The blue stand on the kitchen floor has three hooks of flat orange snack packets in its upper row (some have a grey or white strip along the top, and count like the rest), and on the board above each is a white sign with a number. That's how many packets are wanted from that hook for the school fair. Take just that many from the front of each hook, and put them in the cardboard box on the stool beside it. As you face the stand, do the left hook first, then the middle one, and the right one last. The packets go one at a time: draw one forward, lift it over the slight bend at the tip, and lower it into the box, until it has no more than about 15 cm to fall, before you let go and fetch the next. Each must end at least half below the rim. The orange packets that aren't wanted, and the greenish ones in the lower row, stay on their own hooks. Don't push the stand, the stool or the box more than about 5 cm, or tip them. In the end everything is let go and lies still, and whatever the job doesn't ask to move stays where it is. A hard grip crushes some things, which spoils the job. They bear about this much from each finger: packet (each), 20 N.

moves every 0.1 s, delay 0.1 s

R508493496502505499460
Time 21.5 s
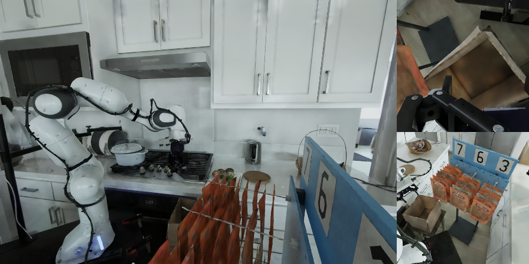C511 R473590437502595470433523571087e367500404

R517485491504510497460
R524479488506514496460
R528476487506515496460
R528476489506516497460
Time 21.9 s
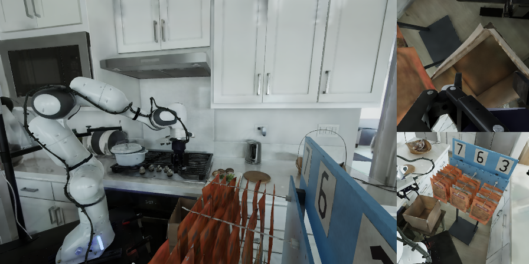C511 R477586433502596473440523577054e367500404

R528477491505516497470
R527478491504516498480
R527478491504516499490
R526477490504517499500
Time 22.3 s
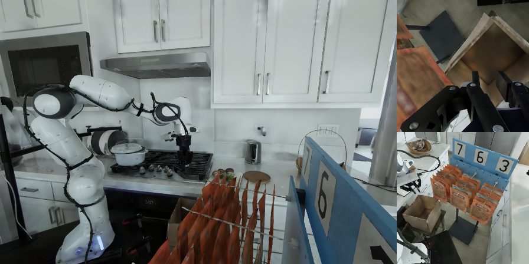C511 R485580430504597478452521585024e370499405

R526477489504517500500
R526477489504517500500
R526477489504517500500
R526477489504517500500
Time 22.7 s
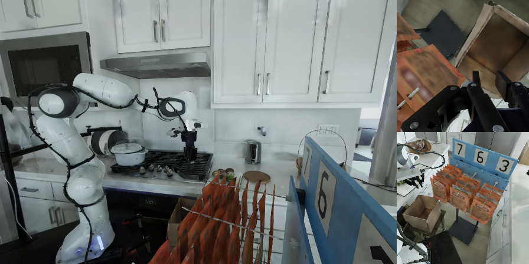C511 R492574426503598481466519592024e374499407

R526477490504516500500
R526478489504516500500
R527480489505517500500
R527481489505517501500
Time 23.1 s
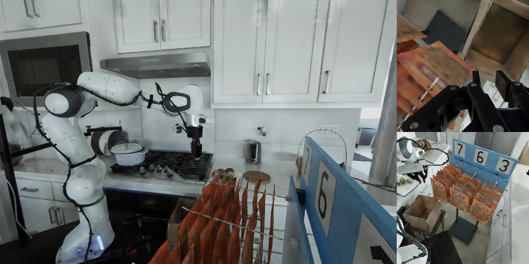C511 R499569422503599485480516597024e379498408

R527481488505517501500
R528483488504516501500
R529484488504516501500
R529485489504516501500
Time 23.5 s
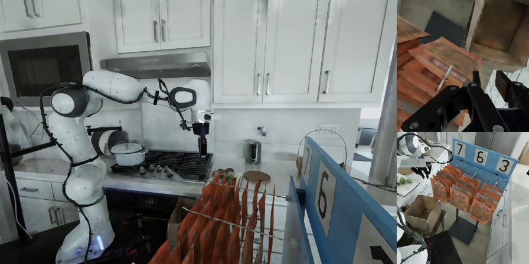C511 R506565418503599489494512599024e385499410

R529486488504517501500
R530487488504517501500
R530489487504517501500
R531490487505516502500
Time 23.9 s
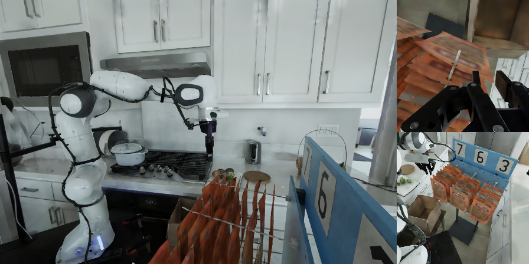C511 R514562414502600492509508599024e392500411

R531491487505516502500
R530492487504515502500
R528494489503514502500
R524495491503512502500
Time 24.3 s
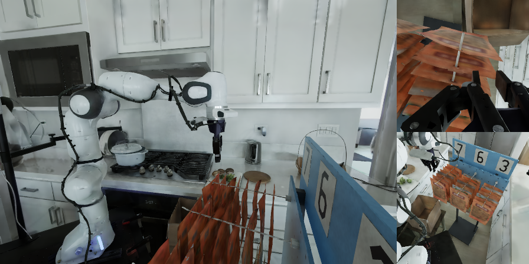C511 R522561410502600496523504597024e400501412

R517495495502509502500
R514495496502508501500
R512495497502507501500
R511495497503507501500
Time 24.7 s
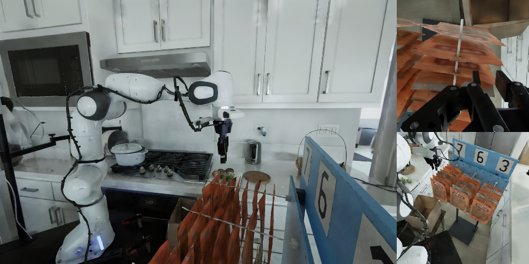C511 R526561408501600497529503596024e405503413

R511495496503507502500
R511495495502507502500
R511495495502507502500
R509496497502505501500
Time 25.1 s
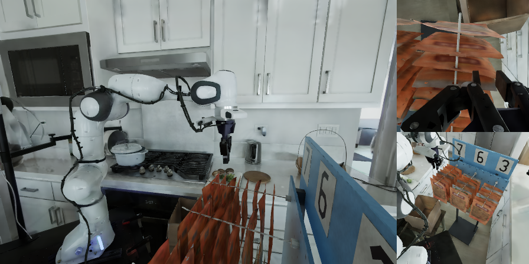C511 R529561406501600498534501594024e408504413

R506496499502504501500
R504496500501503501500
R502495500501503501500
R502495500501503501500
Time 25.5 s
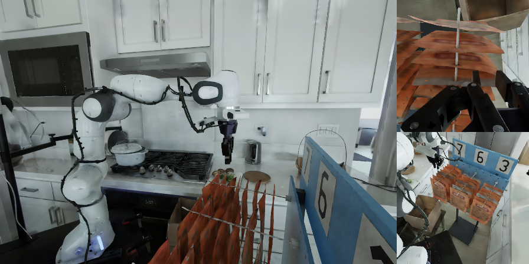C511 R530561406501600499535501594024e410505414

R501495500501503501500
R501496500
R501498500
hold
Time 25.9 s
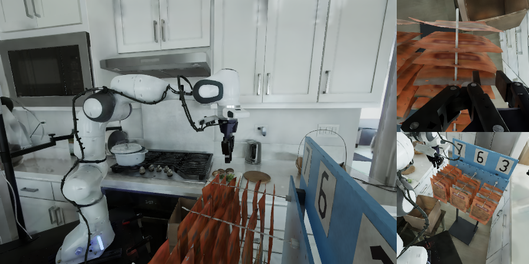C511 R530560406501600499537500593024e410505414

hold
hold
hold
hold
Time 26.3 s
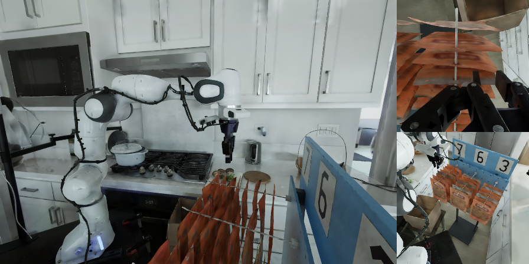C511 R531560406500600499538501593024e411505414

hold
Re500500499
R498500499501503500500e499500498
R497501498502507500500e497499497
R495502498503512500500e495498495
R492502498503517501500e492497493
R489503499503522501500e489495492
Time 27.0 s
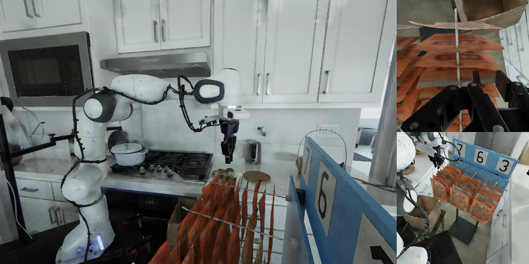C511 R530561405500600501547499588024e411505413

R486503499503525501500e484494492
R483502499503528500500e480492493
R480502500503531500500e475491494
R478502501503534500500e472490496
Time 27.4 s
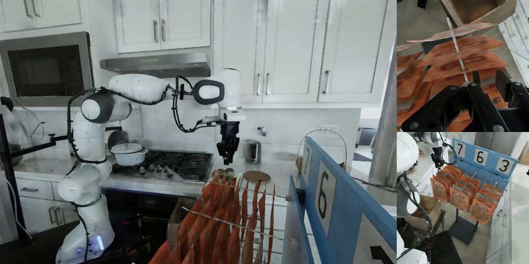C511 R528561403499600505570497571024e410505410

R478502502502535500500e470489498
R479504503501536499500e469489500
R480505504500537499500e469490503
R479507505499538499500e469490506
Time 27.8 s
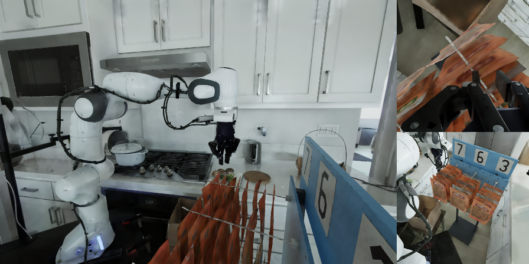C511 R524561402499600507592498540024e405503409

R479509505498538500500e470491508
R479511505497537500500e471492511
R480513503496535500500e473493513
R481515501495533500500e475494516
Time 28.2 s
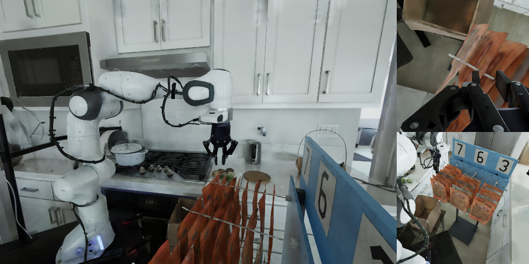C511 R519562404499600508600500502024e401501410

R482516499494531500500e478494519
R484518498493528500500e480495521
R485519498493525500500e483496521
R486519499493521500500e486497520
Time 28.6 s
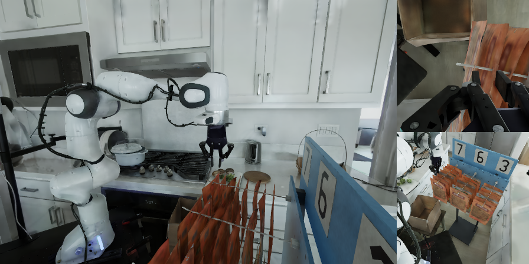C511 R516565403499600505596502472024e397501412

R488517500494516500500e488498518
R491514500495511500500e490498516
R493510500495506499500e491499514
R495509500496503499500
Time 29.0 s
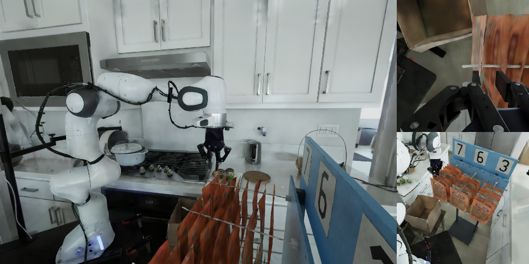C511 R514567403498600503591503460024e396500414

R496508500496501499500
R497508501496501499500
R497507501496500499500
R496506500497500499500
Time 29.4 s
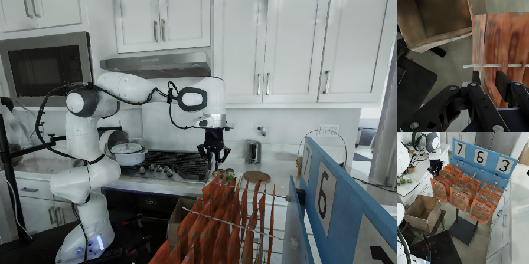C511 R514568404499600502591502458024e395500415

R497504499497500499500
R498502498
hold
hold
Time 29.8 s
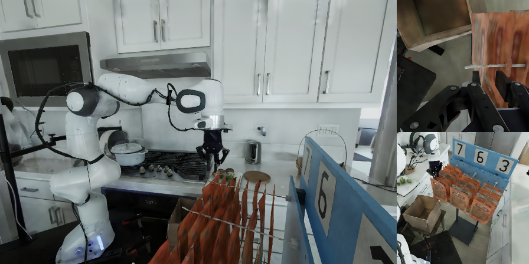C511 R513569404500600500591500458024e394500417

hold
hold
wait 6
R507509510
R513518520501501500500
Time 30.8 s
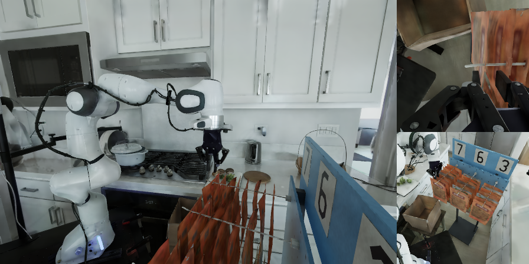C511 R513570404500600499591500458024e394500417

R515521523
R512524519501503500500
R508525514
R504523508
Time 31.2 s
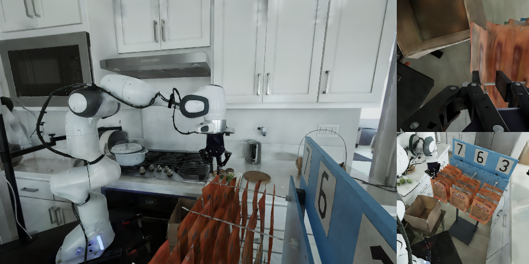C511 R517576409500600500591500458024e397500415

R501520505
R500515504
R499511503
R499507503499502501477
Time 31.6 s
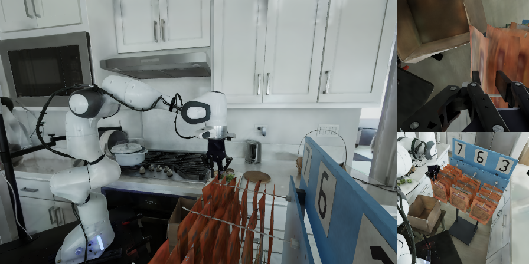C511 R518580410500600501591500458024e398501413

R499504503499502501477
R499502504499502500481
R499501504499501500491
R499500504
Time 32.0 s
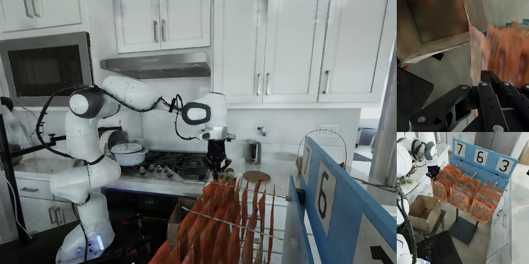C511 R518581410500600500590500457002e398501413

R499499503
R491497505
R482495508
R471493513500500500498
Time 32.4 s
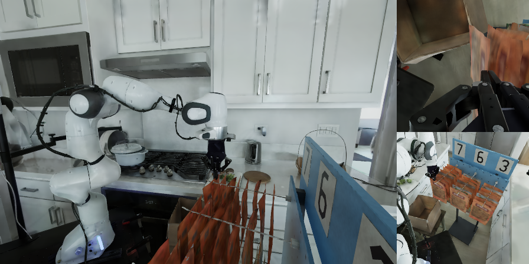C511 R517581411500600500590500457002e397500415

R460490517500498500498
R451490520500493500498
R445489523499488500498
R442491525500486500498
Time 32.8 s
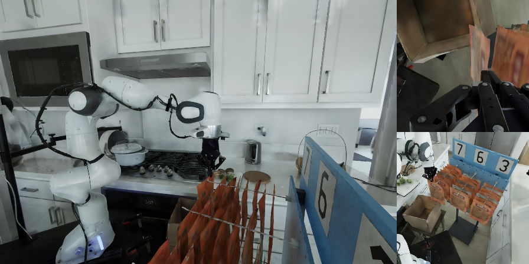C511 R509579415500600500592500461002e389500423

R440492525500485500498
R441492521500484500498
R441492518500484499498
R452493513500487499498
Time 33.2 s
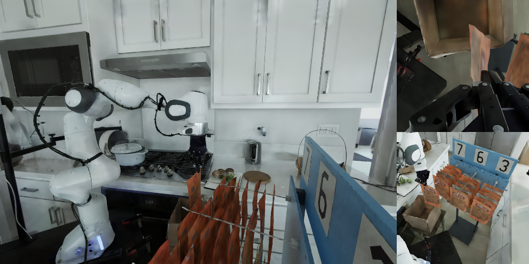C511 R495578423499600499597501476002e377501433

R453493515501485499498
R452494517502481499498
R456494517502482499498
R458494517502479498498
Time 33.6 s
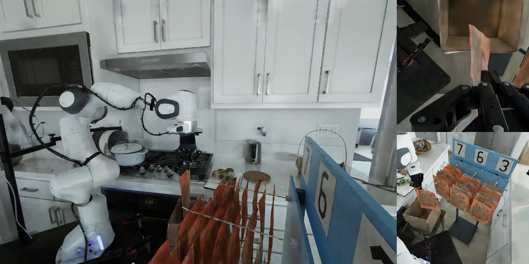C511 R484577427499600497600501491002e365504439

R460495518503476497498
R466496517503473497498
R471497515504472496498
R479497512504471496498
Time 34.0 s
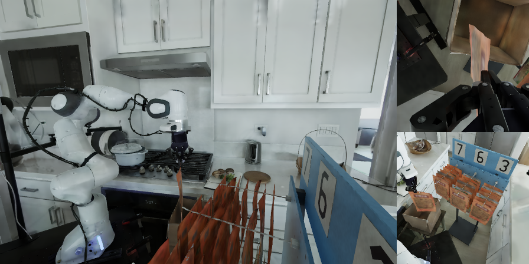C511 R475576431502600497599499515002e355507440

R486498510505471496498
R495499508505470495498
R502501508506470494498
R506501507506470494498
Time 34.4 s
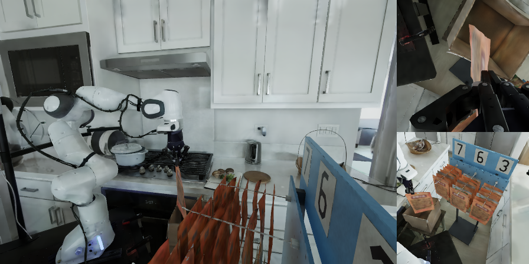C511 R473576433505600499591496542002e350508438

R508502507507471495498
R510502507507470496498
R511502507507470496498
R512502508508470496498
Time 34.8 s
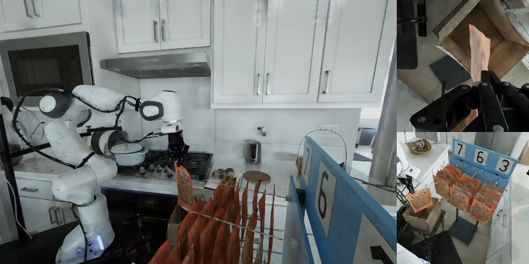C511 R476576433509600504575491566002e350506433

R513502508508470497498
R513501508508470497498
R513500508508470497498
R514498509509472497498
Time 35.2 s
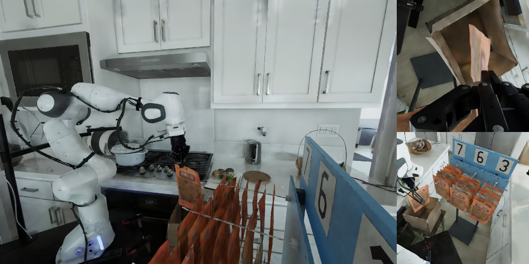C511 R479578434508599510553487584002e353504429

R514496509509474498498
R513495509508478498498
R513495509508478498498
R513495509508478498498
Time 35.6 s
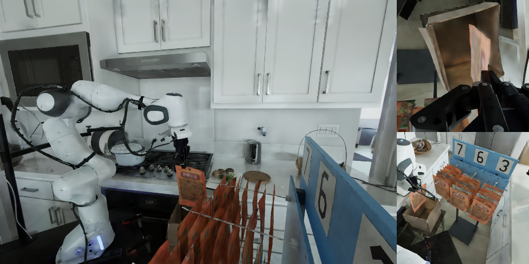C511 R482579435506598516533482593002e357502425

R511495509507480499498
R509494507506486499498
R506493507505491500498
R503492507505494500498
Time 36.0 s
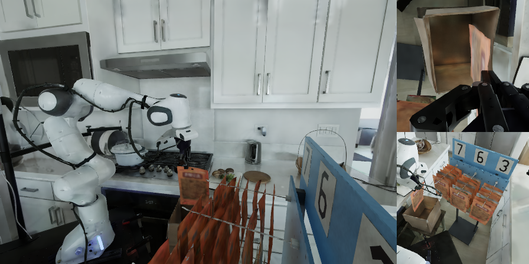C511 R485580435505598520519480596002e361501423

R501491506504496500498
R500491506504497500498
R500492505504497500498
R499493504504498500498
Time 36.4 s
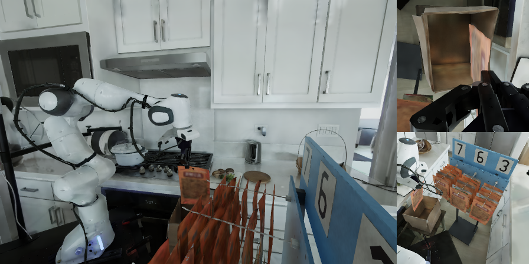C511 R485579436505598521517478596002e362500422

R499496503503499500498
R499498502
hold
hold
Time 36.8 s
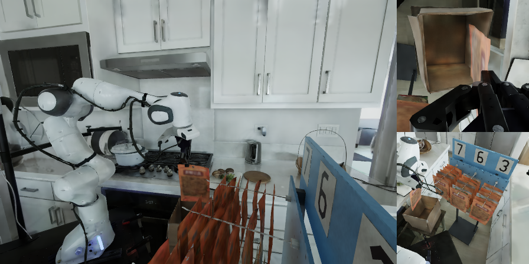C511 R485578437504597524516476596002e362500421

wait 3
R501515496499501500498
R502530493499502500498
R503539492498503500498
R503548488498503500498
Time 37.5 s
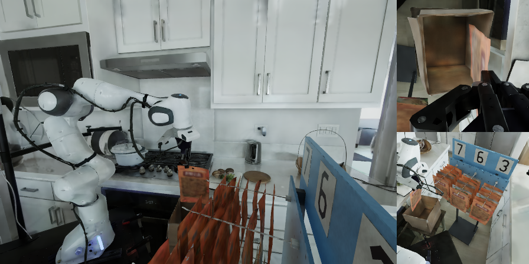C511 R485582436503597524517476596002e363500421

R502551487497502499498
R500552485497501498498
R499539488497500498498
R499539487497500498498
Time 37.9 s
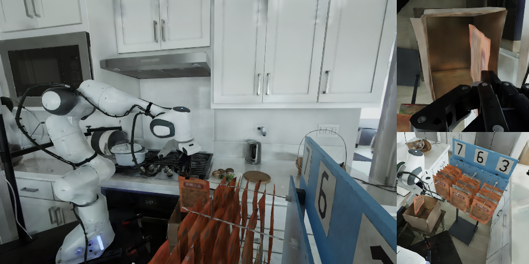C511 R485596433502597523519477596002e367499420

R499540486497500498498
R499546484497501498498
R499538486497501498498
R499540485497501498498
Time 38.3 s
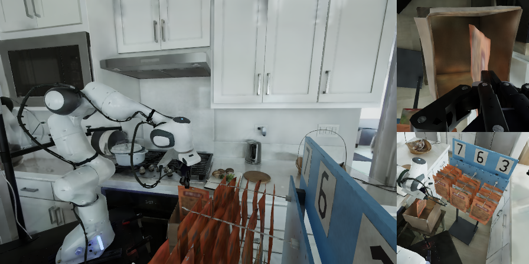C511 R485607431502598522519478596002e371499419

R499541484497500498498
R499546483496500497498
R499537486497500498498
R498539486497500498498
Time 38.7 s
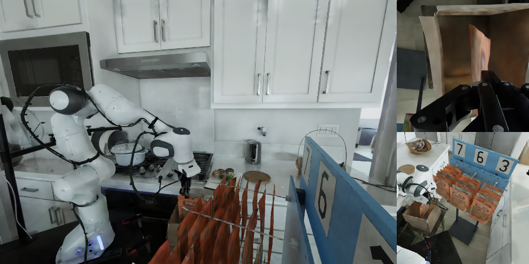C511 R485618427502598520519480596002e377498418

R499541485497500498498
R499546483497500498498
R498546483497500498498
R498543484497500498498
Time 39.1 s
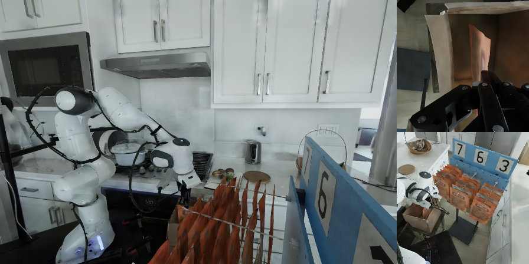C511 R484630424502598519519481596002e384499416

R499529489498500498522
R499516493498500498522
R501494494497506498519
R502476494497512498510
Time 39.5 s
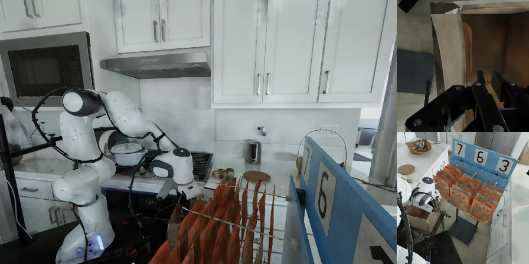C511 R484637422501598518519482596023e389499415

R503459494496520498500
R501446494495525499500
R499440493495527500500
R497438491494528501500
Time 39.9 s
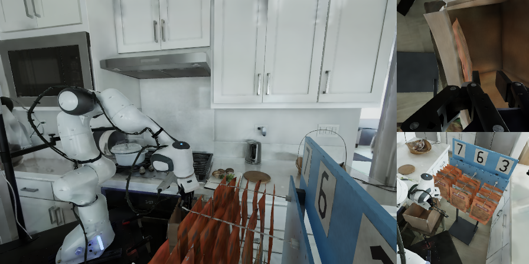C511 R487625422506598517538482591024e382499418

R496439489493529501500
R497441488493530502500
R497443488493530502500
R498444488494530503500
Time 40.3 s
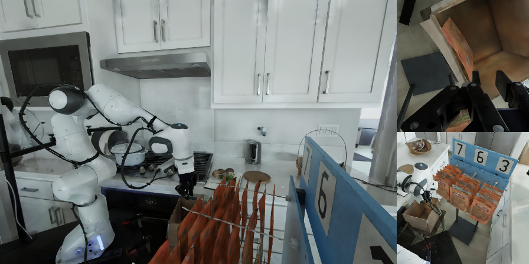C511 R488606422508599513562484577024e371499422

R498445488494530503500
R499446488494530503500
R501448487494530504500
R503450487494531504500
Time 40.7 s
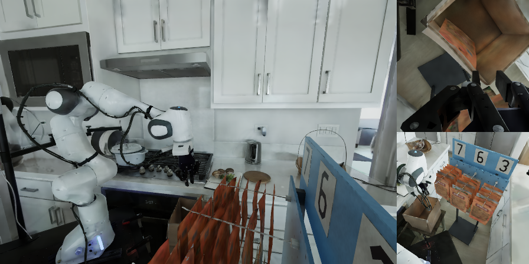C511 R489589421509599510581487558024e365500426

R507455485494531504500
R511459483494531504500
R517466481495531505500
R522471480496530505500
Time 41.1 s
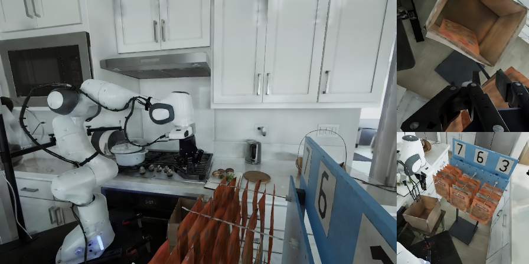C511 R491575418508600505594490533024e367501429

R529479478497530505500
R535484476497530505500
R540491473497530506500
R544496472498530506500
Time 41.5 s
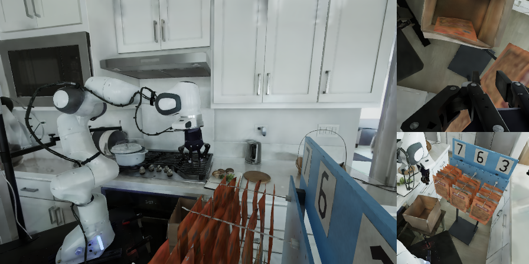C511 R499568412506600501600494505024e375500426

R535499479499522505500
R535501480499521504500
R533502481499520503500
R532501482498519503500
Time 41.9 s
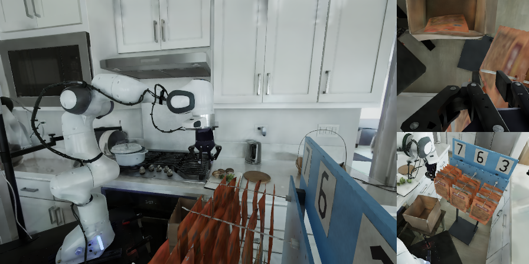C511 R509569406503600501599497484024e387499420

R524500488498514503500
R521500489499513503500
R519500490499512502500
R517499490498511502500
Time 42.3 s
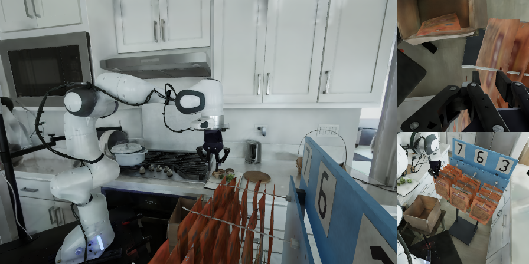C511 R515569403501600502596499472024e395500414

R515499491498510501500
R513499493498509501500
R512499493498508501500
R510499493498508502500
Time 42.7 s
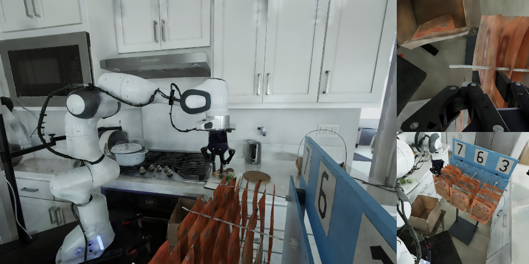C511 R519569401501600502594500466024e399501411

R510499493498508502500
R510500494498507501500
R508500496498505501500
R505499498498504501500
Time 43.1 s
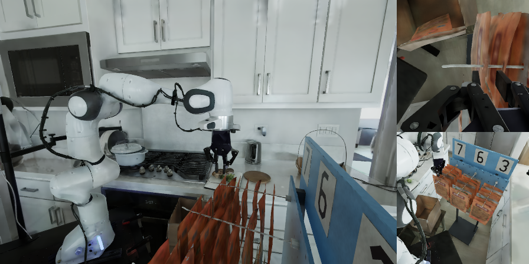C511 R522570400500600502592501461024e402502409

R502499499498503501500
R501498499497503500500
R501498499497503500500
R501498499497503500500
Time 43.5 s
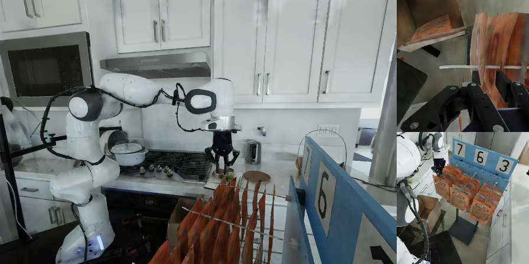C511 R522569399500600502592501460024e403502408

hold
hold
hold
hold
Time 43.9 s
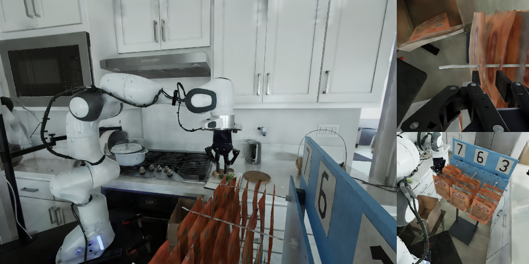C511 R522569399500600499591500458024e403502408

R505511510
R510520521
R512522523
R512524520
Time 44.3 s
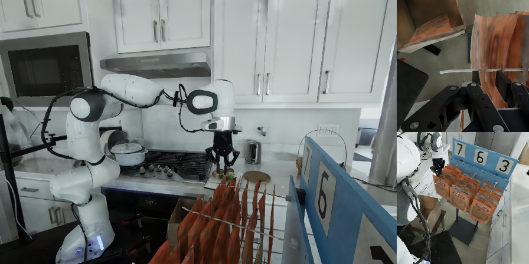C511 R523572403498600500591501458024e404503407

R510525514
R507524508
R504522505
R502518503
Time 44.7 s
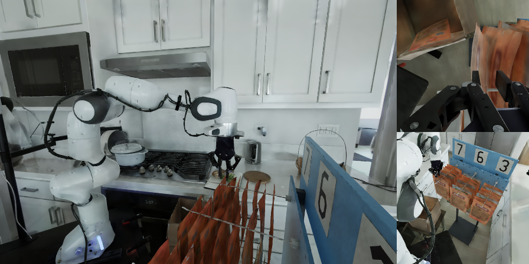C511 R525578406498600501591502458024e407504406

R501514503
R501509503499499498478
R500506503499499498478
R501504503499499498481
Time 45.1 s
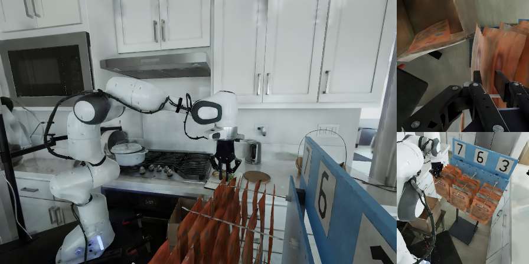C511 R525580406498600501591502458011e407504406

R501503503499499498491
R501502503
R501502503
R492501507
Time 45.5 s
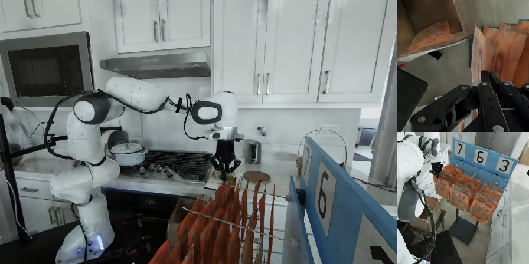C511 R525580406498600501591502458002e407504406

R484500511
R472499516
R462499520
R455497520499499497498
R453495519499499497498
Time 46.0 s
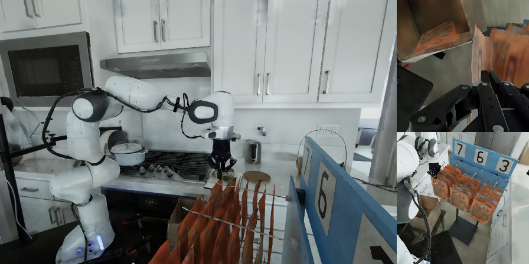C511 R519580410496600500591503458002e401502411

R450494521500494496498
R448495521500490496498
R456497518501489496498
R456497518501487496498
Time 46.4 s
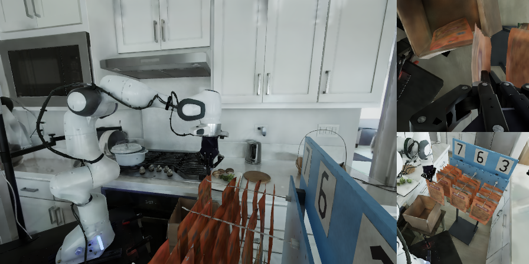C511 R507578417496600500593504463002e390500419

R454498516500486496498
R450498515501484496498
R457498512501487496498
R454496512501485496498
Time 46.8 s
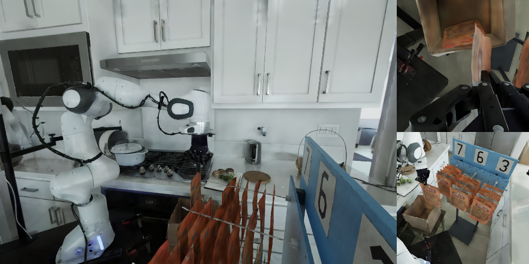C511 R496577422496600499597503475002e379500427

R452496514501484496498
R448496517502482496498
R448496518502478496498
R449496519502474495498
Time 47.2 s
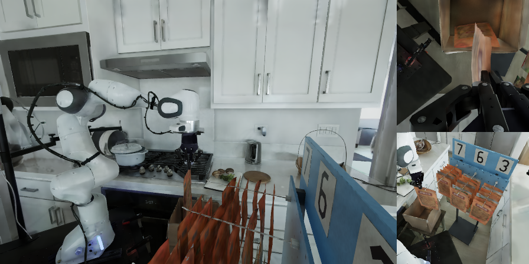C511 R484576427497600498600503491002e367502433

R457497517503472494498
R465499515504471493498
R475501511504470493498
R483502508505470493498
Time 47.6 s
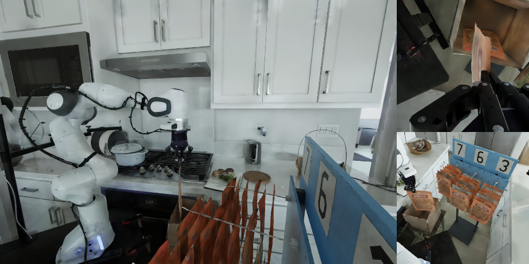C511 R474575433500600497598501518002e355505434

R493503506506470493498
R501504506506470492498
R507504505507470492498
R510505505507470492498
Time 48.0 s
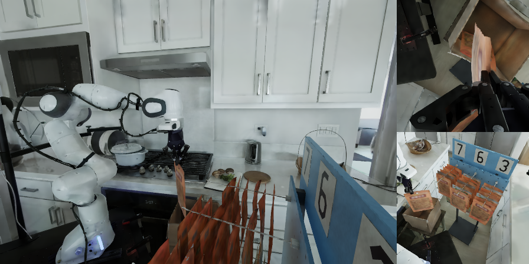C511 R473575434503600499589497545002e351505432

R512505505508469492498
R514505505508469493498
R515505505509469494498
R516505506509470494498
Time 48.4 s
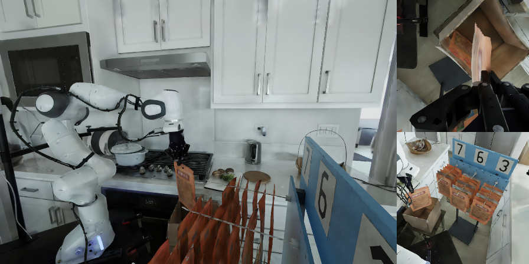C511 R476576435507600505572492569002e351504428

R516505506509470494498
R517504507509470494498
R517502507509471494498
R516500507509474495498
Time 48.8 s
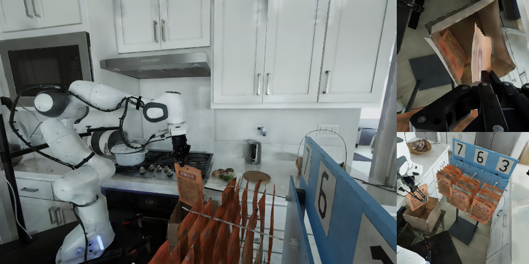C511 R480578435506599511550487586002e355502424

R515499506508478495498
R515498506508479496498
R515498507508479496498
R515498507508479496498
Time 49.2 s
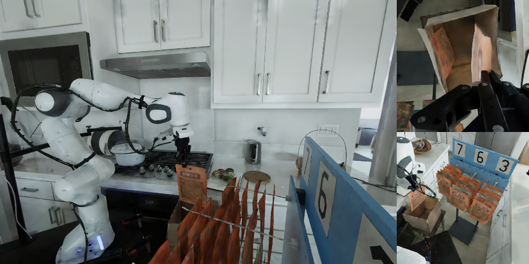C511 R483578436504599516532483593002e359501421

R512498506508485497498
R508497505506490497498
R505496504505494497498
R503495504505496497498
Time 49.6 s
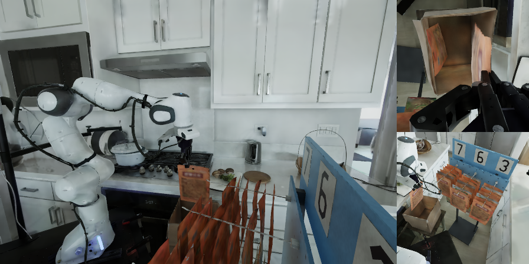C511 R485579437503598519521480596002e363500419

R502495504505497497498
R502495503505497497498
R501496502504498498498
R501498501502499498498
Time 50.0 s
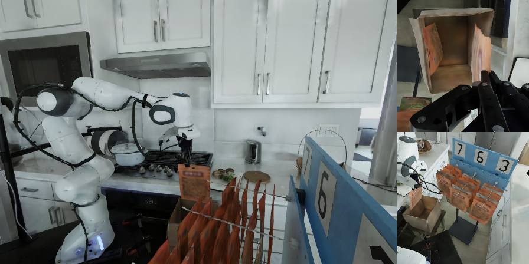C511 R486578437503597523519477595002e363500418

hold
hold
hold
hold
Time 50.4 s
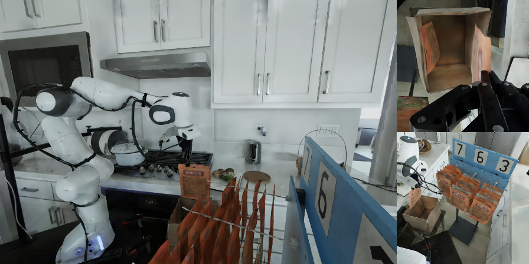C511 R486578438504597524518476595002e363500418

hold
R499501499
R499502499
R498502499
R498502499
hold
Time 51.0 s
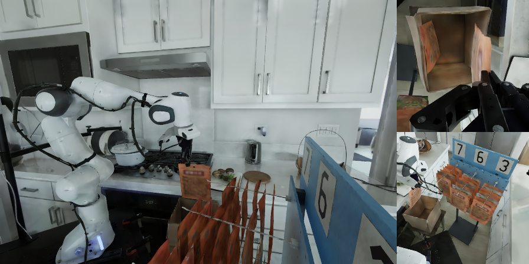C511 R486578438505597524518476595002e363500418

hold
hold
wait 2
R500514496
R500529493
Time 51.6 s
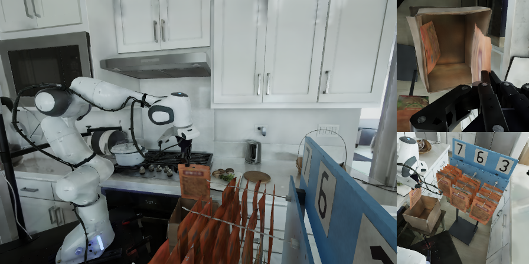C511 R486578438505597523518476595002e362500418

R499537491
R498544490
R499546489499499501498
R500548487
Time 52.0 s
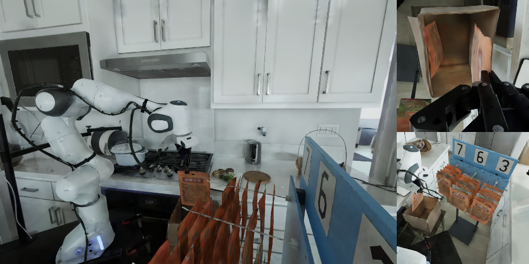C511 R485590435505597523519477595002e363500418

R501536490
R501537490
R501539490
R501544488
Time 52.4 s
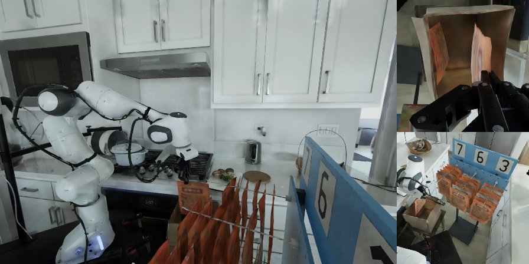C511 R484601433505597522519478596002e366499418

R501535490
R501537490499499501498
R502539489
R501545489
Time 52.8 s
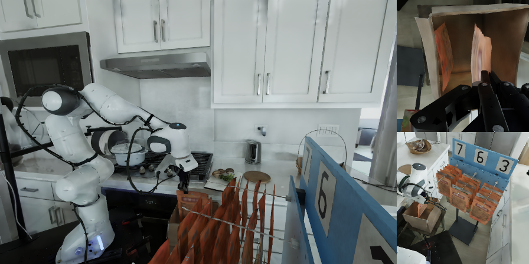C511 R484612430505598521519479596002e371499417

R501536491
R501538491
R502540490
R502545489499499501498
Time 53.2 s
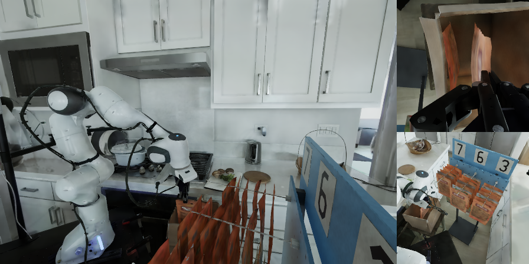C511 R483623427505598520519479596002e378498416

R501545489
R501543490
R502530494500498501522
R503518496501498501522
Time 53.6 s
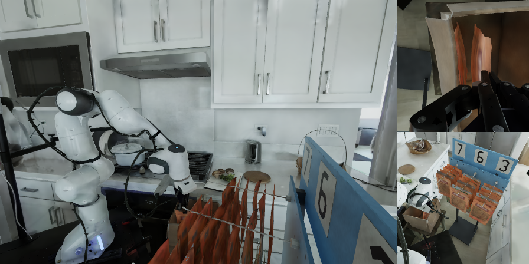C511 R482635424505598519520481596004e385499415

R506495497500504501519
R507476497500511501510
R510458496499518501500
R508445497498523502500
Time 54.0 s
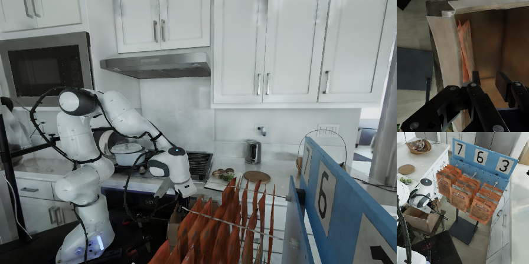C511 R484633423507598519527480594024e384499416

R506438496497526503500
R504436495496527504500
R503437493496527505500
R503438492496528505500
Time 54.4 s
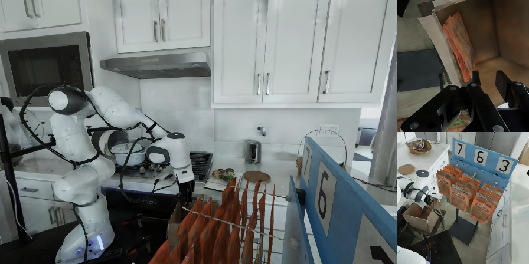C511 R487615423511598516551481584024e373499419

R504439492496528505500
R504440491496528506500
R504441491496529506500
R505441491496529507500
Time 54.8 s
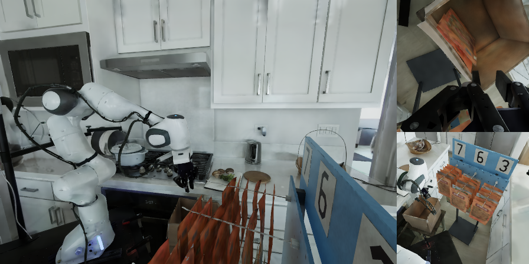C511 R489597421513599511572483567024e365500423

R508444490496529507500
R511447489496529507500
R516454486497529507500
R520459483497529507500
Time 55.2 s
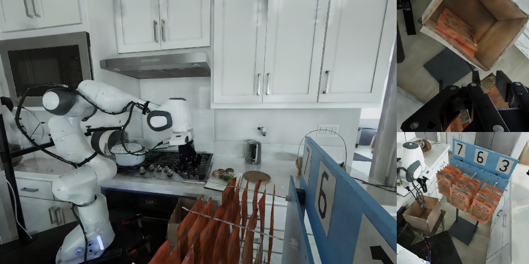C511 R491580419513599506588486544024e364501426

R526467480498529508500
R531472479499529508500
R538480476499529509500
R543485474500529509500
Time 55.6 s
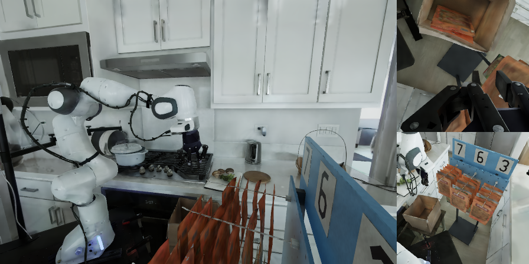C511 R498570414511599501598489518024e371500425

R547492473500528508500
R549496472501527508500
R540499477501521507500
R540500478501520507500
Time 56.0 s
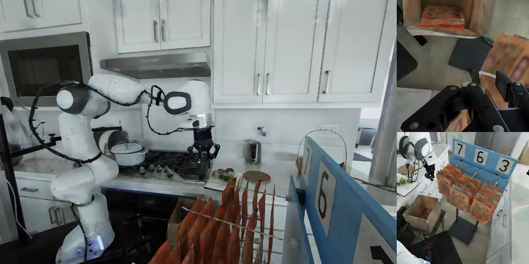C511 R509569407508600499599492493024e384499420

R538500479501520507500
R536500480501519506500
R527500484501514505500
R524500485501512505500
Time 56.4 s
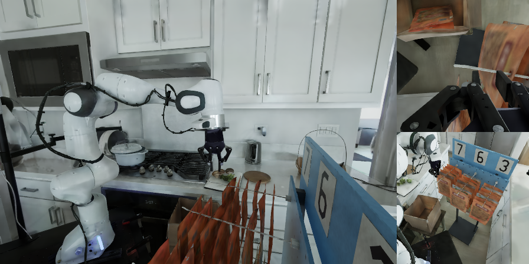C511 R519569402505600499597495477024e395500413

R520499486501511505500
R519499488500511505500
R517499488500510504500
R515500489500509504500
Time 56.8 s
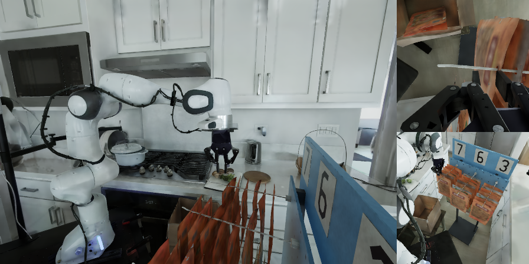C511 R524569400504600500595496468024e401502409

R513500490500508504500
R512500491500507504500
R511501491500507504500
R511501492500507504500
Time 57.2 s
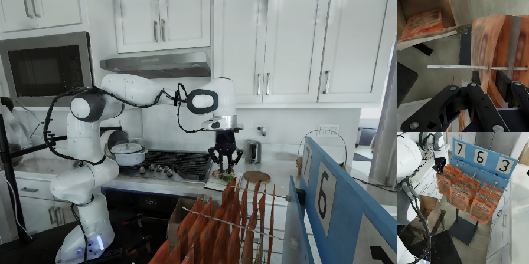C511 R527569398503600500593497463024e405503407

R508501493500505504500
R506501495500504504500
R504501496499503504500
R502500496499503504500
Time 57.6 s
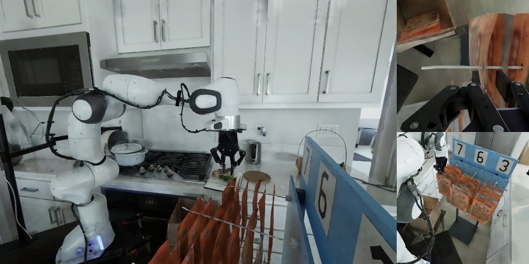C511 R528569397503600501592498461024e407504406

R502500496499502503500
R501500496499502503500
R502501497500502503500
R502501498
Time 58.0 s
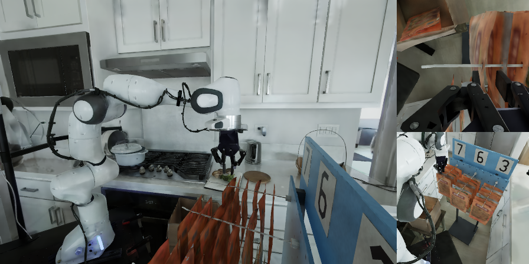C511 R528569396500600500591500459024e408504405

R502501499
hold
hold
hold
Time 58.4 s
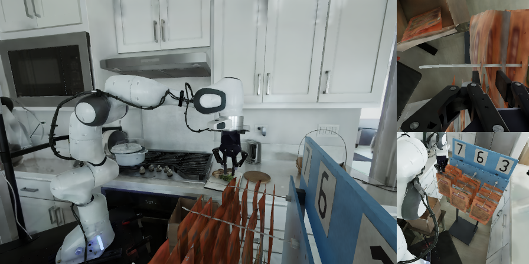C511 R529569396499600500591501459024e410505404

R498499500
R498499500
R498500500
R498500500
R498500500
R504510509499504499500
R509520518499508499500
R512524521499509499500
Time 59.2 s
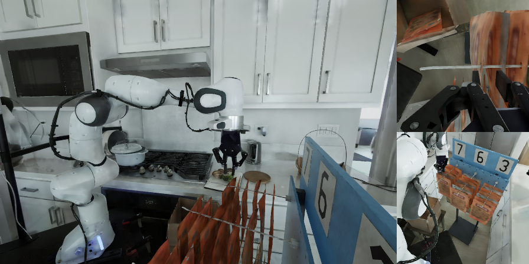C511 R529570398499600500590501456024e411506404

R513529519500507499500
R512531513500505499500
R509528507500503499500
R507525503
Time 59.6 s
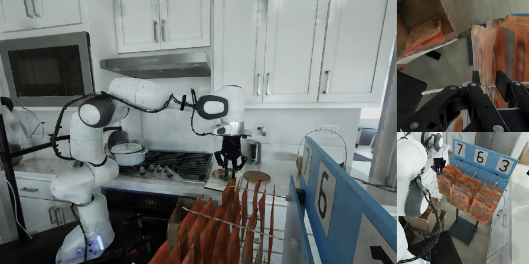C511 R531577402498600500587502450024e413506404

R506517502500501498478
R505511502499500498478
R504506502499500498481
R504504502499500498491
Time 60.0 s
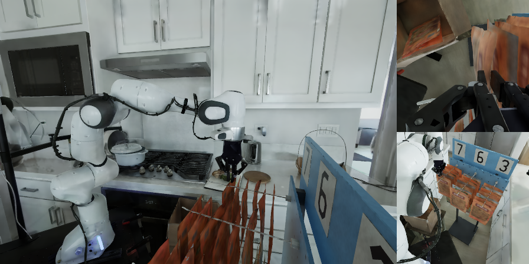C511 R532580403498600500586502450002e414507404

R504503502
R504502502
R495501506
R486500509
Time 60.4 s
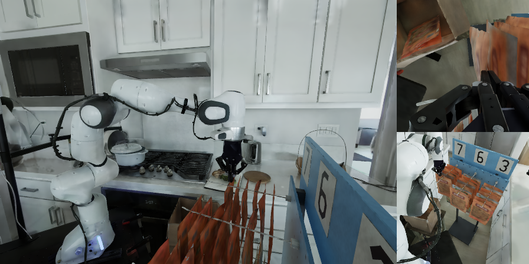C511 R532580403498600500586502450002e413506404

R473500514
R462500519
R453499522
R449498522
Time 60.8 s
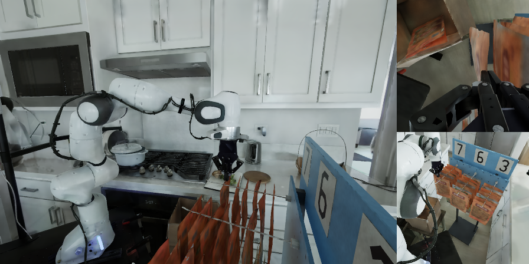C511 R525580407497600499587502450002e407504408

R448496522
R448495522501499497498
R448495522502493497498
R449496522502488497498
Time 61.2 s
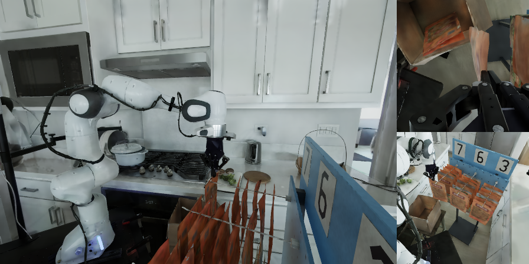C511 R512578413497600498586502450002e394500415

R455497519502487497498
R456498518501486497498
R455498518501485497498
R453497519502483497498
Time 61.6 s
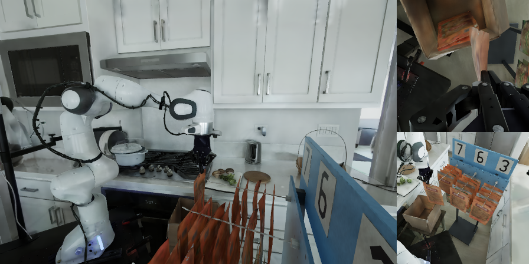C511 R499577419497600498592502461002e382499423

R462497514502486497498
R460496514502485497498
R458496515503483497498
R456496517503482498498
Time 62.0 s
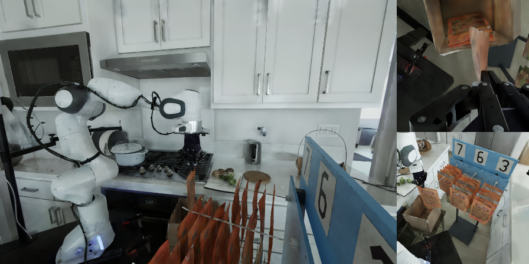C511 R489577424498600497596501474002e370500428

R455496519503478498498
R456496520503475497498
R462497518503473496498
R468498516503472496498
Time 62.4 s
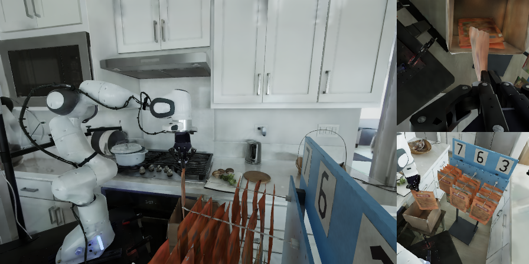C511 R478576429500600497600500495002e358503430

R477499513504471496498
R485500511504471496498
R493501509505470495498
R500502508506470495498
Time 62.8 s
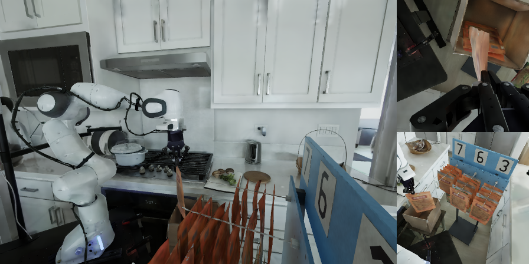C511 R472575432503600497598498522002e350505430

R506502508506470495498
R510503507506470495498
R512503507506470494498
R514503508507470495498
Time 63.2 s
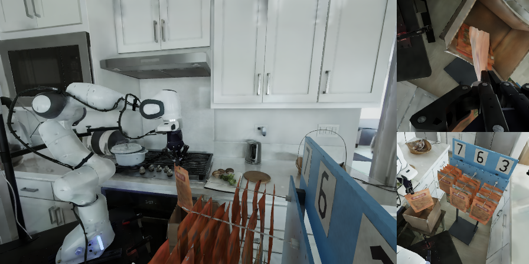C511 R474575433507600500587494548002e349505426

R515504508507470495498
R515504508508470496498
R516504508508471496498
R516504508508471496498
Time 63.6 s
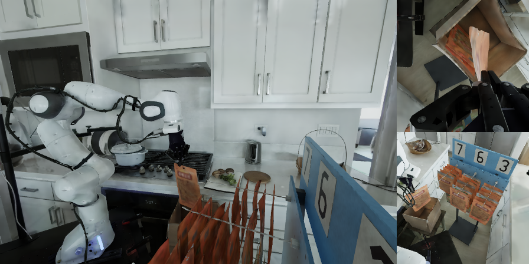C511 R477576434509599506571489570002e351504423

R516503508508470496498
R517502508508470496498
R517501508508472497498
R517499509508473497498
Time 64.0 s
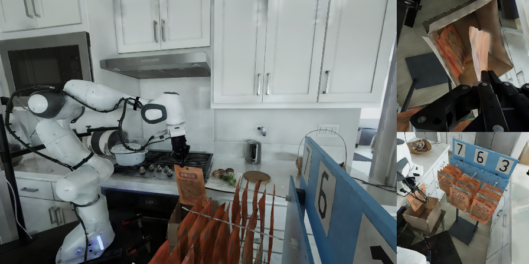C511 R480578435508599513549485586002e354502419

R517498508507478497498
R517497508507479498498
R517497508507478498498
R516497508507480498498
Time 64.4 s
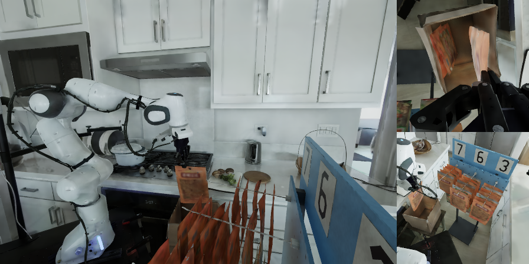C511 R483579436506598518530481593002e358501417

R512497507506486499498
R509496506505491499498
R506495505505494499498
R505495505504495499498
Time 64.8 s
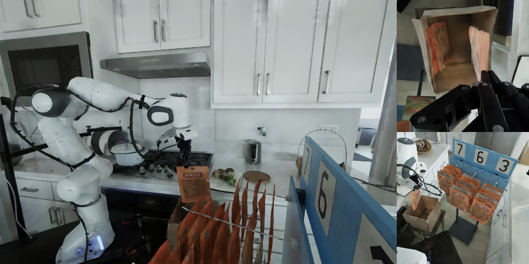C511 R485579436505598520521480596002e361500415

R504495505504496499498
R504495505504497500498
R504496503503498500498
R503497502
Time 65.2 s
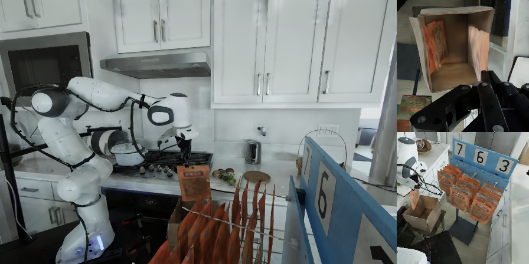C511 R485578437505597522519477595002e362500415

hold
hold
hold
hold
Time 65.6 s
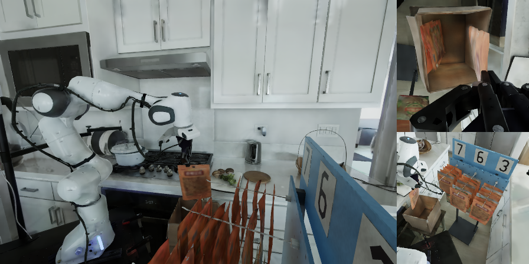C511 R486578438505597523518476595002e363500415

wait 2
R499515496
R499530493
R499539492
R500547490
R501551489
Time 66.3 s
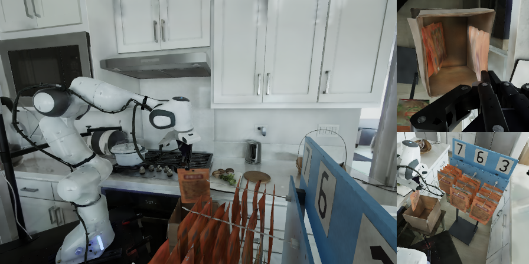C511 R485586437503597523518476595002e365499414

R501553487
R500540489
R500540488
R501541488
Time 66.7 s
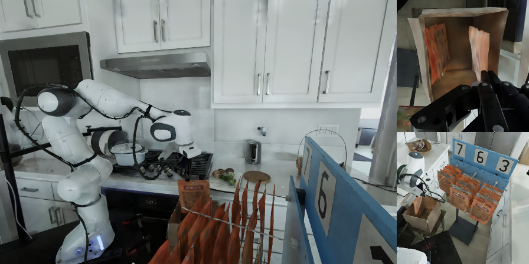C511 R486598435502597524518476595002e369499414

R501547487
R500538488
R499540487
R500542486
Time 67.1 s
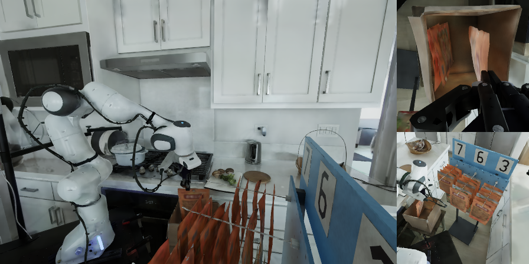C511 R486610433502597524518476595002e374498414

R500547485
R499538487
R499540486
R500542486
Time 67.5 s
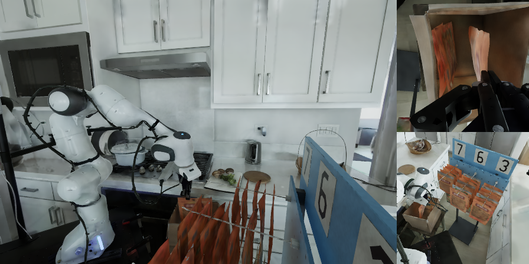C511 R486621431502597524518476595002e381498414

R500547485498500498498
R499547484
R499544485
R499530488498501498522
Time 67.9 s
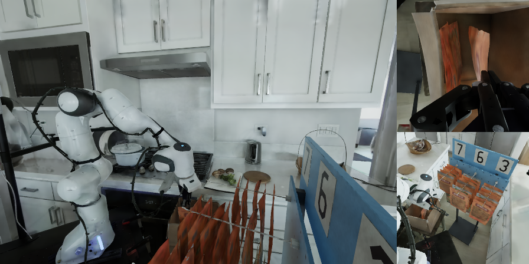C511 R486634428502597524518476595002e388499414

R499517490498501498522
R500492492498507498519
R501472492497512498510
R502452491496520498500
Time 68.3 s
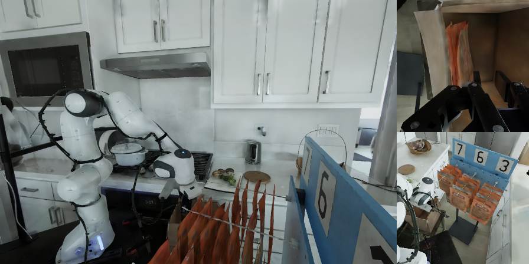C511 R487636427503597523522477595024e390499414

R500439491495525499500
R498431491494527500500
R496429491494529501500
R495431490494529502500
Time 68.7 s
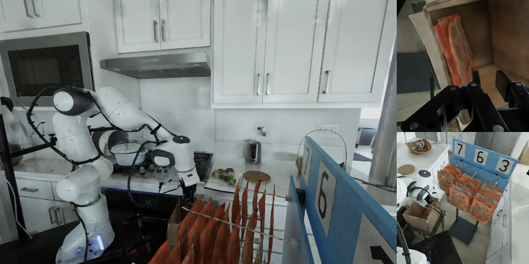C511 R490618427508598520544479587024e379499415

R496433489494530502500
R497436488493530503500
R498437487493530503500
R500440486493530503500
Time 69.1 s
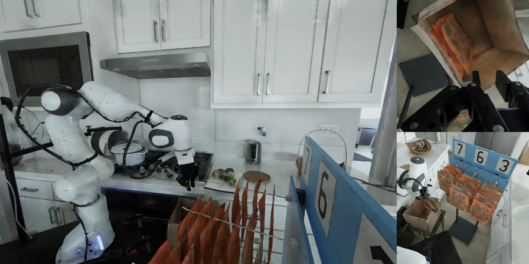C511 R490597426511598515566482573024e368499418

R503442485494531503500
R508449483494531504500
R513454481494531505500
R520462477494531505500
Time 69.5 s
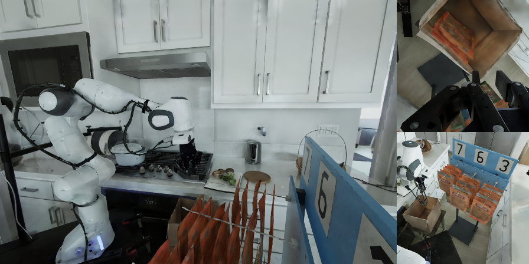C511 R491579423511599509584485552024e365500421

R526469475495530505500
R534478473496530505500
R539484471497530506500
R532492477497522505500
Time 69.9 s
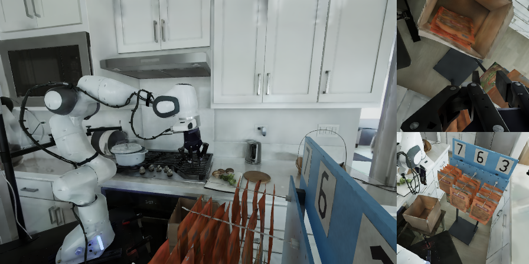C511 R499569417510599504596489526024e371499421

R534497477497521505500
R537499475497522505500
R533500477497520504500
R537501476498520504500
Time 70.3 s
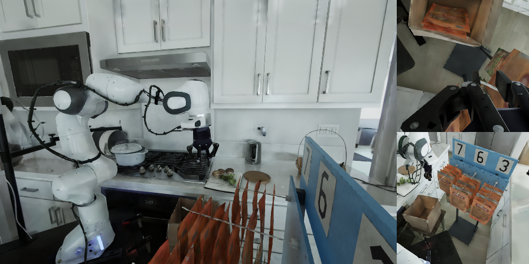C511 R508568411507600502599493508024e383499418

R540502474498521504500
R538502475498520504500
R541502474498521504500
R541502475499521504500
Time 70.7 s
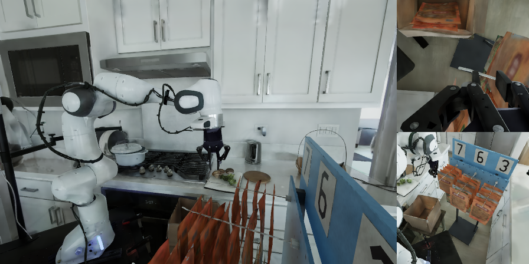C511 R518569404504600501599496490024e395500413

R540501476499520503500
R530501483499515502500
R526500485499513502500
R522499487499512502500
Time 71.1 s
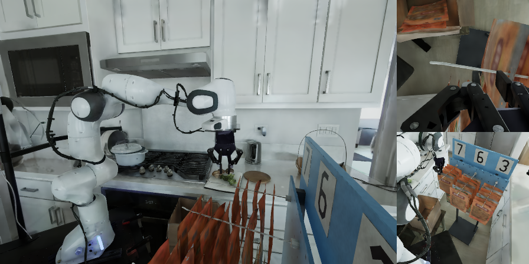C511 R527570398502600501597498475024e406503408

R520497488498511502500
R519498490498510501500
R517499491498509501500
R514499493499508501500
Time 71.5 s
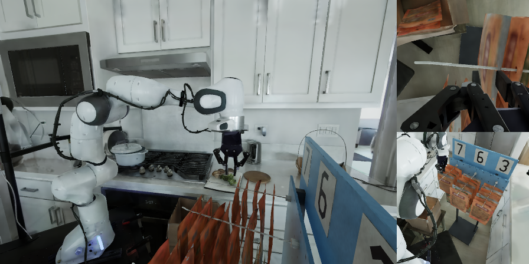C511 R532570395501600501594500467024e412506405

R513499494499507501500
R512498494498507501500
R512498494498507501500
R510499496498506500500
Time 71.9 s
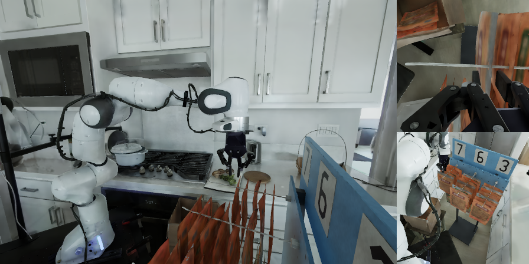C511 R534570393500600501593501463024e415508403

R508499498498505500500
R506499499498504500500
R504498500498503500500
R503498501498503500500
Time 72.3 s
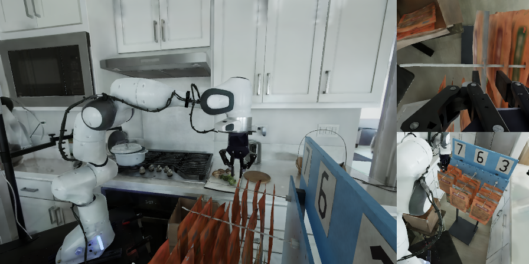C511 R536570393500600502592501461024e417509403

R502498501498503500500
R502498501498503500500
R502499500
hold
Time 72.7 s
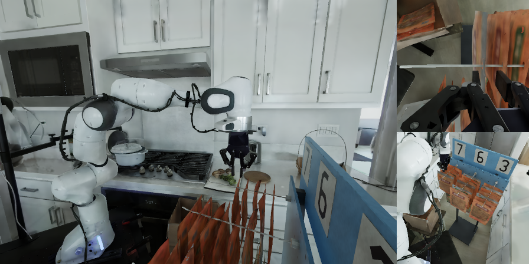C511 R536569393500600501591501459024e417509403

hold
hold
hold
hold
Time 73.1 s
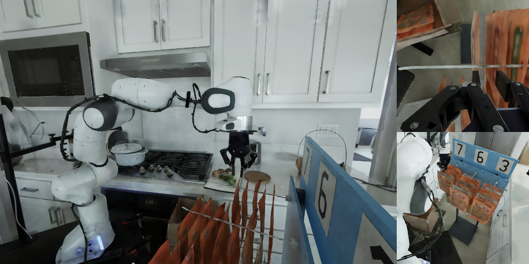C511 R536569393500600500591500458024e418509403

hold
R504508509
R508516518
R509523518
R509528515
R507527508
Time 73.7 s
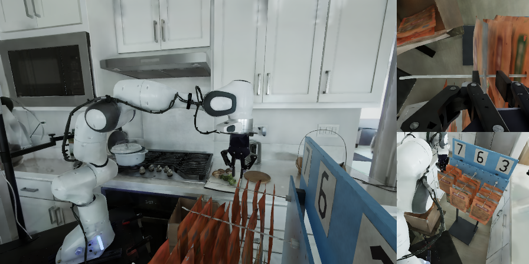C511 R538574397498600501591502458024e419510402

R504524504
R502516502498500498478
R500508502498500498478
R500503502498500498481
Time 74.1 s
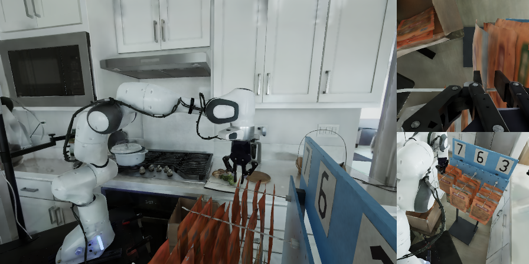C511 R539579398498600501591503458010e421511402

R500501502499499498491
hold
R500500502
R491499506
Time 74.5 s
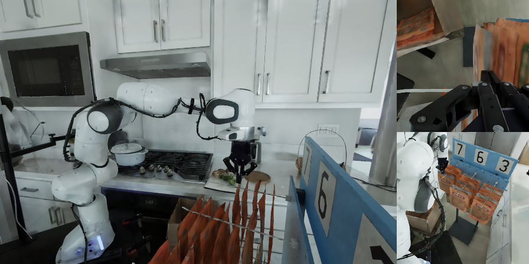C511 R539579398498600501591502458002e420510402

R483498510
R469498515
R457498520
R450498522
R445498522
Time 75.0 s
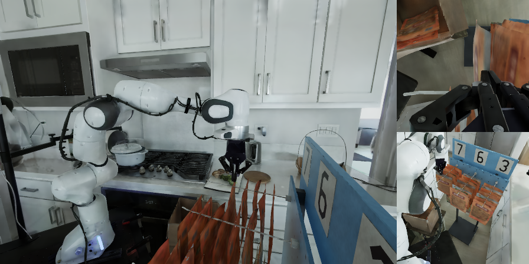C511 R532578402498600500591502460002e414507405

R443499522
R443500523
R444499522
R444497522
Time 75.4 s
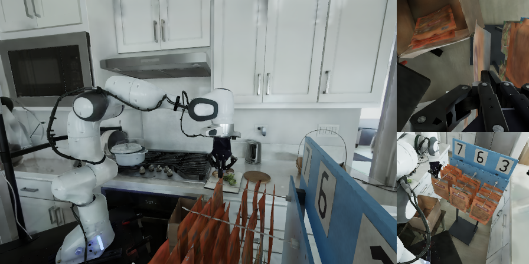C511 R518577408497600499591502459002e401502411

R445497522501495497498
R445496522501490497498
R450496520501487497498
R450497520501486497498
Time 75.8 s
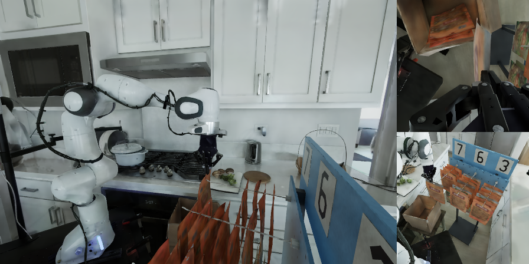C511 R505576415497600499593502464002e387499418

R450498519502484497498
R448498519502483497498
R457499514502487497498
R455498514502485497498
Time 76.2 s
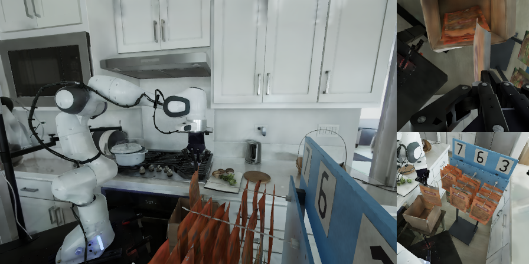C511 R493575421498600498597502478002e375499423

R453498516503482498498
R455498516503482498498
R457498517503479497498
R460498517503475497498
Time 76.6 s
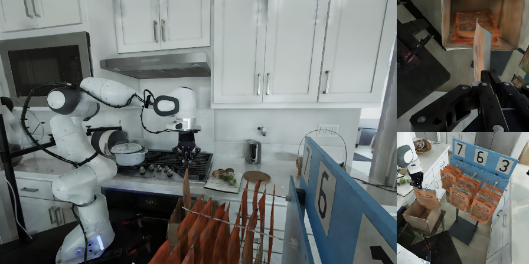C511 R483573425499600497600501494002e363501426

R467500515504473496498
R473501514504471496498
R482502511505471495498
R490503510505471495498
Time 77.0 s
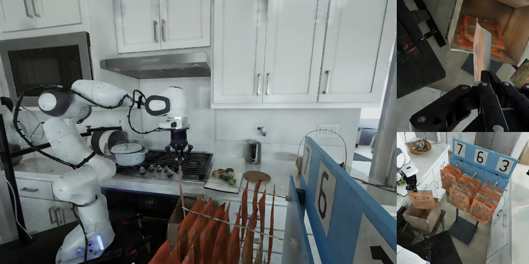C511 R475573430502600497598499521002e355503427

R499504508506471494498
R504505507506471494498
R508506506507470494498
R510506506507470494498
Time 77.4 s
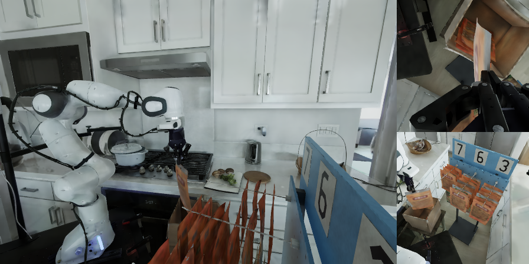C511 R476573431506600500588495547002e352503424

R512506507507470495498
R513506508507470495498
R514506509508471495498
R514506509508471496498
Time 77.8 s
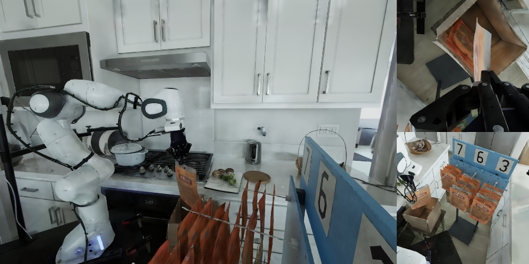C511 R479574433508600505571490570002e353503421

R514505508508471496498
R515504508508470496498
R515503508509472496498
R515501508508474497498
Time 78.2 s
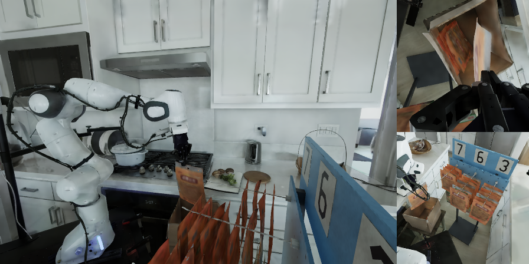C511 R482576434508599512549486586002e356501417

R515500508508478497498
R515499508507479497498
R515499508508479498498
R514499507507480498498
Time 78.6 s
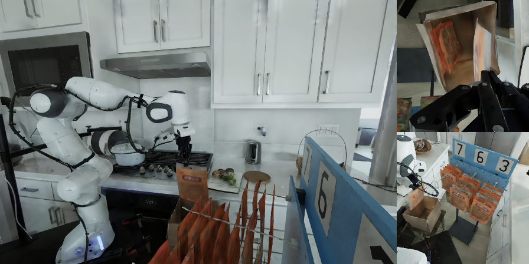C511 R485576435506598517530482594002e361500415

R511499506506486499498
R507498505505491499498
R504497504505495499498
R502496504505496499498
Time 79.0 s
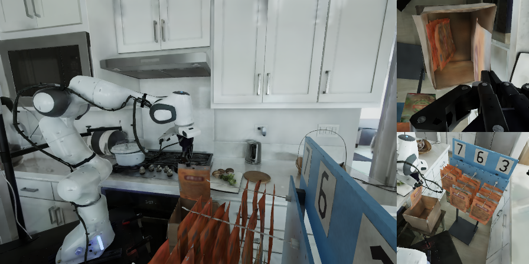C511 R487577436505598520521480596002e364500414

R501496503504497499498
R501496503504497499498
R501497502503498500498
R500498501
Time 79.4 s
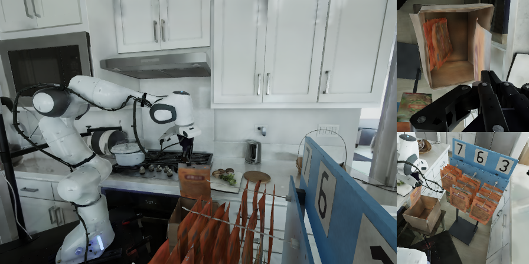C511 R488576437505597522519477596002e364500414

hold
hold
hold
hold
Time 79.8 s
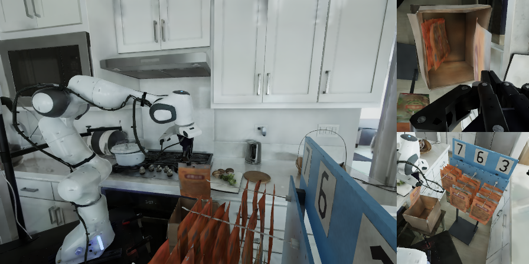C511 R488576437504597523518476595002e365499413

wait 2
R504514497
R507529494
R509537492
R507546491
R503550490501501498498
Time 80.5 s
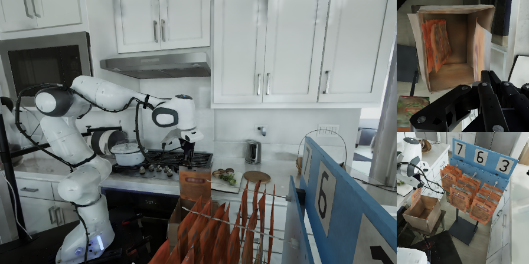C511 R489584436502597523518477596002e368499413

R500552490
R498540491
R497539491
R497541490500501497498
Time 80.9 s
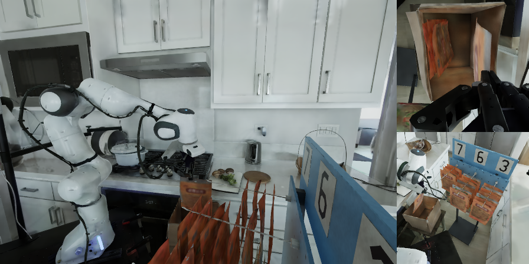C511 R489597434502597525518475595002e373498413

R496546489500501497498
R496538490
R496540489
R497542489499501497498
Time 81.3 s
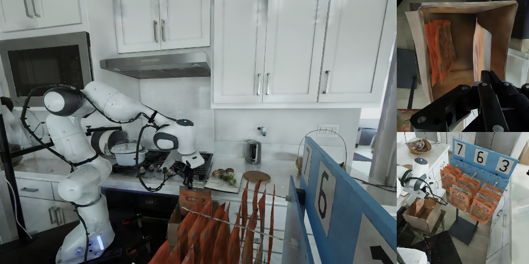C511 R489608433502597525518475595002e376498413

R497547488499501497498
R497538489
R496540488
R497541487
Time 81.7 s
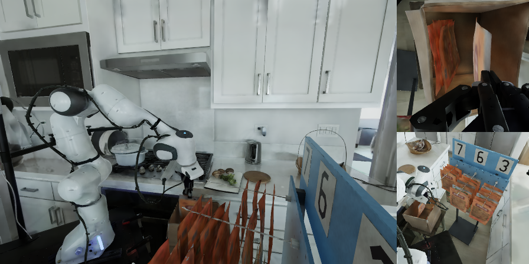C511 R488620432502597525518475595002e382498413

R496547486
R495546487
R495544487
R497530489499500498522
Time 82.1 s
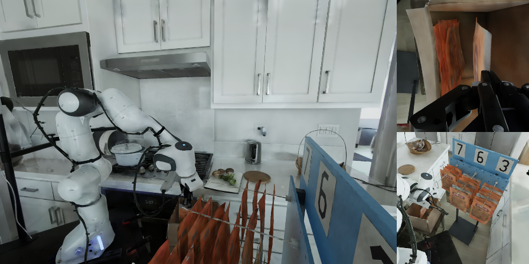C511 R487632430503597526518474595002e389499413

R498517491499500497522
R500491492498506497519
R501470492497513498510
R502450491496521498500
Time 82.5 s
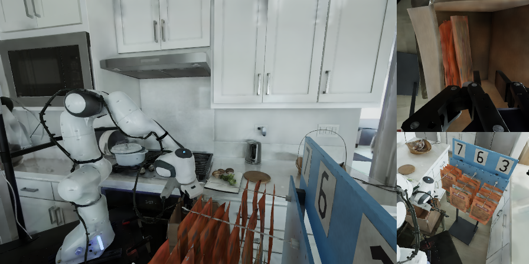C511 R488635429504597526521474594024e390499413

R500436490495525499500
R498428490494527500500
R496426489494529501500
R495427488493530502500
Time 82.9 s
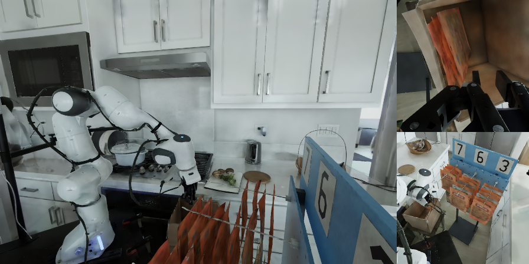C511 R491615428509597522543476587024e379498414

R496430488493530503500
R497433487493530503500
R499435486493530503500
R503441484493531504500
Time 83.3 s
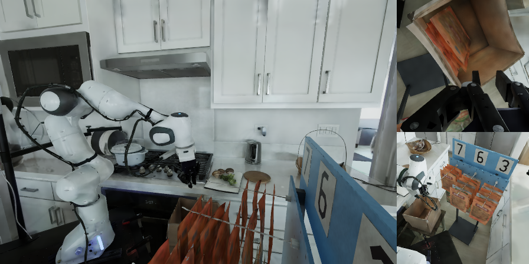C511 R492594427512598516566480573024e368499417

R507445482494531504500
R514453479494531504500
R519459477494531505500
R526467474494531505500
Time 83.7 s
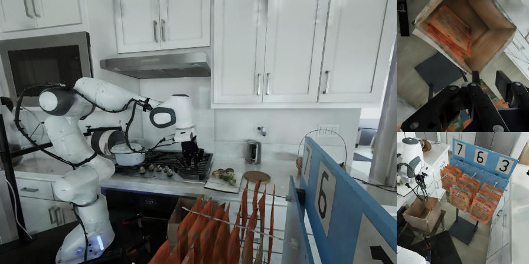C511 R494577423513599510584484551024e367499419

R533474472495530506500
R540483470496529506500
R543489468497528506500
R537495474497523505500
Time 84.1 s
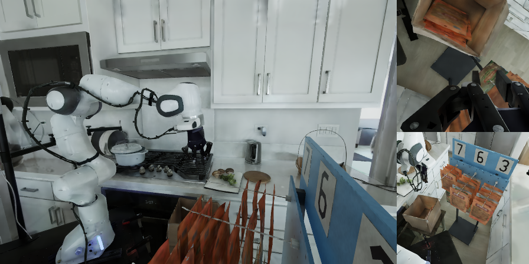C511 R503569416511599504596488527024e376499419

R538499474497521505500
R539500474497521505500
R538500475497520504500
R540501473498521504500
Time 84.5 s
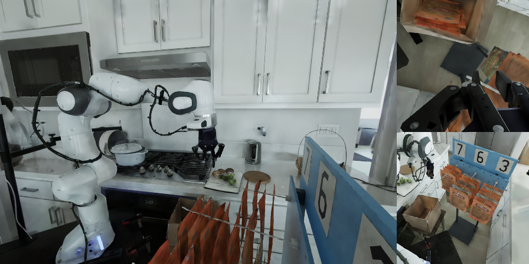C511 R514568409507600502599492509024e389499415

R542501472498522504500
R541501473498521504500
R543501473499521504500
R543501474499521503500
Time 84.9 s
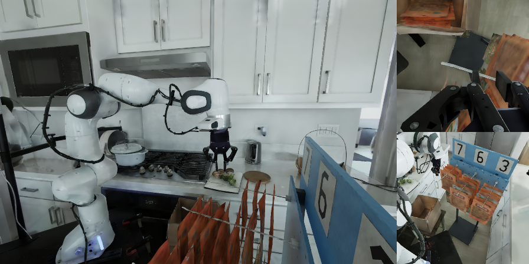C511 R524569401504600501599496490024e402502410

R541500475499520503500
R531499481499515502500
R527498484499513502500
R523497486499512501500
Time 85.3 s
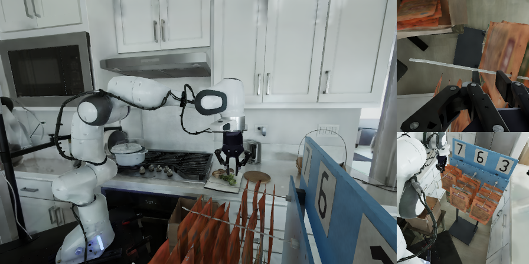C511 R534570395501600501597499475024e413506405

R521496487499512501500
R519496489498511501500
R517497490498509501500
R515497492498508501500
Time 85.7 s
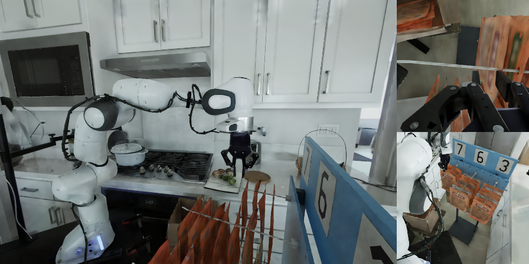C511 R539570392500600501594500467024e419510403

R514498494498507500500
R513497495498507500500
R512497495498507500500
R511497496498506500500
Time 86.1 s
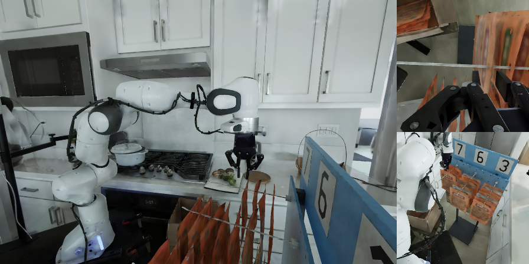C511 R541570390500600502593501463024e423513401

R508497497498505500500
R506497498498504500500
R504497499498504500500
R503497499497503500500
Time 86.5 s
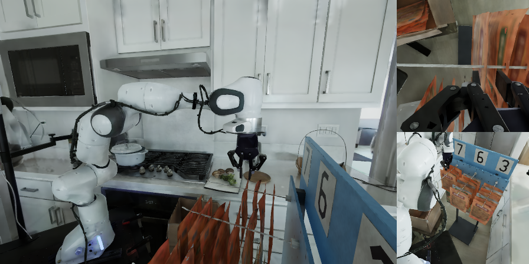C511 R543570390499600502592501461024e425514401

R502497499497503500500
R502497499497503500500
R502497500498503500500
R501498500
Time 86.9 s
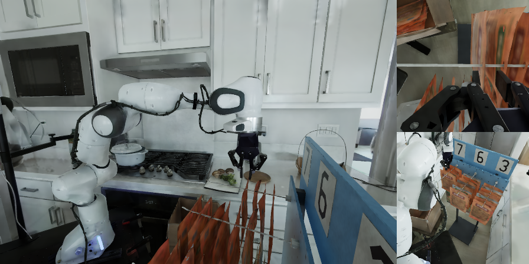C511 R543570389499600500591501459024e426514401

hold
hold
hold
hold
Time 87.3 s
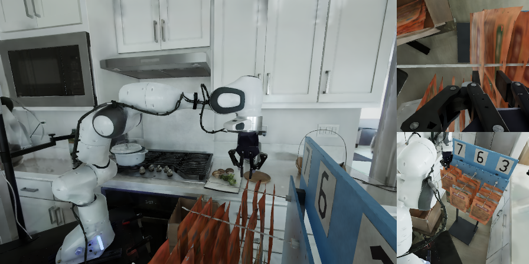C511 R544569389499600499591500458024e426515401

R504508508
R507514514
R509518518
R510519518500501499500
R509514512
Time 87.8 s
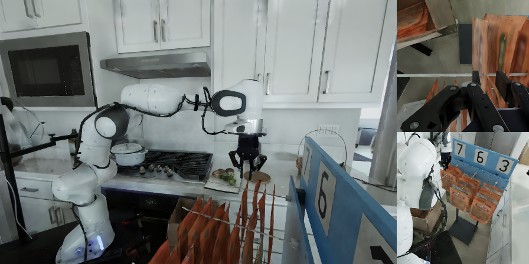C511 R545573394498600500591502458024e428516401

R507512507
R505512504
R504512503
R503513503
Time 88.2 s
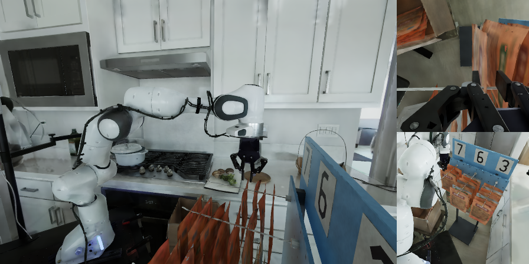C511 R547576396498600501590502457024e429517402

R502510503
R501510502
R500511501
R500512501
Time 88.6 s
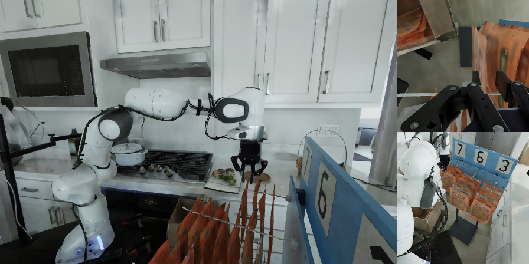C511 R547578396498600501590502458024e429517402

R500510501
R499507500
R499505500
R499504500
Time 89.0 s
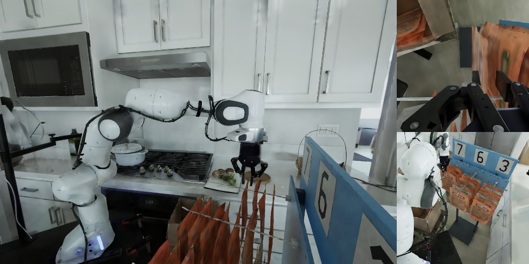C511 R547580397498600501591502458024e429517402

R499503499
R499503499
R498502499
R496501499
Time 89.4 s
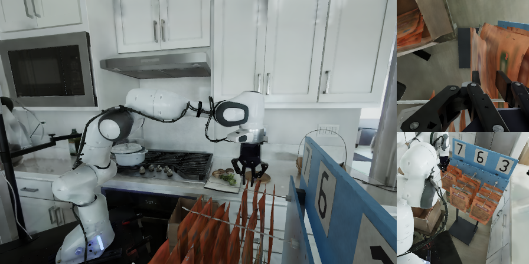C511 R548581397499600500591501458024e429517402

R496499498
R496498498
R497498497
R499499498
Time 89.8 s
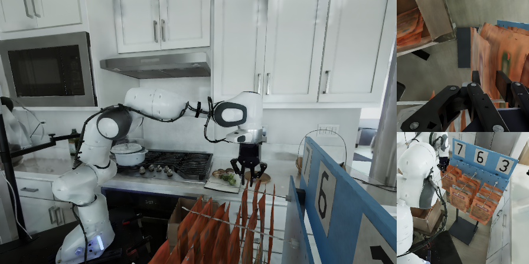C511 R547581397500600500591500458024e428516402

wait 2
R502501501
R502501501
R502501501
R502501501
R502501501
R502501501
R502501501
R502500501501500500478
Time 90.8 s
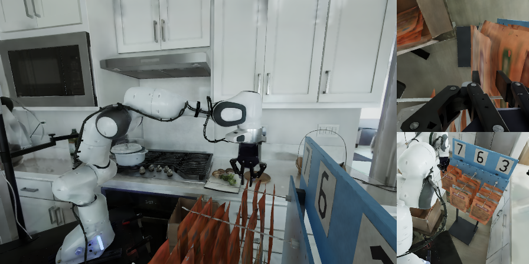C511 R547581396500600499590500457024e427515402

R502500501501500500478
R502500501501500500481
R502499501501500500491
R493498505
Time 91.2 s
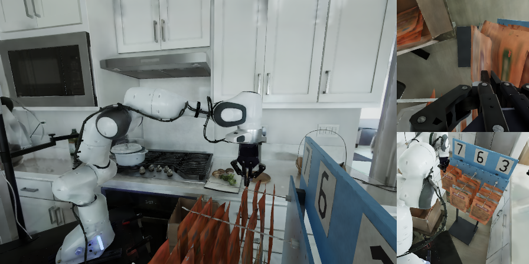C511 R547581396499600499590500457002e427515402

R485497509
R473497514
R462497517
R452497519
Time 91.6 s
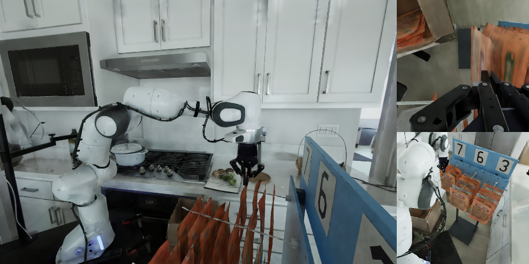C511 R544581399500600501591501458002e424513403

R447497521
R445497522
R444498522
R445499522
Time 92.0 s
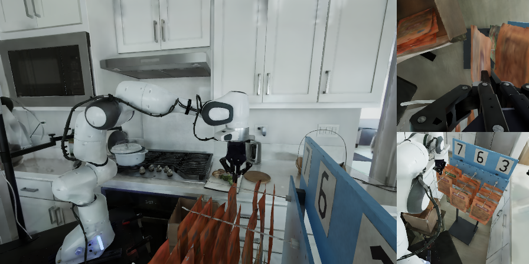C511 R533580404499600501591501458002e414507406

R445500522
R446499521
R446498521
R447497520499499499498
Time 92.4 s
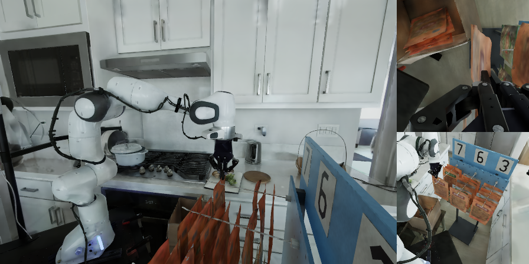C511 R521580409499600501591502458002e402502411

R448495520
R446495521499493499498
R445496522499489499498
R448497520499487499498
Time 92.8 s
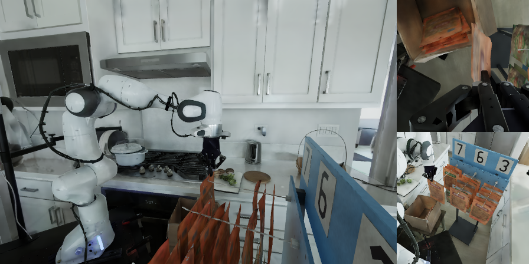C511 R509578415498600501592502461002e390499416

R447497520499486499498
R446498518498485499498
R444498518498484499498
R452499514498486499498
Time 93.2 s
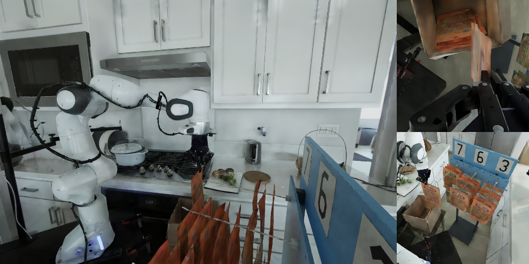C511 R497577422499600501597501474002e378499421

R451498514499485499498
R449498515499482499498
R450499515499482500498
R450499515499478499498
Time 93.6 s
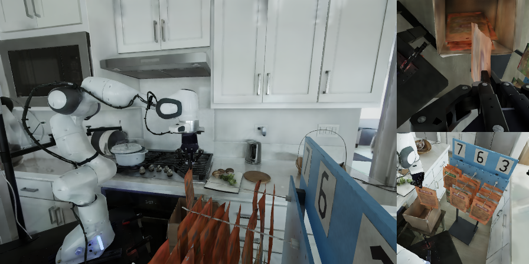C511 R486576427500600500599500489002e366500424

R451499515499475498498
R458500513500473498498
R464501511500472498498
R473502508501472497498
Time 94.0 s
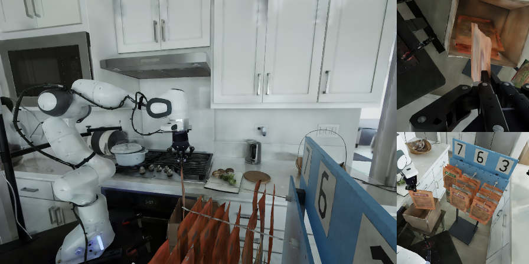C511 R477575432503600500599497514002e355502425

R481503507501471497498
R490504505502471496498
R497505504502471496498
R502506503502471495498
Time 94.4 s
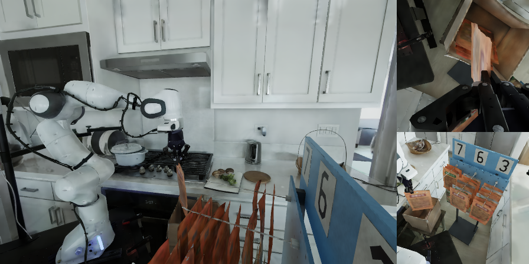C511 R474575434506600502591494541002e350504422

R505506502503471495498
R507506503503471496498
R508507503503470496498
R510507504504470497498
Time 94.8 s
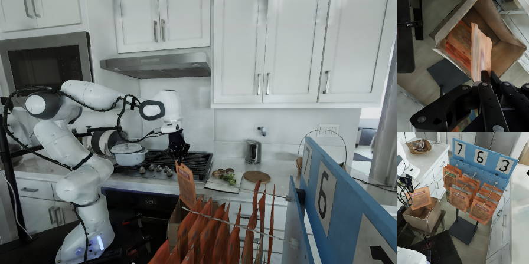C511 R477575435510599507576488564002e351503419

R511508504504470497498
R511507504504471497498
R512506505505471497498
R511505505505472498498
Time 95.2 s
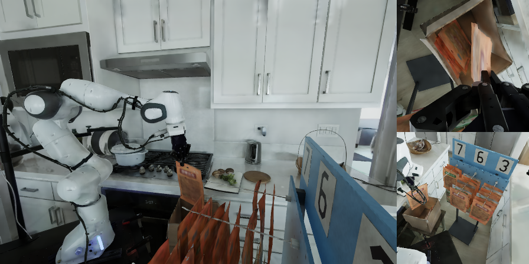C511 R480577436510599514555483582002e354502416

R511503505504474498498
R511501505503478499498
R511500505503479499498
R511500506504479499498
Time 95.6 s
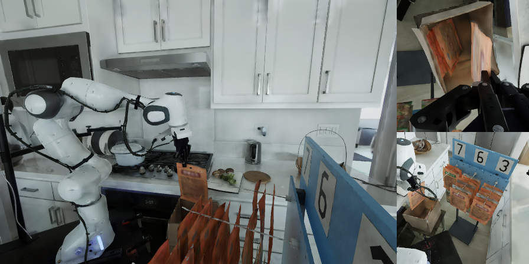C511 R483578436508598519535479591002e358501413

R510500505504479499498
R506500504503485500498
R503500503501490501498
R500499503501494501498
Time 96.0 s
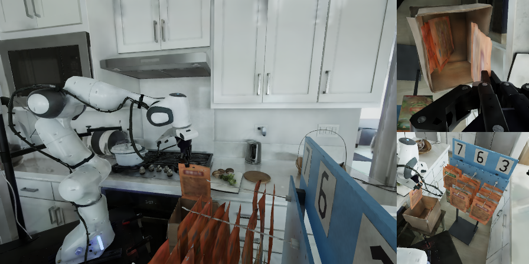C511 R486579437506597523521476595002e362500412

R499498503500496501498
R498497502501497501498
R497497501501497501498
R497498501500497501498
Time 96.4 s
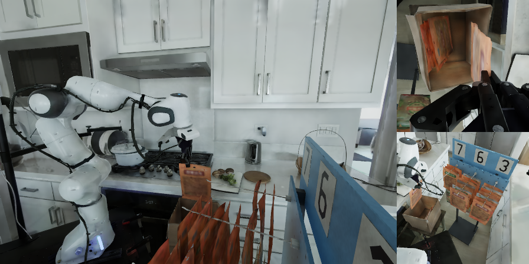C511 R486578437506597523519476595002e362500412

R498499500
hold
hold
hold
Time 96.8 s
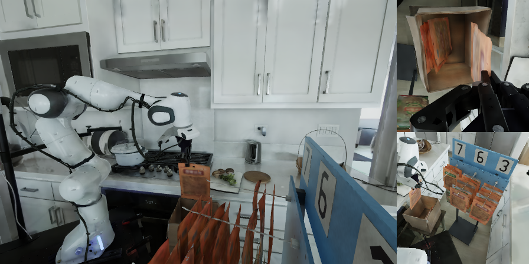C511 R486578438505597524518476595002e363500411

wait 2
R502515497
R504529495501500500498
R506538494
R505547494
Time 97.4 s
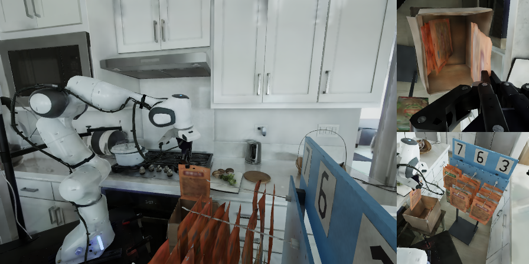C511 R486582437503597524517476596002e365499411

R503551495
R501553495
R500540496501501498498
R499539495501502497498
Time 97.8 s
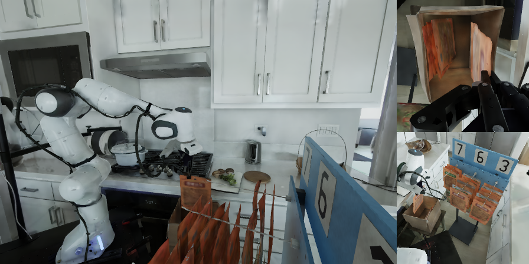C511 R487597435502597524517476596002e370499411

R499540494502502497498
R499546493502502497498
R498538494501501497498
R499540494
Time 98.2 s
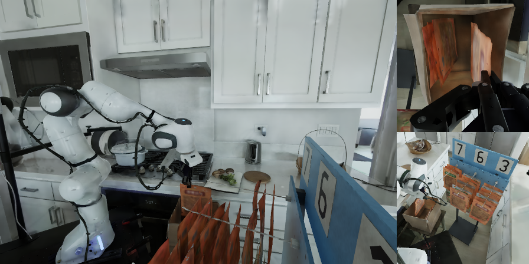C511 R487608434503597525517474595002e374498412

R499542494501501497498
R499547493501501497498
R499538494
R499540493
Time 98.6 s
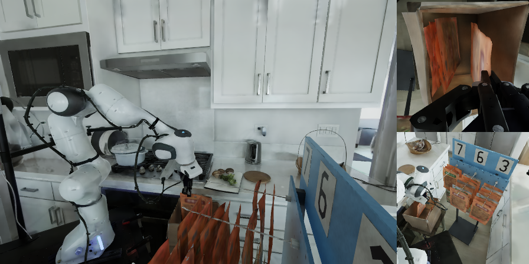C511 R487620433503596526517474595002e380498412

R499541494
R499547493501502497498
R498546493
R498544493
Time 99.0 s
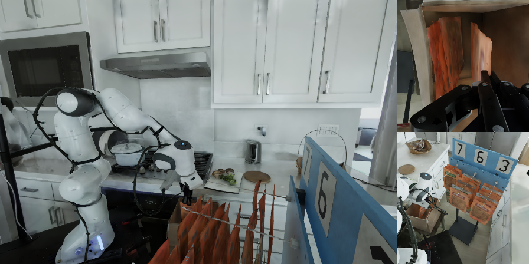C511 R487631432504596528517472594002e388499413

R498530494500501498522
R499517495499501498522
R500489496498507498519
R501467496497513498510
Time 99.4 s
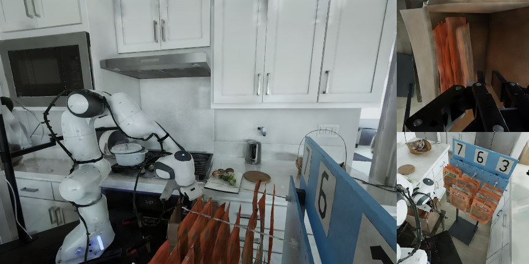C511 R487639431503596528518472594022e393500413

R502444495496521498500
R499428495496526499500
R495419495495529500500
R493417492495530501500
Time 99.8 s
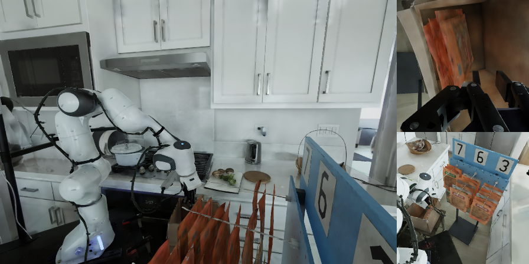C511 R490622431509597524536474590024e383499413

R492419491494530502500
R493422489494531502500
R497427488494531503500
R500431487494531503500
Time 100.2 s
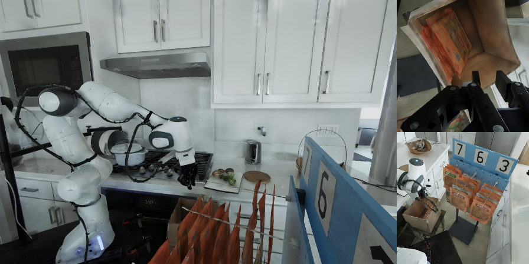C511 R490597431513597519560477577024e368499415

R506439483494531504500
R512445480494531505500
R520455476494532505500
R527462474495532505500
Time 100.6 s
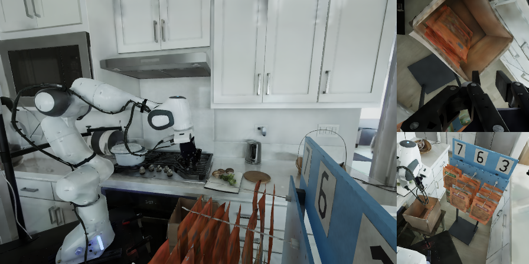C511 R493578427514598511580482558024e364500418

R534473472496530506500
R539481471496528506500
R535489476497523505500
R537495476497522505500
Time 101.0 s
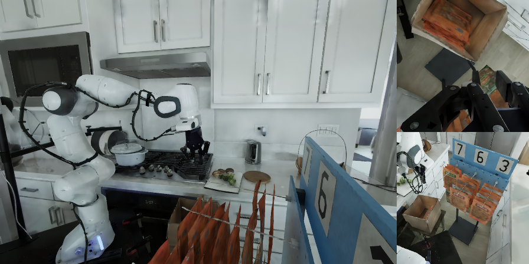C511 R501569419513599506592486536024e372499418

R538498475498521505500
R538498474498521505500
R541500473498521505500
R543501472498521504500
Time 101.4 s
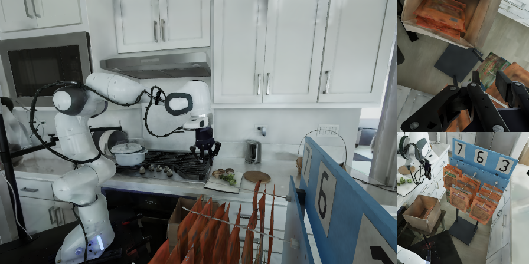C511 R511568412510599503598490518024e385499416

R545502472498521504500
R534501481499516503500
R534501481499516503500
R535500479499517503500
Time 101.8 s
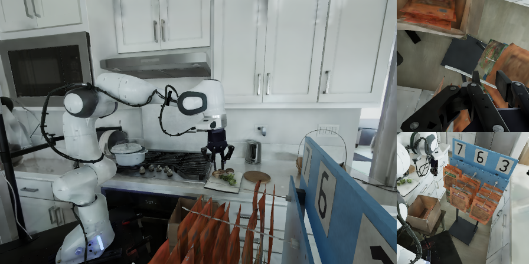C511 R522569405507600501600493503024e398501412

R540499475499519503500
R532499481499515503500
R535500480500516503500
R537499479500517503500
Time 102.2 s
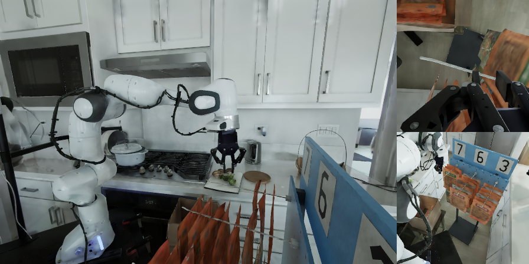C511 R531570398504600500599496489024e409504408

R540498477500518502500
R534498481500515502500
R532499482500514502500
R528498484500513501500
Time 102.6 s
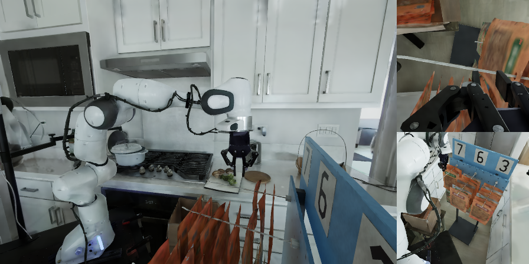C511 R540570393501600499597499476024e419510404

R526497486500512501500
R523497488500511500500
R520497491500510500500
R517497493500509500500
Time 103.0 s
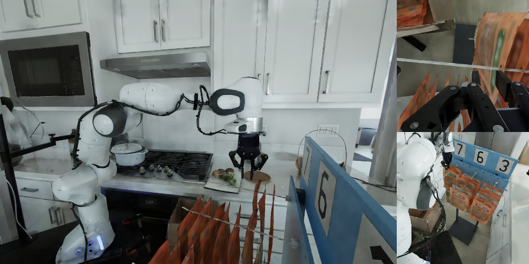C511 R545570389500600500595500468024e427515402

R515496494499508500500
R514496495499507500500
R513496495499507500500
R513497495499507500500
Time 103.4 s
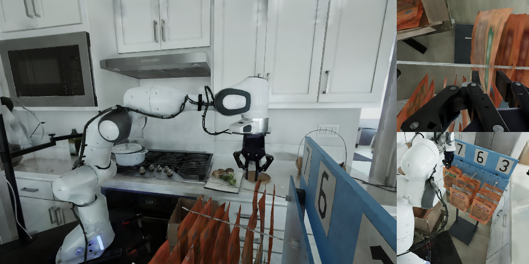C511 R548570387499600501593501464024e432519400

R510497496499506500500
R508497497499505499500
R506497499499504499500
R504496499499503499500
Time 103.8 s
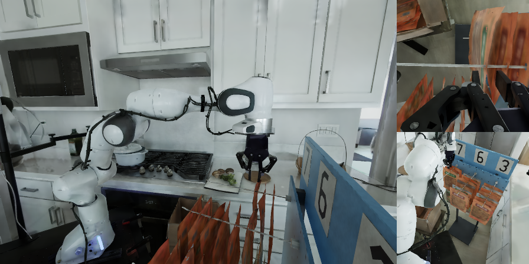C511 R550571386499600501592501462024e434522400

R503496500498503499500
R502496500498503500500
R502497500499503500500
R502498500
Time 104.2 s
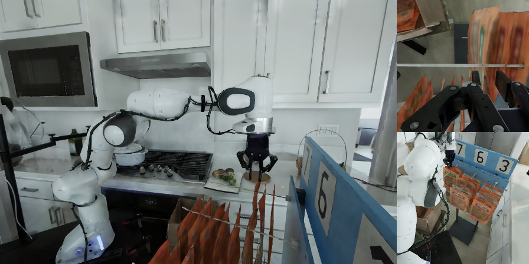C511 R551570386499600500592501460024e435522400

hold
hold
hold
hold
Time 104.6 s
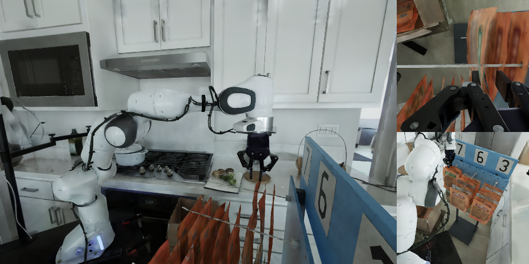C511 R551570386499600500591501459024e435523400

hold
hold
R504506509500504500500
R507510515500507500500
R510514520500509500500
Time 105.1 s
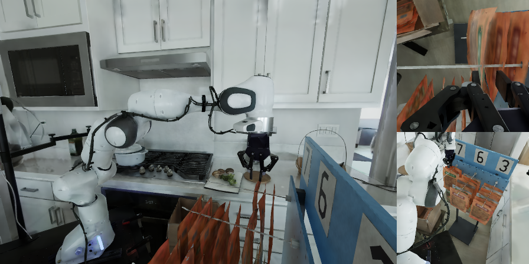C511 R552570387499600500590501456024e436523401

R511513519500508499500
R510514513499506499500
R509512506499504498500
R508512502500503498500
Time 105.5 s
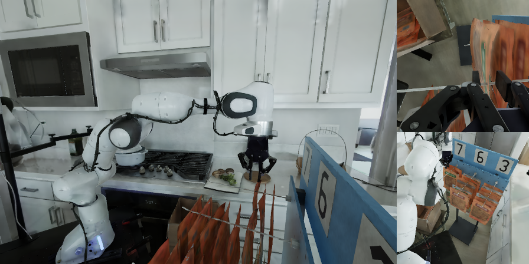C511 R553574393498600500586502450024e438525402

R507511501500502498500
R505509501
R504509501
R503510501
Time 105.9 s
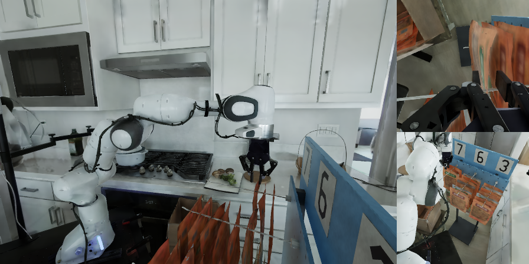C511 R554577393498600500586502448024e438526402

R502511501
R501510500
R500507500
R500505500
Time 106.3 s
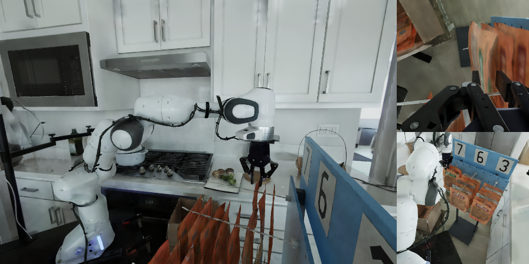C511 R555579393498600500586502448024e438526402

R500503499
R500502499
R500502499
R498502499
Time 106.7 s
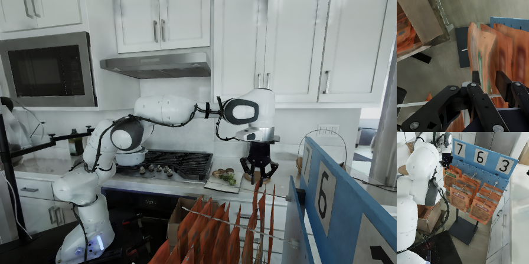C511 R556579393499600500586501448024e438526402

R496501499
R495500499
R496499499
R497499500
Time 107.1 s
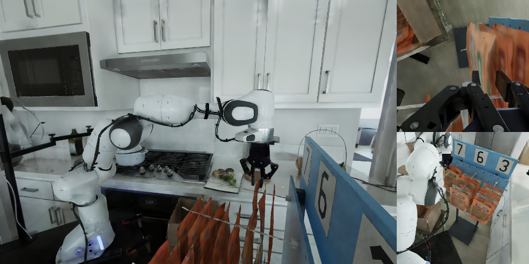C511 R555580393499600500586500448024e437525402

hold
hold
hold
R502500501501500500478
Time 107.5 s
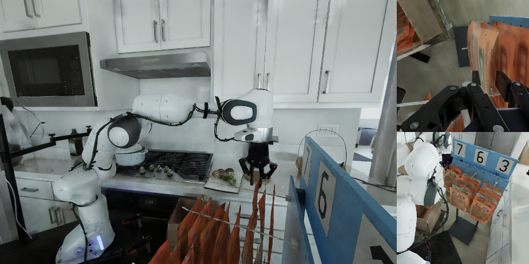C511 R554580393499600499586500448024e436524402

R502500501501500500478
R502500501501500500481
R502500501501500500491
R494499505
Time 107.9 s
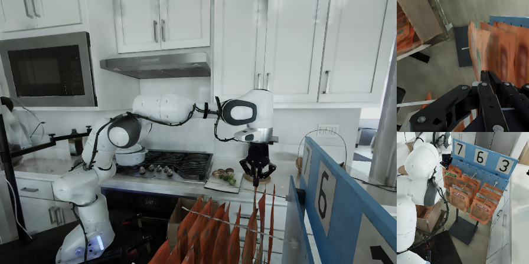C511 R554580393499600499586500448002e436523402

R485498509
R474498514
R463498518
R455498521
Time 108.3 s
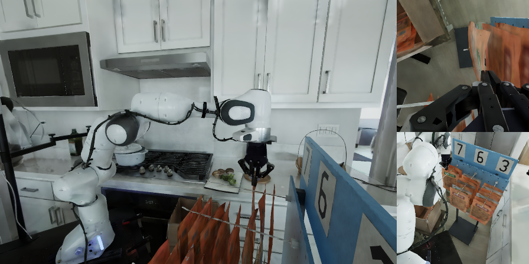C511 R551579395500600500586501448002e432520403

R451498521
R449498520
R449499521
R449500520
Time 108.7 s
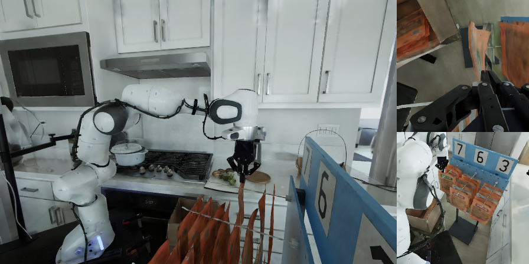C511 R540579401499600501586501448002e421511405

R450500520
R451500520
R452499519
R452499519
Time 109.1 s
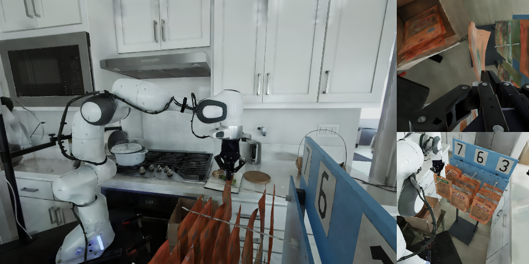C511 R527579406498600501586502448002e409505409

R453498518
R454496518
R455494518
R454493518499495498498
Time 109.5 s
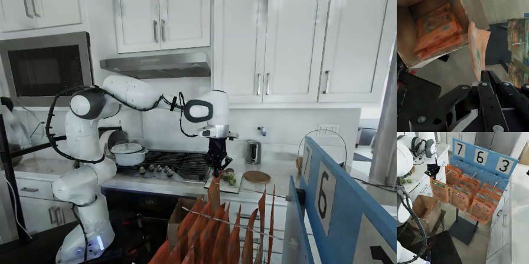C511 R515578412498600501586502448002e397501413

R453493519499491498498
R463495514499490498498
R463495514499487498498
R461495516500485498498
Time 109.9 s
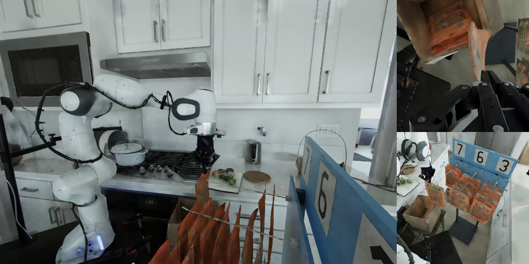C511 R503577417498600500588502453002e385499417

R457495519500483498498
R464495517500485498498
R462494518499484498498
R459494519499482498498
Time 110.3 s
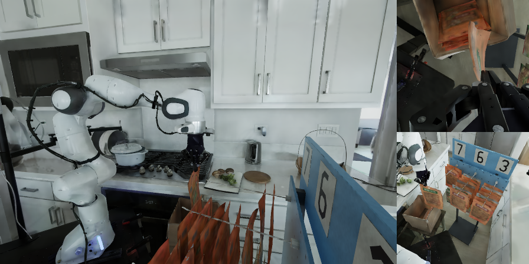C511 R493576421499600500593501464002e374499420

R455494521500480499498
R465495516500484499498
R464494516500481499498
R462494517500476499498
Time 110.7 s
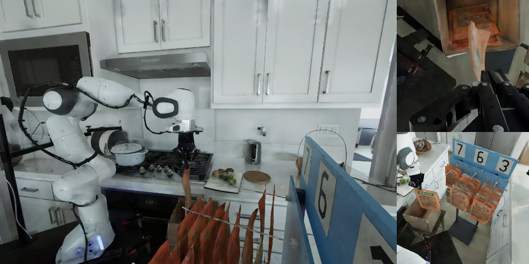C511 R483575426501600499598499478002e363500423

R464495518500472499498
R467495517500470498498
R474495514501469497498
R481496512501468497498
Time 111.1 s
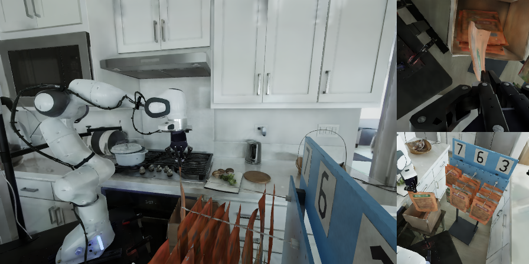C511 R475575431502600499600498504002e354503423

R490497510502468496498
R498499508502468496498
R505500507503469495498
R509500506503469495498
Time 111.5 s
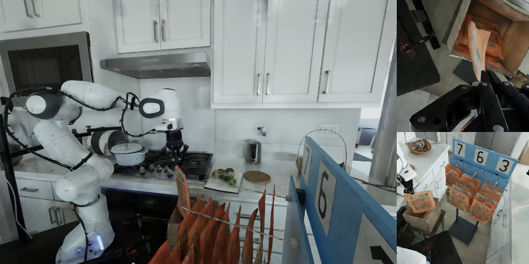C511 R472575433506600501595494532002e349504420

R511500506503468495498
R512500507503468496498
R513500507503468496498
R515500508504468496498
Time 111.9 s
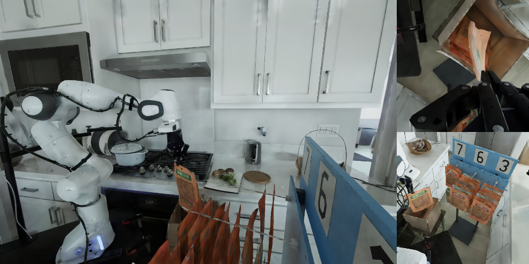C511 R475575434509599505582489557002e349504417

R516501508504468497498
R517501508504468497498
R517501508504468497498
R518500508505468497498
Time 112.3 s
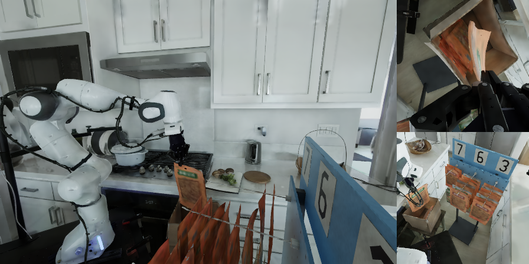C511 R478576434510599512562484577002e352503414

R518498508505470498498
R518497507504471498498
R517495507503476498498
R517495508504476498498
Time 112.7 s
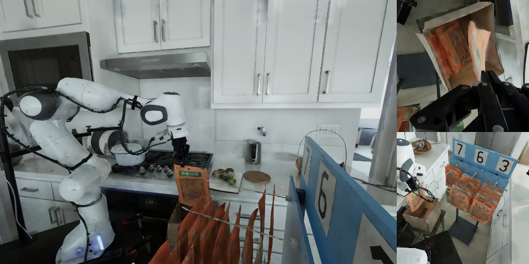C511 R481578435508598518540480589002e355502411

R517495508504476498498
R516495507504478499498
R514495505502484500498
R511495505501489500498
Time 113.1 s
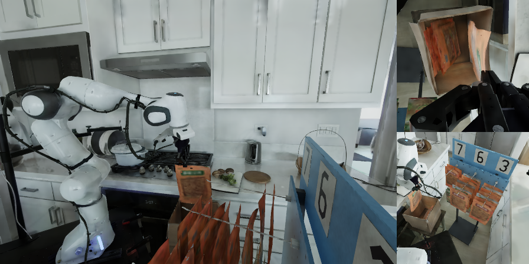C511 R484578436507597523524476594002e359501409

R508494505501492501498
R506493505501494501498
R505493504501495501498
R504493504500495501498
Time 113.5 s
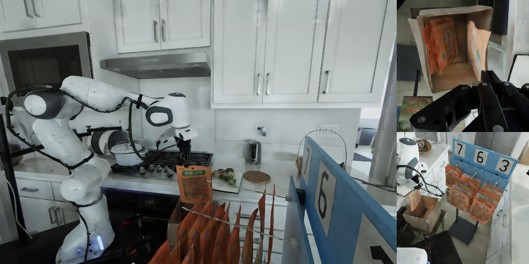C511 R485578437506597523521476595002e361500409

R504494503500496501498
R503497502
R502499500
hold
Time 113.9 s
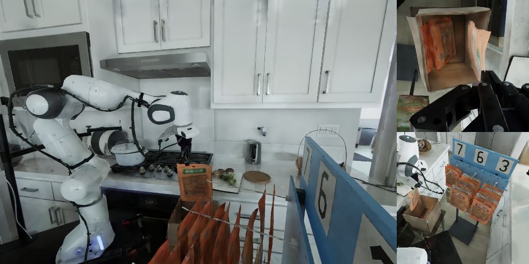C511 R486576438504597524518476595002e363500409

hold
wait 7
R502514498
R506528496501500499498
R509538495
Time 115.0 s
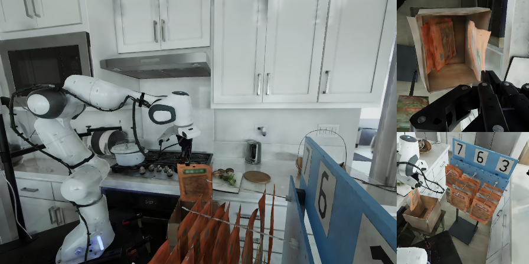C511 R486578437504597524518476595002e364500409

R508548494
R506552496502500499498
R503554497503501498498
R502542498503501498498
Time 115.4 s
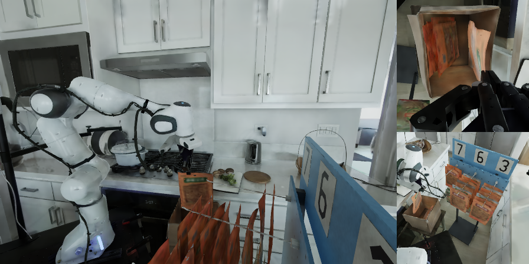C511 R487591436503597524518476595002e367499409

R501541498503501498498
R501543498502501498498
R501548497502501498498
R501540497
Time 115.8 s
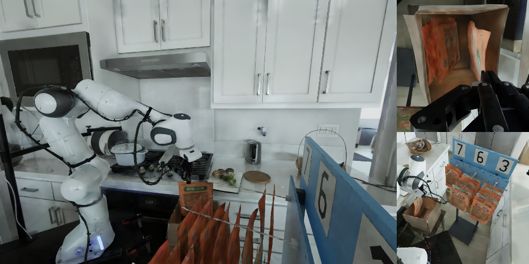C511 R487603435504597526518474595002e371499410

R500542496502500498498
R501544496502501498498
R500549496503501497498
R500541496502501498498
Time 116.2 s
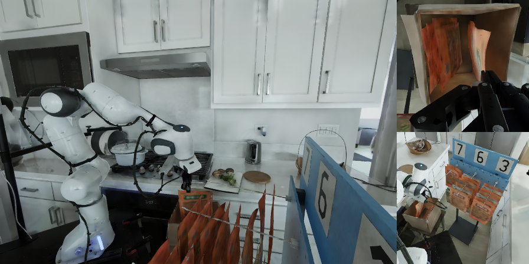C511 R486614435504596527518472594002e376498410

R500543496
R500544497501501498498
R500549497502501498498
R500539497
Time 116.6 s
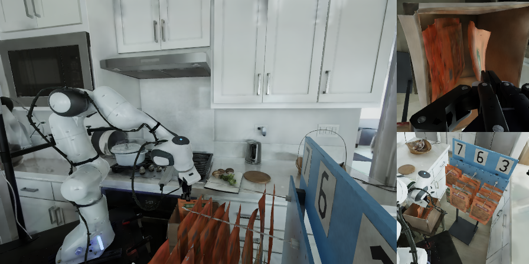C511 R486626434504596529518470594002e383498411

R500537495
R501534495
R501526496500501498522
R500518497500501498522
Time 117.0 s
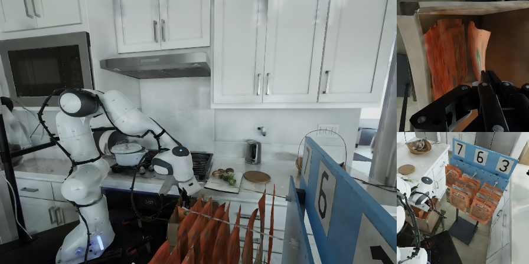C511 R486635434504595530518469594004e389499412

R502493496499507498519
R504471494498513498510
R506447493497521499500
R506430491497525499500
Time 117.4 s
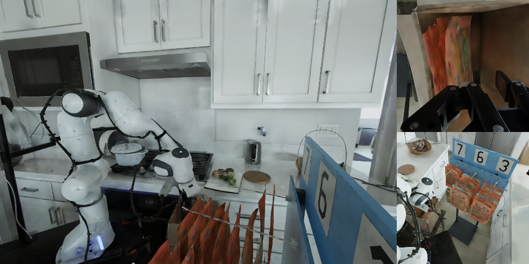C511 R488631433507595529525470592024e387499412

R503420491497528500500
R501418489497529501500
R501420488496530502500
R502423487496531503500
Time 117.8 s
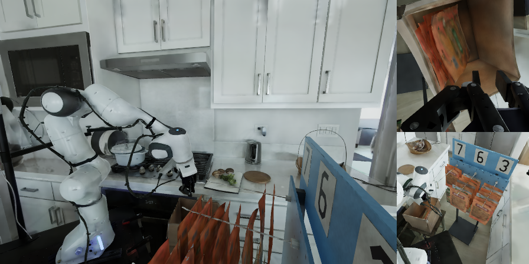C511 R490607432514596525548471583024e371499412

R506429486495531503500
R509434484496531503500
R516442481496531504500
R522449478496531504500
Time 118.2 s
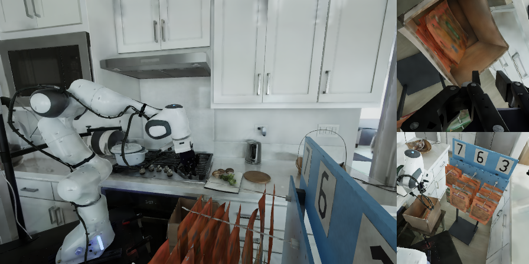C511 R492584429519596518570474567024e362500414

R530459474496530505500
R537466471497530505500
R542477470498528506500
R546486470498527506500
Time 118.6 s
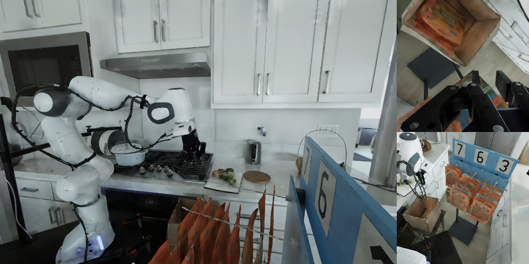C511 R500570422521597510586476545024e366499417

R543493474498523506500
R544499475499521505500
R545502474499520505500
R546502472499520505500
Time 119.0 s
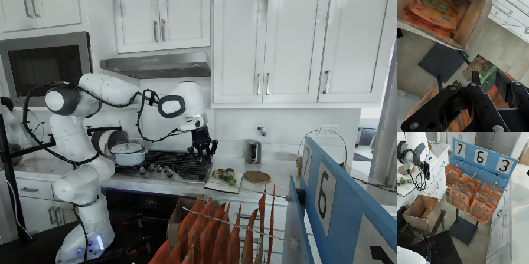C511 R511567414520598505594480527024e377498416

R535503479499515504500
R536504480500515504500
R538504478500516503500
R543503475500519503500
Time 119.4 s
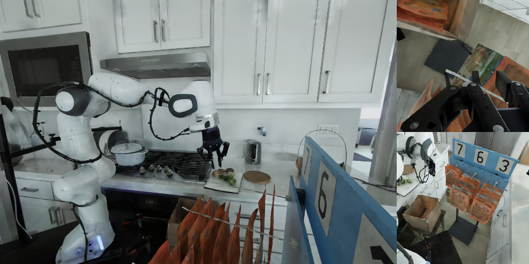C511 R520568407518598502597482513024e389499414

R536504479500515503500
R538505478500515503500
R540505477500516504500
R544504474500519504500
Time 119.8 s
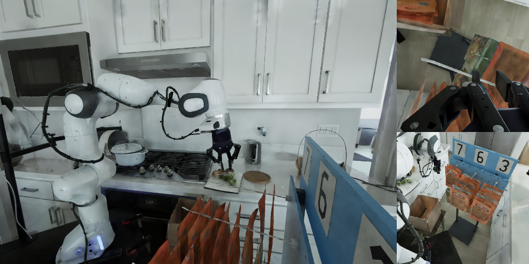C511 R530568401516599499599484500024e399501411

R538504480500515503500
R540505479501515502500
R542505477501516502500
R543504475501518503500
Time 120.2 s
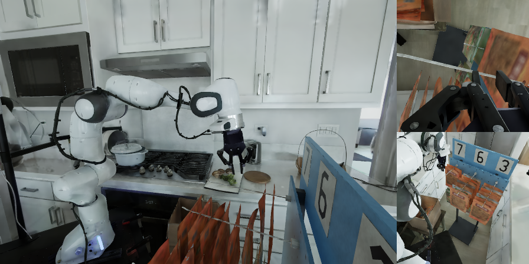C511 R539568394514599497598486486024e410505407

R538504479501515502500
R536504481501514502500
R533504482501513502500
R530503484501512502500
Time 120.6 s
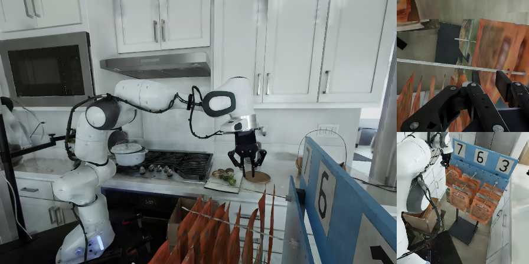C511 R548569389512599496596488473024e421511404

R527503486501510501500
R524504488501509501500
R520504490501508501500
R518503492501507500500
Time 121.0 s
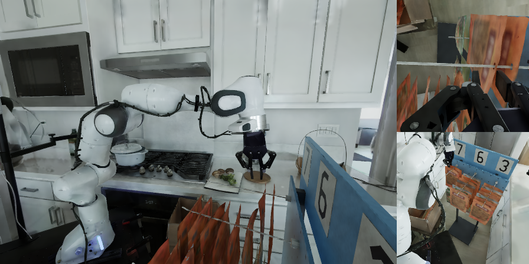C511 R553569385510599496594489466024e428516402

R516503493500507500500
R515503494500506500500
R515503494500506501500
R513504495500505501500
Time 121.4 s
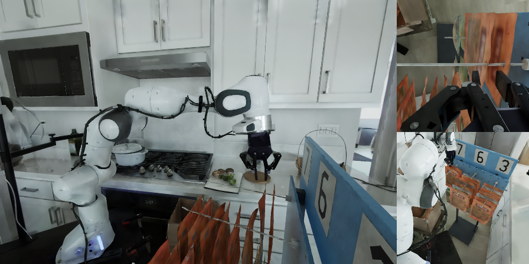C511 R556569383510599496592489463024e432519401

R511504496500505500500
R509505498500504500500
R506504499500503500500
R505503499
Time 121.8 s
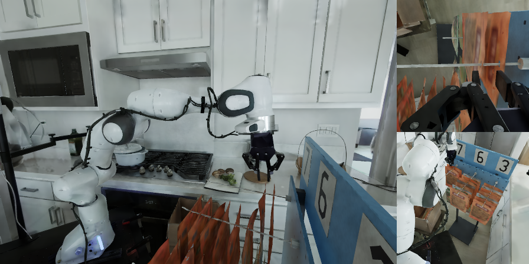C511 R558569383510599496592489462024e434521401

R504503499
R504503499
R503503499
R502502499
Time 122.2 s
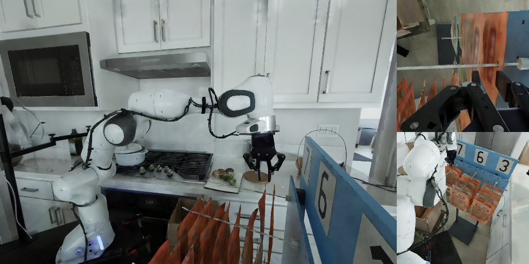C511 R558570383510599496591490460024e435522401

hold
hold
hold
hold
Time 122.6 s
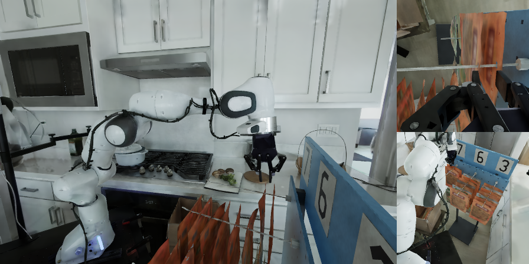C511 R559570382510599496591489459024e436523401

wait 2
R502508509500499502500
R505514515501498504500
R509518519502498504500
R512518518502498504500
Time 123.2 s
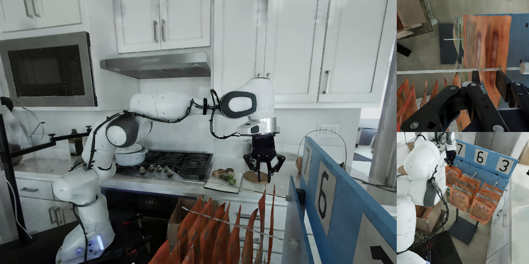C511 R559572386506600496592493461024e437525402

R510513511
R509511506
R507509503
R505509502
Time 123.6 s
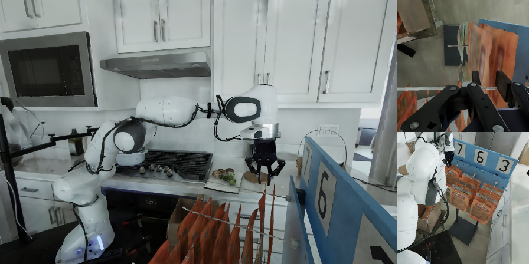C511 R561577389504600497592495462024e441529402

R504509502
R504506502
R504507502
R504509502
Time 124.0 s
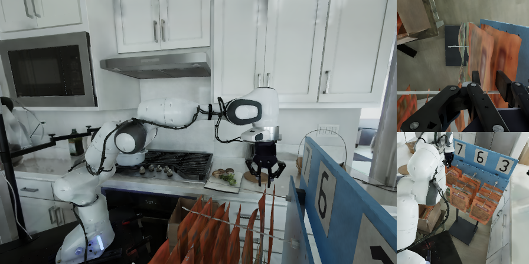C511 R561578389503600498592496462024e442529402

R504511502
R503510501
R503507501
R502504501
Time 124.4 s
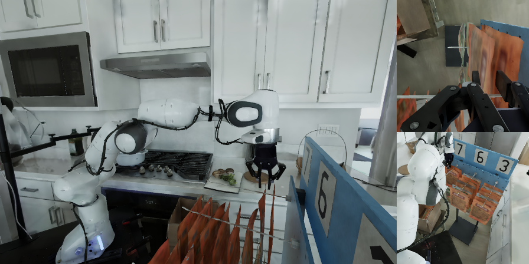C511 R561580390503600498592497462024e442530402

R502503501
R502503501
R502503501
R500502501
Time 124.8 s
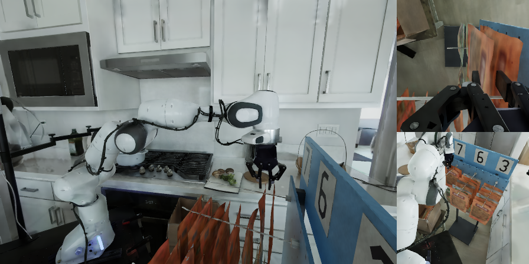C511 R562581390504600497592496462024e442529402

hold
R497498500
R497497499
R497497499
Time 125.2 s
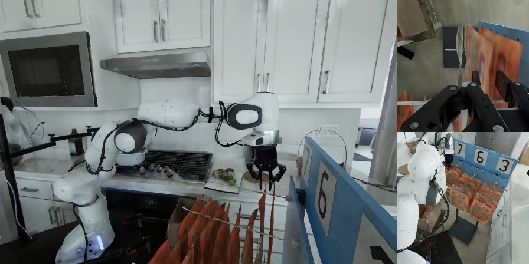C511 R562581390504600498592495462024e441529402

R498499499
hold
hold
hold
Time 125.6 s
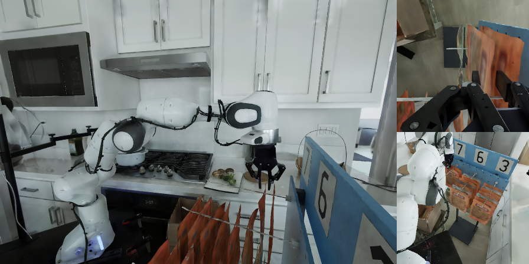C511 R561581390504600498592495461024e440528402

hold
R502500500500500500478
R502500500500500500478
R502500500500500500481
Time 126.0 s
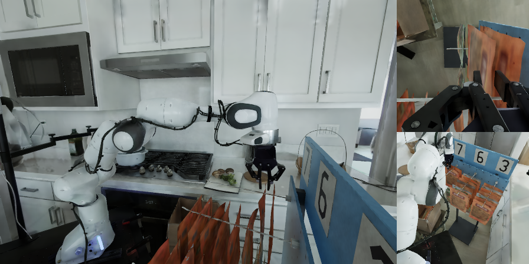C511 R561581390504600498592495462011e440528402

R502499500500500500491
R493499504
R485498508501500501500
R473498513
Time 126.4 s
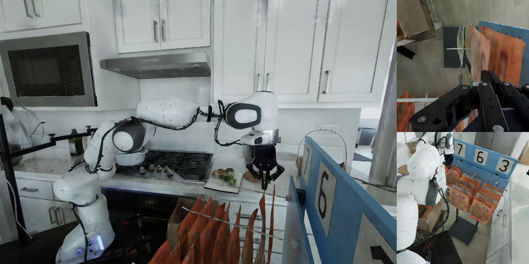C511 R561581390504600498592495462002e439526402

R462498517
R454498520501500502498
R449498521
R447498521
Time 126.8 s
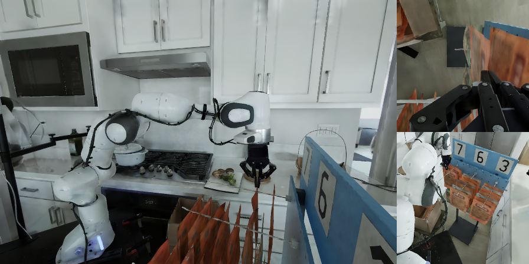C511 R553581395503600497593496463002e431519404

R447499520
R447500520502501501498
R448500519503501501498
R449500519503501501498
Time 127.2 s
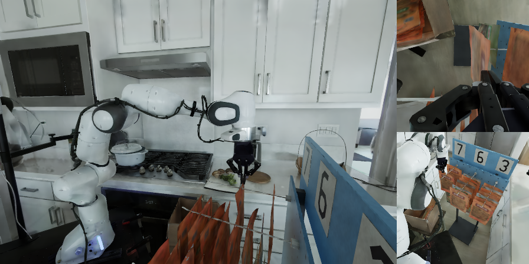C511 R540580401501600497593498463002e420510406

R450500518503502501498
R451499518
R452499518
R453499518
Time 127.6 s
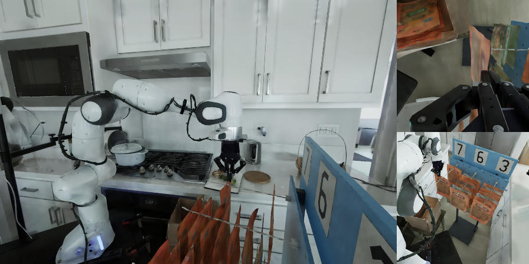C511 R528581406499600498593500463002e409504409

R453498518
R453496518
R454494518
R453493518502498499498
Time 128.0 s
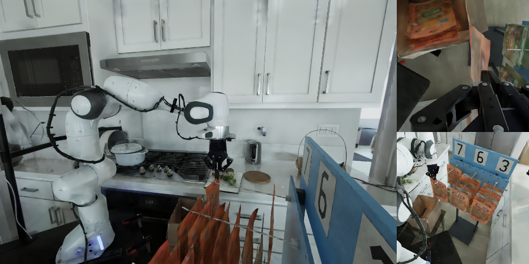C511 R516580411499600498593500463002e397501413

R452493519502494499498
R464494514502494499498
R462494515502490499498
R460494516503487499498
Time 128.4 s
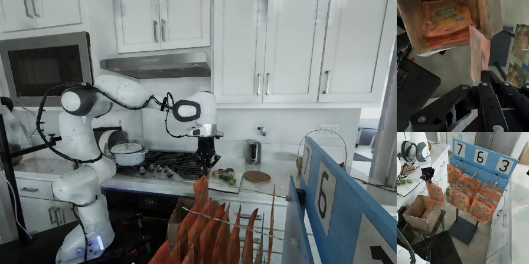C511 R504579416498600497594500467002e386499417

R456495520503484499498
R462494517503487499498
R460494519503486499498
R457493520503484499498
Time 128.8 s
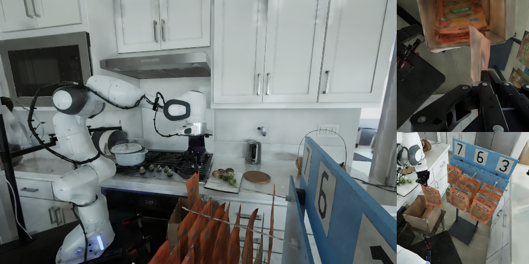C511 R494578420499600497598500478002e375499420

R453493522503482499498
R461494518503485499498
R459493520503482499498
R457493521504477499498
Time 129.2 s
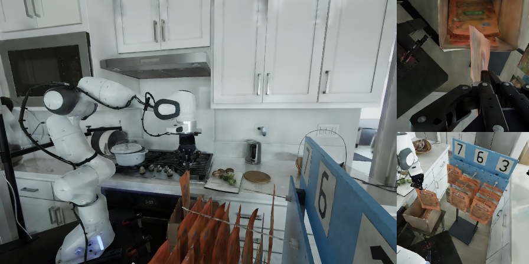C511 R484577425500600496600499493002e364500422

R460494522504473499498
R464494521504471498498
R473494518505470497498
R481495515506470497498
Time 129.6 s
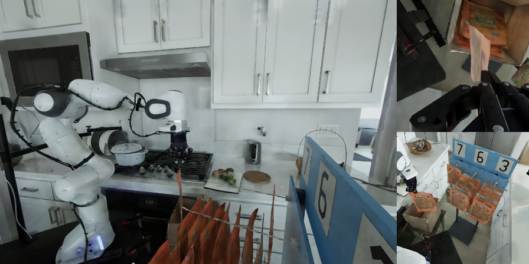C511 R474576431503600496598498519002e354503422

R490497512506470497498
R498498511507469496498
R506499510507469496498
R511500510507469495498
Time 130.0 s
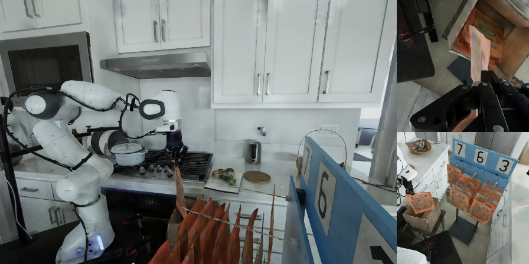C511 R472576433506600499589495546002e349504419

R513500510508469495498
R515500510508469496498
R516500510508469497498
R518500510508470497498
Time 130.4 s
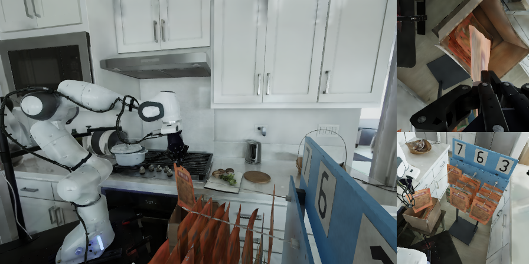C511 R475577434509599504572490569002e350504416

R519500510509470497498
R520500510509469498498
R519498510509471498498
R519497510508474498498
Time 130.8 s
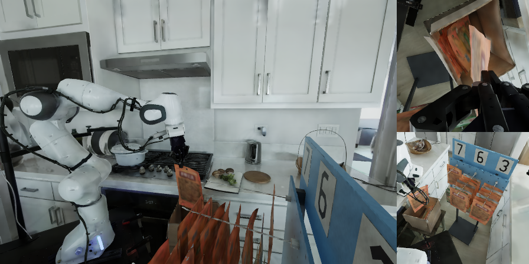C511 R479579435509599512550485586002e353502413

R519495510508477499498
R519494510507478499498
R519494509508479499498
R518494509508479499498
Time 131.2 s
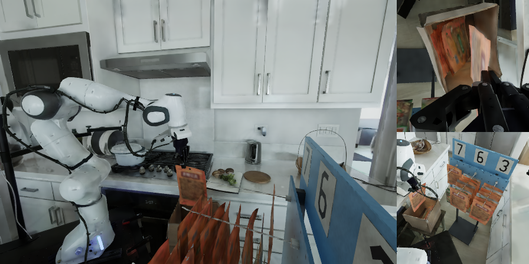C511 R482579436507598517531482593002e358501410

R515494508507484500498
R512494507505490500498
R509493506504494501498
R506492506504495501498
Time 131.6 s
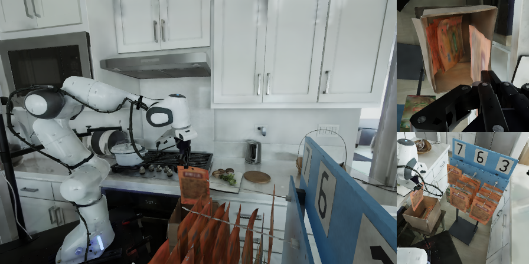C511 R484580436506598520521479596002e361500410

R506492506504496500498
R505492505504496501498
R504493504503497501498
R503496502502498501498
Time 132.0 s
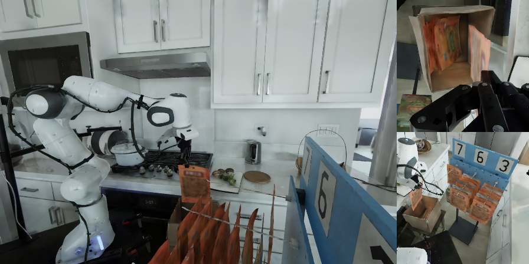C511 R485578437505597522518477596002e362500409

R502498501
hold
hold
hold
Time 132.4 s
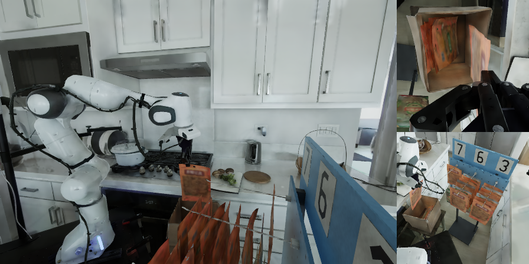C511 R486578438504597523518476596002e364500409

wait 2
R499515499501501500498
R499530499
R500540498502500499498
R502549497
R502552497502501498498
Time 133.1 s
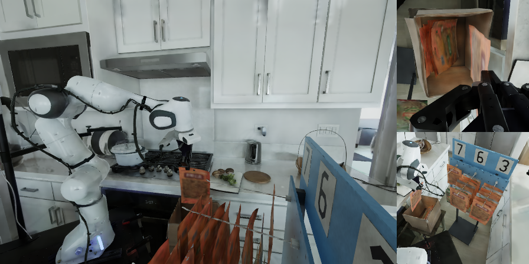C511 R486586438503597525517475595002e366499409

R502554496502501498498
R501541497501501497498
R501541496501501497498
R501542497502501497498
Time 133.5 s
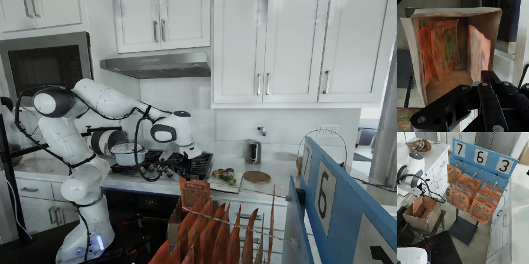C511 R486599437503596527518473595002e370499410

R501548496502501497498
R501539496
R501542496
R501543497501500497498
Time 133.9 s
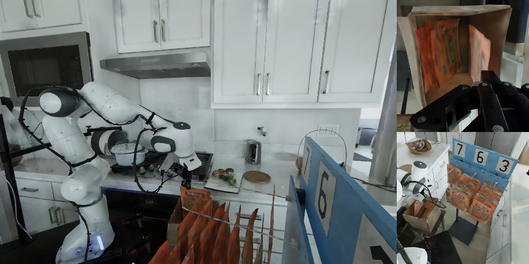C511 R487610437503596529518471594002e375498410

R501548497502500497498
R500540497
R500542496
R501544496500501498498
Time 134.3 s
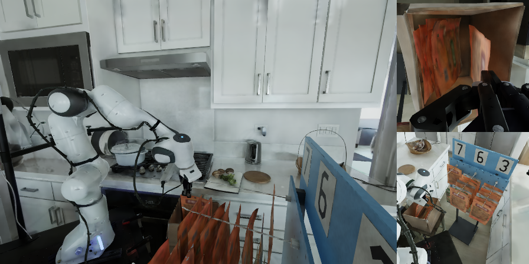C511 R487622437504595531518469593002e383498411

R501548496501501497498
R500538495
R500536494
R500533494
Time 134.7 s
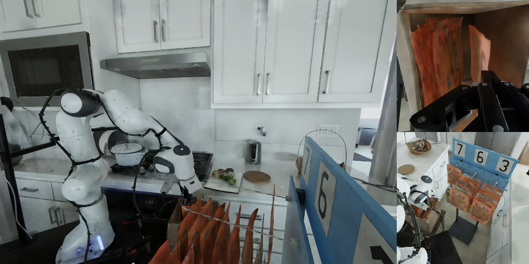C511 R487634437504594533518466592002e391499413

R500524495499500498522
R499516495499500498522
R500495489498507498519
R501476484496513498510
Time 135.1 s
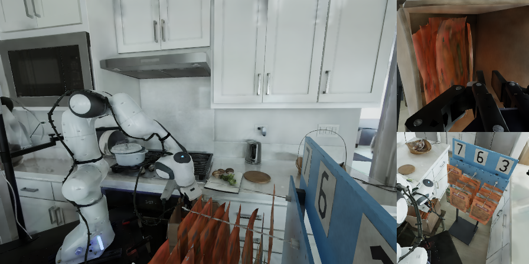C511 R487639436504594534518466592022e394500413

R501458478495520499500
R499445472494525500500
R495437469494528501500
R491435468494529502500
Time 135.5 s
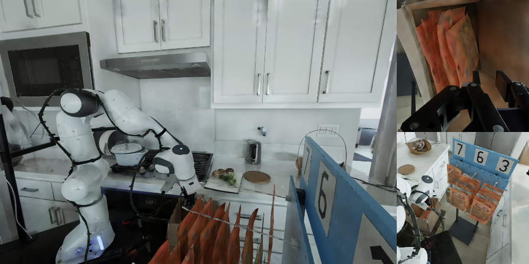C511 R491626431511595529536469588024e385499412

R490436469493530502500
R490438469493530503500
R492440469493530503500
R493441469493530504500
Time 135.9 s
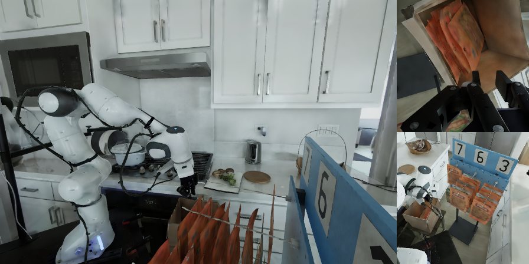C511 R490607423515596521560474576024e370499412

R495443468493531504500
R496443468493531505500
R497446466494531505500
R497449464494531506500
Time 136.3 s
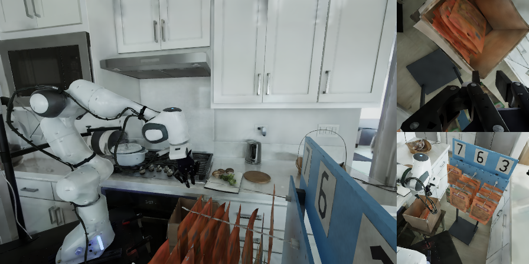C511 R490588415516598514579479557024e362500415

R498455460494531506500
R500460458494530507500
R501468455495530507500
R502474453495529507500
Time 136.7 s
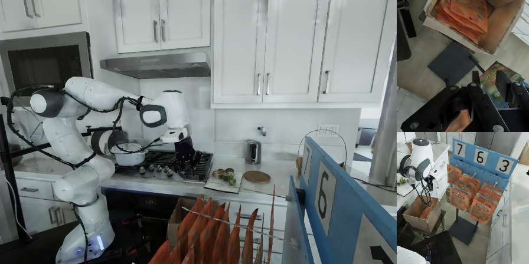C511 R489574405514599508593484533024e361500418

R503485463496523506500
R505491461496522506500
R505494458496523506500
R505496463496520506500
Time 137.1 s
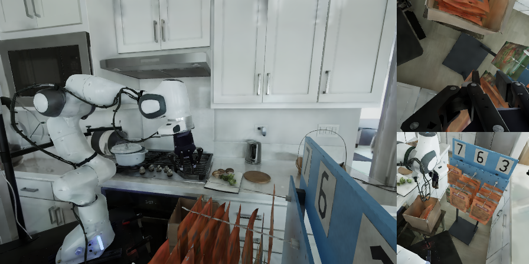C511 R490569394511599504598488513024e365500418

R505498459497521506500
R505500455497522506500
R504501457497521506500
R504502453497521506500
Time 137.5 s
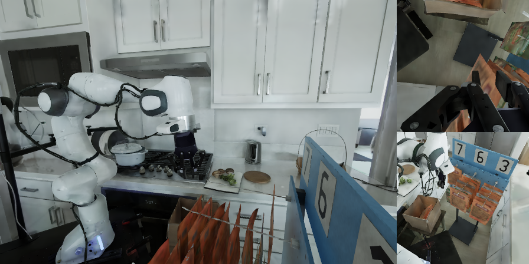C511 R491568383508600502600492494024e371499417

R505503454498521506500
R504503455498520505500
R503503466498515504500
R503502470498514504500
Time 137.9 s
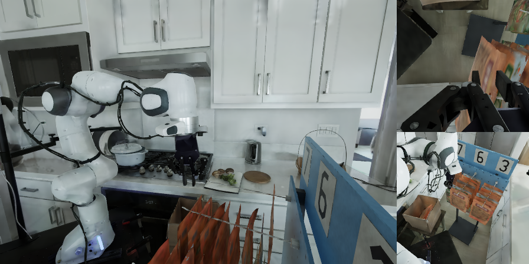C511 R492568371505600501597496478024e377498415

R502501474498513504500
R501501476498512504500
R501501477498511504500
R500502479498509503500
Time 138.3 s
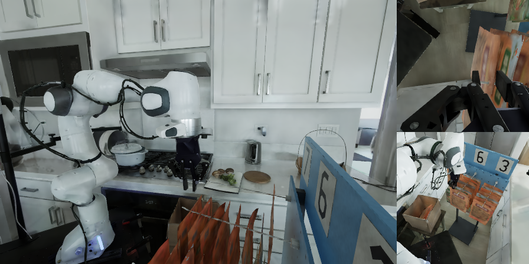C511 R493569366503600502595498469024e381498413

R500501481498509503500
R500501483498508503500
R499501484498508503500
R499501484498508503500
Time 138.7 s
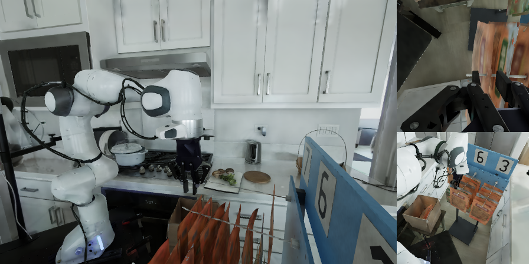C511 R493569362502600502593499465024e383498412

R499502486497507503500
R499501488497505502500
R499501491497504502500
R498501493497504502500
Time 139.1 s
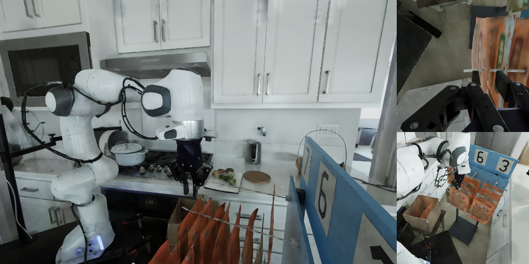C511 R494569361501600502593500462024e384499411

R498501493497504502500
R498501493498504502500
R498501495498503502500
R499501497
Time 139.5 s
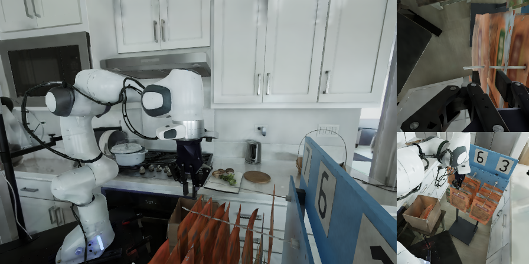C511 R493569359500600501592500460024e385499411

hold
hold
hold
hold
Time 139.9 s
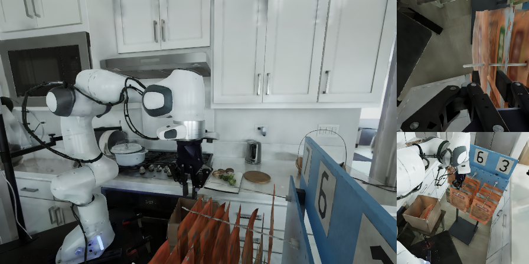C511 R493569359499600500591501459024e385499411

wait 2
R505503508
R511505516500498500500
R515508520
R517509522
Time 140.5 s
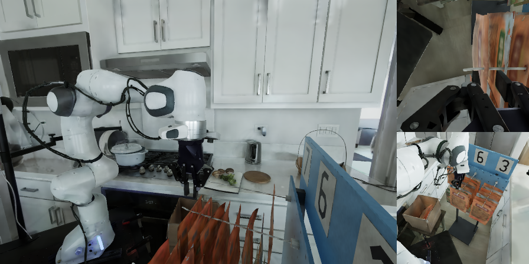C511 R495570362498600500592501460024e386499411

R513513515
R510517508
R507521503
R505525501
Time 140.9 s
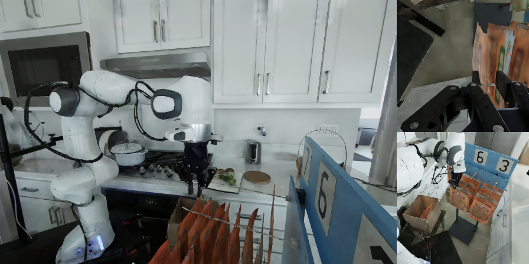C511 R497573365497600500592503460024e388499410

R503525502
R502523502
R501518503
R501513503500499497500
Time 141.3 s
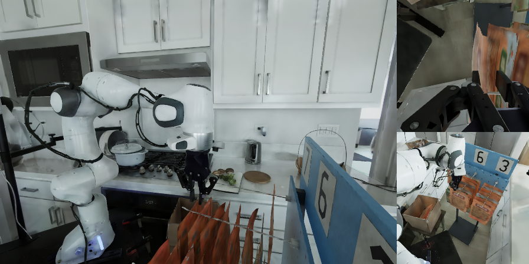C511 R498579365497600500592503460024e389499410

R501509503500499497478
R501506503500499497478
R501504503500499497481
R501503503500499497491
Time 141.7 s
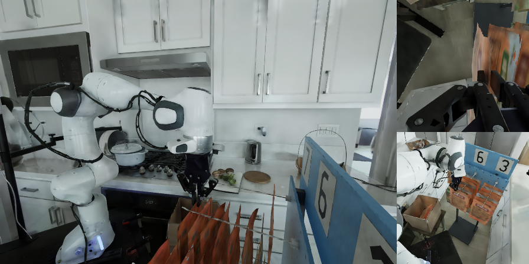C511 R498580365497600500592503460003e389499410

R500501503
R500500503
R491499507
R483497511
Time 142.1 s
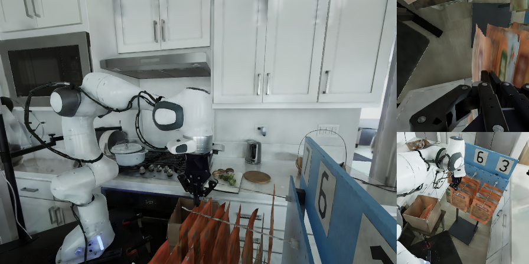C511 R498580365498600500592502460002e388499410

R472495516
R464493520500498498498
R456492524501493498498
R451492527501489498498
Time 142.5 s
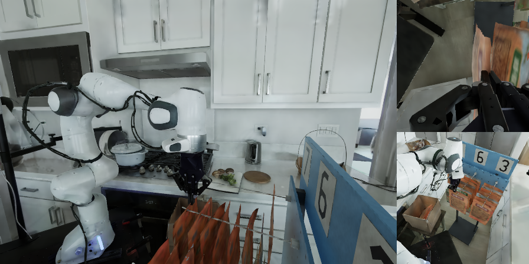C511 R491580368498600499592501461002e381499414

R453493526502487498498
R451495526502485499498
R450496526502484499498
R448496527503483499498
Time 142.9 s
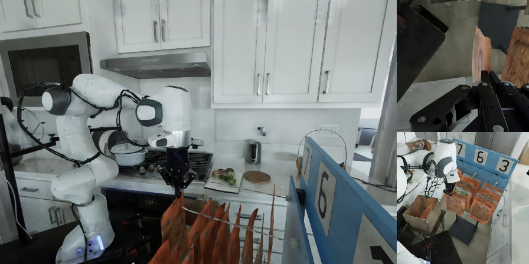C511 R479578373498600497596501473002e369499420

R457496523503486498498
R457496524503485498498
R456496525503484498498
R452496527503483499498
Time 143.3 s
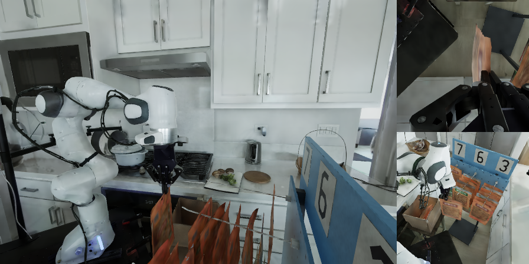C511 R468577378498600497599501485002e357502426

R460497523503486498498
R461497527503483498498
R460497530503480497498
R465498529503481498498
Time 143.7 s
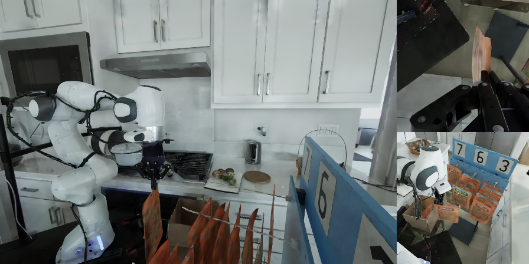C511 R457576384498600497600502500002e346507429

R469498533504478497498
R473498536504475496498
R481499540504472496498
R487499542504470495498
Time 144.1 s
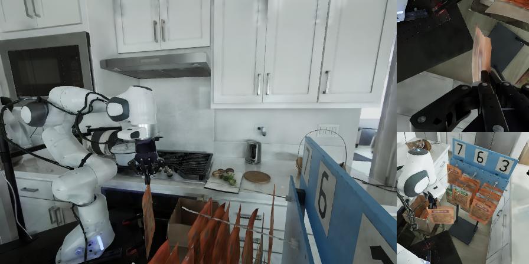C511 R450575392501600497598500521002e335513430

R497500542505469495498
R503501541505469496498
R512501540506470496498
R520502539506470496498
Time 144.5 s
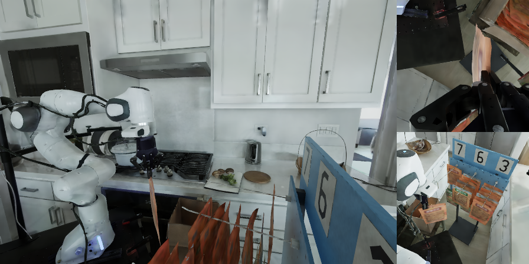C511 R450575404504600500588496548002e329516425

R528502539507470495498
R534503539507470496498
R538503538507471496498
R541502536507471497498
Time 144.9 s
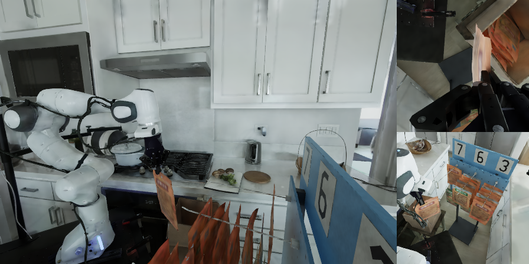C511 R457577414509600505571490570002e332514419

R535499528506478498498
R536497527507478499498
R539496529507477499498
R534496525507480499498
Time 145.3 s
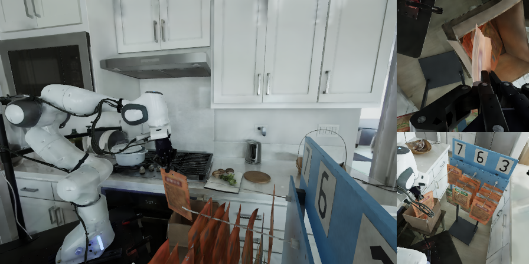C511 R466578422509599510554486583002e339508414

R536497527507480499498
R535497526506480499498
R534497525506481499498
R527496519505486499498
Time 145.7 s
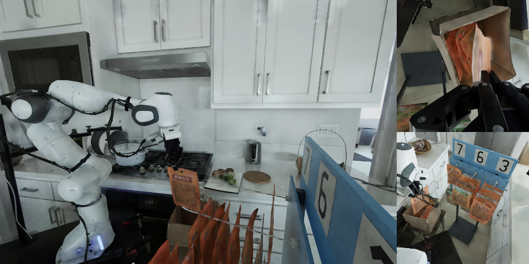C511 R475578429508599515539483591002e348504412

R524496517505488499498
R522495515505488499498
R520495515505489499498
R519495514505490499498
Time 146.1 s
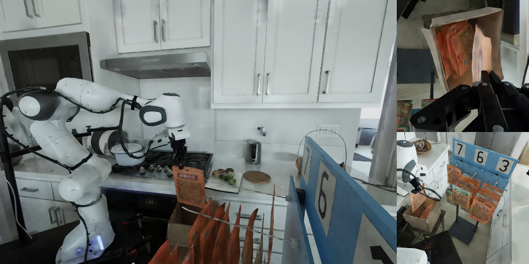C511 R479579433506598518530481594002e355502411

R517495512505491499498
R516495511504492499498
R515495511504492499498
R515495511504492499498
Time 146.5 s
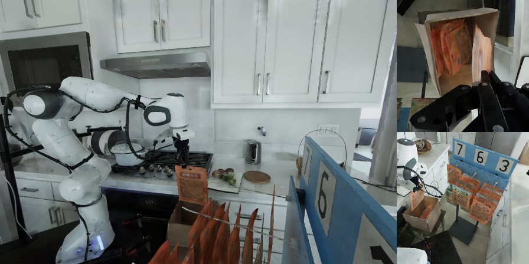C511 R482579435505598520524480595002e359501411

R514495510504493499498
R512496508504495499498
R510495506504496499498
R508495505503497499498
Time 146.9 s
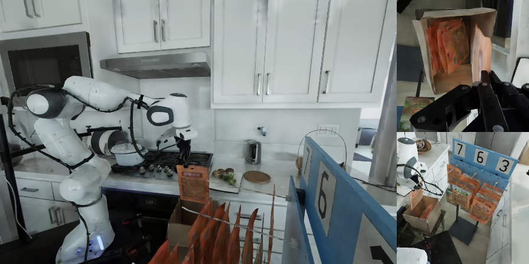C511 R484579436504598521521479596002e362500411

R507495505503497499498
R506495505503497499498
R506495505503497499498
R506496504503498499498
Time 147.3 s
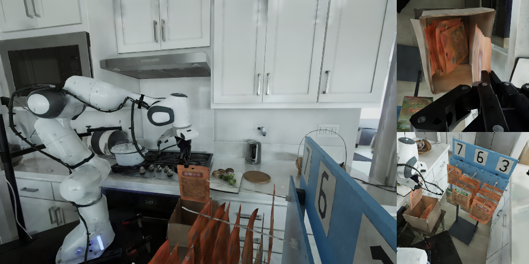C511 R485578437504597522519478596002e362500410

R504497502
R502499501
hold
hold
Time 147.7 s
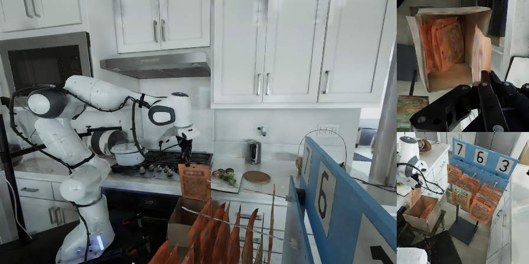C511 R486578438505597524518476595002e363500410

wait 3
R499515500
R499530500501500500498
R498540500502500500498
R496549500
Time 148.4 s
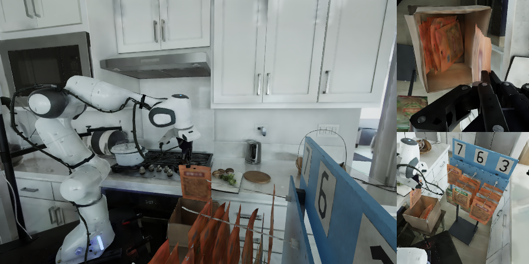C511 R487583438505597525518475595002e365500410

R495552499503500500498
R494553499
R494540499
R494540499502500499498
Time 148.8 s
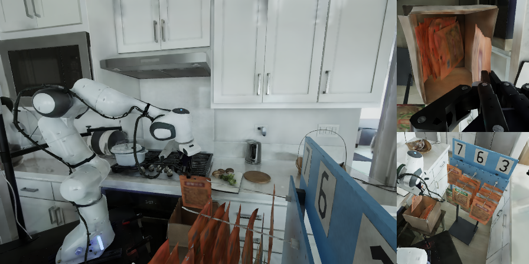C511 R486597438504596527518473594002e368499410

R495541500
R494546500503500499498
R494538500
R494540499502500499498
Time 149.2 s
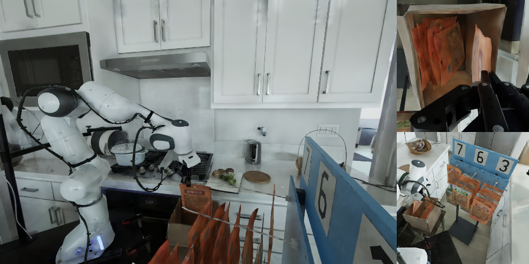C511 R486608438505595530518470594002e372499411

R495542500502500499498
R495548500502499499498
R494539500
R494541499502499500498
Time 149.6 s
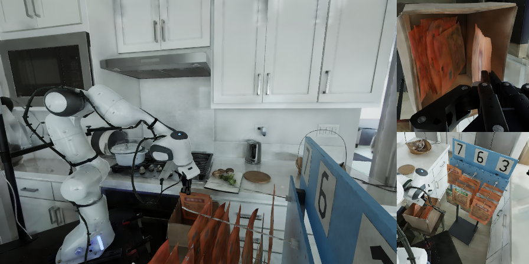C511 R486620439506595532518468593002e379498411

R495542499
R495547499502500499498
R495538499
R495535499501500500498
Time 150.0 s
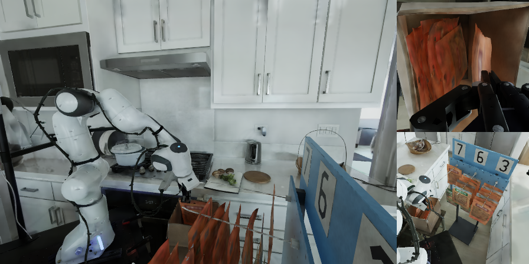C511 R485632439507594534518465592002e387499412

R496533499
R496523499501500499522
R496515498500499499522
R498493492499505500519
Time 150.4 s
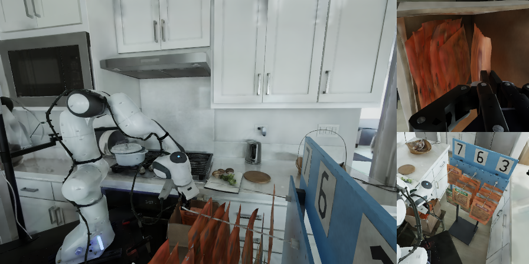C511 R485639439507593535518464592013e393500414

R499473487497512500510
R500453480496519501500
R499439475495524501500
R495431472495527502500
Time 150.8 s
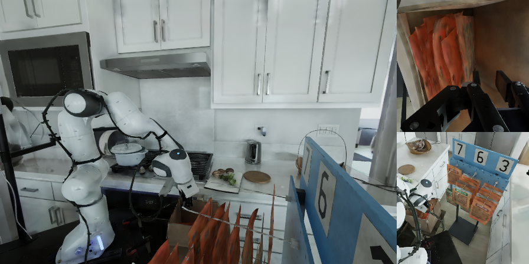C511 R489631435512594531530467589024e387499413

R491429471495529504500
R489431470495529505500
R490433470494529505500
R492435469494530506500
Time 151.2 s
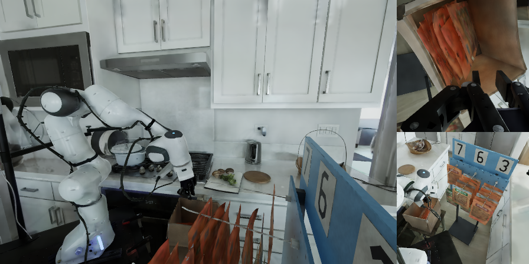C511 R490610427518595525553470579024e371499412

R493437469494530507500
R494439468494530507500
R495440467493530508500
R496446463494530508500
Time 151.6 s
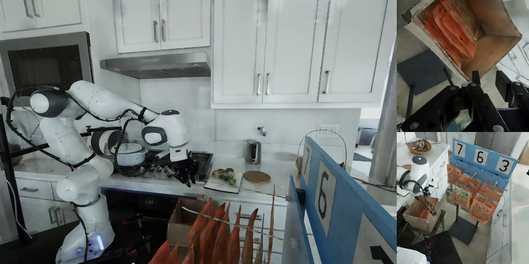C511 R491590420520597517574474562024e361500416

R498450461494530509500
R500458456494530509500
R501464453495531509500
R503473451495530510500
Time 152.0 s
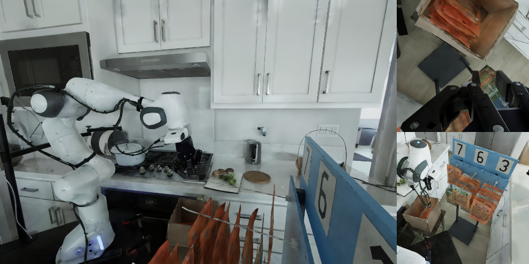C511 R492574409519598509590479539024e361500419

R505481450496528510500
R504489459497523509500
R505494458497522509500
R505497456497522509500
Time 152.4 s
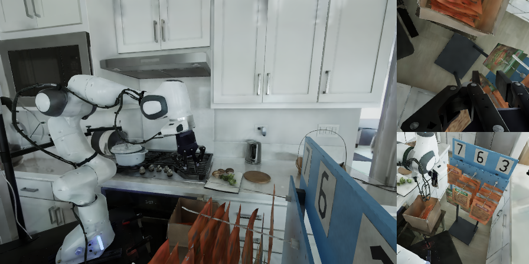C511 R494569396515599504597484518024e366500419

R504498458497521508500
R505499455498521508500
R505501453498521509500
R505502453498521509500
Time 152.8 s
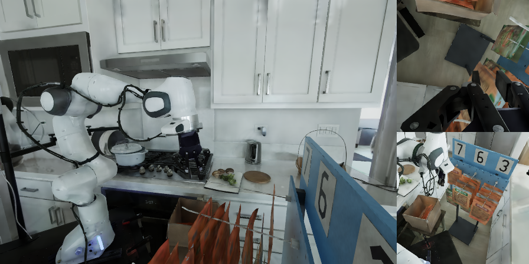C511 R496568384512599502599488500024e373499417

R505502451499521509500
R506502451499521508500
R505502453499520508500
R502501465499516507500
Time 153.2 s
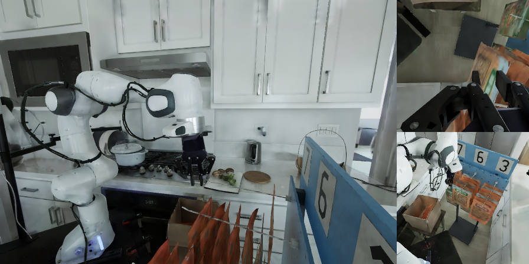C511 R499569371508600500598493482024e381498414

R501501470499514506500
R500500474499513506500
R498499476499512506500
R497499478499511506500
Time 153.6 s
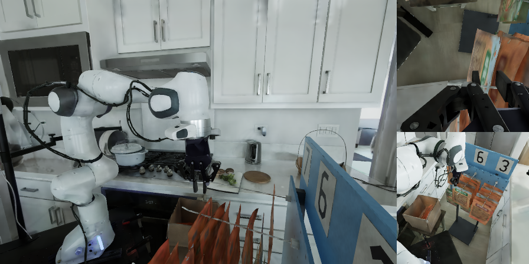C511 R501569364505600501596495472024e387499410

R497500480499510505500
R496500482499509505500
R496500484499508505500
R495499485499508505500
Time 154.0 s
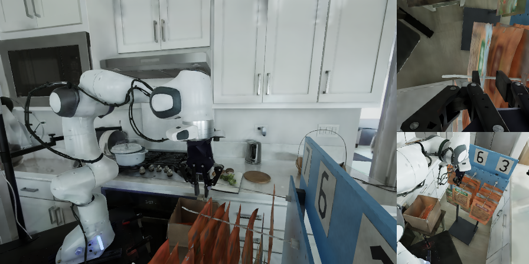C511 R502569359504600501594497466024e390499408

R495499485499508505500
R494499487499507505500
R494499489499506505500
R493499492499505504500
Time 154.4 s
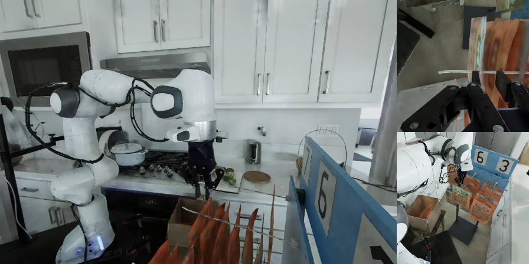C511 R503569357503600501593498463024e392500407

R493499494498504504500
R492499495498504504500
R492499495498504504500
R494500497499503503500
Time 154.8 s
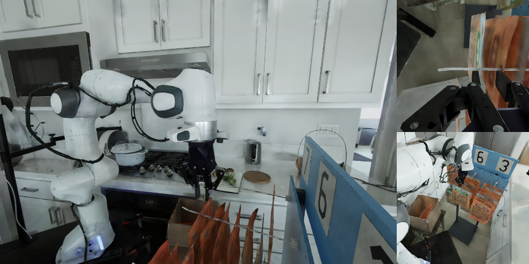C511 R502569356501600500592499461024e392500407

R497500498
hold
hold
hold
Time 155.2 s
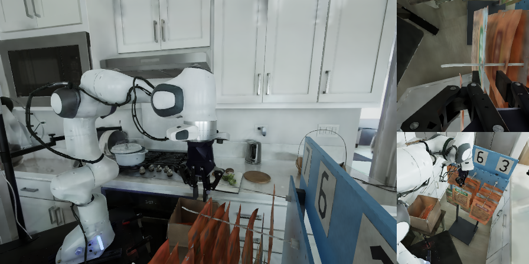C511 R501569355500600500591500459024e393500406

hold
hold
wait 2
R505510510
R510519521
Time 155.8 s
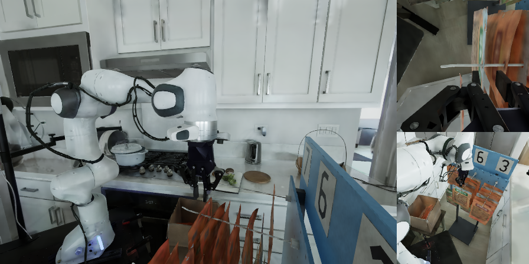C511 R501569356499600500591501459024e393500406

R511523524
R510526520
R507527514
R504525507
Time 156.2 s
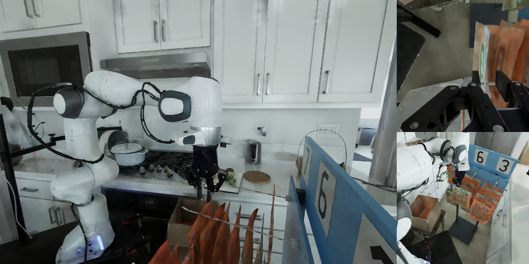C511 R504575362498600501591502459024e395500406

R501522504
R501517503
R500513503
R500509503499500498478
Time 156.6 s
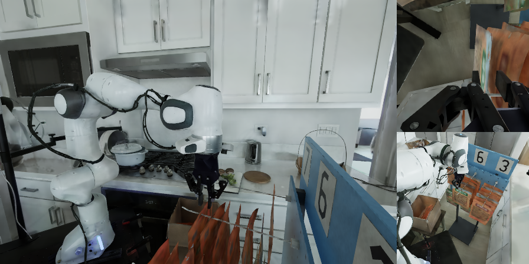C511 R504580362498600501591503459024e395500406

R501506503499500498478
R501504503499500498481
R501503503499500498491
R501502503
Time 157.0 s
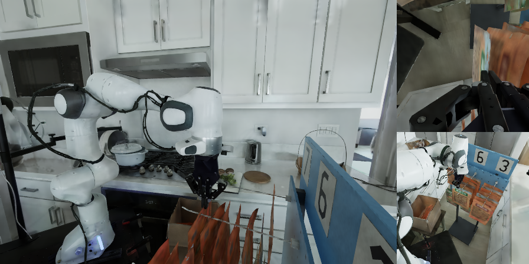C511 R504580362498600501591503459002e395500406

R500501503
R492500507
R483499510
R472499516
R463498520
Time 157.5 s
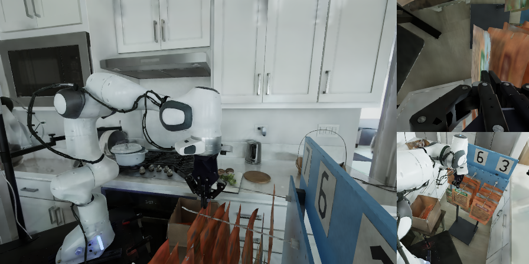C511 R502580363497600501591503459002e393500408

R457496523
R455494525500499497498
R452494527500494496498
R450494528501490496498
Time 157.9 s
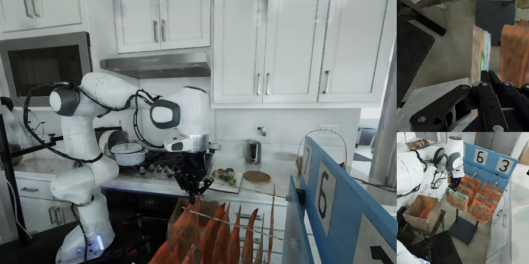C511 R492579367496600499591503459002e383499414

R455496526501488496498
R454497526502486497498
R452498526502484497498
R449499527503482497498
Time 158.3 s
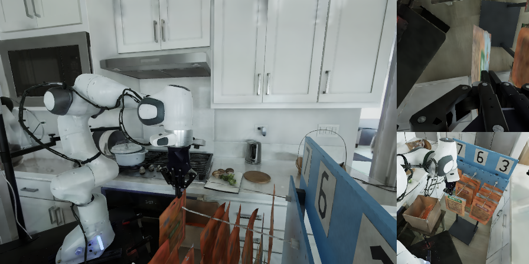C511 R480577373497600497595502469002e371499421

R457499524503485497498
R456499525504485497498
R455499526504484497498
R451499528504482497498
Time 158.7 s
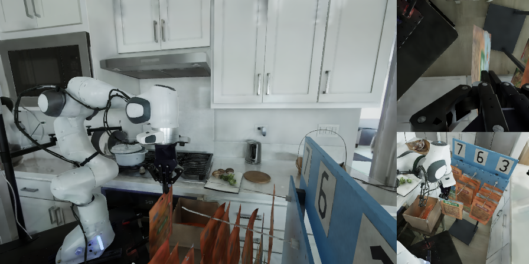C511 R468577378497600497598502482002e359502426

R459499525504484497498
R460499528504482496498
R460500532504479496498
R464501531504480496498
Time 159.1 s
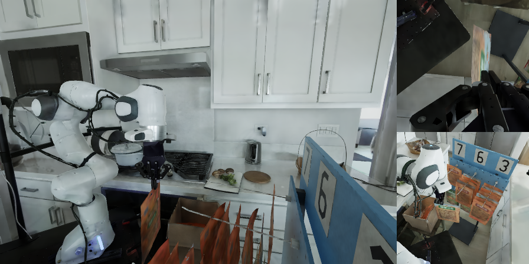C511 R457575383497600497600503497002e347507430

R468501535504477496498
R472501539504473495498
R481502542505470495498
R487503544505469494498
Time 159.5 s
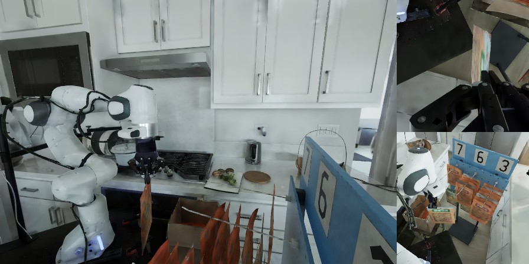C511 R450575392499600496598501519002e337512431

R497504544506469494498
R504504543506468494498
R513505542507468494498
R520505541507468494498
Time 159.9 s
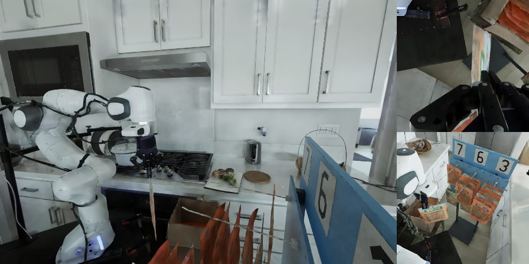C511 R450575403503600499589498546002e330516427

R528506540508469494498
R534506540508469494498
R527505529507477496498
R530504528507478497498
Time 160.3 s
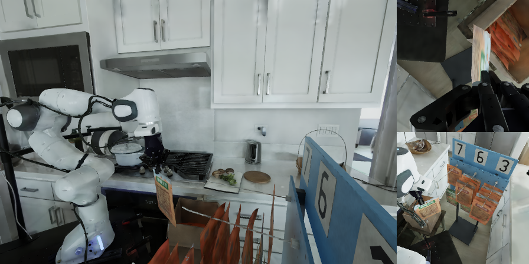C511 R457576414508600503573492567002e332514421

R535502529508476497498
R532499526508479497498
R535500528508478497498
R538500530508477497498
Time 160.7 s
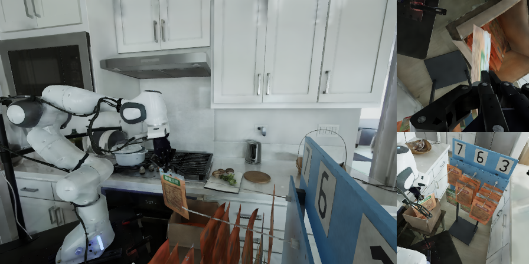C511 R464577420508599508560489579002e338509417

R534499527507480498498
R535499528508479498498
R535499527508479498498
R534499526508480498498
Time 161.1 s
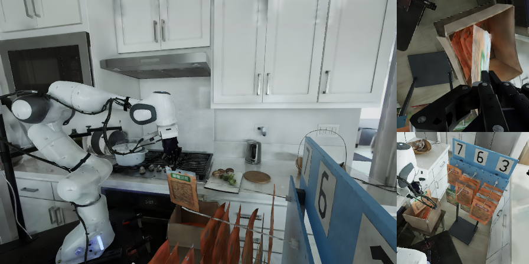C511 R473578427508599513543485589002e347505414

R526499520506485498498
R524498518506487498498
R521497516506488498498
R520497516506488498498
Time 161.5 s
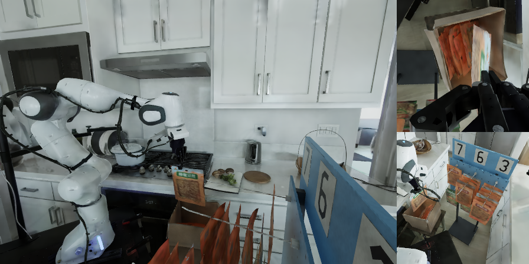C511 R479578432506598516532483593002e354502412

R518497514506490498498
R517497513506491498498
R515497512505491498498
R515497512505492498498
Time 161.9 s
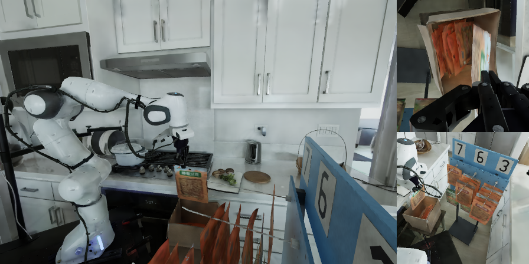C511 R482579434505598519526481595002e359501412

R514497512505492498498
R513497511505493498498
R511497508505494498498
R509497506505495498498
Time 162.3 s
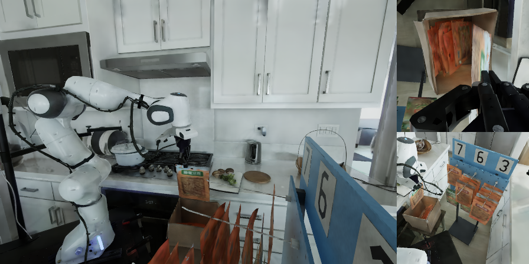C511 R484579436504598519521480596002e362500412

R507497505505496498498
R506497505504497498498
R506496506504497498498
R506496506504497498498
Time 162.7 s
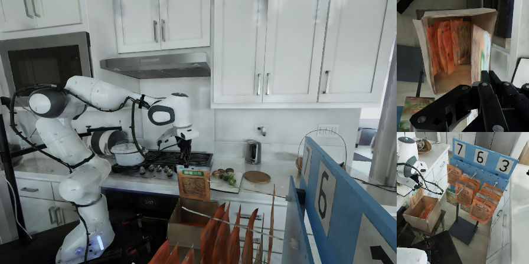C511 R485579437504598520520479596002e363500411

R505497504503498498498
R503499502
hold
hold
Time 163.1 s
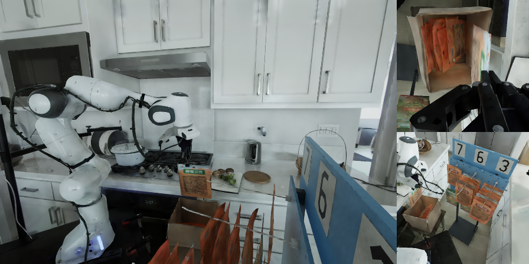C511 R486578438505597523518476596002e363500411

hold
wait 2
R500515500501500500498
R500530500502500500498
R500540500
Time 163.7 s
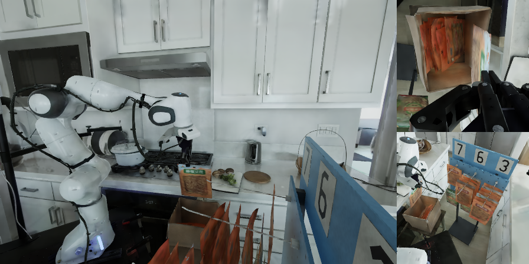C511 R487580438505597524518475595002e364500411

R498549499503500500498
R498551500
R497552500503500499498
R497539500
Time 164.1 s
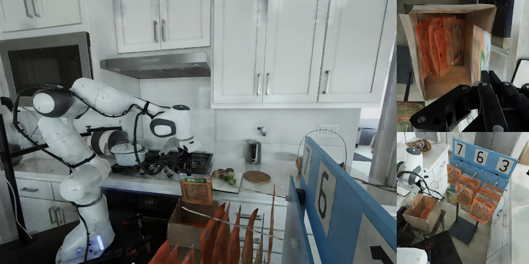C511 R487594438505596527518473595002e368499411

R496539500502500500498
R497540500503500499498
R497545500503500499498
R497538499
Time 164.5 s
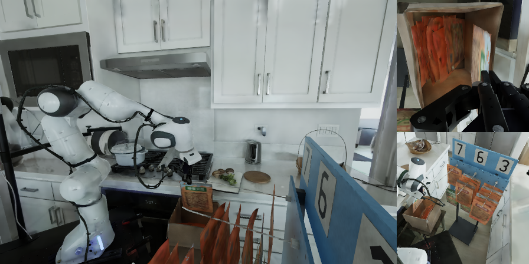C511 R488606439506595530518470594002e372499411

R497540499502500500498
R498541500
R498546501503500499498
R497538500
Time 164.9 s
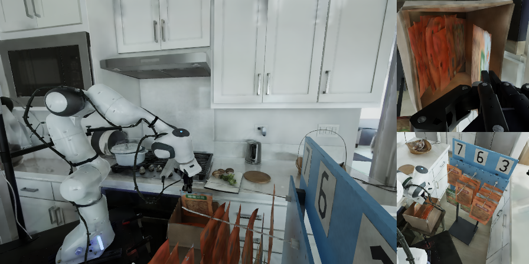C511 R488617439506594532518467593002e379498412

R497540500
R498542499502499499498
R498546500503499499498
R497537499
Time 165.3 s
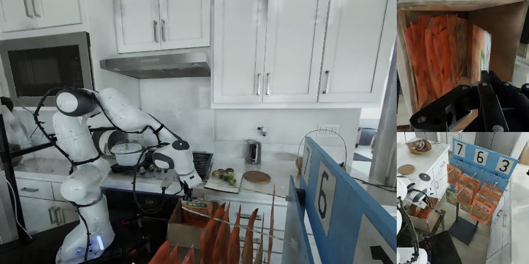C511 R488629439507593535517464592002e387499413

R497535499
R498532499501500500498
R499522500501500499522
R499513500501500500522
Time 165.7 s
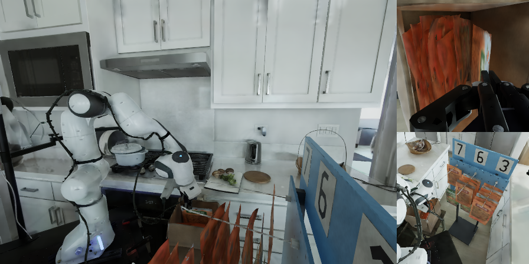C511 R488639439507593537517463591004e395500414

R501489495499506500519
R503468491497512500510
R503446485496519501500
R501431480495524501500
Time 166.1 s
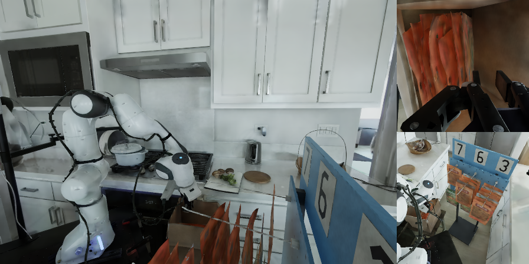C511 R490636437510594534525465590024e392500414

R497423477495527502500
R493421475495529503500
R491422475495529505500
R491425474494529506500
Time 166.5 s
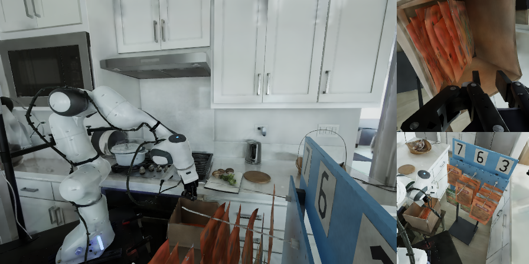C511 R493613431517595527547468582024e376499413

R492427473494530506500
R494430472493530507500
R496435469494530507500
R498440466494530508500
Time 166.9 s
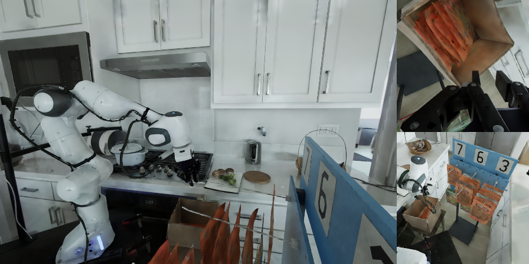C511 R493590425520596519569472567024e364500415

R500448460494530509500
R502454456494531509500
R504465453494529509500
R505473453495528509500
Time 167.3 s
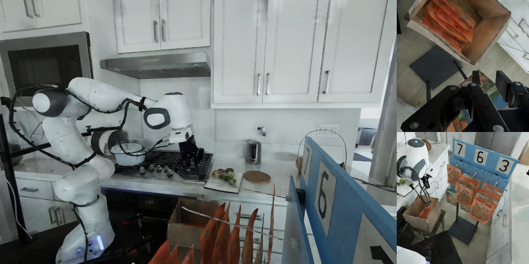C511 R495574414520597511586477545024e363500418

R505483460496523509500
R506489459496522509500
R507492456497522509500
R507494458497521508500
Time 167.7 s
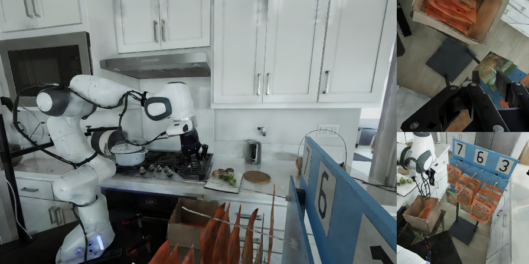C511 R497569402517598506595482527024e367499419

R508496455497521508500
R508499453497521508500
R508500451497521509500
R508501449498521509500
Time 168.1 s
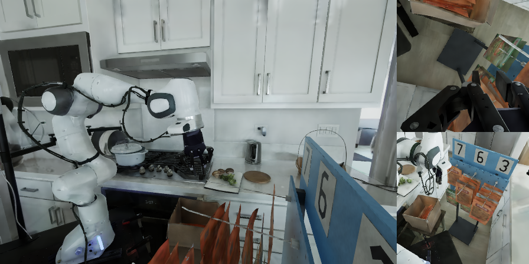C511 R501568390514599502599486509024e375499417

R509501448499521509500
R509501448499521508500
R506501462499516507500
R506500462499516507500
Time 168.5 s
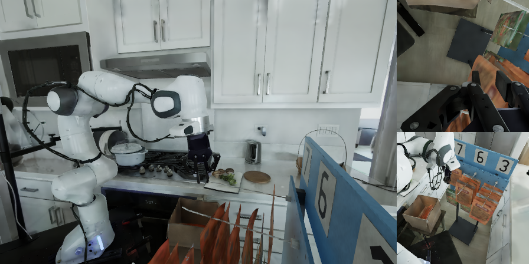C511 R504569376510600501599490492024e383498413

R505500460499518507500
R505499456499519507500
R503499463499516507500
R503499467499514507500
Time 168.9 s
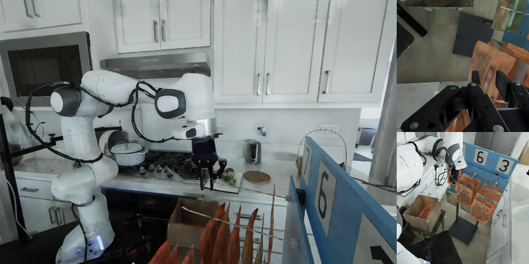C511 R507569366507600500597493478024e390499409

R503499472499513506500
R502498474499512506500
R500498476499511505500
R499498479499510505500
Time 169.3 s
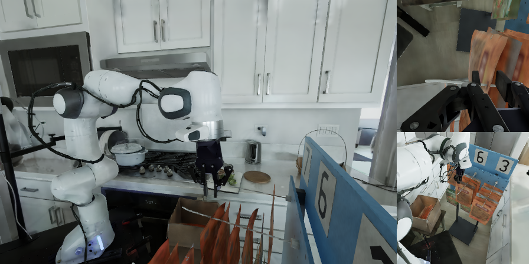C511 R509570359505600501595496470024e395500406

R497498482499509505500
R497498484499508505500
R496498485499508505500
R496498485499508504500
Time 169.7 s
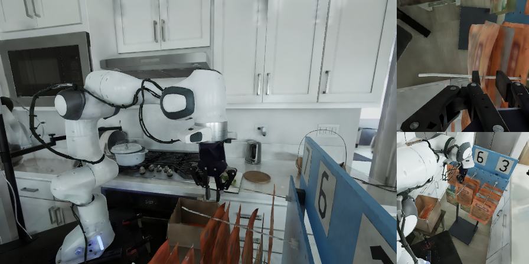C511 R510570355503600501594497465024e398501404

R496498485499507504500
R495498488499506504500
R494497491499505504500
R493497494499505504500
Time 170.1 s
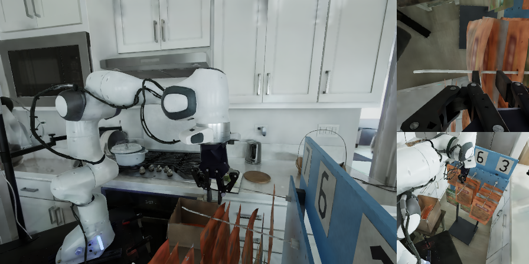C511 R511570353503600501593498463024e400502402

R493497495499504504500
R492497495499504504500
R492498495499504504500
R494498496499503503500
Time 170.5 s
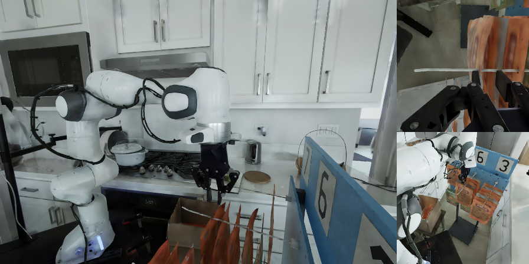C511 R510569352501600501592499461024e400502402

R497499498
hold
hold
hold
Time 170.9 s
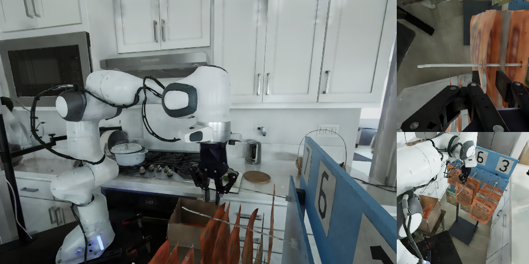C511 R509569352499600500591501459024e401502402

hold
hold
hold
R506510509500504500500
R512520519500508500500
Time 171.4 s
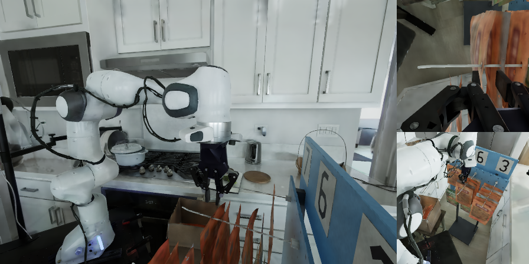C511 R510569352499600500591501458024e401502402

R514524522500509500500
R512528518499507499500
R508529513499505498500
R504526507498503498500
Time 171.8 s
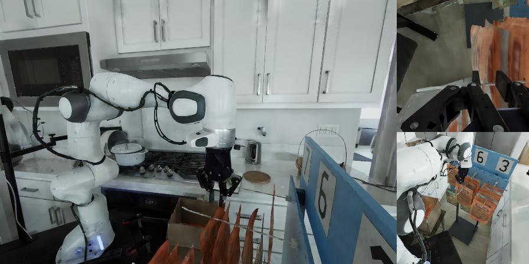C511 R513576358498600501587502451024e403503401

R501523504
R500515503499501498478
R500509503499500498478
R500504503499500498481
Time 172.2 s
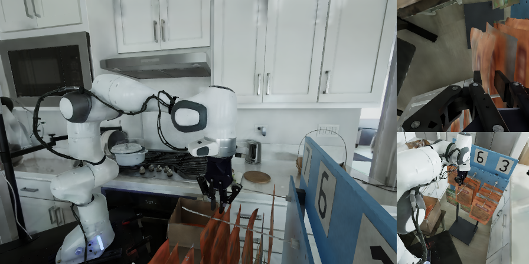C511 R513581358498600501587503450011e404503401

R501502502499500498491
R501501502
R501500503
R492500506
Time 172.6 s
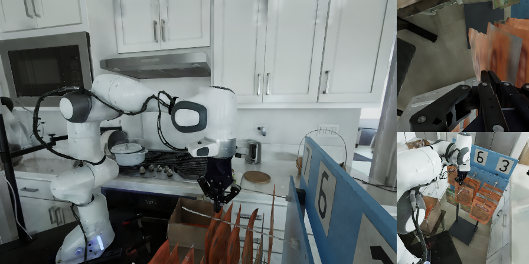C511 R513581358498600501587502450002e403503402

R484499510
R470499516
R459499522
R451498525
R448498527499500496498
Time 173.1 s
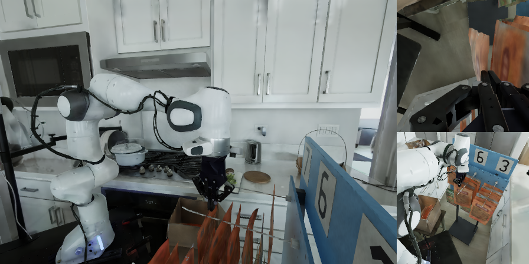C511 R506580361496600500587504450002e397501405

R448496528500500496498
R448496529500499495498
R448497528501494495498
R448498528501489495498
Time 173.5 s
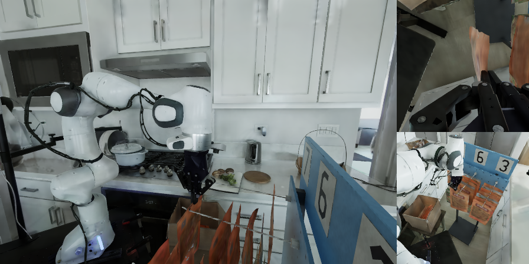C511 R493579367495600499587504450002e385499413

R454498525501488495498
R454499525501486495498
R452500526502484496498
R450501528503483496498
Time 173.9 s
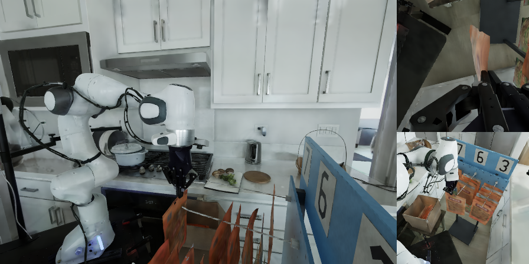C511 R481577372496600497592502460002e373499420

R458502524503486496498
R457501525503485496498
R455501526503484496498
R452502528504482496498
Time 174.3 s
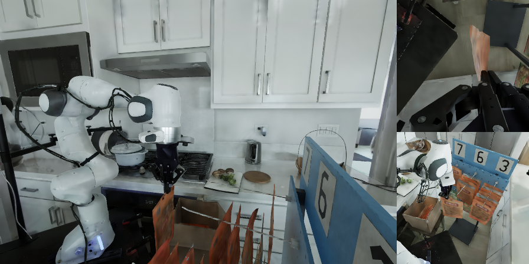C511 R469576377496600496596503472002e361501426

R460502525504485496498
R460503528504483496498
R460503531504480496498
R463504531504480496498
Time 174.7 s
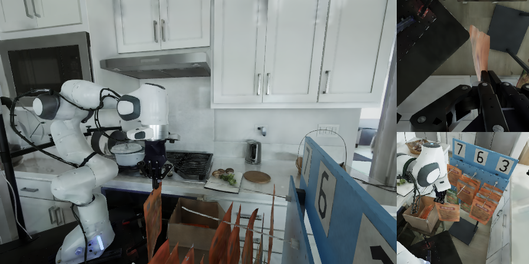C511 R458575383496600496599503486002e349506430

R466504534505477495498
R469504537505474494498
R477505540505471493498
R483506542505470493498
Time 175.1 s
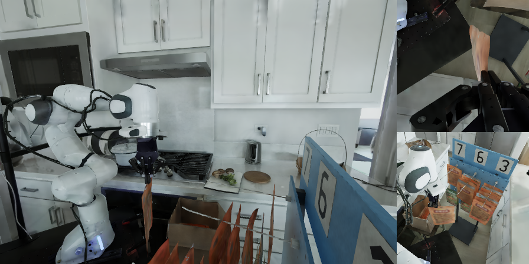C511 R450574390498600496600502507002e338511431

R492507543506469493498
R499508542506469493498
R507509541507468494498
R514509539507468494498
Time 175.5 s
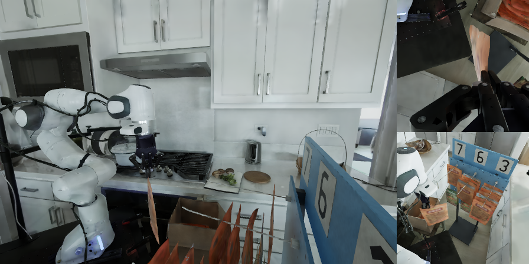C511 R449574401502600497594499534002e331515428

R522509538508469493498
R528509538508469493498
R534510538509469494498
R538510538509469494498
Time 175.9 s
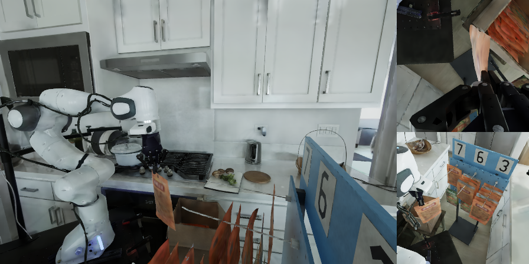C511 R455574411507600501581494559002e331514422

R542509538509469495498
R544506537509469496498
R534504528508478497498
R535503528508478497498
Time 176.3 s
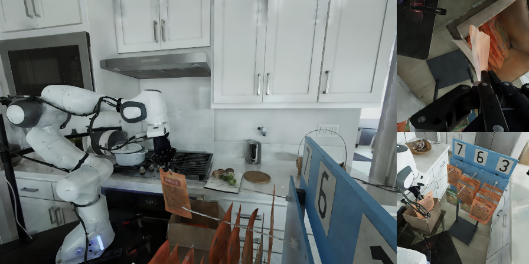C511 R465577420508599507562489578002e338509416

R537502530509476497498
R529501525508480497498
R530501525508480497498
R529502524508481497498
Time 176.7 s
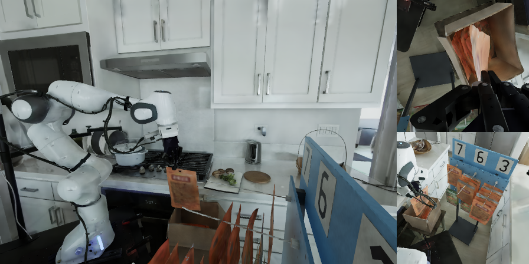C511 R472577427507599512547486587002e347505413

R529501524508481497498
R523501519507486497498
R521501517506488498498
R519500515506488497498
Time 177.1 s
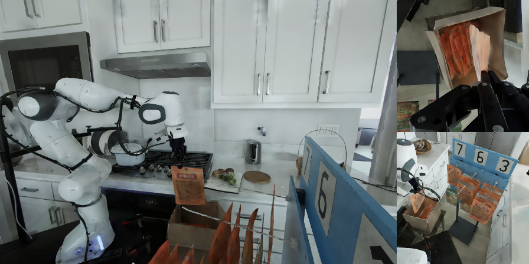C511 R478578431505599516534483592002e354502412

R518500515506489497498
R517500514507490497498
R515500513506491498498
R514500512506491498498
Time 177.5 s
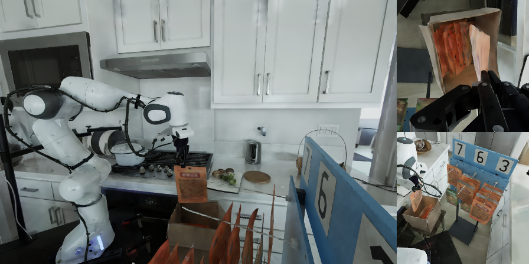C511 R482578434504598518527482595002e359501411

R514500512506492497498
R513500512506492497498
R511500510506493497498
R509499508505495498498
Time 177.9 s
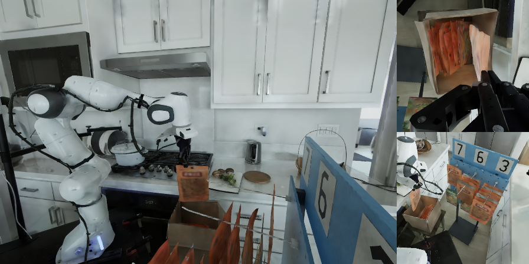C511 R484578436503598519521480596002e362500411

R507499507505496498498
R505499506505497498498
R504499506505497498498
R503499505504498498498
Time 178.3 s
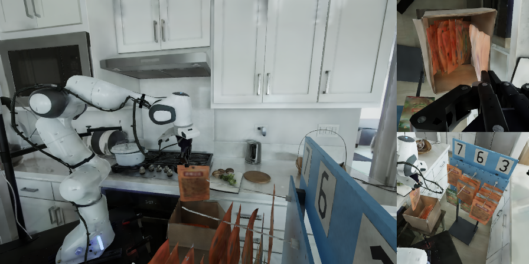C511 R485578437503598521520479596002e363500411

R503499504503498498498
R503500503502499498498
R502501502
hold
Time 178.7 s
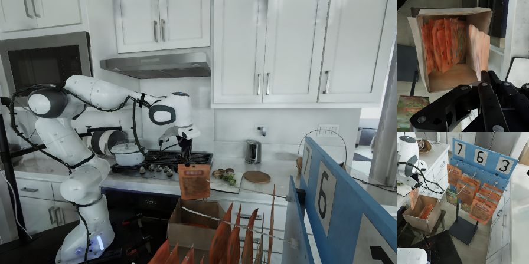C511 R486577438504597523518476595002e364500410

R499502500
R498502499
R498502499
R498502499
R498501499
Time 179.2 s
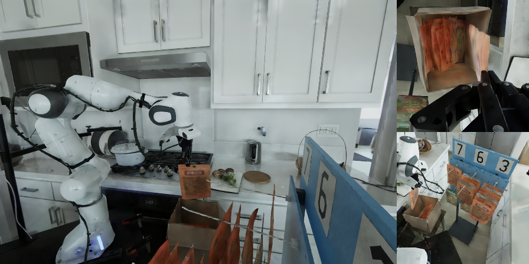C511 R486578438504597523518476595002e364500410

hold
hold
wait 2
R499514500501500499498
R498529500502500499498
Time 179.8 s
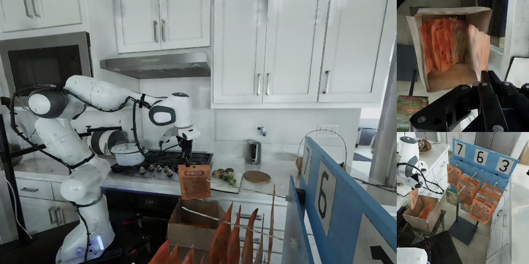C511 R486578438505597524518476595002e364500410

R498539501
R497545500503500500498
R498548501503500500498
R500549501503500500498
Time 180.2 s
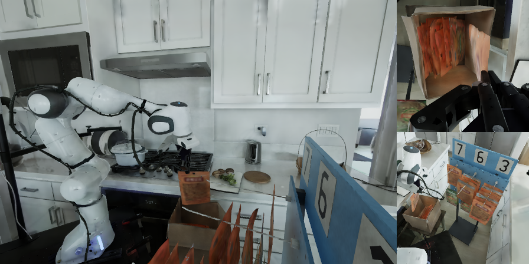C511 R485590438506596526518473595002e364500410

R501538501
R501538501503500500498
R502540502503499500498
R502546502503499500498
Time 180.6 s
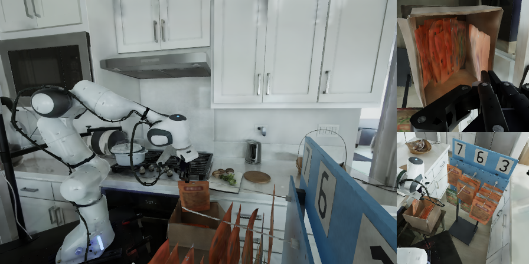C511 R485602438507596529518471594002e368499410

R501538502
R501540503502499501498
R502541504503500500498
R502546504503500500498
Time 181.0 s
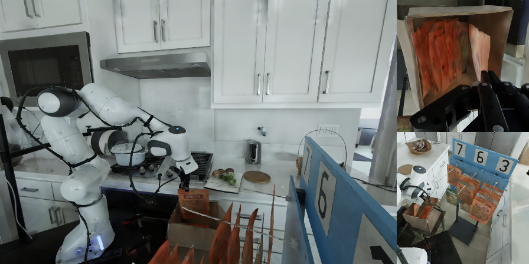C511 R484614438507595531518468593002e373499410

R502538502
R502540502502499501498
R503542503503499500498
R503547503503499500498
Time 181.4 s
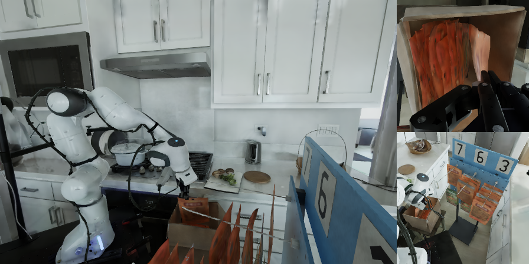C511 R484626439508594534518465592002e381498411

R503538502
R503536502501499501498
R504533503502499500498
R504524503502499500522
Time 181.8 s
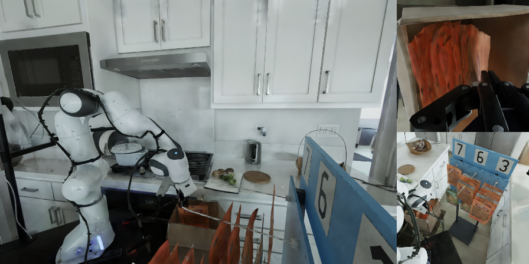C511 R483636439508593536518463591002e389499413

R504516502501499500522
R507492496499505501519
R510470492497511501510
R511447486496519502500
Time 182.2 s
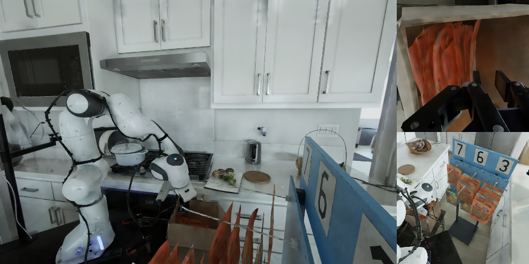C511 R484638438508593535520464591024e389499413

R510431482495524502500
R507422479496527503500
R503419478496528504500
R502420476495529505500
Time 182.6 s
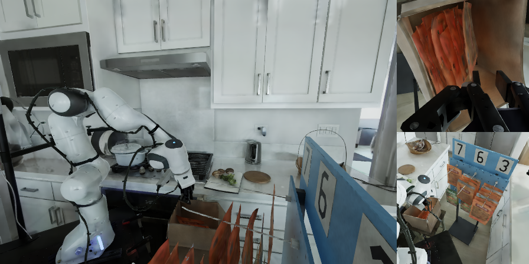C511 R489618432516594529542467585024e376499412

R502422475495529506500
R503426474494529507500
R504428472494529508500
R507434469494530508500
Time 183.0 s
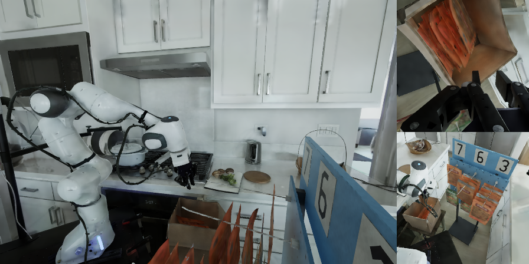C511 R490595426521596521564471571024e362500414

R509439465494530509500
R512448460495530509500
R514455456495530510500
R516466453496528510500
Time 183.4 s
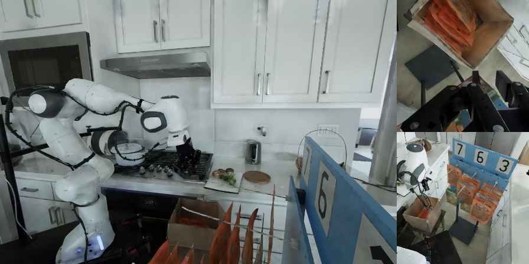C511 R492577415521597512583476551024e359501418

R518474453496527510500
R517483459497522509500
R518490459497521510500
R519493457498521510500
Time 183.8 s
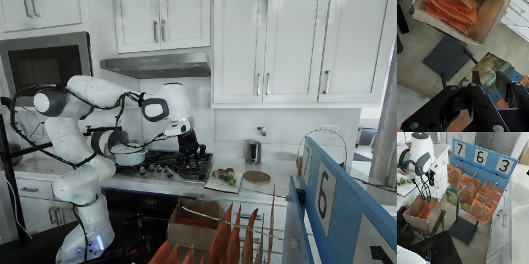C511 R496569403519598506593480532024e365500418

R519494456498521509500
R520497454498521509500
R520499453498520509500
R520501451499520509500
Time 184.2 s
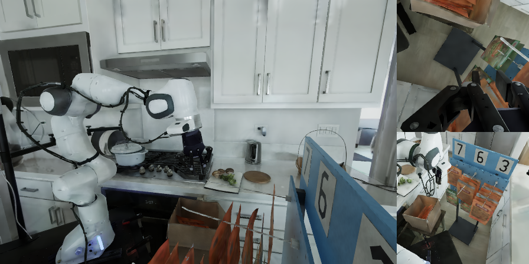C511 R501568390516599502598484514024e373499417

R516501463499516508500
R517501462499516508500
R517501460499517508500
R518500454500519508500
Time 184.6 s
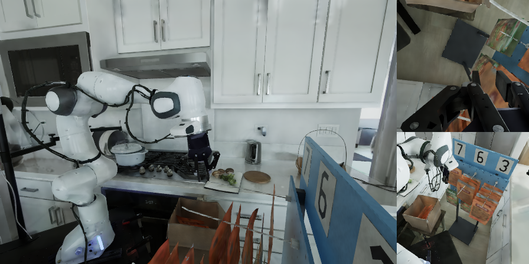C511 R505568380512599500599488500024e381498414

R515501462500516507500
R515501460500516508500
R516502457500517508500
R517501455500518508500
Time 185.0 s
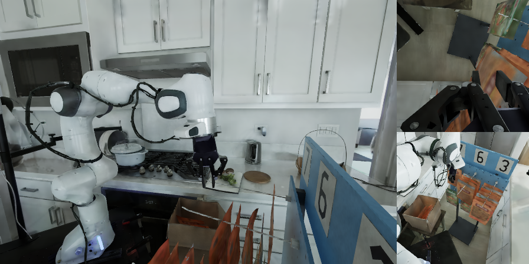C511 R509569369509600500599491486024e389499410

R515501461500516507500
R514502464501514507500
R513502469501513507500
R511501472500512506500
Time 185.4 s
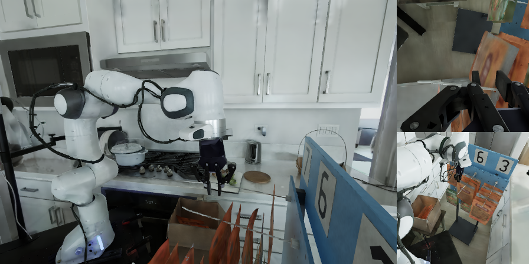C511 R512569359506600500596494474024e397501405

R510501474500511506500
R507501478500510506500
R506500481500509505500
R505500482500508505500
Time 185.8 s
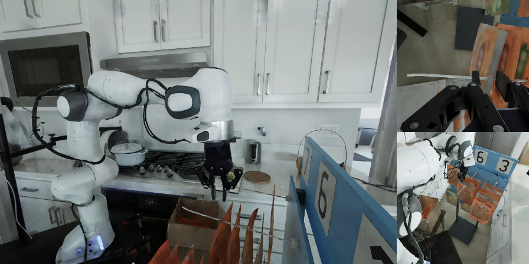C511 R515569354504600500594496467024e402502402

R504501483500507505500
R503501484499507505500
R503502484499507505500
R502502487499506505500
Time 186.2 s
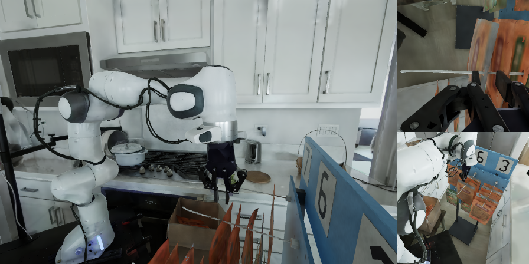C511 R516569351504600500593497464024e404503400

R501501490500505505500
R500501491500505505500
R499501492500504504500
R499501493499504504500
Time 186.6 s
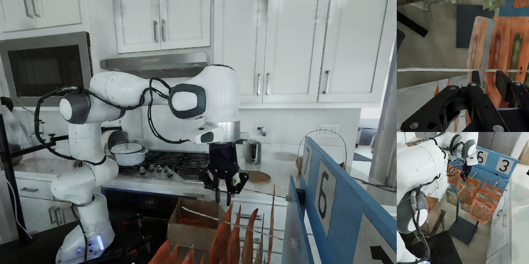C511 R517569350503600500593497462024e406504399

R498502494499504504500
R500502495500503503500
R501501497500502502500
R501501498
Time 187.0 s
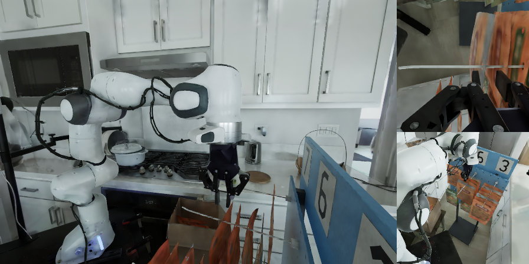C511 R516569349500600500591500460024e407505399

hold
hold
R500499502
R499499502
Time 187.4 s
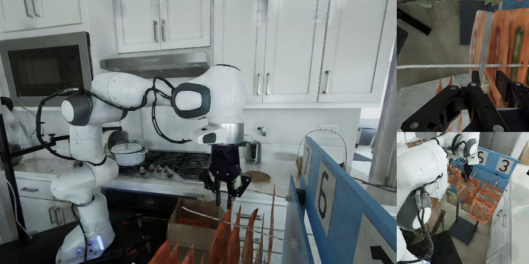C511 R517570348500600500591500459024e408505398

hold
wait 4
R503505507500504500500
R507510512500507500500
R509514515500509500500
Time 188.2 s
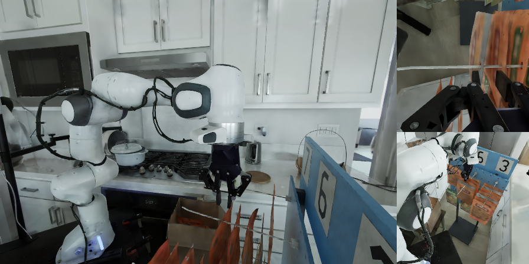C511 R517570350500600500590500456024e408505398

R509514513500507500500
R508516508499505500500
R507516504499503499500
R507516503499502499500
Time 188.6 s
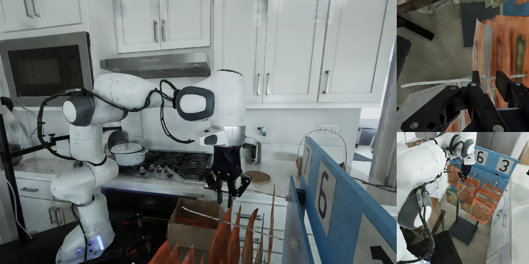C511 R518573353498600501587502451024e409506398

R507516503
R506513502
R506513502
R506513501
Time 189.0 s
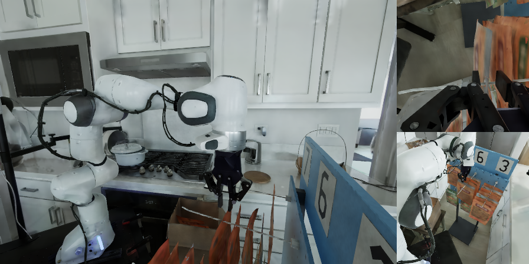C511 R519575353498600501587503450024e409506398

R505514501
R505512501
R505509501
R505507501
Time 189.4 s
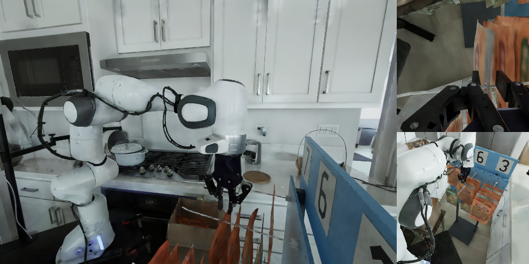C511 R519577353498600501587503450024e409506398

R505505501
R505505501
R505505501
R504505501
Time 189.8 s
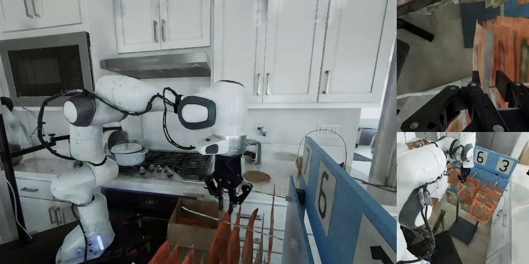C511 R519578353499600501587502450024e409506398

R502503500
hold
hold
hold
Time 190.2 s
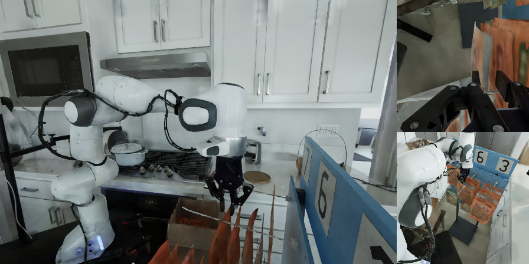C511 R520579354499600500587501450024e409506398

hold
hold
R500499501500500499478
R500499501500500499478
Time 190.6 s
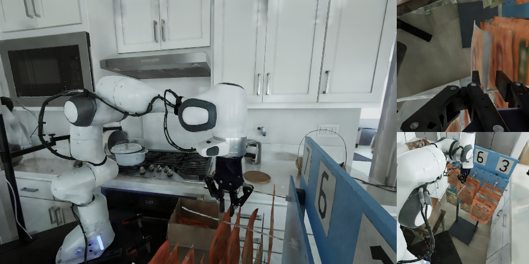C511 R520579353499600500587501450020e409506398

R499499501500500500481
R498499501500501500491
R490498505
R482498509
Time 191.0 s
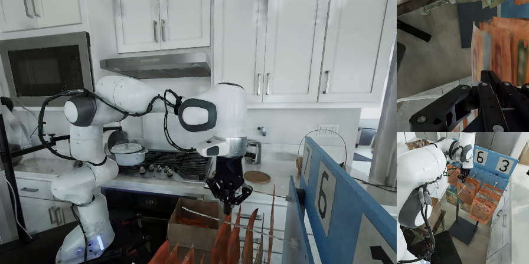C511 R520579353500600500586500450002e408505399

R472497513
R464498517
R460497519
R458497521
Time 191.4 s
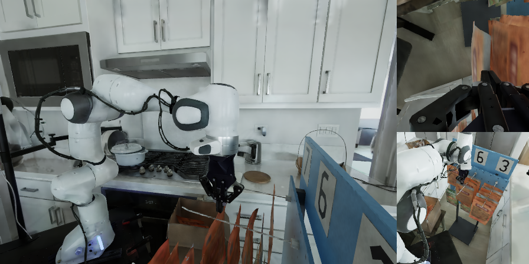C511 R512579357498600499586501450002e402503402

R457498521
R457498522
R458498521
R458497521
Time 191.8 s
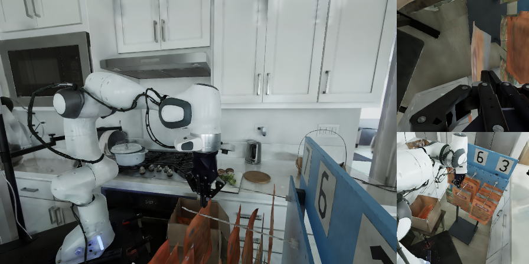C511 R501578362498600498586501449002e391500408

R459495521502499498498
R459494520502497498498
R458494521502492498498
R455495522502488498498
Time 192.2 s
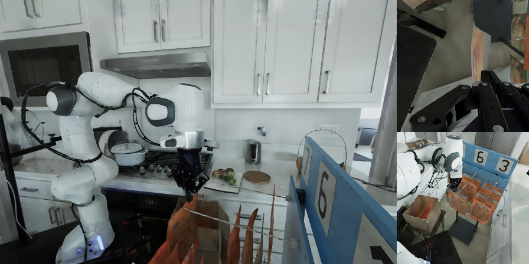C511 R489577367498600499587501450002e380498414

R460495520502487498498
R459495521502486498498
R457495522502484499498
R454495525502483499498
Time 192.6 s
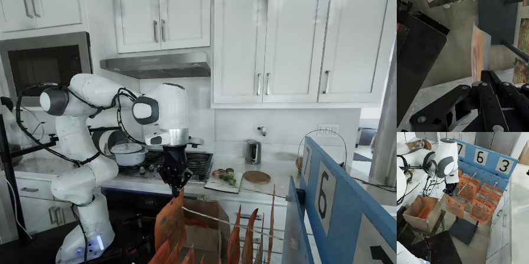C511 R478576372499600498592500460002e368499420

R463495522502486499498
R462495523502485499498
R460495524502484500498
R456495525502483500498
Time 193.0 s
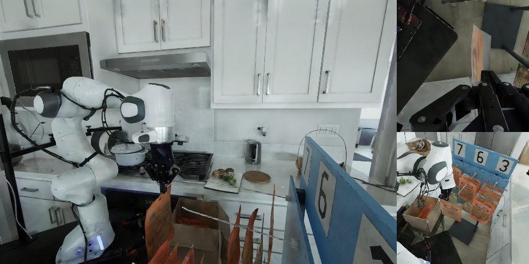C511 R466576377499600498596500473002e356502425

R464495521502486500498
R464494524502483499498
R463494528502480499498
R468495526502481499498
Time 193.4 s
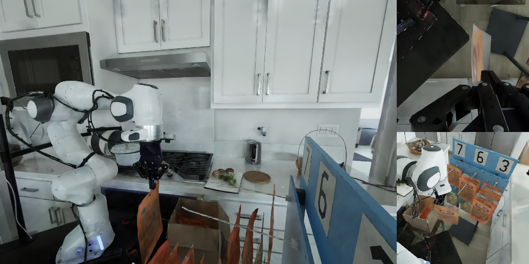C511 R456575382499600498599500487002e345507429

R471495530502478498498
R474495533502475498498
R481495537502472497498
R487496538502471497498
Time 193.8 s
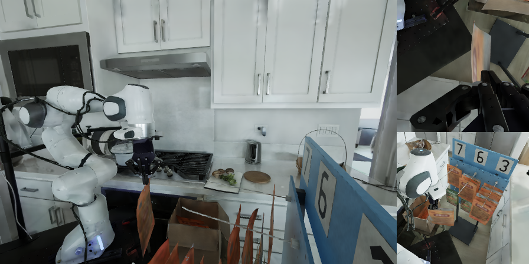C511 R449574390501600499600499509002e334513429

R496496538502471496498
R503497537503471497498
R511497537503470497498
R518497536503470497498
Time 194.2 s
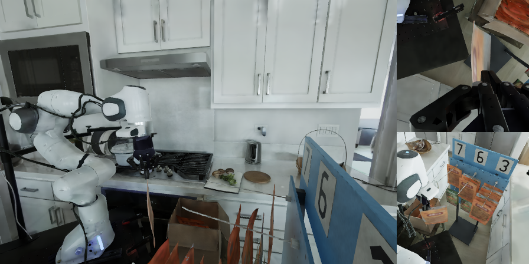C511 R448574401505600501593495535002e328517425

R526498535503470496498
R532499534504471496498
R537500534504471497498
R541500534504471497498
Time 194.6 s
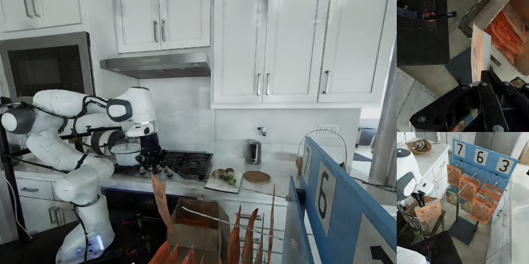C511 R454575411509599505580490560002e329516419

R533498524504478499498
R536495524504478499498
R540493526504477499498
R534492522504481499498
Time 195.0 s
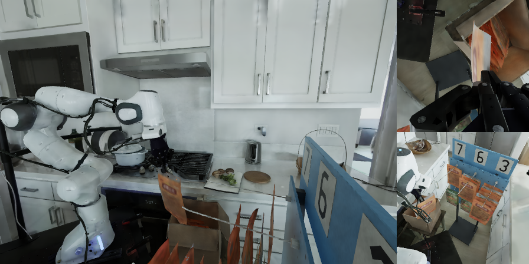C511 R463577418511599509564486575002e335511414

R538493525504480499498
R541494527505477499498
R535494522504481499498
R536494523504481500498
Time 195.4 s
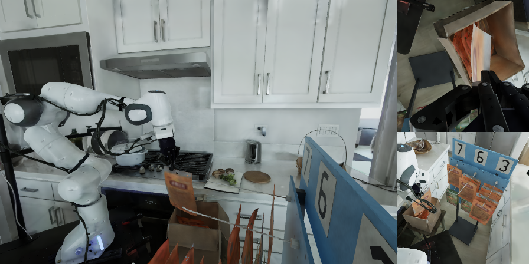C511 R471577425510598514549483585002e343507411

R536494522504481500498
R536494523504481499498
R530494517504485500498
R527494515503487500498
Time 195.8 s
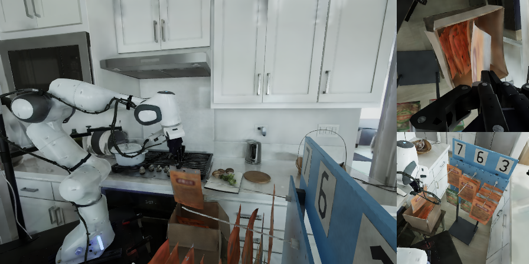C511 R477577430508598518536480591002e351503409

R524494514503488500498
R523493514503489499498
R522493514503490499498
R521493512503491499498
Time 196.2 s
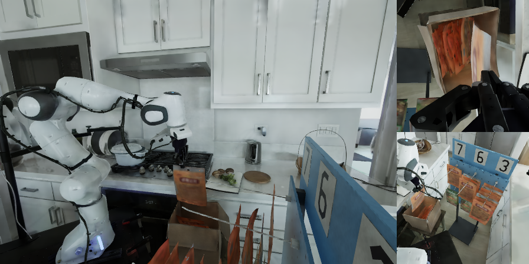C511 R481577433506598520528479594002e357501409

R520493511503491500498
R519494511503491500498
R519494511503492500498
R517494510503493500498
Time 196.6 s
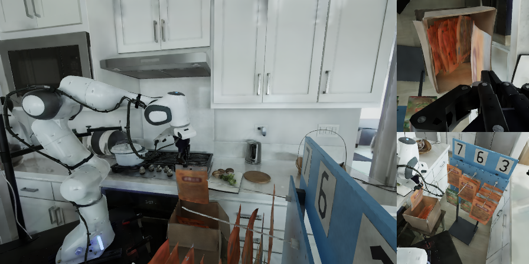C511 R484578435505598521522478595002e360500409

R514493508502494500498
R512493506502496500498
R510493505502496500498
R509493505502497500498
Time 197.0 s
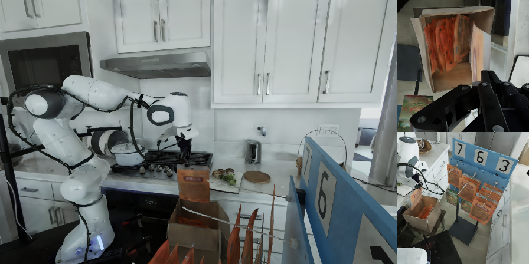C511 R485578436505597522521478595002e362500409

R509493505502497500498
R508494504501497500498
R505497502
R501499501
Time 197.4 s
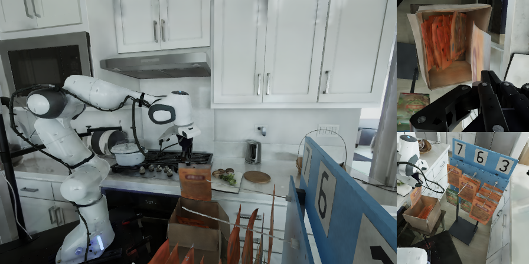C511 R488576437505597523518476595002e364500409

hold
R498500500
R498499499
R498499499
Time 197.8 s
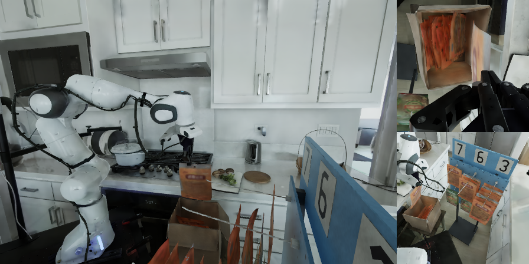C511 R488576437504597523517476596002e365499409

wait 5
R499515500501501499498
R500530500502501499498
R500537500
R502546499503500498498
R504550498503500498498
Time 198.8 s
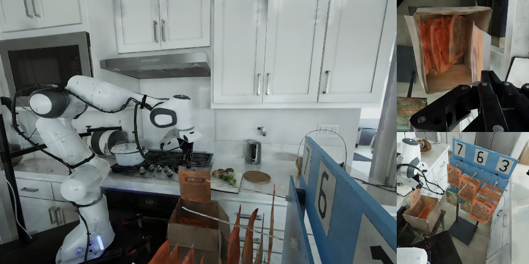C511 R487583438504597525518475595002e366499410

R505553498504501498498
R505555497503501498498
R505556497503501498498
R504555498503501498498
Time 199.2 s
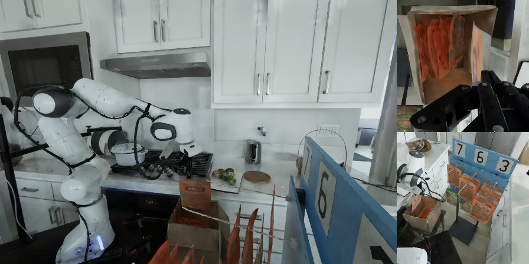C511 R487597438504596529518471594002e370499410

R504555498503500498498
R504555498503500498498
R504554498503500498498
R504554499503501498498
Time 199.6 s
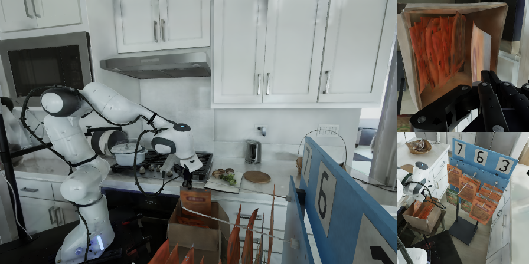C511 R488612438505594533517467593002e377498411

R504555500502501498498
R503553500502500498498
R503548500
R503543499501500498498
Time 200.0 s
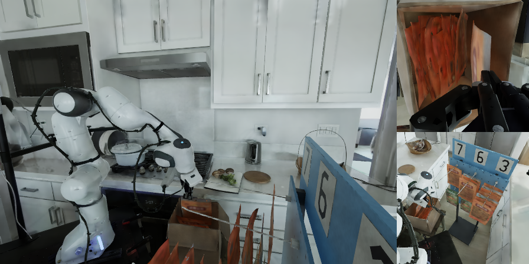C511 R488626438505593537517463591002e386499412

R502530498500500498522
R502519498499500498522
R503493494497507498519
R504470491496513499510
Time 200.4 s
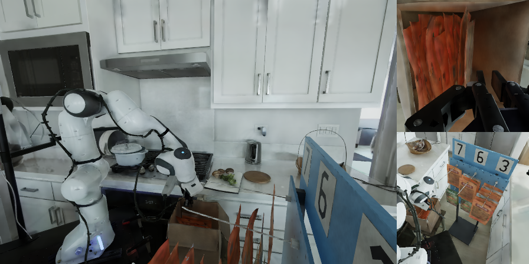C511 R489632438506592538518462591023e390499412

R505447486495520500500
R504431483493525500500
R501422481493528502500
R498420480493529502500
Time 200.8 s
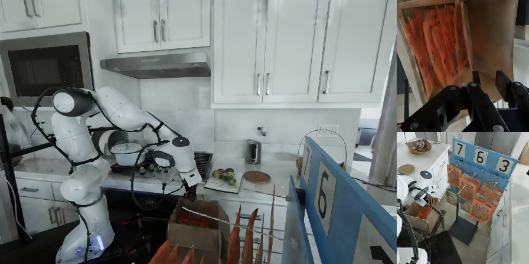C511 R493615435513594532536466587024e380499412

R498422479493529503500
R499426478493530504500
R502433474494530505500
R506438471494530506500
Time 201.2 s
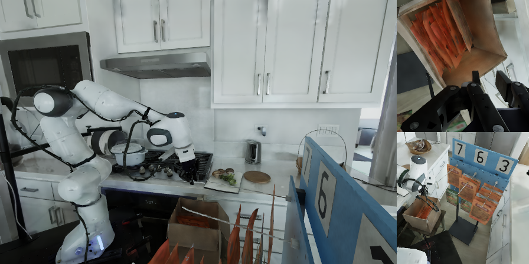C511 R493591430518596523559470575024e365499413

R510448464494530506500
R513454460494530507500
R516466457494529507500
R518474456495527507500
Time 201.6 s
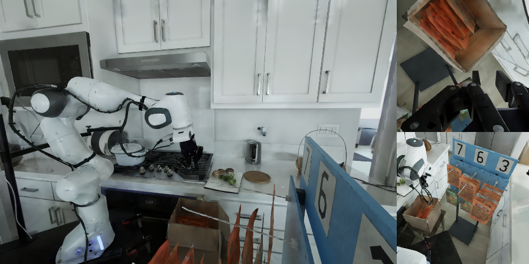C511 R495574419519597514579476557024e363500416

R518484463496523506500
R520491462496521506500
R521495459496521506500
R521497458496520506500
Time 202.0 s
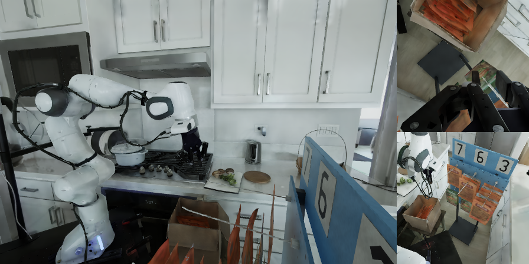C511 R499568408518598509590480540024e367499417

R522500456497520506500
R523502454497520506500
R524504453498520507500
R520504464498516506500
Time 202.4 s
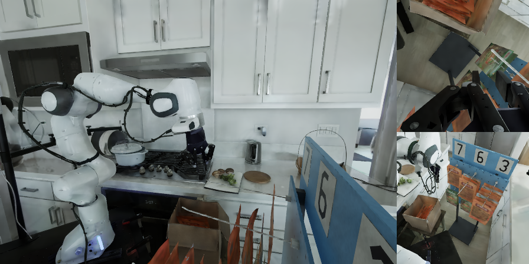C511 R503567395515599504596484523024e375498416

R520504463498516505500
R521504461498516505500
R521504455498518505500
R518504463498515505500
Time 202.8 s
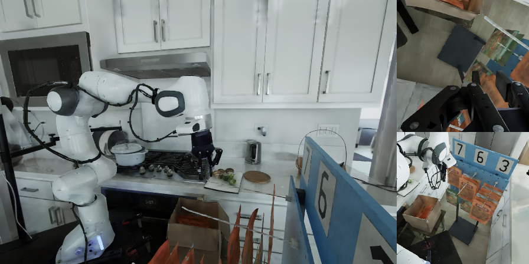C511 R508567384512599502599488509024e383498413

R519504461498516505500
R520504459499517505500
R522504454499518506500
R519504462499515505500
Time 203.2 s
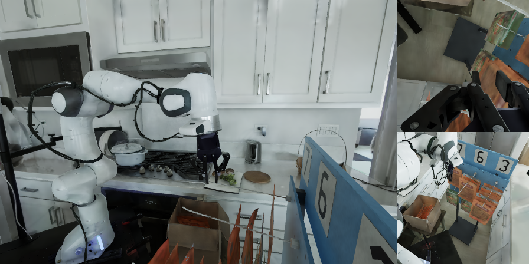C511 R512567373509600501599491495024e391499409

R521505460499515505500
R522505459499517505500
R523505456499518505500
R520505462499515505500
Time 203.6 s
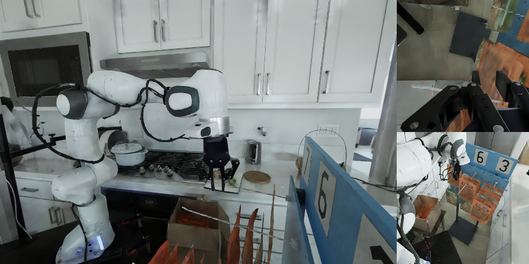C511 R516568362506600501598494481024e399502405

R519505465499514504500
R518504470499513504500
R516503473499512504500
R514503476498510504500
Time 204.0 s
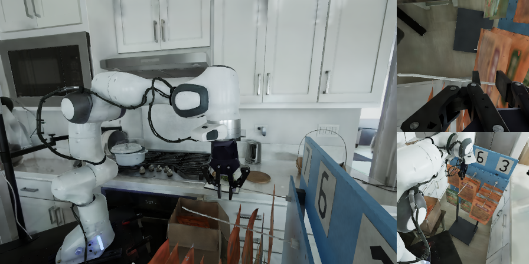C511 R519568354503600501596497471024e406504400

R513504478498509503500
R512504481498508503500
R510504484498507503500
R509504485498507502500
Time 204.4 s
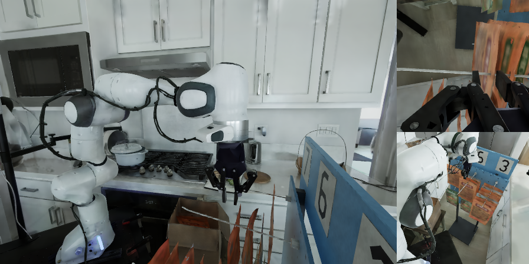C511 R522568349502600501594499466024e411507397

R509504486498507502500
R508504486499507502500
R507504488499506502500
R506504490498505502500
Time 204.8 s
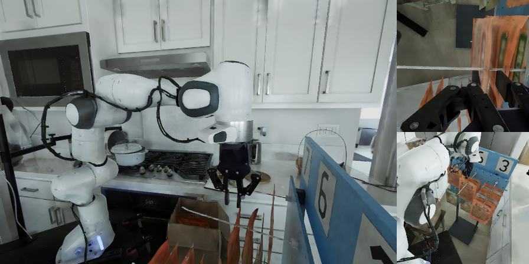C511 R523568347501600501593499462024e413508396

R505505493498504502500
R504505495498503502500
R504504496498503502500
R504504496498503502500
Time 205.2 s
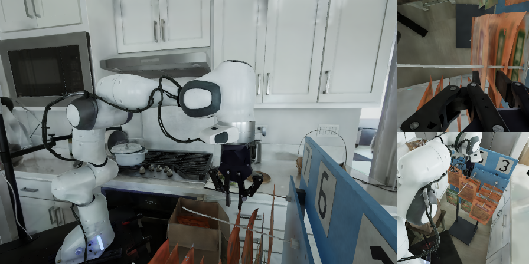C511 R523568346501600501592500461024e414509395

R504504497498502501500
R504503499
R503502501
R502500502
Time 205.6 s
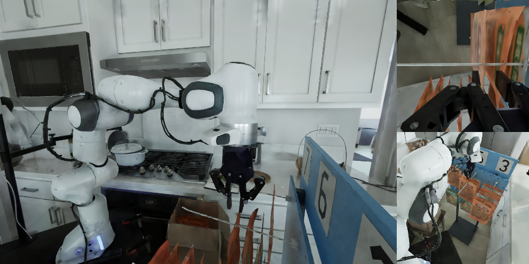C511 R524570345500600500591500459024e415510395

R501499502
hold
hold
hold
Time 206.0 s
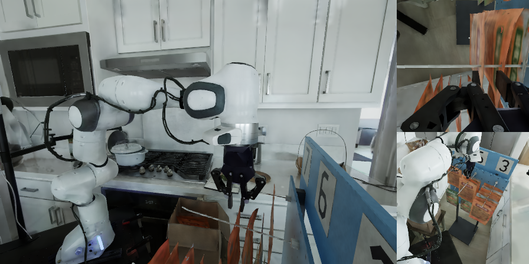C511 R524569345500600500591500459024e416510395

hold
R503507508500501500500
R506514514
R508518518
R508521518
R506517512
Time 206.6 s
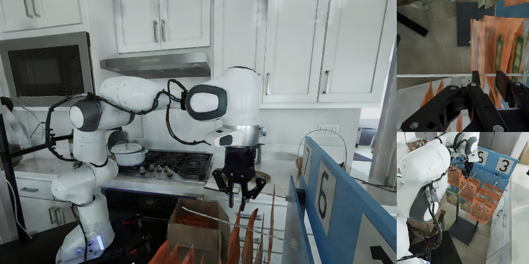C511 R526572350499600500591501459024e416510395

R503516507500501499500
R501515503
R500514502
R500514503
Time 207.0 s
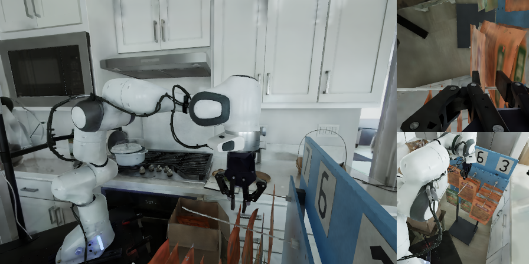C511 R528576351499600500591501458024e417510396

R500511503
R500511503
R499512502
R499513502
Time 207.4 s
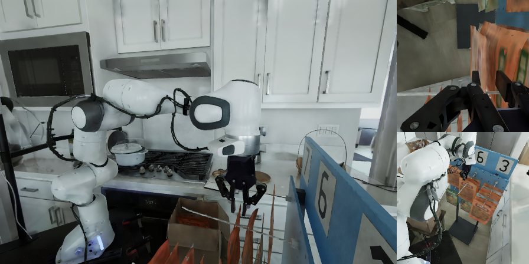C511 R528578352499600500591501458024e417510396

R499511501
R499508501
R499506501
R499505501
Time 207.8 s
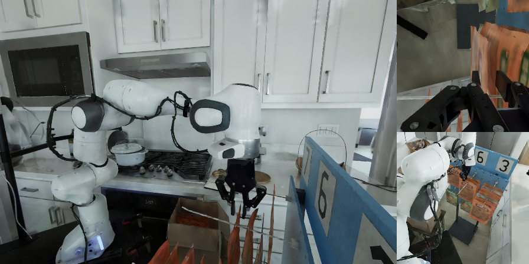C511 R528580352499600500591501458024e417510396

R499504501
R498503501
R498501501
R497500501
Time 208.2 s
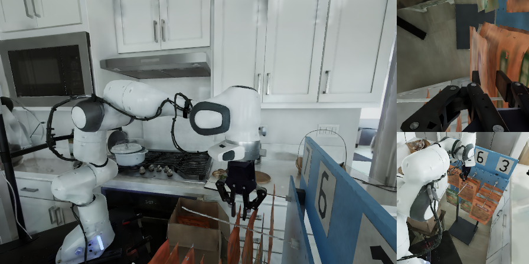C511 R528581352500600500591500458024e417510396

R497498501
R497498501
R498498501
hold
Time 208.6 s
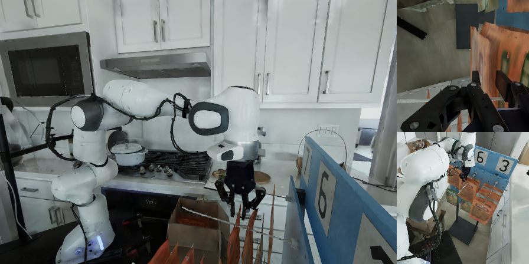C511 R527581352500600500591500458024e416509396

hold
hold
hold
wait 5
R502500500500500500478
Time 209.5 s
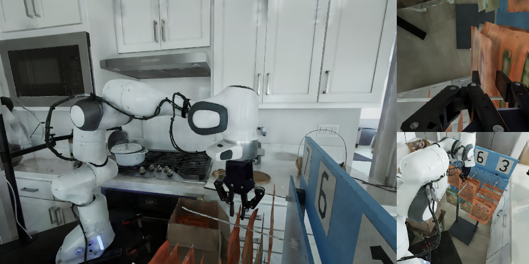C511 R527581352500600500591500458024e416509396

R502500500500500500478
R502500500500500500481
R501500499500500500491
R493499503
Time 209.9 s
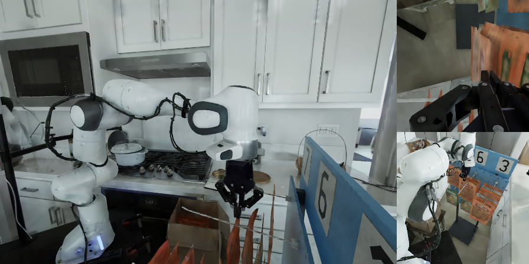C511 R527581352500600500591500458002e415509397

R484498507
R473498513
R462498518
R454498521
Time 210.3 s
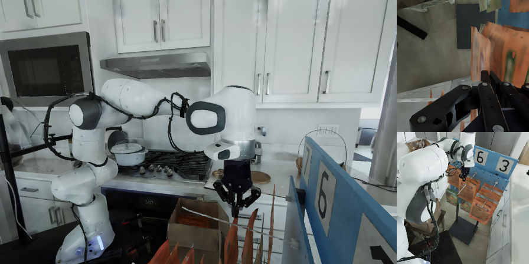C511 R524581354500600500591500458002e412507398

R451498523
R450498523
R450498523
R450498522
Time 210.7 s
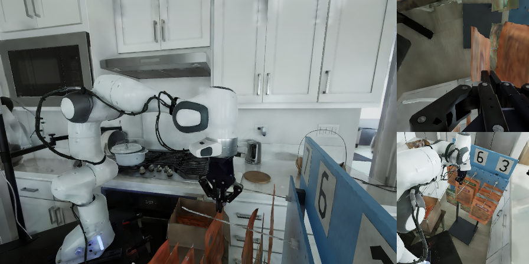C511 R512580359499600500591501458002e401502403

R451499522
R451498521
R452497521
R453495521
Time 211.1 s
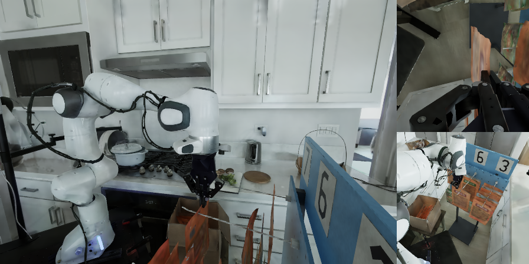C511 R500580365498600500591501458002e390499409

R453493521500498499498
R452494521500493498498
R449494522500489499498
R453495520501487499498
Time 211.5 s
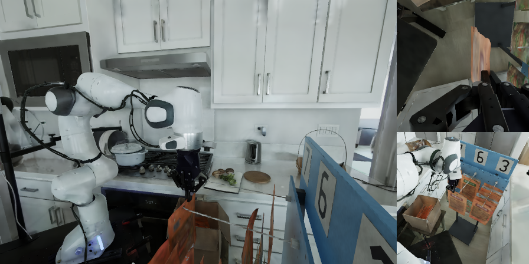C511 R488579370499600499592501460002e378498415

R452496521501485499498
R450496523501483499498
R448496524502482499498
R455496521502485499498
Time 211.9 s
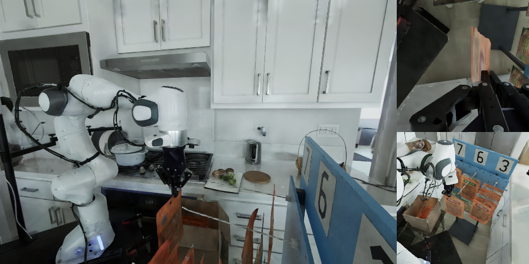C511 R476578375499600498596500472002e366500421

R455495523502484499498
R454495524502483500498
R451495526502481500498
R458496522503484499498
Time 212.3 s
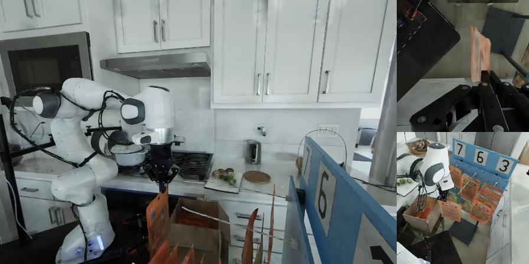C511 R465577380499600498599501485002e354503426

R458496525503481498498
R458496529503478498498
R463497528503479498498
R468497532503476498498
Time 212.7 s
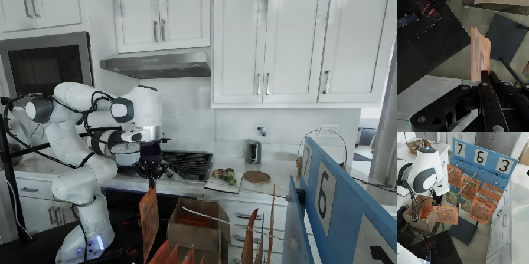C511 R454576386499600497600501500002e342509429

R472498535503473497498
R480499539503470497498
R487499540504468496498
R496499540504468496498
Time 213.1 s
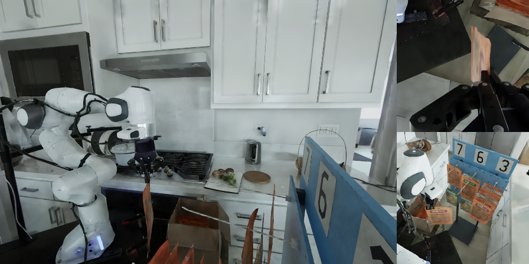C511 R449576396503600498597498525002e332514428

R502500540505468496498
R511500539505468496498
R519501538506468496498
R527501537506468496498
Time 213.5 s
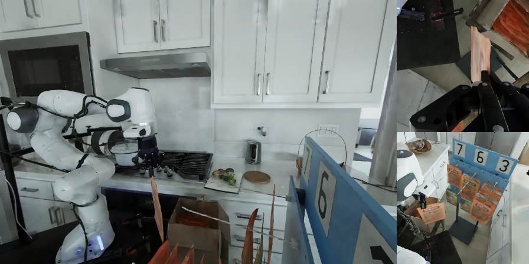C511 R451576407507600501586494551002e328516423

R533502537506468496498
R527502526505476498498
R530500526506477499498
R534498527506475498498
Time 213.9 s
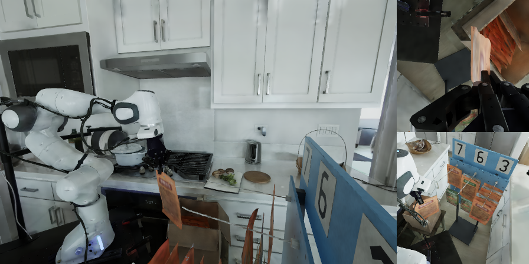C511 R458578416509599506571489569002e332513417

R530496523506479499498
R534496525506477499498
R537496528506475499498
R533496524506479499498
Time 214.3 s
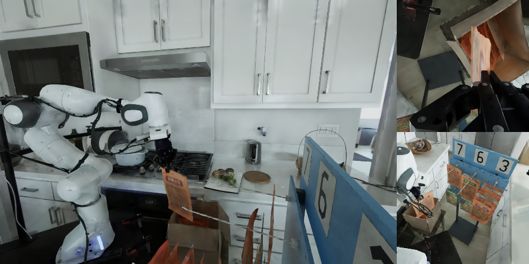C511 R467578423510599511556485582002e339509413

R534497525506478499498
R534497524505479499498
R533496524505479499498
R526496518504484500498
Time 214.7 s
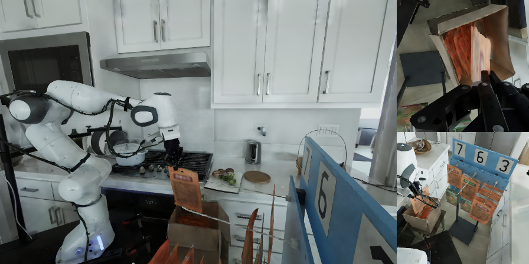C511 R475579429509598516540482590002e348504411

R523496516504486500498
R521496513504487500498
R520495513504487500498
R518495512504488500498
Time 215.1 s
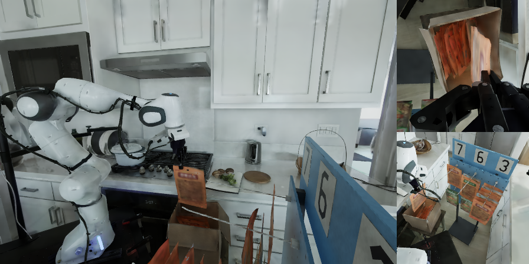C511 R479579433507598518531480593002e355502410

R517495511504489499498
R515495510504490499498
R515495510504491499498
R514495509503491500498
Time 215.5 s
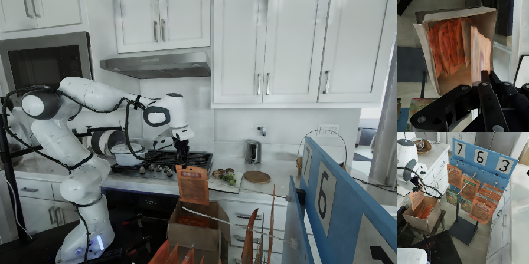C511 R482579436506598521525478594002e359501410

R513496508503491500498
R511496507503493500498
R509496505503494500498
R507495504502495500498
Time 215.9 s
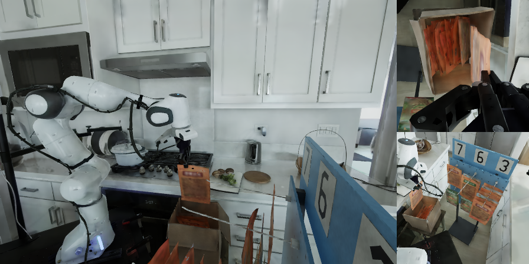C511 R484579437505598522522478595002e361500410

R506494503502496499498
R505494503502496499498
R504495503502496499498
R504496502502496500498
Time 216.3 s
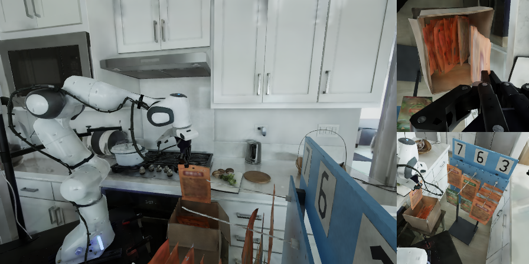C511 R485578437505597522520477595002e362500409

R503498501
hold
hold
R498500501
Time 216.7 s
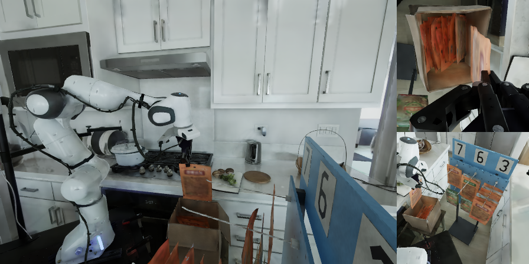C511 R486578438505597524517476595002e363500409

R497499501
R497499500
R498499500
hold
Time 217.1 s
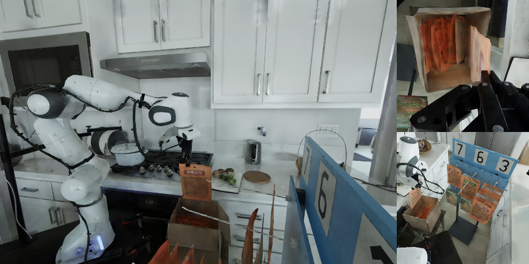C511 R486578438504597524517476596002e364500409

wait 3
R500514501
R501529503502501499498
R502539503
R504549504502501498498
R505553504502500498498
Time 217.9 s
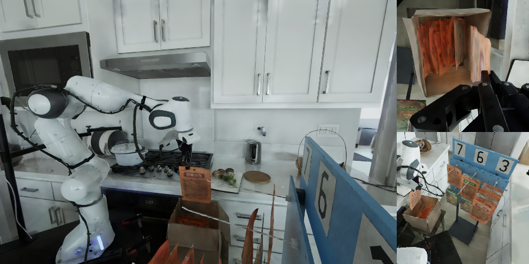C511 R486585439504597526518474595002e366499409

R505555504502500498498
R504541503
R504541504502500498498
R505542504502500497498
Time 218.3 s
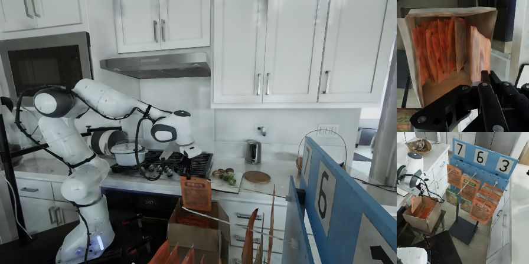C511 R487598440503596528518472594002e370499410

R505548505503500497498
R504540503501500497498
R504542502501500497498
R504544502502500497498
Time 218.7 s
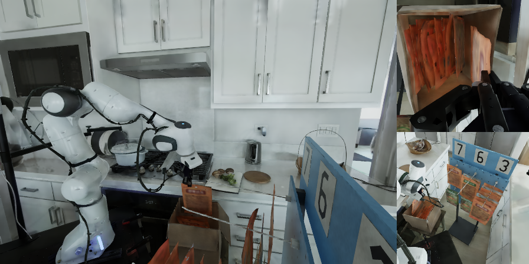C511 R488609442504595531518469593002e376498411

R504549503502500497498
R504549502
R504546501501500498498
R503532500500500498522
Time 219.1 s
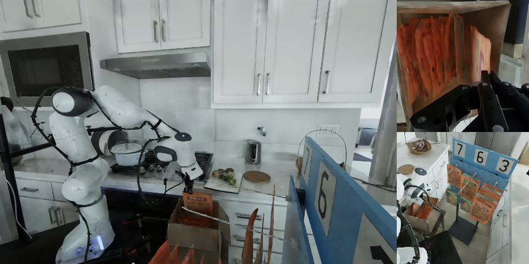C511 R489622444505594534518466592002e383498412

R502520498500500498522
R503492492498506498519
R505469487497512498510
R507446482495520499500
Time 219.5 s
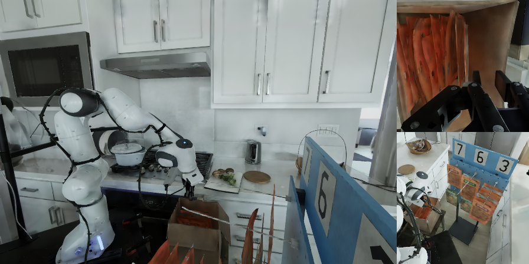C511 R490624444506594534520466592024e385499412

R505430476494525500500
R503421474493528501500
R501420473493529502500
R501425471493529503500
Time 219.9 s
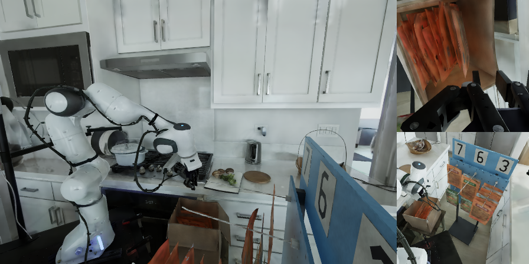C511 R494602438513595528542469585024e374499412

R503431468493530504500
R507441463493530505500
R511448459493530505500
R515458453493530506500
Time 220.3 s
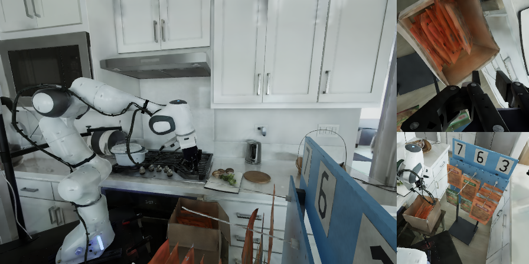C511 R495580430517596520565473571024e366499413

R519464449493530506500
R521475448494528506500
R522484450494526506500
R522492455495522506500
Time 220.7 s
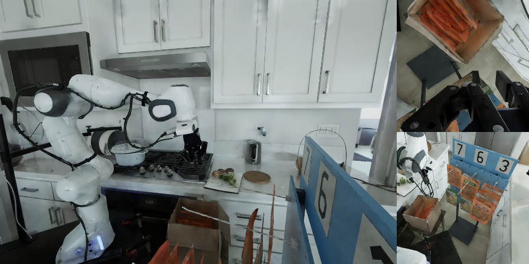C511 R500569416518598512583478552024e368499415

R522498455495521506500
R523500454496520506500
R523501452496520506500
R518502463497516505500
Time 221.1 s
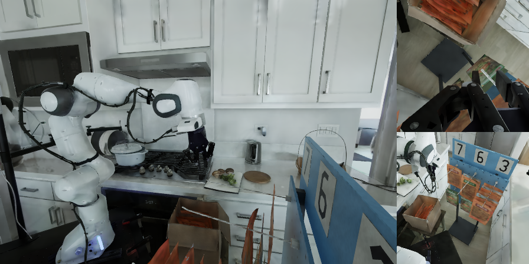C511 R505567403515599508592483536024e375498414

R518503462497515504500
R519503460497516504500
R520503454496518505500
R517503461497515505500
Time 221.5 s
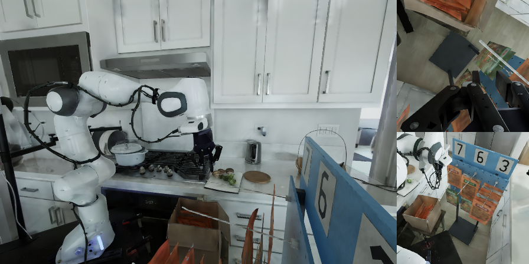C511 R510567393514599505596486523024e382498413

R519504459497516505500
R520504457498517505500
R521504452498518505500
R518504459498515504500
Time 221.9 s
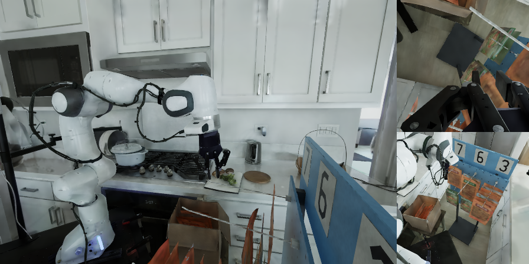C511 R514568382511599503599489509024e390499410

R519504458498515504500
R520503457498517505500
R521503453498518505500
R519503460498515504500
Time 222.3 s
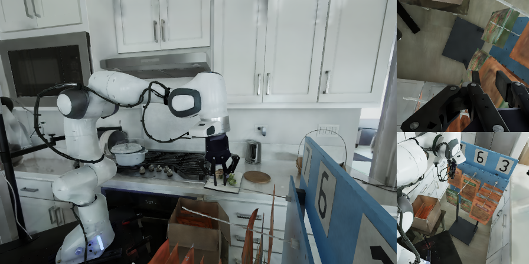C511 R519568371508600502600492495024e398501406

R520504458498516504500
R520503456498517505500
R521502453498518505500
R520502459498515504500
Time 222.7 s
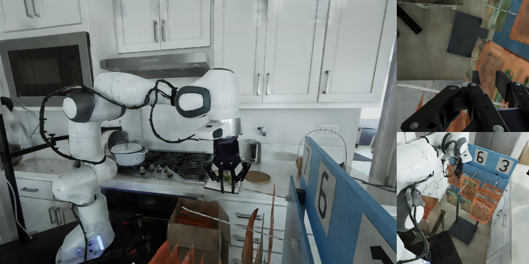C511 R523568360505600501598495481024e407504402

R519503462499514504500
R517503466499513504500
R515502469499512503500
R514502472498510503500
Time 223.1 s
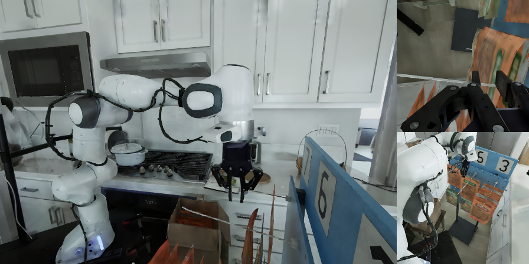C511 R527569351503600501596498471024e415509397

R512502476498509502500
R510502480498508502500
R508502482498507502500
R507502483498507502500
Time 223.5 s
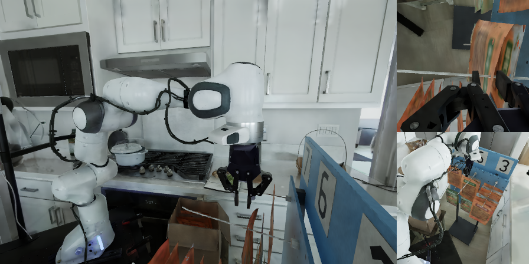C511 R530569347502600501594499466024e419512394

R506502482498507502500
R506502482498507502500
R505502484498506502500
R504502487498505502500
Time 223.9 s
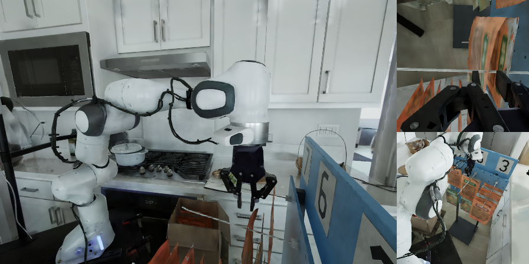C511 R531569344501600502593500462024e422514393

R503502490498504501500
R502502491498504501500
R501502492498503501500
R500502492498503501500
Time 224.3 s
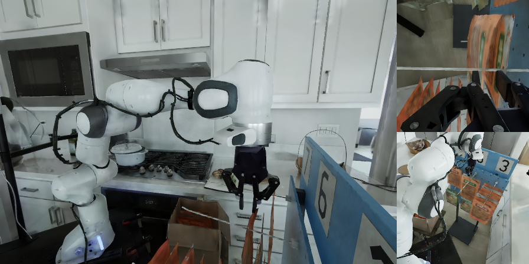C511 R531569343501600501592500461024e423515392

R500503494498503501500
R501502496
hold
hold
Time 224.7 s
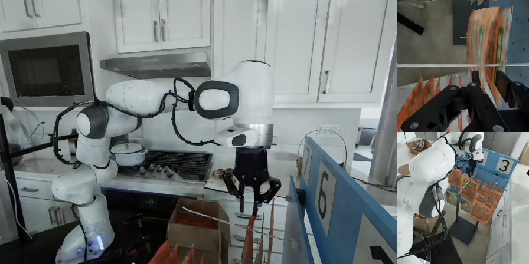C511 R531569341500600500591500459024e424516392

hold
hold
hold
hold
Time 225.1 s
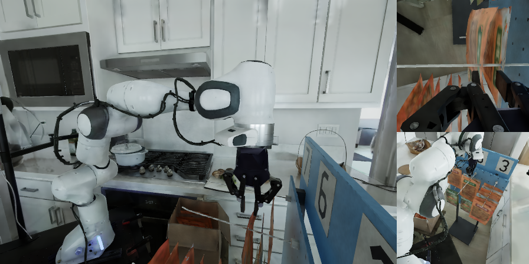C511 R532569341500600499591500459024e424516392

hold
R503506509500504500500
R507511515500507500500
R510515519500508500500
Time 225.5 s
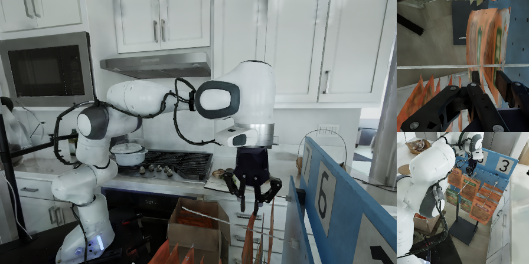C511 R532570343500600500590500456024e425516392

R509516518500508500500
R507517514499506500500
R506516509499504499500
R504515505499503499500
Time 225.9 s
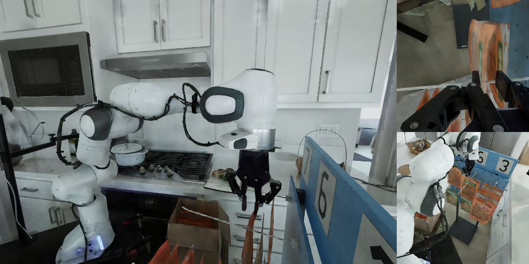C511 R534574347498600501587502450024e426517392

R503514504
R502511503
R502511503
R502511503
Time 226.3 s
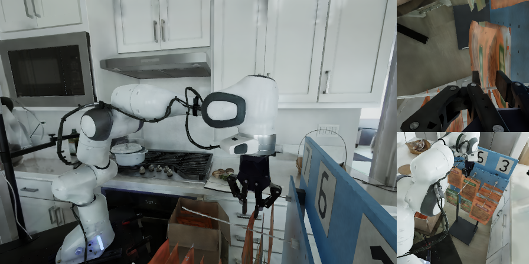C511 R535576348498600501586502449024e426517393

R502513503
R501510503
R501508503
R501505502
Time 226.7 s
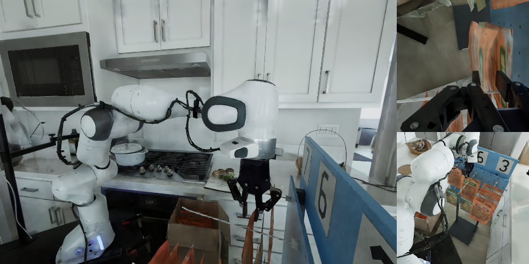C511 R535579348498600501586503449024e426517393

R501504502
R501503502
R501503502
R499503503
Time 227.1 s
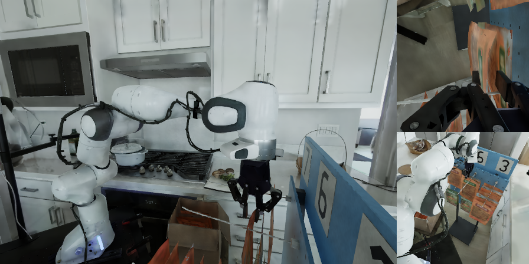C511 R536579348499600501586502449024e426517393

R498501502
R496499501
R496497499
R497497499
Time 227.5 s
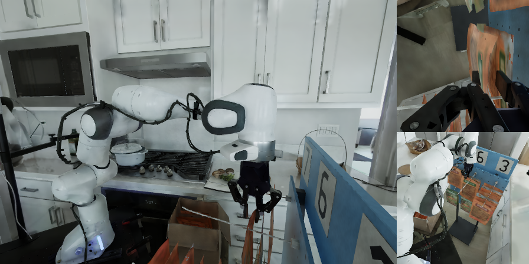C511 R536580349499600500586501449024e425516393

R499499499
hold
hold
R501501500
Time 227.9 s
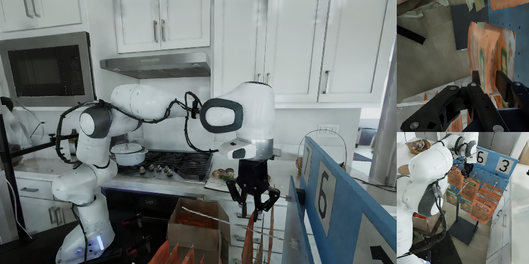C511 R535579348499600500586501448024e424515394

hold
hold
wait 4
R502500500500500500478
R502500500500500500478
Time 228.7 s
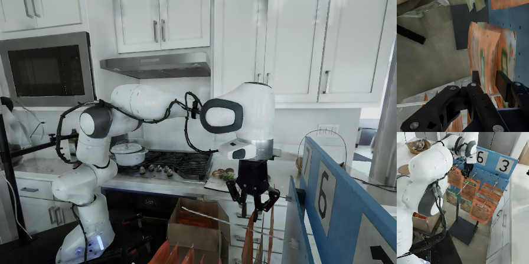C511 R535579349499600500586501448020e424515394

R502500500500500500481
R501500499500500500491
R493499503
R484498507
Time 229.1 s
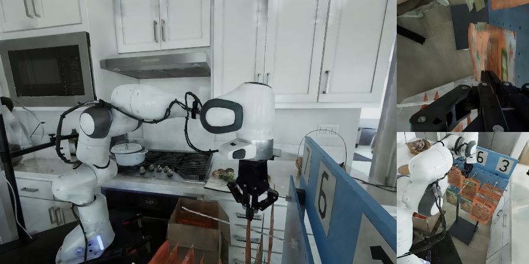C511 R535579349499600500586501448002e424515394

R473498513
R461498518
R453498522
R449498524
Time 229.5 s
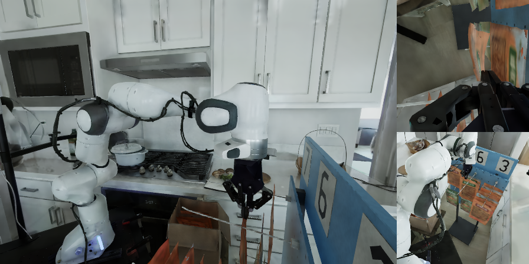C511 R529579351499600500586501449002e418511396

R448498525
R448499525
R448499526
R449500526
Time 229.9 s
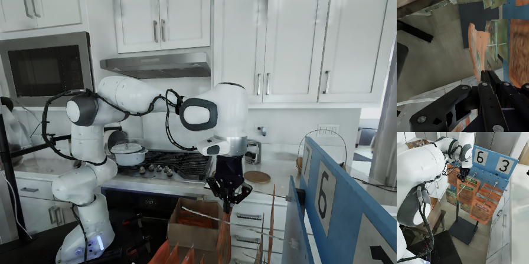C511 R517579356498600500586501449002e407505401

R449500526
R450500526
R451500526
R451500526
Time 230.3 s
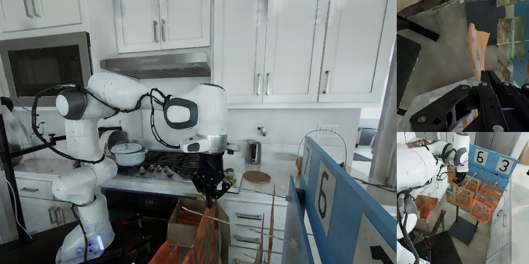C511 R505578361498600500586502449002e395501406

R452498526
R453496525
R451495526500496498498
R450496527500492498498
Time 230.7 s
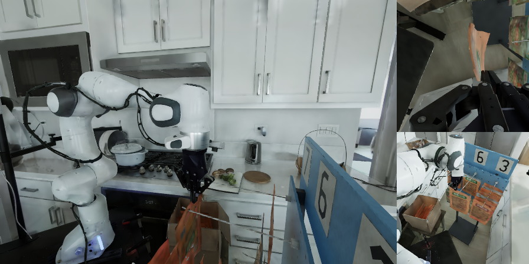C511 R493577367498600500586502449002e383499411

R460497522500492498498
R459498522500489498498
R457499523501486498498
R453499526501484499498
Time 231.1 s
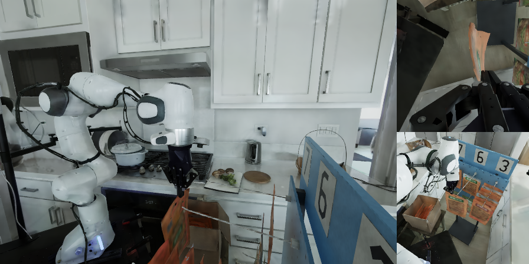C511 R482576371499600499590501457002e371499416

R459499523501486499498
R457498525501486499498
R454498527501485500498
R449498528502483500498
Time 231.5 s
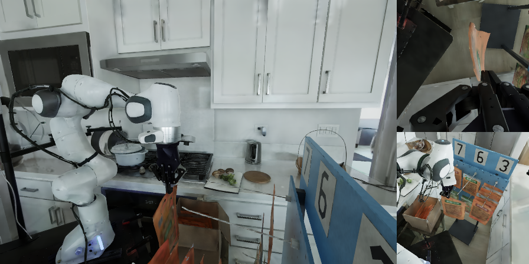C511 R472575376499600498595500469002e360501420

R456499524502486500498
R456498526502484499498
R455499528502482499498
R456499530502481499498
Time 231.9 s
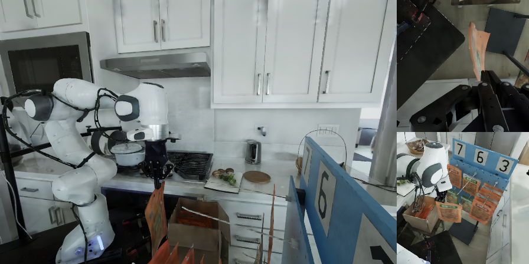C511 R460574382499600499598500482002e348505424

R458499534501477498498
R461500537501474498498
R469501539501471497498
R476502540502470497498
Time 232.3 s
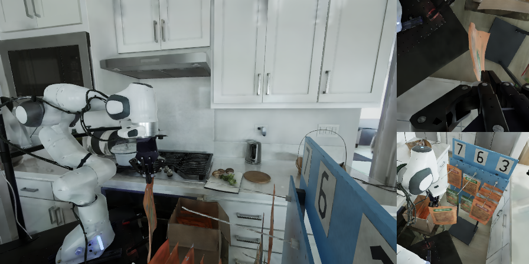C511 R451573391501600498600499505002e336511424

R486502540503470496498
R494503539503470497498
R503503538503470497498
R510504537503470497498
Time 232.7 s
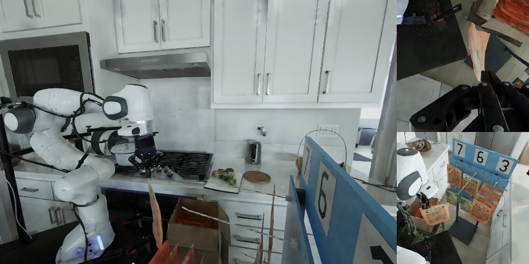C511 R449573401505600500594495534002e328516421

R518504536503471496498
R524505535504471496498
R530505534504471496498
R535506534505470497498
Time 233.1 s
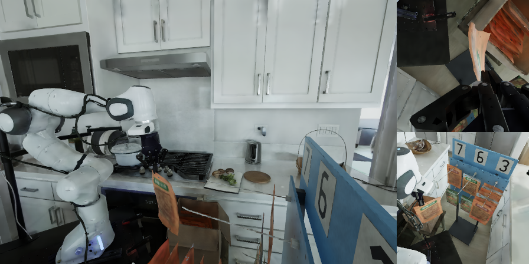C511 R455574411509599504581490558002e329515414

R538505534505470498498
R541503534505470498498
R532500525504479499498
R533500525504479499498
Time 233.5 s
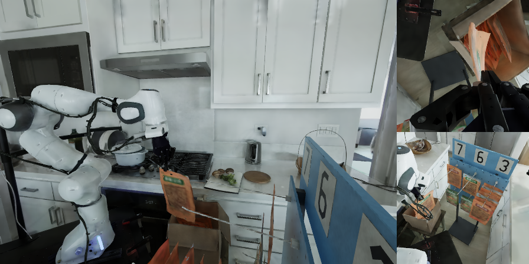C511 R465576421511599511562485577002e337510409

R535499527504477499498
R528498522504481499498
R529498522504481500498
R528499521504481500498
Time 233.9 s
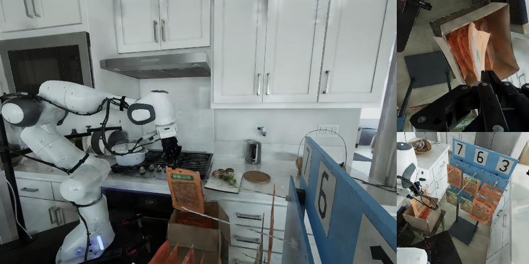C511 R472576427509598515547482587002e346506406

R528498522504481499498
R522498517503486500498
R520498515503488500498
R518498514503489500498
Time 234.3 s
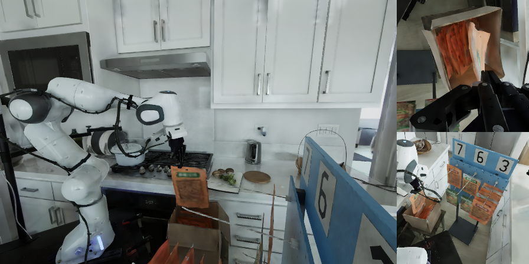C511 R478577431507598518534480592002e353503406

R517497514503489499498
R516497513503490499498
R514497512503491499498
R513497511503491500498
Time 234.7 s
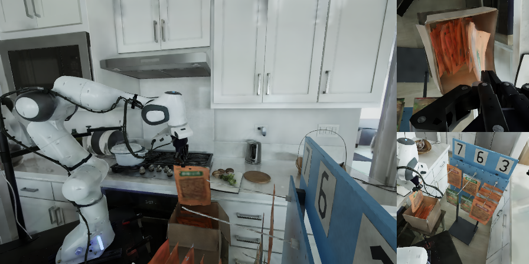C511 R482577434506598520526479594002e358501406

R513498510503492500498
R513498510503492500498
R510498509502493500498
R508497507502495500498
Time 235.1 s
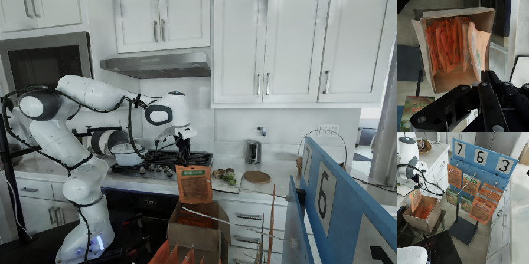C511 R484577436505597522521478595002e361501406

R506497506502496500498
R504496505502497500498
R503496504502497500498
R503496504502497500498
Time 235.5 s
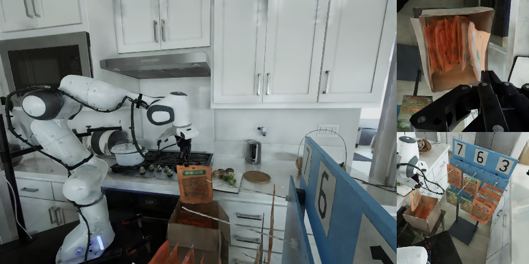C511 R485577436505597522519477595002e362500406

R502497503
R501498502
hold
hold
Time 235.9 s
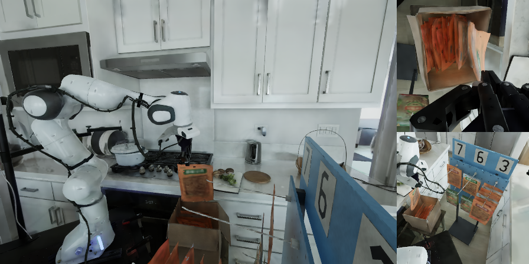C511 R486576437505597524517476595002e363500406

R498500500
R498500500
hold
hold
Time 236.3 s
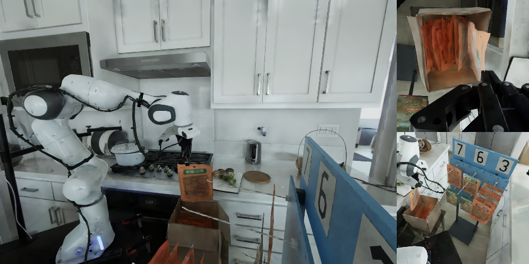C511 R486576437504597524517476596002e364500406

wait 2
R503514501
R506529503501501499498
R508534503
R506544504502501498498
R503549505
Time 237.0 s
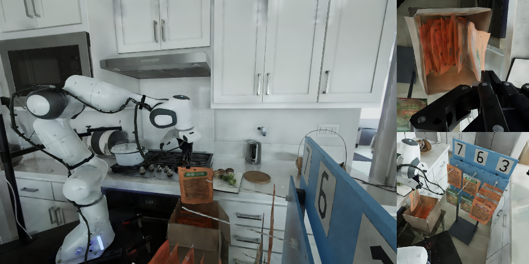C511 R487583438503597525518475595002e366499407

R500551506
R498552506502500498498
R497552507502500497498
R497549506502500497498
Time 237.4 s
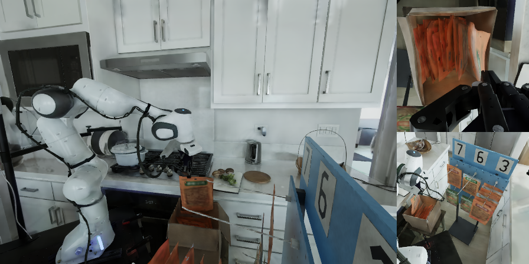C511 R487598441503596527518473595002e370499408

R497544505501500497498
R498539504
R499526502501501497522
R499516500500501497522
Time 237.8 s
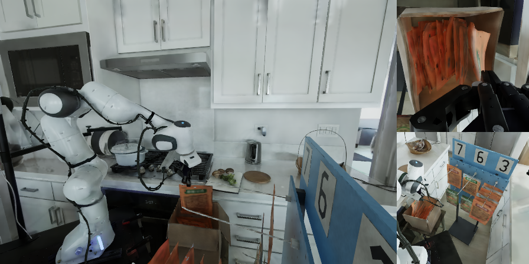C511 R486609442503596529518471594004e374499408

R498499485499507498519
R496487470498513498510
R494476453496520499500
R490467439495525500500
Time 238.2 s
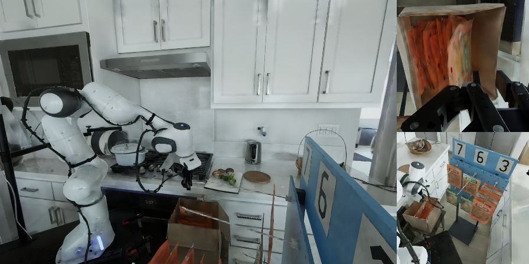C511 R488607438506596528525471592024e372499408

R485463433494528501500
R484461432494530501500
R484461433493530502500
R485462434493530503500
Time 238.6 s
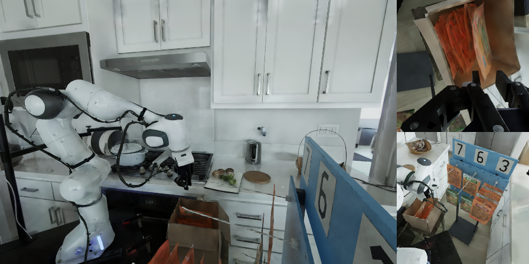C511 R486595419512597523549474583024e362500409

R486463434493530503500
R487464434493530504500
R488465434494530505500
R489465434494530505500
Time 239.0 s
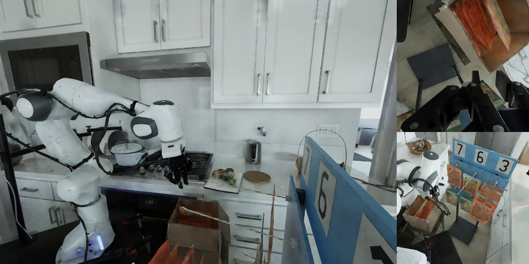C511 R483584400515598516570478568024e356501411

R490471438495528505500
R491476443495526505500
R492482449495523505500
R493486451495522505500
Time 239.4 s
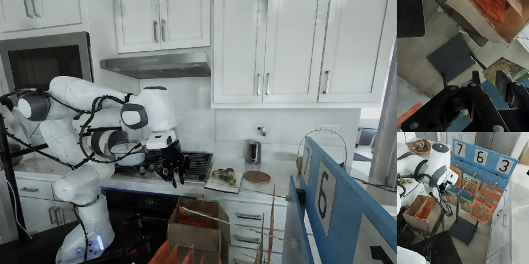C511 R480574383515598510585482549024e356502414

R494489450496522506500
R495490451496522506500
R495492449497522506500
R495493447497522506500
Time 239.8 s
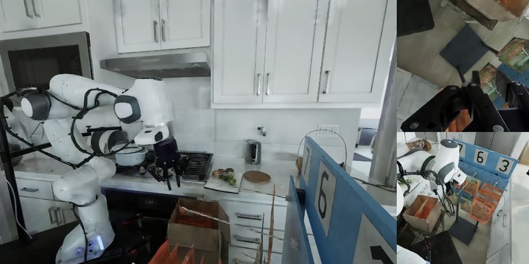C511 R478570371514599506594485532024e359501415

R495495448497521506500
R495497447497521506500
R495498447497522506500
R495499448497521507500
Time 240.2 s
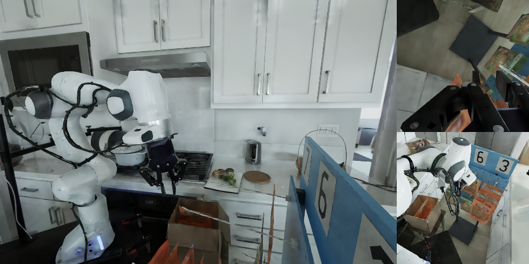C511 R477568357512599503598488514024e364500413

R494501447497521507500
R494502446498521507500
R495503446498521506500
R495503446498522506500
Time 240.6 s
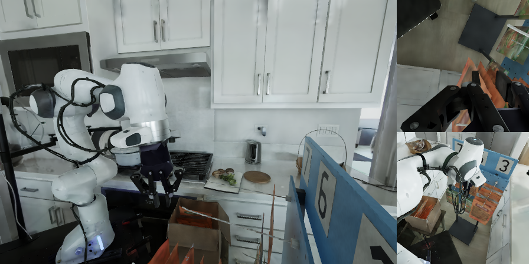C511 R475568342508600502600492496024e372499411

R494503446498522506500
R495503449499520506500
R496502461499516505500
R497502466499514505500
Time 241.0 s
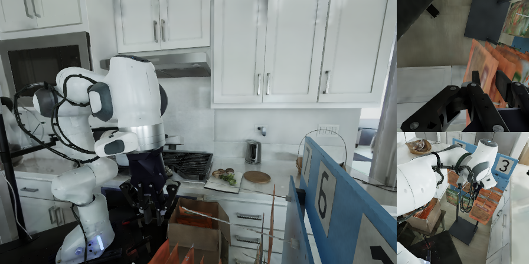C511 R474569329505600501597495478024e379499407

R497502471499513505500
R497501473499512504500
R496501475499511504500
R496501478499509503500
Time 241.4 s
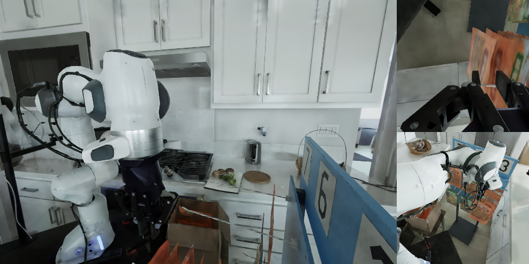C511 R474569322503600501595497470024e384499404

R497501482499508503500
R497501484499508503500
R497501486499508503500
R497501486499508503500
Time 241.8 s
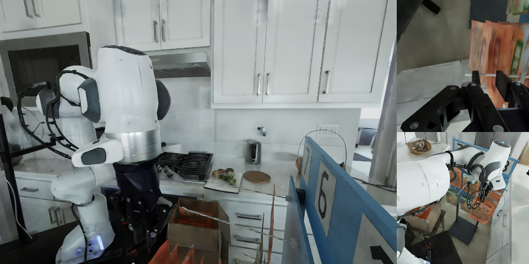C511 R473569318502600501594499465024e386499402

R497501486499507502500
R497501489499506502500
R497501492499505502500
R497501495499504502500
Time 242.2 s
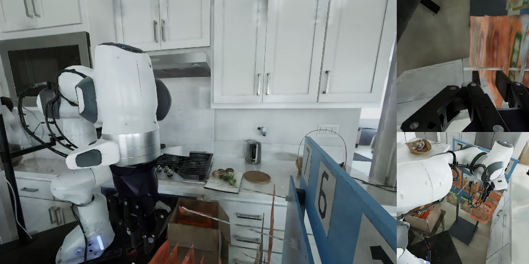C511 R473569316501600501593499462024e388500401

R498501496499504502500
R497501496499504502500
R497501496499504502500
R498501496499503502500
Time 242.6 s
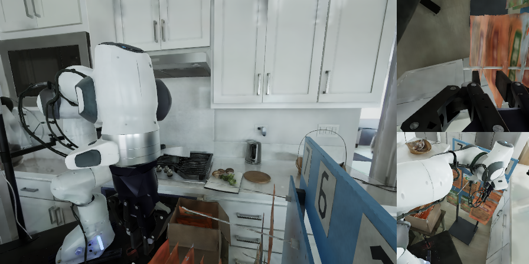C511 R473569315501600501592499461024e388500401

R498501497
hold
hold
hold
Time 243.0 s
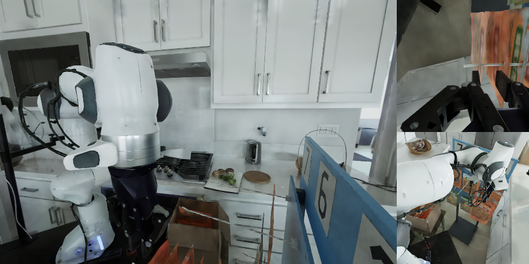C511 R473569314499600500591501459024e389500400

hold
hold
hold
R505509511
R510519521500501499500
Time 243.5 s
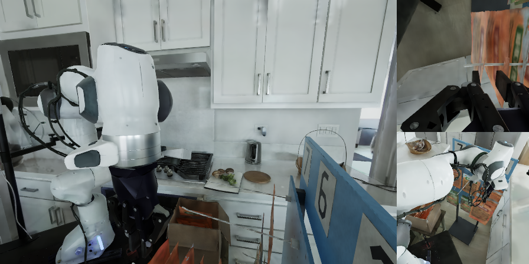C511 R473569315499600500591501459024e389500401

R511522524
R509526521
R506526515
R502523510
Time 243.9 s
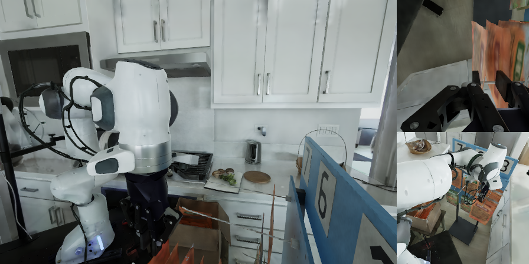C511 R476575320498600501591502458024e389500401

R500521507
R500516505
R500512504
R500507504499500498478
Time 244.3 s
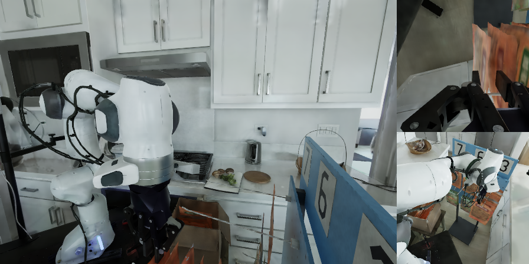C511 R476580321498600501591502458024e389500401

R500504504499500498478
R500502504499500498481
R500502504499500498491
R500501504
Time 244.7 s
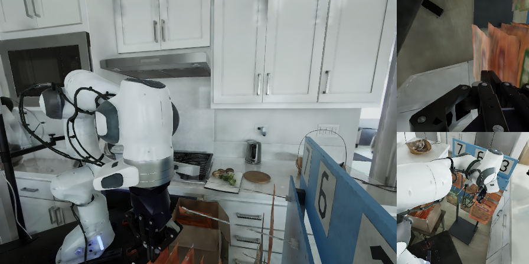C511 R476581321498600501591503458002e389500401

R500500504
R493498507
R485496511
R474494516499498498498
R464493521499497498498
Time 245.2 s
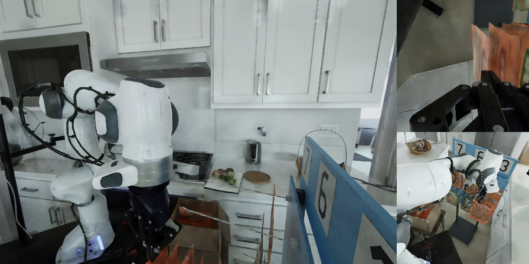C511 R475580322498600501591502458002e387500403

R455492525499492497498
R450492528500488497498
R450493529500485497498
R449494529500484497498
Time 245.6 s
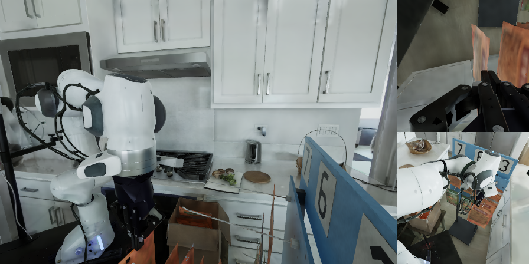C511 R463577326497600500593502464002e377499408

R449495529500483497498
R449496529500482497498
R460498524501485497498
R461499525501485497498
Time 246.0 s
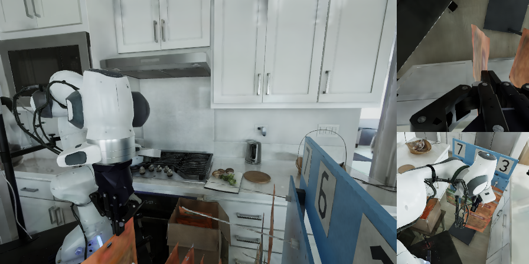C511 R450574332497600499597502476002e366499416

R460499525501484497498
R456499527500482497498
R464501522500485497498
R466500528500483496498
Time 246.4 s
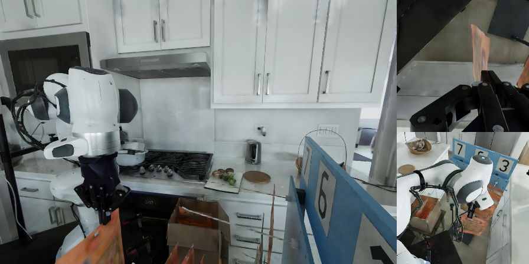C511 R440572337497600499599503488002e356502422

R468500534501480496498
R471501534501479496498
R476501540501477495498
R482501546501474495498
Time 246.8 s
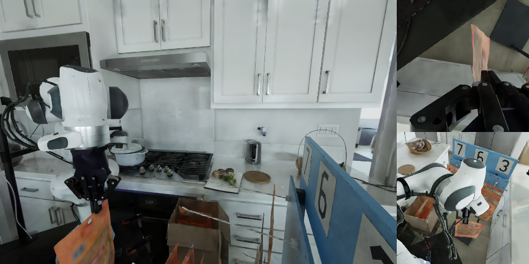C511 R431569345498600500600502503002e346507428

R489503541500478495498
R499504544500477495498
R505505548501476494498
R507506543501478495498
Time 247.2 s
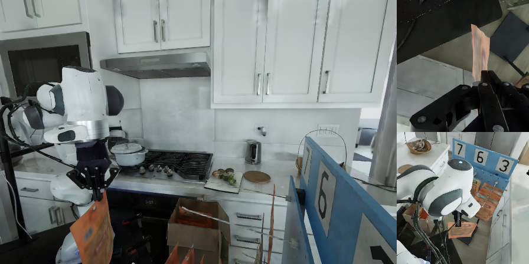C511 R428568356500600499598500522002e337512432

R513506546502478494498
R518505549503477494498
R520505549504477494498
R523505549504477494498
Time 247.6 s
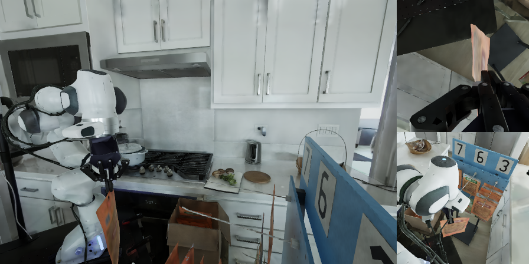C511 R432567367502600499592498539002e331516432

R525506549505478494498
R527506550505478494498
R521506538504483495498
R523506537504483495498
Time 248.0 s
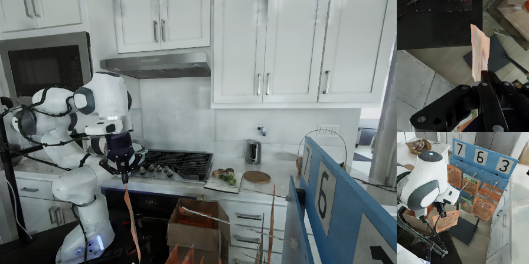C511 R438567379504600502584496554002e328517429

R527506539505482495498
R532506543505480494498
R529507535505483495498
R531507535505484495498
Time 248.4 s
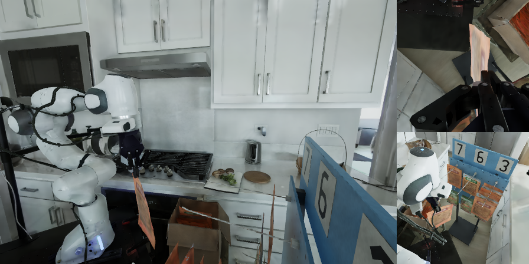C511 R444567388505600504576493564002e328517426

R534507536505483495498
R538505541505482495498
R532504534505485495498
R532502535505484496498
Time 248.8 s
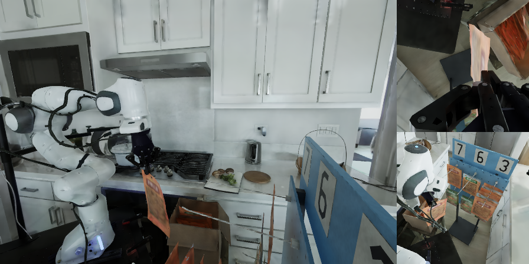C511 R451569398507600507567490573002e331514422

R534501536506483496498
R538500540506482495498
R533500533505485496498
R533500534505485496498
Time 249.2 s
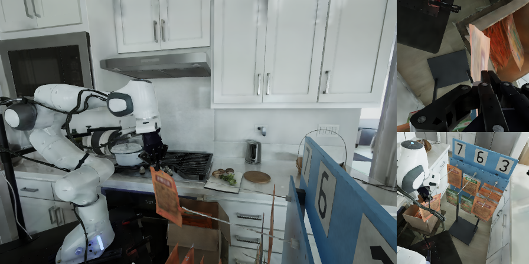C511 R459569407507599510557488581002e335511418

R535500536506484496498
R538500541506482496498
R532500534506485497498
R533500535506485497498
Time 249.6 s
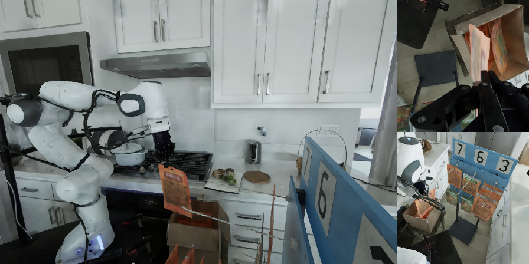C511 R467569416507599513546485587002e341507415

R535500536506484497498
R536499539506484497498
R531499534506486497498
R529499531505487497498
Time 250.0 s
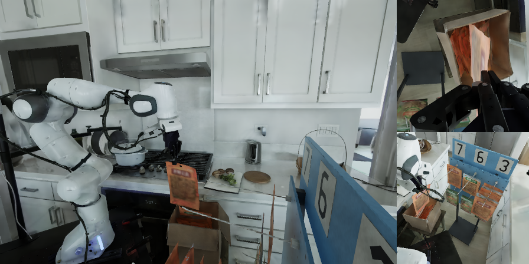C511 R474569425505598517535483592002e349504413

R527499527505488497498
R524498525505489497498
R522498523505490497498
R519498521505492497498
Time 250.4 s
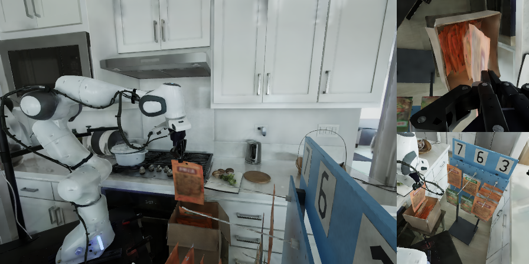C511 R479569431504598518527481594002e356502413

R517499518505493497498
R515499517505493497498
R514499516505494497498
R514498515504494497498
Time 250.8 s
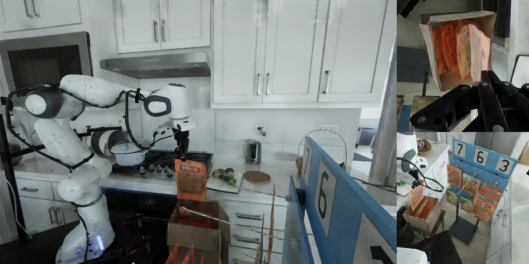C511 R482569434503598520523480595002e360500412

R514498515504494497498
R512498513504495496498
R510499511504496497498
R508499509504496497498
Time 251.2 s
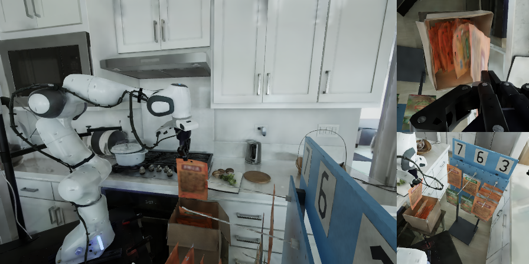C511 R484569436502598520521480596002e362500412

R507498508504497497498
R506498508504497497498
R506498508504497497498
R505499506503498497498
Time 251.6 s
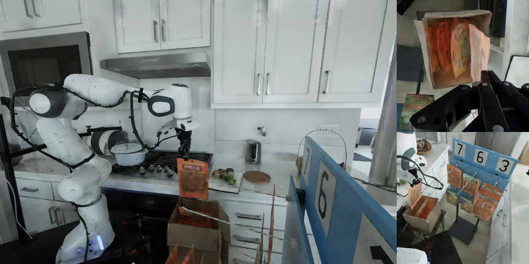C511 R485569437503598522519478596002e362500412

R503500503502498498498
hold
hold
hold
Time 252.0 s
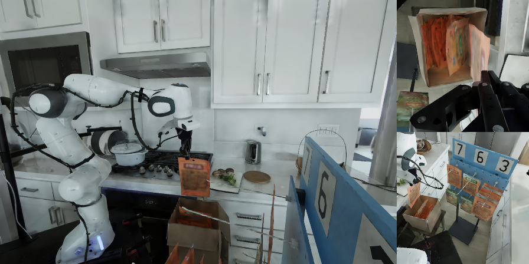C511 R486569438504597523517476596002e362500412

hold
hold
hold
hold
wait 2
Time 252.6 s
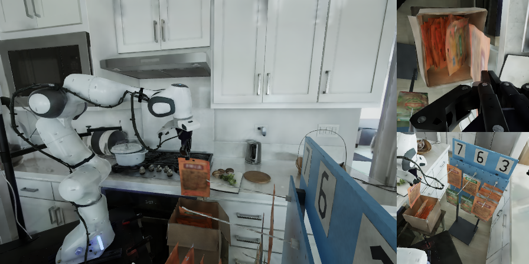C511 R486569438504597523517476596002e362500412

hold
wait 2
R499514501502501500498
R498529502503501499498
R497537502503500499498
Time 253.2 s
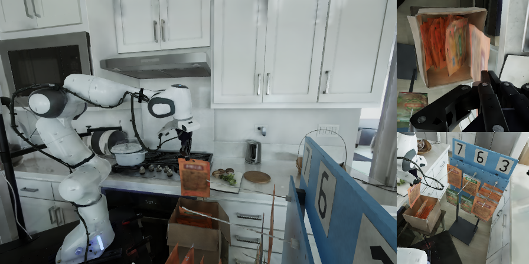C511 R486572438505597525518475595002e362500412

R496543502503500500498
R496545502503500499498
R497547503504500499498
R498535502503499500498
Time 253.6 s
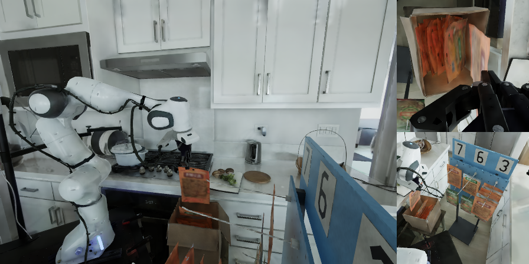C511 R485585439506596528518472594002e363500412

R498536502503499500498
R500537503504499499498
R500544504504500499498
R499535503
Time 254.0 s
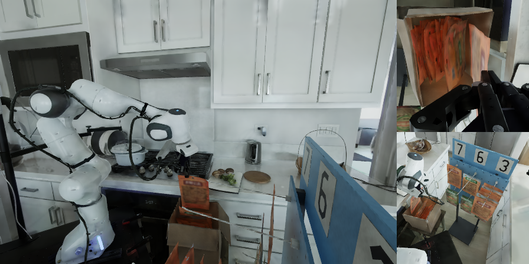C511 R484596440507595531517468593002e365499411

R499537503503500500498
R500538503503499500498
R501543504504499500498
R500543503504499500498
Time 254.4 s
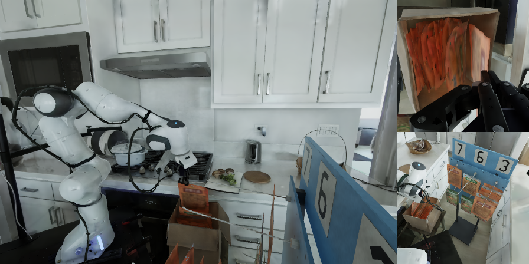C511 R484608440507594534517465592002e369499411

R501541503503499500498
R502527502502499500522
R502515502501499500522
R503494488499506500519
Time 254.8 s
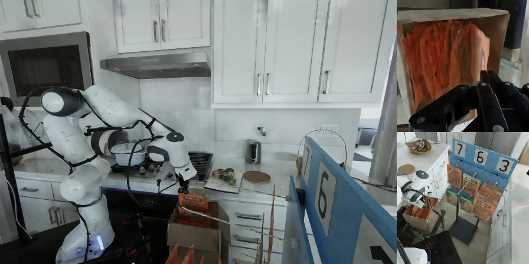C511 R483618441507593536517463591013e373498411

R502478475498512500510
R501463458496519501500
R498452445495524502500
R493446439494527504500
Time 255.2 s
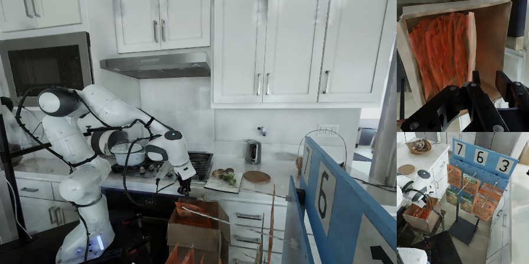C511 R486611432513593533529464589024e368499412

R492444438494528505500
R492444438494529506500
R492446438494529507500
R493448438494529508500
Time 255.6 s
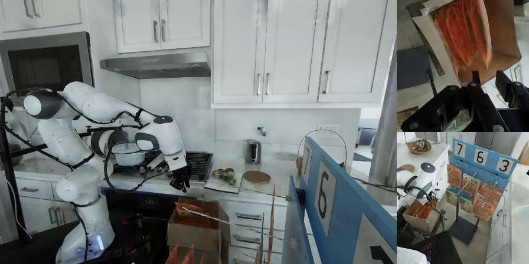C511 R485595414520595525553468578024e357501414

R494449438494529508500
R495453437495529509500
R495456436495530509500
R496465440495527509500
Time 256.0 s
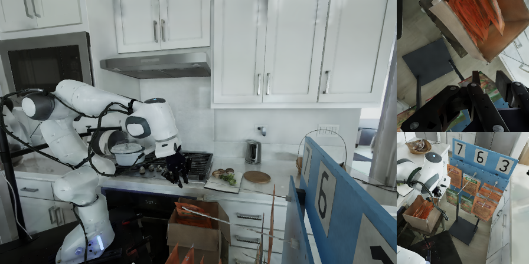C511 R484580396522596516574473562024e354502418

R496472444496525509500
R497479449497522509500
R499484450497521510500
R499487448497521510500
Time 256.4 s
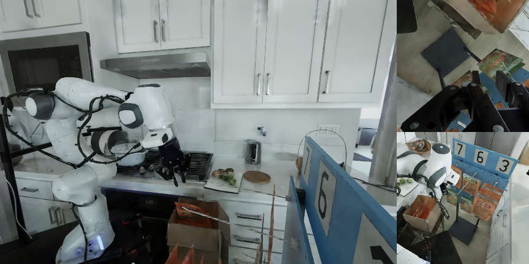C511 R482572381522597509586476545024e356502420

R499488448498521510500
R499490446498521510500
R499492445499521510500
R499494444499521510500
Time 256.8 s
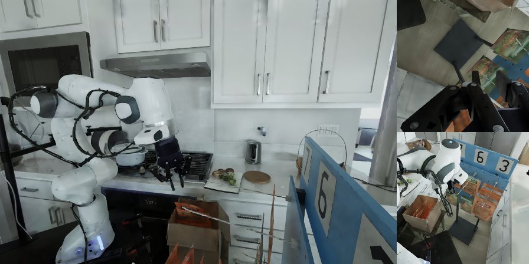C511 R482569367519598504594481528024e363500420

R498496444500521509500
R498498444500521509500
R498499444500521509500
R498499457500516509500
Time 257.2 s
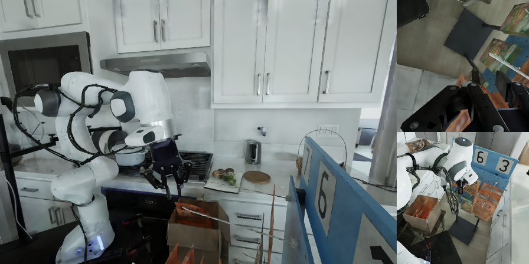C511 R482568353515599501598485510024e370499416

R498500457500516509500
R498500455500517509500
R497499449500519509500
R497499458500515508500
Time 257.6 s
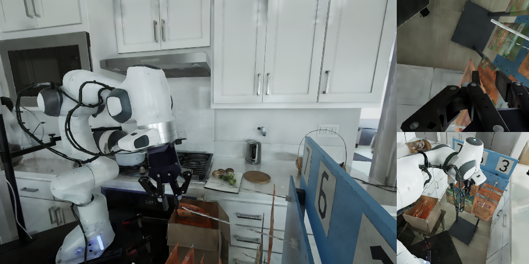C511 R482569341512599500599488496024e376498412

R497500456501516508500
R498500454501517508500
R497500451501519508500
R497500457501516508500
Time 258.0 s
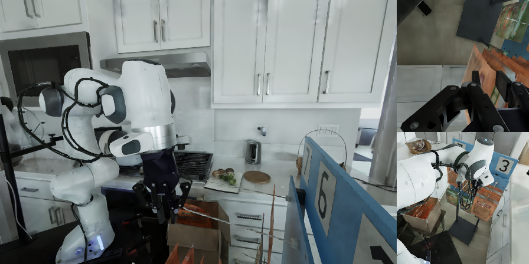C511 R482569330509600499598491482024e383499408

R497500461501514507500
R498499466501513507500
R497499469501512507500
R497498473501511507500
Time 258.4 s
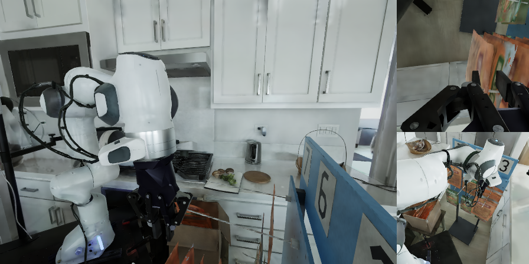C511 R482569321506600499596494471024e388500403

R496499476501509506500
R496499479501508506500
R496499481501508506500
R495499483501508506500
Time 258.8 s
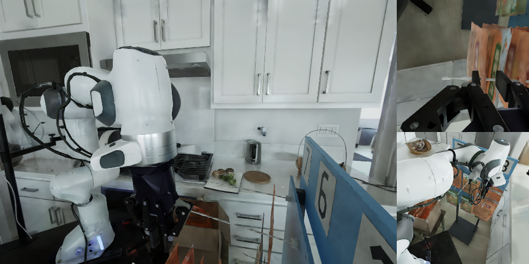C511 R482570316505600500594495466024e392501400

R495499483500507505500
R495499483500507505500
R495499486500506505500
R495499489501505505500
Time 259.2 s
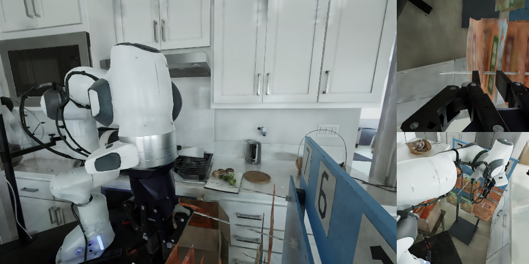C511 R482569313504600499593496463024e393501398

R495499492501504505500
R494499493501504505500
R494499494500504505500
R494499494500504505500
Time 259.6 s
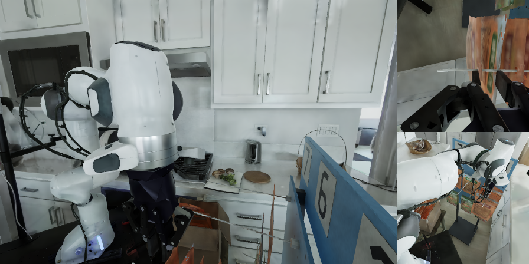C511 R482569312503600500592497462024e395502397

R496500494500503504500
R498500496
R500501498
hold
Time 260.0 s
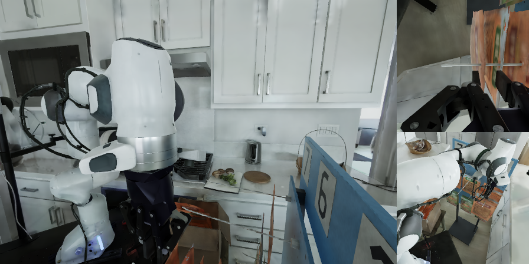C511 R481569310500600500591500459024e396502396

hold
R500499502
hold
hold
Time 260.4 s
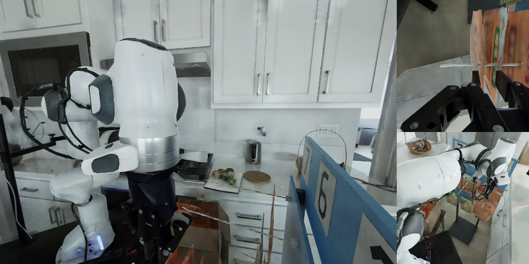C511 R481569311499600500591501459024e396502395

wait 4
R504509512500498499500
R508519522500496499500
R509522526500496499500
R508525522499496499500
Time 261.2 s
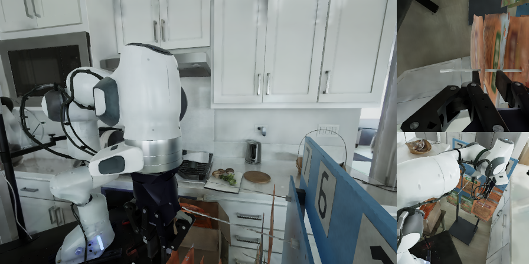C511 R483572314498600501592502462024e396502396

R505525516499498498500
R502523509
R500521506
R500516504
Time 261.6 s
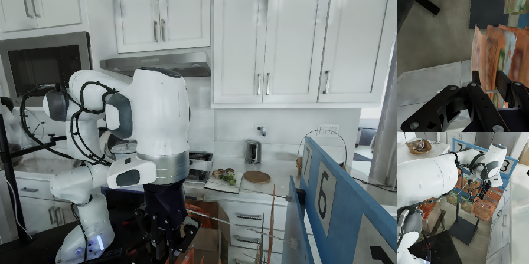C511 R484579317498600501593502464024e396502397

R500512504
R501507503499500498478
R501504503499500498478
R501502503498500498481
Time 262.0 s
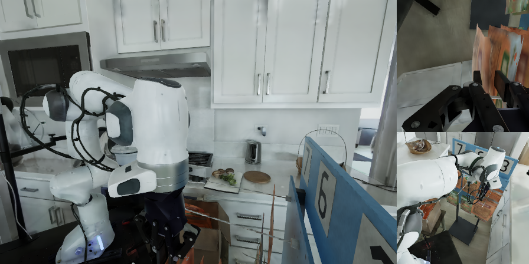C511 R484581318498600501593502464011e396502397

R501501503498500498491
R501500503
R501500503
R493499506
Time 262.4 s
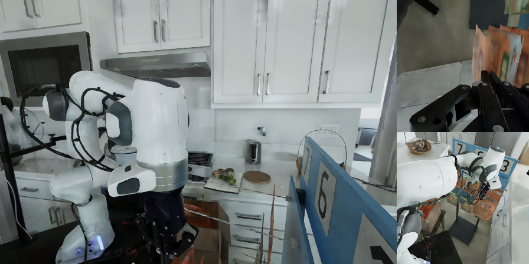C511 R484581318499600501593501464002e395501398

R485499509
R474499514
R466498516
R460496517
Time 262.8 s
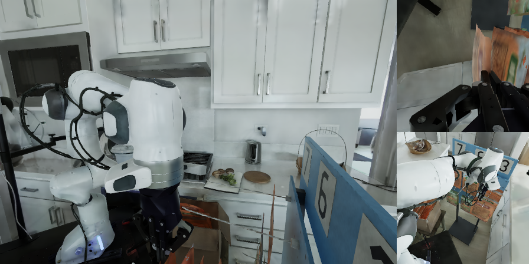C511 R479580321498600501593502464002e391500401

R457494518
R455493519499495498498
R453493520499490498498
R459495518499488498498
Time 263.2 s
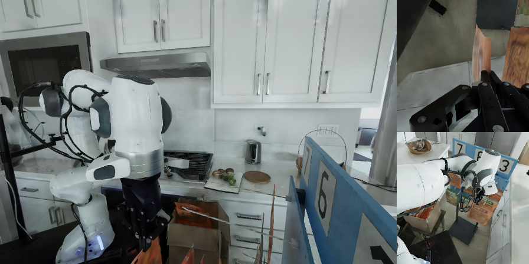C511 R468578326498600500594502465002e382499408

R458495518500486498498
R456495520500485498498
R452494521500484499498
R460495518500486499498
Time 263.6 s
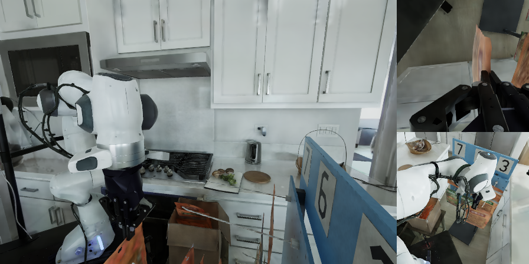C511 R456576331499600500597501476002e372499416

R459494519500486499498
R458494520501485499498
R454494521501483499498
R462495517501486499498
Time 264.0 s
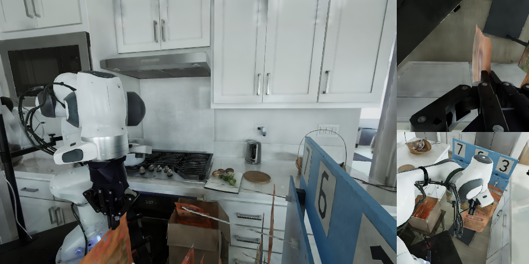C511 R445574336498600500599502488002e363501423

R463494521500484498498
R463494526500482498498
R462494529501480498498
R467494537501478497498
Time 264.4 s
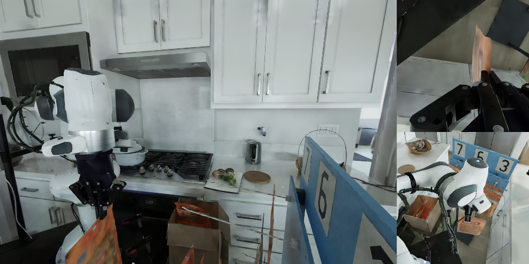C511 R435571342498600500600502502002e354504430

R473494542501476496498
R482496538501479496498
R492497542501478496498
R499498545501477496498
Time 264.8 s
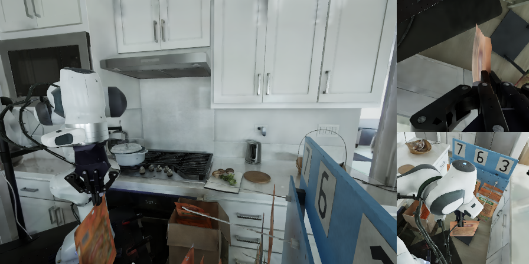C511 R428569353500600500598500520002e343510437

R503498541501478496498
R510498544502478496498
R515499546503478495498
R519499547504478495498
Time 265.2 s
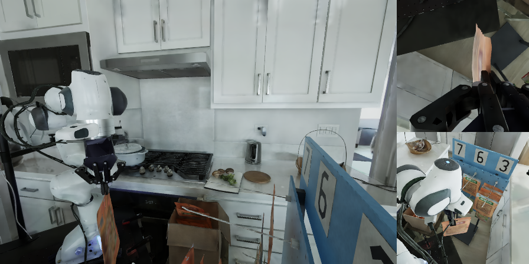C511 R429568364502600499593498538002e335516439

R523499548504479495498
R525499548504479496498
R527499548504479496498
R522499537504483497498
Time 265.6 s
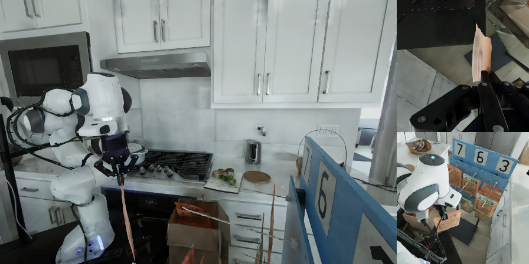C511 R436568377505600501584495553002e331518437

R523500536504483497498
R526500537505483496498
R531500541505482496498
R528500534505485496498
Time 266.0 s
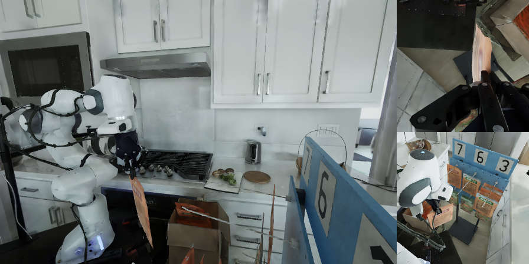C511 R441568387506600504576493564002e330518434

R532500533504485496498
R535500534505484496498
R539499538505483496498
R534498531505485497498
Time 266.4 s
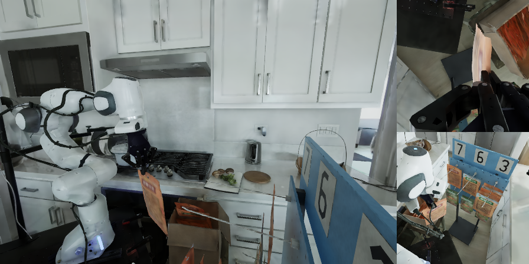C511 R448568397508599507568490573002e330516431

R535496532505485498498
R537495534505484497498
R541494538505483497498
R535495532505486497498
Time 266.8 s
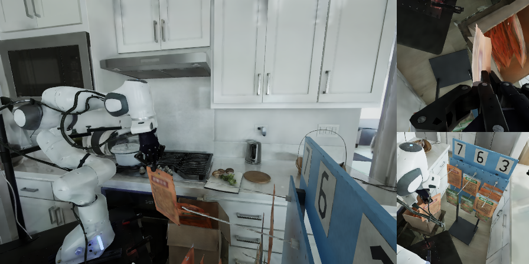C511 R456569406508599510558487580002e333513427

R536495533505486498498
R538495535506485498498
R541494540506483498498
R536494533505485498498
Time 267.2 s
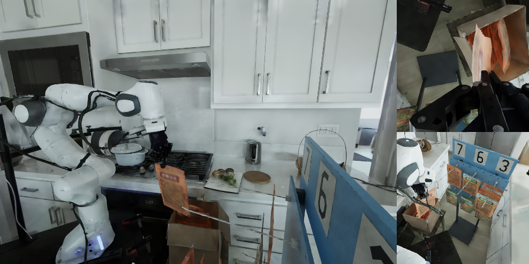C511 R463569415508599513548485586002e339509423

R537495534505485498498
R538495536506485498498
R540495539506484498498
R536495534506486498498
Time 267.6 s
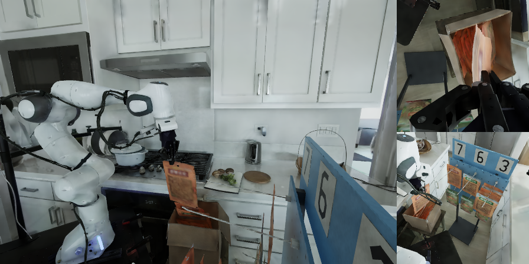C511 R471569424507599516537483591002e346506421

R534495531506487498498
R531495527506488498498
R528494525505489498498
R526494523505491498498
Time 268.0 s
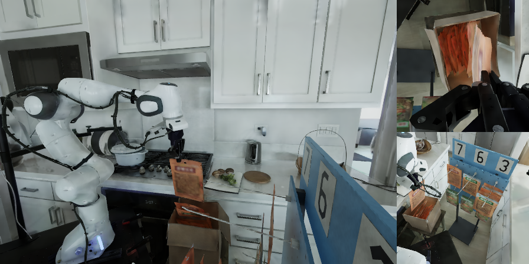C511 R477569431505598518528481594002e353503419

R523495521505492499498
R521495518505493499498
R519495516504493498498
R518495515504493498498
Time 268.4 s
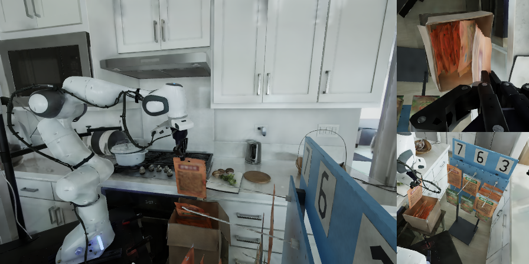C511 R481569435504598520524480595002e357501418

R518495515504494498498
R517495515504494498498
R516495513504495498498
R514496511504496498498
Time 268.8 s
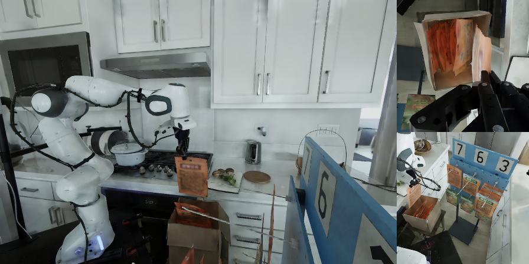C511 R483569437504598520521480596002e359501418

R513496509504496498498
R511496508504496498498
R511495508504497498498
R510495508504497498498
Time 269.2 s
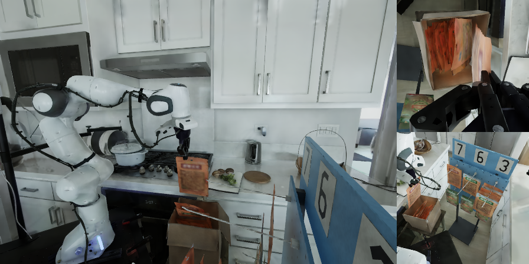C511 R484569438504598521520479596002e360500418

R509496506503498499498
R506498503
R504499501
hold
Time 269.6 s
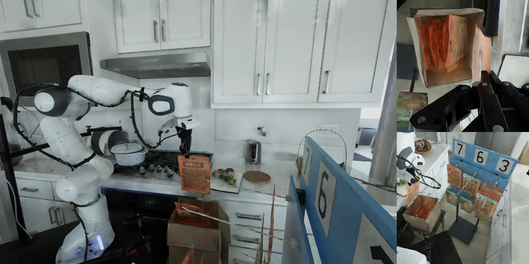C511 R486568440504597523518476596002e362500417

hold
hold
R498500500
R498500500
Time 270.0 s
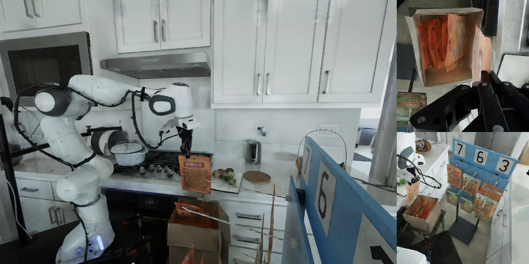C511 R486568440504597524518476595002e363500417

R498500500
R498500499
R498500499
R498500499
R498500499
R501514499501500499498
R504529498502500499498
R505536498503500499498
R504545498504500500498
R503549498504499500498
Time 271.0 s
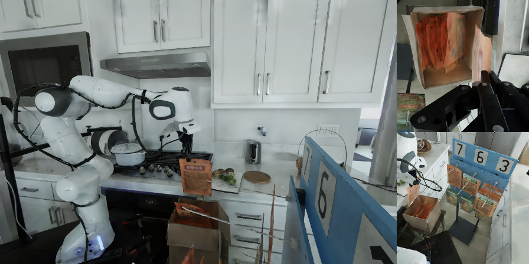C511 R487575440505596526518473595002e364500417

R503551499504499499498
R502553499504499499498
R502553499504500499498
R502552499504500499498
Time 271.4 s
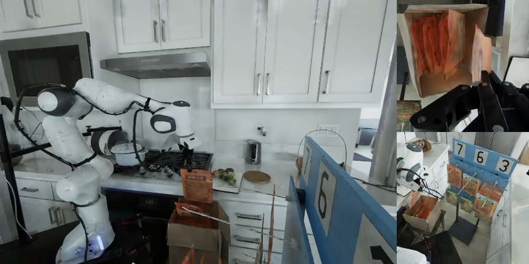C511 R488589439506595530518469593002e367499416

R502552499504500499498
R502553500504499499498
R501550500504499499498
R501545500503499499498
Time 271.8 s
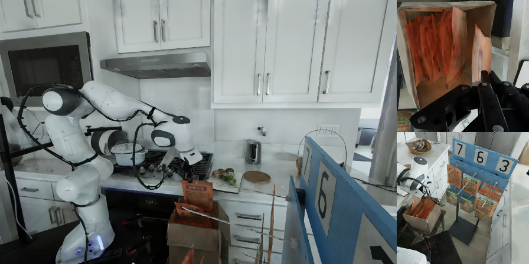C511 R489604439506594534518465592002e372499416

R502540499503499499498
R501527500502499499522
R501516500501499499522
R500495488499506499519
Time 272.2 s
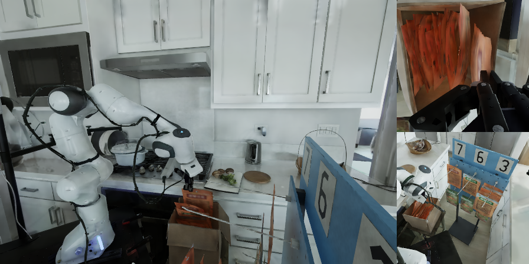C511 R489613439506593537517463591013e377498415

R499479475497512500510
R498463460496520501500
R495451448494524502500
R492444443493527504500
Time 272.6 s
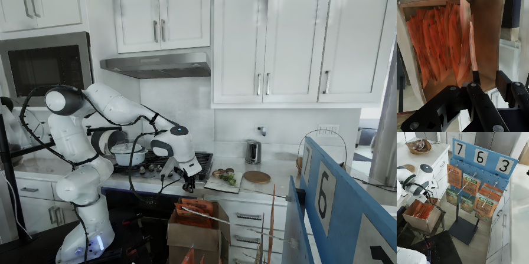C511 R491605431513593534530464588024e372499416

R491442441493528504500
R491444441493529505500
R491447441494529506500
R491452439494529507500
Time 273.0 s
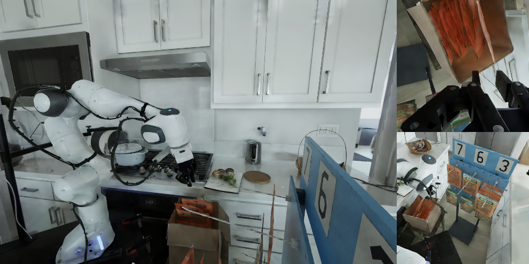C511 R491587414520595525553468579024e362500419

R493456438495529508500
R494466441495527508500
R495474445496524508500
R495481451496522508500
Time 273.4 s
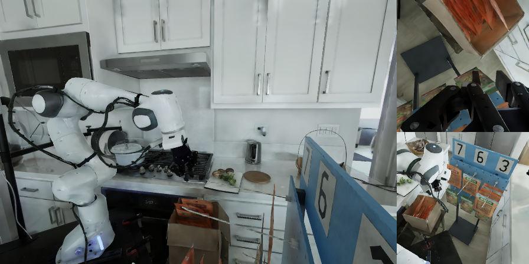C511 R489574397522596516573473563024e360501422

R496485452497521508500
R497488450497521508500
R498491450497520508500
R498494448498520509500
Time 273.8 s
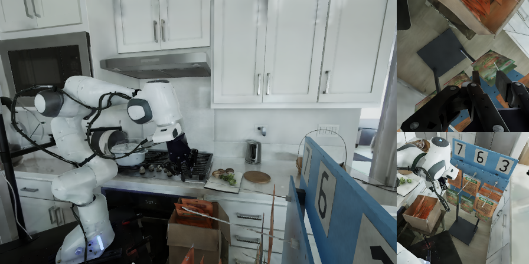C511 R488569384521597510584477548024e363500422

R499496447498520509500
R499498446498520509500
R499500460499515507500
R499502461499515507500
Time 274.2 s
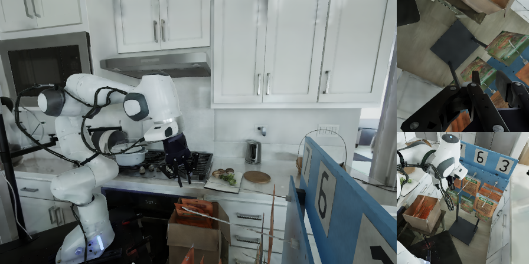C511 R488567370519598505592481533024e368499421

R498502458499516508500
R497502452499518508500
R498502460499515507500
R498503458500515507500
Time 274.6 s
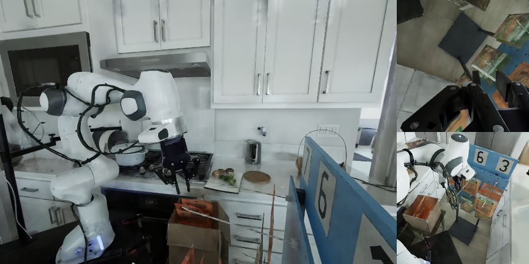C511 R488567359516599503597483520024e373499418

R498503456500516508500
R498503450500518508500
R499503459500515507500
R499503458500515507500
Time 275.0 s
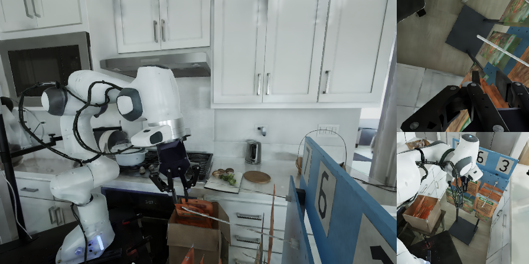C511 R488568347514599501599486506024e379498414

R499503456500516508500
R498503451500518508500
R498503460500515507500
R498503458501515507500
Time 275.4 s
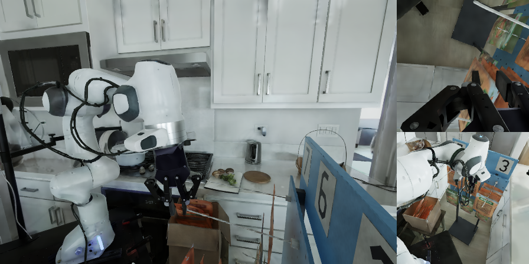C511 R487568335510599499599490492024e384499409

R498503456501517507500
R498502452501518507500
R499502459501515507500
R499503463501513506500
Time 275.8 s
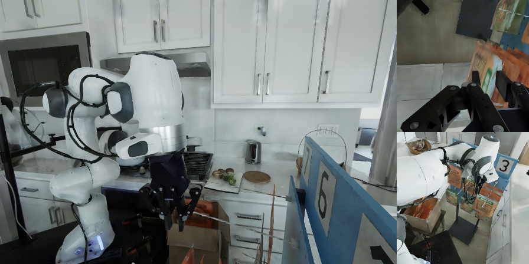C511 R487568324507600499597493478024e390500403

R500503467501512506500
R499502471501511506500
R498501474501510506500
R498501477501509505500
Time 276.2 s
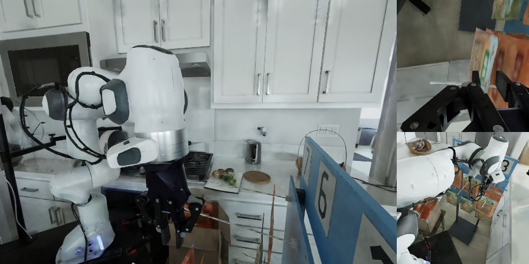C511 R487569316505600500595495469024e395501398

R498501480500508505500
R497502483500507505500
R497502484500507505500
R496502485501506504500
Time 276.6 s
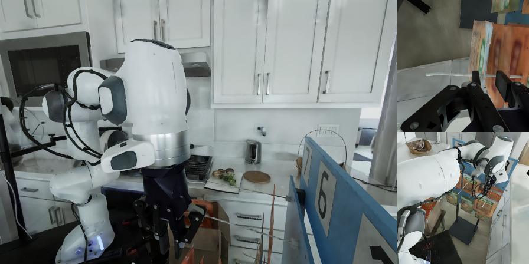C511 R488569312503600500593497465024e397503395

R496502485501506504500
R496502487501505504500
R497502491500505504500
R497502494500504504500
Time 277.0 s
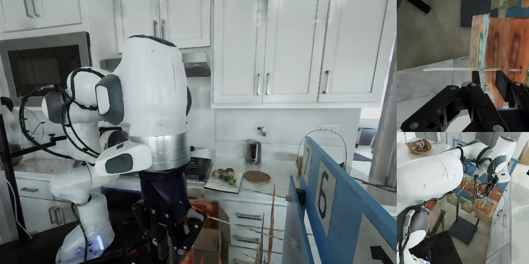C511 R488569310503600500592497462024e399503393

R496502495500503504500
R496502496500503504500
R496502496500503503500
R498502496500502503500
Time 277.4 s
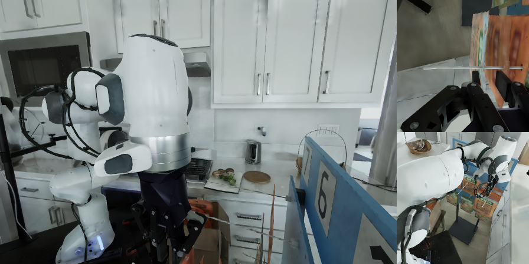C511 R487569309501600500592499460024e400504392

R499501498
hold
hold
hold
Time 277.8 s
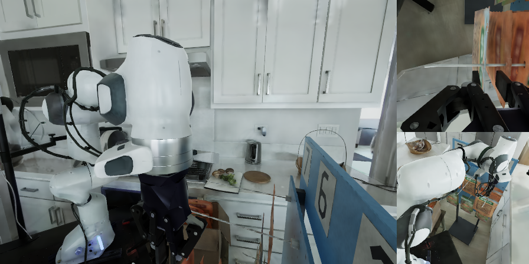C511 R487569308499600500591501459024e400504392

hold
hold
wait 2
R505510510
R510520520500498499500
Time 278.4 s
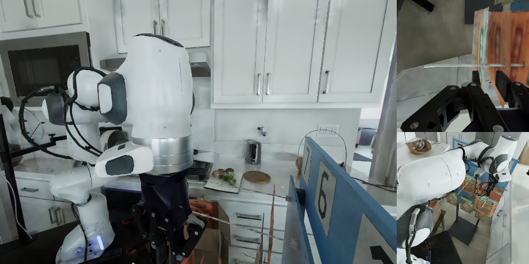C511 R487569308499600500591501459024e401504392

R511524523
R509528520
R506528515
R502525510
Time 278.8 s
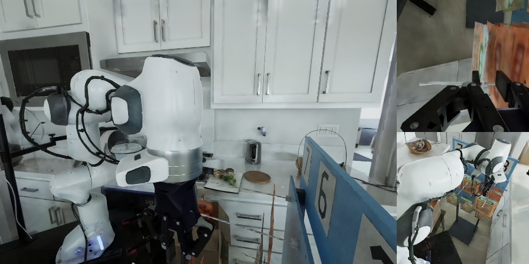C511 R491576314499600501592502461024e401504392

R500521507
R499514505498499499478
R498507505498500499478
R499503504498500498481
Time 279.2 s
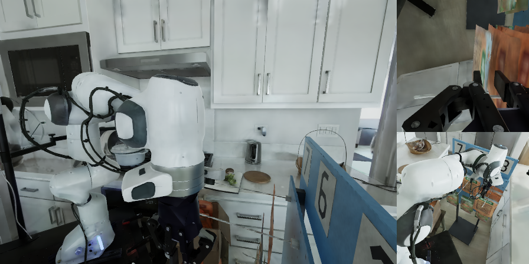C511 R491581315498600502592502461010e401504392

R499500504498500498491
R499500504
R499499504
R491499508
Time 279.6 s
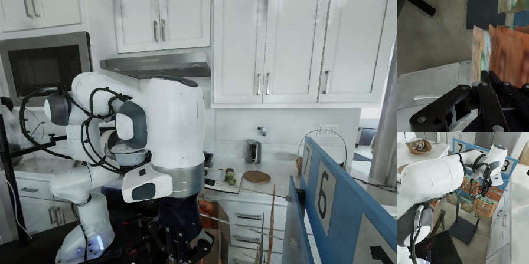C511 R491581315498600501592502461002e400504393

R482498512
R470498517
R460498521
R452498522498500497498
R449498524498499497498
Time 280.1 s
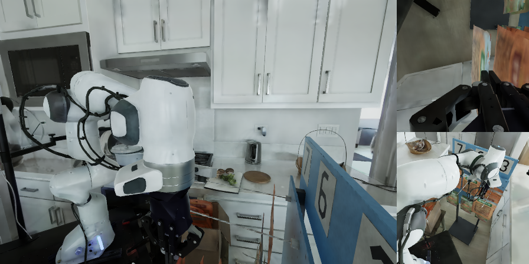C511 R483580319497600502592503460002e395502398

R448496525498497497498
R448495525498495497498
R449494525499490496498
R449492525499487496498
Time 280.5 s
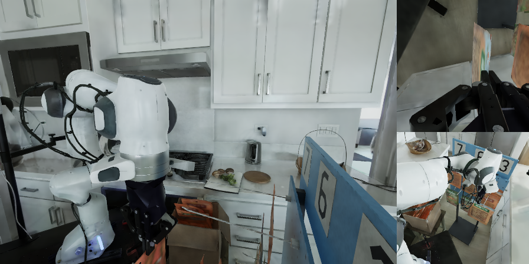C511 R470578325496600501592504462002e385499407

R450492525499485496498
R449492527500484496498
R449493528500484497498
R448493528500483497498
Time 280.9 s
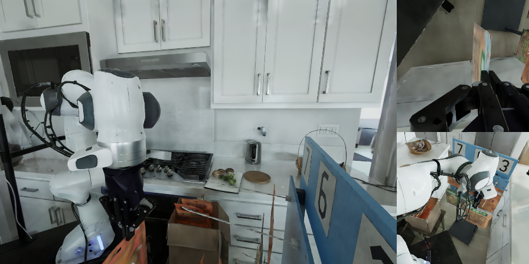C511 R457574330497600500596503474002e375499416

R459496523500486497498
R459496523500486497498
R457496523500485497498
R454496525500483498498
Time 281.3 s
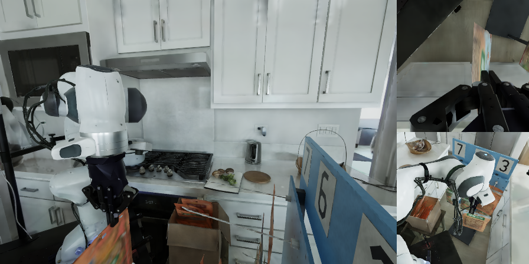C511 R446571335498600500599502485002e366500425

R462497521500486497498
R465497526500484497498
R467497532500481496498
R468497534500480496498
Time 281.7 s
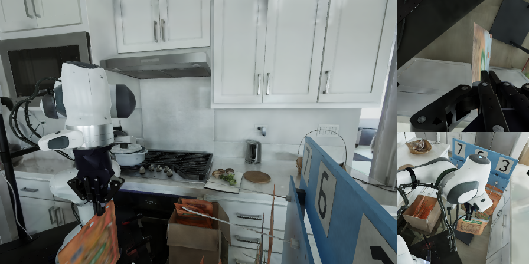C511 R435568341498600500600502498002e358503433

R474497541500477495498
R481497547500475495498
R488500542501478495498
R497502544501478495498
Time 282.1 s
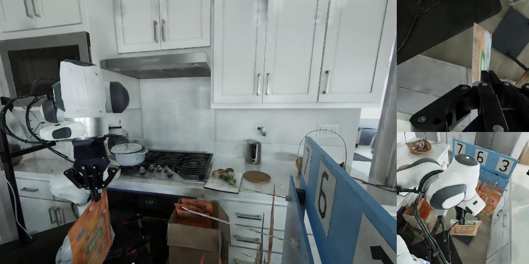C511 R429565352499600500599501516002e349509439

R503503546502477494498
R506504544502478494498
R513504547503478494498
R518504549503478493498
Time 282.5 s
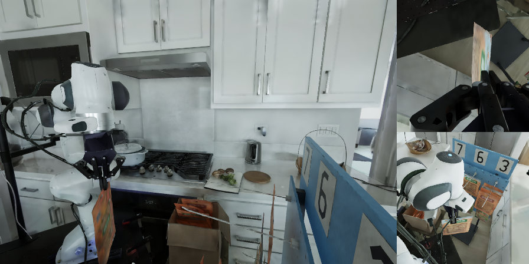C511 R429564363500600500594500534002e341513442

R521504550503478494498
R524504550504478494498
R526505549504478494498
R527505549505478494498
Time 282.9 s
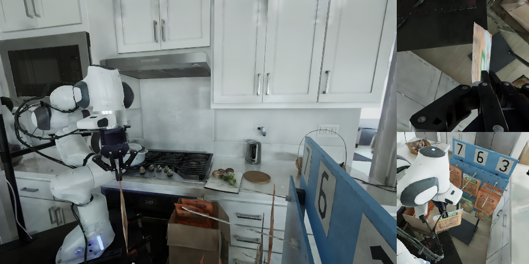C511 R436563376503600501587497550002e336516441

R521505538504483495498
R523505536504484495498
R526505537505483495498
R531505541505482494498
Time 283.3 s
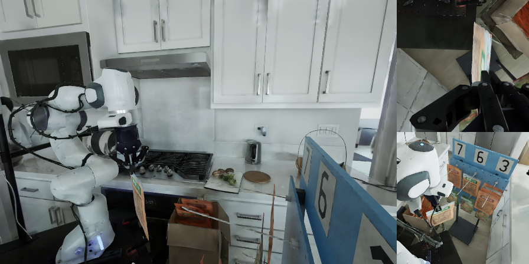C511 R441563386504600503579494561002e334516438

R528504533505485494498
R530504533505485495498
R533503534505484495498
R538502538505482495498
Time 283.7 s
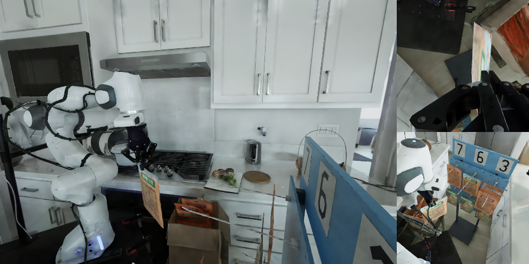C511 R448564396506600506570492570002e334515435

R533501531505485495498
R534500532505485495498
R535499534506485495498
R538499539506483495498
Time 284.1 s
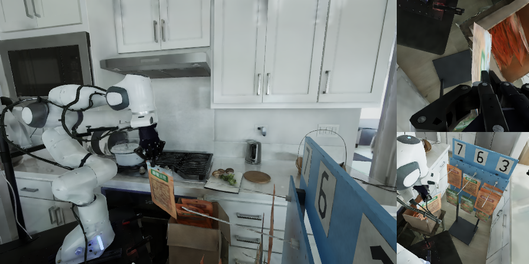C511 R455564405507599509561489578002e336512432

R532499532505486496498
R533499533505486496498
R535498534506485496498
R538498539506483496498
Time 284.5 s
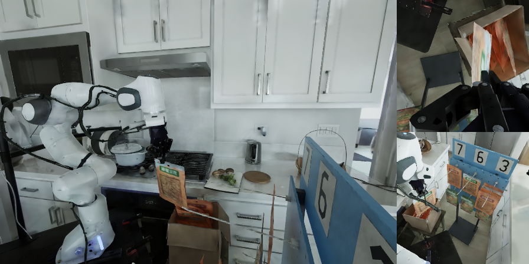C511 R463564415507599512551487585002e341509428

R532498532506486496498
R533499533506486496498
R535498535506485496498
R537498538506484496498
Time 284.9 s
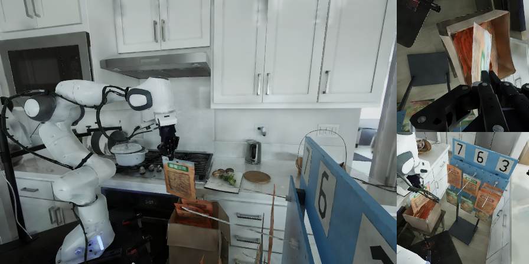C511 R470564424506599515540484590002e347506425

R532498533506487497498
R530498530506488497498
R527498526506489497498
R525497524505490497498
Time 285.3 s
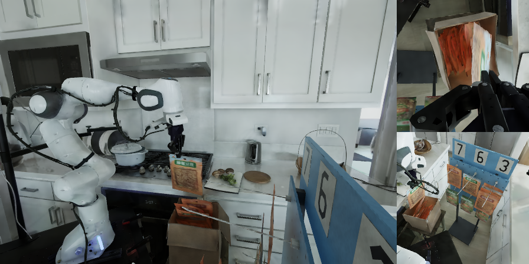C511 R477564432504598518530482594002e354503423

R523497522505491497498
R520498519505492497498
R518498517505493497498
R516498514505494497498
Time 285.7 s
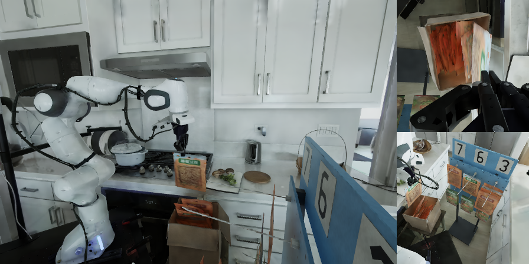C511 R481564437503598519525481595002e358501422

R515498514505494496498
R515498514504494496498
R514498514504494496498
R512498512504495497498
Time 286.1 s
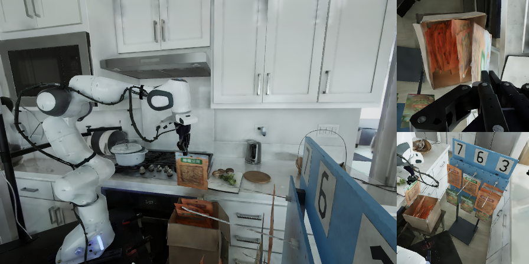C511 R483564439503598520521480596002e361501421

R510498509504496497498
R509498507504497497498
R508498506504497497498
R507498506504497497498
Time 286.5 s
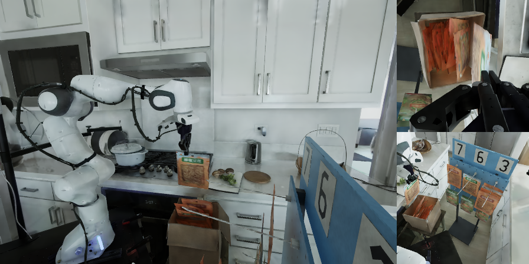C511 R484564440502598520520480596002e362500421

R507498506504498497498
R506498504503498497498
R504499502502499498498
hold
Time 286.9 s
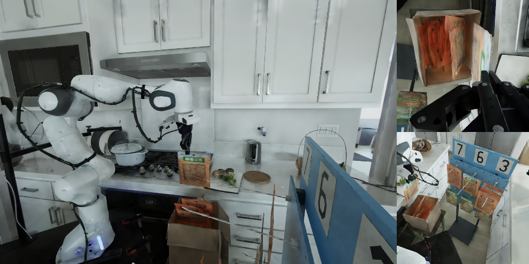C511 R486563442504597523518477596002e363500421

hold
hold
hold
hold
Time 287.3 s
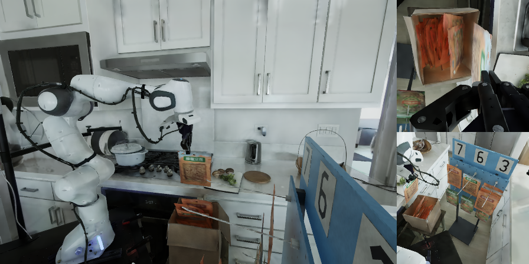C511 R486563442505597524517476595002e363500420

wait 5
R501516499501500500498
R504530499502500500498
R504533499
R502540499503500500498
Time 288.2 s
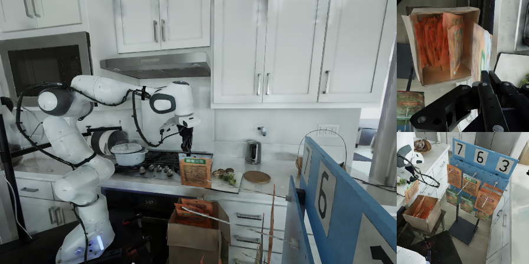C511 R487569442505597525518475595002e363500420

R500543500
R498543501503500499498
R496545501503499499498
R495546502503499499498
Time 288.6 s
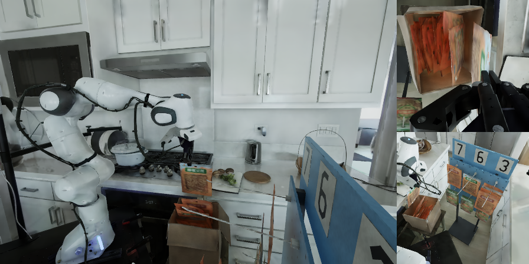C511 R488582442505596528518472594002e365500420

R496544501
R496545501503500499498
R497546501503500499498
R497545502503499499498
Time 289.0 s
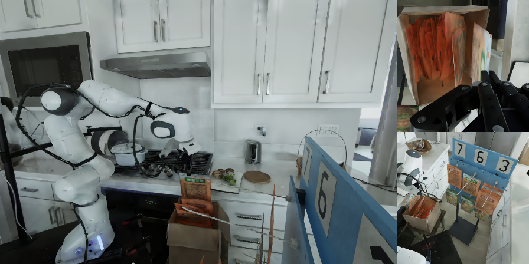C511 R487596442506595531518469593002e367499419

R497546501503499499498
R497547502503499499498
R497542502
R498537502
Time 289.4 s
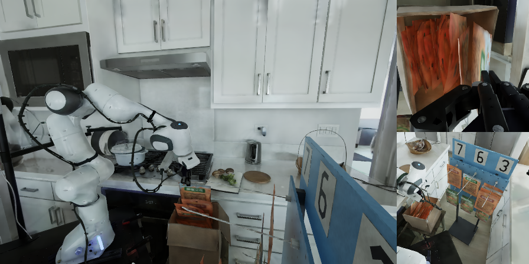C511 R486610442506594534518466592002e372499418

R499531502502499499498
R500519502502499499522
R500510502501499499522
R501487501496499500519
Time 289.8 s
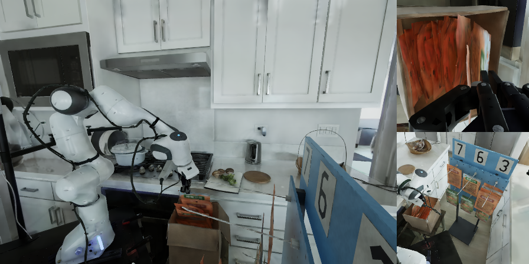C511 R485617442506593535517464592013e376498418

R500469501491500501510
R500446500484500503500
R497429500480501505500
R496421497477502505500
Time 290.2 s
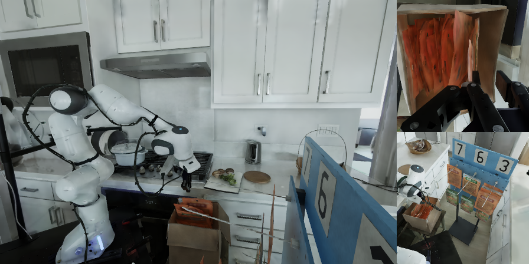C511 R486607443505597526515474595024e372499419

R496421493476503505500
R496435491479503505500
R498449490483503505500
R499470490488504504500
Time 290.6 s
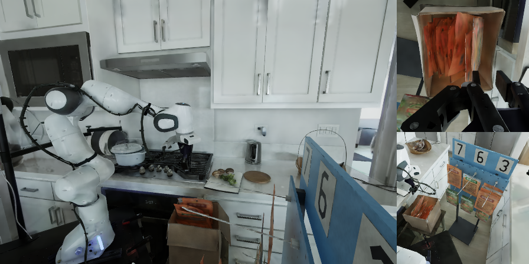C511 R485586444503600507515493599024e366500422

R500485489492504504500
R499495490494504503500
R499498491495503503500
R499498492496503503500
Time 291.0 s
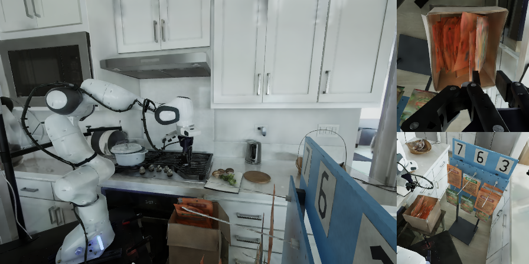C511 R486583443503600504516496599024e365500423

R499498493496503503500
R500498495497502502500
R501498498
hold
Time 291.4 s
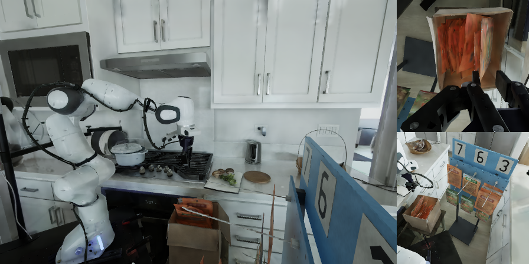C511 R485583442501600500518499598024e366500424

hold
hold
hold
hold
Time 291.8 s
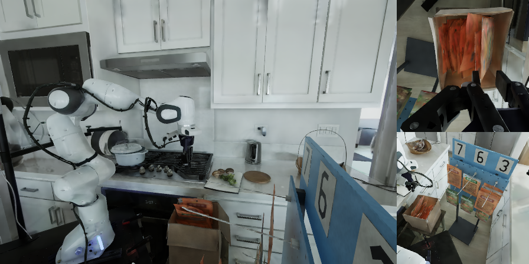C511 R485582442500600500518500598024e367500424

hold
hold
hold
hold
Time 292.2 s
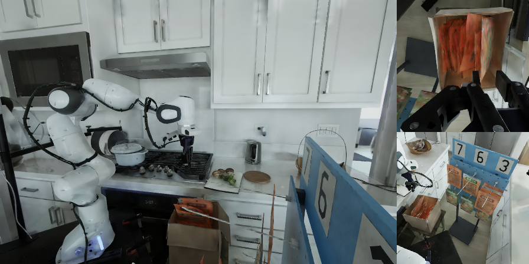C511 R485582442500600500518500598024e367500424

hold
hold
hold
hold
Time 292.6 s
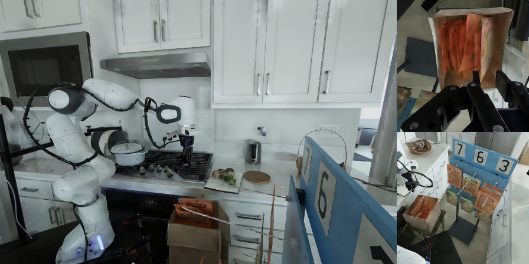C511 R485582442500600500518500598024e367500424

hold
hold
hold
hold
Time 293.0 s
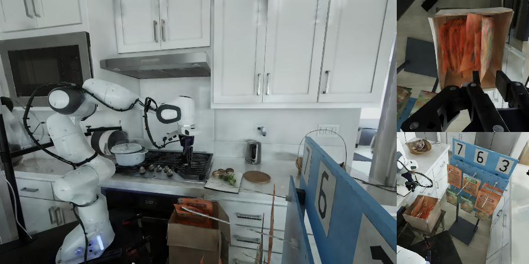C511 R485582442500600500518500598024e367500424

done
